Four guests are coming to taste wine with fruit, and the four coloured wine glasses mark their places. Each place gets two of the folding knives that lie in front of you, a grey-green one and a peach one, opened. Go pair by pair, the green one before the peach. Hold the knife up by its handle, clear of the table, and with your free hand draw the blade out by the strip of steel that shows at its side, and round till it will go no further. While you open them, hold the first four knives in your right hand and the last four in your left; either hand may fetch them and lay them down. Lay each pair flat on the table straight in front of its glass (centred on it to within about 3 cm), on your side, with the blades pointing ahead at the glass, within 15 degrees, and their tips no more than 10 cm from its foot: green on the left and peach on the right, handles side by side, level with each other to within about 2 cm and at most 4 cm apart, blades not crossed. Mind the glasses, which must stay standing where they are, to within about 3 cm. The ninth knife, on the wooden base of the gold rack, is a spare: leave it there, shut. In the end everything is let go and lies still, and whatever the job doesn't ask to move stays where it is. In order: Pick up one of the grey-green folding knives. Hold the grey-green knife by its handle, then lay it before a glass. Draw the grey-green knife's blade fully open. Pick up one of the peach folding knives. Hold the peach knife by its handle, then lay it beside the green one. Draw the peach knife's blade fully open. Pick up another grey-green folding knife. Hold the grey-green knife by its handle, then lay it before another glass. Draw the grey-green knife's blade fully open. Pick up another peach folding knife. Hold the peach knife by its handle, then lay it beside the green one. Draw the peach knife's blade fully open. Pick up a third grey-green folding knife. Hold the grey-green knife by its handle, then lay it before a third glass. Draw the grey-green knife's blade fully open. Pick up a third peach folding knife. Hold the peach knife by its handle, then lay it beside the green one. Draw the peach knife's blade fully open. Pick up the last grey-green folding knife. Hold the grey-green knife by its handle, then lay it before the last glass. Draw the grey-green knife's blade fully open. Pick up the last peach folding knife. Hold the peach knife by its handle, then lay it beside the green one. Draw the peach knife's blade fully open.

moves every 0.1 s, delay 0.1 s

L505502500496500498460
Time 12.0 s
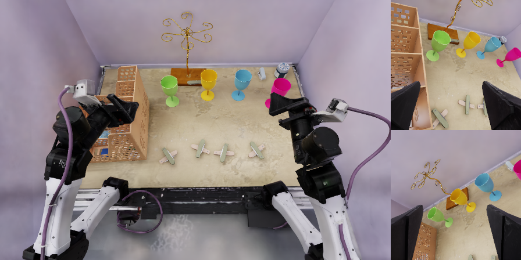C562 R568635350505495600577564499087 L442644352529519594588457482088

L511505501493499497460
L525513501482497494465
L534516502473494491492
L541526499464486491495
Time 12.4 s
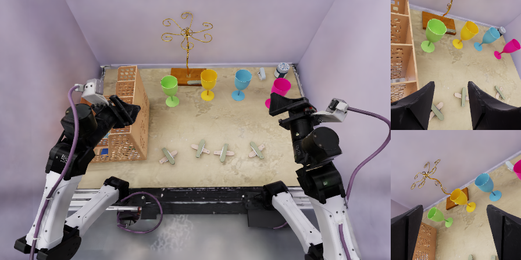C562 R568635350505495600577564499087 L452649352535532588586452483043

L542537498457478493500
L537556490455471500500
L530565485457467506500
L514574481466464515500
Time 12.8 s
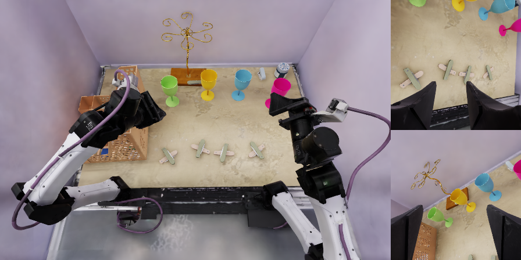C562 R568635350505495600577564499087 L472666351524570567587454516042

L503574477474464520500
L491572479487468525500
L483573481496472528500
L472577485506478530500
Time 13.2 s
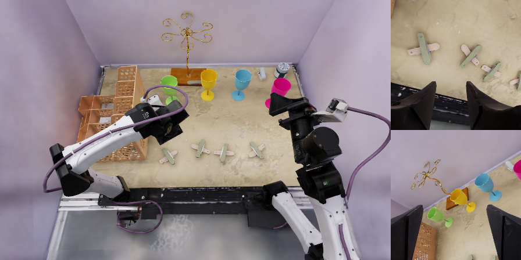C562 R568635350505495600577564499087 L477691343491586550587482547042

L467577488512482530500
L468564495516488524500
L475551502519492518500
L484530508517495510500
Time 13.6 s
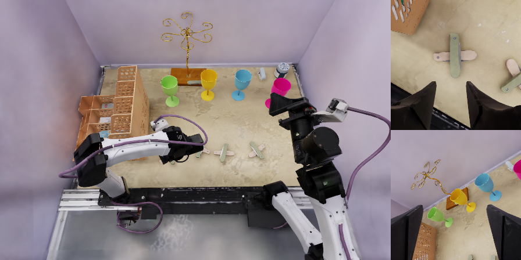C562 R568635350505495600577564499087 L469716336462577551583504555042

L489517511514497505500
L494507512511498502500
L494503510509499502500
L493501508507500504500
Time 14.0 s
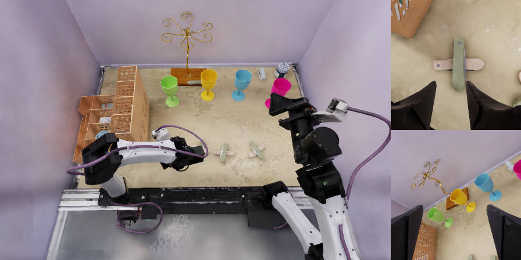C562 R568635350505495600577564499087 L468722337460573556582500558042

L492500506505500505500
L490498506504500506500
L490497505504500505500
L489496505504501506500
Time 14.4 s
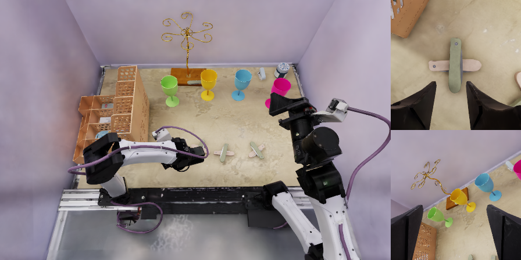C562 R568635350505495600577564499087 L469723337461572557581499558042

L489496504504501506500
L489495504504501506500
L490495503503501506500
L491496502502500505500
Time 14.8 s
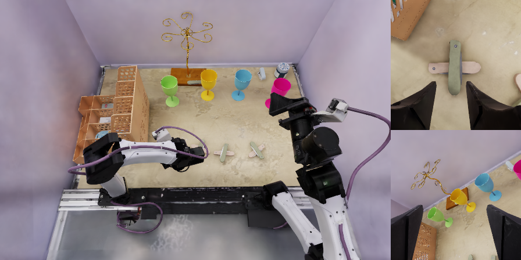C562 R568635350505495600577564499087 L468723338460570559582499558042

L492497500501500504500
L495499499
L497500499
hold
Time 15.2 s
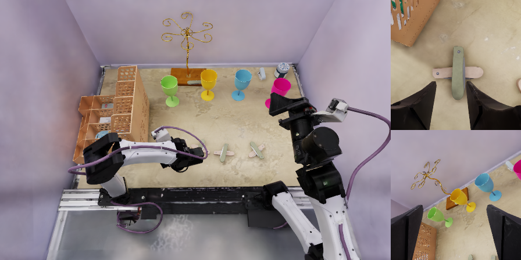C562 R568635350505495600577564499087 L466722339457568560582501558042

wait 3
L503501501
L505501502
L502508510
L500514518499501498500
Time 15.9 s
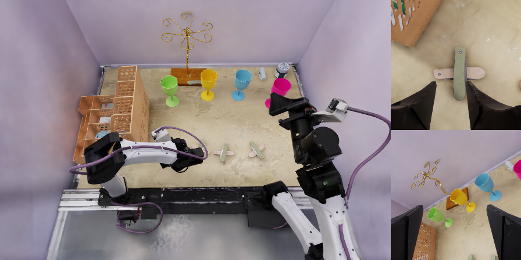C562 R568635350505495600577564499087 L466723338456567559582503558042

L499518524
L498520526
L502518523500503497500
L504516521501503497500
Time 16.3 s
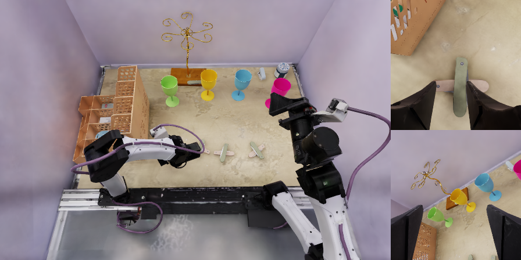C562 R568635350505495600577564499087 L462728344455569557581504559042

L504512518501503497500
L504508515502503497500
L505504512502502497500
L506501510502502498500
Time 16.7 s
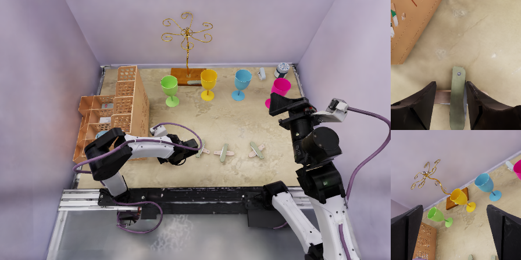C562 R568635350505495600577564499087 L461732346456569557581504558042

L507499508502501498500
L506499508502501498500
L506499507502501498500
L506498507502501497500
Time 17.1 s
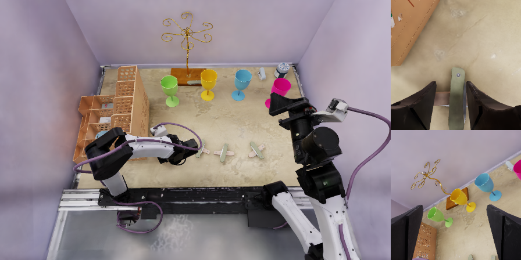C562 R568635350505495600577564499087 L462732347456569558582504558042

L505498507
L504498505
L503498503
L502498501
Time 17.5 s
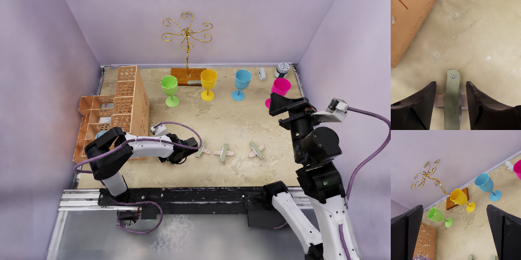C562 R568635350505495600577564499087 L463732348458569559582502557042

L502498501
L501498500
L501498500
L501498500
L501498500
L501498500
L501498500
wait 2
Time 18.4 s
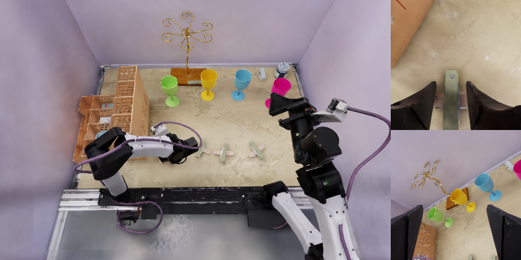C562 R568635350505495600577564499087 L463732348458569559582501557042

hold
hold
hold
R498499500501499502463 L500500500500500500460
R495497500502498503463 L500500500500500500460
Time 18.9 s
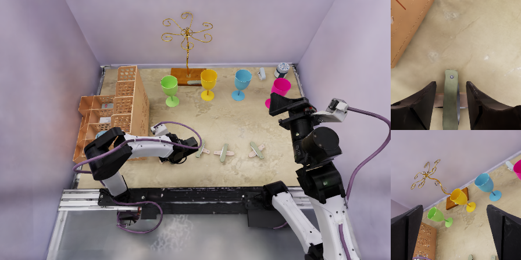C562 R568635350505495600577564499078 L463732348458569559582501557030

R488494500505494508473 L500500500500500500471
R481491499508491513500 L500500500500500500482
R474486498512487518500 L500498500500500500482
R470478494515484522500 L500495500500500500482
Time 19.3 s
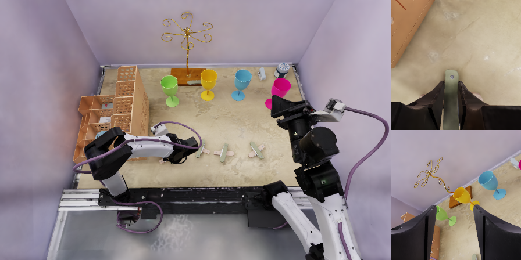C562 R564637351501494600573568504051 L463732348458569559582501557019

R469472491517482525500 L501486500
R469469490517481527500 L503477499500500499490
R468469487516480527500 L512459499504503493490
R468469485516479528500 L518445497506505488490
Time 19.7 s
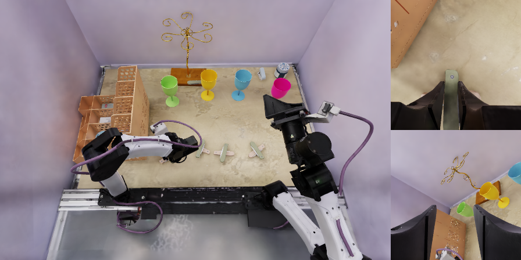C562 R556634351488482598555580521051 L464727349460569560582499557019

R468468483515478528500 L528430494511509480490
R471469481515478528500 L537421493514512474490
R473468479514478527500 L541419492516514470490
R473469477514478527500 L543419494518515469490
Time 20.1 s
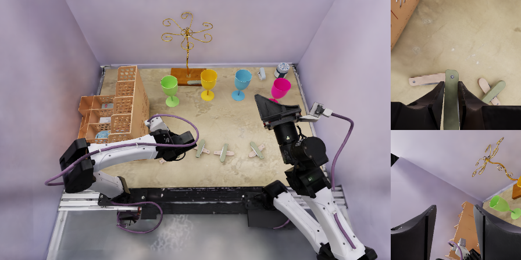C562 R546630348475469592531588537051 L474703347485567573583469546019

R475469475513477527500 L544419495519516468490
R476470474512476527500 L548415497521516465490
R479472474511477527500 L550410498522517462490
R479474474510476526500 L551404499523517460490
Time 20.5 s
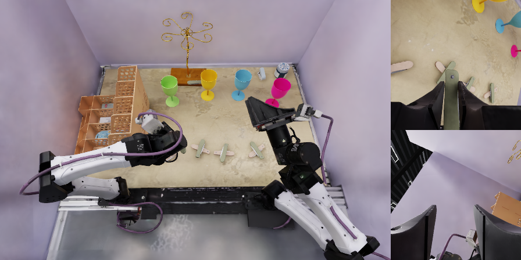C562 R538625344466456583502588548051 L483680344517553583573437525019

R479476472510475525500 L550399498524518458490
R482476471509475525500 L549397496525519457490
R484476469509474525500 L547396493525520456490
R486476467509473525500 L546397490526522456490
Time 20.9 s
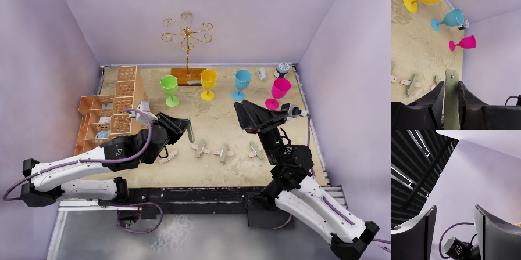C562 R530622339459444572474583549051 L493653344543521588544410500019

R489477467509473525500 L542394488527524456490
R491478465508473525500 L538390486528524455490
R492479464508472524500 L531387486529524454490
R495479462508472524500 L527385482531525453490
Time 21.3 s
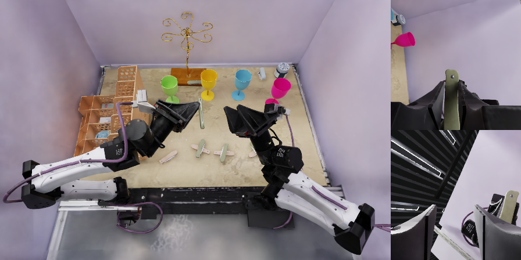C562 R523620333455434560448574542051 L502627344557485581505403478019

R497478464508473523500 L518384479531524454490
R497478465507473523500 L508380475531524453490
R497472471507475520500 L499399473527521460490
R497467476506478518500 L494421473523518468490
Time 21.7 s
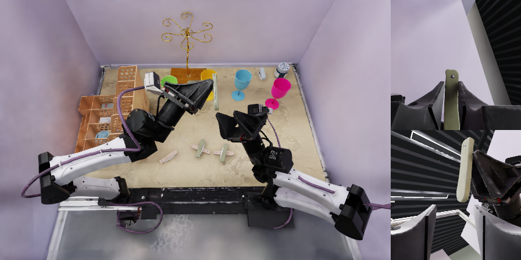C562 R518617327454425548428563529051 L510601344556449565467414461019

R497459485506484514500 L493451476517513479490
R499449488507489513500 L495468480513510486490
R499449492506492510500 L497480484510508491490
R495456497505495506500 L499485486509507494490
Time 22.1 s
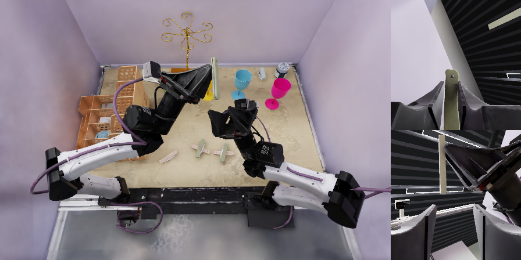C562 R514608327457420542419555523051 L508592341551436558452423457019

R494467499503496503500 L502488488508506496490
R493475500502496501500 L502489489508506497490
R495485499501497500500 L502491490507505497490
R497489498 L501493492505504498490
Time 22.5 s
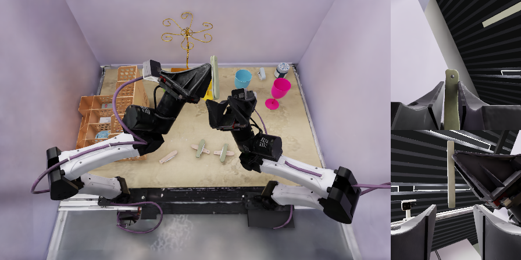C562 R512601328459418539418552522051 L508590340551433554449426456019

R499491496 L500495493503503498490
R501491496 L500497496
R502490496
R502490496
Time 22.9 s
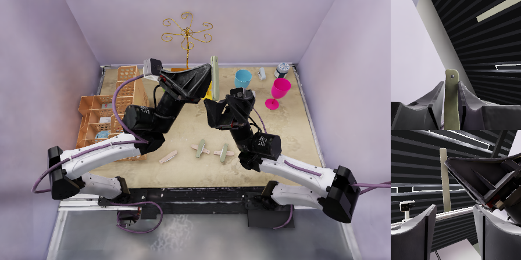C562 R512601328458418540418553521051 L508588338551430550446429455019

R502491495 L501502501
R501495496 L501502501
R501498498 L501502501
R501499499 L501502501
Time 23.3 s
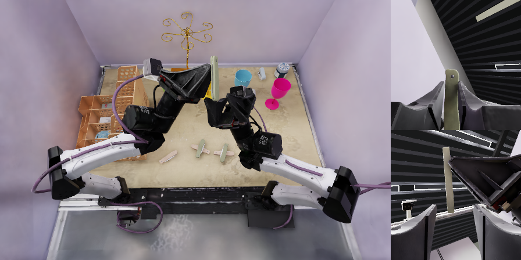C562 R512599327457418538417552521051 L508588338551430550446429455019

R502498499 L501502501
R502498499 L501502501
R503498499 L501502501
R503498499 L501502502
R502499499 L501502502
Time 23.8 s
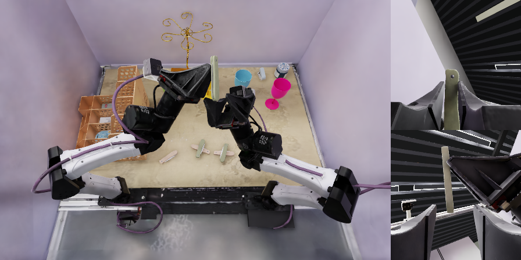C562 R512599327457418538417552520051 L508588338551430550446429455019

L501502501
hold
hold
hold
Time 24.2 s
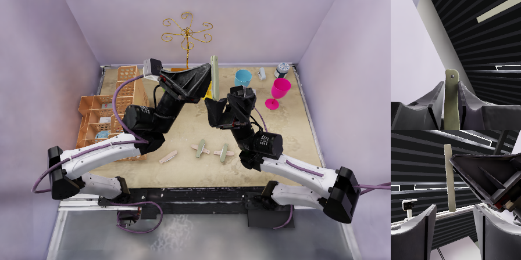C562 R512599327458418538417552520051 L508589338551430551447428455019

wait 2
R500496503
R500492507
R499489509
R497490511
R493496511498499498500
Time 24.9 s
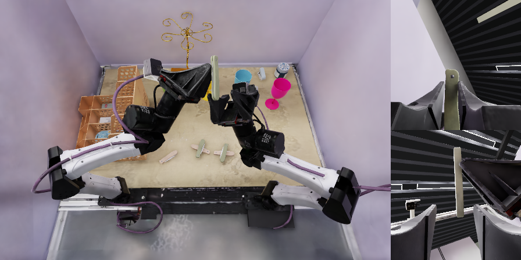C562 R514595327460416536416549522051 L508589338551430551447428455019

R491500510498498497500
R492502507498499497500
R493503506498499497500
R493504504498499497500
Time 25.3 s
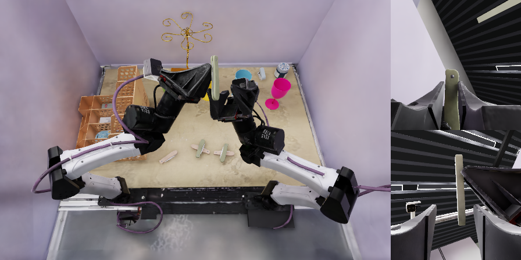C562 R513594329460416537416550521051 L508589338551430551447428455019

R494503504
R495503503
R496502503
R496502502
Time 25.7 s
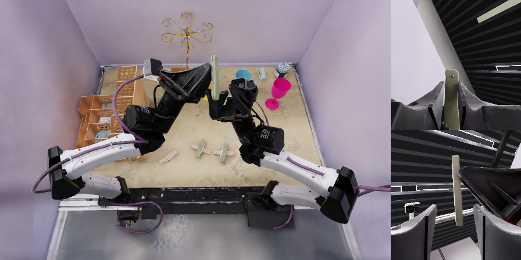C562 R512594329458417537417551520051 L508589338551430551447428455019

R497501502
R498501502
R499501501
hold
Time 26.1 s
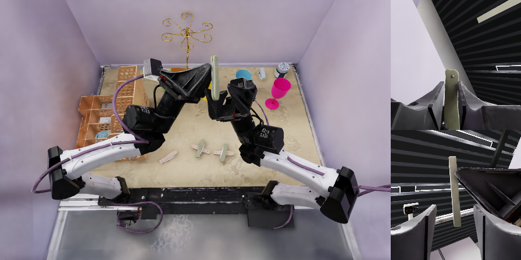C562 R512594330457418538417552520051 L508589338551430551447428455019

hold
hold
R500500500500500500460
R500501500500500500460
R500500500500500500461
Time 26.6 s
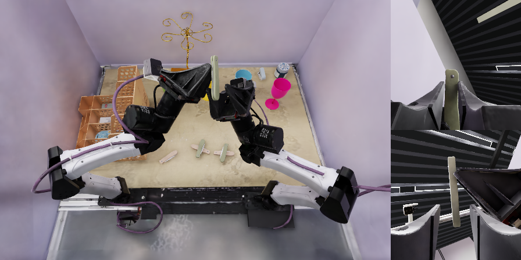C562 R512595330457418538417552520013 L508589338551430551447428455019

R500500500500500500487
R501500500500500501490
R500500500500500501490
R500500500500500500490
hold
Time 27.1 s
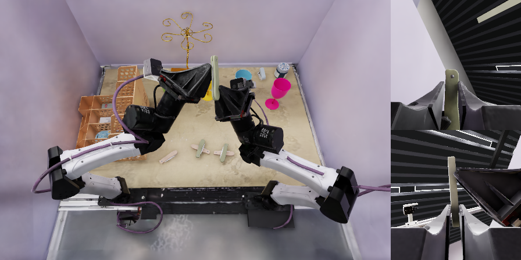C562 R512595330457418538417552520011 L508589338551430551447428455019

hold
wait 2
L499502499501500500518
L498503498501500500518
R500500500501501500491 L494507495501499501517
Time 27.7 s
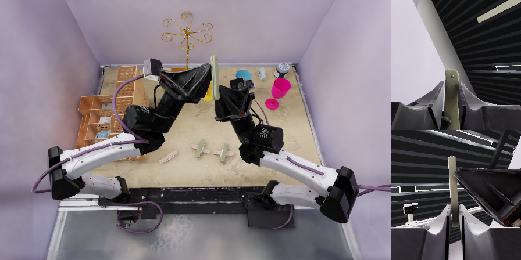C562 R512595330457418538417552520010 L508589338551431551447428455034

L490508490
R498498498506504498491 L482506484506496502500
R495496498510506496491 L476501481511493503500
R490493496519511492491 L470492480519486506500
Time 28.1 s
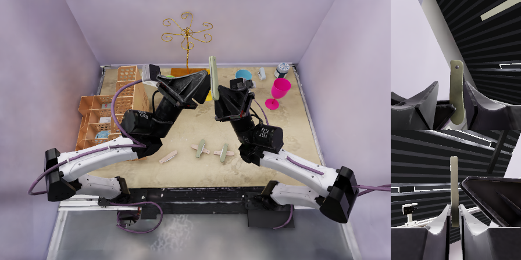C562 R511595330456418537418554522010 L505593336553432551451427452036

R488489492527515489491 L468485478525482509500
R485487488536520487491 L467481476532477512500
R483486484542523486491 L468483476536472515500
R480487483546525487491 L472489479538468517500
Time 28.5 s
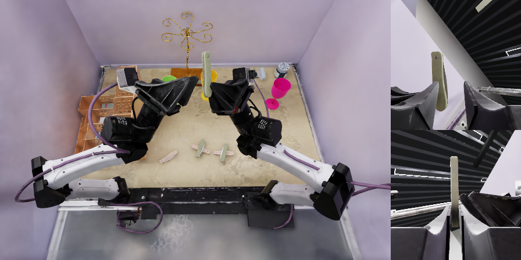C562 R507591331451416523430554547010 L493586328548423541465440428036

R479489483548527487491 L475493482539464518500
R479490484548527489491 L481497485538463518500
R479492485548527490491 L485499487537462517500
R482494488544525493491 L492501491533465514500
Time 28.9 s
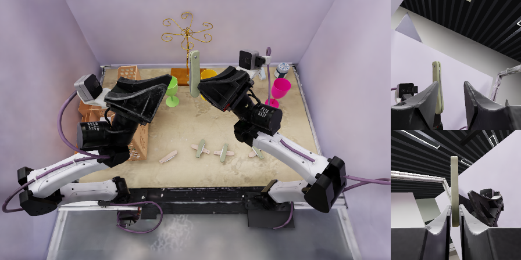C562 R501587327443418497450532580010 L482581321546415526498470405036

R483497491539522494491 L498503494529469512500
R486500496528518496491 L506505499521476510500
R488501499520513497491 L510505502515481507500
R492503503511509498491 L511504504509488505500
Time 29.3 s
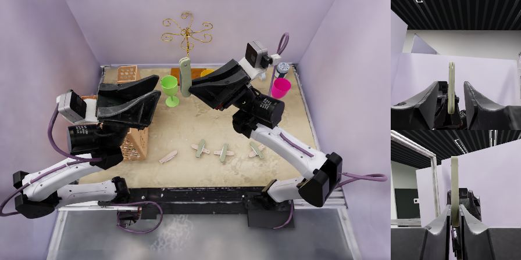C562 R497584323439423480465504594010 L480580318547413516524495403036

R493503505506506499491 L512504504505493503500
R495503506502504499491 L509503504502496502500
R496502506 L509503504
R497501505 L508503504
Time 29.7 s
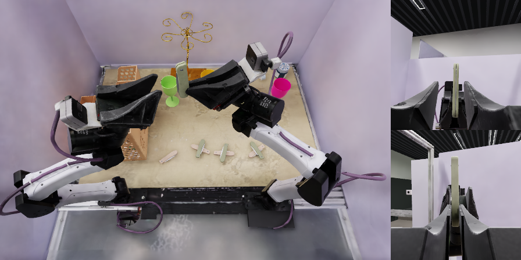C562 R496585323437425478468499595010 L480580318547413515530500405036

R498500505 L506503504
R498500505 L506502504
R499499504 L506502503
R499499503 L504502502
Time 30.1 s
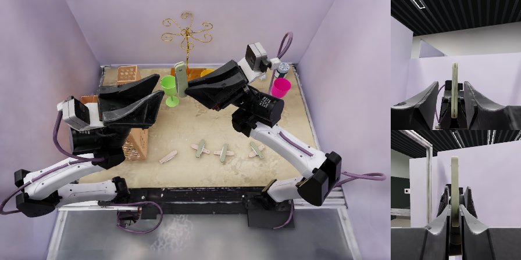C562 R496586324436426478469499595010 L481581319548414515530500405036

R500499502
R501498502
R501498501
R501498501
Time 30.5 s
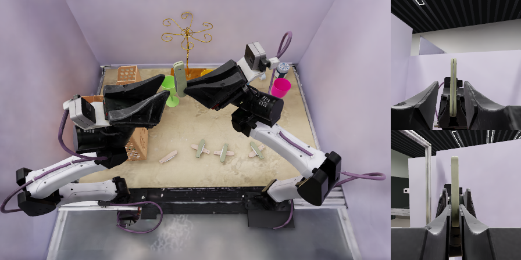C562 R495586324436426479470499595010 L483582319549414515530500405036

R501498501
hold
hold
hold
hold
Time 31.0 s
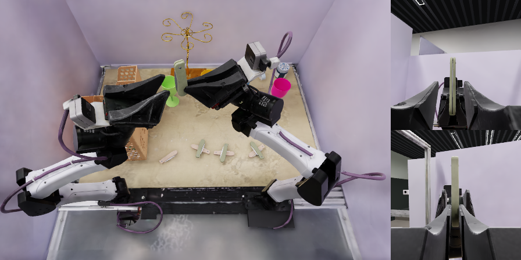C562 R496585324437425480470499595010 L483582319549414515530500405036

hold
hold
hold
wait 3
L506502502500501501473
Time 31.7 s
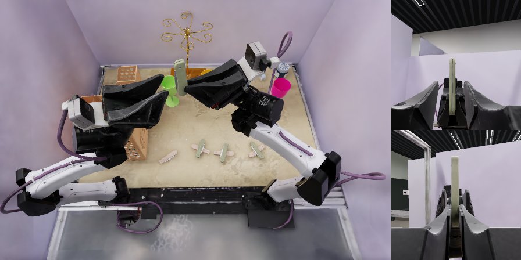C562 R496585324437425480470499595010 L483581319549414515530500405036

L510503503500501501473
L512504504500501501480
L512504502
L510502502
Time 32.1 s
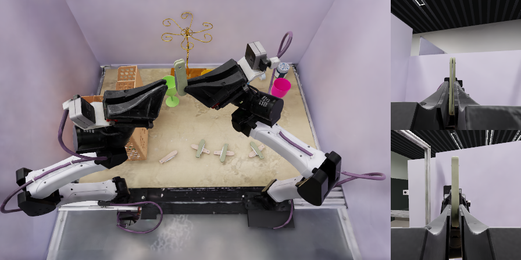C562 R496585324437425480470499595010 L484582320550415516530500405008

L507500501
L505498500501501498500
L502496499501501497500
L501495499501501497500
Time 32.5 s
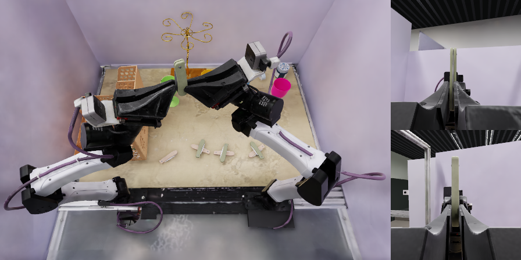C562 R496585324437425480470499595010 L488584321551416516530500404008

L502495500501501497500
L502496500
L501496500
L501496500
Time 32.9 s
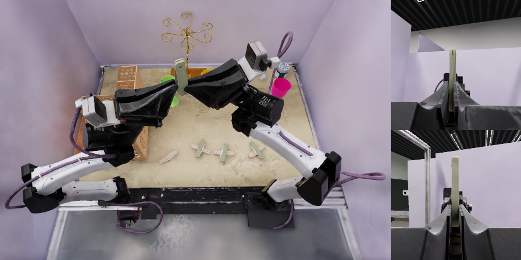C562 R496585324437425480470499595010 L488583321550415516530500404008

L501497499
L501497499
L501497499
L501497500
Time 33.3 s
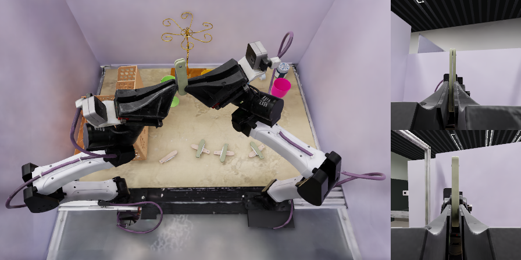C562 R496585324437425480470499595010 L488583321549414515529500404008

R499502500
R499502500
R499502500
R499502500
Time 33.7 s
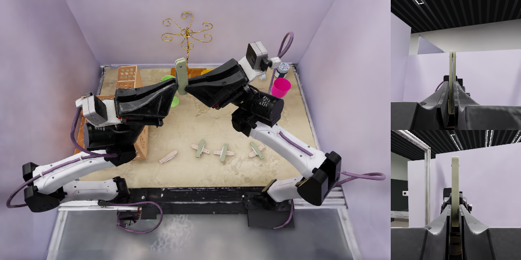C562 R496585324437425480470499595010 L488582321549414515529500404008

R499502500
R499502500
R499502500
R499502500
R499502499
R499502499
hold
L500501500500500501493
L500501500500500501493
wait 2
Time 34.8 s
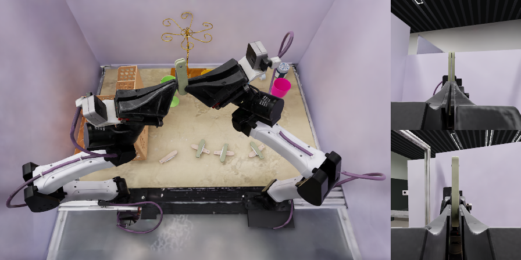C562 R496585325437425480470499596010 L488582321549414515529500404001

hold
hold
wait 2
R500504501500500499491 L498503498500500502499
R501508501500500497491 L497507497499499504499
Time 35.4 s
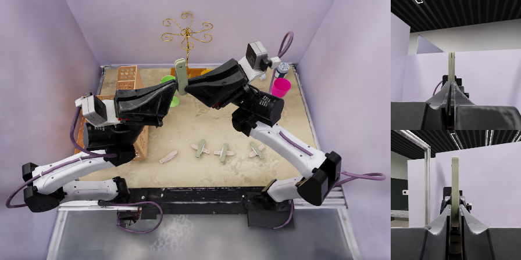C562 R496585324437425480470499595010 L488582321550414515529500404001

R502518500502501493491 L495517496497499510499
R502527499503501490491 L494526496496500515499
R504540498505501486491 L491539496494500522499
R503549498506501482491 L489546495493501527499
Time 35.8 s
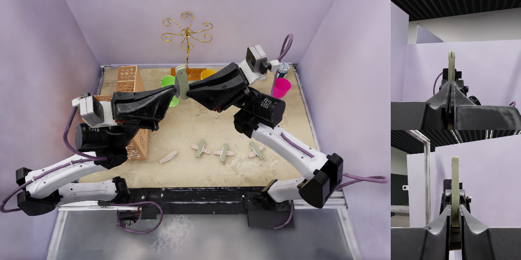C562 R497591324431430479470500595010 L487588320561423519528499404001

R504556499507501480491 L488552495492501531499
R504560499507502479491 L488555495491502534499
R504561499507501479491 L489556496491502535499
R504560499508501480491 L490555496491502536499
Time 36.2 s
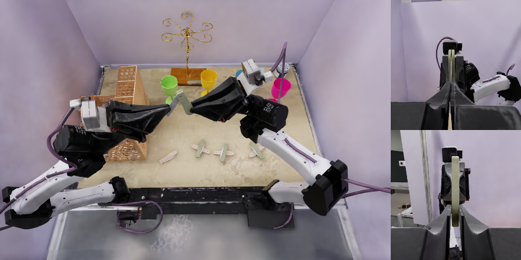C562 R498610324418448476471501596010 L482605319583450525528498404001

R503560500508501481491 L488553494491503536499
R504561500508501481491 L487554494492503536499
R503562501509501481491 L486555494493503537499
R504561501510501482491 L487555494494503537499
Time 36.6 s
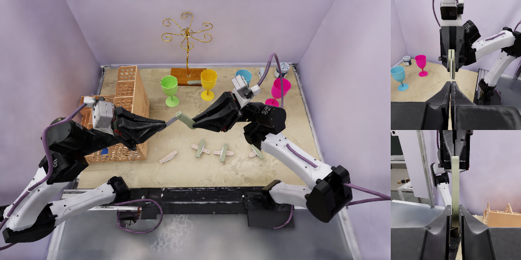C562 R498630325409468474471504596010 L479622318595489528528495404001

R504561502510501483491 L487553495495503538499
R504562504511501483491 L486555497495503539499
R503564506511501483491 L487556499495502540499
R503567507511500483491 L487558500495502540499
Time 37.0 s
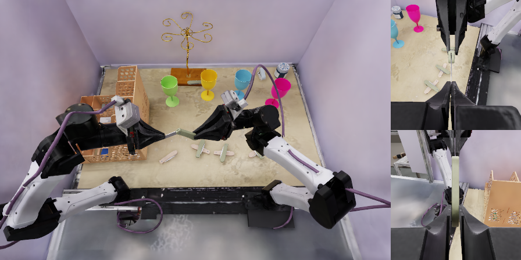C562 R498648325405486473472505596010 L478638319593529524527494404001

R502571507510499483491 L489563503493500542499
R501574508509499483491 L489565505493500543500
R500575509509500483491 L490566506492500543500
R498576511508500483491 L490566507492499543500
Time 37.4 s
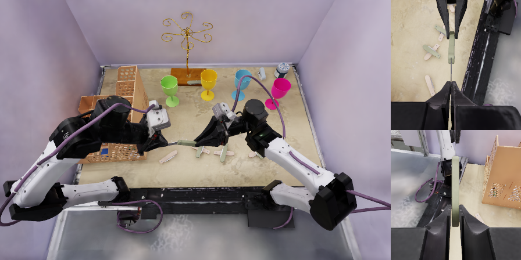C562 R498667327404504471471503596010 L479655320574564519527496404001

R498568510507500485491 L489559507493499539500
R498559510507500487491 L489551506494500535500
R499543509507501491491 L488535504496500525500
R500532507506502493491 L488523503498501518499
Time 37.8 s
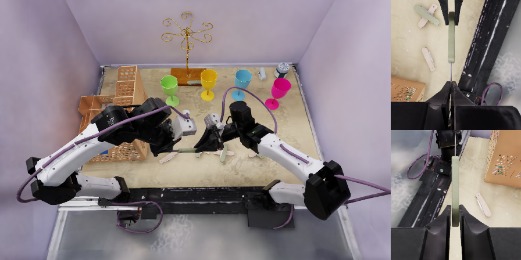C562 R497684329406516469469503595010 L480672323548587512529497404001

R500521505505502495491 L488510501500501510499
R500516504503502496491 L489504500501501506499
R500514504502502496491 L490501500501502505499
R500514504501503496491 L490501500501501504499
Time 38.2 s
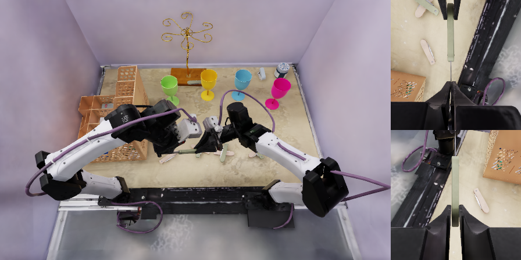C562 R497686329407518469469500595010 L480674323544589511529497404001

R500514504501503496491 L490501500501501504499
R501513503501503496491 L490500500502501504499
R501513503501502496491 L491500500502501504499
R501513503500502496491 L491500500501501503499
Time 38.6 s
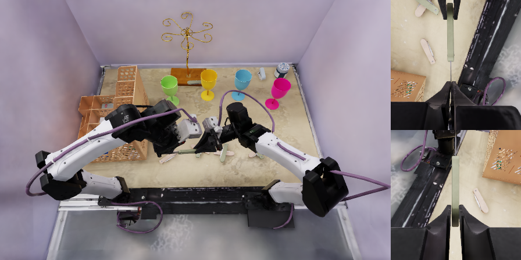C562 R497686329407518470469499595010 L480674323543590511529498404001

R502512503499502496491 L492500500501501503499
R502513502499502496491 L492500499501501503499
R502512502498503496491 L492500499501501503499
R502512502498502496491 L492499499501500503540
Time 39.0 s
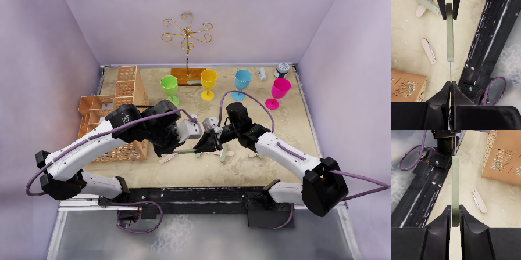C562 R497686329407518470469497595010 L480674323543590511528498404001

R502512502498503496491 L492498499501500503540
R502512502498502496491 L493492500500500502535
R500502502 L505484503502500496500
R505495506501503502491 L510482506502500494500
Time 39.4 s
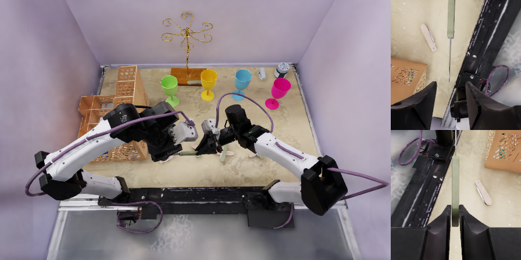C562 R498692329407524472472504596010 L473673321535593510528500404042

R511495508500506503491 L511487508501498495500
R530501514495515502491 L510503512500497497500
R547505519491523502491 L509515515499495498500
R563507526487532503491 L509529517499494498500
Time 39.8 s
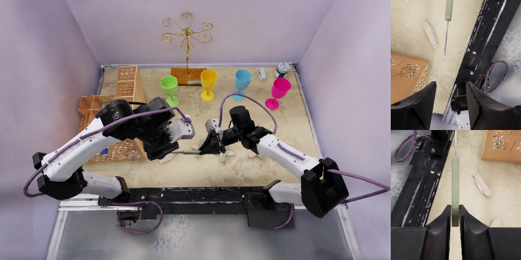C562 R506696333405524483485509598010 L471670321534593511530500405042

R571509529484536503491 L508540518499493499500
R574512528482537503491 L511544520500493497500
R575513525480535504491 L513542522502493495500
R574517521478534504491 L515542524503493493500
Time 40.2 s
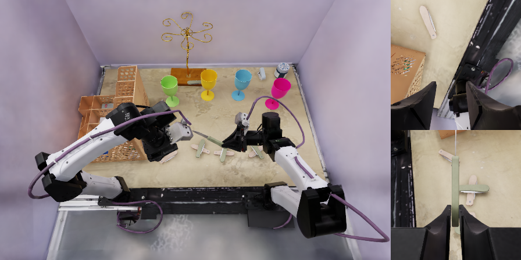C562 R532701346407526525531524592010 L467682323524597507537498407042

R574519518477533505491 L516542524503493493500
R573520518478533505491 L516543525504493493500
R573518522480533504491 L515543526504493494500
R576513529484535502491 L514545526504493494500
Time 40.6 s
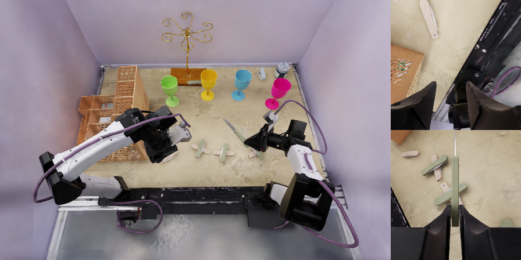C562 R558712352422534553563548561010 L464695326520598507543497410042

R580513534485536499491 L513545526504492494500
R583515536484537497491 L513547526504492495500
R585517540484538496491 L513548526503492496500
R575518539487534496491 L512550526503492496500
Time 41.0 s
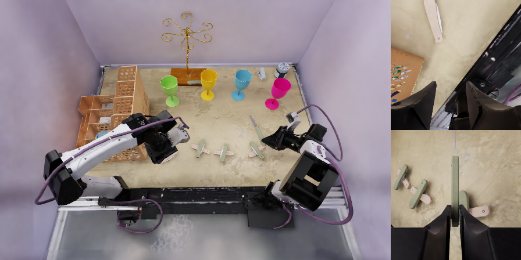C562 R581720358445548568579557523010 L462707329516598507548498413042

R566519537490530495491 L511551526503492496500
R546517531495521496491 L510548524503492496500
R532513528500514495491 L511545524504493496500
R521509525504509495491 L512536521504494495500
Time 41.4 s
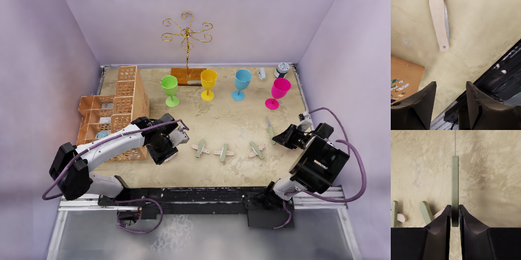C562 R593731363462560570582558496010 L461719333511599506554499416042

R514507523506505495491 L512529518505495494500
R509506518507503497491 L513519515505496493500
R504505514506501498491 L512514512504496493500
R502502511505501499491 L511512510503497494500
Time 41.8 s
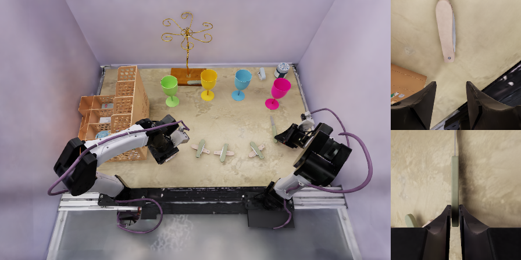C562 R597734367467559574583555494010 L461723335512599508555500417042

R500499508503501499491 L510512509503497495500
R499498506 L510512508502497495500
R499498506 L510512507502497495500
R499498505 L509510507502497495500
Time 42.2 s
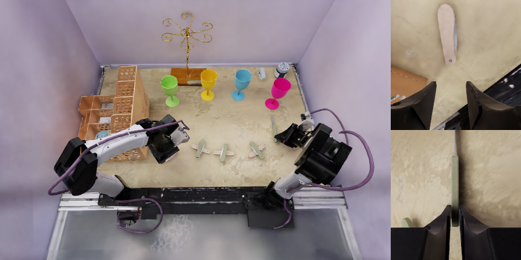C562 R598734368468558575584554494010 L461725336512599508556500417042

R499498505 L510506508503498495500
R499498504 L510502508503498495500
R500498503 L510500507503499496500
R501498503 L506500503501500497500
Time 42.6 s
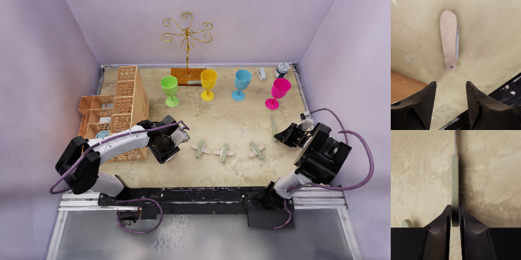C562 R597734368468558575584554493010 L463727337514598510557500418042

R501498502 L503500501
R500498502
R500498502
R500498501 L498500498
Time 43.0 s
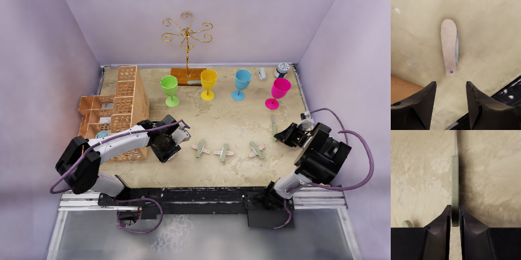C562 R597734369468558575584554494010 L464727338516598511558500418042

L498500498
L498500499
L498500499
L498500499
L498500498
L499500498
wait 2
R507497500501500500540
R514495500500500500540
R517491499501499500536
R518488499501499500505
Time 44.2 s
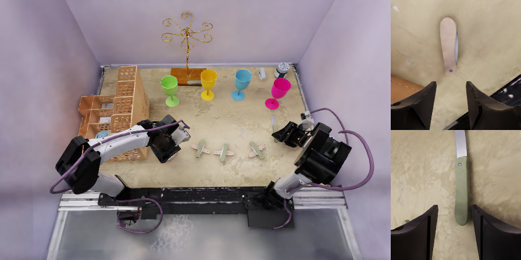C562 R599733369469558575584554493049 L463727338516598510558499418042

R509487496
R501487493
R494477489
R492464487502498498500
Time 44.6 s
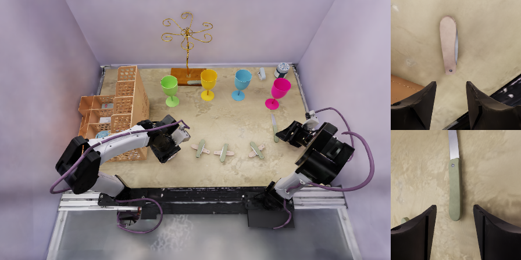C562 R601732367468559574583555493050 L463727337516598510558499418042

R486444487506498493500
R479432486508497490500
R471426488509497486500
R466427490508496483500
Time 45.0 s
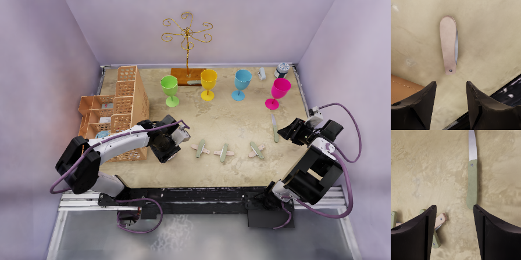C562 R597712364472553580589546500050 L463727337516598510558499418042

R465429493507498481500
R469431495507500481500
R473433496507503481500
R476435496507504480500
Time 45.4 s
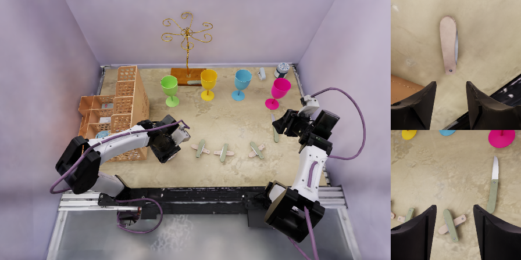C562 R583688364475547585596525514050 L463727337516598510558499418042

R481440497506506481500 L500500502
R485443498506507481500 L500500502
R495458498504509485500 L500500503
R503471498503510489500 L501501503
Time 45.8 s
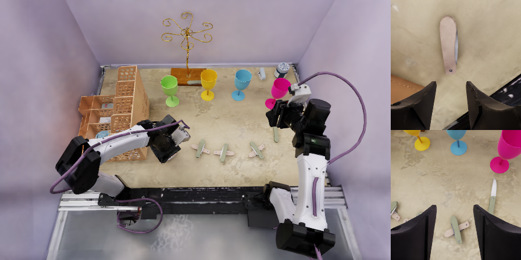C562 R571669363478542588597506522050 L463727337516598510558499418042

R511486499501511493500 L501500503
R513493499500510496500 L501500503
R511493500501507497500 L501500503
R509491501502506498500 L501500503
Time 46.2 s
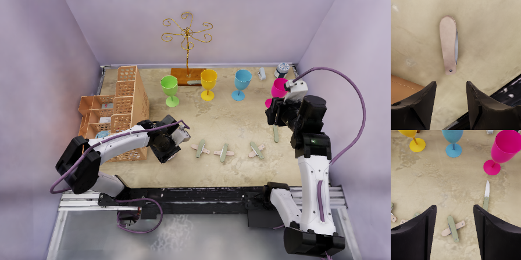C562 R572668363484544588599501517050 L463727337515598510557499418042

R508490501502505498500 L501500503
R507489501502505498500 L501500503
R506490501502504499500 L501499503
R503495501 L501499503
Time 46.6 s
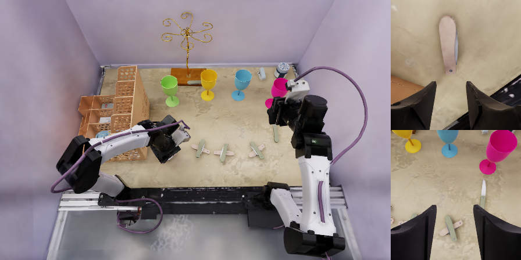C562 R574665363488543590599499513050 L463727337515598509557499418042

L501498503
L501498503
L502499502
L502498502
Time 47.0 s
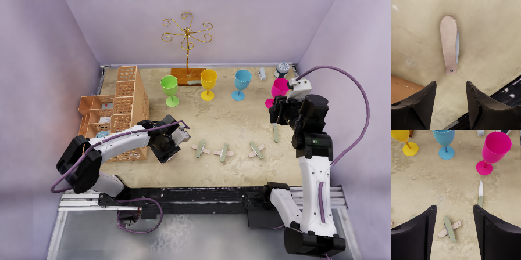C562 R575665363490543590599499512050 L463727338515598509557499418042

L502499502
L502498502
L502499502
L502499502
L502499502
L502499501
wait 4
L502507501
L503515502
L504520502
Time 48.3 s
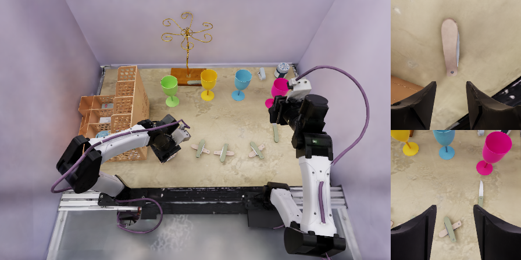C562 R574665363490543590599499512050 L464728339516598511557500418042

L503524501
L500524498
L498523495
L496520494
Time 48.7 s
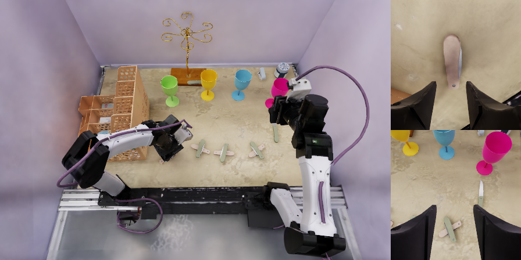C562 R574665363490543590599499512050 L466732341517598512557500418042

L496517493
L495514492
L494512491
L493510490498499503500
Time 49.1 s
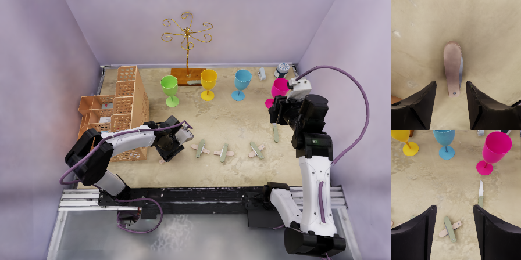C562 R574665363490543590599499512050 L467734342518598513557500418042

L492510490498499503500
L492510489497499503500
L491510489497500503500
L492508490498500503500
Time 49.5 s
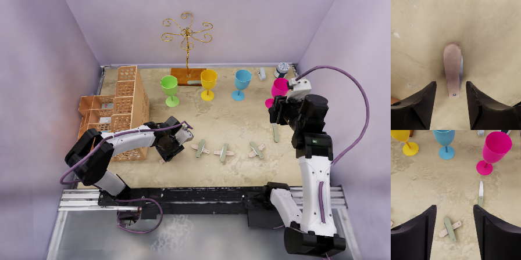C562 R574665363490543590599500512050 L466735341517598512557500418042

L495505494
L498502498
hold
hold
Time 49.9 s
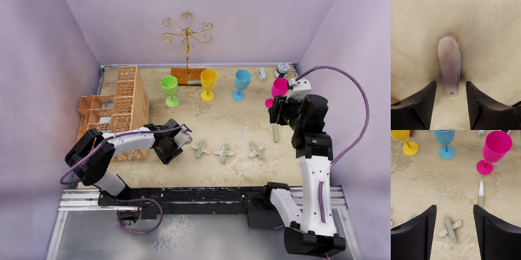C562 R574665363490543590599500512050 L465737339516598510557499418042

hold
R498500500499498501495 L500499501500499500460
R495501499498497501495 L500499500500500500460
R487503496495493504500 L500499500500500500470
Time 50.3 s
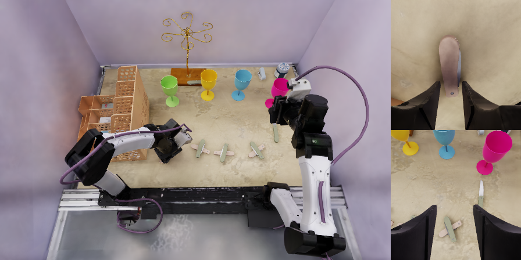C562 R574666363489544589599500512046 L465737340516598511558500418021

R479504493492490506500 L500499500500500500480
R470505489489485509500 L500497500500500500480
R464502486488482510500 L500495500500500500480
R461499484488481512500 L501486500
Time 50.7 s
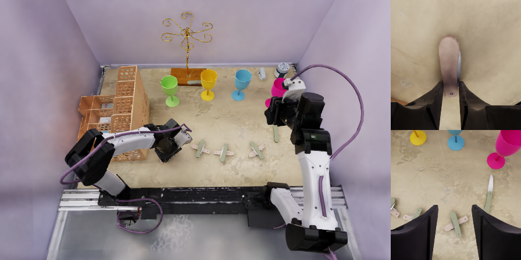C562 R569670362479552583598507521046 L465737340516598511558500418021

R459499482487481513500 L502478501501502500490
R459500482486480513500 L508463502506508499490
R459500481486480514500 L517450506511514498490
R460499481486481514500 L527441509519523496490
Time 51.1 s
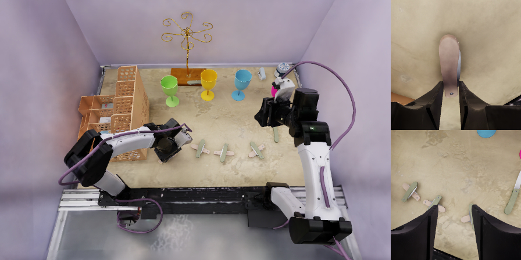C562 R559673360460559570591520535046 L466731339515598512555502416021

R459499480486481514500 L532438511524531496490
R459497480486480514500 L534442511527536497490
R459497480485480515500 L535444513530539498490
R460496480485481515500 L537444516532540498490
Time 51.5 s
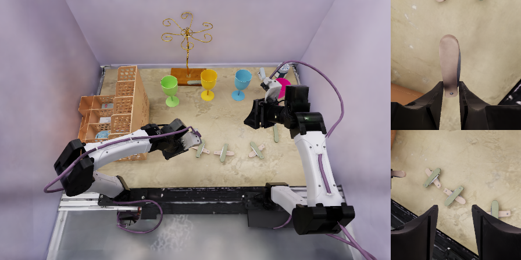C562 R548676356443563553581535546046 L477717340527593526526519406021

R460496479485481515500 L540442518534541497490
R461494479486481515500 L545438521535541495490
R461493479486481515500 L548435522536542493490
R460494480486481515500 L548435521535540492490
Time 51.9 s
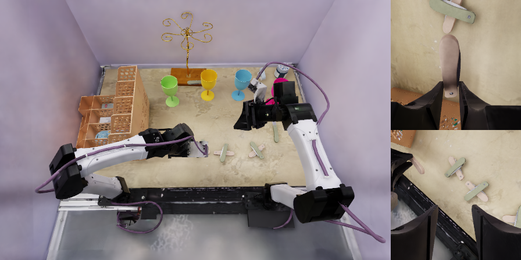C562 R537680353429563532569550552046 L487706341540585536489543410021

R459495480485481515500 L546437519533538491490
R457497483487483514500 L539444516528531492490
R457499486489486513500 L533450513522524492490
R458500491493491511500 L525459509516516492490
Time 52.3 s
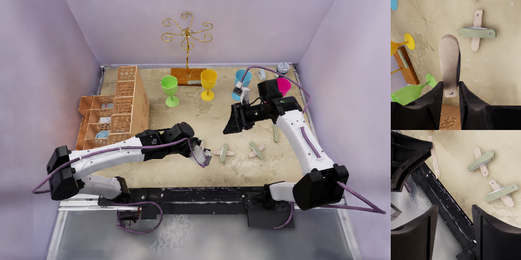C562 R525684348420560511555563555046 L495697345552575540465562429021

R461503494496495509500 L519466506511511492490
R466508497496498507500 L515470504508507492490
R469509500497500506500 L513472503506505492490
R476506503498501504500 L512473503505504492490
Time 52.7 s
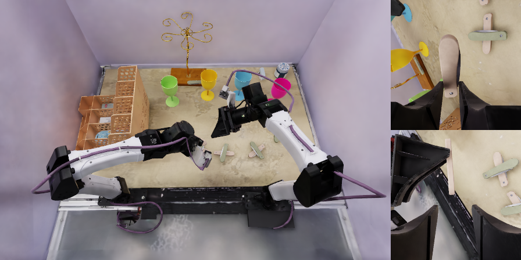C562 R515687346417555505548567556046 L497695346555573540461565435021

R482505504499501503500 L512474503505504492490
R490501504 L511475503504503492490
R495501503 L508482502503502494490
R498500501 L504492501501501497490
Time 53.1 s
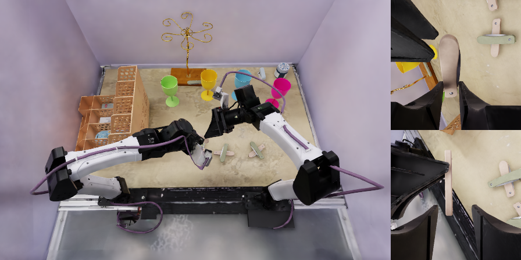C562 R510688347415553506547568556046 L500689346561568541464570439021

hold
L499504500
R500501498 L499504500
R500501498 L499504500
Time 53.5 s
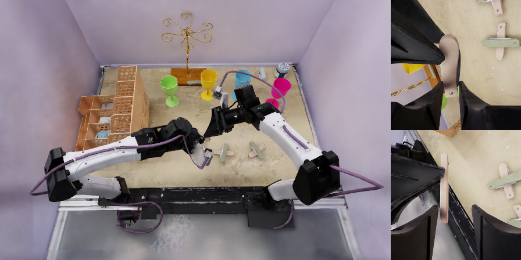C562 R510688348415553506547568556046 L500688346562567541464571439021

R500501498 L499504500
L499504500
L499504500
L499504500
L499503500
L499503500
L499503500
L499503500
L499503500
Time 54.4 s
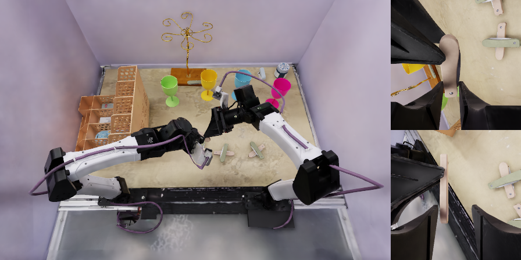C562 R510688348415553506547569555046 L500688346562567541464571439021

L499503500
L499503500
L499502500
L499502500
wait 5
R497498499
R495496498
R493494497
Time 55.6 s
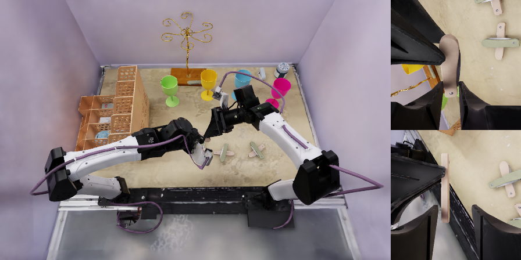C562 R509688347415553505547569555046 L500688346562567541464571439021

R493493498
R494493501
R496492503
R498493505502502500500
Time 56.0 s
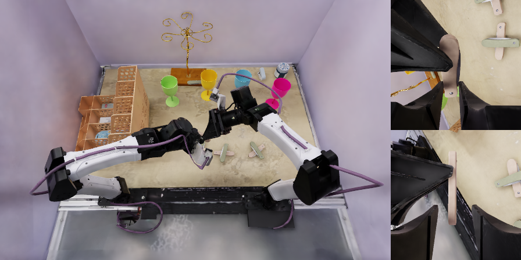C562 R507688345415553502546571554046 L500688346562567541464571439021

R499493507503503500500
R499493507503502500500
R499493507504502500500
R499493507504502500500
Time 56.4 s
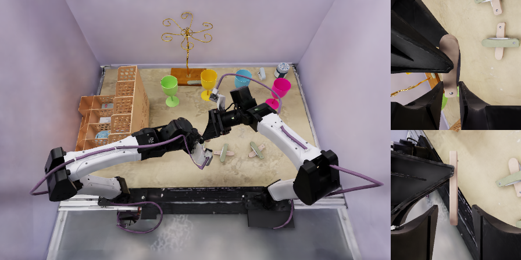C562 R507688345416553502546571553046 L500688346562567541464570439021

R499493507504502500500
R499492506504501501500
R499492505503501501500
R499493503503500501500
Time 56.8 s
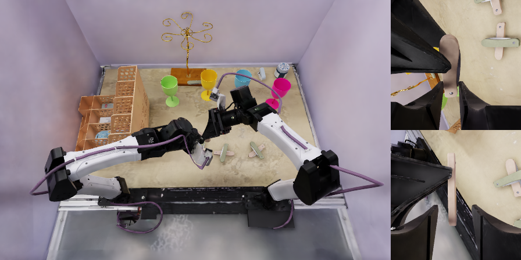C562 R507687346416554504548570554046 L500688346562567541464570439021

R499496502
R499498501
hold
hold
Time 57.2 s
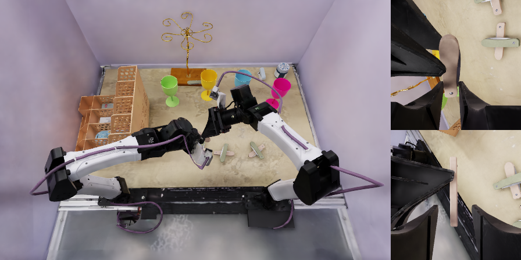C562 R507687346416554505548569554046 L500688346562567541464570439021

hold
hold
R500499499500500500460
R501499499500500500460
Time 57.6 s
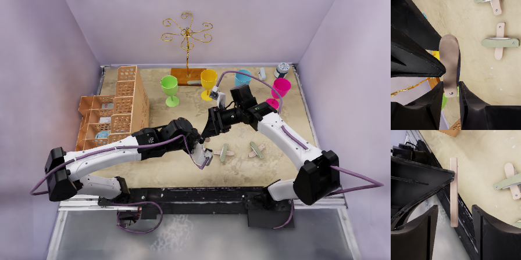C562 R507687346416554505547569555034 L500688346562567541464570439021

R501499499500500500467
R501499500500500500491
R501500500500500500491
R501499500500500500491
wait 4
L498499499500500500516
L497498498500500500516
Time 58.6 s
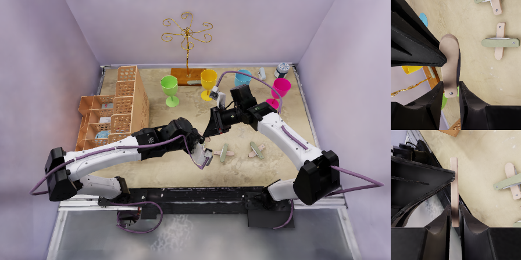C562 R507687346416554505547569555010 L500688346562567541464570439021

R500498499 L493492495500500499515
R500498499501500501491 L489486492
R499490497504501503491 L485472486500498492500
R498482495507502506491 L482458481500496485500
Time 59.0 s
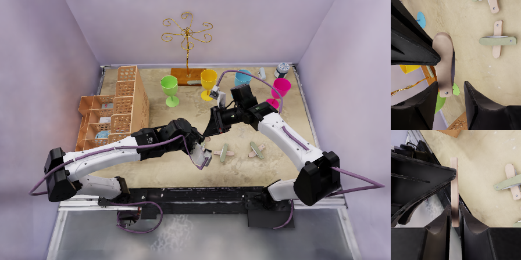C562 R507685346415553506547569556010 L498687345562568541464570438036

R496465492513503511491 L481444477498494474500
R493453490517503515491 L482436474497492466500
R490444487520503520491 L483429474494492458500
R488438487521503524491 L486421474492492451500
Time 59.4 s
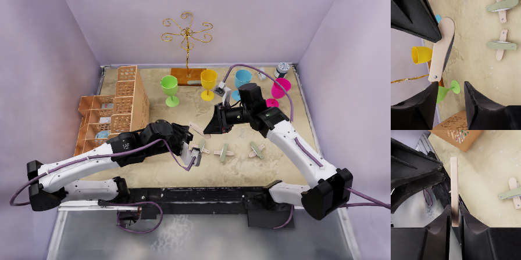C562 R507668342409538516538563568010 L492671338575550544488576436036

R487435489521503527491 L489413476491494445500
R486431491521502530491 L490407477490497442500
R485428492520501532491 L490404479489500441500
R485426493520499534491 L490401480489504441500
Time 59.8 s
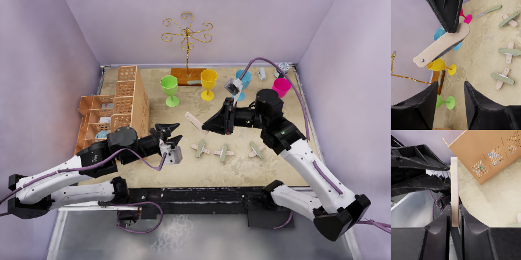C562 R504645336403507522522552583010 L487649331588512545527566430036

R485423492519497536491 L490399480490508440500
R487420492519496537491 L489396478491512440500
R488418490519493539491 L489395476493517441500
R489419490519491539491 L487393475494521441500
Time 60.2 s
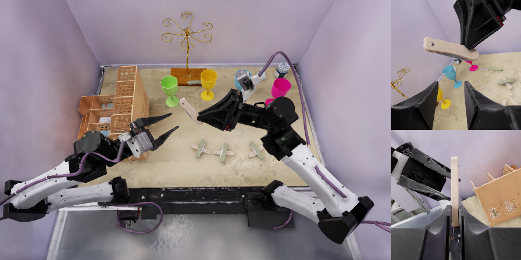C562 R501622331405471513501537593010 L485625326586470541551537422036

R490419490518489539491 L485394475497524442500
R494414486519488540491 L485397477499526445500
R500417483518488538491 L486407479502525452500
R504426482516489535491 L485413478504524456500
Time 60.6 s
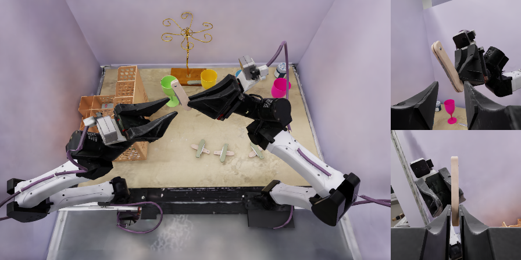C562 R495599328419441493481515597010 L486602324570435530545508411036

R505449487510491526491 L483424479506519464500
R504467493505493519491 L481436481506514470500
R501485500499495511491 L482454485506509479500
R498495505496497506491 L483466488505505486500
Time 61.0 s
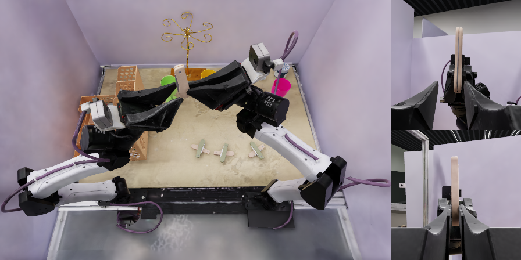C562 R498585323435428477472495596010 L489589322556420520532499405036

R495501509493498503491 L484473489505503490500
R493503512492499502491 L486478491504501493500
R492504513492499501491 L488482493503501494500
R491504514492499500491 L490484494503500496500
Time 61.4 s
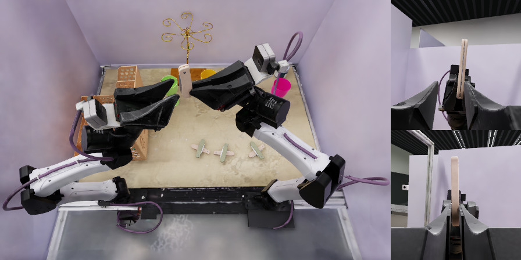C562 R499584322437426476471493596010 L487586321552416518530499405036

R491505513492499500491 L491485494503500496500
R493505510494499499491 L492486495503500497500
R497503505496500500491 L493487495502500497500
R499502502 L495492497
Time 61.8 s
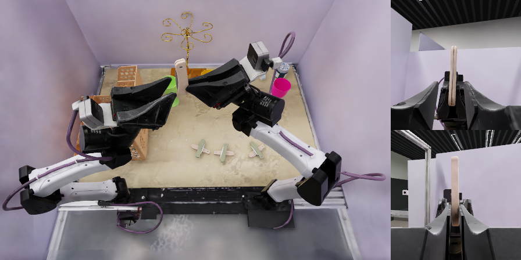C562 R497585325438424480470499596010 L485583320550415516530499404036

R499503501 L499498499
R499503500
R499504500
R499504500
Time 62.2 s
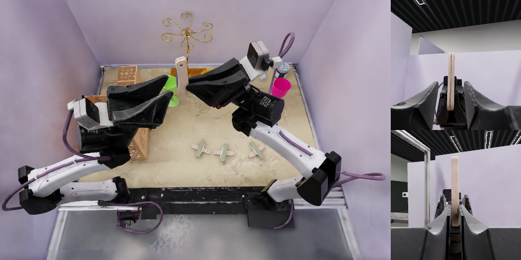C562 R497584325438424481471500596010 L485582320549414516530499404036

R499503500
hold
R502499498
R502499497
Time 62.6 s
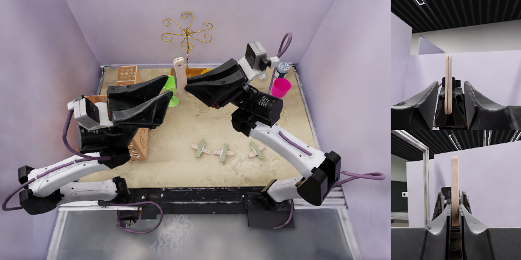C562 R496585326437424482471501596010 L485582320549414516530499404036

R502499497
R501499498
hold
hold
hold
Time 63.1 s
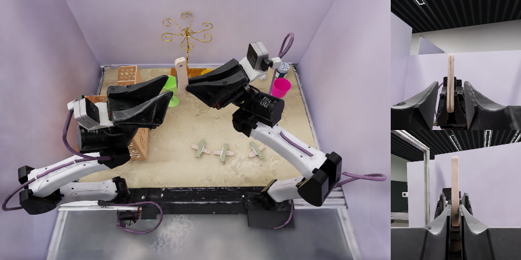C562 R497585325438424481471500596010 L485582320549414516530499404036

L503501502500500501472
L506501503500499501472
L506500504500499501480
L505499503
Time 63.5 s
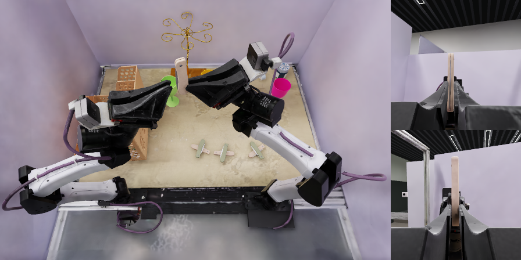C562 R497585325438424481471500596010 L486583320550415516530499405006

L502497502
L500495500
L500493499
L500493499
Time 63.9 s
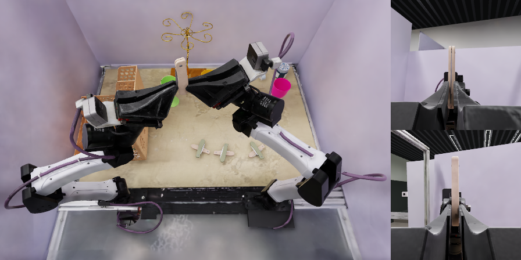C562 R497585325437424481471500596010 L488584321551416517530499405006

L501493500
L502494501501501498500
L502495501
L501496500
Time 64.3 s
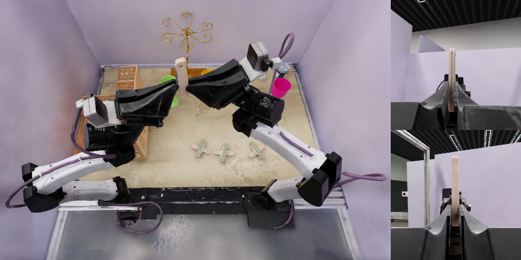C562 R497585325438424481471500596010 L488583321549414516530500405006

L500496499
L501498500
L502498500
hold
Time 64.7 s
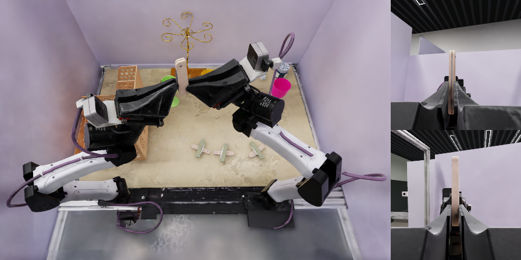C562 R497585325438424481471500596010 L488582321548414515530500405006

hold
L502501500
L501502501
L501502501
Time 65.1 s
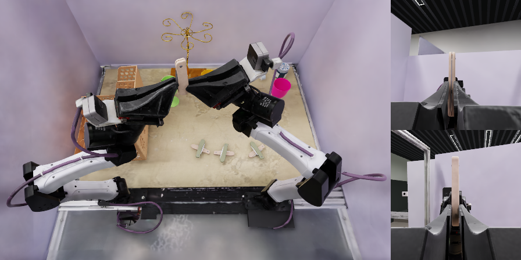C562 R497585325438424481471499596010 L488582321548414515530500404006

L501502501500500501494
L501501500500500501494
hold
hold
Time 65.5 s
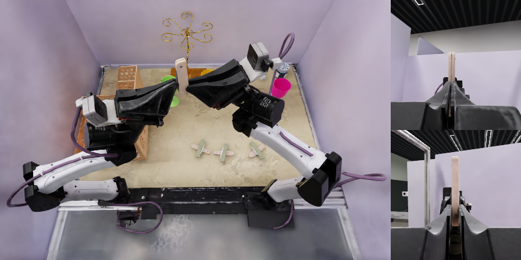C562 R497585325438424480471499596010 L488582321548414515529500404002

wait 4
R501503500501500498491 L498504499499499503499
R501507500501500497491 L496506498498499505499
R502517499502500493491 L494516497497500511499
R503527498503500490491 L494526496495501515499
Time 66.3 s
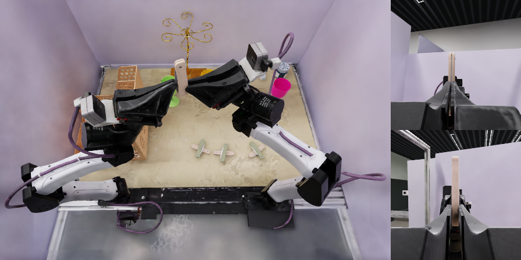C562 R496586324436426479470499595010 L487583320552416516530500404002

R505542499504501485491 L494540497493501523499
R507553498505502482491 L494550496491502528499
R507560498506502480491 L494557496490502533499
R507564498507502479491 L493560496489503535499
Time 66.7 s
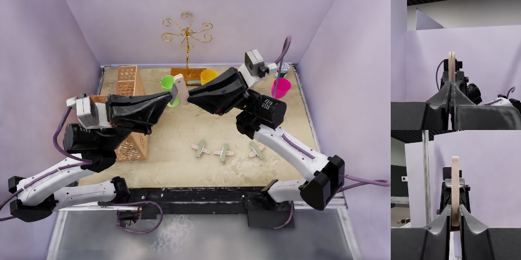C562 R497598324426437477471500596010 L484594319571434522529500404001

R506565498507502478491 L494562497489503536499
R507566499507502479491 L494561497489503538499
R507565499507502480491 L493559495489503537499
R506567499508501480491 L493561495489503538499
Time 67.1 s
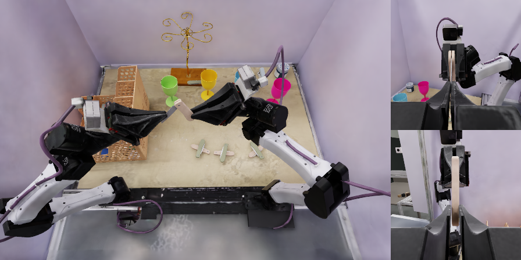C562 R498617325414456476472502596010 L481611319590467527528499404001

R504568500509501480491 L492563495490503539499
R504569501509501480491 L491564496490503540499
R505569502510501481491 L493564498491503540499
R505570503510501482491 L493565499491503540499
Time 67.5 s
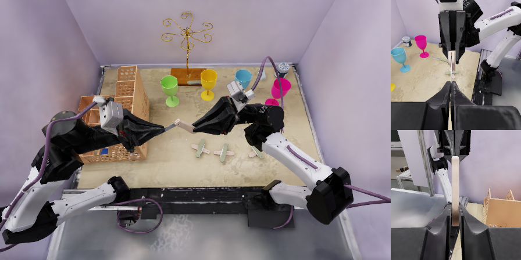C562 R498637325407477473471504596010 L478628318596507528528497404001

R504572505509501483491 L494566501491502541499
R504573505509501483491 L494566503491501542499
R503574506509501483491 L495567504491501543500
R503576507509501483491 L495568506492501543500
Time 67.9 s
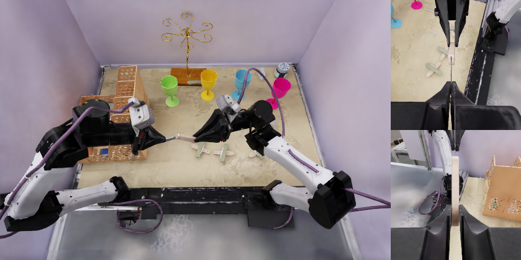C562 R498657326405495470470504595010 L478646320585547523528496404001

R502576507509501484491 L497569507492501543500
R500576508509500484491 L497569508492500542500
R500567509509501486491 L496561507493500538500
R500558508509501488491 L496553507494501533500
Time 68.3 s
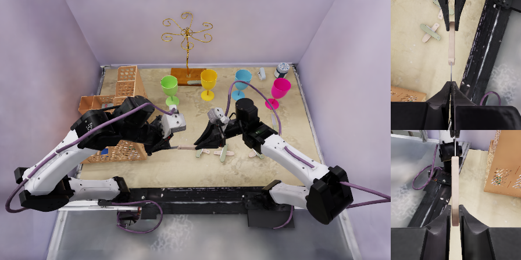C562 R497678328406512469469505595010 L480666322558580514529496404001

R501539507509502492491 L496536506497501523500
R501527506507502495491 L495524505500501516499
R501517505505502497491 L496510503502501508499
R502512504504502498491 L497503502503501504499
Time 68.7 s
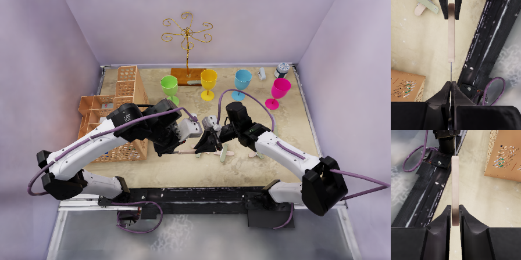C562 R497687329407519469469502595010 L480675323541591510530497405002

R502510503503502498491 L497501502503501502499
R502509502502502498491 L497500501502501502499
R502509502501502498491 L497500501
R502509502501502498491 L497500501
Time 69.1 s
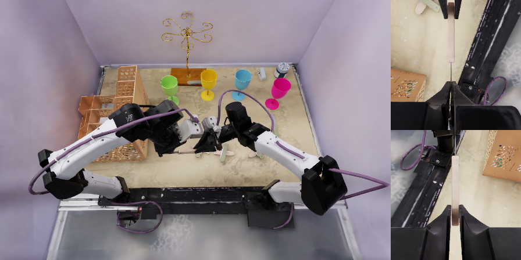C562 R497687330407520470469500595010 L480675323540591510530498405001

R502508501 L498500501
R502508501 L498499501
R503508500
R503507500
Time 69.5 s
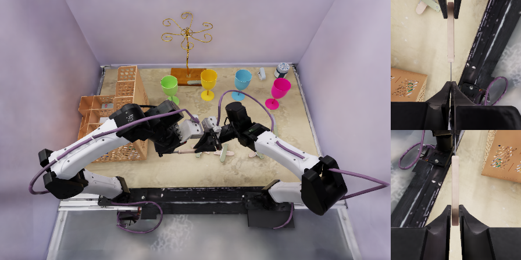C562 R497687330407520470469499595010 L480676324540591511529499404001

R503507499
R502507499498502498491
R502507499498502498491
R503507499498502498491 L499497499501501499540
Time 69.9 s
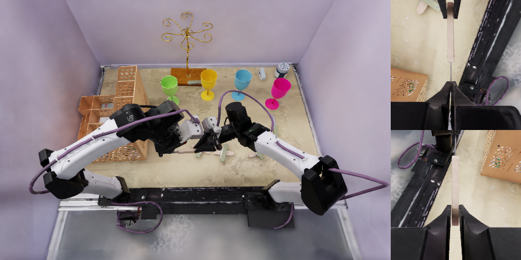C562 R497687330407520470469497595010 L480676324539591511529500404002

R503506498497502498491 L499496499500500499540
R503505498497501498491 L500491499500500499535
R499493499 L506484503502499496500
R504489502500501504491 L510483506502497496500
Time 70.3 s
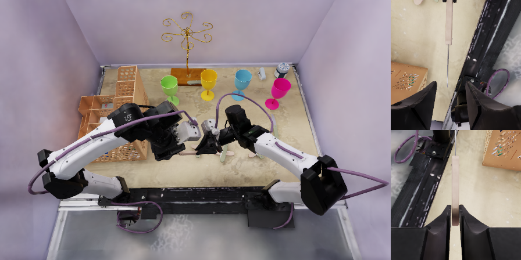C562 R498692330407525473473503596010 L476673322536593510527499404042

R510491504499503504491 L513487508501495497500
R529497510495512503491 L517502513499490499500
R545502514492518502491 L522515516498486500500
R561508518487525501491 L525527518497482500500
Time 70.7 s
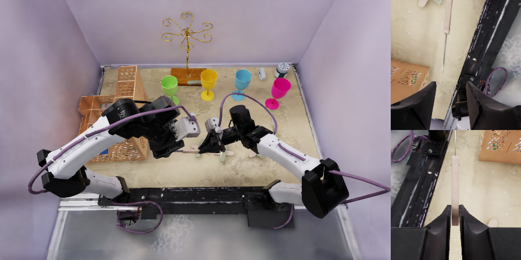C562 R506694334404525484485507599010 L477670323536593511530500405042

R568510520485528501491 L528535521497479500500
R573515517481529501491 L531542523497477499500
R574518514479529502491 L534545526498476499500
R572519512480528502491 L535545527499475498500
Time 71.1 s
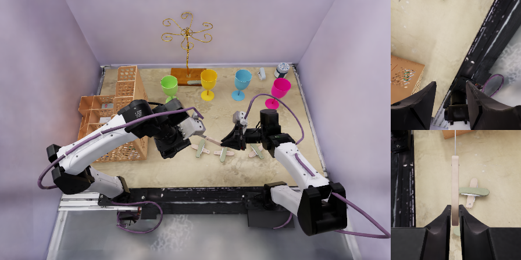C562 R531699345406528519525520595010 L480679325528595512543498410042

R570520510481528503491 L535544529500474497500
R569518512482527503491 L534544529500474497500
R569514517484528503491 L533545528500474497500
R571510523487529501491 L533546528500475497500
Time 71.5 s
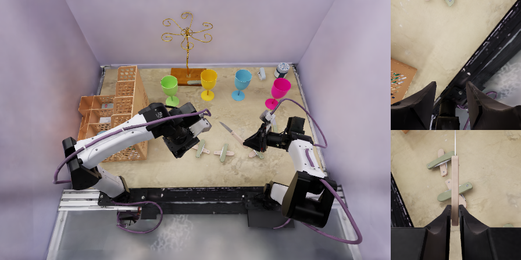C562 R556709350418535545556541572010 L486690330522597514559499419042

R574512526487530498491 L532547527500475498500
R577514528486531496491 L530547527500474498500
R580515531485532496491 L529547527500474498500
R582517534486534495491 L527548527500474498500
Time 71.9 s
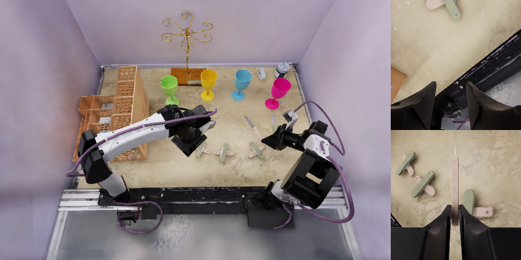C562 R579716356436546562576550541010 L492701335515598515573499431042

R583519536486535495491 L527548527501474498500
R573521535488531495491 L526549526501474499500
R564521533491527495491 L526549525501475499500
R544520528496519495491 L525545525501476499500
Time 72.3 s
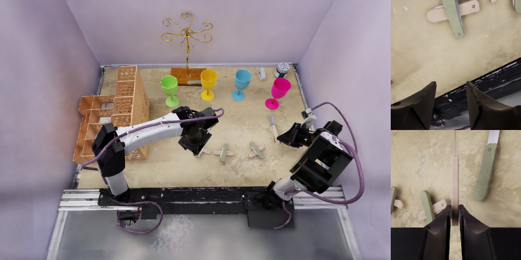C562 R598725362457560568585552507010 L497713339508599515584502446042

R530517524500513496491 L525540525502477497500
R519514521503507496491 L523529524503480496500
R511514517504504497491 L521521522504483494500
R506513512504502498491 L518513519505487494500
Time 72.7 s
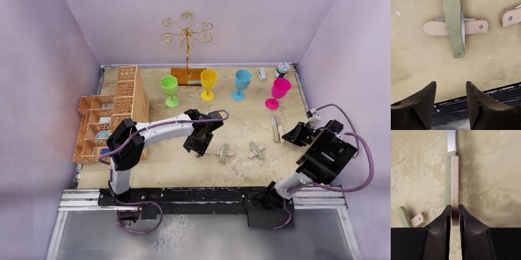C562 R605732366467563570587550496010 L500722341502599514591504458042

R502510510504501499491 L515510516505490494500
R501505509503500499491 L513508515504492495500
R499504506 L512508514504493495500
R498502505 L511508514504494496500
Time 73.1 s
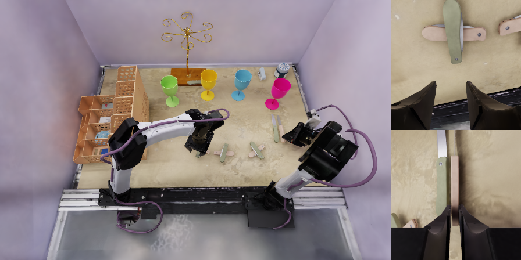C562 R606734368468562572587548497010 L501722342503599515592503461042

R497502504 L510509513504494496500
R497502503 L509508512503495496500
R497502503 L508505509503496497500
R498502503 L506503506502498498500
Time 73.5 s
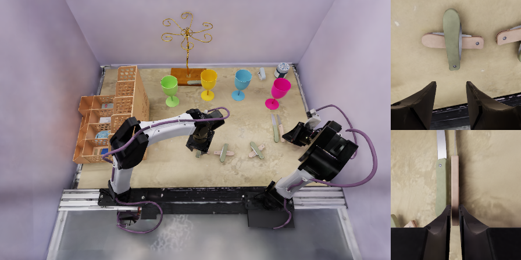C562 R606734368469562572588548497010 L503724345505598517594502465042

R498501501 L503502502
R498501500
R498501499
R498501499 L499500498
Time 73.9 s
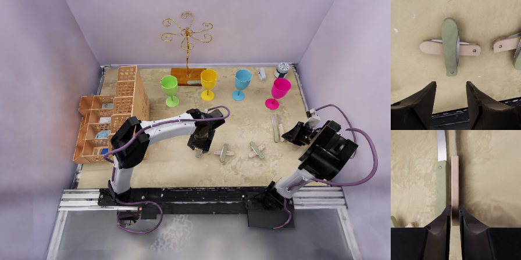C562 R606734369469561572588548497010 L504725346506598519594501466042

L499500498
R498500499 L499500498
R498500499 L498500498
L499500498
L499500498
L499500498
L499500498
L499500498
L499500498
L498500499
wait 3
R506498499500500498540 L500507501
R514496499500500495540 L501514503
R518492499500500491536 L502520504
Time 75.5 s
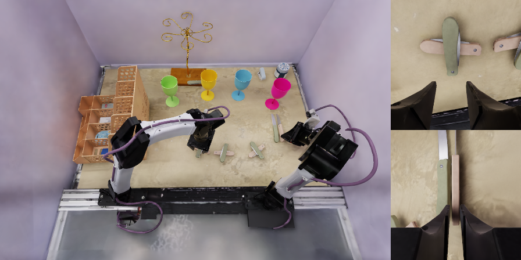C562 R605734368467562571586550497046 L503725346505598518594501466042

R523487501502500487505 L502525505
R521480498501501483500 L501525505
R520471494502501481500 L501522505
R516463492503501481500 L502517506
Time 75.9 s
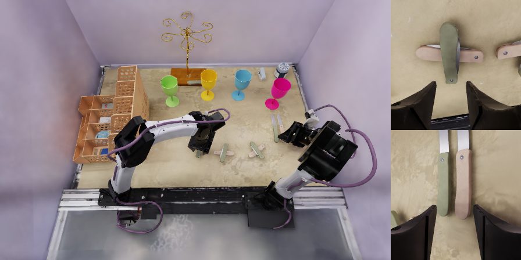C562 R606733366469565569589545496050 L504731346504598517594502466042

R511459489504501483500 L502514506
R508472491503501487500 L500511505
R508484494501501491500 L499509504
R509494498500501494500 L498507503
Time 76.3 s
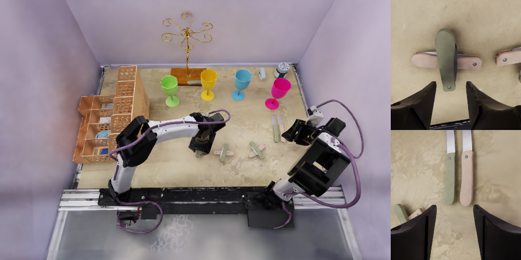C562 R606723363476566571593536498050 L505733347505598518594502466042

R511497500501501494500 L498507503
R513495502502501494500 L497507503
R513495503503501493500 L497507503
R512494504503501494500 L497506503
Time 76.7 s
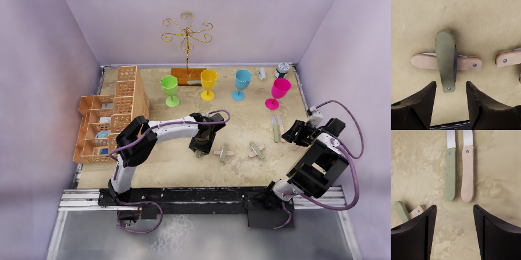C562 R606724362476568570593536497050 L504733347505598518594502466042

R510494504503500495500 L499503503
R509494505503500496500
R507493505503500497500
R505494505503500497500
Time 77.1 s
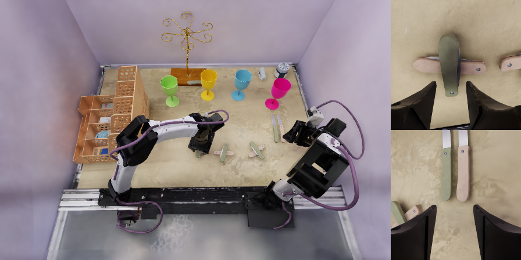C562 R607724362478568570594533497050 L504734348505598518594501466042

R503494504
R503495503
R501496502
R500498501
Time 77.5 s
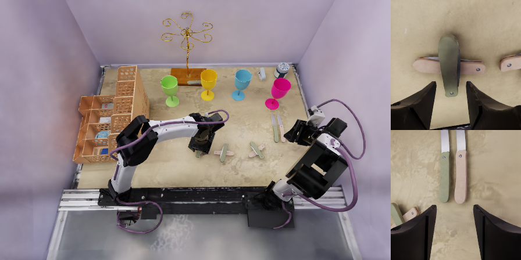C562 R608723363480567572595531498050 L504734348505598518594501466042

hold
hold
R496497500499499501495 L500500499499499500460
R491495499499498502495 L500500499499499500460
R478489496498494504500 L500500499499499500470
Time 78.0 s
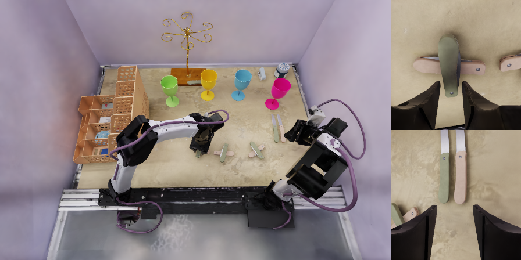C562 R608722363480567572595531498046 L504734348505598518594501466021

R466484492497491506500 L500499499499499500480
R451479489495486508500 L500497499499499500480
R442476486494483510500 L500495499499499500480
R437476483493482512500 L500486499500501500490
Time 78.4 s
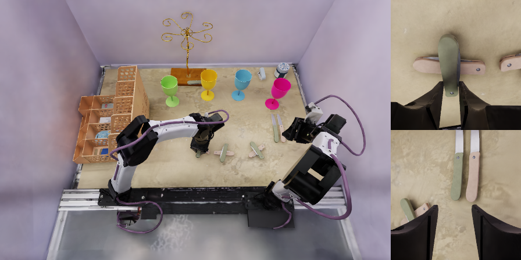C562 R600715363474567569595531506046 L504734348505598518594501466021

R434476481493481513500 L500478499
R433476480492481514500 L500465500505509500490
R433475479492481514500 L502453502510517500490
R433474479491482515500 L501444502518530500490
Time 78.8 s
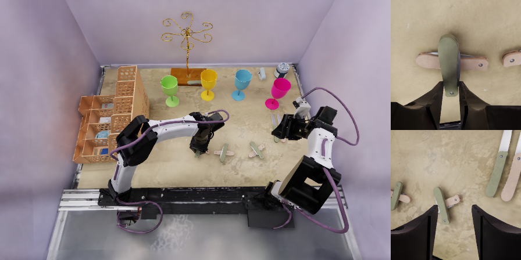C562 R584707360458568560590537521046 L502732347503599517593504463021

R434474478491482515500 L500436504524540501490
R434474478490483515500 L501436504529549501490
R436473478490484515500 L496443505531552503490
R437473478489484515500 L493452507532553505490
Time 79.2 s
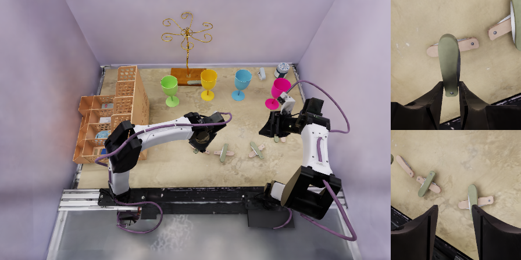C562 R566699357443567548582544536046 L503716345514594532571514431021

R438472478489485515500 L496455509533554505490
R439471478489485514500 L501452510534555503490
R439471478488485514500 L504449510535555502490
R440471478488485513500 L506447510535556501490
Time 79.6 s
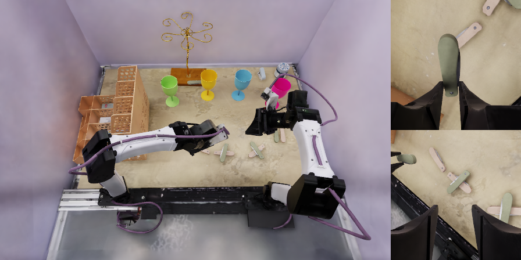C562 R549690353431563534571552548046 L498708345528586543527536410021

R441472479487485513500 L508446509535556500490
R441476480486485513500 L509449506533553500490
R440479481485485512500 L511452503530551500490
R442487484486488510500 L512460503524540499490
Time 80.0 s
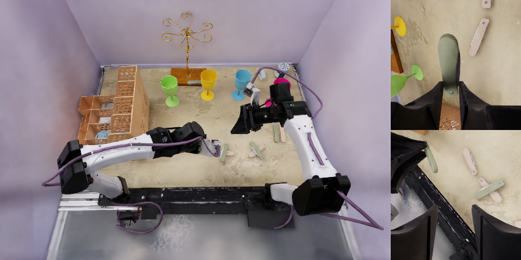C562 R532682349421559519557559556046 L497697345548575544481558421021

R443492488489490509500 L511468504519531498490
R450502494491494507500 L511478502513520497490
R456509499493497506500 L510485500509513496490
R463516502494500504500 L508487500506507495490
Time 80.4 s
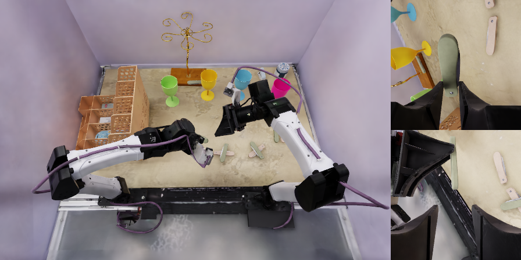C562 R517679345416554507547566559046 L498692346556572540462566435021

R468523503494501502500 L507486501505504494490
R475525502494502500500 L506485501504503494490
R480524503494502499500 L506485501504502493490
R488520503495502498500 L505487501503501494490
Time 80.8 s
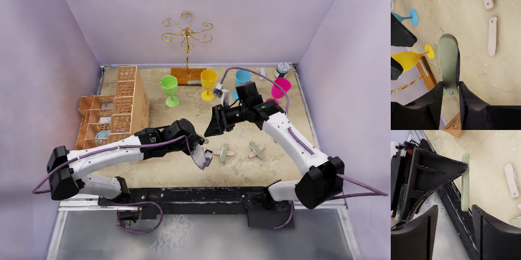C562 R508682346415552506545568558046 L499691346558571540461568437021

R493517501495502498500 L504491501502501495490
R497517500495501498500 L503496501
R498517498494501498500
R498518497494500498500
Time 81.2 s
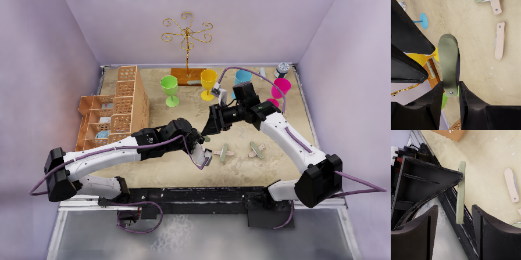C562 R507682347414551508545567558046 L500688346562567541464571439021

R498518496494500497500 L499502500
R499516496495500497500 L499502500
R499510497496500498500 L499502500
R500503498 L499502500
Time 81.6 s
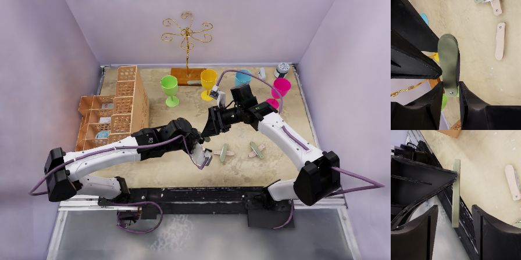C562 R507686346416553505547569555046 L500688346562567541464571439021

L499502500
L499502500
hold
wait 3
R500500500500500500460
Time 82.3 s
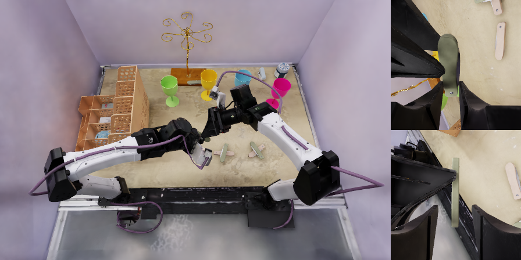C562 R507686346416553505547569554046 L500688346562567541464571439021

R500500500500500500460
R500500500500500500467
R500500500500500500491
R500500500500500500491
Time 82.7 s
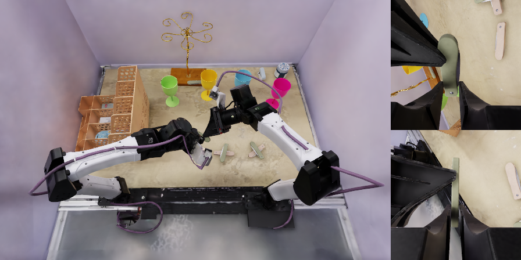C562 R507686346416553505547569554010 L500688346562567541464571439021

R500500500500500500491
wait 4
L498500499500500501516
L497498498500500501516
R500499500501500501491 L493493495500499500515
R500497499 L489487492
R499488497505501504491 L485472487500497492500
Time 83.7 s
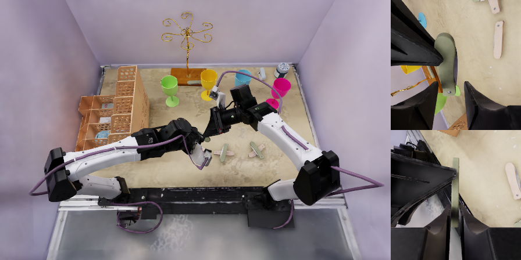C562 R507686346416554505547569554010 L499689346561568540462569439036

R497477496509501506491 L483458481500496485500
R495457492515502512491 L483442477498493473500
R493439491521503517491 L484436474496491465500
R492424489526504523491 L485431472493491457500
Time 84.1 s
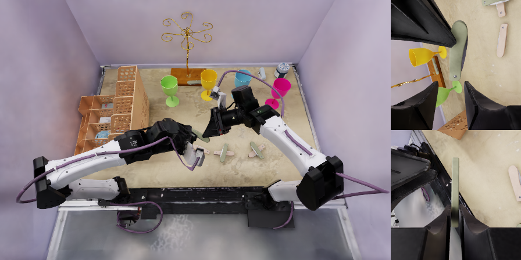C562 R506679343412547510543568560010 L493675341571555543479576438036

R491416489528504527491 L487424473491491451500
R490412490528504531491 L490416475489493446500
R490409491527503533491 L490409478488496442500
R490407491526502535491 L491407479487500441500
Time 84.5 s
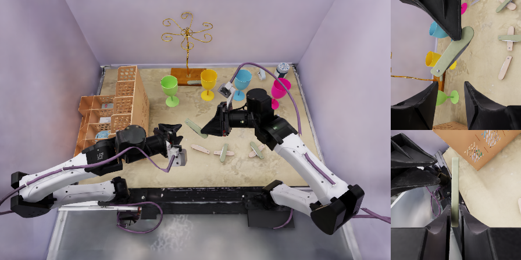C562 R503657338404519520528559576010 L488654332587522545517572433036

R490404490526500537491 L491406480487504440500
R491401488526498539491 L492402478487509440500
R493399486526497540491 L491399478488513440500
R496396484526495542491 L491397476490518441500
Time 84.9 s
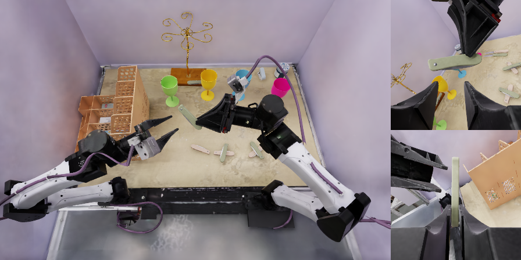C562 R499633334403483517507547588010 L484630328588479543548547425036

R497396483526493543491 L489396475492522441500
R499397482525491543491 L487397476495525443500
R503392478525490544491 L487400477497527445500
R510396475524490542491 L489410479499526452500
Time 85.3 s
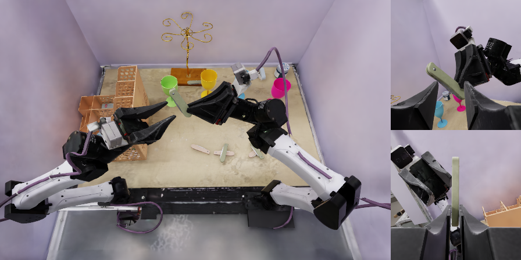C562 R493611332413451501485528595010 L484606324574441532549516415036

R515405474521491539491 L487415478502525456500
R517427478516493531491 L486428480503520464500
R516445481511494523491 L489444485503516473500
R515464489506497516491 L489460488503511481500
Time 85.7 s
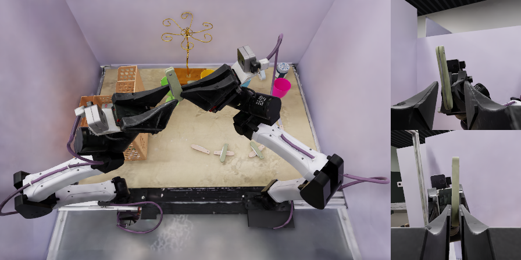C562 R493591326430430482471504596010 L487590322558421521536502407036

R513475494502499511491 L490470490503507487500
R509482498500500507491 L486476490503505490500
R507485500498501506491 L487480492502503492500
R506486502498501505491 L490484494501503494500
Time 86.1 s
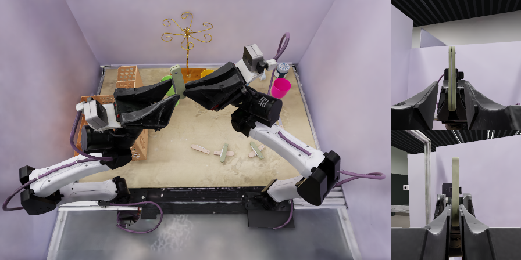C562 R495588324435428478469498595010 L487586321552416517531500405036

R505486502497501504491 L492486495501502496500
R505488502498501504491 L493487496501502496500
R503492502498501502491 L494487496500502497500
R500498503 L495489497500501497500
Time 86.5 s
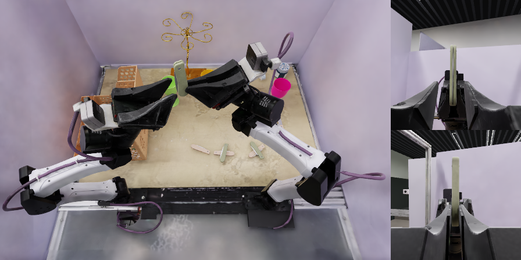C562 R497585324438425479470498595010 L486584320550415516530500405036

R499500502 L497494498
R499501501
L502501500
L502501500
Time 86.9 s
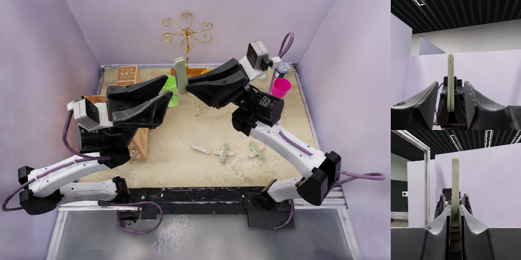C562 R496585325438424481471500596010 L485582320549414515530500405036

L502501500
hold
hold
hold
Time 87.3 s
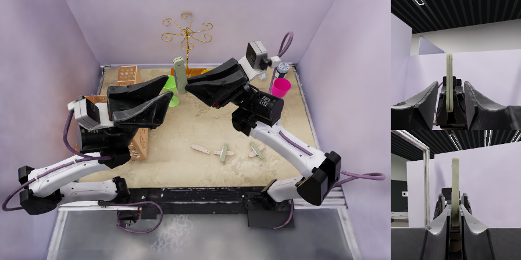C562 R496585325437425481471500596010 L485583320549414515530500405036

L502500503500499501472
L504500505500499501472
L505500505500499501480
L505500504
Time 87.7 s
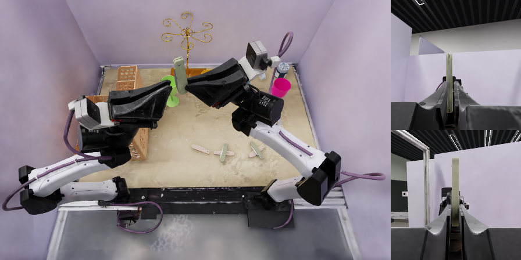C562 R496585325437425481471500596010 L486582320549414515530500405007

L504500503
L502499503
L502499503
L502499502
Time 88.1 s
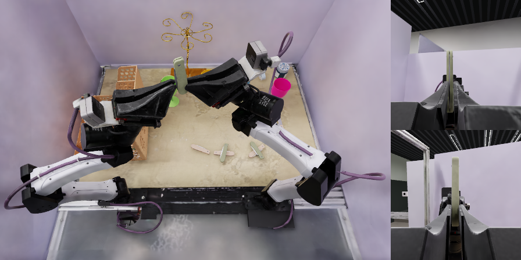C562 R496585325437425481471500596010 L487583321550415515530500405007

L503499503
L504499503
L503500503
L501500502
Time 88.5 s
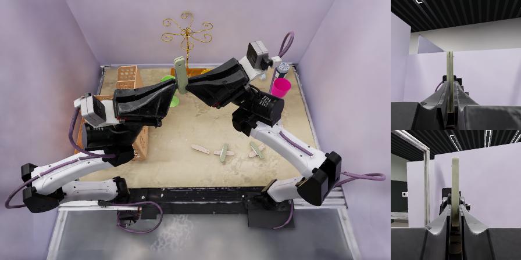C562 R497585325438424481471500596010 L488582321550415515529500404007

hold
hold
hold
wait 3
L500500502500500500493
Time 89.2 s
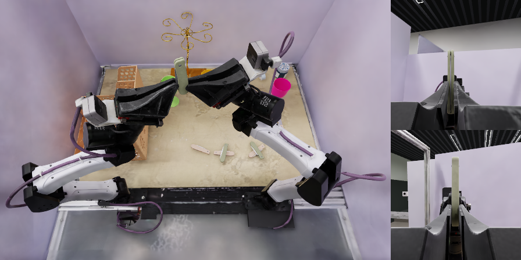C562 R497585325437425480471500596010 L488582321550414515529500404007

L500500502500500500493
L500501502
hold
hold
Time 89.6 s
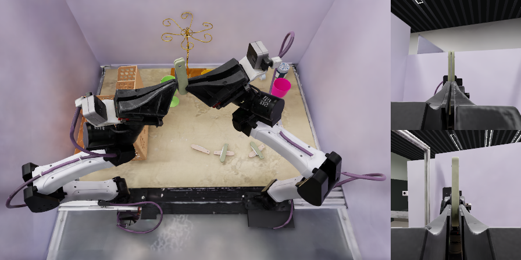C562 R496585325437425480471499596010 L488582321550414515529501404001

hold
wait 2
R500504501500500499491 L499505499499500502499
R500507501500500498491 L497510497498500504499
R501518500501500494491 L495520496496500510499
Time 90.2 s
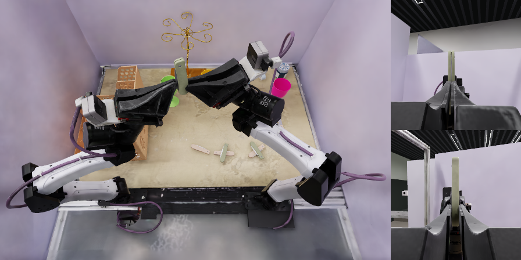C562 R496585325437425480471499596010 L488582321550415515529501404001

R502528500503501490491 L493529496494501516499
R504542499504501485491 L492542495492501524499
R505550499505501482491 L492549494491502530499
R505558498506501480491 L491556494490502534499
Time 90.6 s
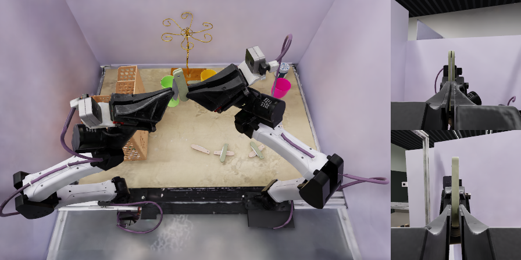C562 R497594325429433478471500596010 L485591320565427520529499404001

R505562498507501479491 L491559494489502537499
R504564498507501479491 L491561494489503538499
R504565498507501479491 L491561494489503539499
R504565498508501479491 L489560493489503539499
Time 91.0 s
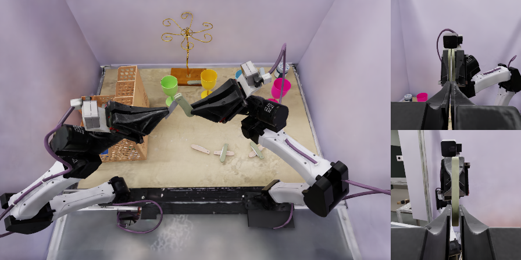C562 R498612325416451477472501596010 L481607319586456525528499404001

R503567498508500479491 L489562493489503540499
R502569499508499479491 L489564493490503540499
R502571500509499480491 L489566494490502541499
R502573501509499480491 L490567495491502542499
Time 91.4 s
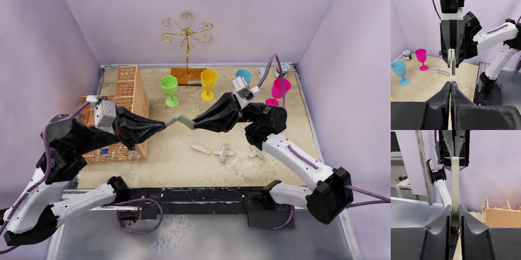C562 R498631325408470475473503596010 L479624319596494527527497404001

R502574502509499480491 L490568496491502543499
R501576504509499480491 L491568498490502543499
R500578505509499480491 L491570501490501544499
R499581507508499481491 L492572503490500545499
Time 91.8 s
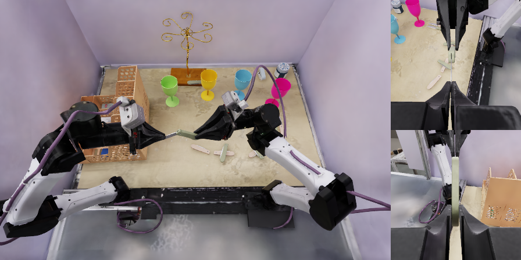C562 R499650326404489473472503596010 L478640319591535524527497404001

R499583508508499481491 L493573503489500546499
R498582509508499482491 L495573505490500545499
R497581510508499483491 L495572506490500544499
R496571509508499485491 L495563505491500539499
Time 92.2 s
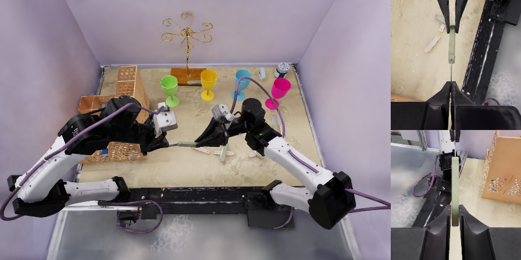C562 R498672328405507471471504596010 L479660322567572517528497404002

R496560507508500488491 L495552504493501533499
R498542506508500492491 L496535502496501524499
R498528505507500495491 L496521500498501515499
R499518503505500497491 L497508498500502508499
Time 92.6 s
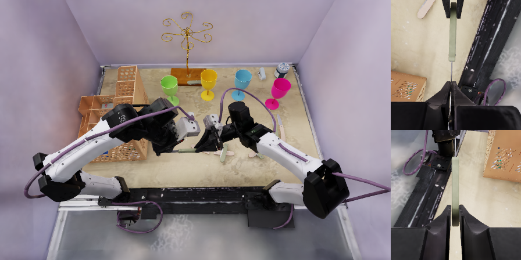C562 R498686330406519471471503596010 L479675324542590511530497405002

R499513501503500498491 L498501497501502503499
R499511501 L499498496
R499510500 L499497496
R499510500 L499497496
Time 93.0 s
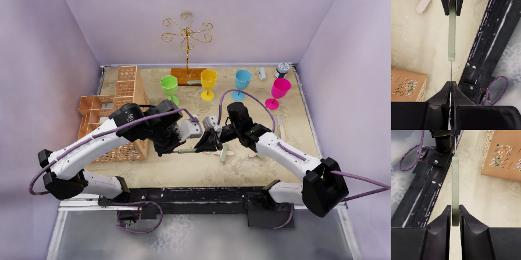C562 R498686330406519472471501596010 L479676324540591511530498404002

R499510500 L499497496
R500510500 L499497497
R500509500 L499497498
R501509500 L500497498
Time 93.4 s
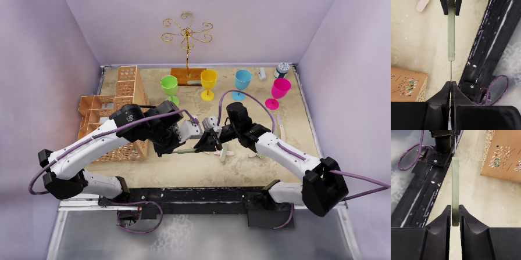C562 R497687330406520471470499596010 L479676323539592511529499404001

R502509500 L500497498
R502508500 L501497498
R502508499498501498491 L500497499
R502507499498501498491 L500497499
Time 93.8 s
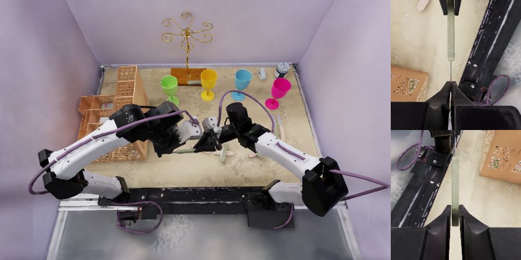C562 R497687330406519471470497595010 L479676323538592511529500404001

R502507499497501497491 L500496499500501499540
R503507499497501497491 L500495499500501499540
R502505499497500497491 L500490499500500499536
R500494499 L500489498499500500506
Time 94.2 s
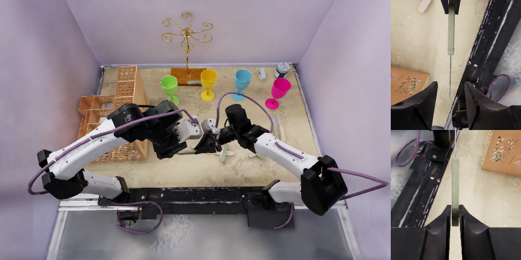C562 R498692330407524472472503596010 L479674323540591512528501404041

R503490505501502504491 L502492501499502501500
R506490510499506504491 L504497503498504503500
R518497521494518504491 L511515508497508506500
R529504530489527503491 L517529513497510508500
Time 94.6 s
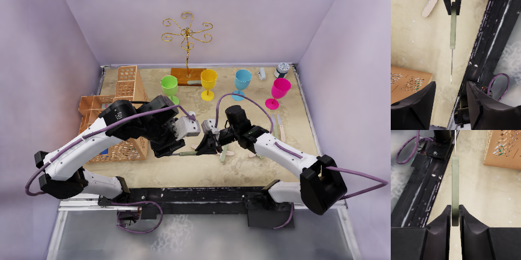C562 R500694331406523476477507597010 L479668324542590512524502403043

R540510541484538502491 L522544519497513509500
R543510550482544502491 L526552522498515508500
R546511555480547502491 L529560524498517507500
R547512556479549502491 L530562525499517507500
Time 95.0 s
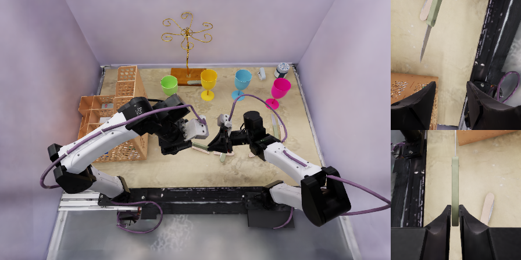C562 R514702342404525510517526595010 L484679328535594506511502401043

R549513557479550502491 L532561525499518505500
R551515557480551502491 L531561526500518505500
R553516558480551501491 L530562525499518505500
R554517558480552501491 L528563524499517505500
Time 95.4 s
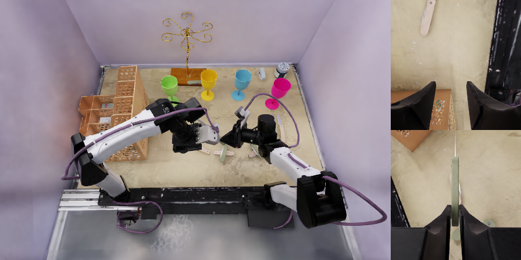C562 R530710357419535547559545567010 L493693335530595500494502400043

R554521558479552500491 L527564523499517505500
R555521559480552500491 L525564523499517505500
R548519556485546500491 L524564522499518506500
R542515554490540500491 L524564522498517506500
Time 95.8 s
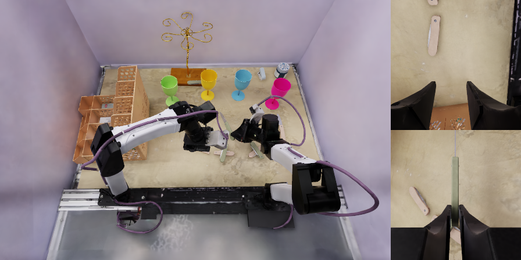C562 R545724368449555566582554519010 L501708342524597496477502403043

R528510544497529500491 L523558521499516505500
R517505538503520501491 L524550522499515503500
R508499535508512501491 L518537517500512501500
R504501530508509501491 L512529513500509501500
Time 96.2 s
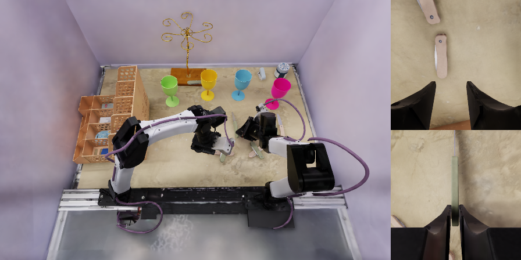C562 R551732374463562569585553497010 L508722347517598492461499408043

R503500525507507501491 L504521507499505501500
R503499520506506501491 L501516505
R502496516505505501491 L499514503
R502494513505504501491 L498514502
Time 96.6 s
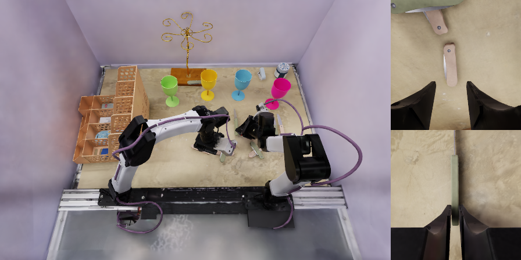C562 R551734378465560572584554496010 L509724348518598492456501410043

R502494511504503500491 L497514501498498502500
R502494510504503500491 L497515501497498502500
R502494510504503500491 L497514501497498502500
R502494509504502500491 L497510500498498501500
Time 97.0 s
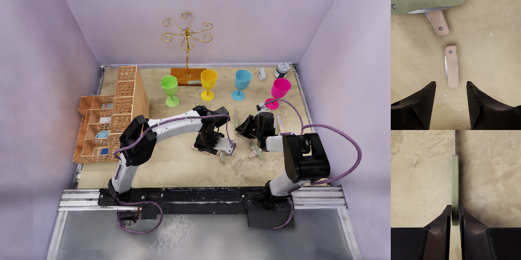C562 R551734378466560573584554495010 L509726349517598491457499410043

R501494509504502500491 L498505498
R501494508503501500491 L499501497
R500495506 L498501496
R499495505 L496501495
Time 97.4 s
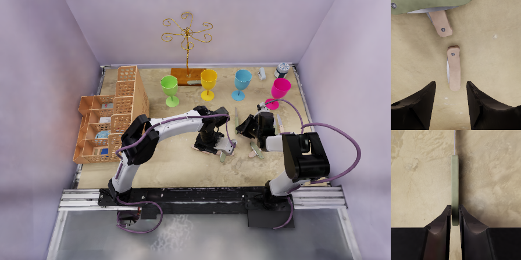C562 R552734379467559574584554494010 L510727350517598491457499410043

R499495504 L496500496
R499495504 L497499497
R499495504 L500497499
R498495503 L500496499
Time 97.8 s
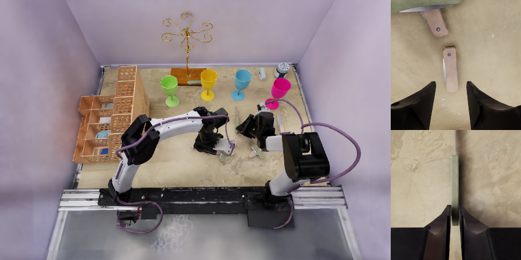C562 R552734380468559574584554494010 L509728349516598490458498409043

R498496503 L500496499
R499497501 L500496499
R499498500 L500496499
L501496500
L501496500
L501497500
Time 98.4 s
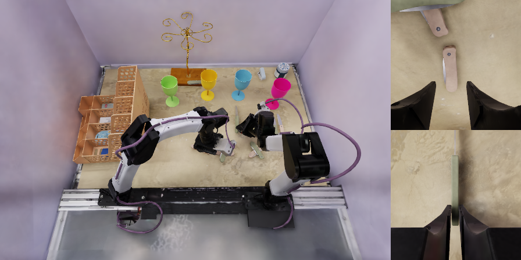C562 R552733380468558575584554494010 L509728349516598490458498409043

L500498500
hold
hold
hold
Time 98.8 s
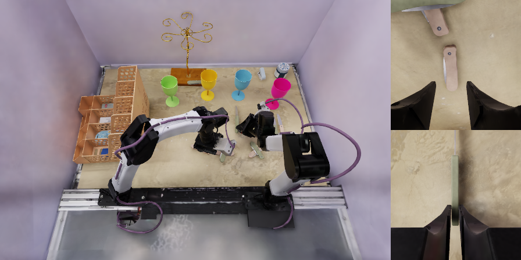C562 R552733380468558575584554494010 L509728349517598491458498409043

hold
hold
R507497500501500500540 L502507499
R514495500501500500540 L503514499
R516492499501500500536 L505520499
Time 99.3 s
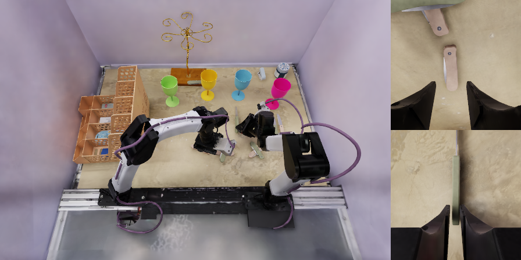C562 R553733380467558575584554495046 L509728349517598491458498409043

R516489497500500500505 L505525501
R507485490 L506526501
R500481485498498500500 L506528500
R495478480497498500500 L504528500
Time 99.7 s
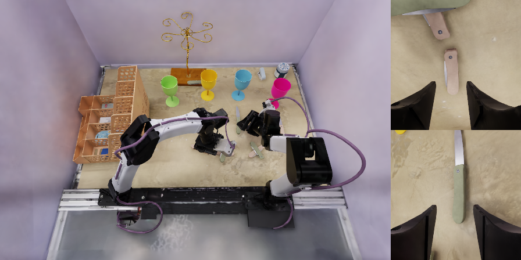C562 R556727381468555577584554496050 L510730349519598492458500409043

R493478477496498500500 L503528499499499503500
R495489481494499500500 L501524500499499503500
R495501485493499500500 L501521500499499503500
R497510489492500500500 L500519500499499503500
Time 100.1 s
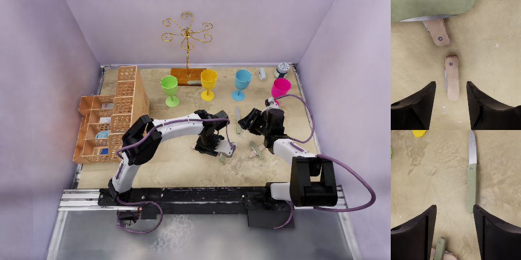C562 R555718378468552579584554498050 L510732349519598491458500409043

R499513490492500500500 L500518501499499503500
R499511492494500500500 L500518500
R499509494495500500500 L500518501
R499508495496500500500 L500516501
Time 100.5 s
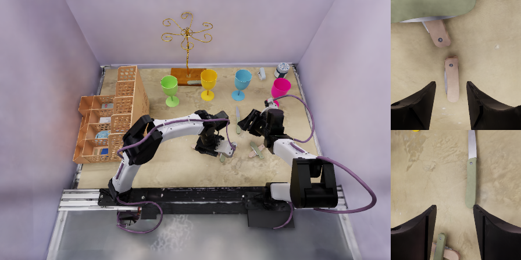C562 R555720376467555577584554496050 L510734349517598491459499409043

R499506497497501500500 L500509501
R500505498 L500502502
R501503499 L501498502
R501502500 L500498501
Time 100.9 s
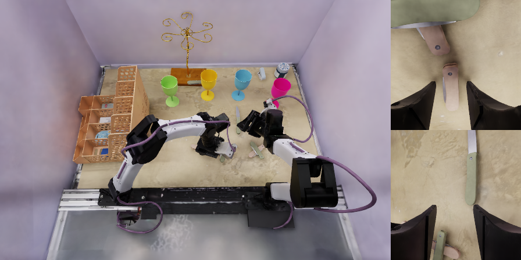C562 R555721375467557575584554496050 L511737349516598490459498409043

hold
hold
hold
hold
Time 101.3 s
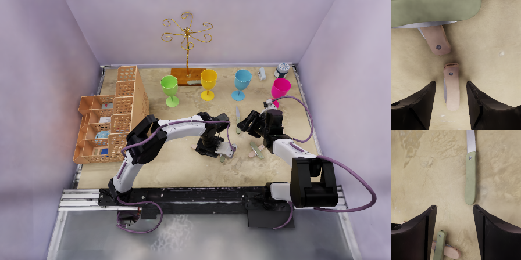C562 R555721375467557575584554495050 L510737349516598491459498409043

hold
hold
L500499500500500500460
L500499500500500500460
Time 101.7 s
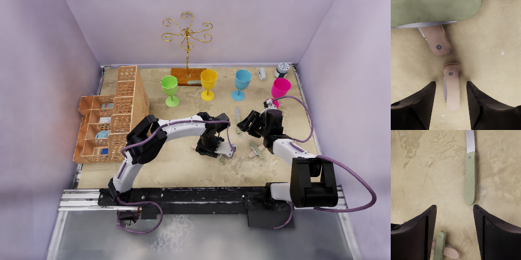C562 R555721375468558575584554495050 L510737349516598491459498409032

L499499500500500500468
L500499500500500500479
L500499500500500500479
L499499500500500500479
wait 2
L500497500
L500494500
L500485500500500499490
L499476501500499498490
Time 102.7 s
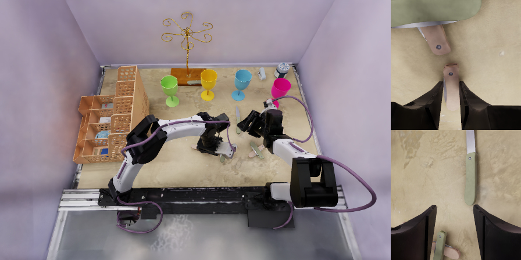C562 R555721375468557575584554495050 L510737349515598490459497409022

R499497498502499500500 L500458505500492491490
R497493497503498500500 L501439509501486484490
R492482494508495501500 L502422516502476473490
R487472491513493502500 L498416520500468466490
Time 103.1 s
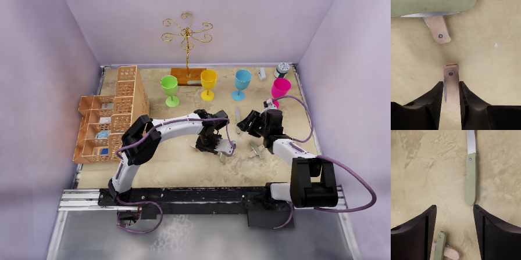C562 R554720375467556576584554496050 L510724350525597494467503406022

R482460488519490503500 L496422521499462462490
R478454487523487504500 L500426523498460459490
R475451486524486504500 L505428524498459456490
R475451485524485503500 L508426526499459454490
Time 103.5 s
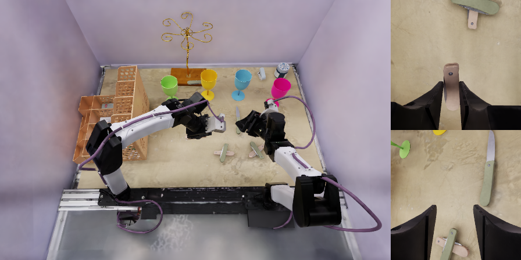C562 R550708372460539583582556513050 L504703355554583512508509401022

R474451485524484503500 L509422529500458453490
R475452485524484503500 L509417531501458452490
R475453484524485503500 L507415534502457452490
R474453483525485502500 L503413537503455452490
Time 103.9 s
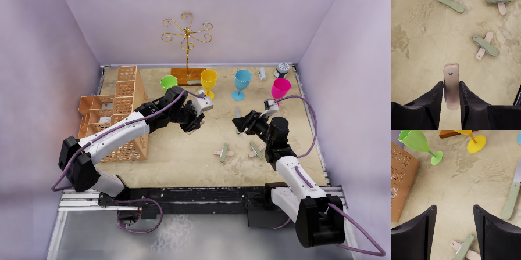C562 R543693369448518584577554536050 L503684360572558537548497412022

R474452482526485502500 L499412539503454452490
R476450483526485502500 L496411540504453452490
R477451483526486502500 L495414537504455454490
R477451483526486502500 L494419533504458456490
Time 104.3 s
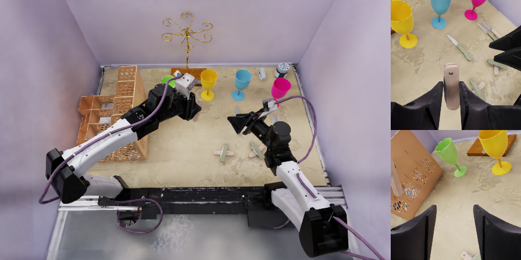C562 R536679365438497578569545556050 L502664368566531568575474439022

R474449484527486502500 L493432528504466464490
R473446486527487502500 L491438524506473470490
R468447495524489502500 L493448519507481478490
R464446504522491502500 L496459514507488484490
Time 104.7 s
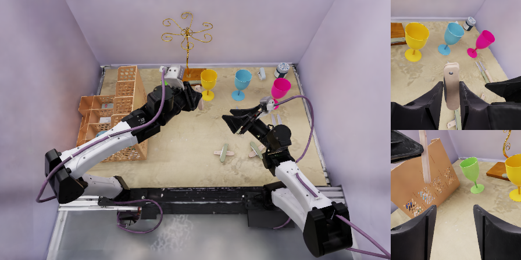C562 R527669361428481567559534573050 L501654373551517584581457460022

R462449515518494502500 L499467511506493488490
R465455523514498501500 L500470509506496490490
R470464528510502501500 L502471507506497491490
R473468530507504501500 L503472506506498492490
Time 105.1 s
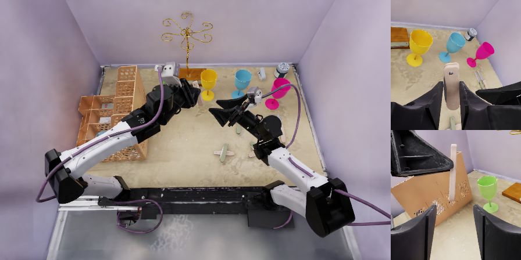C562 R513658366422473557551526582050 L500652374548515587581454464022

R480474525506505501500 L503474505506498493490
R485479521505505501500 L502484505504499495490
R494484514504504501500 L502494503502499498490
R499486509504504501500 L502501502
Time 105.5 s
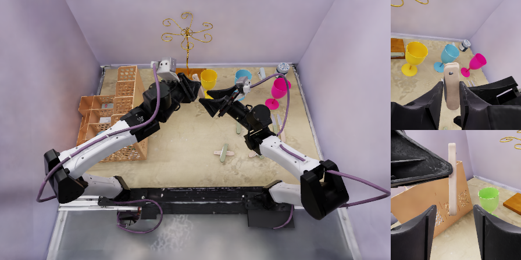C562 R507655372423472558552525582050 L500645376547507588578450462022

R502487506504503501500 L502503500
R503486504504503501500 L500503500
R502487504504502501500
R502487504504502500500
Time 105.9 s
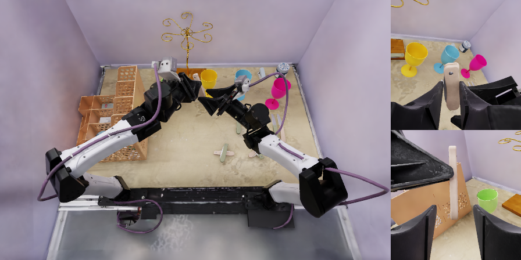C562 R507654372424472558553525581050 L501646376546507588579450463022

R502489503503502500500
R502493502
R502499502
R501502501
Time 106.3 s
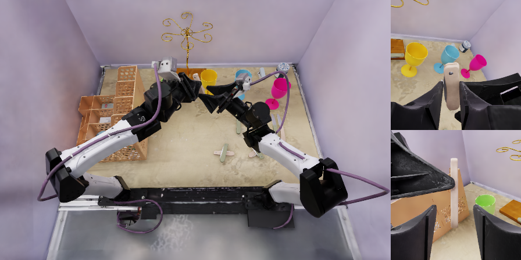C562 R507651373425469558554522581050 L501646376546507588579450463022

hold
hold
hold
hold
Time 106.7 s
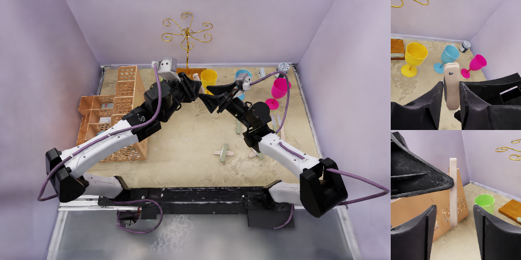C562 R507652373425470559554522581050 L501646376546507588579450463022

hold
hold
hold
hold
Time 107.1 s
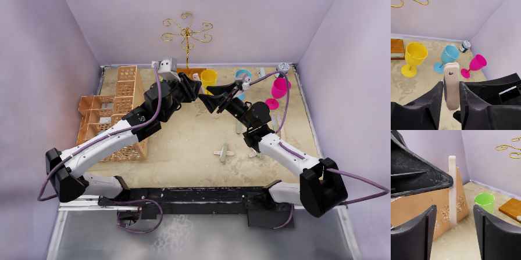C562 R507652373425470559554523581050 L501646376546507588579450463022

R500498499501500501460
R500498499501500501460
R500498499501500501461
R502499501500501501487
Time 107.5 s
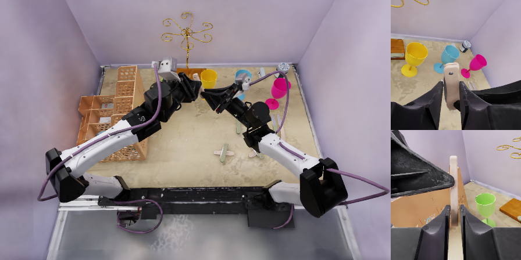C562 R506652373424470558554522581011 L501646376546507588579450463022

R501499500500501501491
R501499500500501501491
R501499500500500500491
R502499501
R502499501
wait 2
L498500498500500500515
L497500496500500500515
R500498499 L494499489500501500514
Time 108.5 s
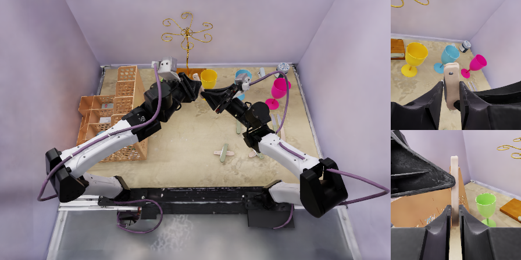C562 R507652373425470558554522581010 L500645376546507588579450463034

R499497497501499501491 L492498484
R497490491502496503491 L489494475504504498500
R495482485503493506491 L486492470506506497500
R492465473505488510491 L484481464513509495500
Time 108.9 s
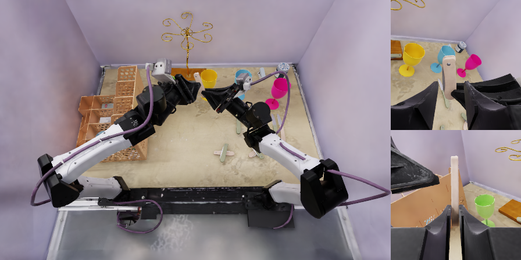C562 R507650373425468558554523581010 L497642369549504587576449460036

R490451462507483514491 L484465460519513492500
R487436450510477517491 L486449454527516489500
R483426441512472519491 L487439450532518487500
R481423435513468518491 L489434447536519485500
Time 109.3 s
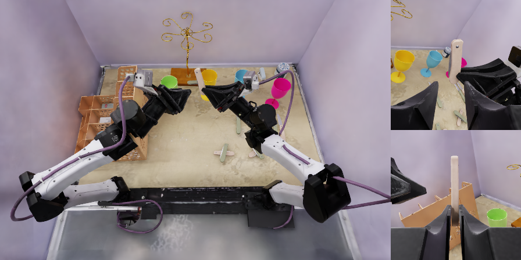C562 R506635364425453546540524589010 L489629355559482579564450441036

R482425434512467517491 L491432445538518485500
R483427434512466515491 L492431444539516484500
R483431435511466513491 L492431443540514484500
R482438440510467510491 L492432445539511483500
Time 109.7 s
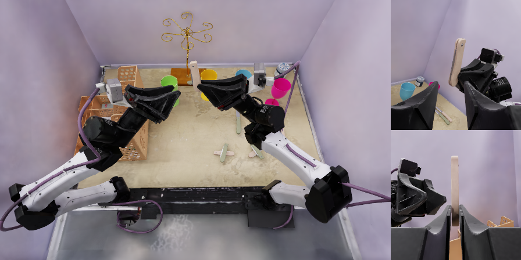C562 R503608345428433516510513599010 L484608338564447556543465417036

R481445445508468508491 L491435447539508482500
R482457454507471504491 L494442454535505483500
R482466461505475502491 L494446460532503483500
R484481474503481498491 L501458474524500487500
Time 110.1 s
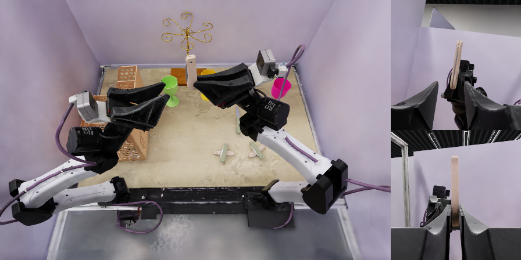C562 R501587329437423489483499599010 L481590323556422528530487405036

R484492483501485496491 L506469484518499490500
R484503494499490494491 L508482492512498494500
R483510500497493493491 L508490498507498497500
R483514503496495493491 L507495501504498499500
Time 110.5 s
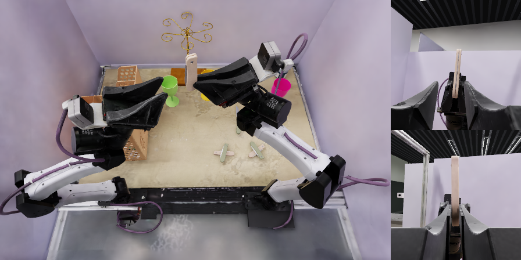C562 R501582324440422480475495597010 L483583319549415517528497404036

R483514504496495493491 L507498502503498500500
R484514505496496493491 L505498502502498500500
R484514505496496493491 L506499502
R485513505497497493491 L507500503
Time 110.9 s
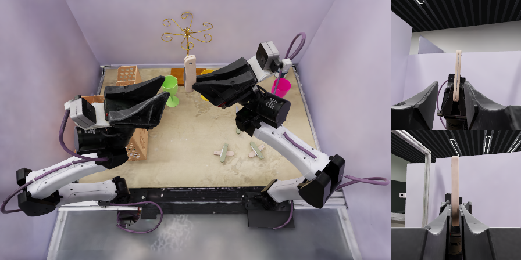C562 R499583324440423479473495596010 L483583319548414516529498404036

R489510505497498495491 L507500503
R493506504498499496491 L506500503
R497503502 L504500502
L504502502
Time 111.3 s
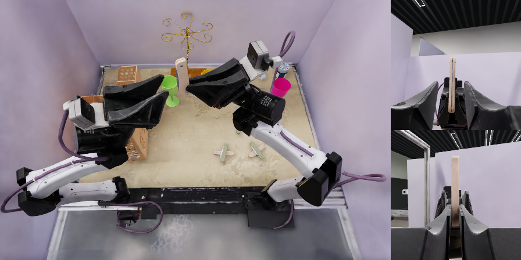C562 R496585325436426480470500596010 L483582319548414516530499405036

L502501501
hold
R501499500
R501499500
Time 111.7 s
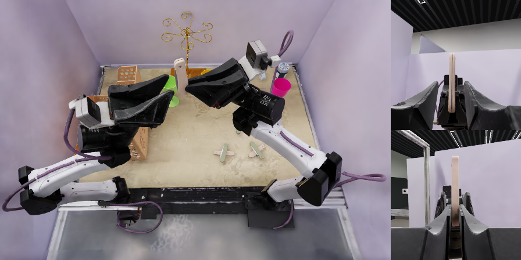C562 R496585325436426480470500595010 L485583320549414516530499405036

R502499499
R501499499
R501499500
hold
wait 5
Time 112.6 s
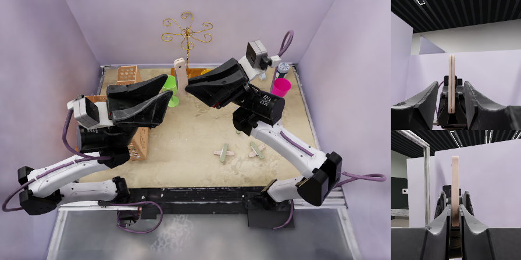C562 R496585325436426480470500595010 L484582320549414516530500405036

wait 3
L504502501500500500472
L506502502500500500472
L507502502500500500480
L507502503
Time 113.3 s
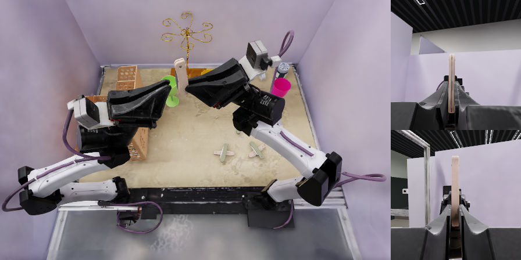C562 R496585325436426480470500595010 L485583320549414516530499405007

L506500502
L504499502
L503497501
L503498502
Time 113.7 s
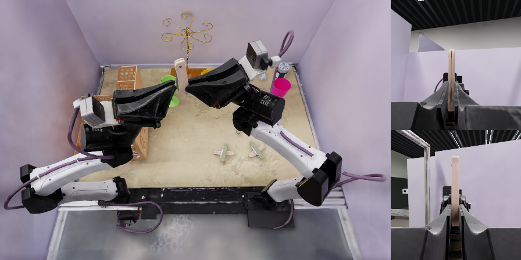C562 R496585325436426480470499595010 L487583321550415516529499404007

L503498502501500499500
L504499502
L502498501
L502498500
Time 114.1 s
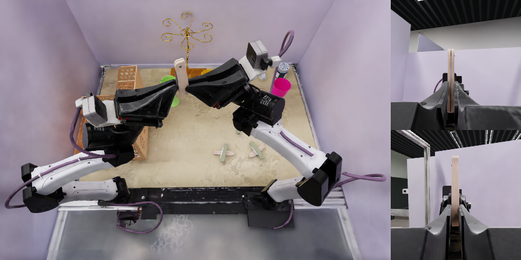C562 R496585325436426480470499595010 L488583321551415516529500404007

hold
hold
hold
hold
hold
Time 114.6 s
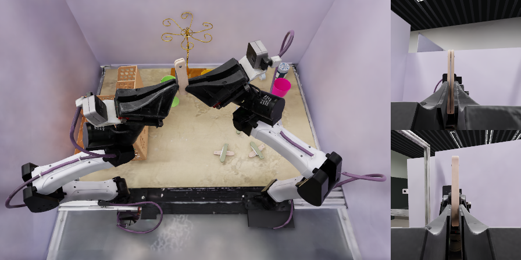C562 R496585325436426480470499596010 L488583321550415515529500404007

hold
hold
hold
L500501501500500500493
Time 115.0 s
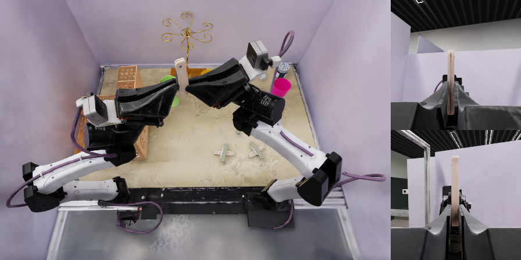C562 R496585325436426480470499596010 L489583321549414515529500404007

L500501501500500500493
hold
hold
hold
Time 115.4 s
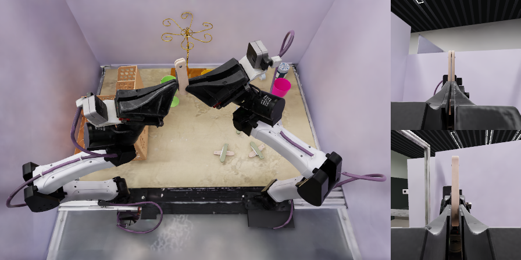C562 R496585325436426480470499595010 L488582321549414515529500404001

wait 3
R500504500500500499491 L499504498499500502499
R501507500501500497491 L497508497499499504499
R502518500502501494491 L494517496497500511499
R502528498503501490491 L493527495495500517499
R504543498504501485491 L491541494492501525499
R505552498506501482491 L490549494491502529499
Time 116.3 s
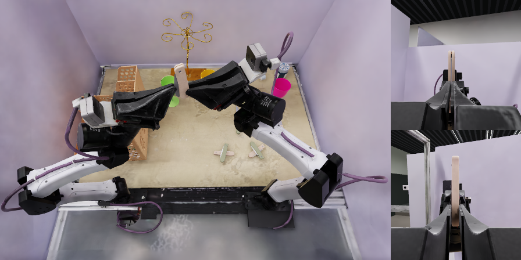C562 R497590324431431478470500595010 L487587320559422518529500404001

R505560499506501479491 L490556495490502534499
R505564499507501478491 L489560495490502536499
R504566499507501478491 L490562495489502538499
R504566498507501478491 L490562495489502539499
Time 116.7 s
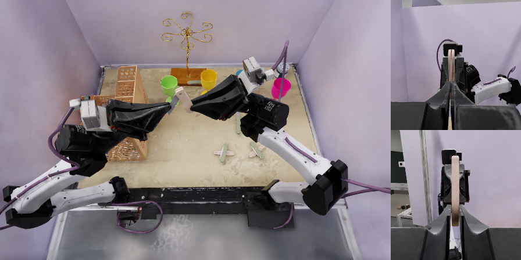C562 R498608325418447476472500596010 L483603319582448524528500404001

R504567498507501478491 L490562495488502540499
R503569499507500478491 L488564494488502540499
R503571500508500478491 L488565495489502541499
R502573502508499479491 L487567496490502541499
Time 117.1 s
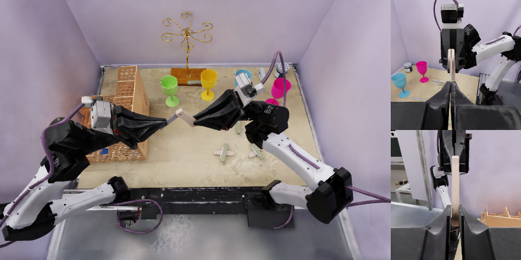C562 R499626325409466475473502596010 L480619318595484527527498404001

R502575503508499479491 L488568497490502542499
R502577504508499479491 L488570498490501543499
R501578504508499479491 L489571500489501544500
R501580505508499480491 L490572502489500545500
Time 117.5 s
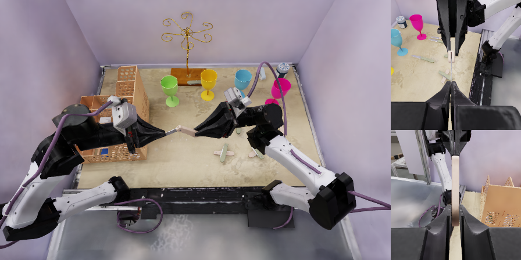C562 R499645325405485473473501596010 L478635319594524525526498404001

R500583506507498480491 L491574503489499546500
R499585506507498481491 L492576505489499547500
R498584507507498482491 L494575506489499546500
R498582508507499482491 L494573507489499545500
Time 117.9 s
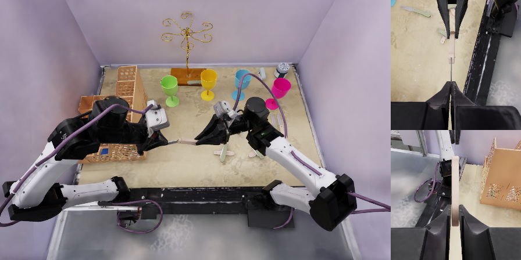C562 R499666327404504471471502596010 L479654321575563520528498404001

R498571507506499485491 L494564506491499539500
R498561506507500487491 L494554505493500534500
R498542505506500492491 L494538503496500525500
R498529503506500495491 L493524502498500517499
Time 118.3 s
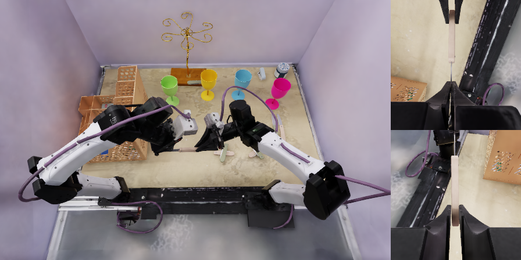C562 R498684330406519471471503596010 L480672323547588512529498404002

R499519501504500497491 L494512500500500510499
R499512500503499498491 L495504499500501505499
R500510499 L495500498
R500509498 L495500498
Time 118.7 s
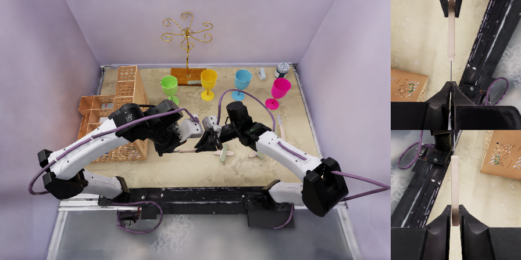C562 R498687330406522472471500596010 L480675324541591511529499404001

R500509498 L495499498
R499508498 L495498497
R500508498 L495498497
R500507498 L496498498
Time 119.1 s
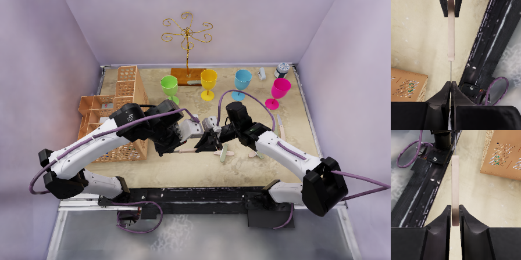C562 R497687330407522471470498595010 L480676324540591511529499404001

R501507499 L496498499
R501506499 L496498499
R502506499 L497498499
R502506498 L497498499
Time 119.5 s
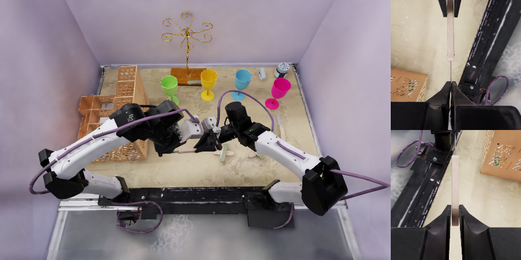C562 R497687330407522471470498595010 L479676324539591511529499404001

R502506498497501499491 L497498499
R502506498497501499491 L497497499501500500540
R503506498497501498491 L498496499501500500540
R503505498497501498491 L498491500501499500540
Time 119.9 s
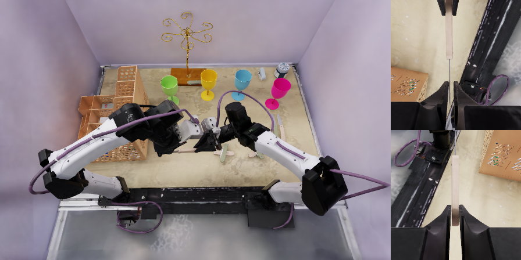C562 R498690330407524473472500596010 L478675323538592510528499404038

R500494498 L502487503501499498512
R504491503499502504491 L505482506502498496508
R508493507498506504491 L506480508502497495500
R522500518492516503491 L509482512503495493500
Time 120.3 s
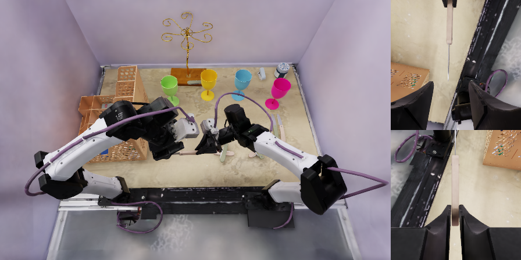C562 R499693331407526474474504597010 L476667322541590512527500404050

R534504528488525503491 L511484517504493491500
R545509539484535502491 L513489521506490488500
R551512546482541501491 L514490524507489485500
R554514549480544501491 L517488526509488481500
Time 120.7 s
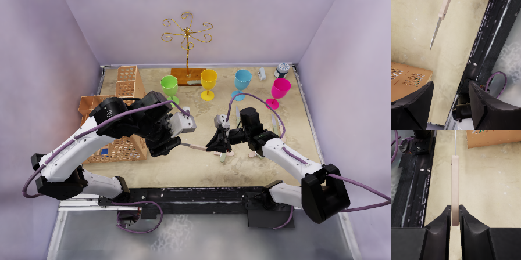C562 R513699340403525501506521598010 L476662324547587517531502405050

R555515551479546500491 L519489528509487480500
R556516552478547500491 L521491529508487480500
R557517552478547500491 L524492531508487480500
R559519553478548499491 L524491532508487479500
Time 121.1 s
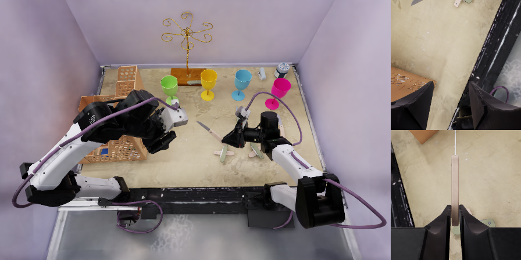C562 R532707354414533539550542576010 L476659328557577528538504408050

R561523553477548499491 L524489532509487478500
R561527553477548498491 L524486532510486478500
R562525555479548498491 L524484533510486477500
R553520554485542497491 L524484533510486477500
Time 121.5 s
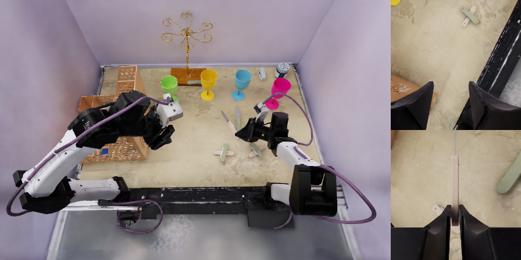C562 R550720365439552560578556530010 L478656332565565538547505412050

R546515553490536497491 L523484534509486477500
R530511544497525497491 L522484533509487478500
R519508537502517498491 L521483532508488478500
R510504531507510499491 L519485528507490481500
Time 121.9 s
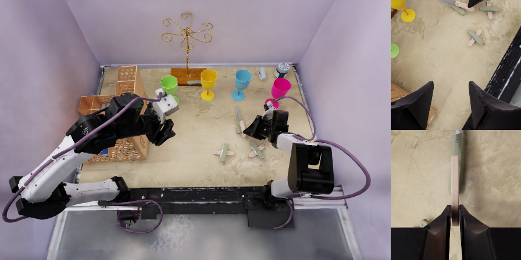C562 R559730373458564565583555499010 L480653337570552548555504416050

R506505527508507499491 L517488525506491484500
R504504521507505499491 L515490520504493487500
R502502517507503499491 L514494518503494490500
R501499511505502499491 L512497516501495492500
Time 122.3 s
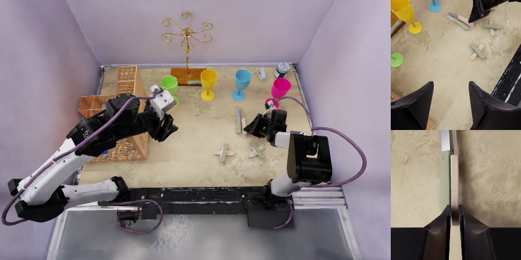C562 R561733378462562569584555496010 L482651340572545553558503419050

R500498509504501500491 L511499515501495493500
R499497507503501500491 L511500514501496493500
R499497506 L511500514501496493500
R499497506 L510498512501496494500
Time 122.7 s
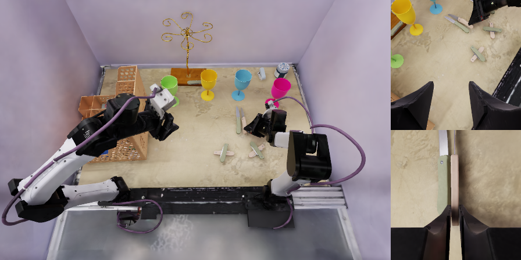C562 R561734379463561570584554497010 L482652341571545554559502420050

R499497505 L509493510502497494500
R499497505 L509490508503499494500
R499496504 L507492506502500496500
R499497503 L505495503
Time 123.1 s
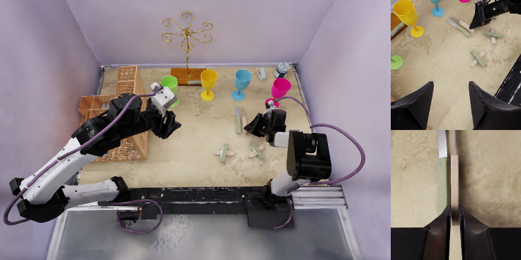C562 R562734380464561570584554496010 L484651343572541557562500421050

R499497503 L503498501
R499497502 L501499499
R499498501 L500498498
L499499498
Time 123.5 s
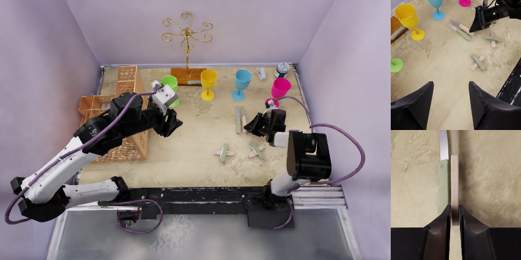C562 R561733380464560571584554496010 L485651344572540557562500422050

L499499498
L499499498
L499499498
L499499498
L499499498
L499499498
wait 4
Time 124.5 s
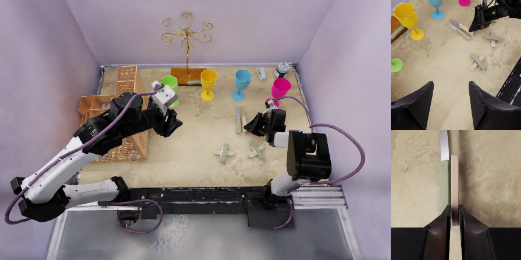C562 R561733380464560571584554497010 L485651344572540556562500421050

L499498499
L500497500
L500497500
L500497500
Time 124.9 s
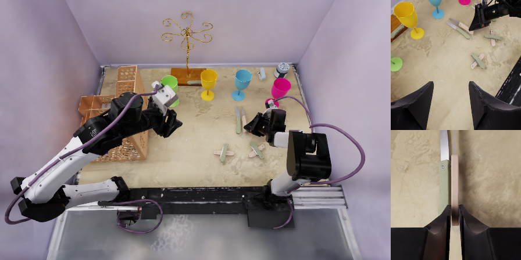C562 R561733380464560571584554497010 L485651344572541556562500421050

hold
R507497500500500500540
R514495500500500500540
R517492499500500500536
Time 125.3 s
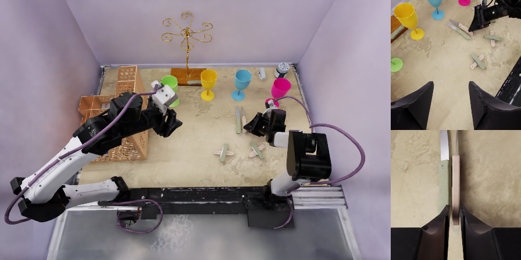C562 R561733380464560571584554497046 L485651344572540556562500421050

R518488498500500500505
R510483497
R503480497
R499475492501496498500
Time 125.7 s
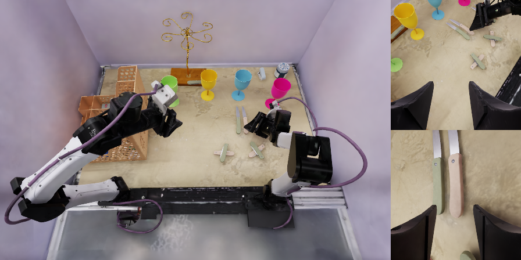C562 R565731378465561571584555495050 L485651344572540556562500421050

R499472487500496497500
R501471475495490491500
R503471467492485486500
R508481456485477477500
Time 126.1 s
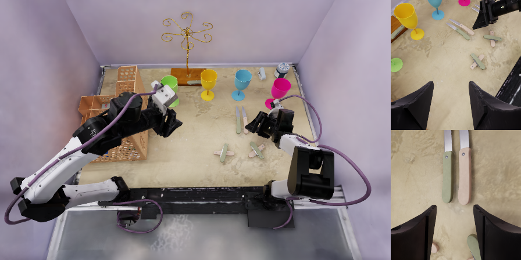C562 R565722373464563569587550500050 L485651344572540556562500421050

R512493446479470470500
R517506436474466465500
R520512430471463461500
R523512431472465462500
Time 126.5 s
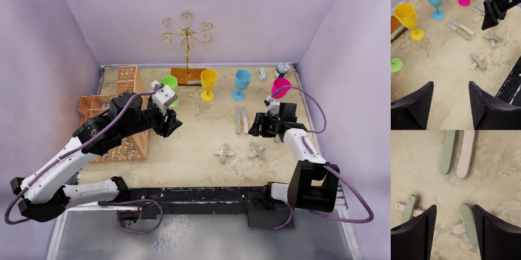C562 R567719362467581549594526520050 L485651344572540556562500421050

R524508435474466463500
R524503449479474470500
R522500462484481477500
R518496477490489485500
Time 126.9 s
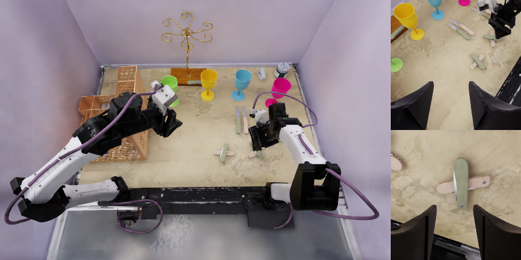C562 R570723346482596523589506544050 L485651344572540556562500421050

R514494488494494490500
R510493494497496493500
R507492497498498495500
R506492498498498496500
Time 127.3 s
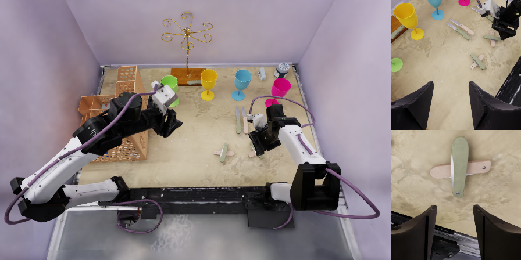C562 R572723344487597519588503548050 L485651344572540556562500421050

R505492498499499497500
R504493499
R503497498
R502498498
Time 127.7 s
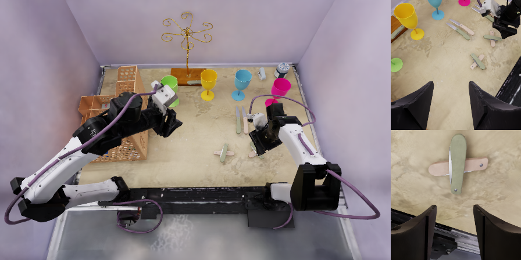C562 R573722343488598518587501549050 L485651344572540556562500421050

hold
hold
hold
hold
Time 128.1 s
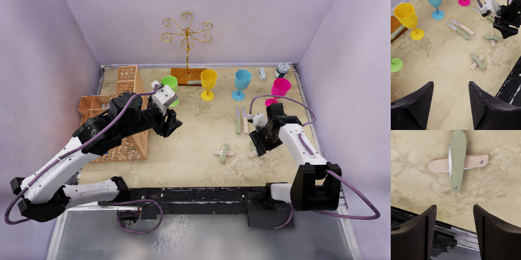C562 R573721343489598517587501550050 L485651344572540556562500421050

hold
R499510504500501500492
R498520508500503500492
R497527510500503500494
R496534508499504500500
R496535503498503500500
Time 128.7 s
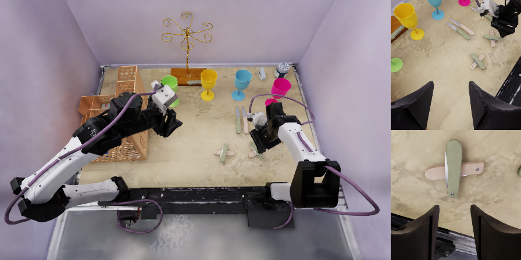C562 R573725346489598519587500549043 L485651344572540556562500421050

R496531502499503500500
R497526501
R497522500
R498518497
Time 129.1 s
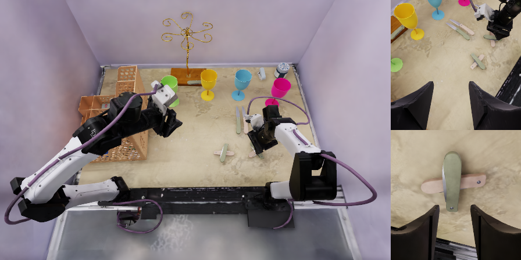C562 R573730348490597520588500548043 L485651344572540556562500421050

R498515495
R498513493497501500500
R498513492496501500500
R498513491496501500500
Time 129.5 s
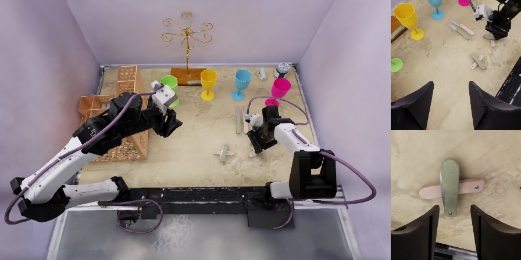C562 R573731349490597521588499548043 L485651344572540556562500421050

R499511491496501500500
R499506495
hold
hold
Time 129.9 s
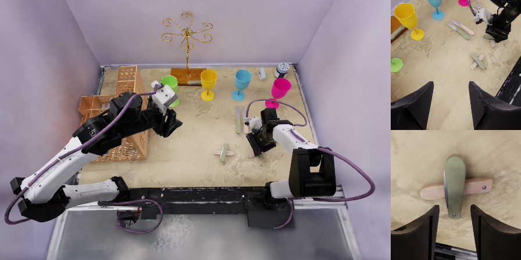C562 R572734347490598518588501547043 L485651344572540556562500421050

hold
hold
hold
R500500500500500500460 L500501500499500500495
R500500500500500500460 L500503500498500500495
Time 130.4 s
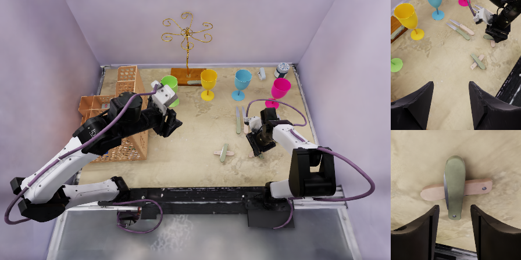C562 R572734347490598518588501547030 L485651344572540556562500421049

R500500500500500500471 L499506499494500499500
R500500500500500500485 L498509499491501499500
R500498500 L498513498487501499500
R500495500 L499517496483502499500
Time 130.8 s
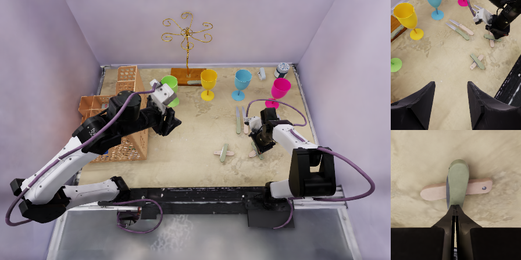C562 R572734347490598518588501547000 L484651345573540555562497421045

R499487500 L499520494480503499500
R497478500501498500500 L500522493479503500500
R486465501506492500500 L499522491478503500500
R476452504512485500500 L500521489478503499500
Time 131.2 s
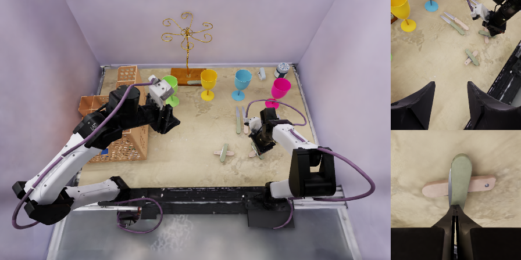C562 R571732346490598516588501548000 L483654345574546549561485422045

R459446504519475500500 L499521489477503499500
R448445502522468500500 L499521489477503499500
R441449500525463500500 L499521489477504499500
R439452501526461499500 L499521489477504499500
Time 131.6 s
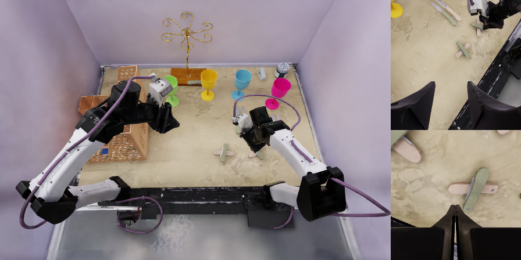C562 R555718345481593531569490572000 L482658345576552540559472424045

R439452504528460499500 L499520488477504499500
R437450509531460500500 L499519488476504499500
R434447513533460501500 L499519487476504499500
R432444515535459503500 L498518487476503499500
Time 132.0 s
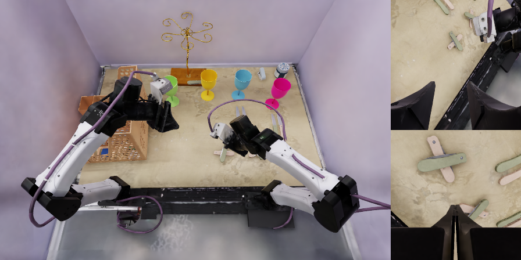C562 R536708342466586539532471590000 L481663345577556530557460429045

R430441515535459504500 L498518486476503499500
R428440515536458505500 L498518486476503499500
R431441514534460505500 L500519486476503498500
R433444513532462505500 L502519486476503498500
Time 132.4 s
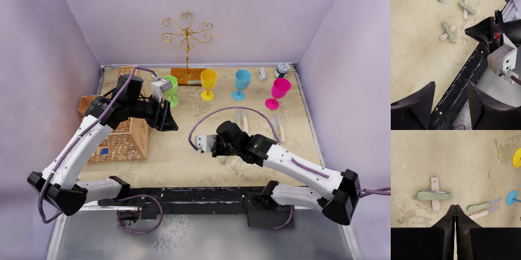C562 R516697342447574542495448585000 L481667345578559520555448435045

R447452512526470505500 L509522486478503499500
R457457509521477506500 L514527487479503499500
R471466506514484506500 L520532488482502500500
R479471504510490506500 L525534489485502500500
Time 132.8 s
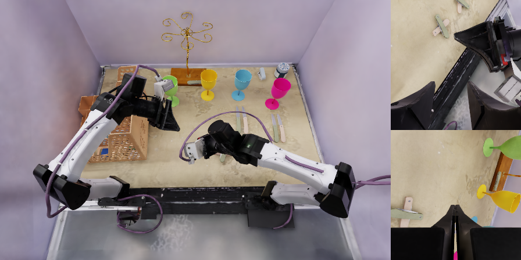C562 R505690345438567541475434571000 L483671345580559512554440441045

R485475504507493506500 L529532490489501500500
R487477503506495506500 L528529495491500501500
R488478503505496507500 L522525498493499501500
R488478503504497507500 L516523500494498502500
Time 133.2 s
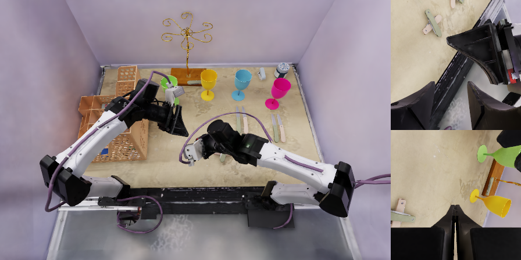C562 R504689345437566541473432568000 L492676343581558506550436442045

R489480503503497506500 L509520499494497503500
R493486502502498505500 L504518497494497503500
R497494501 L501516496493498504500
L500517495493499504500
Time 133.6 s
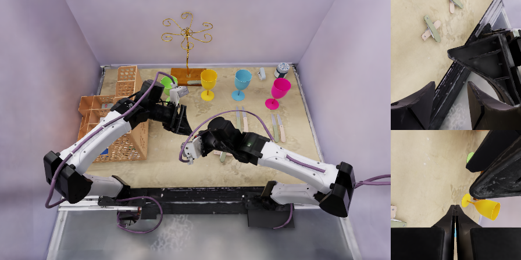C562 R501684346432560541475428565000 L494677344582557508551436442045

R502503500 L499517494493499504500
R503504500 L499517494493499504500
R503503500 L499515494494499504500
R503504500 L499511496495499503500
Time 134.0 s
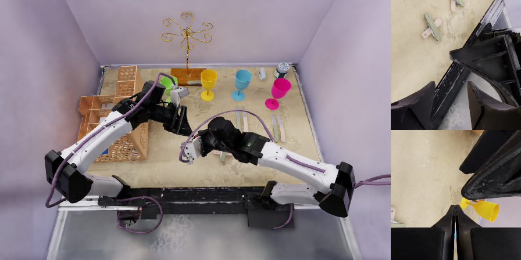C562 R500683345431560541475428565000 L494680344580559507552435445045

R503504500 L499505497497500502500
R503503500 L498503497
R503503500 L498502498
R502503499 L498501498
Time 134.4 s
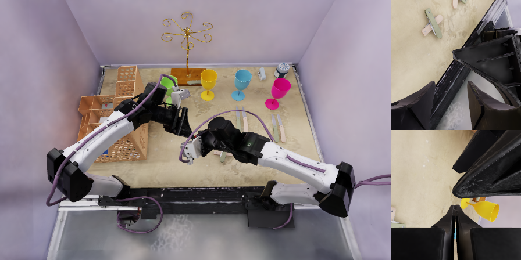C562 R500683345431560541475428565000 L494681343580560506553435446045

R502503499 L499501498
R502503499 L499500498
R503503500
R502503500
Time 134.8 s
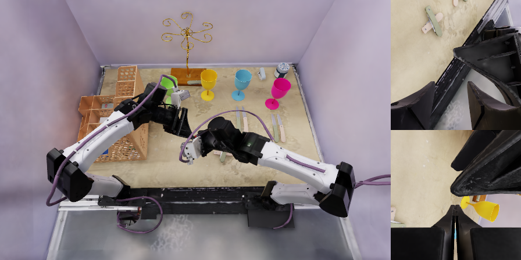C562 R500684345431560541475428565000 L494682343579561505554435447045

R502502499
hold
hold
hold
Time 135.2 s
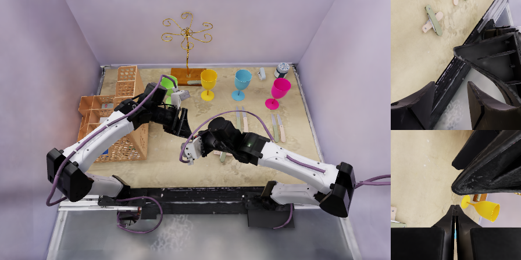C562 R501684345431560541475428565000 L494682343579561505554435447045

hold
hold
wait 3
R505503501498504500540
R511506501496507500540
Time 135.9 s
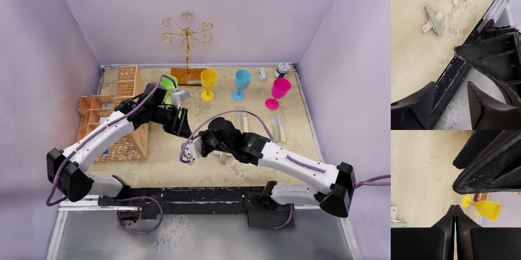C562 R501684345432561541475428565006 L494682343579561505554435447045

R527514501490516500536
R542520501485524500505
R558527502479534500500
R567533502475540500500
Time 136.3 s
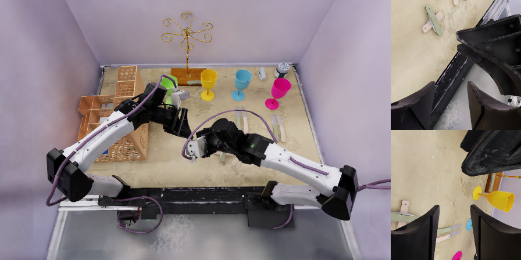C562 R510689345439565545488437576042 L494682343579561505554435447045

R571538500472544499500
R573540498470545499500
R573541495469545499500
R573540493469545500500
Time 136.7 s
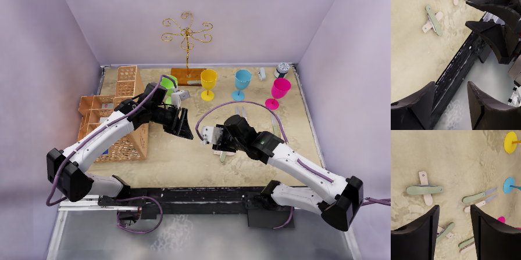C562 R533699348461578549526458587042 L494682343579561505554435447045

R570540490469543501500
R566540488469542502500
R562541487468539503500
R559542487468538503500
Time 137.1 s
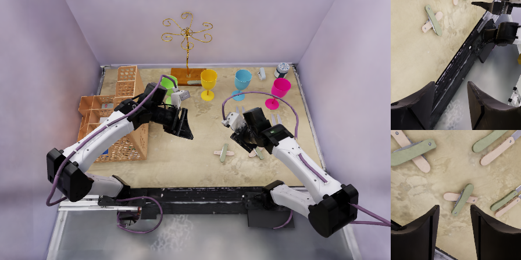C562 R557709348483590541567480572042 L494682342579561505554435447045

R548537488473531504500
R537533489477525504500
R519524491485514504500
R507519492490507504500
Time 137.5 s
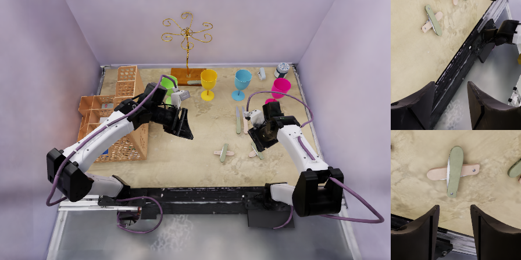C562 R574720347493597523588495548042 L494682342579561505554435447045

R498514494494502503500
R496512497497500503500
R496510499498499503500
R496509500498499502500
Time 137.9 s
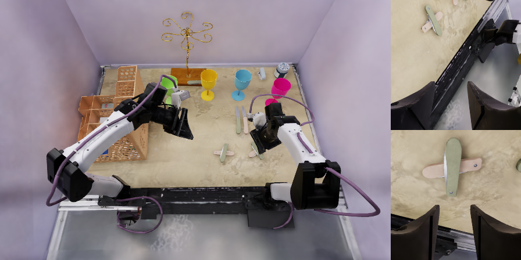C562 R574723345493598520589498546042 L494682342579561505554435447045

R496507500498499502500
R496505500498499502500
R497505499498499502500
R497504499498499502500
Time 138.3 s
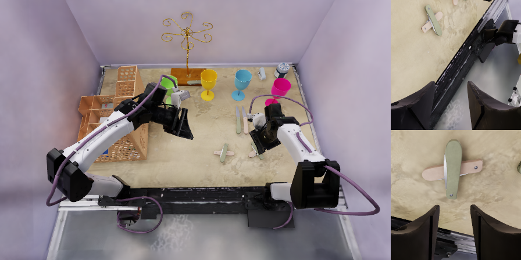C562 R574724345492598520589498546042 L494682342579561505554435447045

R497504498498499502500
R497503498498499502500
R498502499
hold
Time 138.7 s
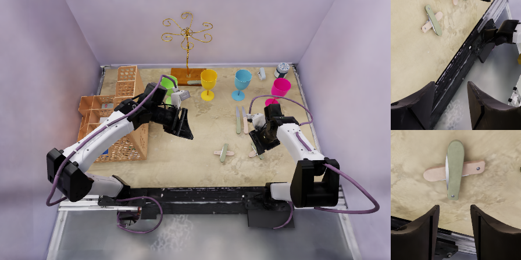C562 R573725345491598518589500546042 L494682342579561505554435447045

hold
hold
hold
hold
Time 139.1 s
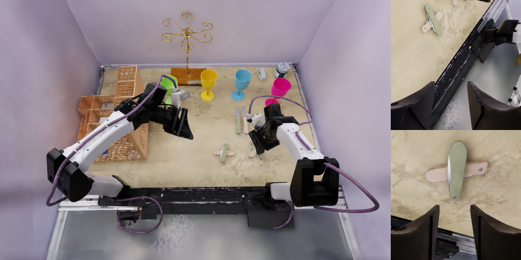C562 R573725345490598518589500546042 L494682343579561505553435447045

R500507501500501499500
R500515502500503499500
R500520503500505499500
R500522504501507499500
R500518507502506499500
R500515508503505499500
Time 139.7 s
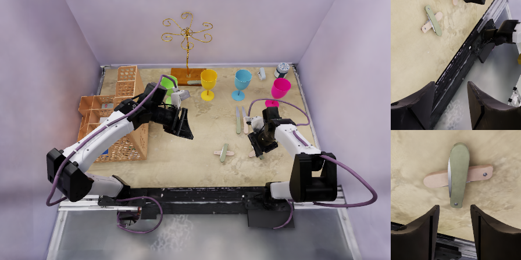C562 R573731344490598516590502543042 L494682343579561505553435447045

R500511508503503499500
R501508506502503498500
R501505505502502498500
R501503503
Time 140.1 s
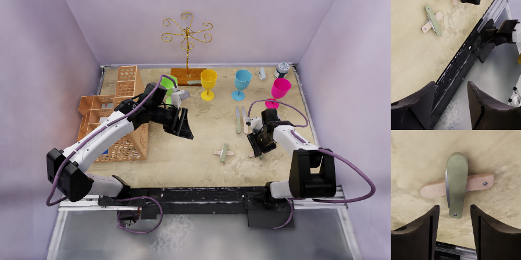C562 R572734346490598518591502542042 L494682343579561505553435447045

R501502502
hold
hold
hold
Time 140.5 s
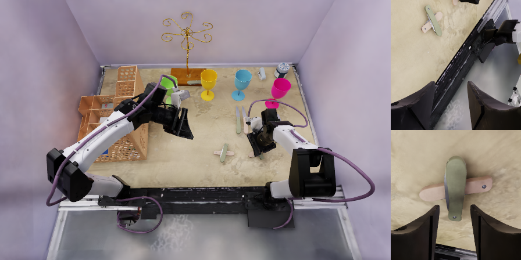C562 R572734346490598519591501542042 L494682343579561505553435447045

hold
hold
hold
hold
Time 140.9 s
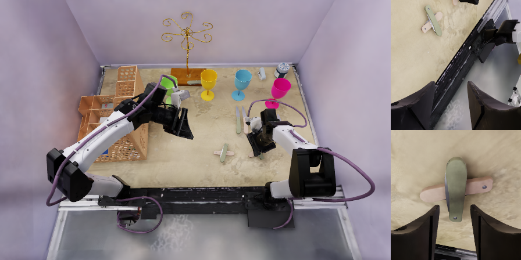C562 R572735346491598519591500541042 L494682343579561505553435447045

hold
hold
hold
R500500500500500500460
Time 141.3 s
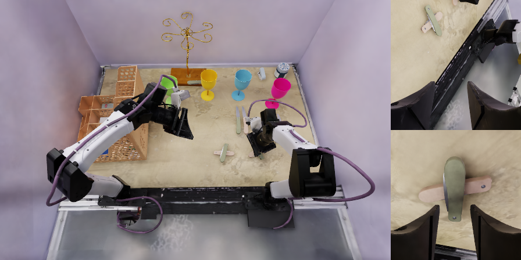C562 R573735346492598519591500541042 L494682343579561505553435447045

R500500500500500500460 L499499500
R500500500500500500471 L497498500
R500500500500500501483 L495497500
R500500500500500501483 L493495499
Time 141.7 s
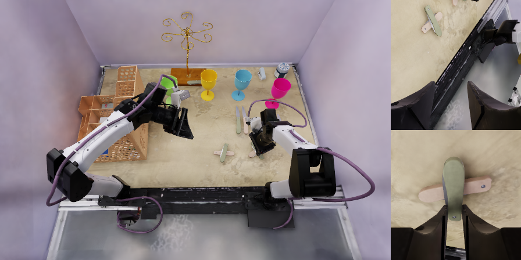C562 R573735346492598519591500541019 L494681343579561505553435446045

R499500500500500501483 L491495498
R500496500 L488495498
R500492500 L487495496
R497482500501498500490 L486494495
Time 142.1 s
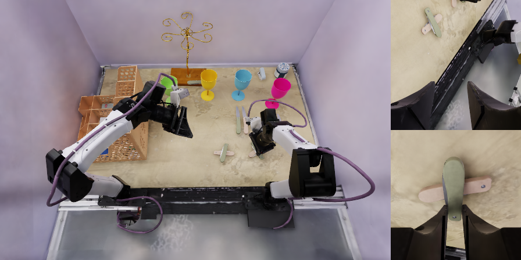C562 R573735346492598519591500541019 L493680343580560505553435446045

R494472500502496500490 L486493494
R481458501508488500490 L485492494
R469447505515480500490 L485493494
R453443505521470500490 L486494494
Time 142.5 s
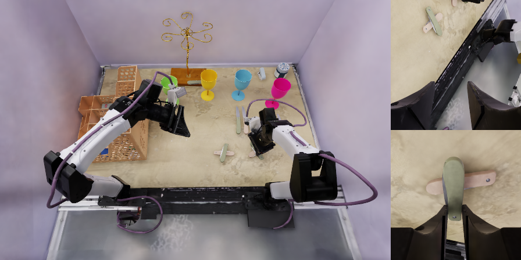C562 R568728345490597522588498548019 L490678343580560505553435445045

R445445503524464499490 L486494493
R440449503525461498490 L486494493
R439451504527460498490 L486493493
R439450507529460498490 L486493493
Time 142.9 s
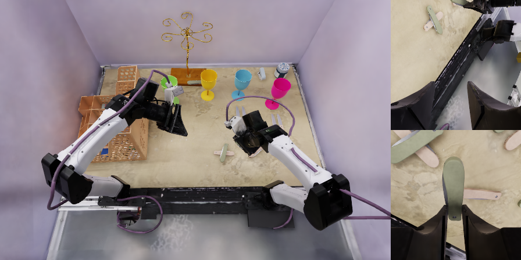C562 R549715343478591535561485578019 L488676343580560506553435445045

R438448511531460500490 L486494493
R435444514533460501490 L486494493
R432441516534459503490 L485494493
R430438516535458504490 L486494492
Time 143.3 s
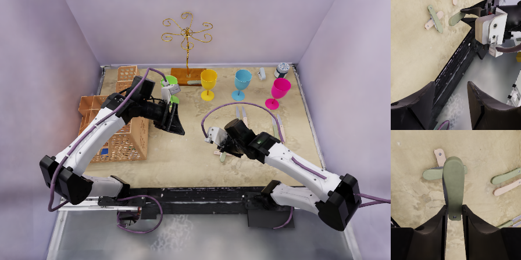C562 R530706342462582542523465591019 L486674344580560506553435445045

R428438516535458504490 L486494492
R431440515533460504490 L488496492
R433442513532462504490 L490497492
R446449511526469505490 L498503493
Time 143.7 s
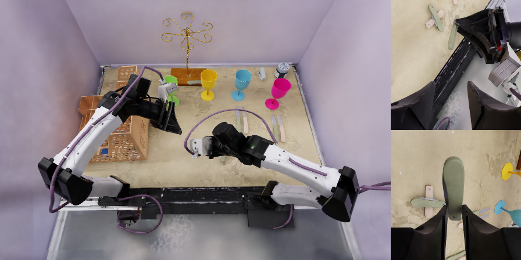C562 R512696343445572543487443581019 L484673343580560506553435445045

R456455508521476506490 L505507493
R470463506514484507490 L513513495
R478468505510490507490 L520520496
R483472504507493507490 L522527499497498501500
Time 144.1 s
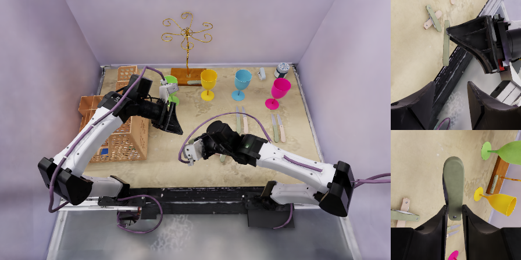C562 R504691344438567541473433570019 L487672342581559504550435442045

R485473504506495508490 L522531502496496502500
R486474503505496508490 L517527506496495503500
R487475503505497508490 L514525507497494503500
R489477503504497507490 L507521506497494503500
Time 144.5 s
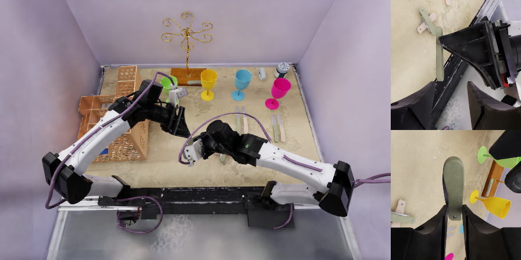C562 R503688345436565541473431567019 L494677342581558503549435442045

R492484502503498505490 L502518504497495503500
R496491500501499503490 L498516503496496504500
R500497499 L497515501496496504500
L497516500496497504500
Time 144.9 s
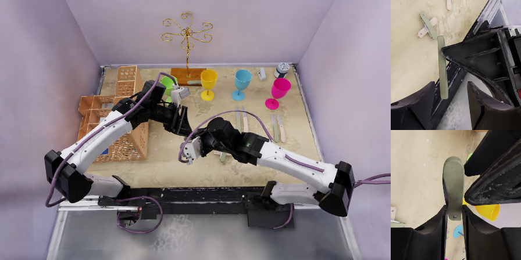C562 R500684346432561541475428565019 L495678343582557505549435442045

R502500499 L497516500496497504500
R502500499 L497514500496497504500
R502500499 L498511500497498503500
L499506500
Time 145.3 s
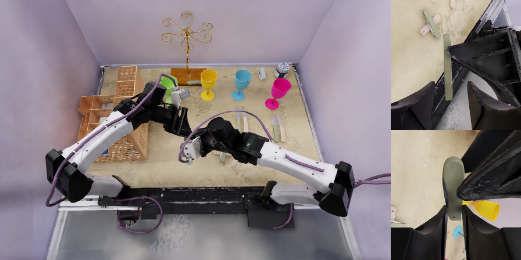C562 R500684346432560541475428565019 L494681343580560505553435446045

R502501499 L499503499
R501502499
R501503500
R501503500
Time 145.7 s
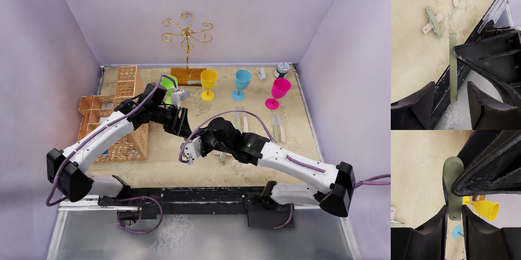C562 R500684345431560542476428564019 L494682343579561505554435446045

R501503500
R501503500
R501503500
R501503500
R501503500
R501502500
R501502500
R501502500
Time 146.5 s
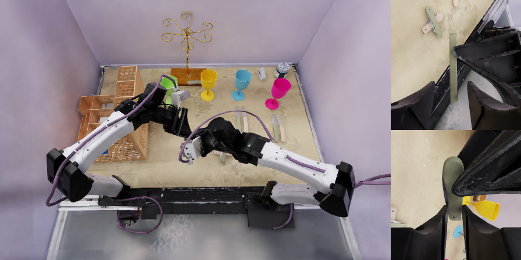C562 R501684345432560541476428565019 L494682343579561505554435446045

hold
hold
L500499500500500500460
L500499500500500500460
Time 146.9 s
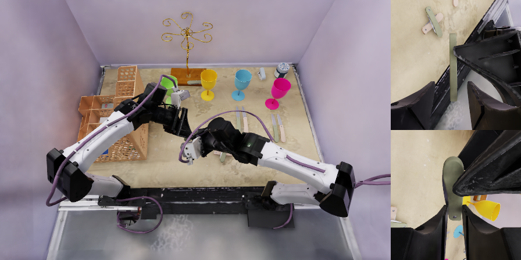C562 R501684345432560541476428565019 L494682343579561505554435446034

L500499500500500500467
L500500500500500500491
L499500500500500500491
L499500500500500500491
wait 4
R501500499500500499519
R503499498500500499519
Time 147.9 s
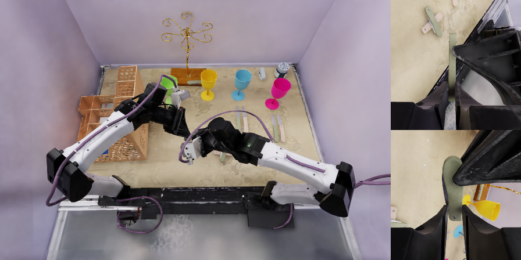C562 R501684345432560541476428565019 L494682343579561505553435446010

R507493495500500500518 L500498499
R511487492500500502500 L500497498501500499491
R515472485501501508500 L501486495505500495491
R517458479501502515500 L502475493510500492491
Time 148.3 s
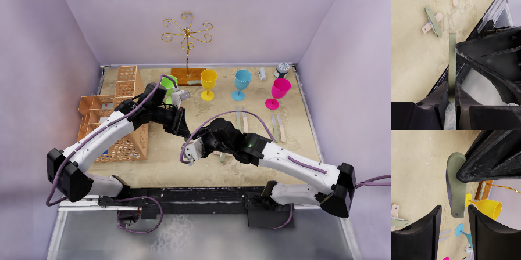C562 R503682344432560541476428565036 L494682342579561505553435447010

R515442473500503526500 L504452487518501484491
R513433469499505534500 L506432485525501477491
R511425467496504543500 L508415483530500470491
R508418467493503550500 L509406482532500465491
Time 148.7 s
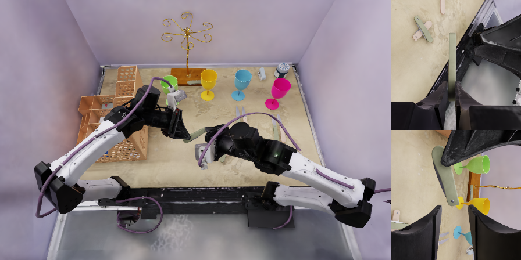C562 R508662333418537543499423564036 L494668336588545512541438433010

R508413470490501554500 L511401482532500461491
R507409472489498557500 L511398483531501458491
R506406474488493558500 L511395483529501455491
R507403475487490559500 L510390482528502453491
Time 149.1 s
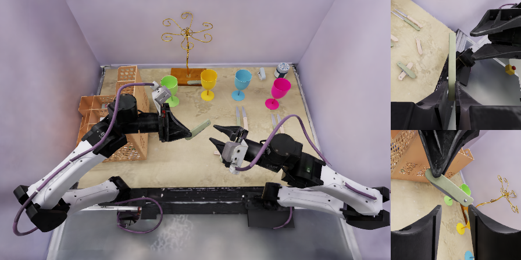C562 R512636323408493539535437570036 L497643327599507515516449415010

R508400476487485559500 L508386479527504450491
R510395473488480560500 L504382478526505448491
R512394473490477559500 L500384477523506446491
R511395472492473557500 L498387477521507446491
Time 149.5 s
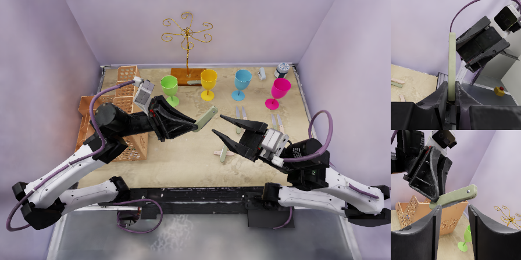C562 R514609317420449531550470581036 L501616319593464502490470405010

R509405474495473550500 L493396477518507450491
R512409476497474545500 L488401479515507453491
R515426479499479537500 L481417482511504461491
R512444482501483528500 L477433484508503469490
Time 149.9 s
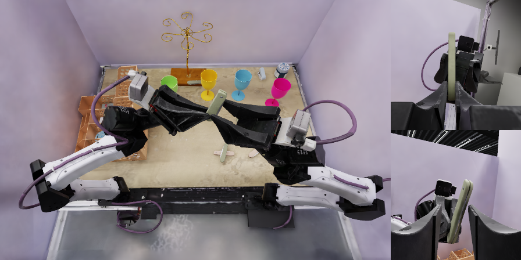C562 R512586313441421520538495592036 L506595314574434486473490404010

R509466487502489517500 L478453491504501478490
R506479491502493510500 L482467496501500485490
R505487493502496506500 L488478501499499490490
R505490494502497504500 L492483503497499493490
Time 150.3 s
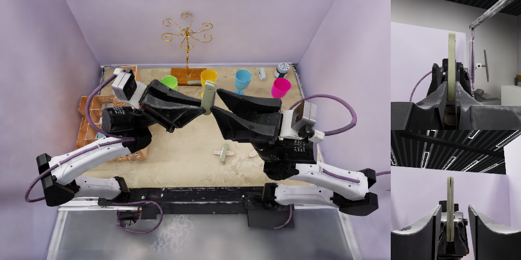C562 R512580311450415516531500595036 L503587311563425480470500404010

R504492495502498502500 L494485504497499495490
R502494496 L495486505496499496490
R501495496 L496488504497499496490
R500496497 L497492503498499498490
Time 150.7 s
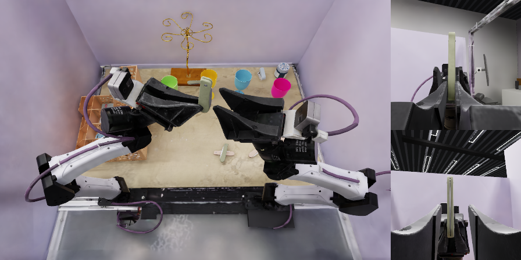C562 R513579311452414515530500595036 L501584311560422482471500404011

R500497497 L499497502
R498499499
R497501500
R497502501 L502502500
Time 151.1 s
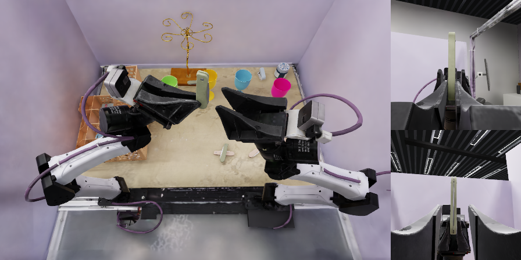C562 R514577309453413513529499596036 L501583312559421483472499404011

R498502501 L502501500
R498502501 L502502500
R498502501 L501501500
R499501501 L502502500
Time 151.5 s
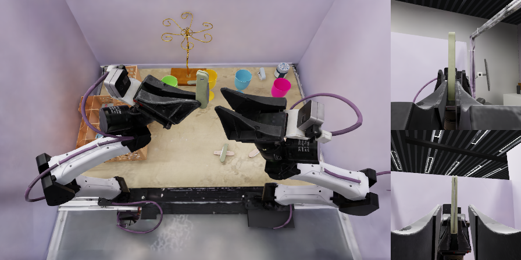C562 R513578310452414513529499596036 L501583312559421483472499404011

L502502499
L501502499
hold
hold
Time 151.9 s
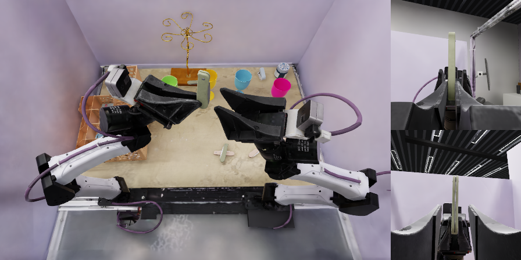C562 R513578310451414514529499596036 L501583312560422483472499404011

hold
R497499502500500501472
R494498503500500501472
R493497503500500501480
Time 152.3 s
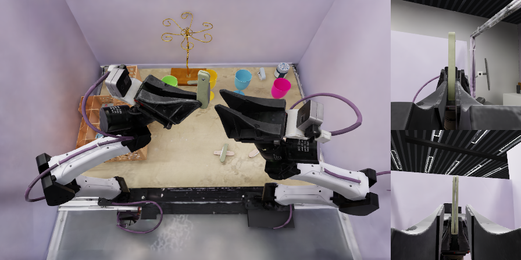C562 R513578310451414514529499596008 L501583312560422483471499404011

R496495502
R499495501
R501495500
R502495500
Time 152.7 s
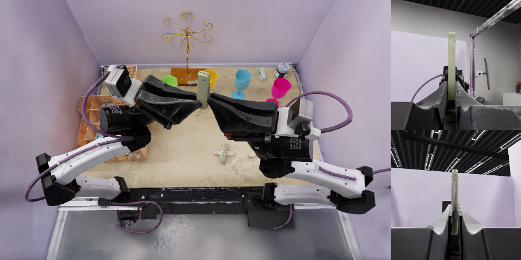C562 R509578311450415514529499596007 L501583312560422483471499404011

R501495500
R500496501
R498497501
R499498501
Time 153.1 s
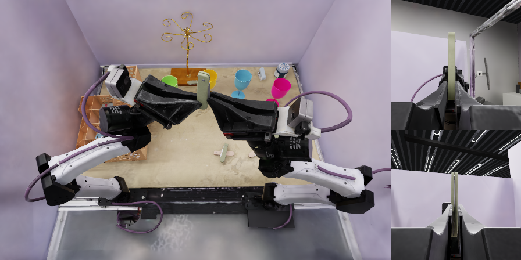C562 R509577311451414514529499596007 L501583312560422483471499404011

R499498501
R501498500
hold
hold
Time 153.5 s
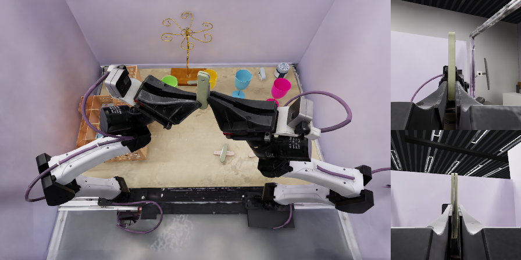C562 R509577311452414513529499596007 L501583312560422483471499404011

R499499501500500500493
R500499501500500500493
hold
hold
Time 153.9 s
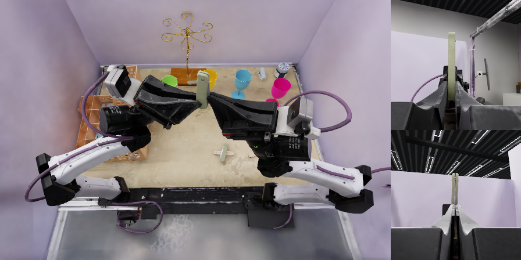C562 R509577311452413513529498596001 L501583312559421483471499404011

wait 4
R501505499499500498500 L501504500
R503510499499500496500 L500508500500500503490
R505519498497500490500 L499518500502500507490
R508529497496500484500 L498528499503500510490
R510541496494500476500 L497541499504499515490
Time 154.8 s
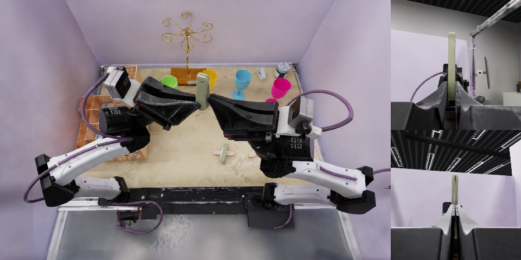C562 R509580310446417515528499596001 L500586312562424482472499404011

R511549496492499471500 L497550499505499518490
R512555496491499467500 L496557499506499521490
R512559496491499465500 L497561500507499522490
R512561497491499463500 L497562500507500522490
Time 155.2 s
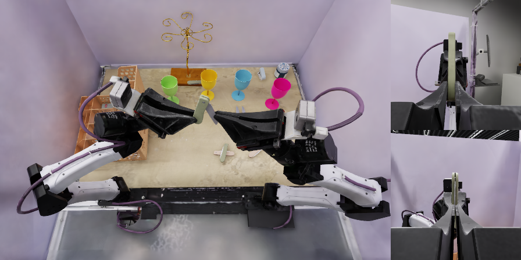C562 R513594309423439521526500597001 L499602312576438480473498404011

R511560497491499462500 L497562500507500521490
R514559497492499462500 L497563501507500520490
R514561496492499461500 L498564501507500520490
R515564497492499461500 L499566502507500520490
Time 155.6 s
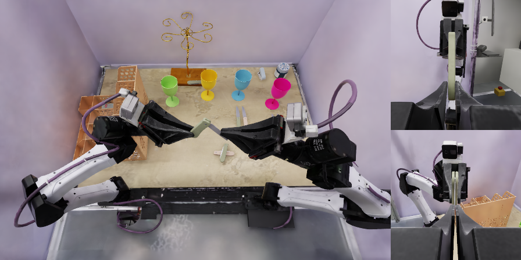C562 R516611309406474524525500597001 L498621312587456478474497403011

R515565497492498460500 L499566502507500520490
R514565499492498460500 L499567503508500519490
R513565499492498459500 L499567504508500519490
R512565500493498458500 L499567505508501518490
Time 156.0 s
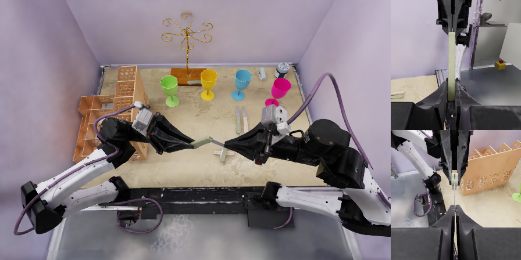C562 R519629309404515524524503597001 L498641313594476476475495403011

R511566501493499458500 L500568506509501518490
R510567505493499457500 L500570507509501518490
R509567506493500457500 L501571508509501517490
R506565508493500457500 L502570509509501516490
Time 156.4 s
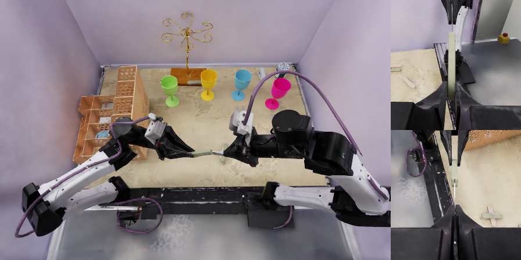C562 R519647310418555518524504597001 L498660314597495475474494404011

R505564509494500458500 L503569511509501515490
R504556510495501463500 L503560511509501512490
R504547510497501469500 L503551511508501510490
R504532509500500479500 L503533509508500506490
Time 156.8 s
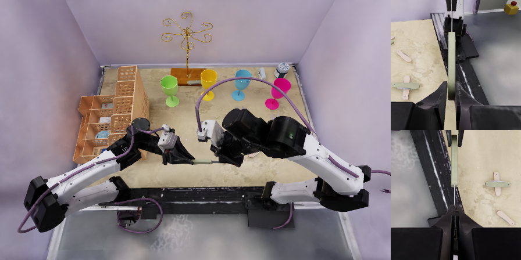C562 R517666312447584509525505597001 L498681315595513472473493404011

R506521508502500485500 L503521508507500503490
R506511506503500491500 L502511506505500501490
R505506505504500495500 L502507504504500500490
R505503504504499497500 L502504503503500500490
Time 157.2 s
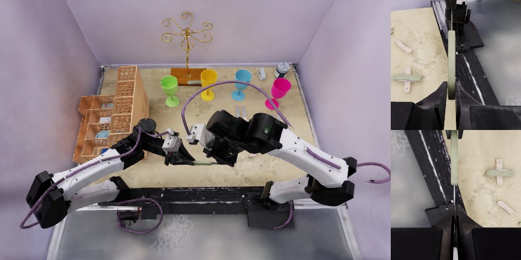C562 R517671313457590508526504596001 L498685317595516473473496404011

R504502504504499498500 L501504503
R504501504504499498500 L501503503
R504501504503500498500 L501503503
R504501503503500498500 L501503502
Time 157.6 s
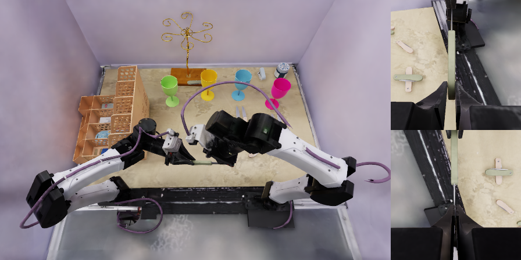C562 R517671313457590508525503597001 L499685317595516473473497404011

R504501503 L501503501
R503501502 L500503500
R503501501 L500503499
R502501501 L499503498
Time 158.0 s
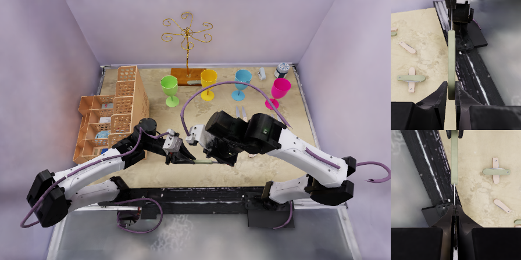C562 R518672314458590510525501597001 L499685318595516474473499404010

R502501500 L499503498
R502501500 L499503498
R502501500 L499503498
R502501500 L499502498
R502501500 L499503498
R502501500 L499502498
R502501500 L499502498
R502500500 L499502499
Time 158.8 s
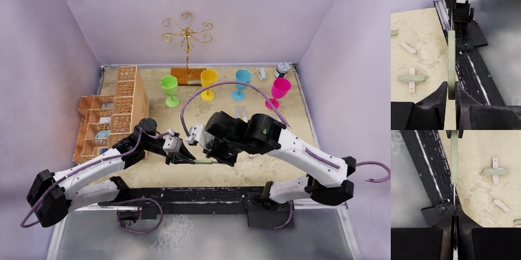C562 R518672314458590510525501597001 L499685318595517474473499404011

R502500500
R502499500
R502499500 L500501498
R502499500
R502499500
R502499500
R502498500500500500540
R502497500500500500540
R503491499500500500536
R494485497498499503506 L503491504503500497490
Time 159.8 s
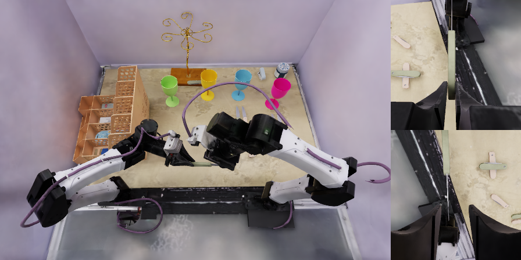C562 R522672314463592513527497596041 L498690316594520472473493404010

R493484501497503505500 L504488509506496496490
R494485504496508506500 L505491512506492498490
R502501510493519505500 L505499522507482504490
R509512515492529505500 L504507533508472509490
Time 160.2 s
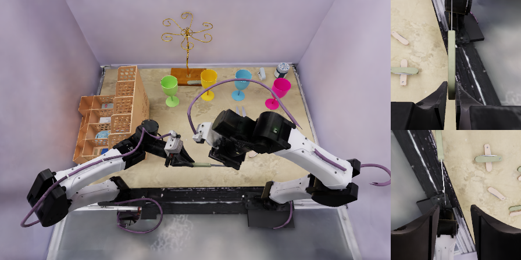C562 R526669316465592516534496594043 L498690317594522475476493403010

R515526520492538506500 L500515543508462515490
R517536522492542506500 L495520552508454519490
R514541526493544508500 L488524559508448522490
R510542530494545509500 L482524564509445523490
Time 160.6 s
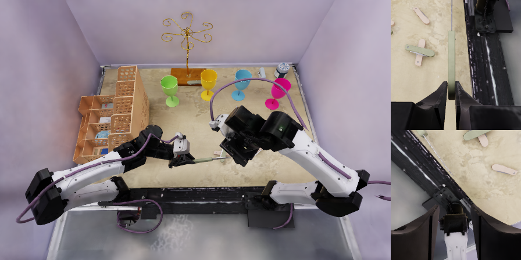C562 R540678321477594524569499573043 L498699324591541505507497400010

R509542533496545510500 L476521568510442523490
R509541535497545510500 L471518570511441523490
R509541537498545509500 L465512570512441522490
R511542538499545509500 L460509569514441521490
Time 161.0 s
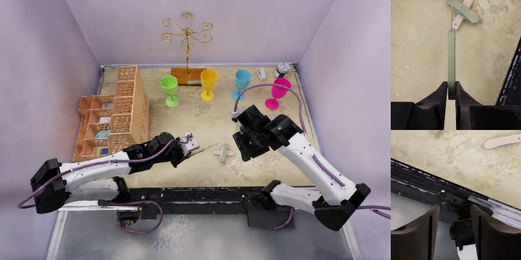C562 R551692327491596527595500532043 L491712337563564543549511413010

R512543540499545508500 L455507567514442521490
R514544541500545508500 L450507564515442521490
R515544543500545507500 L446508561515444520490
R516546543500545507500 L441508560516445520490
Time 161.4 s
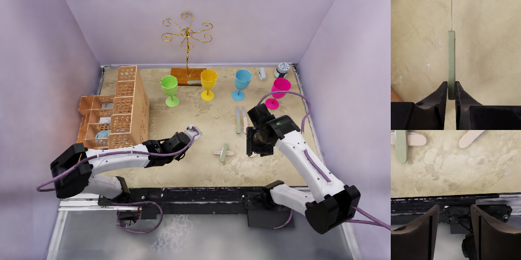C562 R561705334504597524599499486043 L479722351517572567576534445010

R518547544501546506500 L445507554516452518490
R520547544501546505500 L452506546516459516490
R519545543502543505500 L468501535515472510490
R518542542503541504500 L481498528514481506490
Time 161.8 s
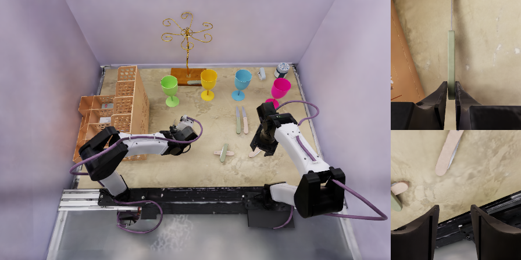C562 R571718341516598514583495444043 L465730363476567570583552479011

R511533535504532505500 L490497520511489503490
R505526530505524504500 L496498518510492501490
R498517523505514505500 L499498516509494500490
R495512517505508505500 L500497515508495499490
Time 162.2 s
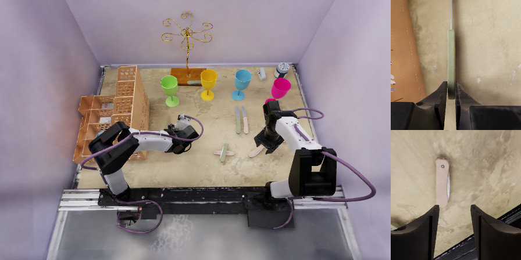C562 R576725347520597510565495424043 L463733365469563571582556486011

R493509513503504505500 L500495514507496499490
R493509511503503505500 L500494512506497499490
R493508510502502505500 L500493511506497499490
R492508510502502505500 L500493511506497499490
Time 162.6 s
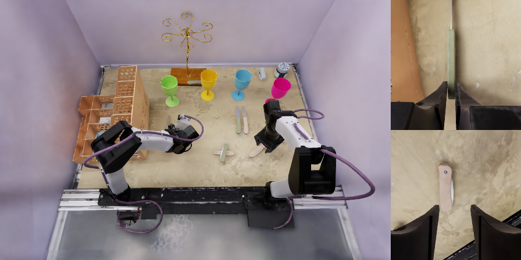C562 R576726348520597511563496422043 L463733366469563571582555487010

R493508508502501505500 L500493511506497499490
R493506506501501505500 L500493511506497499490
R494503503501500504500 L499493510505497500490
R495500502 L500492508505498500490
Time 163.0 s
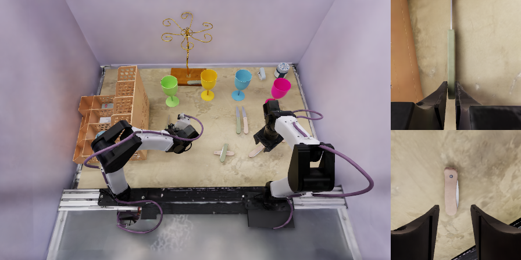C562 R575728350518598512561499421043 L463734366468562572583555489010

R497499500 L500492506504498500490
R498499499 L502492506504499500490
L502494504503499500490
L501496503
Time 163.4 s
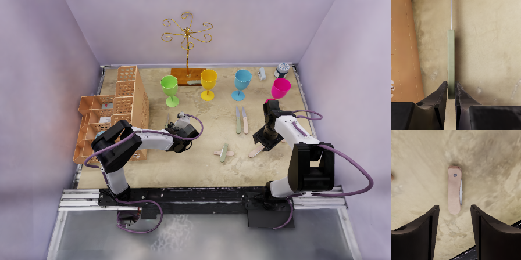C562 R574728351516598513561500421043 L463732368467560573583555492010

hold
hold
hold
hold
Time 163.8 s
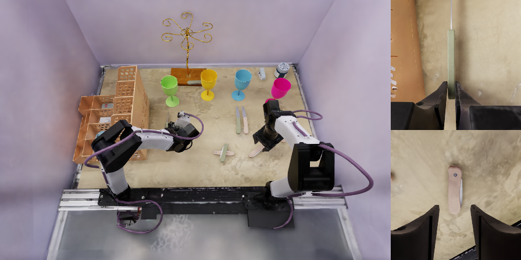C562 R574728351516598513561500421043 L463732368467559574583556492010

R502507501 L507499499500500500540
R504514502 L514497499500500500540
R505520503 L517493497499500500536
R505523504 L514493493
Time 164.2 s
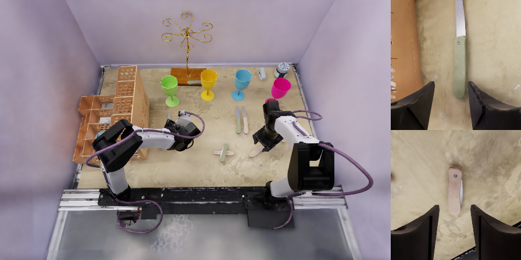C562 R575730350516598512561499421043 L466730370467558574584554495049

R505520506 L505488486497501503500
R504517507 L497483482497501504500
R503513507 L490478478497501504500
R503511505 L487470476498500502500
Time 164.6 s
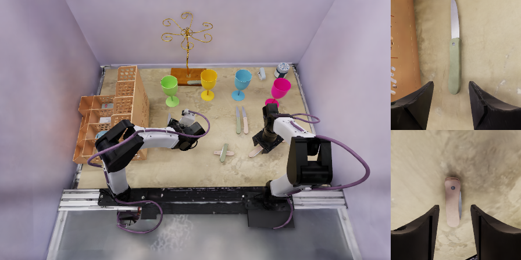C562 R575736351516598511560499420043 L468728367467559573583555493050

R502507504 L490472482
R502505503 L492480487
R502504502 L494491492
R502504501 L496497493498501503500
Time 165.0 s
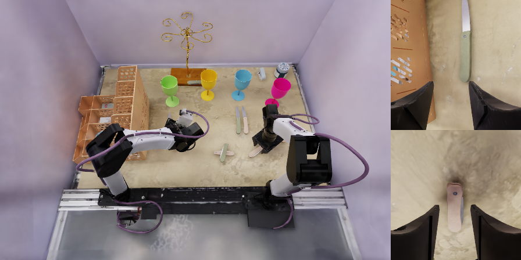C562 R576737352516598512560500420043 L467721364467559574584554494050

R501504501 L497497494
R501503500 L498497495
R501503500 L499497496
L500496497
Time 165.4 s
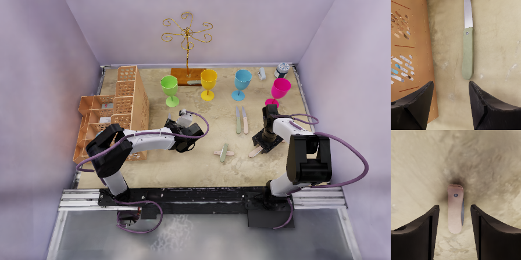C562 R576737352516598512561500421043 L466721363466559573583556493050

L500496498
L500497500
L501498501
hold
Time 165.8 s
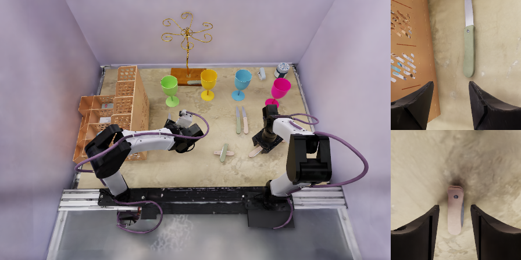C562 R576737352516598513562500421043 L466720363466559573583556493050

hold
hold
R500500499500501500460 L502497500501501498500
R500500499500501500460 L504495500502502496500
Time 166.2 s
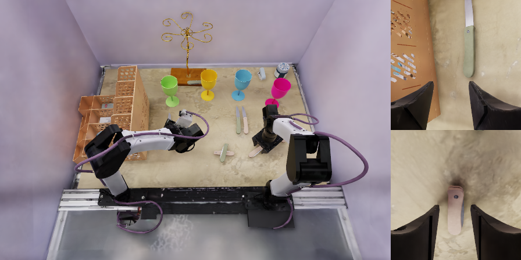C562 R576738352516598513562500421031 L466720363466559573583556493050

R500500500500501500470 L508486499504506491500
R500500500500501500479 L512479498506509486500
R500498500500501500479 L515474496508513483500
R500497500500501500479 L517474494508515481500
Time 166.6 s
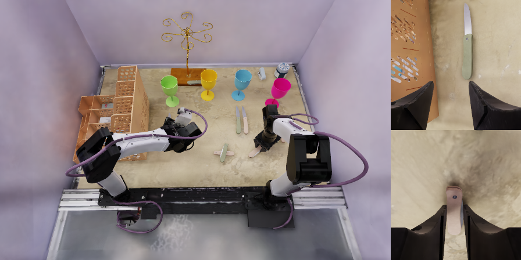C562 R576738352516598512562500421022 L468712363477556579589546494050

R500490500 L521476494507518480500
R500483500 L524476494507519480500
R493466503504498501490 L527476495507520480500
R487449509509496501490 L530475495508520479500
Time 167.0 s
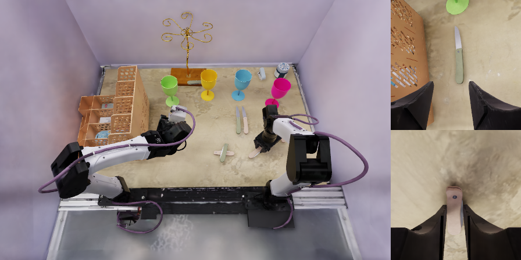C562 R576737350516598509562497421022 L471700362499549587595527487050

R474427518520490502490 L531475495508521479500
R462415521526485503490 L531474494509522479500
R452413519529481504490 L532472494510522479500
R449413518530480505490 L533471494510522478500
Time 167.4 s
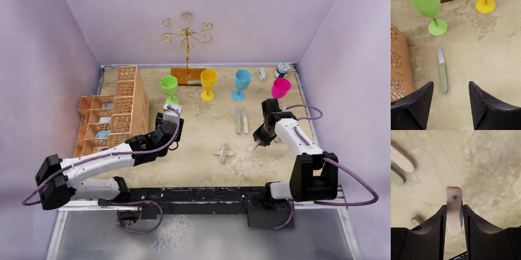C562 R568716355512593533571515431022 L477690360521538590596507475050

R447416519531480506490 L534469494511522478500
R447415520532480506490 L535468493511523478500
R447413522534480505490 L533467494512523478500
R447409525537480505490 L532465494513522477500
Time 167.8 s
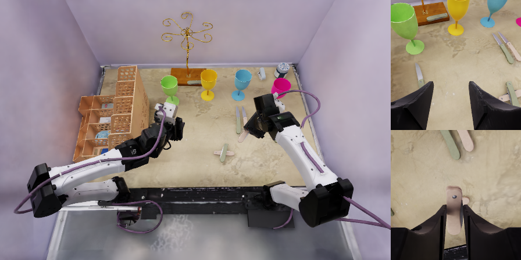C562 R551695359497581558582535455022 L483680358541523588591489460050

R448405528539479505490 L531463494514522477500
R448401529541479506490 L532461492515522477500
R448397530542479507490 L531459491515522476500
R446393528543479507490 L530457490516522475500
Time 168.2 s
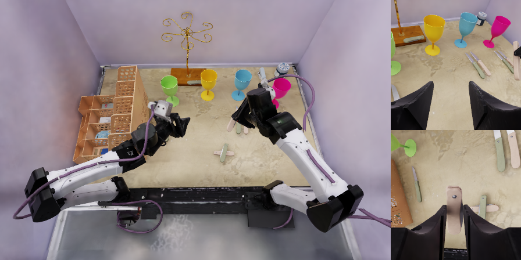C562 R536675365478561576587547487022 L489669358556503583581476446050

R449395526542480507490 L531457491516522475500
R450400524540481507490 L532458492515522475500
R461417519533485507490 L534463497513520479500
R468431513527487506490 L535465500512518482500
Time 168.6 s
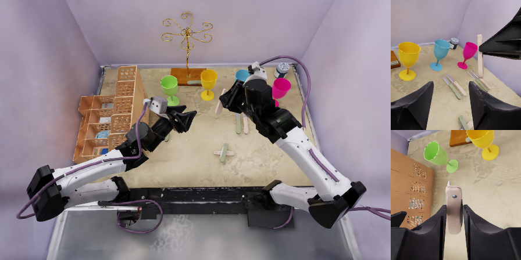C562 R523655372463535586585550516022 L496659359565481574567466433050

R479445506520491506490 L534466505510515487500
R485454502515493506490 L533463509510512489500
R488460500512495506490 L529463511509509491500
R490464499511495506490 L527470511508507494500
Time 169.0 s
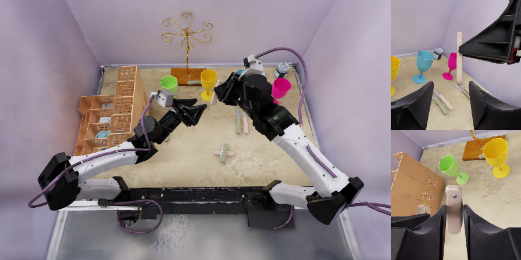C562 R520650374459528587584549524022 L505652363568473568558463428050

R491465499510496505490 L522481509506506497500
R491466498510496505490 L518487507505506498500
R492470498509497505490 L512492502505506498500
R494479499506498504490 L509494500505506499500
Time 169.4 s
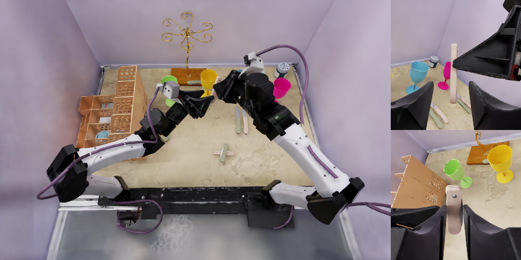C562 R518643374456521587582549529022 L510648366568471568557463427050

R498491499503499502490 L507495498505505499500
R500497499 L507494497505505499500
L507495497505505499500
L507495497505505499500
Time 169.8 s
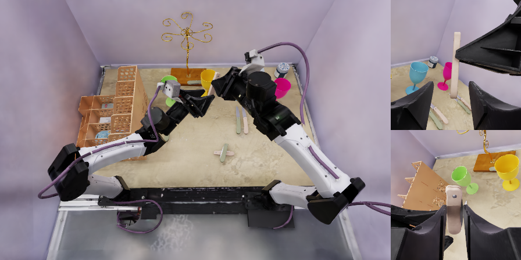C562 R517641374455518587581550532022 L510648367568470567556463426050

R501501499 L506496497504505499500
R501501499 L503496498503503499500
R501501499 L501495498503502499500
R501501499 L500496498
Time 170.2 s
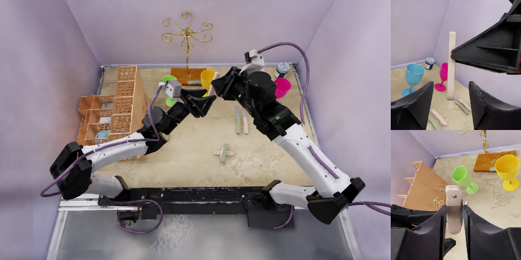C562 R517641374455518587581550532022 L512648366570468563553464423050

R501501499
hold
L500503502
L500503502
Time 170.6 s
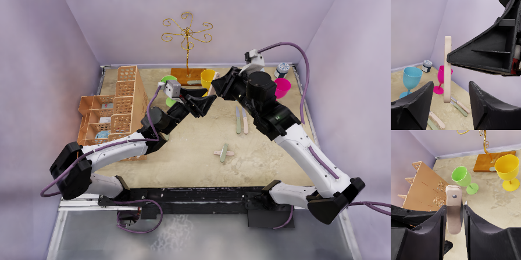C562 R518641374455517587581550532022 L512647366570466562552465422050

L500503501
R501502499 L500502501
R501502500 L500502501
R501502500499500499482 L500502501
R500503500499500499482 L500502501
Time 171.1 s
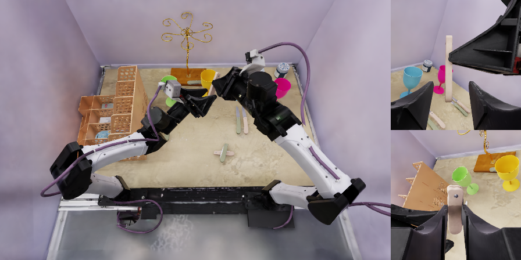C562 R518641374455517587581550532019 L512647366570466562552465422050

R500502500499500500482
hold
hold
hold
L500501500499500501460
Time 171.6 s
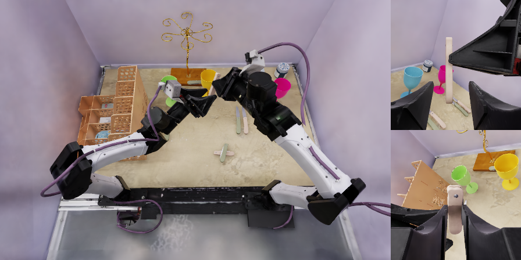C562 R518641374455518587581550531019 L512647366571466562552465422050

L500502500499500501460
L500501500499500500460
L500499499500501500488
L500499499500501500490
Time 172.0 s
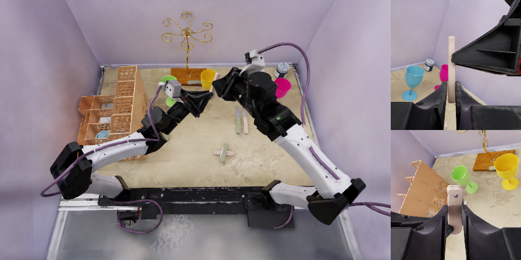C562 R518641374455518587581550531019 L512647366570467564554465423011

L500499499500501500490
L500499499500501500490
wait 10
R501500499500500500518
R501500497500500500518
R504497490501499500517 L500498498
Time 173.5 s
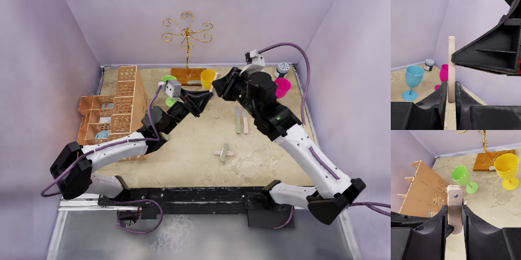C562 R518641373454518587581550532034 L512648366571468563553466422011

R508495484 L499495498500500498490
R511487472506496501500 L496486491502502495490
R512483462510494501500 L494477484504505492490
R508475452517488502500 L491460471506510487490
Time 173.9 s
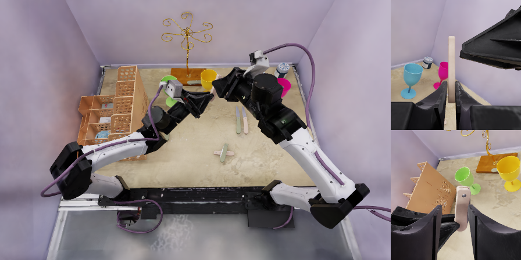C562 R520635368452512587578551536035 L512647365573468561551466421011

R503469448524484503500 L489448460508514483490
R498459445531481505500 L487436449511519480490
R494451442536479508500 L487430441513522478490
R491443439539480511500 L487427436514524478490
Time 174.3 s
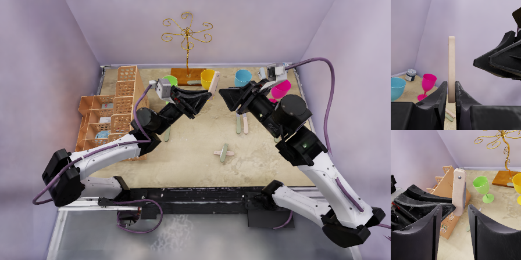C562 R522622350438486577566544561035 L509631354574452547534466412011

R490439438541481514500 L487424433515526478490
R490437439541483517500 L485420433515526478490
R492435441540486520500 L483420433516526479490
R492438446537490523500 L483424434516525481490
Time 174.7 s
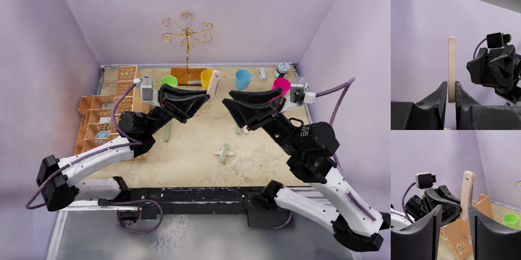C562 R520601328430447548542524587035 L506609336572433519504476403011

R493439448534493525500 L483429436515525483490
R493447459528497524500 L486440445513521486490
R492456472521501523500 L490452455511518489490
R491469487514505518500 L498472471507513494490
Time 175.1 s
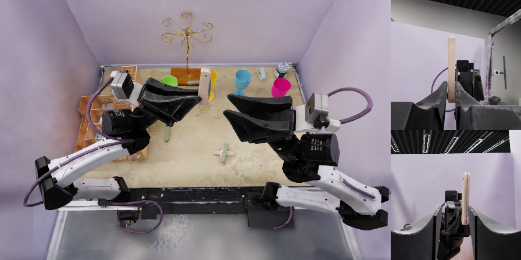C562 R516583311441421517524503597035 L499586316560420491480496402011

R493475495509506514500 L505486484503509498490
R498483501504506510500 L509498495499506501490
R500490505501506506500 L509502501497503501490
R501496505499505503500 L509504505496502501490
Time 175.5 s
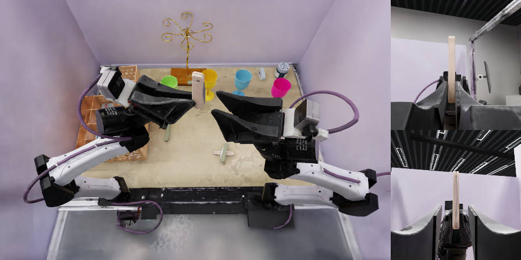C562 R512578308450414510526496597035 L498581311557420481472503404011

R500499506498504501500 L509504506496501501490
R496503507497503499500 L509504506496501501490
R493505508496503498500 L509504506496500501490
R492506509496503497500 L508503506496500501490
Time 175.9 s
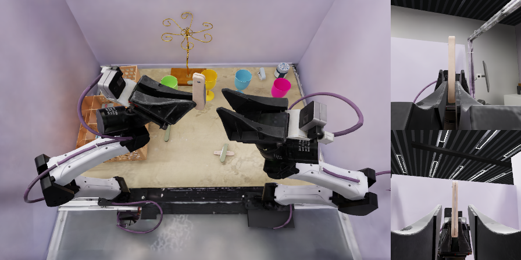C562 R514576308454412509527496596035 L499582311557420481471502404011

R492507509496503497500 L505502505497500500490
R493506508496503497500 L501500505497499499490
R494506506497502497500 L500499504
R494505504498501497500 L499499503
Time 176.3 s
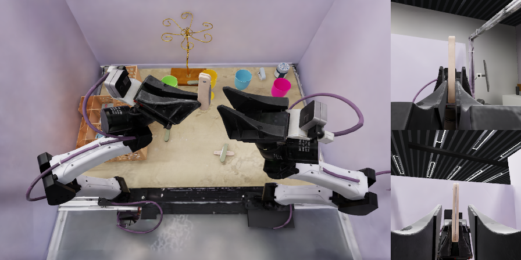C562 R514576309454412512529498596035 L501583312557420483471499404011

R495504502
R496503501
R498502500
hold
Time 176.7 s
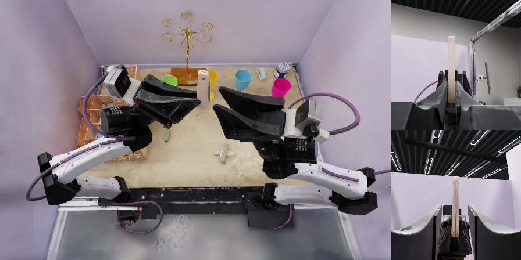C562 R512578310452413514529499596035 L500582313557419484472499404011

hold
R502499498
R502499499
R502499499
R502499499
R502499499
R502499499
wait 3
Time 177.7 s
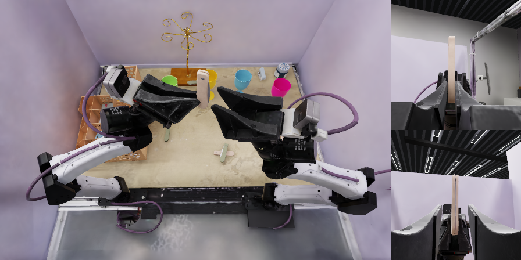C562 R512577310452413514529499596035 L500582312556419484472499404011

hold
hold
hold
R497499500500500500473
R495498501500500500473
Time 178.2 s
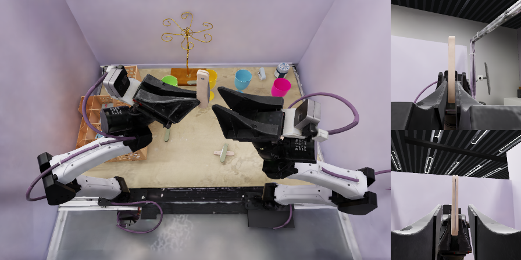C562 R512577310452413514529499596029 L500582312556419484472499404011

R494498501500500500481
R495497501
R497495501
R497495501
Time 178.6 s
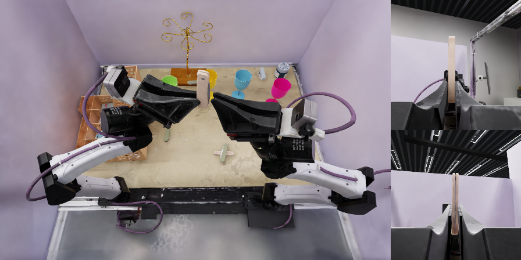C562 R510578311451414514529499596007 L500582313557419484472499404011

R498495500
R498494500
R498495500
R498495501
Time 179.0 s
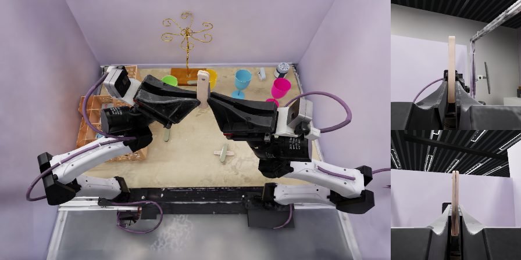C562 R509578311451414514529499596007 L500582312557419484472499404011

R498496500
R498496500
R498496500
R498497500
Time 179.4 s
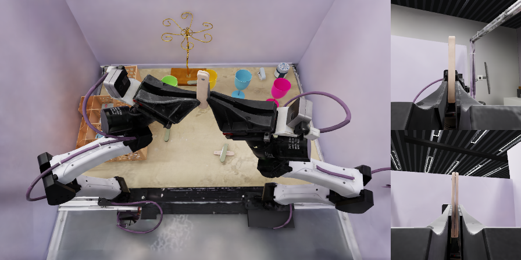C562 R509578311452414514529499596008 L500582312556419484472499404011

R498497500
R499497500
R499497500
hold
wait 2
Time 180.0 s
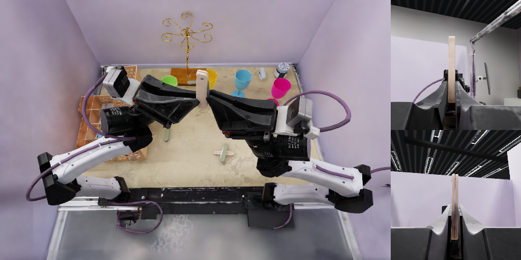C562 R509577311452413514529499596008 L500582312556419484472500404011

hold
R499501500500500499493
R499501500500500499493
hold
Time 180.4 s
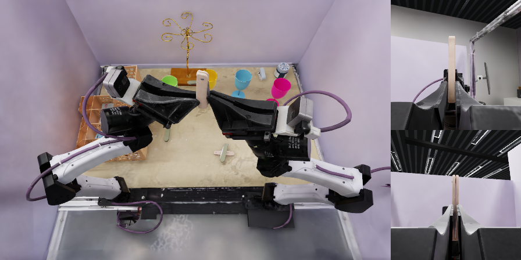C562 R509576311453413514529499596001 L500582312556419483471500404011

R499502501
R499502501
R499502501
R499502501
R499501501
R501505501499500497500 L500503500500500502490
R504508500499500495500 L499507500501500503490
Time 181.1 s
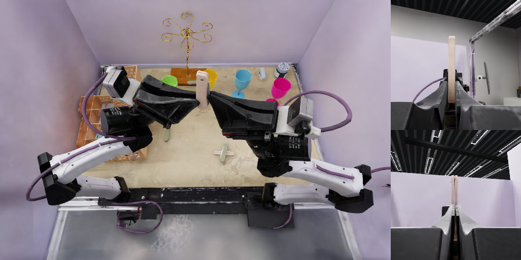C562 R509576311452413514529499596001 L500582312556419483471500404011

R507518499497500490500 L498517499502499507490
R506527498496499485500 L497526498503499510490
R508540497494498478500 L496539499504499515490
R509547496492498472500 L495547499506499518490
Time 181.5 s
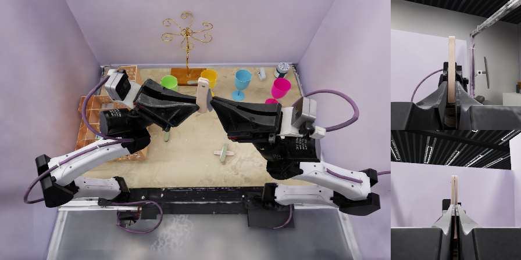C562 R511582310440422517529499596001 L500589312563424483472498404011

R510553496491498468500 L495554499507499520490
R509557496490498466500 L496558498507499521490
R508558497490498464500 L496559499507499521490
R509556496490497464500 L496559500508498520490
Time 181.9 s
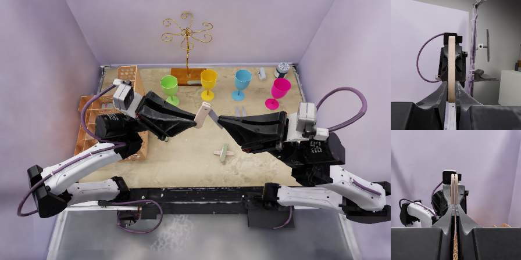C562 R515599309418448523527499596001 L499607312578440480472496404011

R510556497490497463500 L496559500509498520490
R511559497490498463500 L497561501509499520490
R511561497489498462500 L498563502509499519490
R510561497490498462500 L497562502510499518490
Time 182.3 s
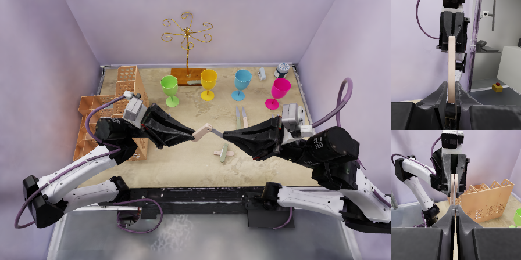C562 R518616309404486525526499597001 L498626312589460478473493404011

R509560499490498462500 L497561503511499517490
R509559500491498462500 L497561504512499516490
R508560501491499461500 L498561505512499515490
R507560503491500461500 L499562506512500515490
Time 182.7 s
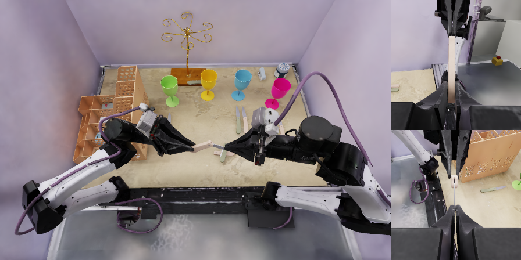C562 R519635309407528523524500597001 L498646313595480475473491404010

R506559505491501461500 L499562507513500514490
R505558507492501461500 L500563509513500514490
R503558509492502461500 L501563510513500513490
R502557510493503461500 L503563512513500513490
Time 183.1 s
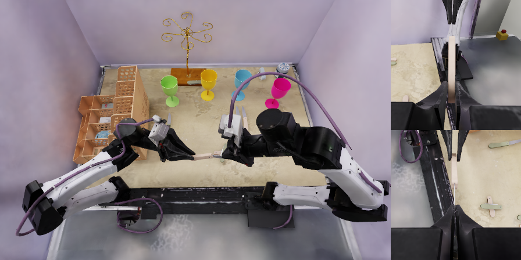C562 R518654310426566515522503598001 L498666314596498473473490404010

R500551511494503466500 L503554512513500510490
R499542511496503472500 L503545511512501508490
R501529510499503480500 L502530510511500504490
R502521508500502485500 L502520508508500502490
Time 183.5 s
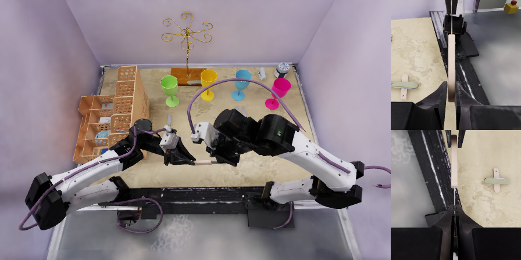C562 R516669313452588508524504597001 L499682316595512472473492404011

R502510506502502492500 L501510506507499500490
R502502505503502497500 L501504505506499499491
R502499504503502499500 L501501504505500499491
R502498504503502500500 L501500503504500499491
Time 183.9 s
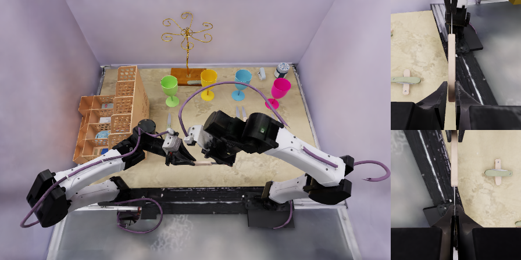C562 R516672313458590508524503597001 L499685316595514472473495404010

R502499504503502500500 L501500503504500499491
R502499504503502500500 L501500503504500499491
R502498504 L501500503503500499491
R502498503
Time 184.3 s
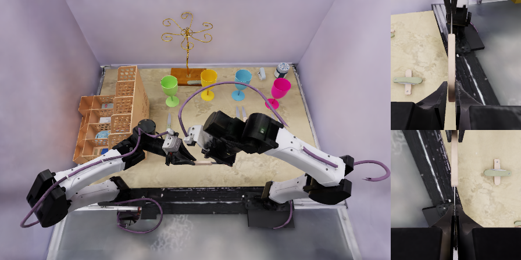C562 R517672313458591509524502597001 L499685317595514473473497404010

R501499502
R501498502
R501498502
R501498502
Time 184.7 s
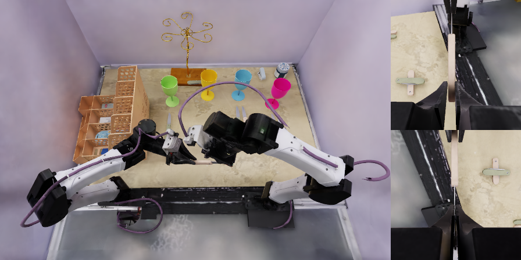C562 R517672314459591509525501597001 L499685317595514473473499404010

R501499502
R501497501501500500540
R501497501501500500540
R501490500500500501540
R497486499498499502513 L500495500
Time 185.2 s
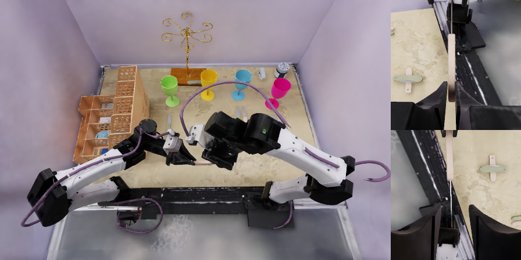C562 R519671315461591513527498596042 L499687317595515473473496404010

R498482502499501504508 L499496504502496499491
R500483505499502504500 L497499508503493501491
R507491514501506505500 L493507519503482507491
R512495520503510507500 L488516529504472512491
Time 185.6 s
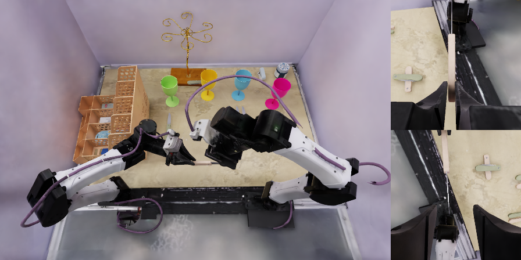C562 R521665317458589517531497595050 L498687318596517476476496403010

R516501526505512510500 L483526540505461518491
R516507529507513511500 L480534547505454522491
R513512533508513512500 L477540551504450525491
R508513537509512512500 L474543554504447526491
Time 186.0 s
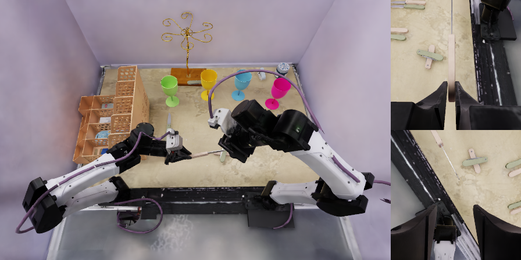C562 R533664324456584532549493587050 L494693327594534510510500401010

R505512540510511513500 L470542558504444526491
R504510542511511514500 L468539560505443526491
R503509542512510515500 L466534561506441525491
R503508542512509515500 L466524562509441523491
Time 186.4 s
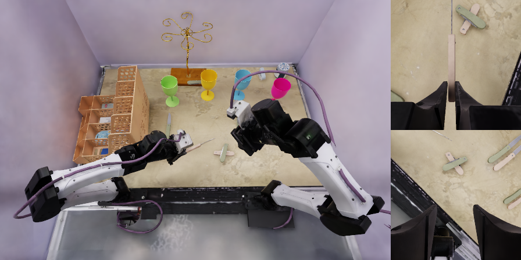C562 R542668334459576550568490573050 L487711339565560546550513414010

R502507542513508516500 L470512562513441520491
R502505544513507516500 L472506562515442518491
R502505544514507516500 L472507558516443518491
R503504546514507515500 L472509554516445518491
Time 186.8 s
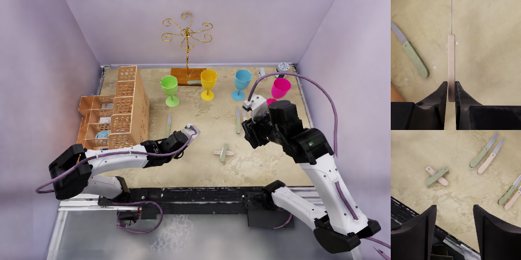C562 R551672344463566565582491556050 L480722354517569570577536447010

R504504546515507515500 L474509547516452515491
R505502547515507515500 L474509541516458513491
R505501545515507515500 L479504529514470509491
R503499542515506515500 L487500521513479505491
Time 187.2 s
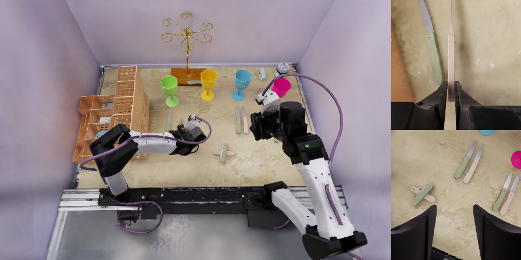C562 R558676354470556577591493540050 L474731365477564573583553480010

R498497535513502512500 L493497515512488502491
R494495528512499510500 L497498512510492501491
R490493521509496508500 L499498511509494501491
R488495516507494506500 L500498511508495500491
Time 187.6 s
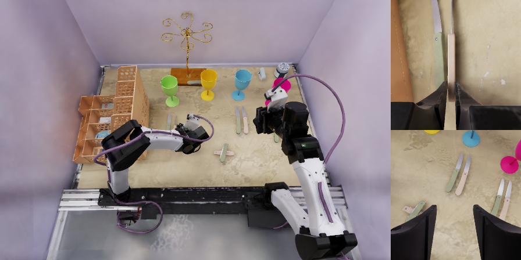C562 R561676360474548584595496531050 L473733367470560574582556488010

R487497512505494505500 L501496509507496499491
R487500510504493504500 L502495508506497498491
R487501509503493504500 L502495507506497498491
R488502508502493503500 L503494507506497498491
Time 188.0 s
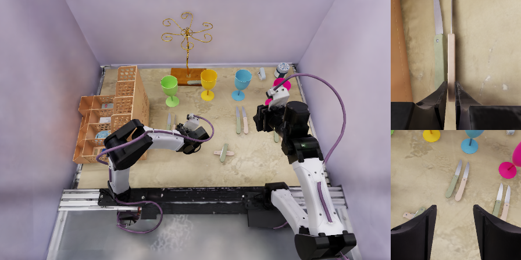C562 R561675362473545585595497531050 L473733367469559574582556490010

R488501507502493503500 L502494507506497499491
R491499506502495503500 L502494507506497499491
R494499503502496502500 L502494506505497499491
R497498501 L502494506505498499491
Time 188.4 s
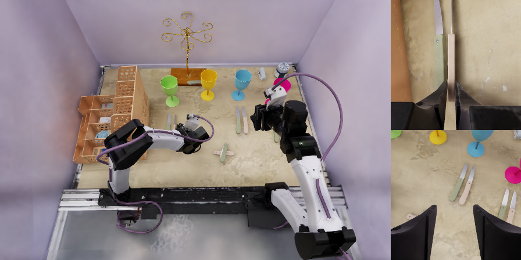C562 R558676363468543584593499536050 L473733368468558575582556491010

L502495505504498499491
L501495504503499499491
L501496503
R502501499 L500496502
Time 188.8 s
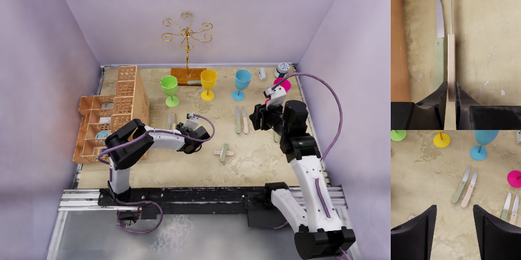C562 R558675364466542584593500537050 L473733369468557576583555494010

R502501499 L500497501
R502501499 L500498500
hold
hold
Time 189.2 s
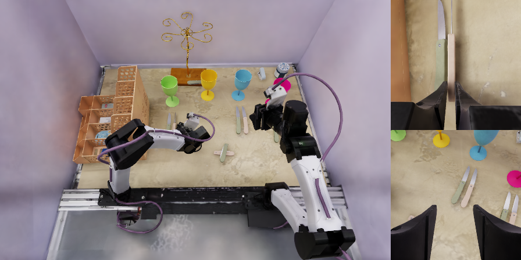C562 R558675364467542585593500537050 L473732369468556576583555495010

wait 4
R500502499499501499494 L507497500500500500540
R500501499499501499494 L514495500500500500540
R498507498496503499495 L516492498500500501536
R495512498493505499500 L513495494
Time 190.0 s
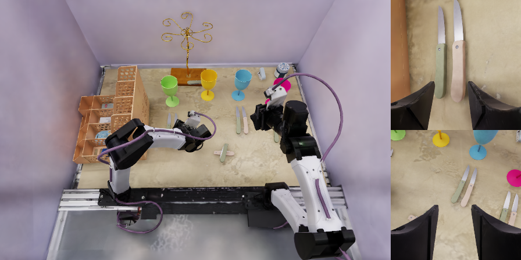C562 R558675363467543584593500536044 L477729371469555577585552497049

R485530493484511499500 L503498487497501504500
R478546490475517500500 L496498484496501505500
R473565486465525500500 L492487481497502503500
R474576484459533498500 L492474478498503501500
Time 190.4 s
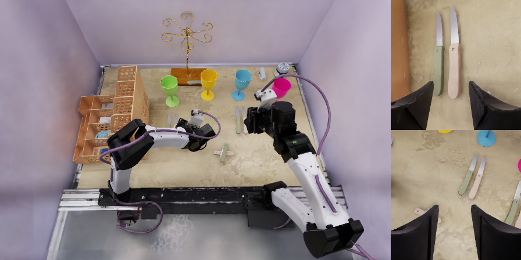C562 R550686360472559576595505532044 L478728369468556577584555496049

R475579483457539497500 L495448472499510494500
R474573482458541497500 L496430466500517489500
R474561484464540498500 L497419463499526484500
R473553486468538498500 L501419462497533483500
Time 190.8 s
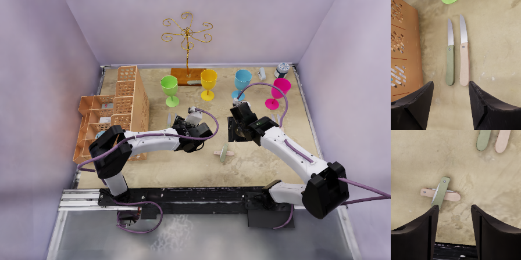C562 R540715353496591542600505500044 L478705363484554583590542490049

R478538488476530499500 L506425463495539483500
R482525490483523499500 L512431464495543484500
R488508493491515501500 L517435464495546485500
R490498497496509502500 L521431465496547484500
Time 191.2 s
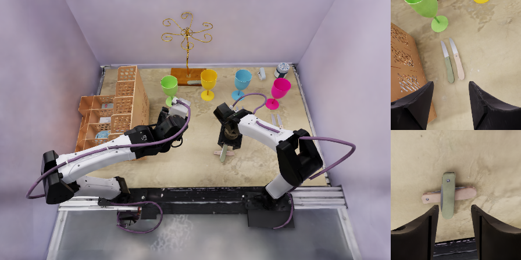C562 R536727350506597521597499476044 L478677354524550583590520462049

R493495498498505501500 L524429467498546483500
R494496498498503501500 L526432466499544483500
R495496498 L524454469498538488500
R495496498 L523471472498532492500
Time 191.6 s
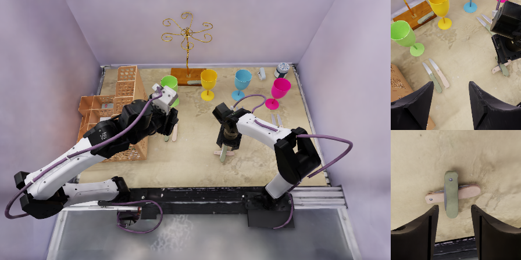C562 R535727350506598520596500472044 L480653349558540571576504436049

R496497499 L520490478497524496500
R498499498 L516498482498518499500
R500500498 L513499487499513499500
L511498490500510499500
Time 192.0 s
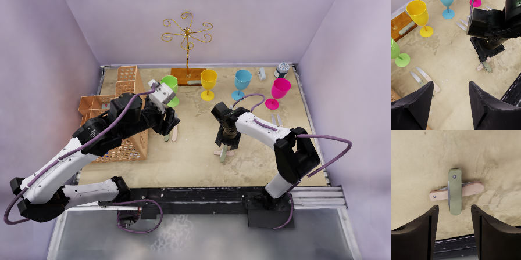C562 R534726350506598519596500471044 L482651345567541562568501426049

L510497492500509499500
L510497493500508499500
L509497494500507499500
L507499496500505499500
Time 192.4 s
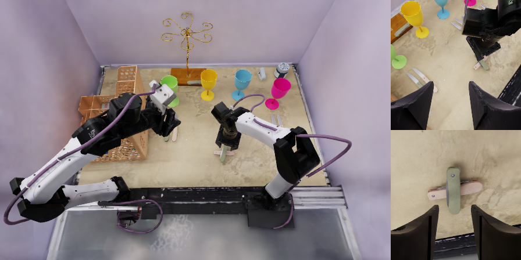C562 R534726349506598519596500471044 L483650344570540559564500423049

L505501498500503499500
L504501500
L502501501
L502501502
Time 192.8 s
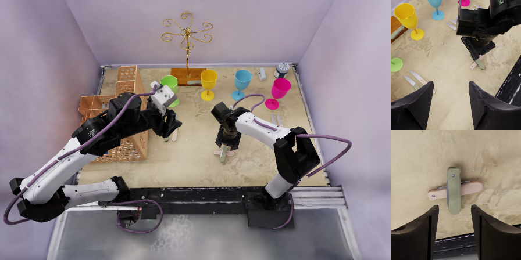C562 R534726349506598519596500471044 L484650343572540556562500421049

L501500502
L501501502
L500502502
L500502501
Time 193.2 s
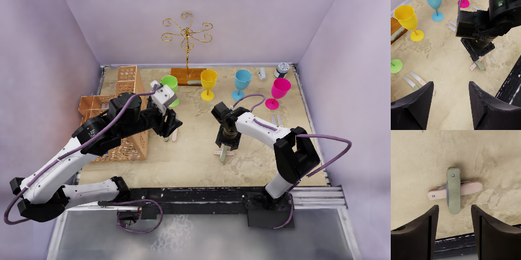C562 R534726349506598519596500471044 L485650343573539557561500421049

L499503501
L499504501
L499504500
L500504500
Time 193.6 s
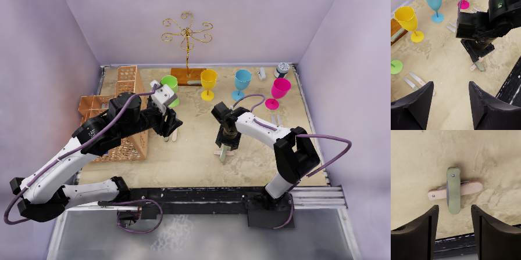C562 R534726349506598519596500471044 L485650343573539557561500421049

L500503500
hold
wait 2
R500508502
R499516503499500500500
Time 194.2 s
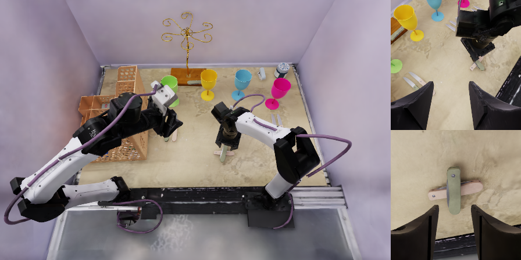C562 R534726350506598519596500471044 L485650343573539556562500421049

R500522504
R502526502497501499500
R504524500497501499500
R506523497497501499500
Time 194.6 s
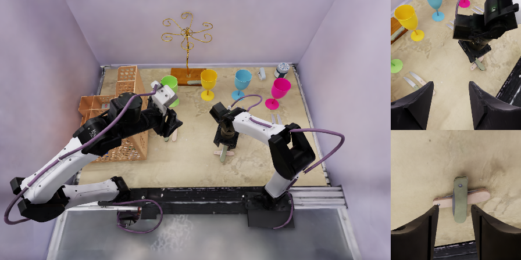C562 R532731352505598519596500471044 L485650344572539557562500421049

R507520495
R508517494
R508513494
R508511493
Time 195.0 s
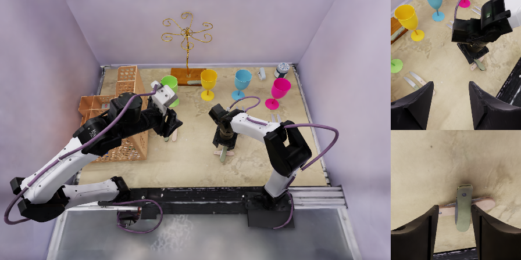C562 R531734353505598520596501472044 L485650344572539557562500421049

R509510492497501499500
R509510492497501499500
R509510492497501498500
R509510491496501498500
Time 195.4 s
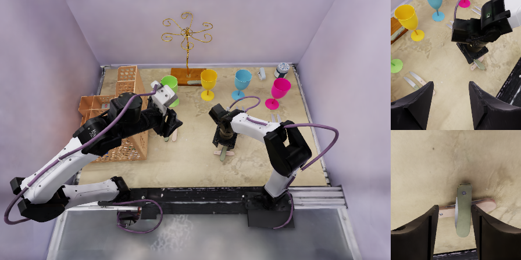C562 R531734353505598520596501472044 L485650344572539557562500421049

R508509491496500498500
R506505495
R503501498
R502500499
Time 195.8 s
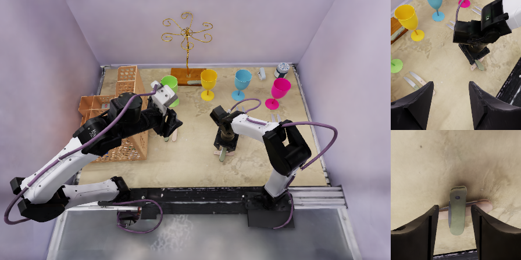C562 R533736351506598517596500471044 L485650344572539557562500421050

R502500499
R502500499
R502500499
R502500499
R502500499
R502500499
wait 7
R501500499500500500460 L500498499499501498500
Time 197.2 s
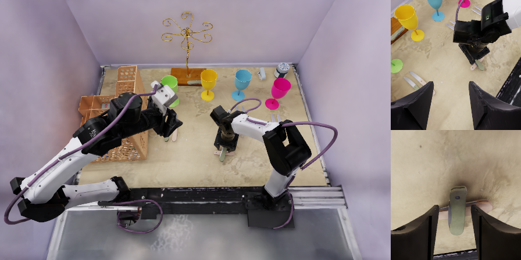C562 R533736351506598517596499472044 L485650344572539557562500421050

R501500499500501500460 L500497498498501496500
R498500501501501501469 L500492495494503490500
R495500502501501502479 L499487493491504484500
R495498502501501502479 L499479489489506477500
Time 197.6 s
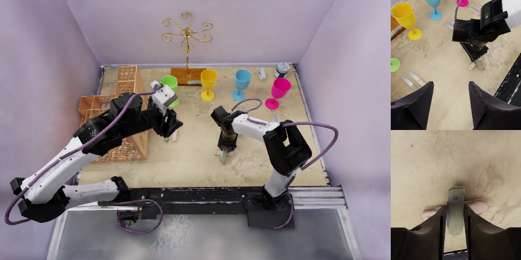C562 R535736351508598516596497472023 L484651344574539555562494422050

R495497502501501502479 L500472484488508472500
R495490502 L503469480487510469500
R495483503 L505467480487511468500
R492465502503500507490 L506467479486512468500
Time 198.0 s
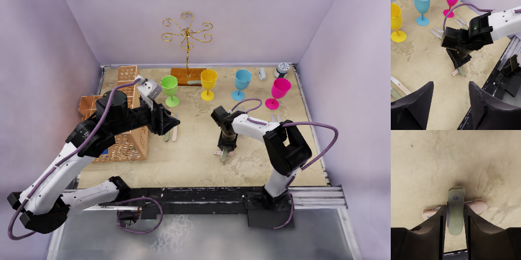C562 R535736351508598516596497472023 L483646342583526549556469423050

R488447502505499511490 L506466479486513467500
R479421503510496522490 L505465478487513467500
R471404503514493530490 L503464478487512467500
R467398499515490536490 L502462477488512468500
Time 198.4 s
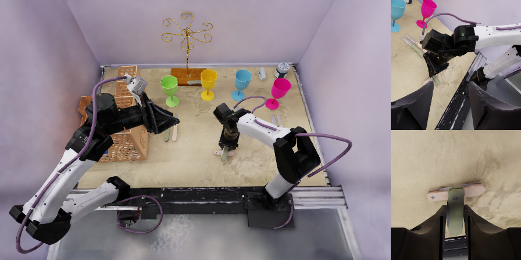C562 R532721349495598522596511473023 L484642339591508541538443427050

R466399495515488539490 L501461479489511469500
R464402492514486540490 L500462480489511470500
R463402491515485541490 L498463481489510471500
R461398491516484542490 L497463482489509470500
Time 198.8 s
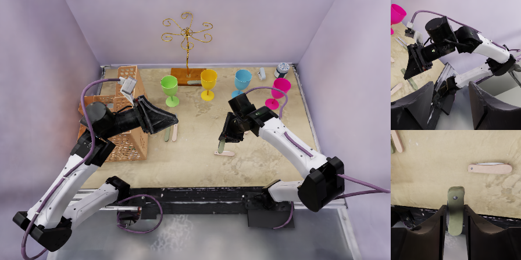C562 R526696348461586533588546484023 L485635335593488534515426435050

R460393492518484543490 L495462483489508470500
R459388493520484545490 L494462482489508469500
R459384493521484546490 L493461483488507468500
R460381492521484547490 L493461484487507467500
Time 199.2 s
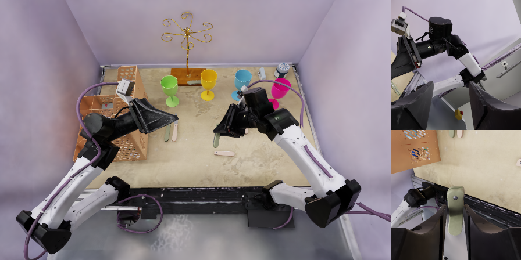C562 R517673345431562537567574499023 L485630331590469530490417445050

R462377491522484548490 L491461486487506467500
R464373489523484548490 L489461488486504467500
R466369487524485548490 L488463490486504467500
R469368483525485548490 L488464492485503467500
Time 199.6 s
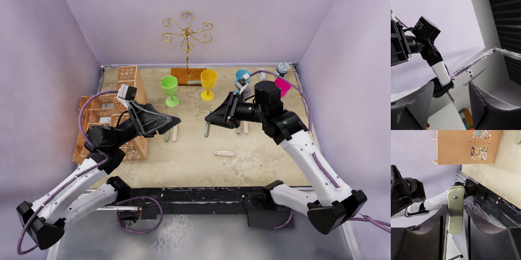C562 R507648345411527537534593514023 L485622325581449529462417460050

R471367479526484548490 L487466494485502467500
R473367476526484548490 L486466495484502467500
R476370477526485548490 L486470498483502468500
R481375476525486546490 L487470501483501469500
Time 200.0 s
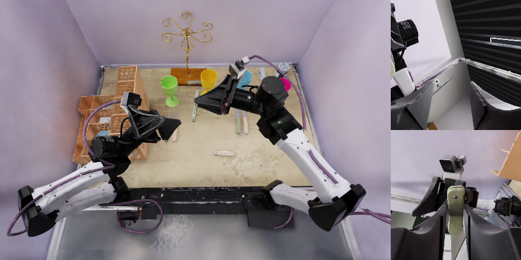C562 R496621344405486527494595530023 L485614320566432532437426475050

R488378474525489545490 L487469502483501469500
R499395475522493538490 L490466506485500473500
R506414476518495532490 L491461510488499476500
R512438479513498523490 L492454514493498481500
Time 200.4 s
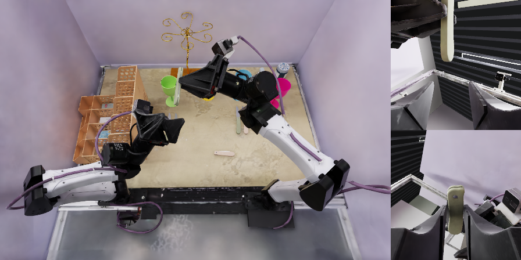C562 R489599341412455514464584541023 L488610321554427542423438490050

R512454483510499516490 L492449515496498484500
R511466485508499512490 L495453513499499489500
R510470487507500509490 L502461514500499494500
R508473488506500508490 L505471513
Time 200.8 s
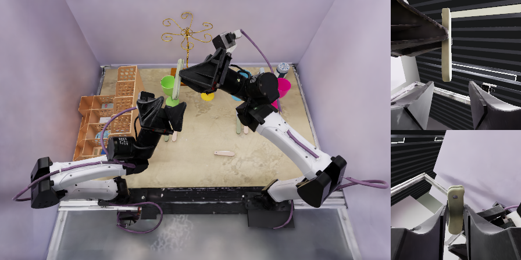C562 R490593340415448511457579544023 L487598325542421545415449490050

R507475489506500508490 L508478511
R507477490505500507490 L507487507
R505486493504500505490 L505491504
R502495498 L504493502
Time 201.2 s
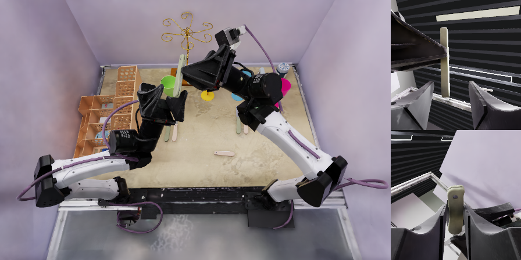C562 R492587337419442508452573548023 L488594327540421546414450489050

L503493501
R498503502 L503493501
R498503502 L503493501
R498503501 L502493500
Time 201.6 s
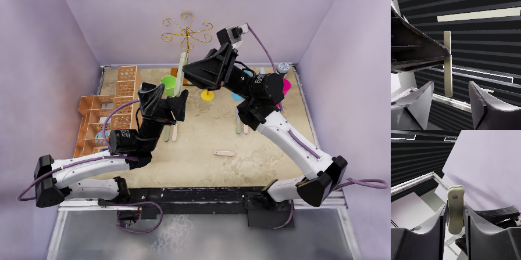C562 R492586337420441508451572549023 L489593327540421546414450489050

R499502501 L503496499
R499502501 L503500499
R499502501 L502501499
R499502501
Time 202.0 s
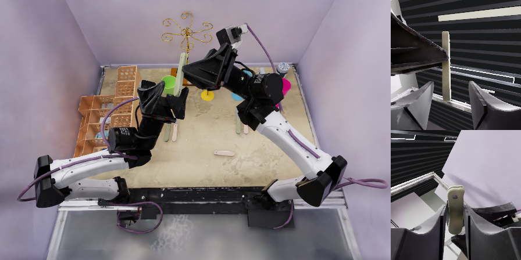C562 R492586337420441508451573549023 L489592327542421546415448489050

R499502501
R499502501
R499502501
hold
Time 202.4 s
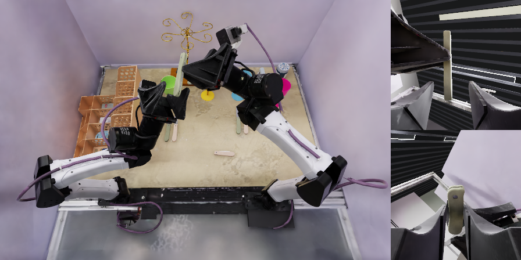C562 R492587337420441508451573548023 L489592327542421545415448489050

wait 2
L499502502
L498504504
L498505506
L498507506
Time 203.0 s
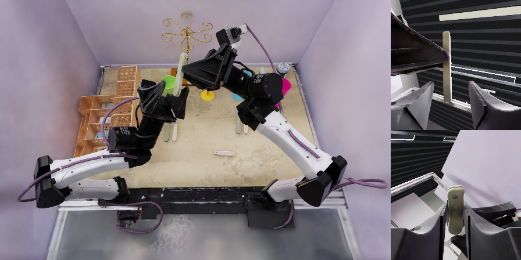C562 R492587337419441508452573548023 L489592328542421546415449489050

L500508504
L502509502
L503509501
L504509501
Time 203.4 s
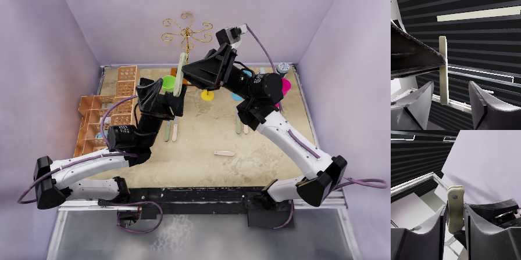C562 R492587337419441508452573548023 L488592329541421545414450489050

L503509501
L503509502
L503509502
L502506501
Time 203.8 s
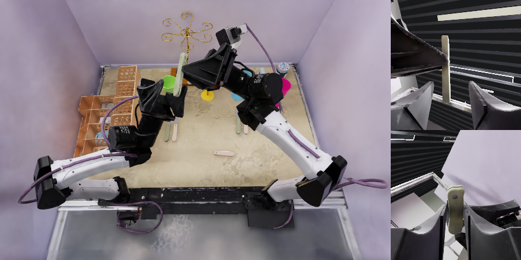C562 R492587337419441508452573548023 L488594330541421545415449489050

L501503500
hold
hold
hold
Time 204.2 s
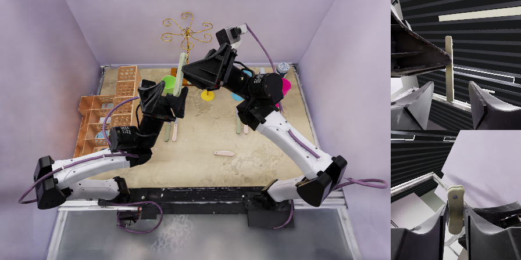C562 R492587337419441508452573548023 L488594330541421545415449489050

hold
hold
L501500500499500501460
L501500500499500501460
L501500500499500501461
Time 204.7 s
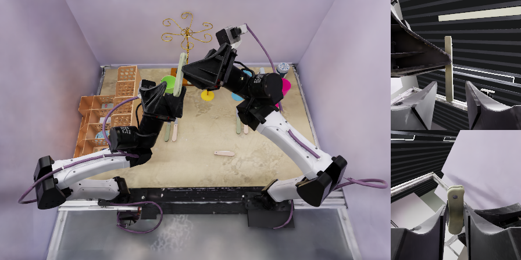C562 R492587337419441508452573548023 L489595330542422545415448489012

L498498500500500499488
L498498500500500499490
L498498500500500499490
L498498500500500499490
L498498500
L498498500
L498498500
L498498500
L498498500
L498498500
L498498500
L498499500
R502501500500500500515 L498498500
R504503500500500500515 L498499500
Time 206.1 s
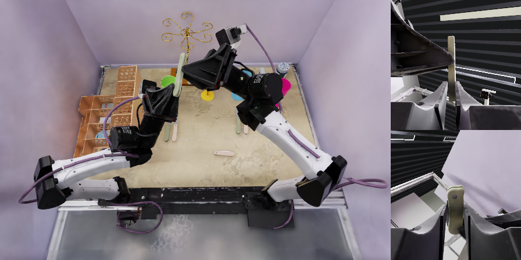C562 R492587337420441508451573548023 L489595330543422545415448490010

R509506499500500500514 L499498499
R516506496502501500500 L499498499501499500490
R523503489507503502500 L501496497505497503490
R527501486512506503500 L502494494509495505491
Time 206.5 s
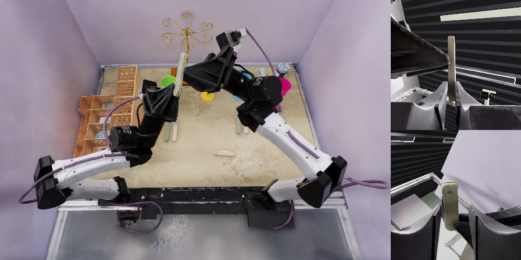C562 R493591338419442510453574547037 L489595330543422546415448490010

R529492477521512506500 L505491489517490509491
R530483471528517508500 L509488484524486512491
R530477466534524511500 L512484479532482515491
R531475466537529513500 L516484476537479517491
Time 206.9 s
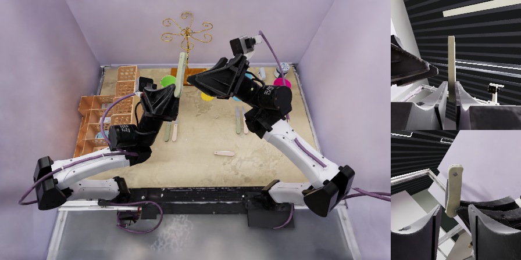C562 R501590332423437508456562565037 L489592327544418538420445474010

R529477469536534514500 L520486476540476518491
R526479471534537514500 L524490476542474518491
R523480475531540514500 L526492478543473517491
R522482478528542514500 L527494479543472516491
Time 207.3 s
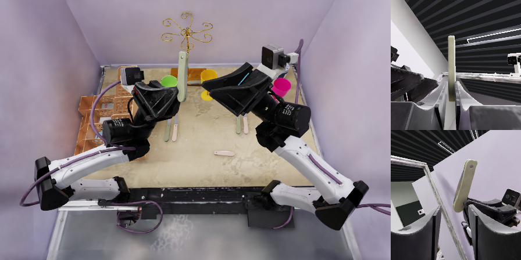C562 R509584320434425504471531591037 L492586321548414516435453440010

R519484482524544512500 L527495481543472513491
R517487486521545511500 L526496481542472511491
R511490493516543508500 L524498485538475509491
R505495500511540505500 L523499488533477508491
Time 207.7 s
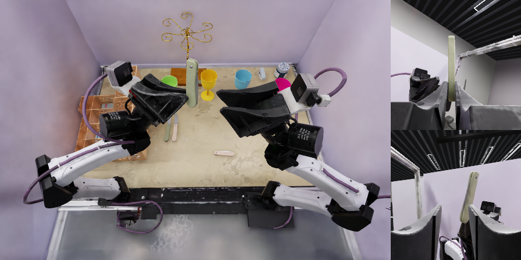C562 R515578308448415503499505600037 L496582314553415494456479413010

R496498508507533502500 L519501492525483506491
R492500511504527500500 L518503496518487505491
R490501514502520499500 L515505500511491505491
R488502513501513498500 L514506502506494505491
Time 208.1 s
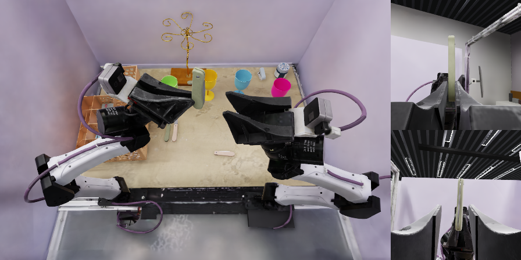C562 R515577307453412510522499598037 L498581311556419483468498405010

R493500509500508499500 L511505503503496504491
R497498505500505499500 L510503503501498503491
R500497503500503500500 L509502503500498503491
R502496501 L509502503500499503491
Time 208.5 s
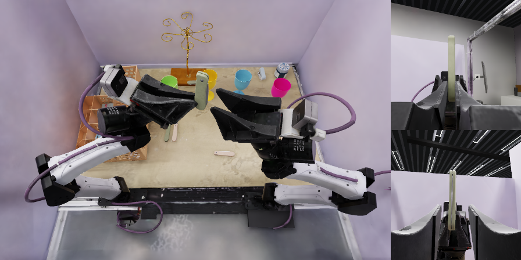C562 R511579310451414513528499596037 L499582311557420482470500405010

R502496500 L508502503500499503491
R502496500 L505502502
R502496500 L503501501
R502496500
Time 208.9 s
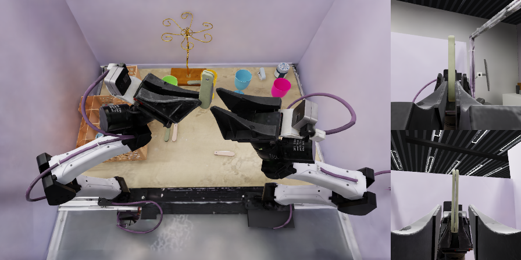C562 R511579310451414514529499596037 L501582312560422483471499404010

R502496499
R502496499
R501497499
hold
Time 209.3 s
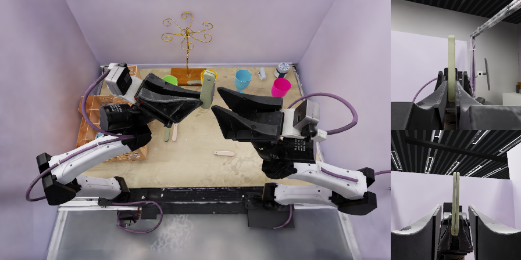C562 R512577310452413513529499596037 L501582312560422483471499404010

hold
hold
hold
hold
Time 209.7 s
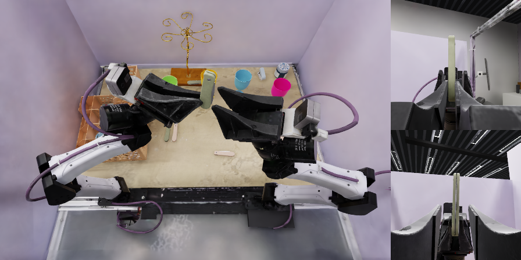C562 R512578310452413513529499596037 L501582312560422483471499404010

hold
R501499500500500500472
R501498501500501500472
R502497501500501500480
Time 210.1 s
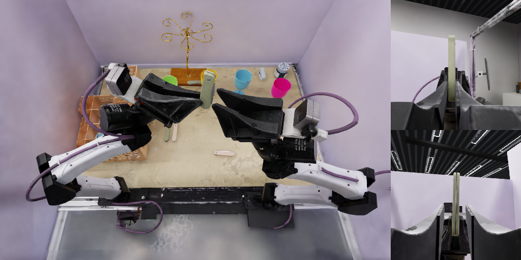C562 R512578310452414514529499596008 L501582312560422483471499404010

R502497500
R500498501
R498500501
R497500502
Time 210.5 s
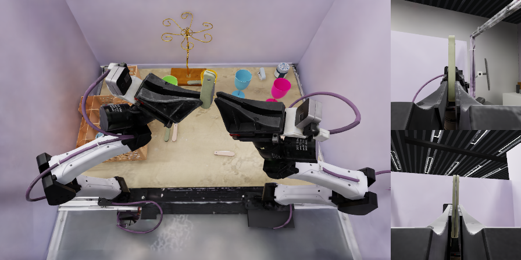C562 R512577310452413514529499596007 L501582312560422483471499404010

R495500502
R495500502
R496499502
R497500501
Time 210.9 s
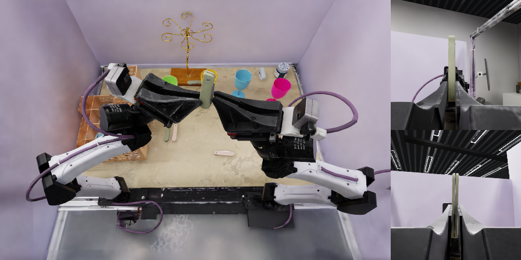C562 R510577311451414514529499596007 L501582312560422483471499404010

hold
hold
hold
R501499500501500501493
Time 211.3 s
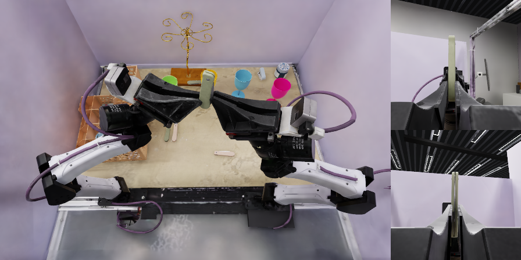C562 R510577311451414514530499596007 L501582312559421483471499404010

R501499500501500501493
hold
hold
hold
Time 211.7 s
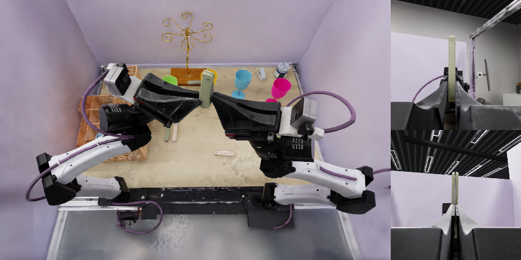C562 R510577311452414514530499596001 L501582312559421483471499404010

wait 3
R501504499499499498500 L501505500500500502491
R502509499499499496500 L500508500500500503491
R504519498497499490500 L499519500501499507491
R506529497495498484500 L498529499503499511491
R507542496493498475500 L497544498504499516491
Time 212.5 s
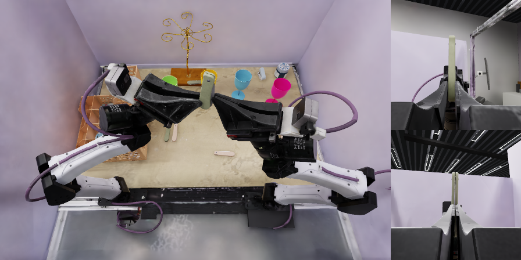C562 R511579310447417515529499596001 L501585312562424482472499404010

R508550496491498470500 L496553498505499518491
R509557496490498465500 L496561499505499520491
R510562497490499463500 L497566499506499522491
R510563498490499461500 L498568500506499523491
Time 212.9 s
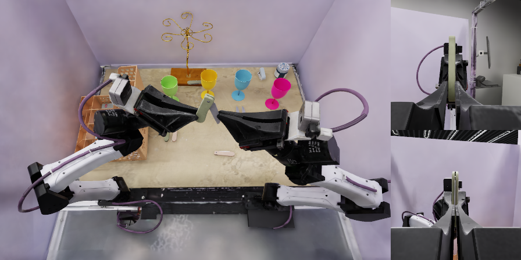C562 R514593309424438520526499597001 L499599312575437480473499404010

R509563498490499460500 L498569500506499523491
R511563498490499459500 L498571501505500522491
R512565498490499459500 L499573502505500522491
R513568498489499458500 L501576503505501523491
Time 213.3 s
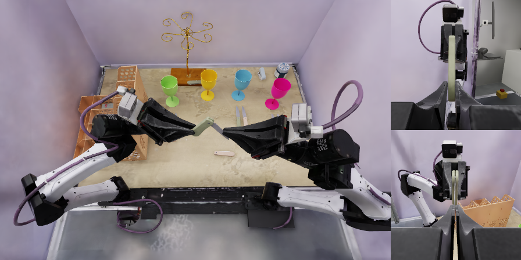C562 R517610308407473523524499597001 L498617312586455478475499403010

R513569498489499458500 L501577503506501523491
R512570499490499457500 L501579503506501523491
R511572499490499456500 L501581503506501522491
R510573501490500456500 L502583505506501522491
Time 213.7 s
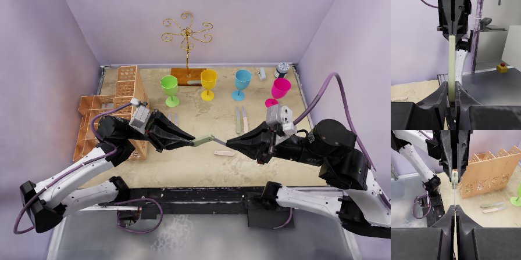C562 R519626308404512523524500597001 L498636313594473477475498403010

R509574502490500455500 L503585506506502522491
R507574506490501454500 L503586507506502522491
R505573507490501454500 L503587507506502521491
R501571509490501455500 L504586508506502520491
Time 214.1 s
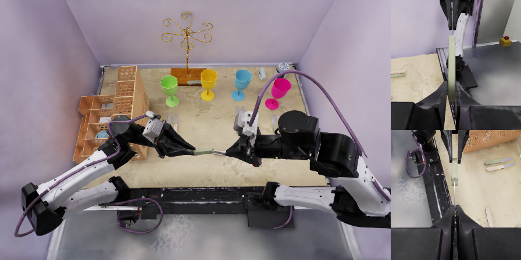C562 R520646310417553519524502597001 L498656314596493475474497403010

R499568510491501456500 L504583509506502518491
R497557510493501463500 L504572508506501515491
R496546510496500469500 L503561507506501512491
R497531508498500480500 L502543506506500508491
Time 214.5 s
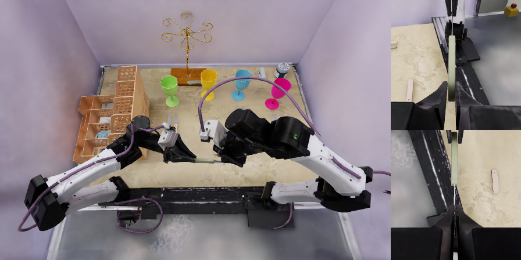C562 R519666312449586510526504597001 L499678316595512472473494404010

R497518507501499488500 L502529506506500504491
R498508504502499495500 L501518504505499502490
R498503502502499498500 L501513503504499501491
R498502501 L501511502
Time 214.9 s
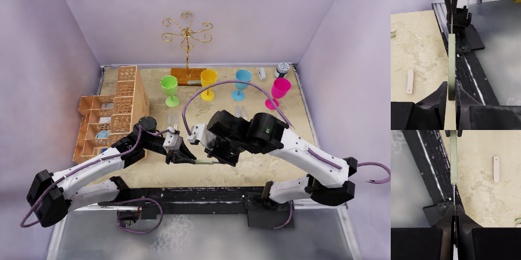C562 R519671313458590509526502597001 L499683317595516473473497404010

R498501501 L500511501
R498501501 L500511501
R497501501 L500511501
R498501501 L500510501
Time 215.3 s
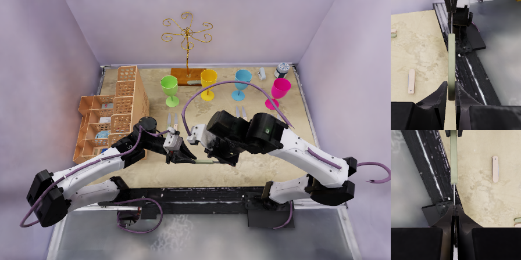C562 R519671313459591510526501597001 L500683317595516474473498404010

R498500500 L500509500
R498499500 L500508500
R498499500 L499507500
R498499500 L499506499
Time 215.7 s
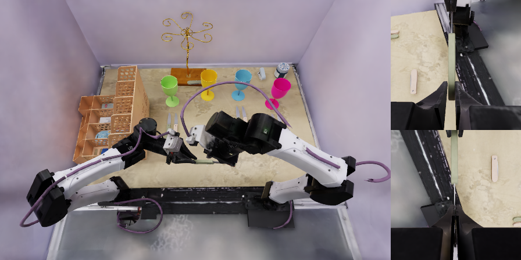C562 R519671313460591510525500597001 L500684318595516474474501404010

R498499500 L499506499497500502491
R498499500 L498505499497500502491
R498499500 L498505499497500502491
R498499500 L498505499497500502491
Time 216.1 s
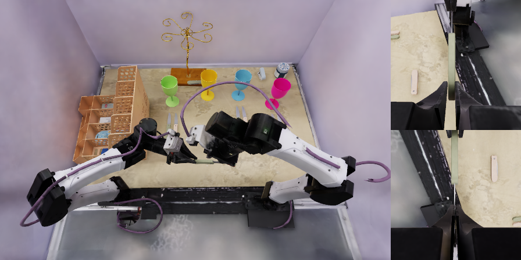C562 R519671314460591510525500597001 L500684318595515474474501404010

L498504498497500502491
L499504498497501502491
L499503498498501502491
L499503498
L499502498
L499501498
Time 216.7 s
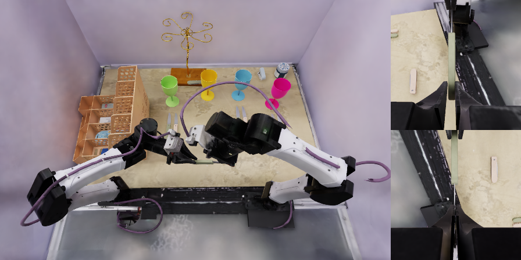C562 R518671314459591510525500597001 L500685318595516474473500404010

L499501498
hold
R502499500
R503500500
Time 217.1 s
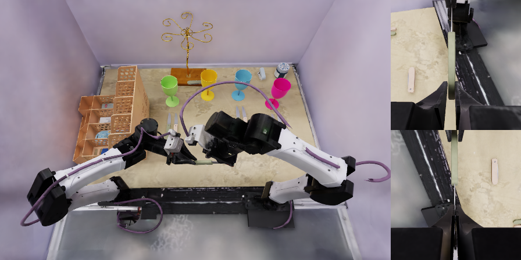C562 R517671314458590510525501597001 L500686317595517473473499404010

R504500500 L500498500
R504500500 L500498500
R504499500500500499540 L500497500
R504498500500500499540 L500497500
R505492500500501498540 L501496500
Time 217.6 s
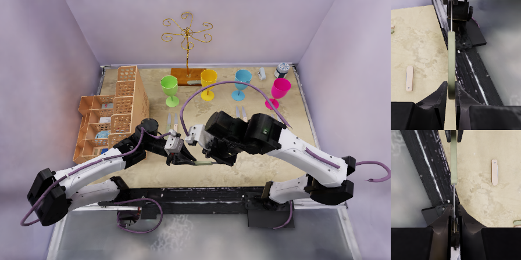C562 R517670314456589511525501597038 L499688316594520472473494404010

R505488500500501497513 L503489503504500495491
R510483504500503497508 L505490508505496496491
R515484506500505497500 L506493513506493498491
R524491514502511497500 L508501525506482504491
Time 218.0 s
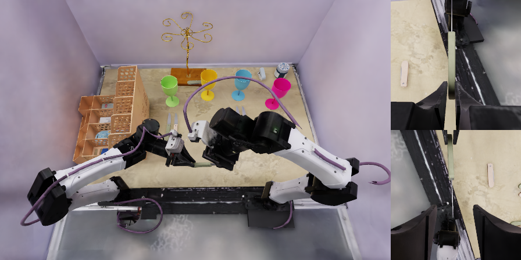C562 R518663314452587514526499597050 L499689317594521474475493404010

R531495520503515498500 L510509537506473510491
R537500525505519500500 L511517549506463516491
R540504527507520502500 L511521559506455520491
R539510528507521503500 L511521568507449522491
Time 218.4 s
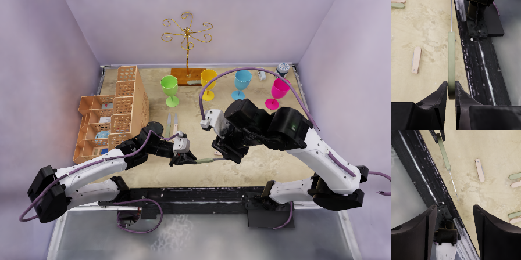C562 R527660321451583528542495590050 L501697324593537496498494400010

R534511531507520504500 L510518573509446522491
R529510535508520505500 L508517577510444522491
R527509536508519505500 L506515578510442521491
R526509536509518505500 L504513578511442520491
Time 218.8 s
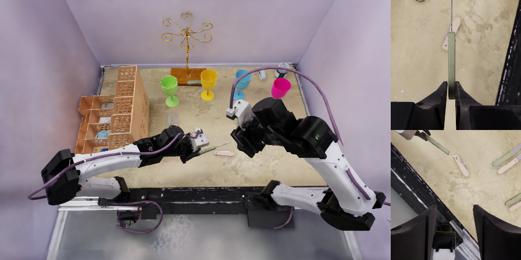C562 R540661330455576547565491576050 L505709339571562534539506408010

R526508536509517505500 L502511576512442520491
R525508536509516506500 L501510573512442520491
R524507535508515507500 L499510569513443520491
R523507536508514508500 L496509562513446520491
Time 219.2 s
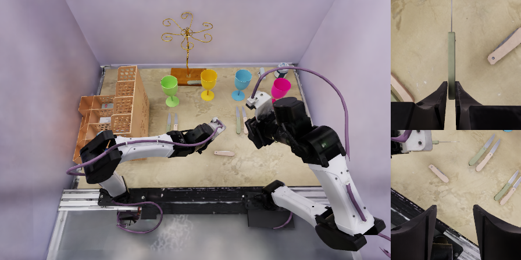C562 R552662340465567565582489556050 L509718358529572563572527436010

R522506536509513508500 L492509555512449520491
R521506536509513508500 L488507546511456518491
R521505537509513509500 L485505540511461517491
R522504538510514509500 L479504533510468515491
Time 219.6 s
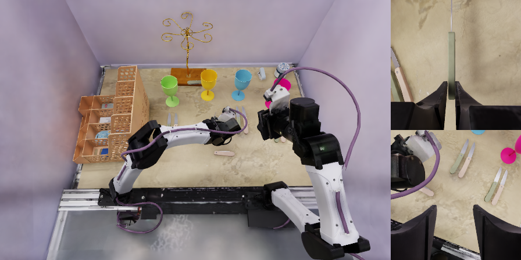C562 R562664348475557578592490537050 L514726371489571570584544469010

R524505539510515510500 L479502528510474513491
R522505536509514510500 L480501520509482509491
R521503534509513510500 L484500516509487507491
R515502528507509508500 L488498514509492504491
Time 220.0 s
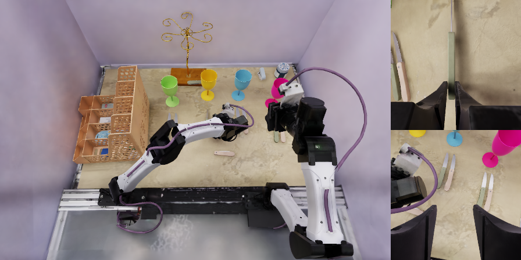C562 R572665357487548587598494518050 L511732375469567567583554485010

R509502523505506507500 L494499516508494502491
R502503516502502505500 L495500515508495501491
R499506512500500504500 L496500515507496500491
R498509509498499503500 L496499513506496500491
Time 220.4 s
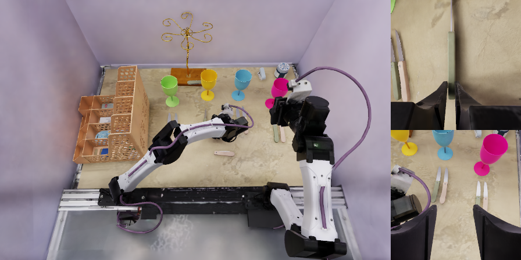C562 R574662361491540591599497512050 L511733376466565568582556488010

R498512507497499503500 L496498512505497500491
R498513506496498502500 L497497512505497500491
R498513506496498502500 L497497511505497499491
R498511504496498502500 L497497511505497499491
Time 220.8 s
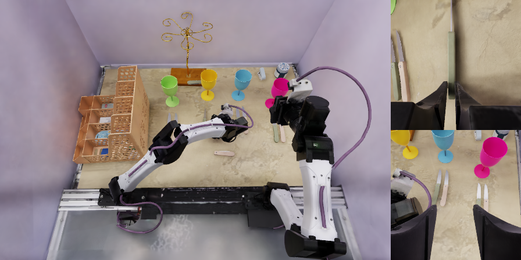C562 R574663362490540591599498512050 L511733376466565568582556488010

R498507503 L497497511505497500491
R498504501 L498497511505497500491
L499497508505498499491
R500499498 L500497505504499499491
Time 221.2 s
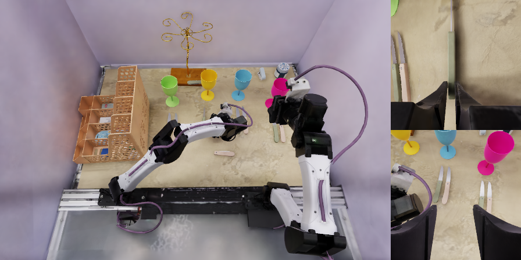C562 R574666363488544589599500513050 L510733379465563569582556491010

R500498498 L500497502
R500498498 L500498501
L499498500
L498498499
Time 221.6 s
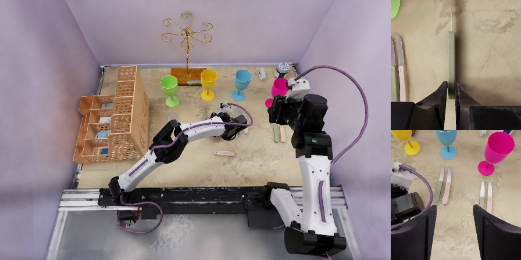C562 R574665363488543590599500513050 L510733380465562570583555493010

L498498499
L499498498
L500498498
L501498498
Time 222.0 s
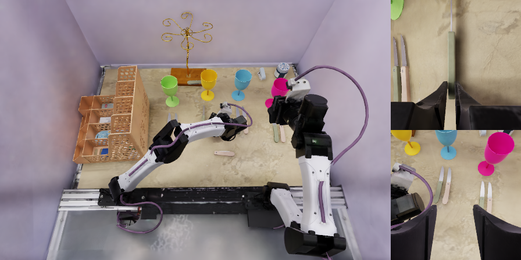C562 R574665363488543590599500513050 L510733380464560571582557494010

L502498498
L502498498
L502498498
L502499498
L502499498
L502498498
L502498498
L501499498
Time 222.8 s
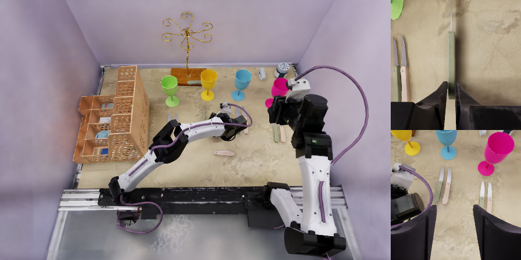C562 R574665363488543590599500513050 L510733380464561571583556493010

hold
hold
hold
hold
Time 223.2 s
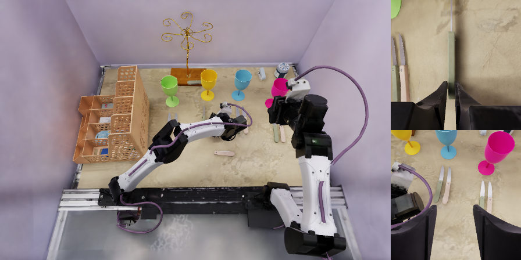C562 R574665363488543589599500513050 L510733379465562570583555493010

R500499501501501500494 L507496500500500501540
R500500501500500500494 L514495500500500501540
R500499501501500500495 L517491500501500501536
R501499501 L515496499
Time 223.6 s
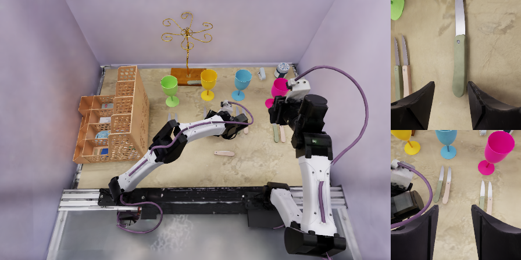C562 R574665363488543589599500513044 L514728381467562571585552493049

L503504492499499505500
L496506490498499506500
R496505499499497498500 L491495487498499504500
R492510498497494496500 L490482484498499501500
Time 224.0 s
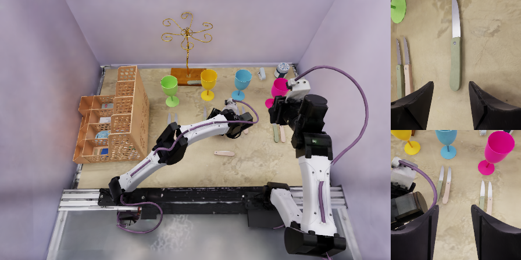C562 R574665363488543589599500513044 L515726378466563570584554492049

R481526494492484491500 L485459478496502494500
R470542490487476486500 L482435473494505487500
R459561485481466480500 L481415472493510478500
R453571482478460477500 L485407476493515470500
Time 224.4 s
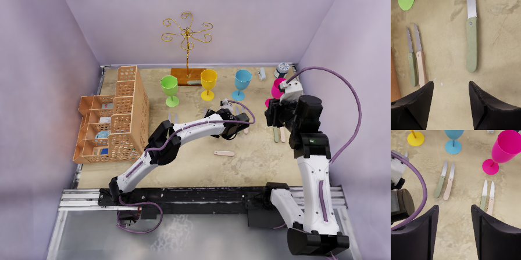C562 R567672361479550584595492529044 L507712370472570566586548486049

R451575479477457475500 L485415475494521468500
R452576478476456474500 L485426477495525470500
R454575476477455474500 L485434477499529472500
R457572476478456473500 L488435477504533472500
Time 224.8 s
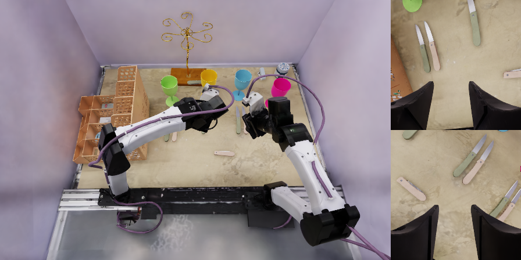C562 R550694357462575555571485569044 L497684360509576564593517467049

R460571476479456473500 L487435473510536473500
R461571476479456473500 L487430472515538473500
R465564478481459475500 L490432474521536475500
R468555481483462478500 L493436475524535477500
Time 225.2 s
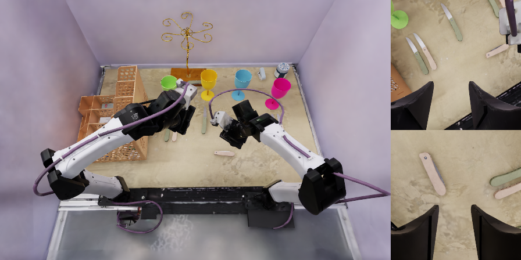C562 R536718350468593518531492595044 L485663348548562562580497441049

R476534489489470484500 L501453483521528484500
R482520495493478490500 L507466491518522489500
R492507497496486494500 L515480501512514494500
R498500497498492496500 L517492506507509498500
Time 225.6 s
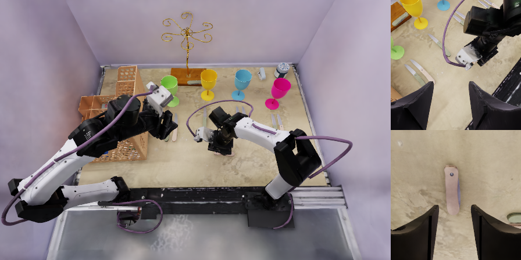C562 R528729348477597502507499600044 L481652341569543558565498424049

R500497496498494497500 L516495509504505499500
R501497495498496497500 L515495510503503498500
R501497495498496497500 L514495511503502498500
R501497495498497498500 L514495511503501498500
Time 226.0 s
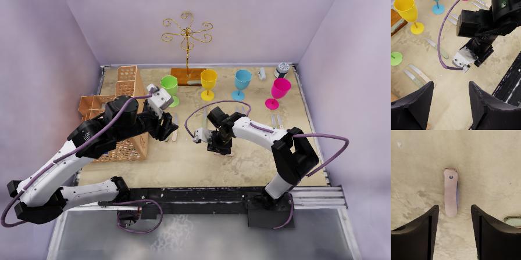C562 R528729348478597502505499600044 L482651341571542556562499422049

R501498496498497498500 L512495510503501498500
R502499497498498498500 L508494507502500498500
R502500498 L504493503502500498500
L501495501
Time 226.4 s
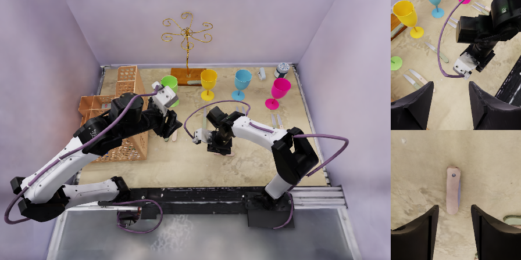C562 R528728347479598500503500600044 L485651343572541556562500421049

L500496500
L499498500
L499498500
hold
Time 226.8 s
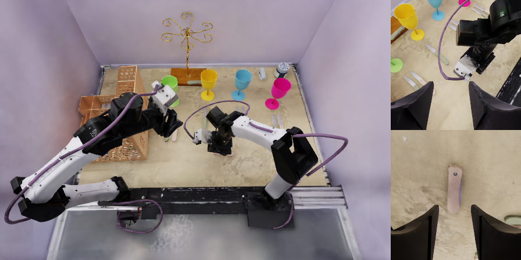C562 R529728347480598499502501600044 L485651344572540557562500421049

hold
hold
hold
hold
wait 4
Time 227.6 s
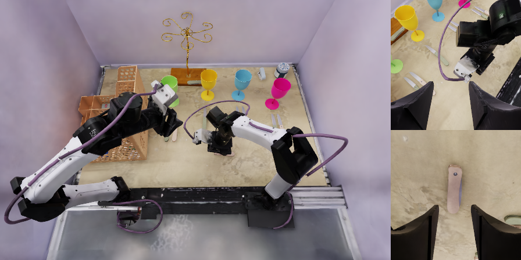C562 R529728347480598499502501600044 L485650344572539557562500421049

hold
L499502499
hold
R497508500500502500500
R495515500500503500500
R494521500500504500500
R496523498499505500500
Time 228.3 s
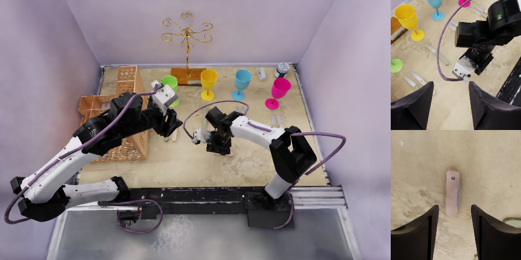C562 R527730348479598501503500600044 L485650344572540557562500421049

R499522496499504500500
R500519496499503500500
R500515496
R500513496
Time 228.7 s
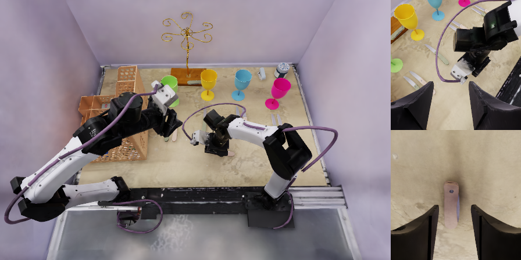C562 R526735348479598501505500600044 L485650344572540557562500421049

R501510495
R503508494
R504506494
R505506493498502498500
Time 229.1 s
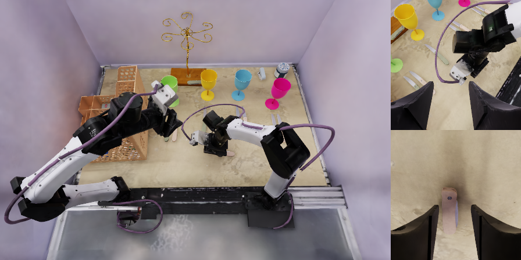C562 R525736349478598502505499600044 L485650344572540557562500421049

R505505493498502498500
R505505493498502498500
R504505494
R503503496
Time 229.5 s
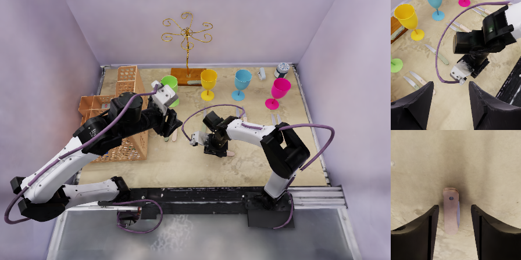C562 R526737347479598501506500600044 L485650344572540557562500421049

R502501498
hold
hold
hold
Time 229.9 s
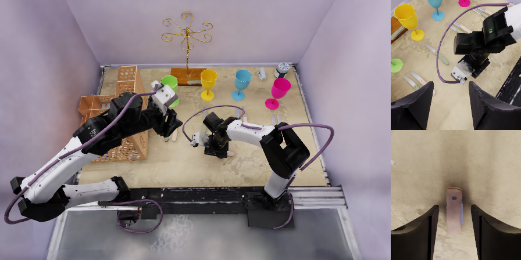C562 R526738347480598500507501600044 L485650343572540557562500421049

hold
R500500500500499500460 L501501501500500498500
R500500500500499500460 L502501501500500497500
R500500500500499500469 L505501504501500493500
R500500500500499500479 L508502507502499489500
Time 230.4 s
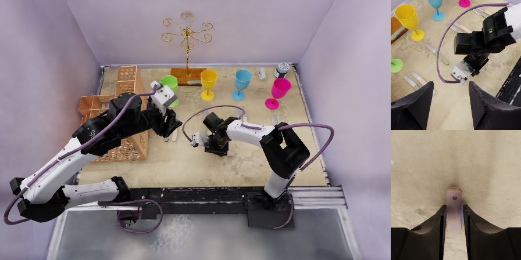C562 R526738347480598500507501600022 L484651343572539557562500421049

R500499500500499500479 L512501509503499485500
R500497500500500500479 L515497510504499482500
R500490500 L517492511505499479500
R500483500 L517489512505499478500
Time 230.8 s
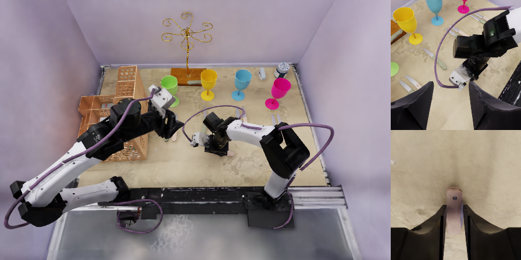C562 R526738347480598500507501600022 L486654345575530559563495422049

R498464504501505505490 L517488512506499477500
R495446509503509511490 L516486511506499477500
R489420519507519522490 L516486510506499477500
R486404525509527531490 L514485510506499478500
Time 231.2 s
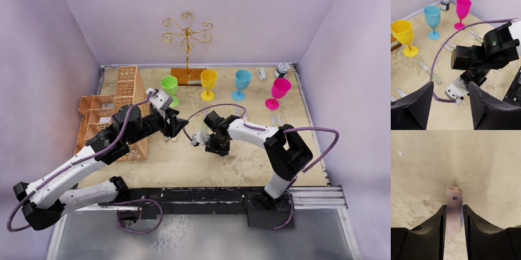C562 R526729347476597503511500599022 L490656348578516561563487423049

R485398527509535537490 L513484510506499478500
R484398526508538541490 L512485510506499478500
R482401524506539543490 L511485509505499479500
R480400527507539545490 L511487509505499479500
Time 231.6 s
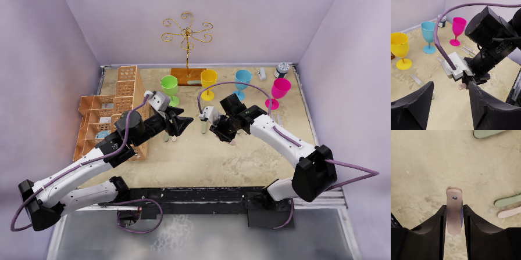C562 R525702355452583526546499589022 L493655350579500562561480423049

R478395532509540547490 L510488510505498480500
R478389535512540548490 L510491510504498481500
R479384537513541549490 L509492509504498482500
R483380539515543549490 L509491508504498482500
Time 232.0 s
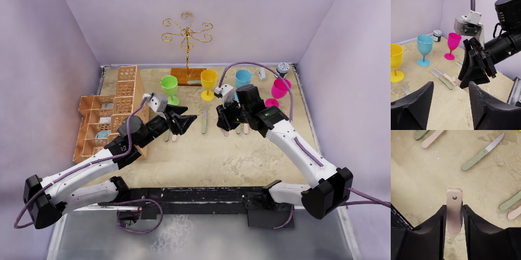C562 R521679361439560552573517567022 L496655353577487562558474423049

R487384539515542547490 L510490509504498482500
R490388536516540544490 L511490510504499482500
R495405530514532537490 L515487513504499484500
R500420525513526530490 L518486515503499486500
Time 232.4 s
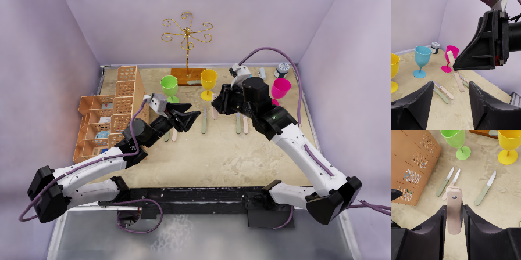C562 R516656369446535577583538541022 L500655356574476563556469423049

R504440519510518521490 L521483518503499489500
R504456513509512515490 L523477519502500491500
R502465510508507510490 L523468519503500491500
R501469507508505508490 L522465518504500492500
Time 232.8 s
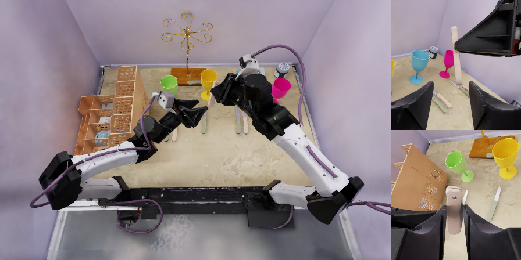C562 R517648372453527584583547531022 L506654362572473564555466423049

R500470506508503507490 L518473514503500494500
R499470506508503507490 L515482511501500496500
R500472505507502506490 L509488506501500497500
R500478503505501505490 L506489503501500497500
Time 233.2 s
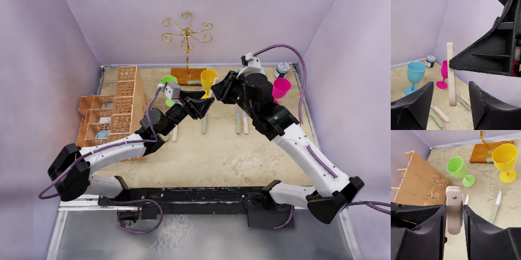C562 R517644374454522586582549531022 L511649366571469563554466423049

R500489501503500503490 L504492502500500497500
L504492502500500497500
R500503500 L504492502500500497500
R501505500 L504492502
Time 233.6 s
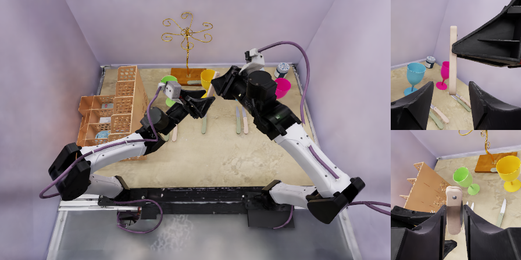C562 R517640374454517587580551532022 L511649366571469563554466423049

R501505500 L503493501
R501505499 L501495500
R500505499 L500496500
R500505499 L500498500
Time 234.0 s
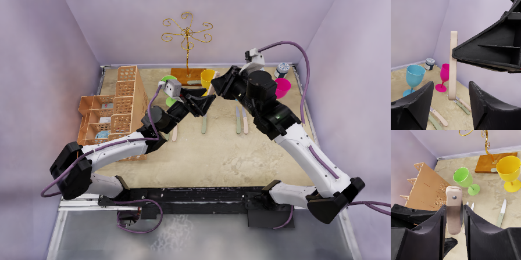C562 R517640374454517587580551532022 L511648367570468563554465423049

R500505499
R500505499
R500505499
R500505499
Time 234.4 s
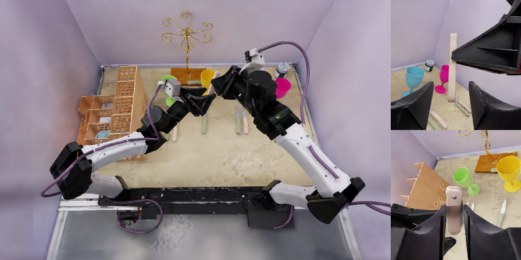C562 R517640374454517587580550532022 L511647367570467563553465423049

R501505500
R500504499
R500503499
hold
hold
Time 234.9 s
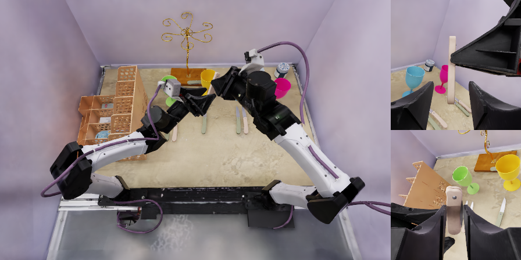C562 R517641374454518587580550532022 L511647367570467563553465423049

hold
hold
hold
L500501500500500500460
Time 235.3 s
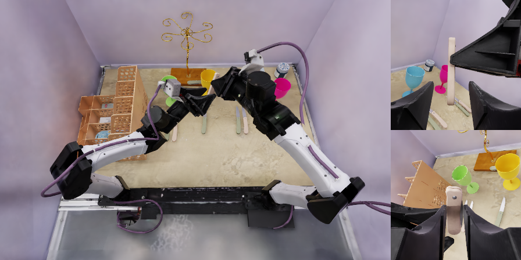C562 R517641374454518587580550532022 L511647367570467563553465423049

L500501500500500500460
L500501500500500500460
L500500500500501500489
L500500499500501500490
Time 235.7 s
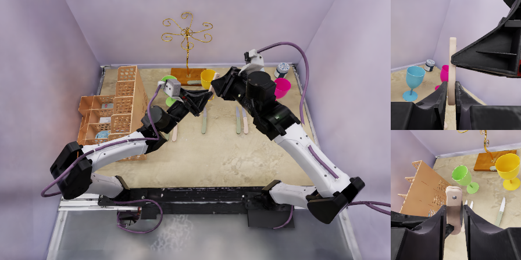C562 R517641374454518587580550532022 L511647367570467564554465423011

L500500499500500500490
L501500499500501500490
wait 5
R501499498500500500515
R502498497500500500515
R505496490501500500514 L501499498
R508495485 L500498498
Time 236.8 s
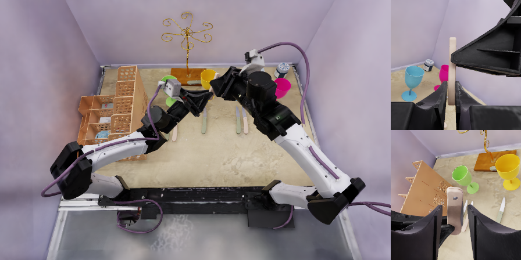C562 R518640373454517587580550532036 L512647367571467563553465423010

R509489474505496501500 L498490491502503497490
R508483466509493501500 L495481485503505495490
R504472455518487503500 L492464471506510490490
R499460449525483504500 L488448459509514485490
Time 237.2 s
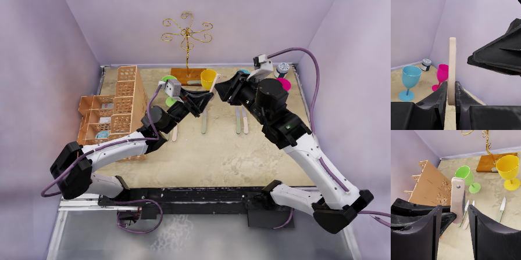C562 R522636364450510586577550539036 L512646365573466560549464420010

R495446443533480508500 L484431446512519481490
R492434440539478511500 L482424439514522479491
R489429438542478514500 L483423435515524479490
R489426437543479516500 L483421434515525479491
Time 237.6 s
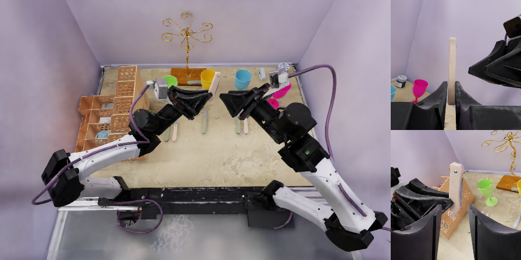C562 R522620345435479573562540567036 L509627350575447541526467409010

R489423437542482519500 L482418433516526480491
R490422437542484522500 L480417432516525480490
R492425441539488525500 L479420433517524482491
R495427445536492527500 L479424435516523484491
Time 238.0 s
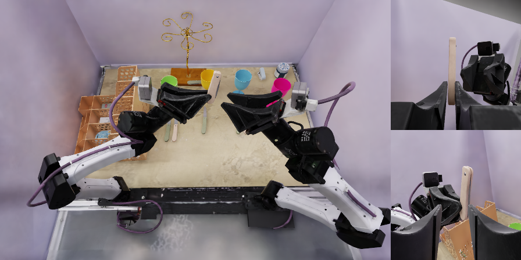C562 R518599324430441541537519591036 L506604331569429511496480402010

R495434456530496527500 L481436444514520487491
R494443467524499525500 L485447454512517490491
R494456483516503520500 L494468470507512495491
R496463490511504517500 L501483483504508499491
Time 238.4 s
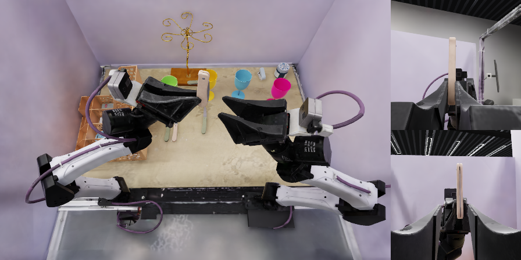C562 R513584310442420516525501597036 L500583314557419486475500403010

R502470496506505513500 L504495494500504501491
R503479500503504509500 L504499500
R505485503500504506500 L503500503497500502491
R504488504499503504500 L503500505497500502491
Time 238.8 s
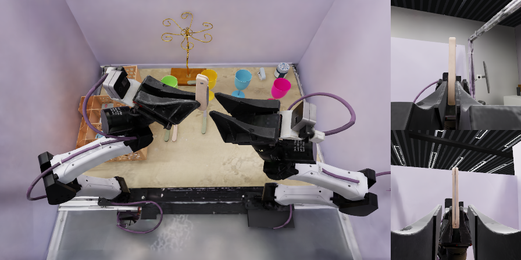C562 R512580309450414511527497596036 L500582311556419481471502404010

R500491505498503502500 L503500505497499502491
R498494505 L503499505497499502491
R496495505 L503499504497499502491
R496496505 L503500505497499501491
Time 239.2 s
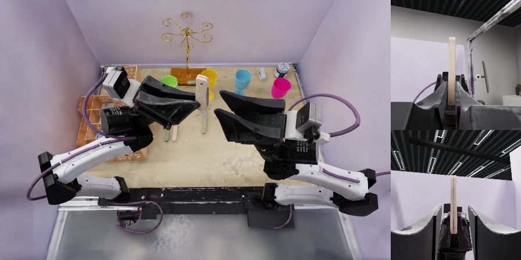C562 R513578309452413511528497596036 L500582311556420481471502404010

R496497504 L503501505497499501491
R497499503 L502501505
R495502502 L501500504
R495503502 L501500503
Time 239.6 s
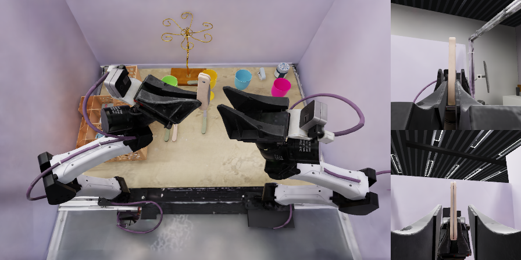C562 R514576309454412513530499596036 L501582312557420483471500404010

R496503501
R499501500
hold
hold
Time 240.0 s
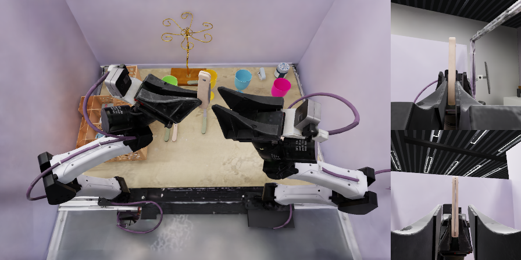C562 R511578310451414514530499596036 L501582312557420484471499404010

R502499499
R502499499
R502499499
R502499499
R502499499 L499500499
R502499499501500501473
R502498500501500501473
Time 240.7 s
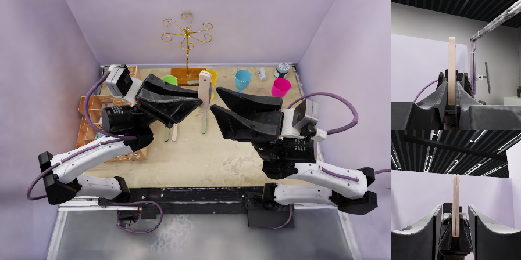C562 R511578310451414514530499596029 L501582313557420484471499404010

R502498500501500501480
R502498500
R500498500
R498499501
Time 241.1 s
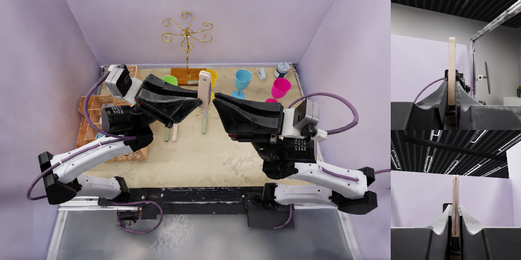C562 R512577310452414514530499595007 L501582312557420484471499404010

R496499501
R494499501
R493500501
R493500501
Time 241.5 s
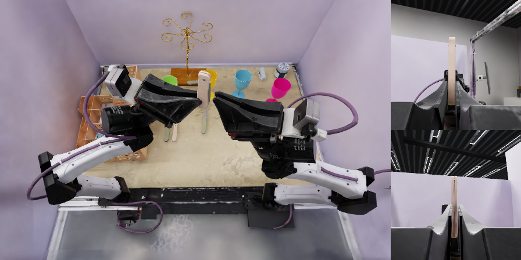C562 R511577311452413514530499595007 L501582312557419484471499404010

R495500500
R497499500
R498499499
R498499499
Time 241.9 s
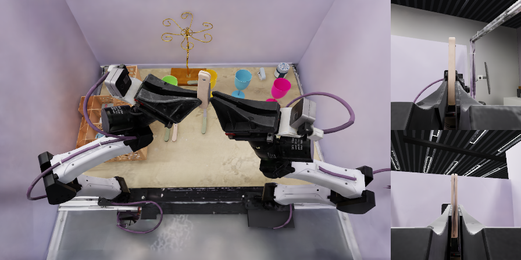C562 R510577311452413514530499595007 L501582312557419484471499404010

R497500500
R497500500
R498500500
R499500499
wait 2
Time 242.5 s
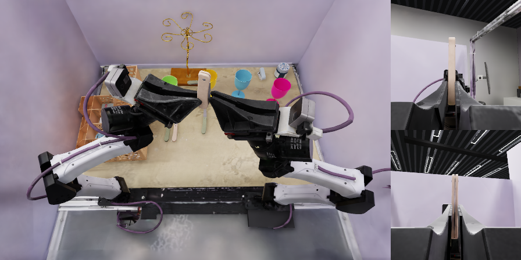C562 R510577311452413514529499596007 L501582312557419484471499404010

hold
R500500500500500500493
R500500500500500500493
hold
hold
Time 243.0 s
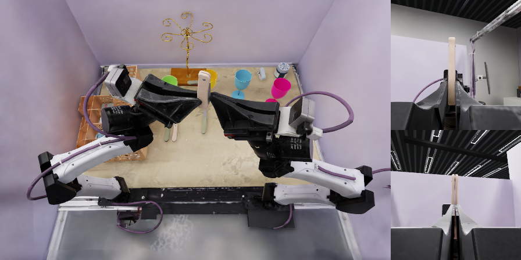C562 R510577311452413514529499596001 L501582312557419484471499404010

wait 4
R501505500499500498500 L500504500500500502490
R502509500499499496500 L500507499501500503490
R504518499497499489500 L499518499502499507490
R505528498495499484500 L498528498503499511491
R507541496493498476500 L496542498505499516490
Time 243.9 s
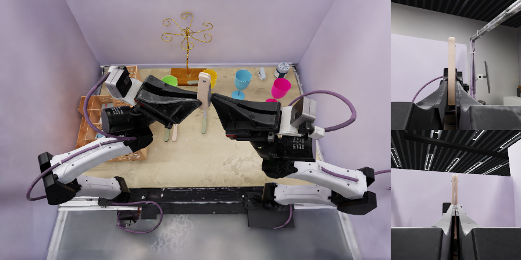C562 R510580311446418515528499596001 L501585312559421484472499404010

R509549496492499471500 L496550498506499519490
R510555497491499467500 L497558498506499522490
R510559497491499465500 L498561498507499523490
R510560498490499463500 L498563499507499523490
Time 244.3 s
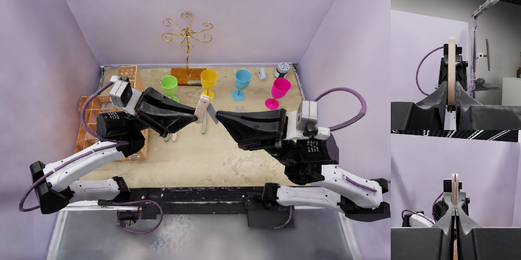C562 R514594309424439520526499597001 L499601312573435481473498404010

R508560498490499461500 L498563499507499522490
R511560498490499461500 L498565500507499522490
R511563498490499461500 L498567501507500522490
R512566499490499460500 L499569502507500522490
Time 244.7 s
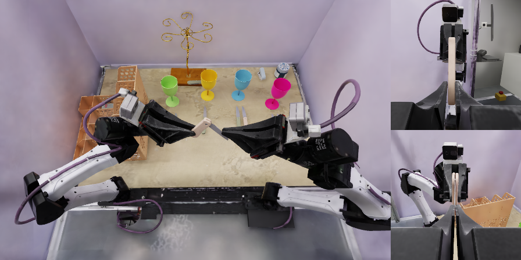C562 R517610308406474523524500597001 L498619312585453478474497403010

R511566499491499459500 L499569502507500521490
R510566500491499459500 L499569503508500520490
R510567500492499458500 L499570503508500520490
R509568503492500457500 L500572505508500520490
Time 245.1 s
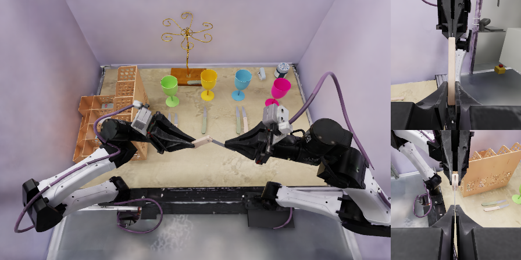C562 R518628309404514523524502597001 L498638313593472476474496404010

R509569504492500457500 L501573506508501520490
R507570506492500456500 L501574507508501519490
R506570508492501456500 L502575508508501519491
R503568509493501456500 L502574509508501517490
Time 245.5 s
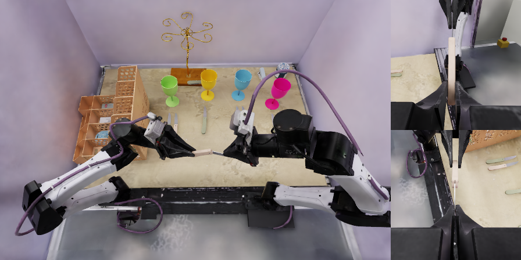C562 R518646310418554518524504597001 L499659314596491474473495404010

R502566511493501457500 L503572510509501516490
R501557511495500463500 L503563510508501513490
R500548511497500469500 L502553510508500511490
R501532509500500479500 L502534508508500506490
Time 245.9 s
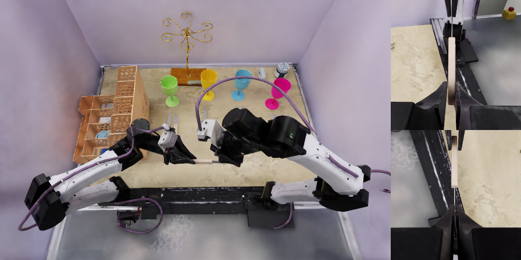C562 R517667312449585509526505596001 L500679315596508472472493404010

R499519508502499487500 L501524506507500504490
R499509507503499493500 L500515505506499502490
R499504506504499497500 L500511504504499502490
R499501505504499499500 L500508503503499501490
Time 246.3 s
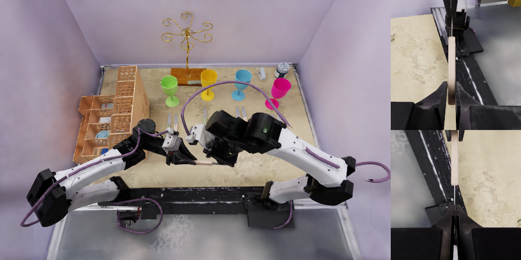C562 R518672313459591507526504596001 L500683316595512472472496404010

R499499504504500500500 L500507502
R499499504504500500500 L500507502
R499499504504500500500 L500507502
R499499504503499500500 L500506502
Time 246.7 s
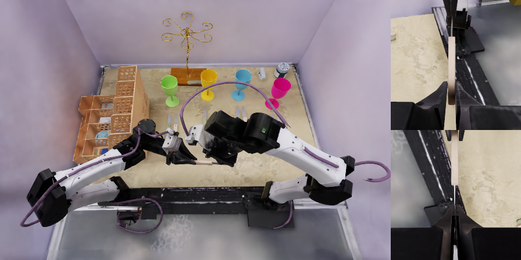C562 R518672313459591508526503597001 L500684317595512473473498404010

R499499504 L499506501
R499499503 L499506500
R498499502 L499506499
R498498502 L499505499
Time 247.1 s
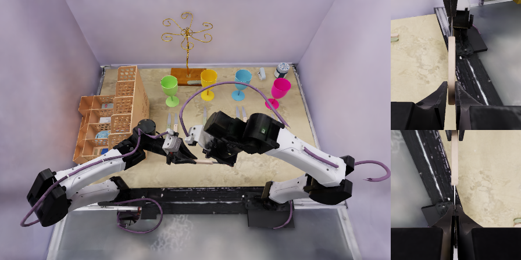C562 R518672314460591509525501597001 L500684317596512474473500404010

R498498501 L499505498
R498498501 L499505498
R499498501 L499504498
R499498501 L499504498
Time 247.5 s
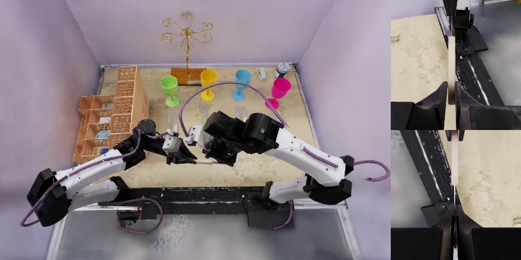C562 R517672314460591509525501597001 L500684318596513474473500404010

R499498501 L499503498
R499498500 L499503498
R499498500 L499503499
R499498500 L499503499
R499498500 L499503499
R499498499 L499502498
R499498499 L499501499
R499498500
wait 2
R500498499501500501540
R500497499500500501540
R502492499500501500540
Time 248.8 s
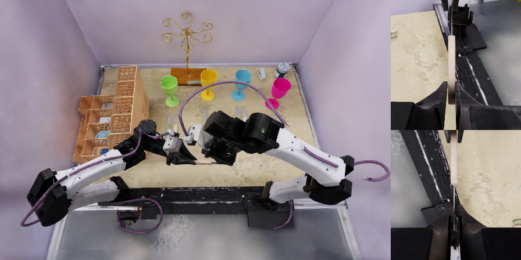C562 R516670314456589511525500597038 L499690316595518473474492404010

R507492499499501497513 L504483503506501494490
R513491501499503495508 L508477509506498493490
R520493504499506494500 L510479514504495496490
R529500511500511493500 L516484526499487503490
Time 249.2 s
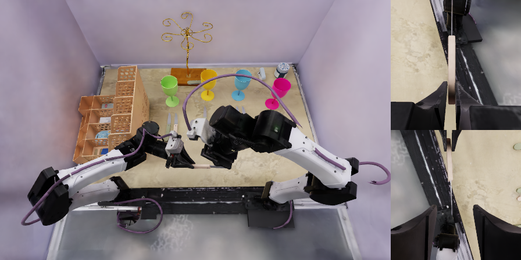C562 R516661315449585515526499597050 L498691316594519472474489404010

R536505518501516494500 L522490538494479510490
R542510523503519497500 L526499549489470518490
R545513525505521499500 L526508556486464523490
R544519526505521500500 L524515560486459527491
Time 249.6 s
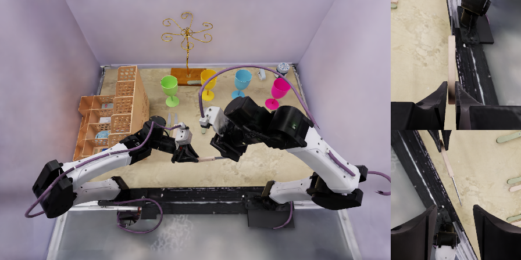C562 R526658322449581528542495591050 L504693325594533487495476403010

R538520528505521500500 L521519563487456529490
R533521531505521501500 L518522563491454530490
R531521533505520502500 L515524564494453531490
R531521533505520502500 L511525564499452531490
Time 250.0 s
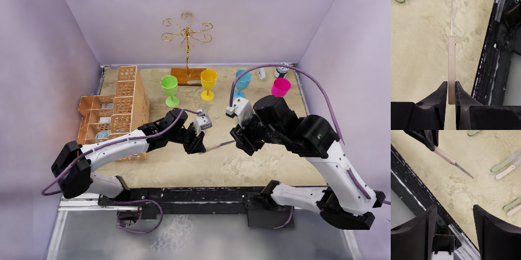C562 R538659331452574548563491577050 L511703340577563512539469413010

R530519533505519504500 L509525564503452532490
R528519532505518505500 L505524563510453532490
R526519532504517506500 L502522562515454533490
R525520532504516507500 L499521560521456533490
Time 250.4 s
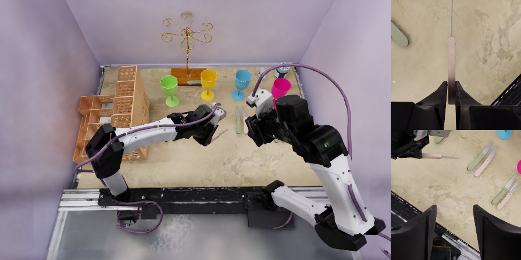C562 R551659341463564567581487557050 L515714354540584535576491435010

R523519533504515508500 L496518560526457534490
R523520533504515508500 L494516558533462533490
R523519534505515509500 L491513556538466533490
R524518534505515510500 L489509548538473528490
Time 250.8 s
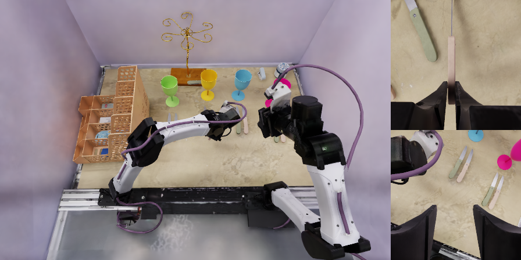C562 R562660350474554580592488538050 L519725368496581559589530465011

R525518535505516511500 L489505542536479524490
R522518533505515512500 L488502531528486517490
R520519532504514512500 L492498524521491510490
R513519525502511510500 L494495519515494505490
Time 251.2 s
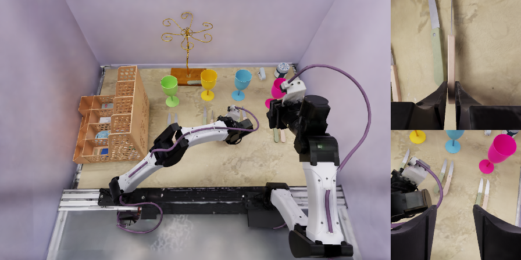C562 R572661358486544589598492520050 L518733375472562573583554485011

R509517520501508509500 L500495516512496501490
R502518513498504507500 L502495515511497500490
R501522509495502506500 L502496514510498499490
R499525506493501505500 L503495513509498498490
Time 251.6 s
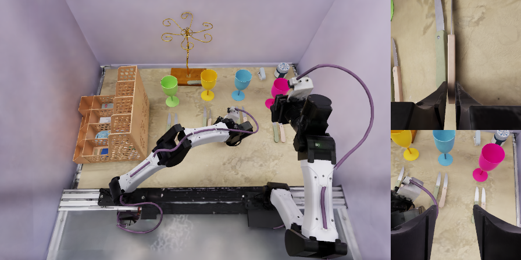C562 R574658362490537592599494513050 L517734376470559575581557488011

R499527504492501505500 L503494513508498498490
R497527503492500505500 L502494512508498499490
R497528503492500504500 L502494512508498499490
R497525502493500504500 L502494512508498499490
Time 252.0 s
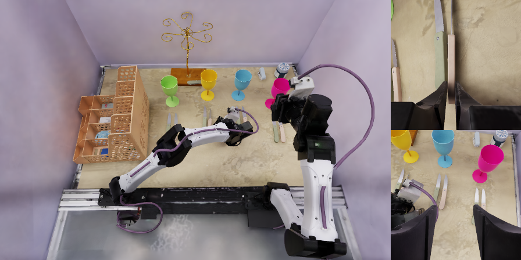C562 R574661362490538592599496512050 L517734377470559575582556488011

R498516501495500503500 L502494512508498499490
R499507501 L502493511508498499490
L502493510506498498490
L502494507505499498490
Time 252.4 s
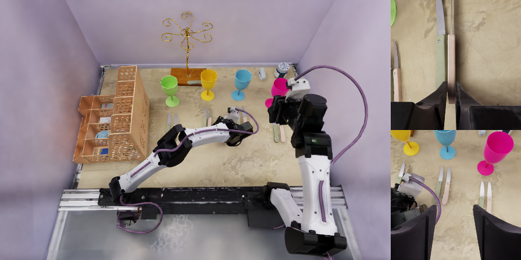C562 R574666364489543589599500512050 L517734378469556577581557491010

R500498499 L502494505503499498490
R500498499 L501495503
R500498499 L501496500
R500498499 L500497499
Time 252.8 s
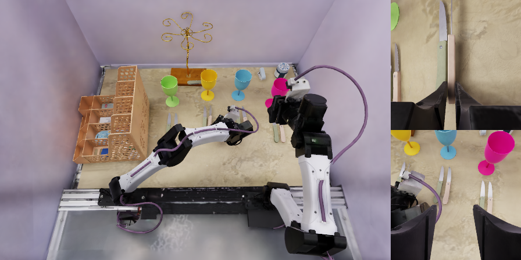C562 R574666363489543589599500513050 L518733380469554578582556493010

L500498499
L500498499
L500498499
L500498499
L500498499
L500498499
L500498499
L500498499
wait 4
L507496499500500500540
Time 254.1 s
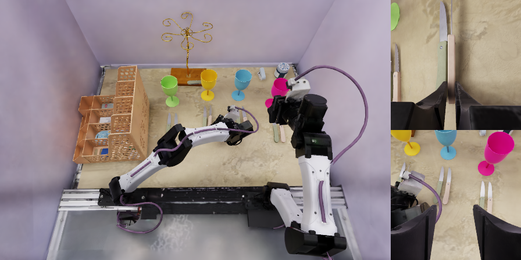C562 R574665363489543590599500513050 L518733380469554578583556494010

L514494499500500500540
L517492498500500500536
L513501494
L500505486497500507500
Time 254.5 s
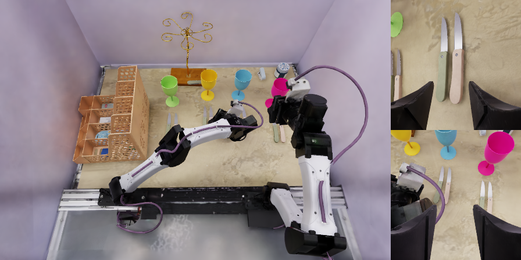C562 R574665363489543590599500513050 L524725382472554580586550496049

L494501481496501508500
L488492478497501507500
L487483478498500505500
L479475473499500503500
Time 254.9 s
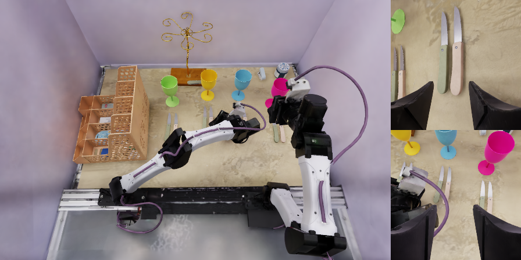C562 R574665363489543590599500513050 L522726377469554578583556494049

L473465468
L467463464
L471463465502500497500
L478475473502499497500
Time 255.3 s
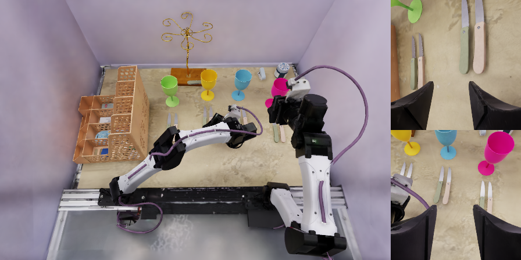C562 R574665363489543590599500513050 L513714368469554578582557493049

L483487480
L489498488
L491504492
L493503495
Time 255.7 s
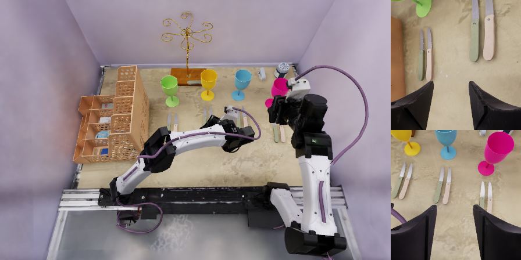C562 R574665363489543590599500513050 L511711363471554579584554494049

L494502496
L494501496499501503500
L494501496499501503500
L495500497
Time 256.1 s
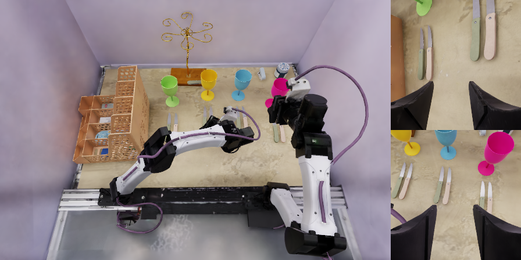C562 R574665363489543590599500513050 L510711363470554578584555495050

L497498499
L499498500
hold
hold
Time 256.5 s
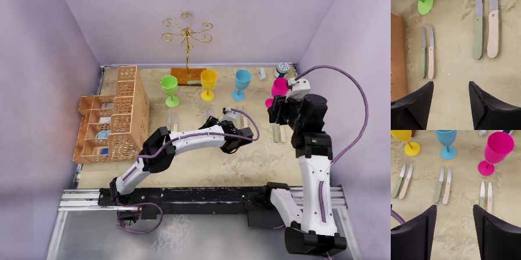C562 R574665363489543590599500513050 L510711362470554578584555494050

hold
hold
hold
hold
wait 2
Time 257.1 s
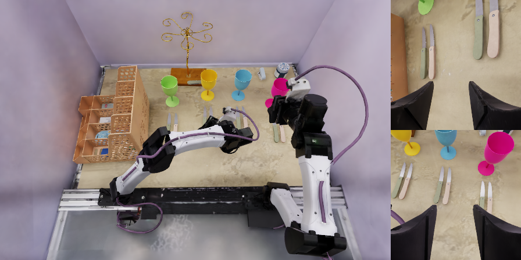C562 R574665363489543590599500513050 L509711362470554578583555494050

hold
hold
hold
hold
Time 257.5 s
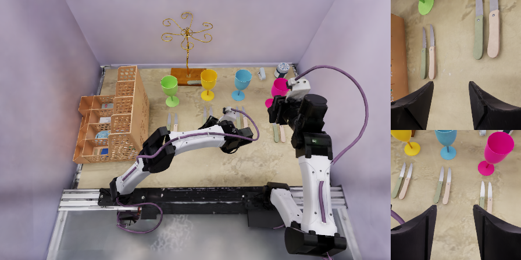C562 R574665363489543590599500513050 L509711362470554578583555494050

hold
hold
hold
hold
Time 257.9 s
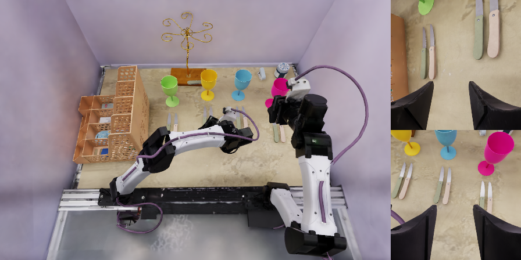C562 R574665363489543590599500513050 L509711362470554578583555494050

done
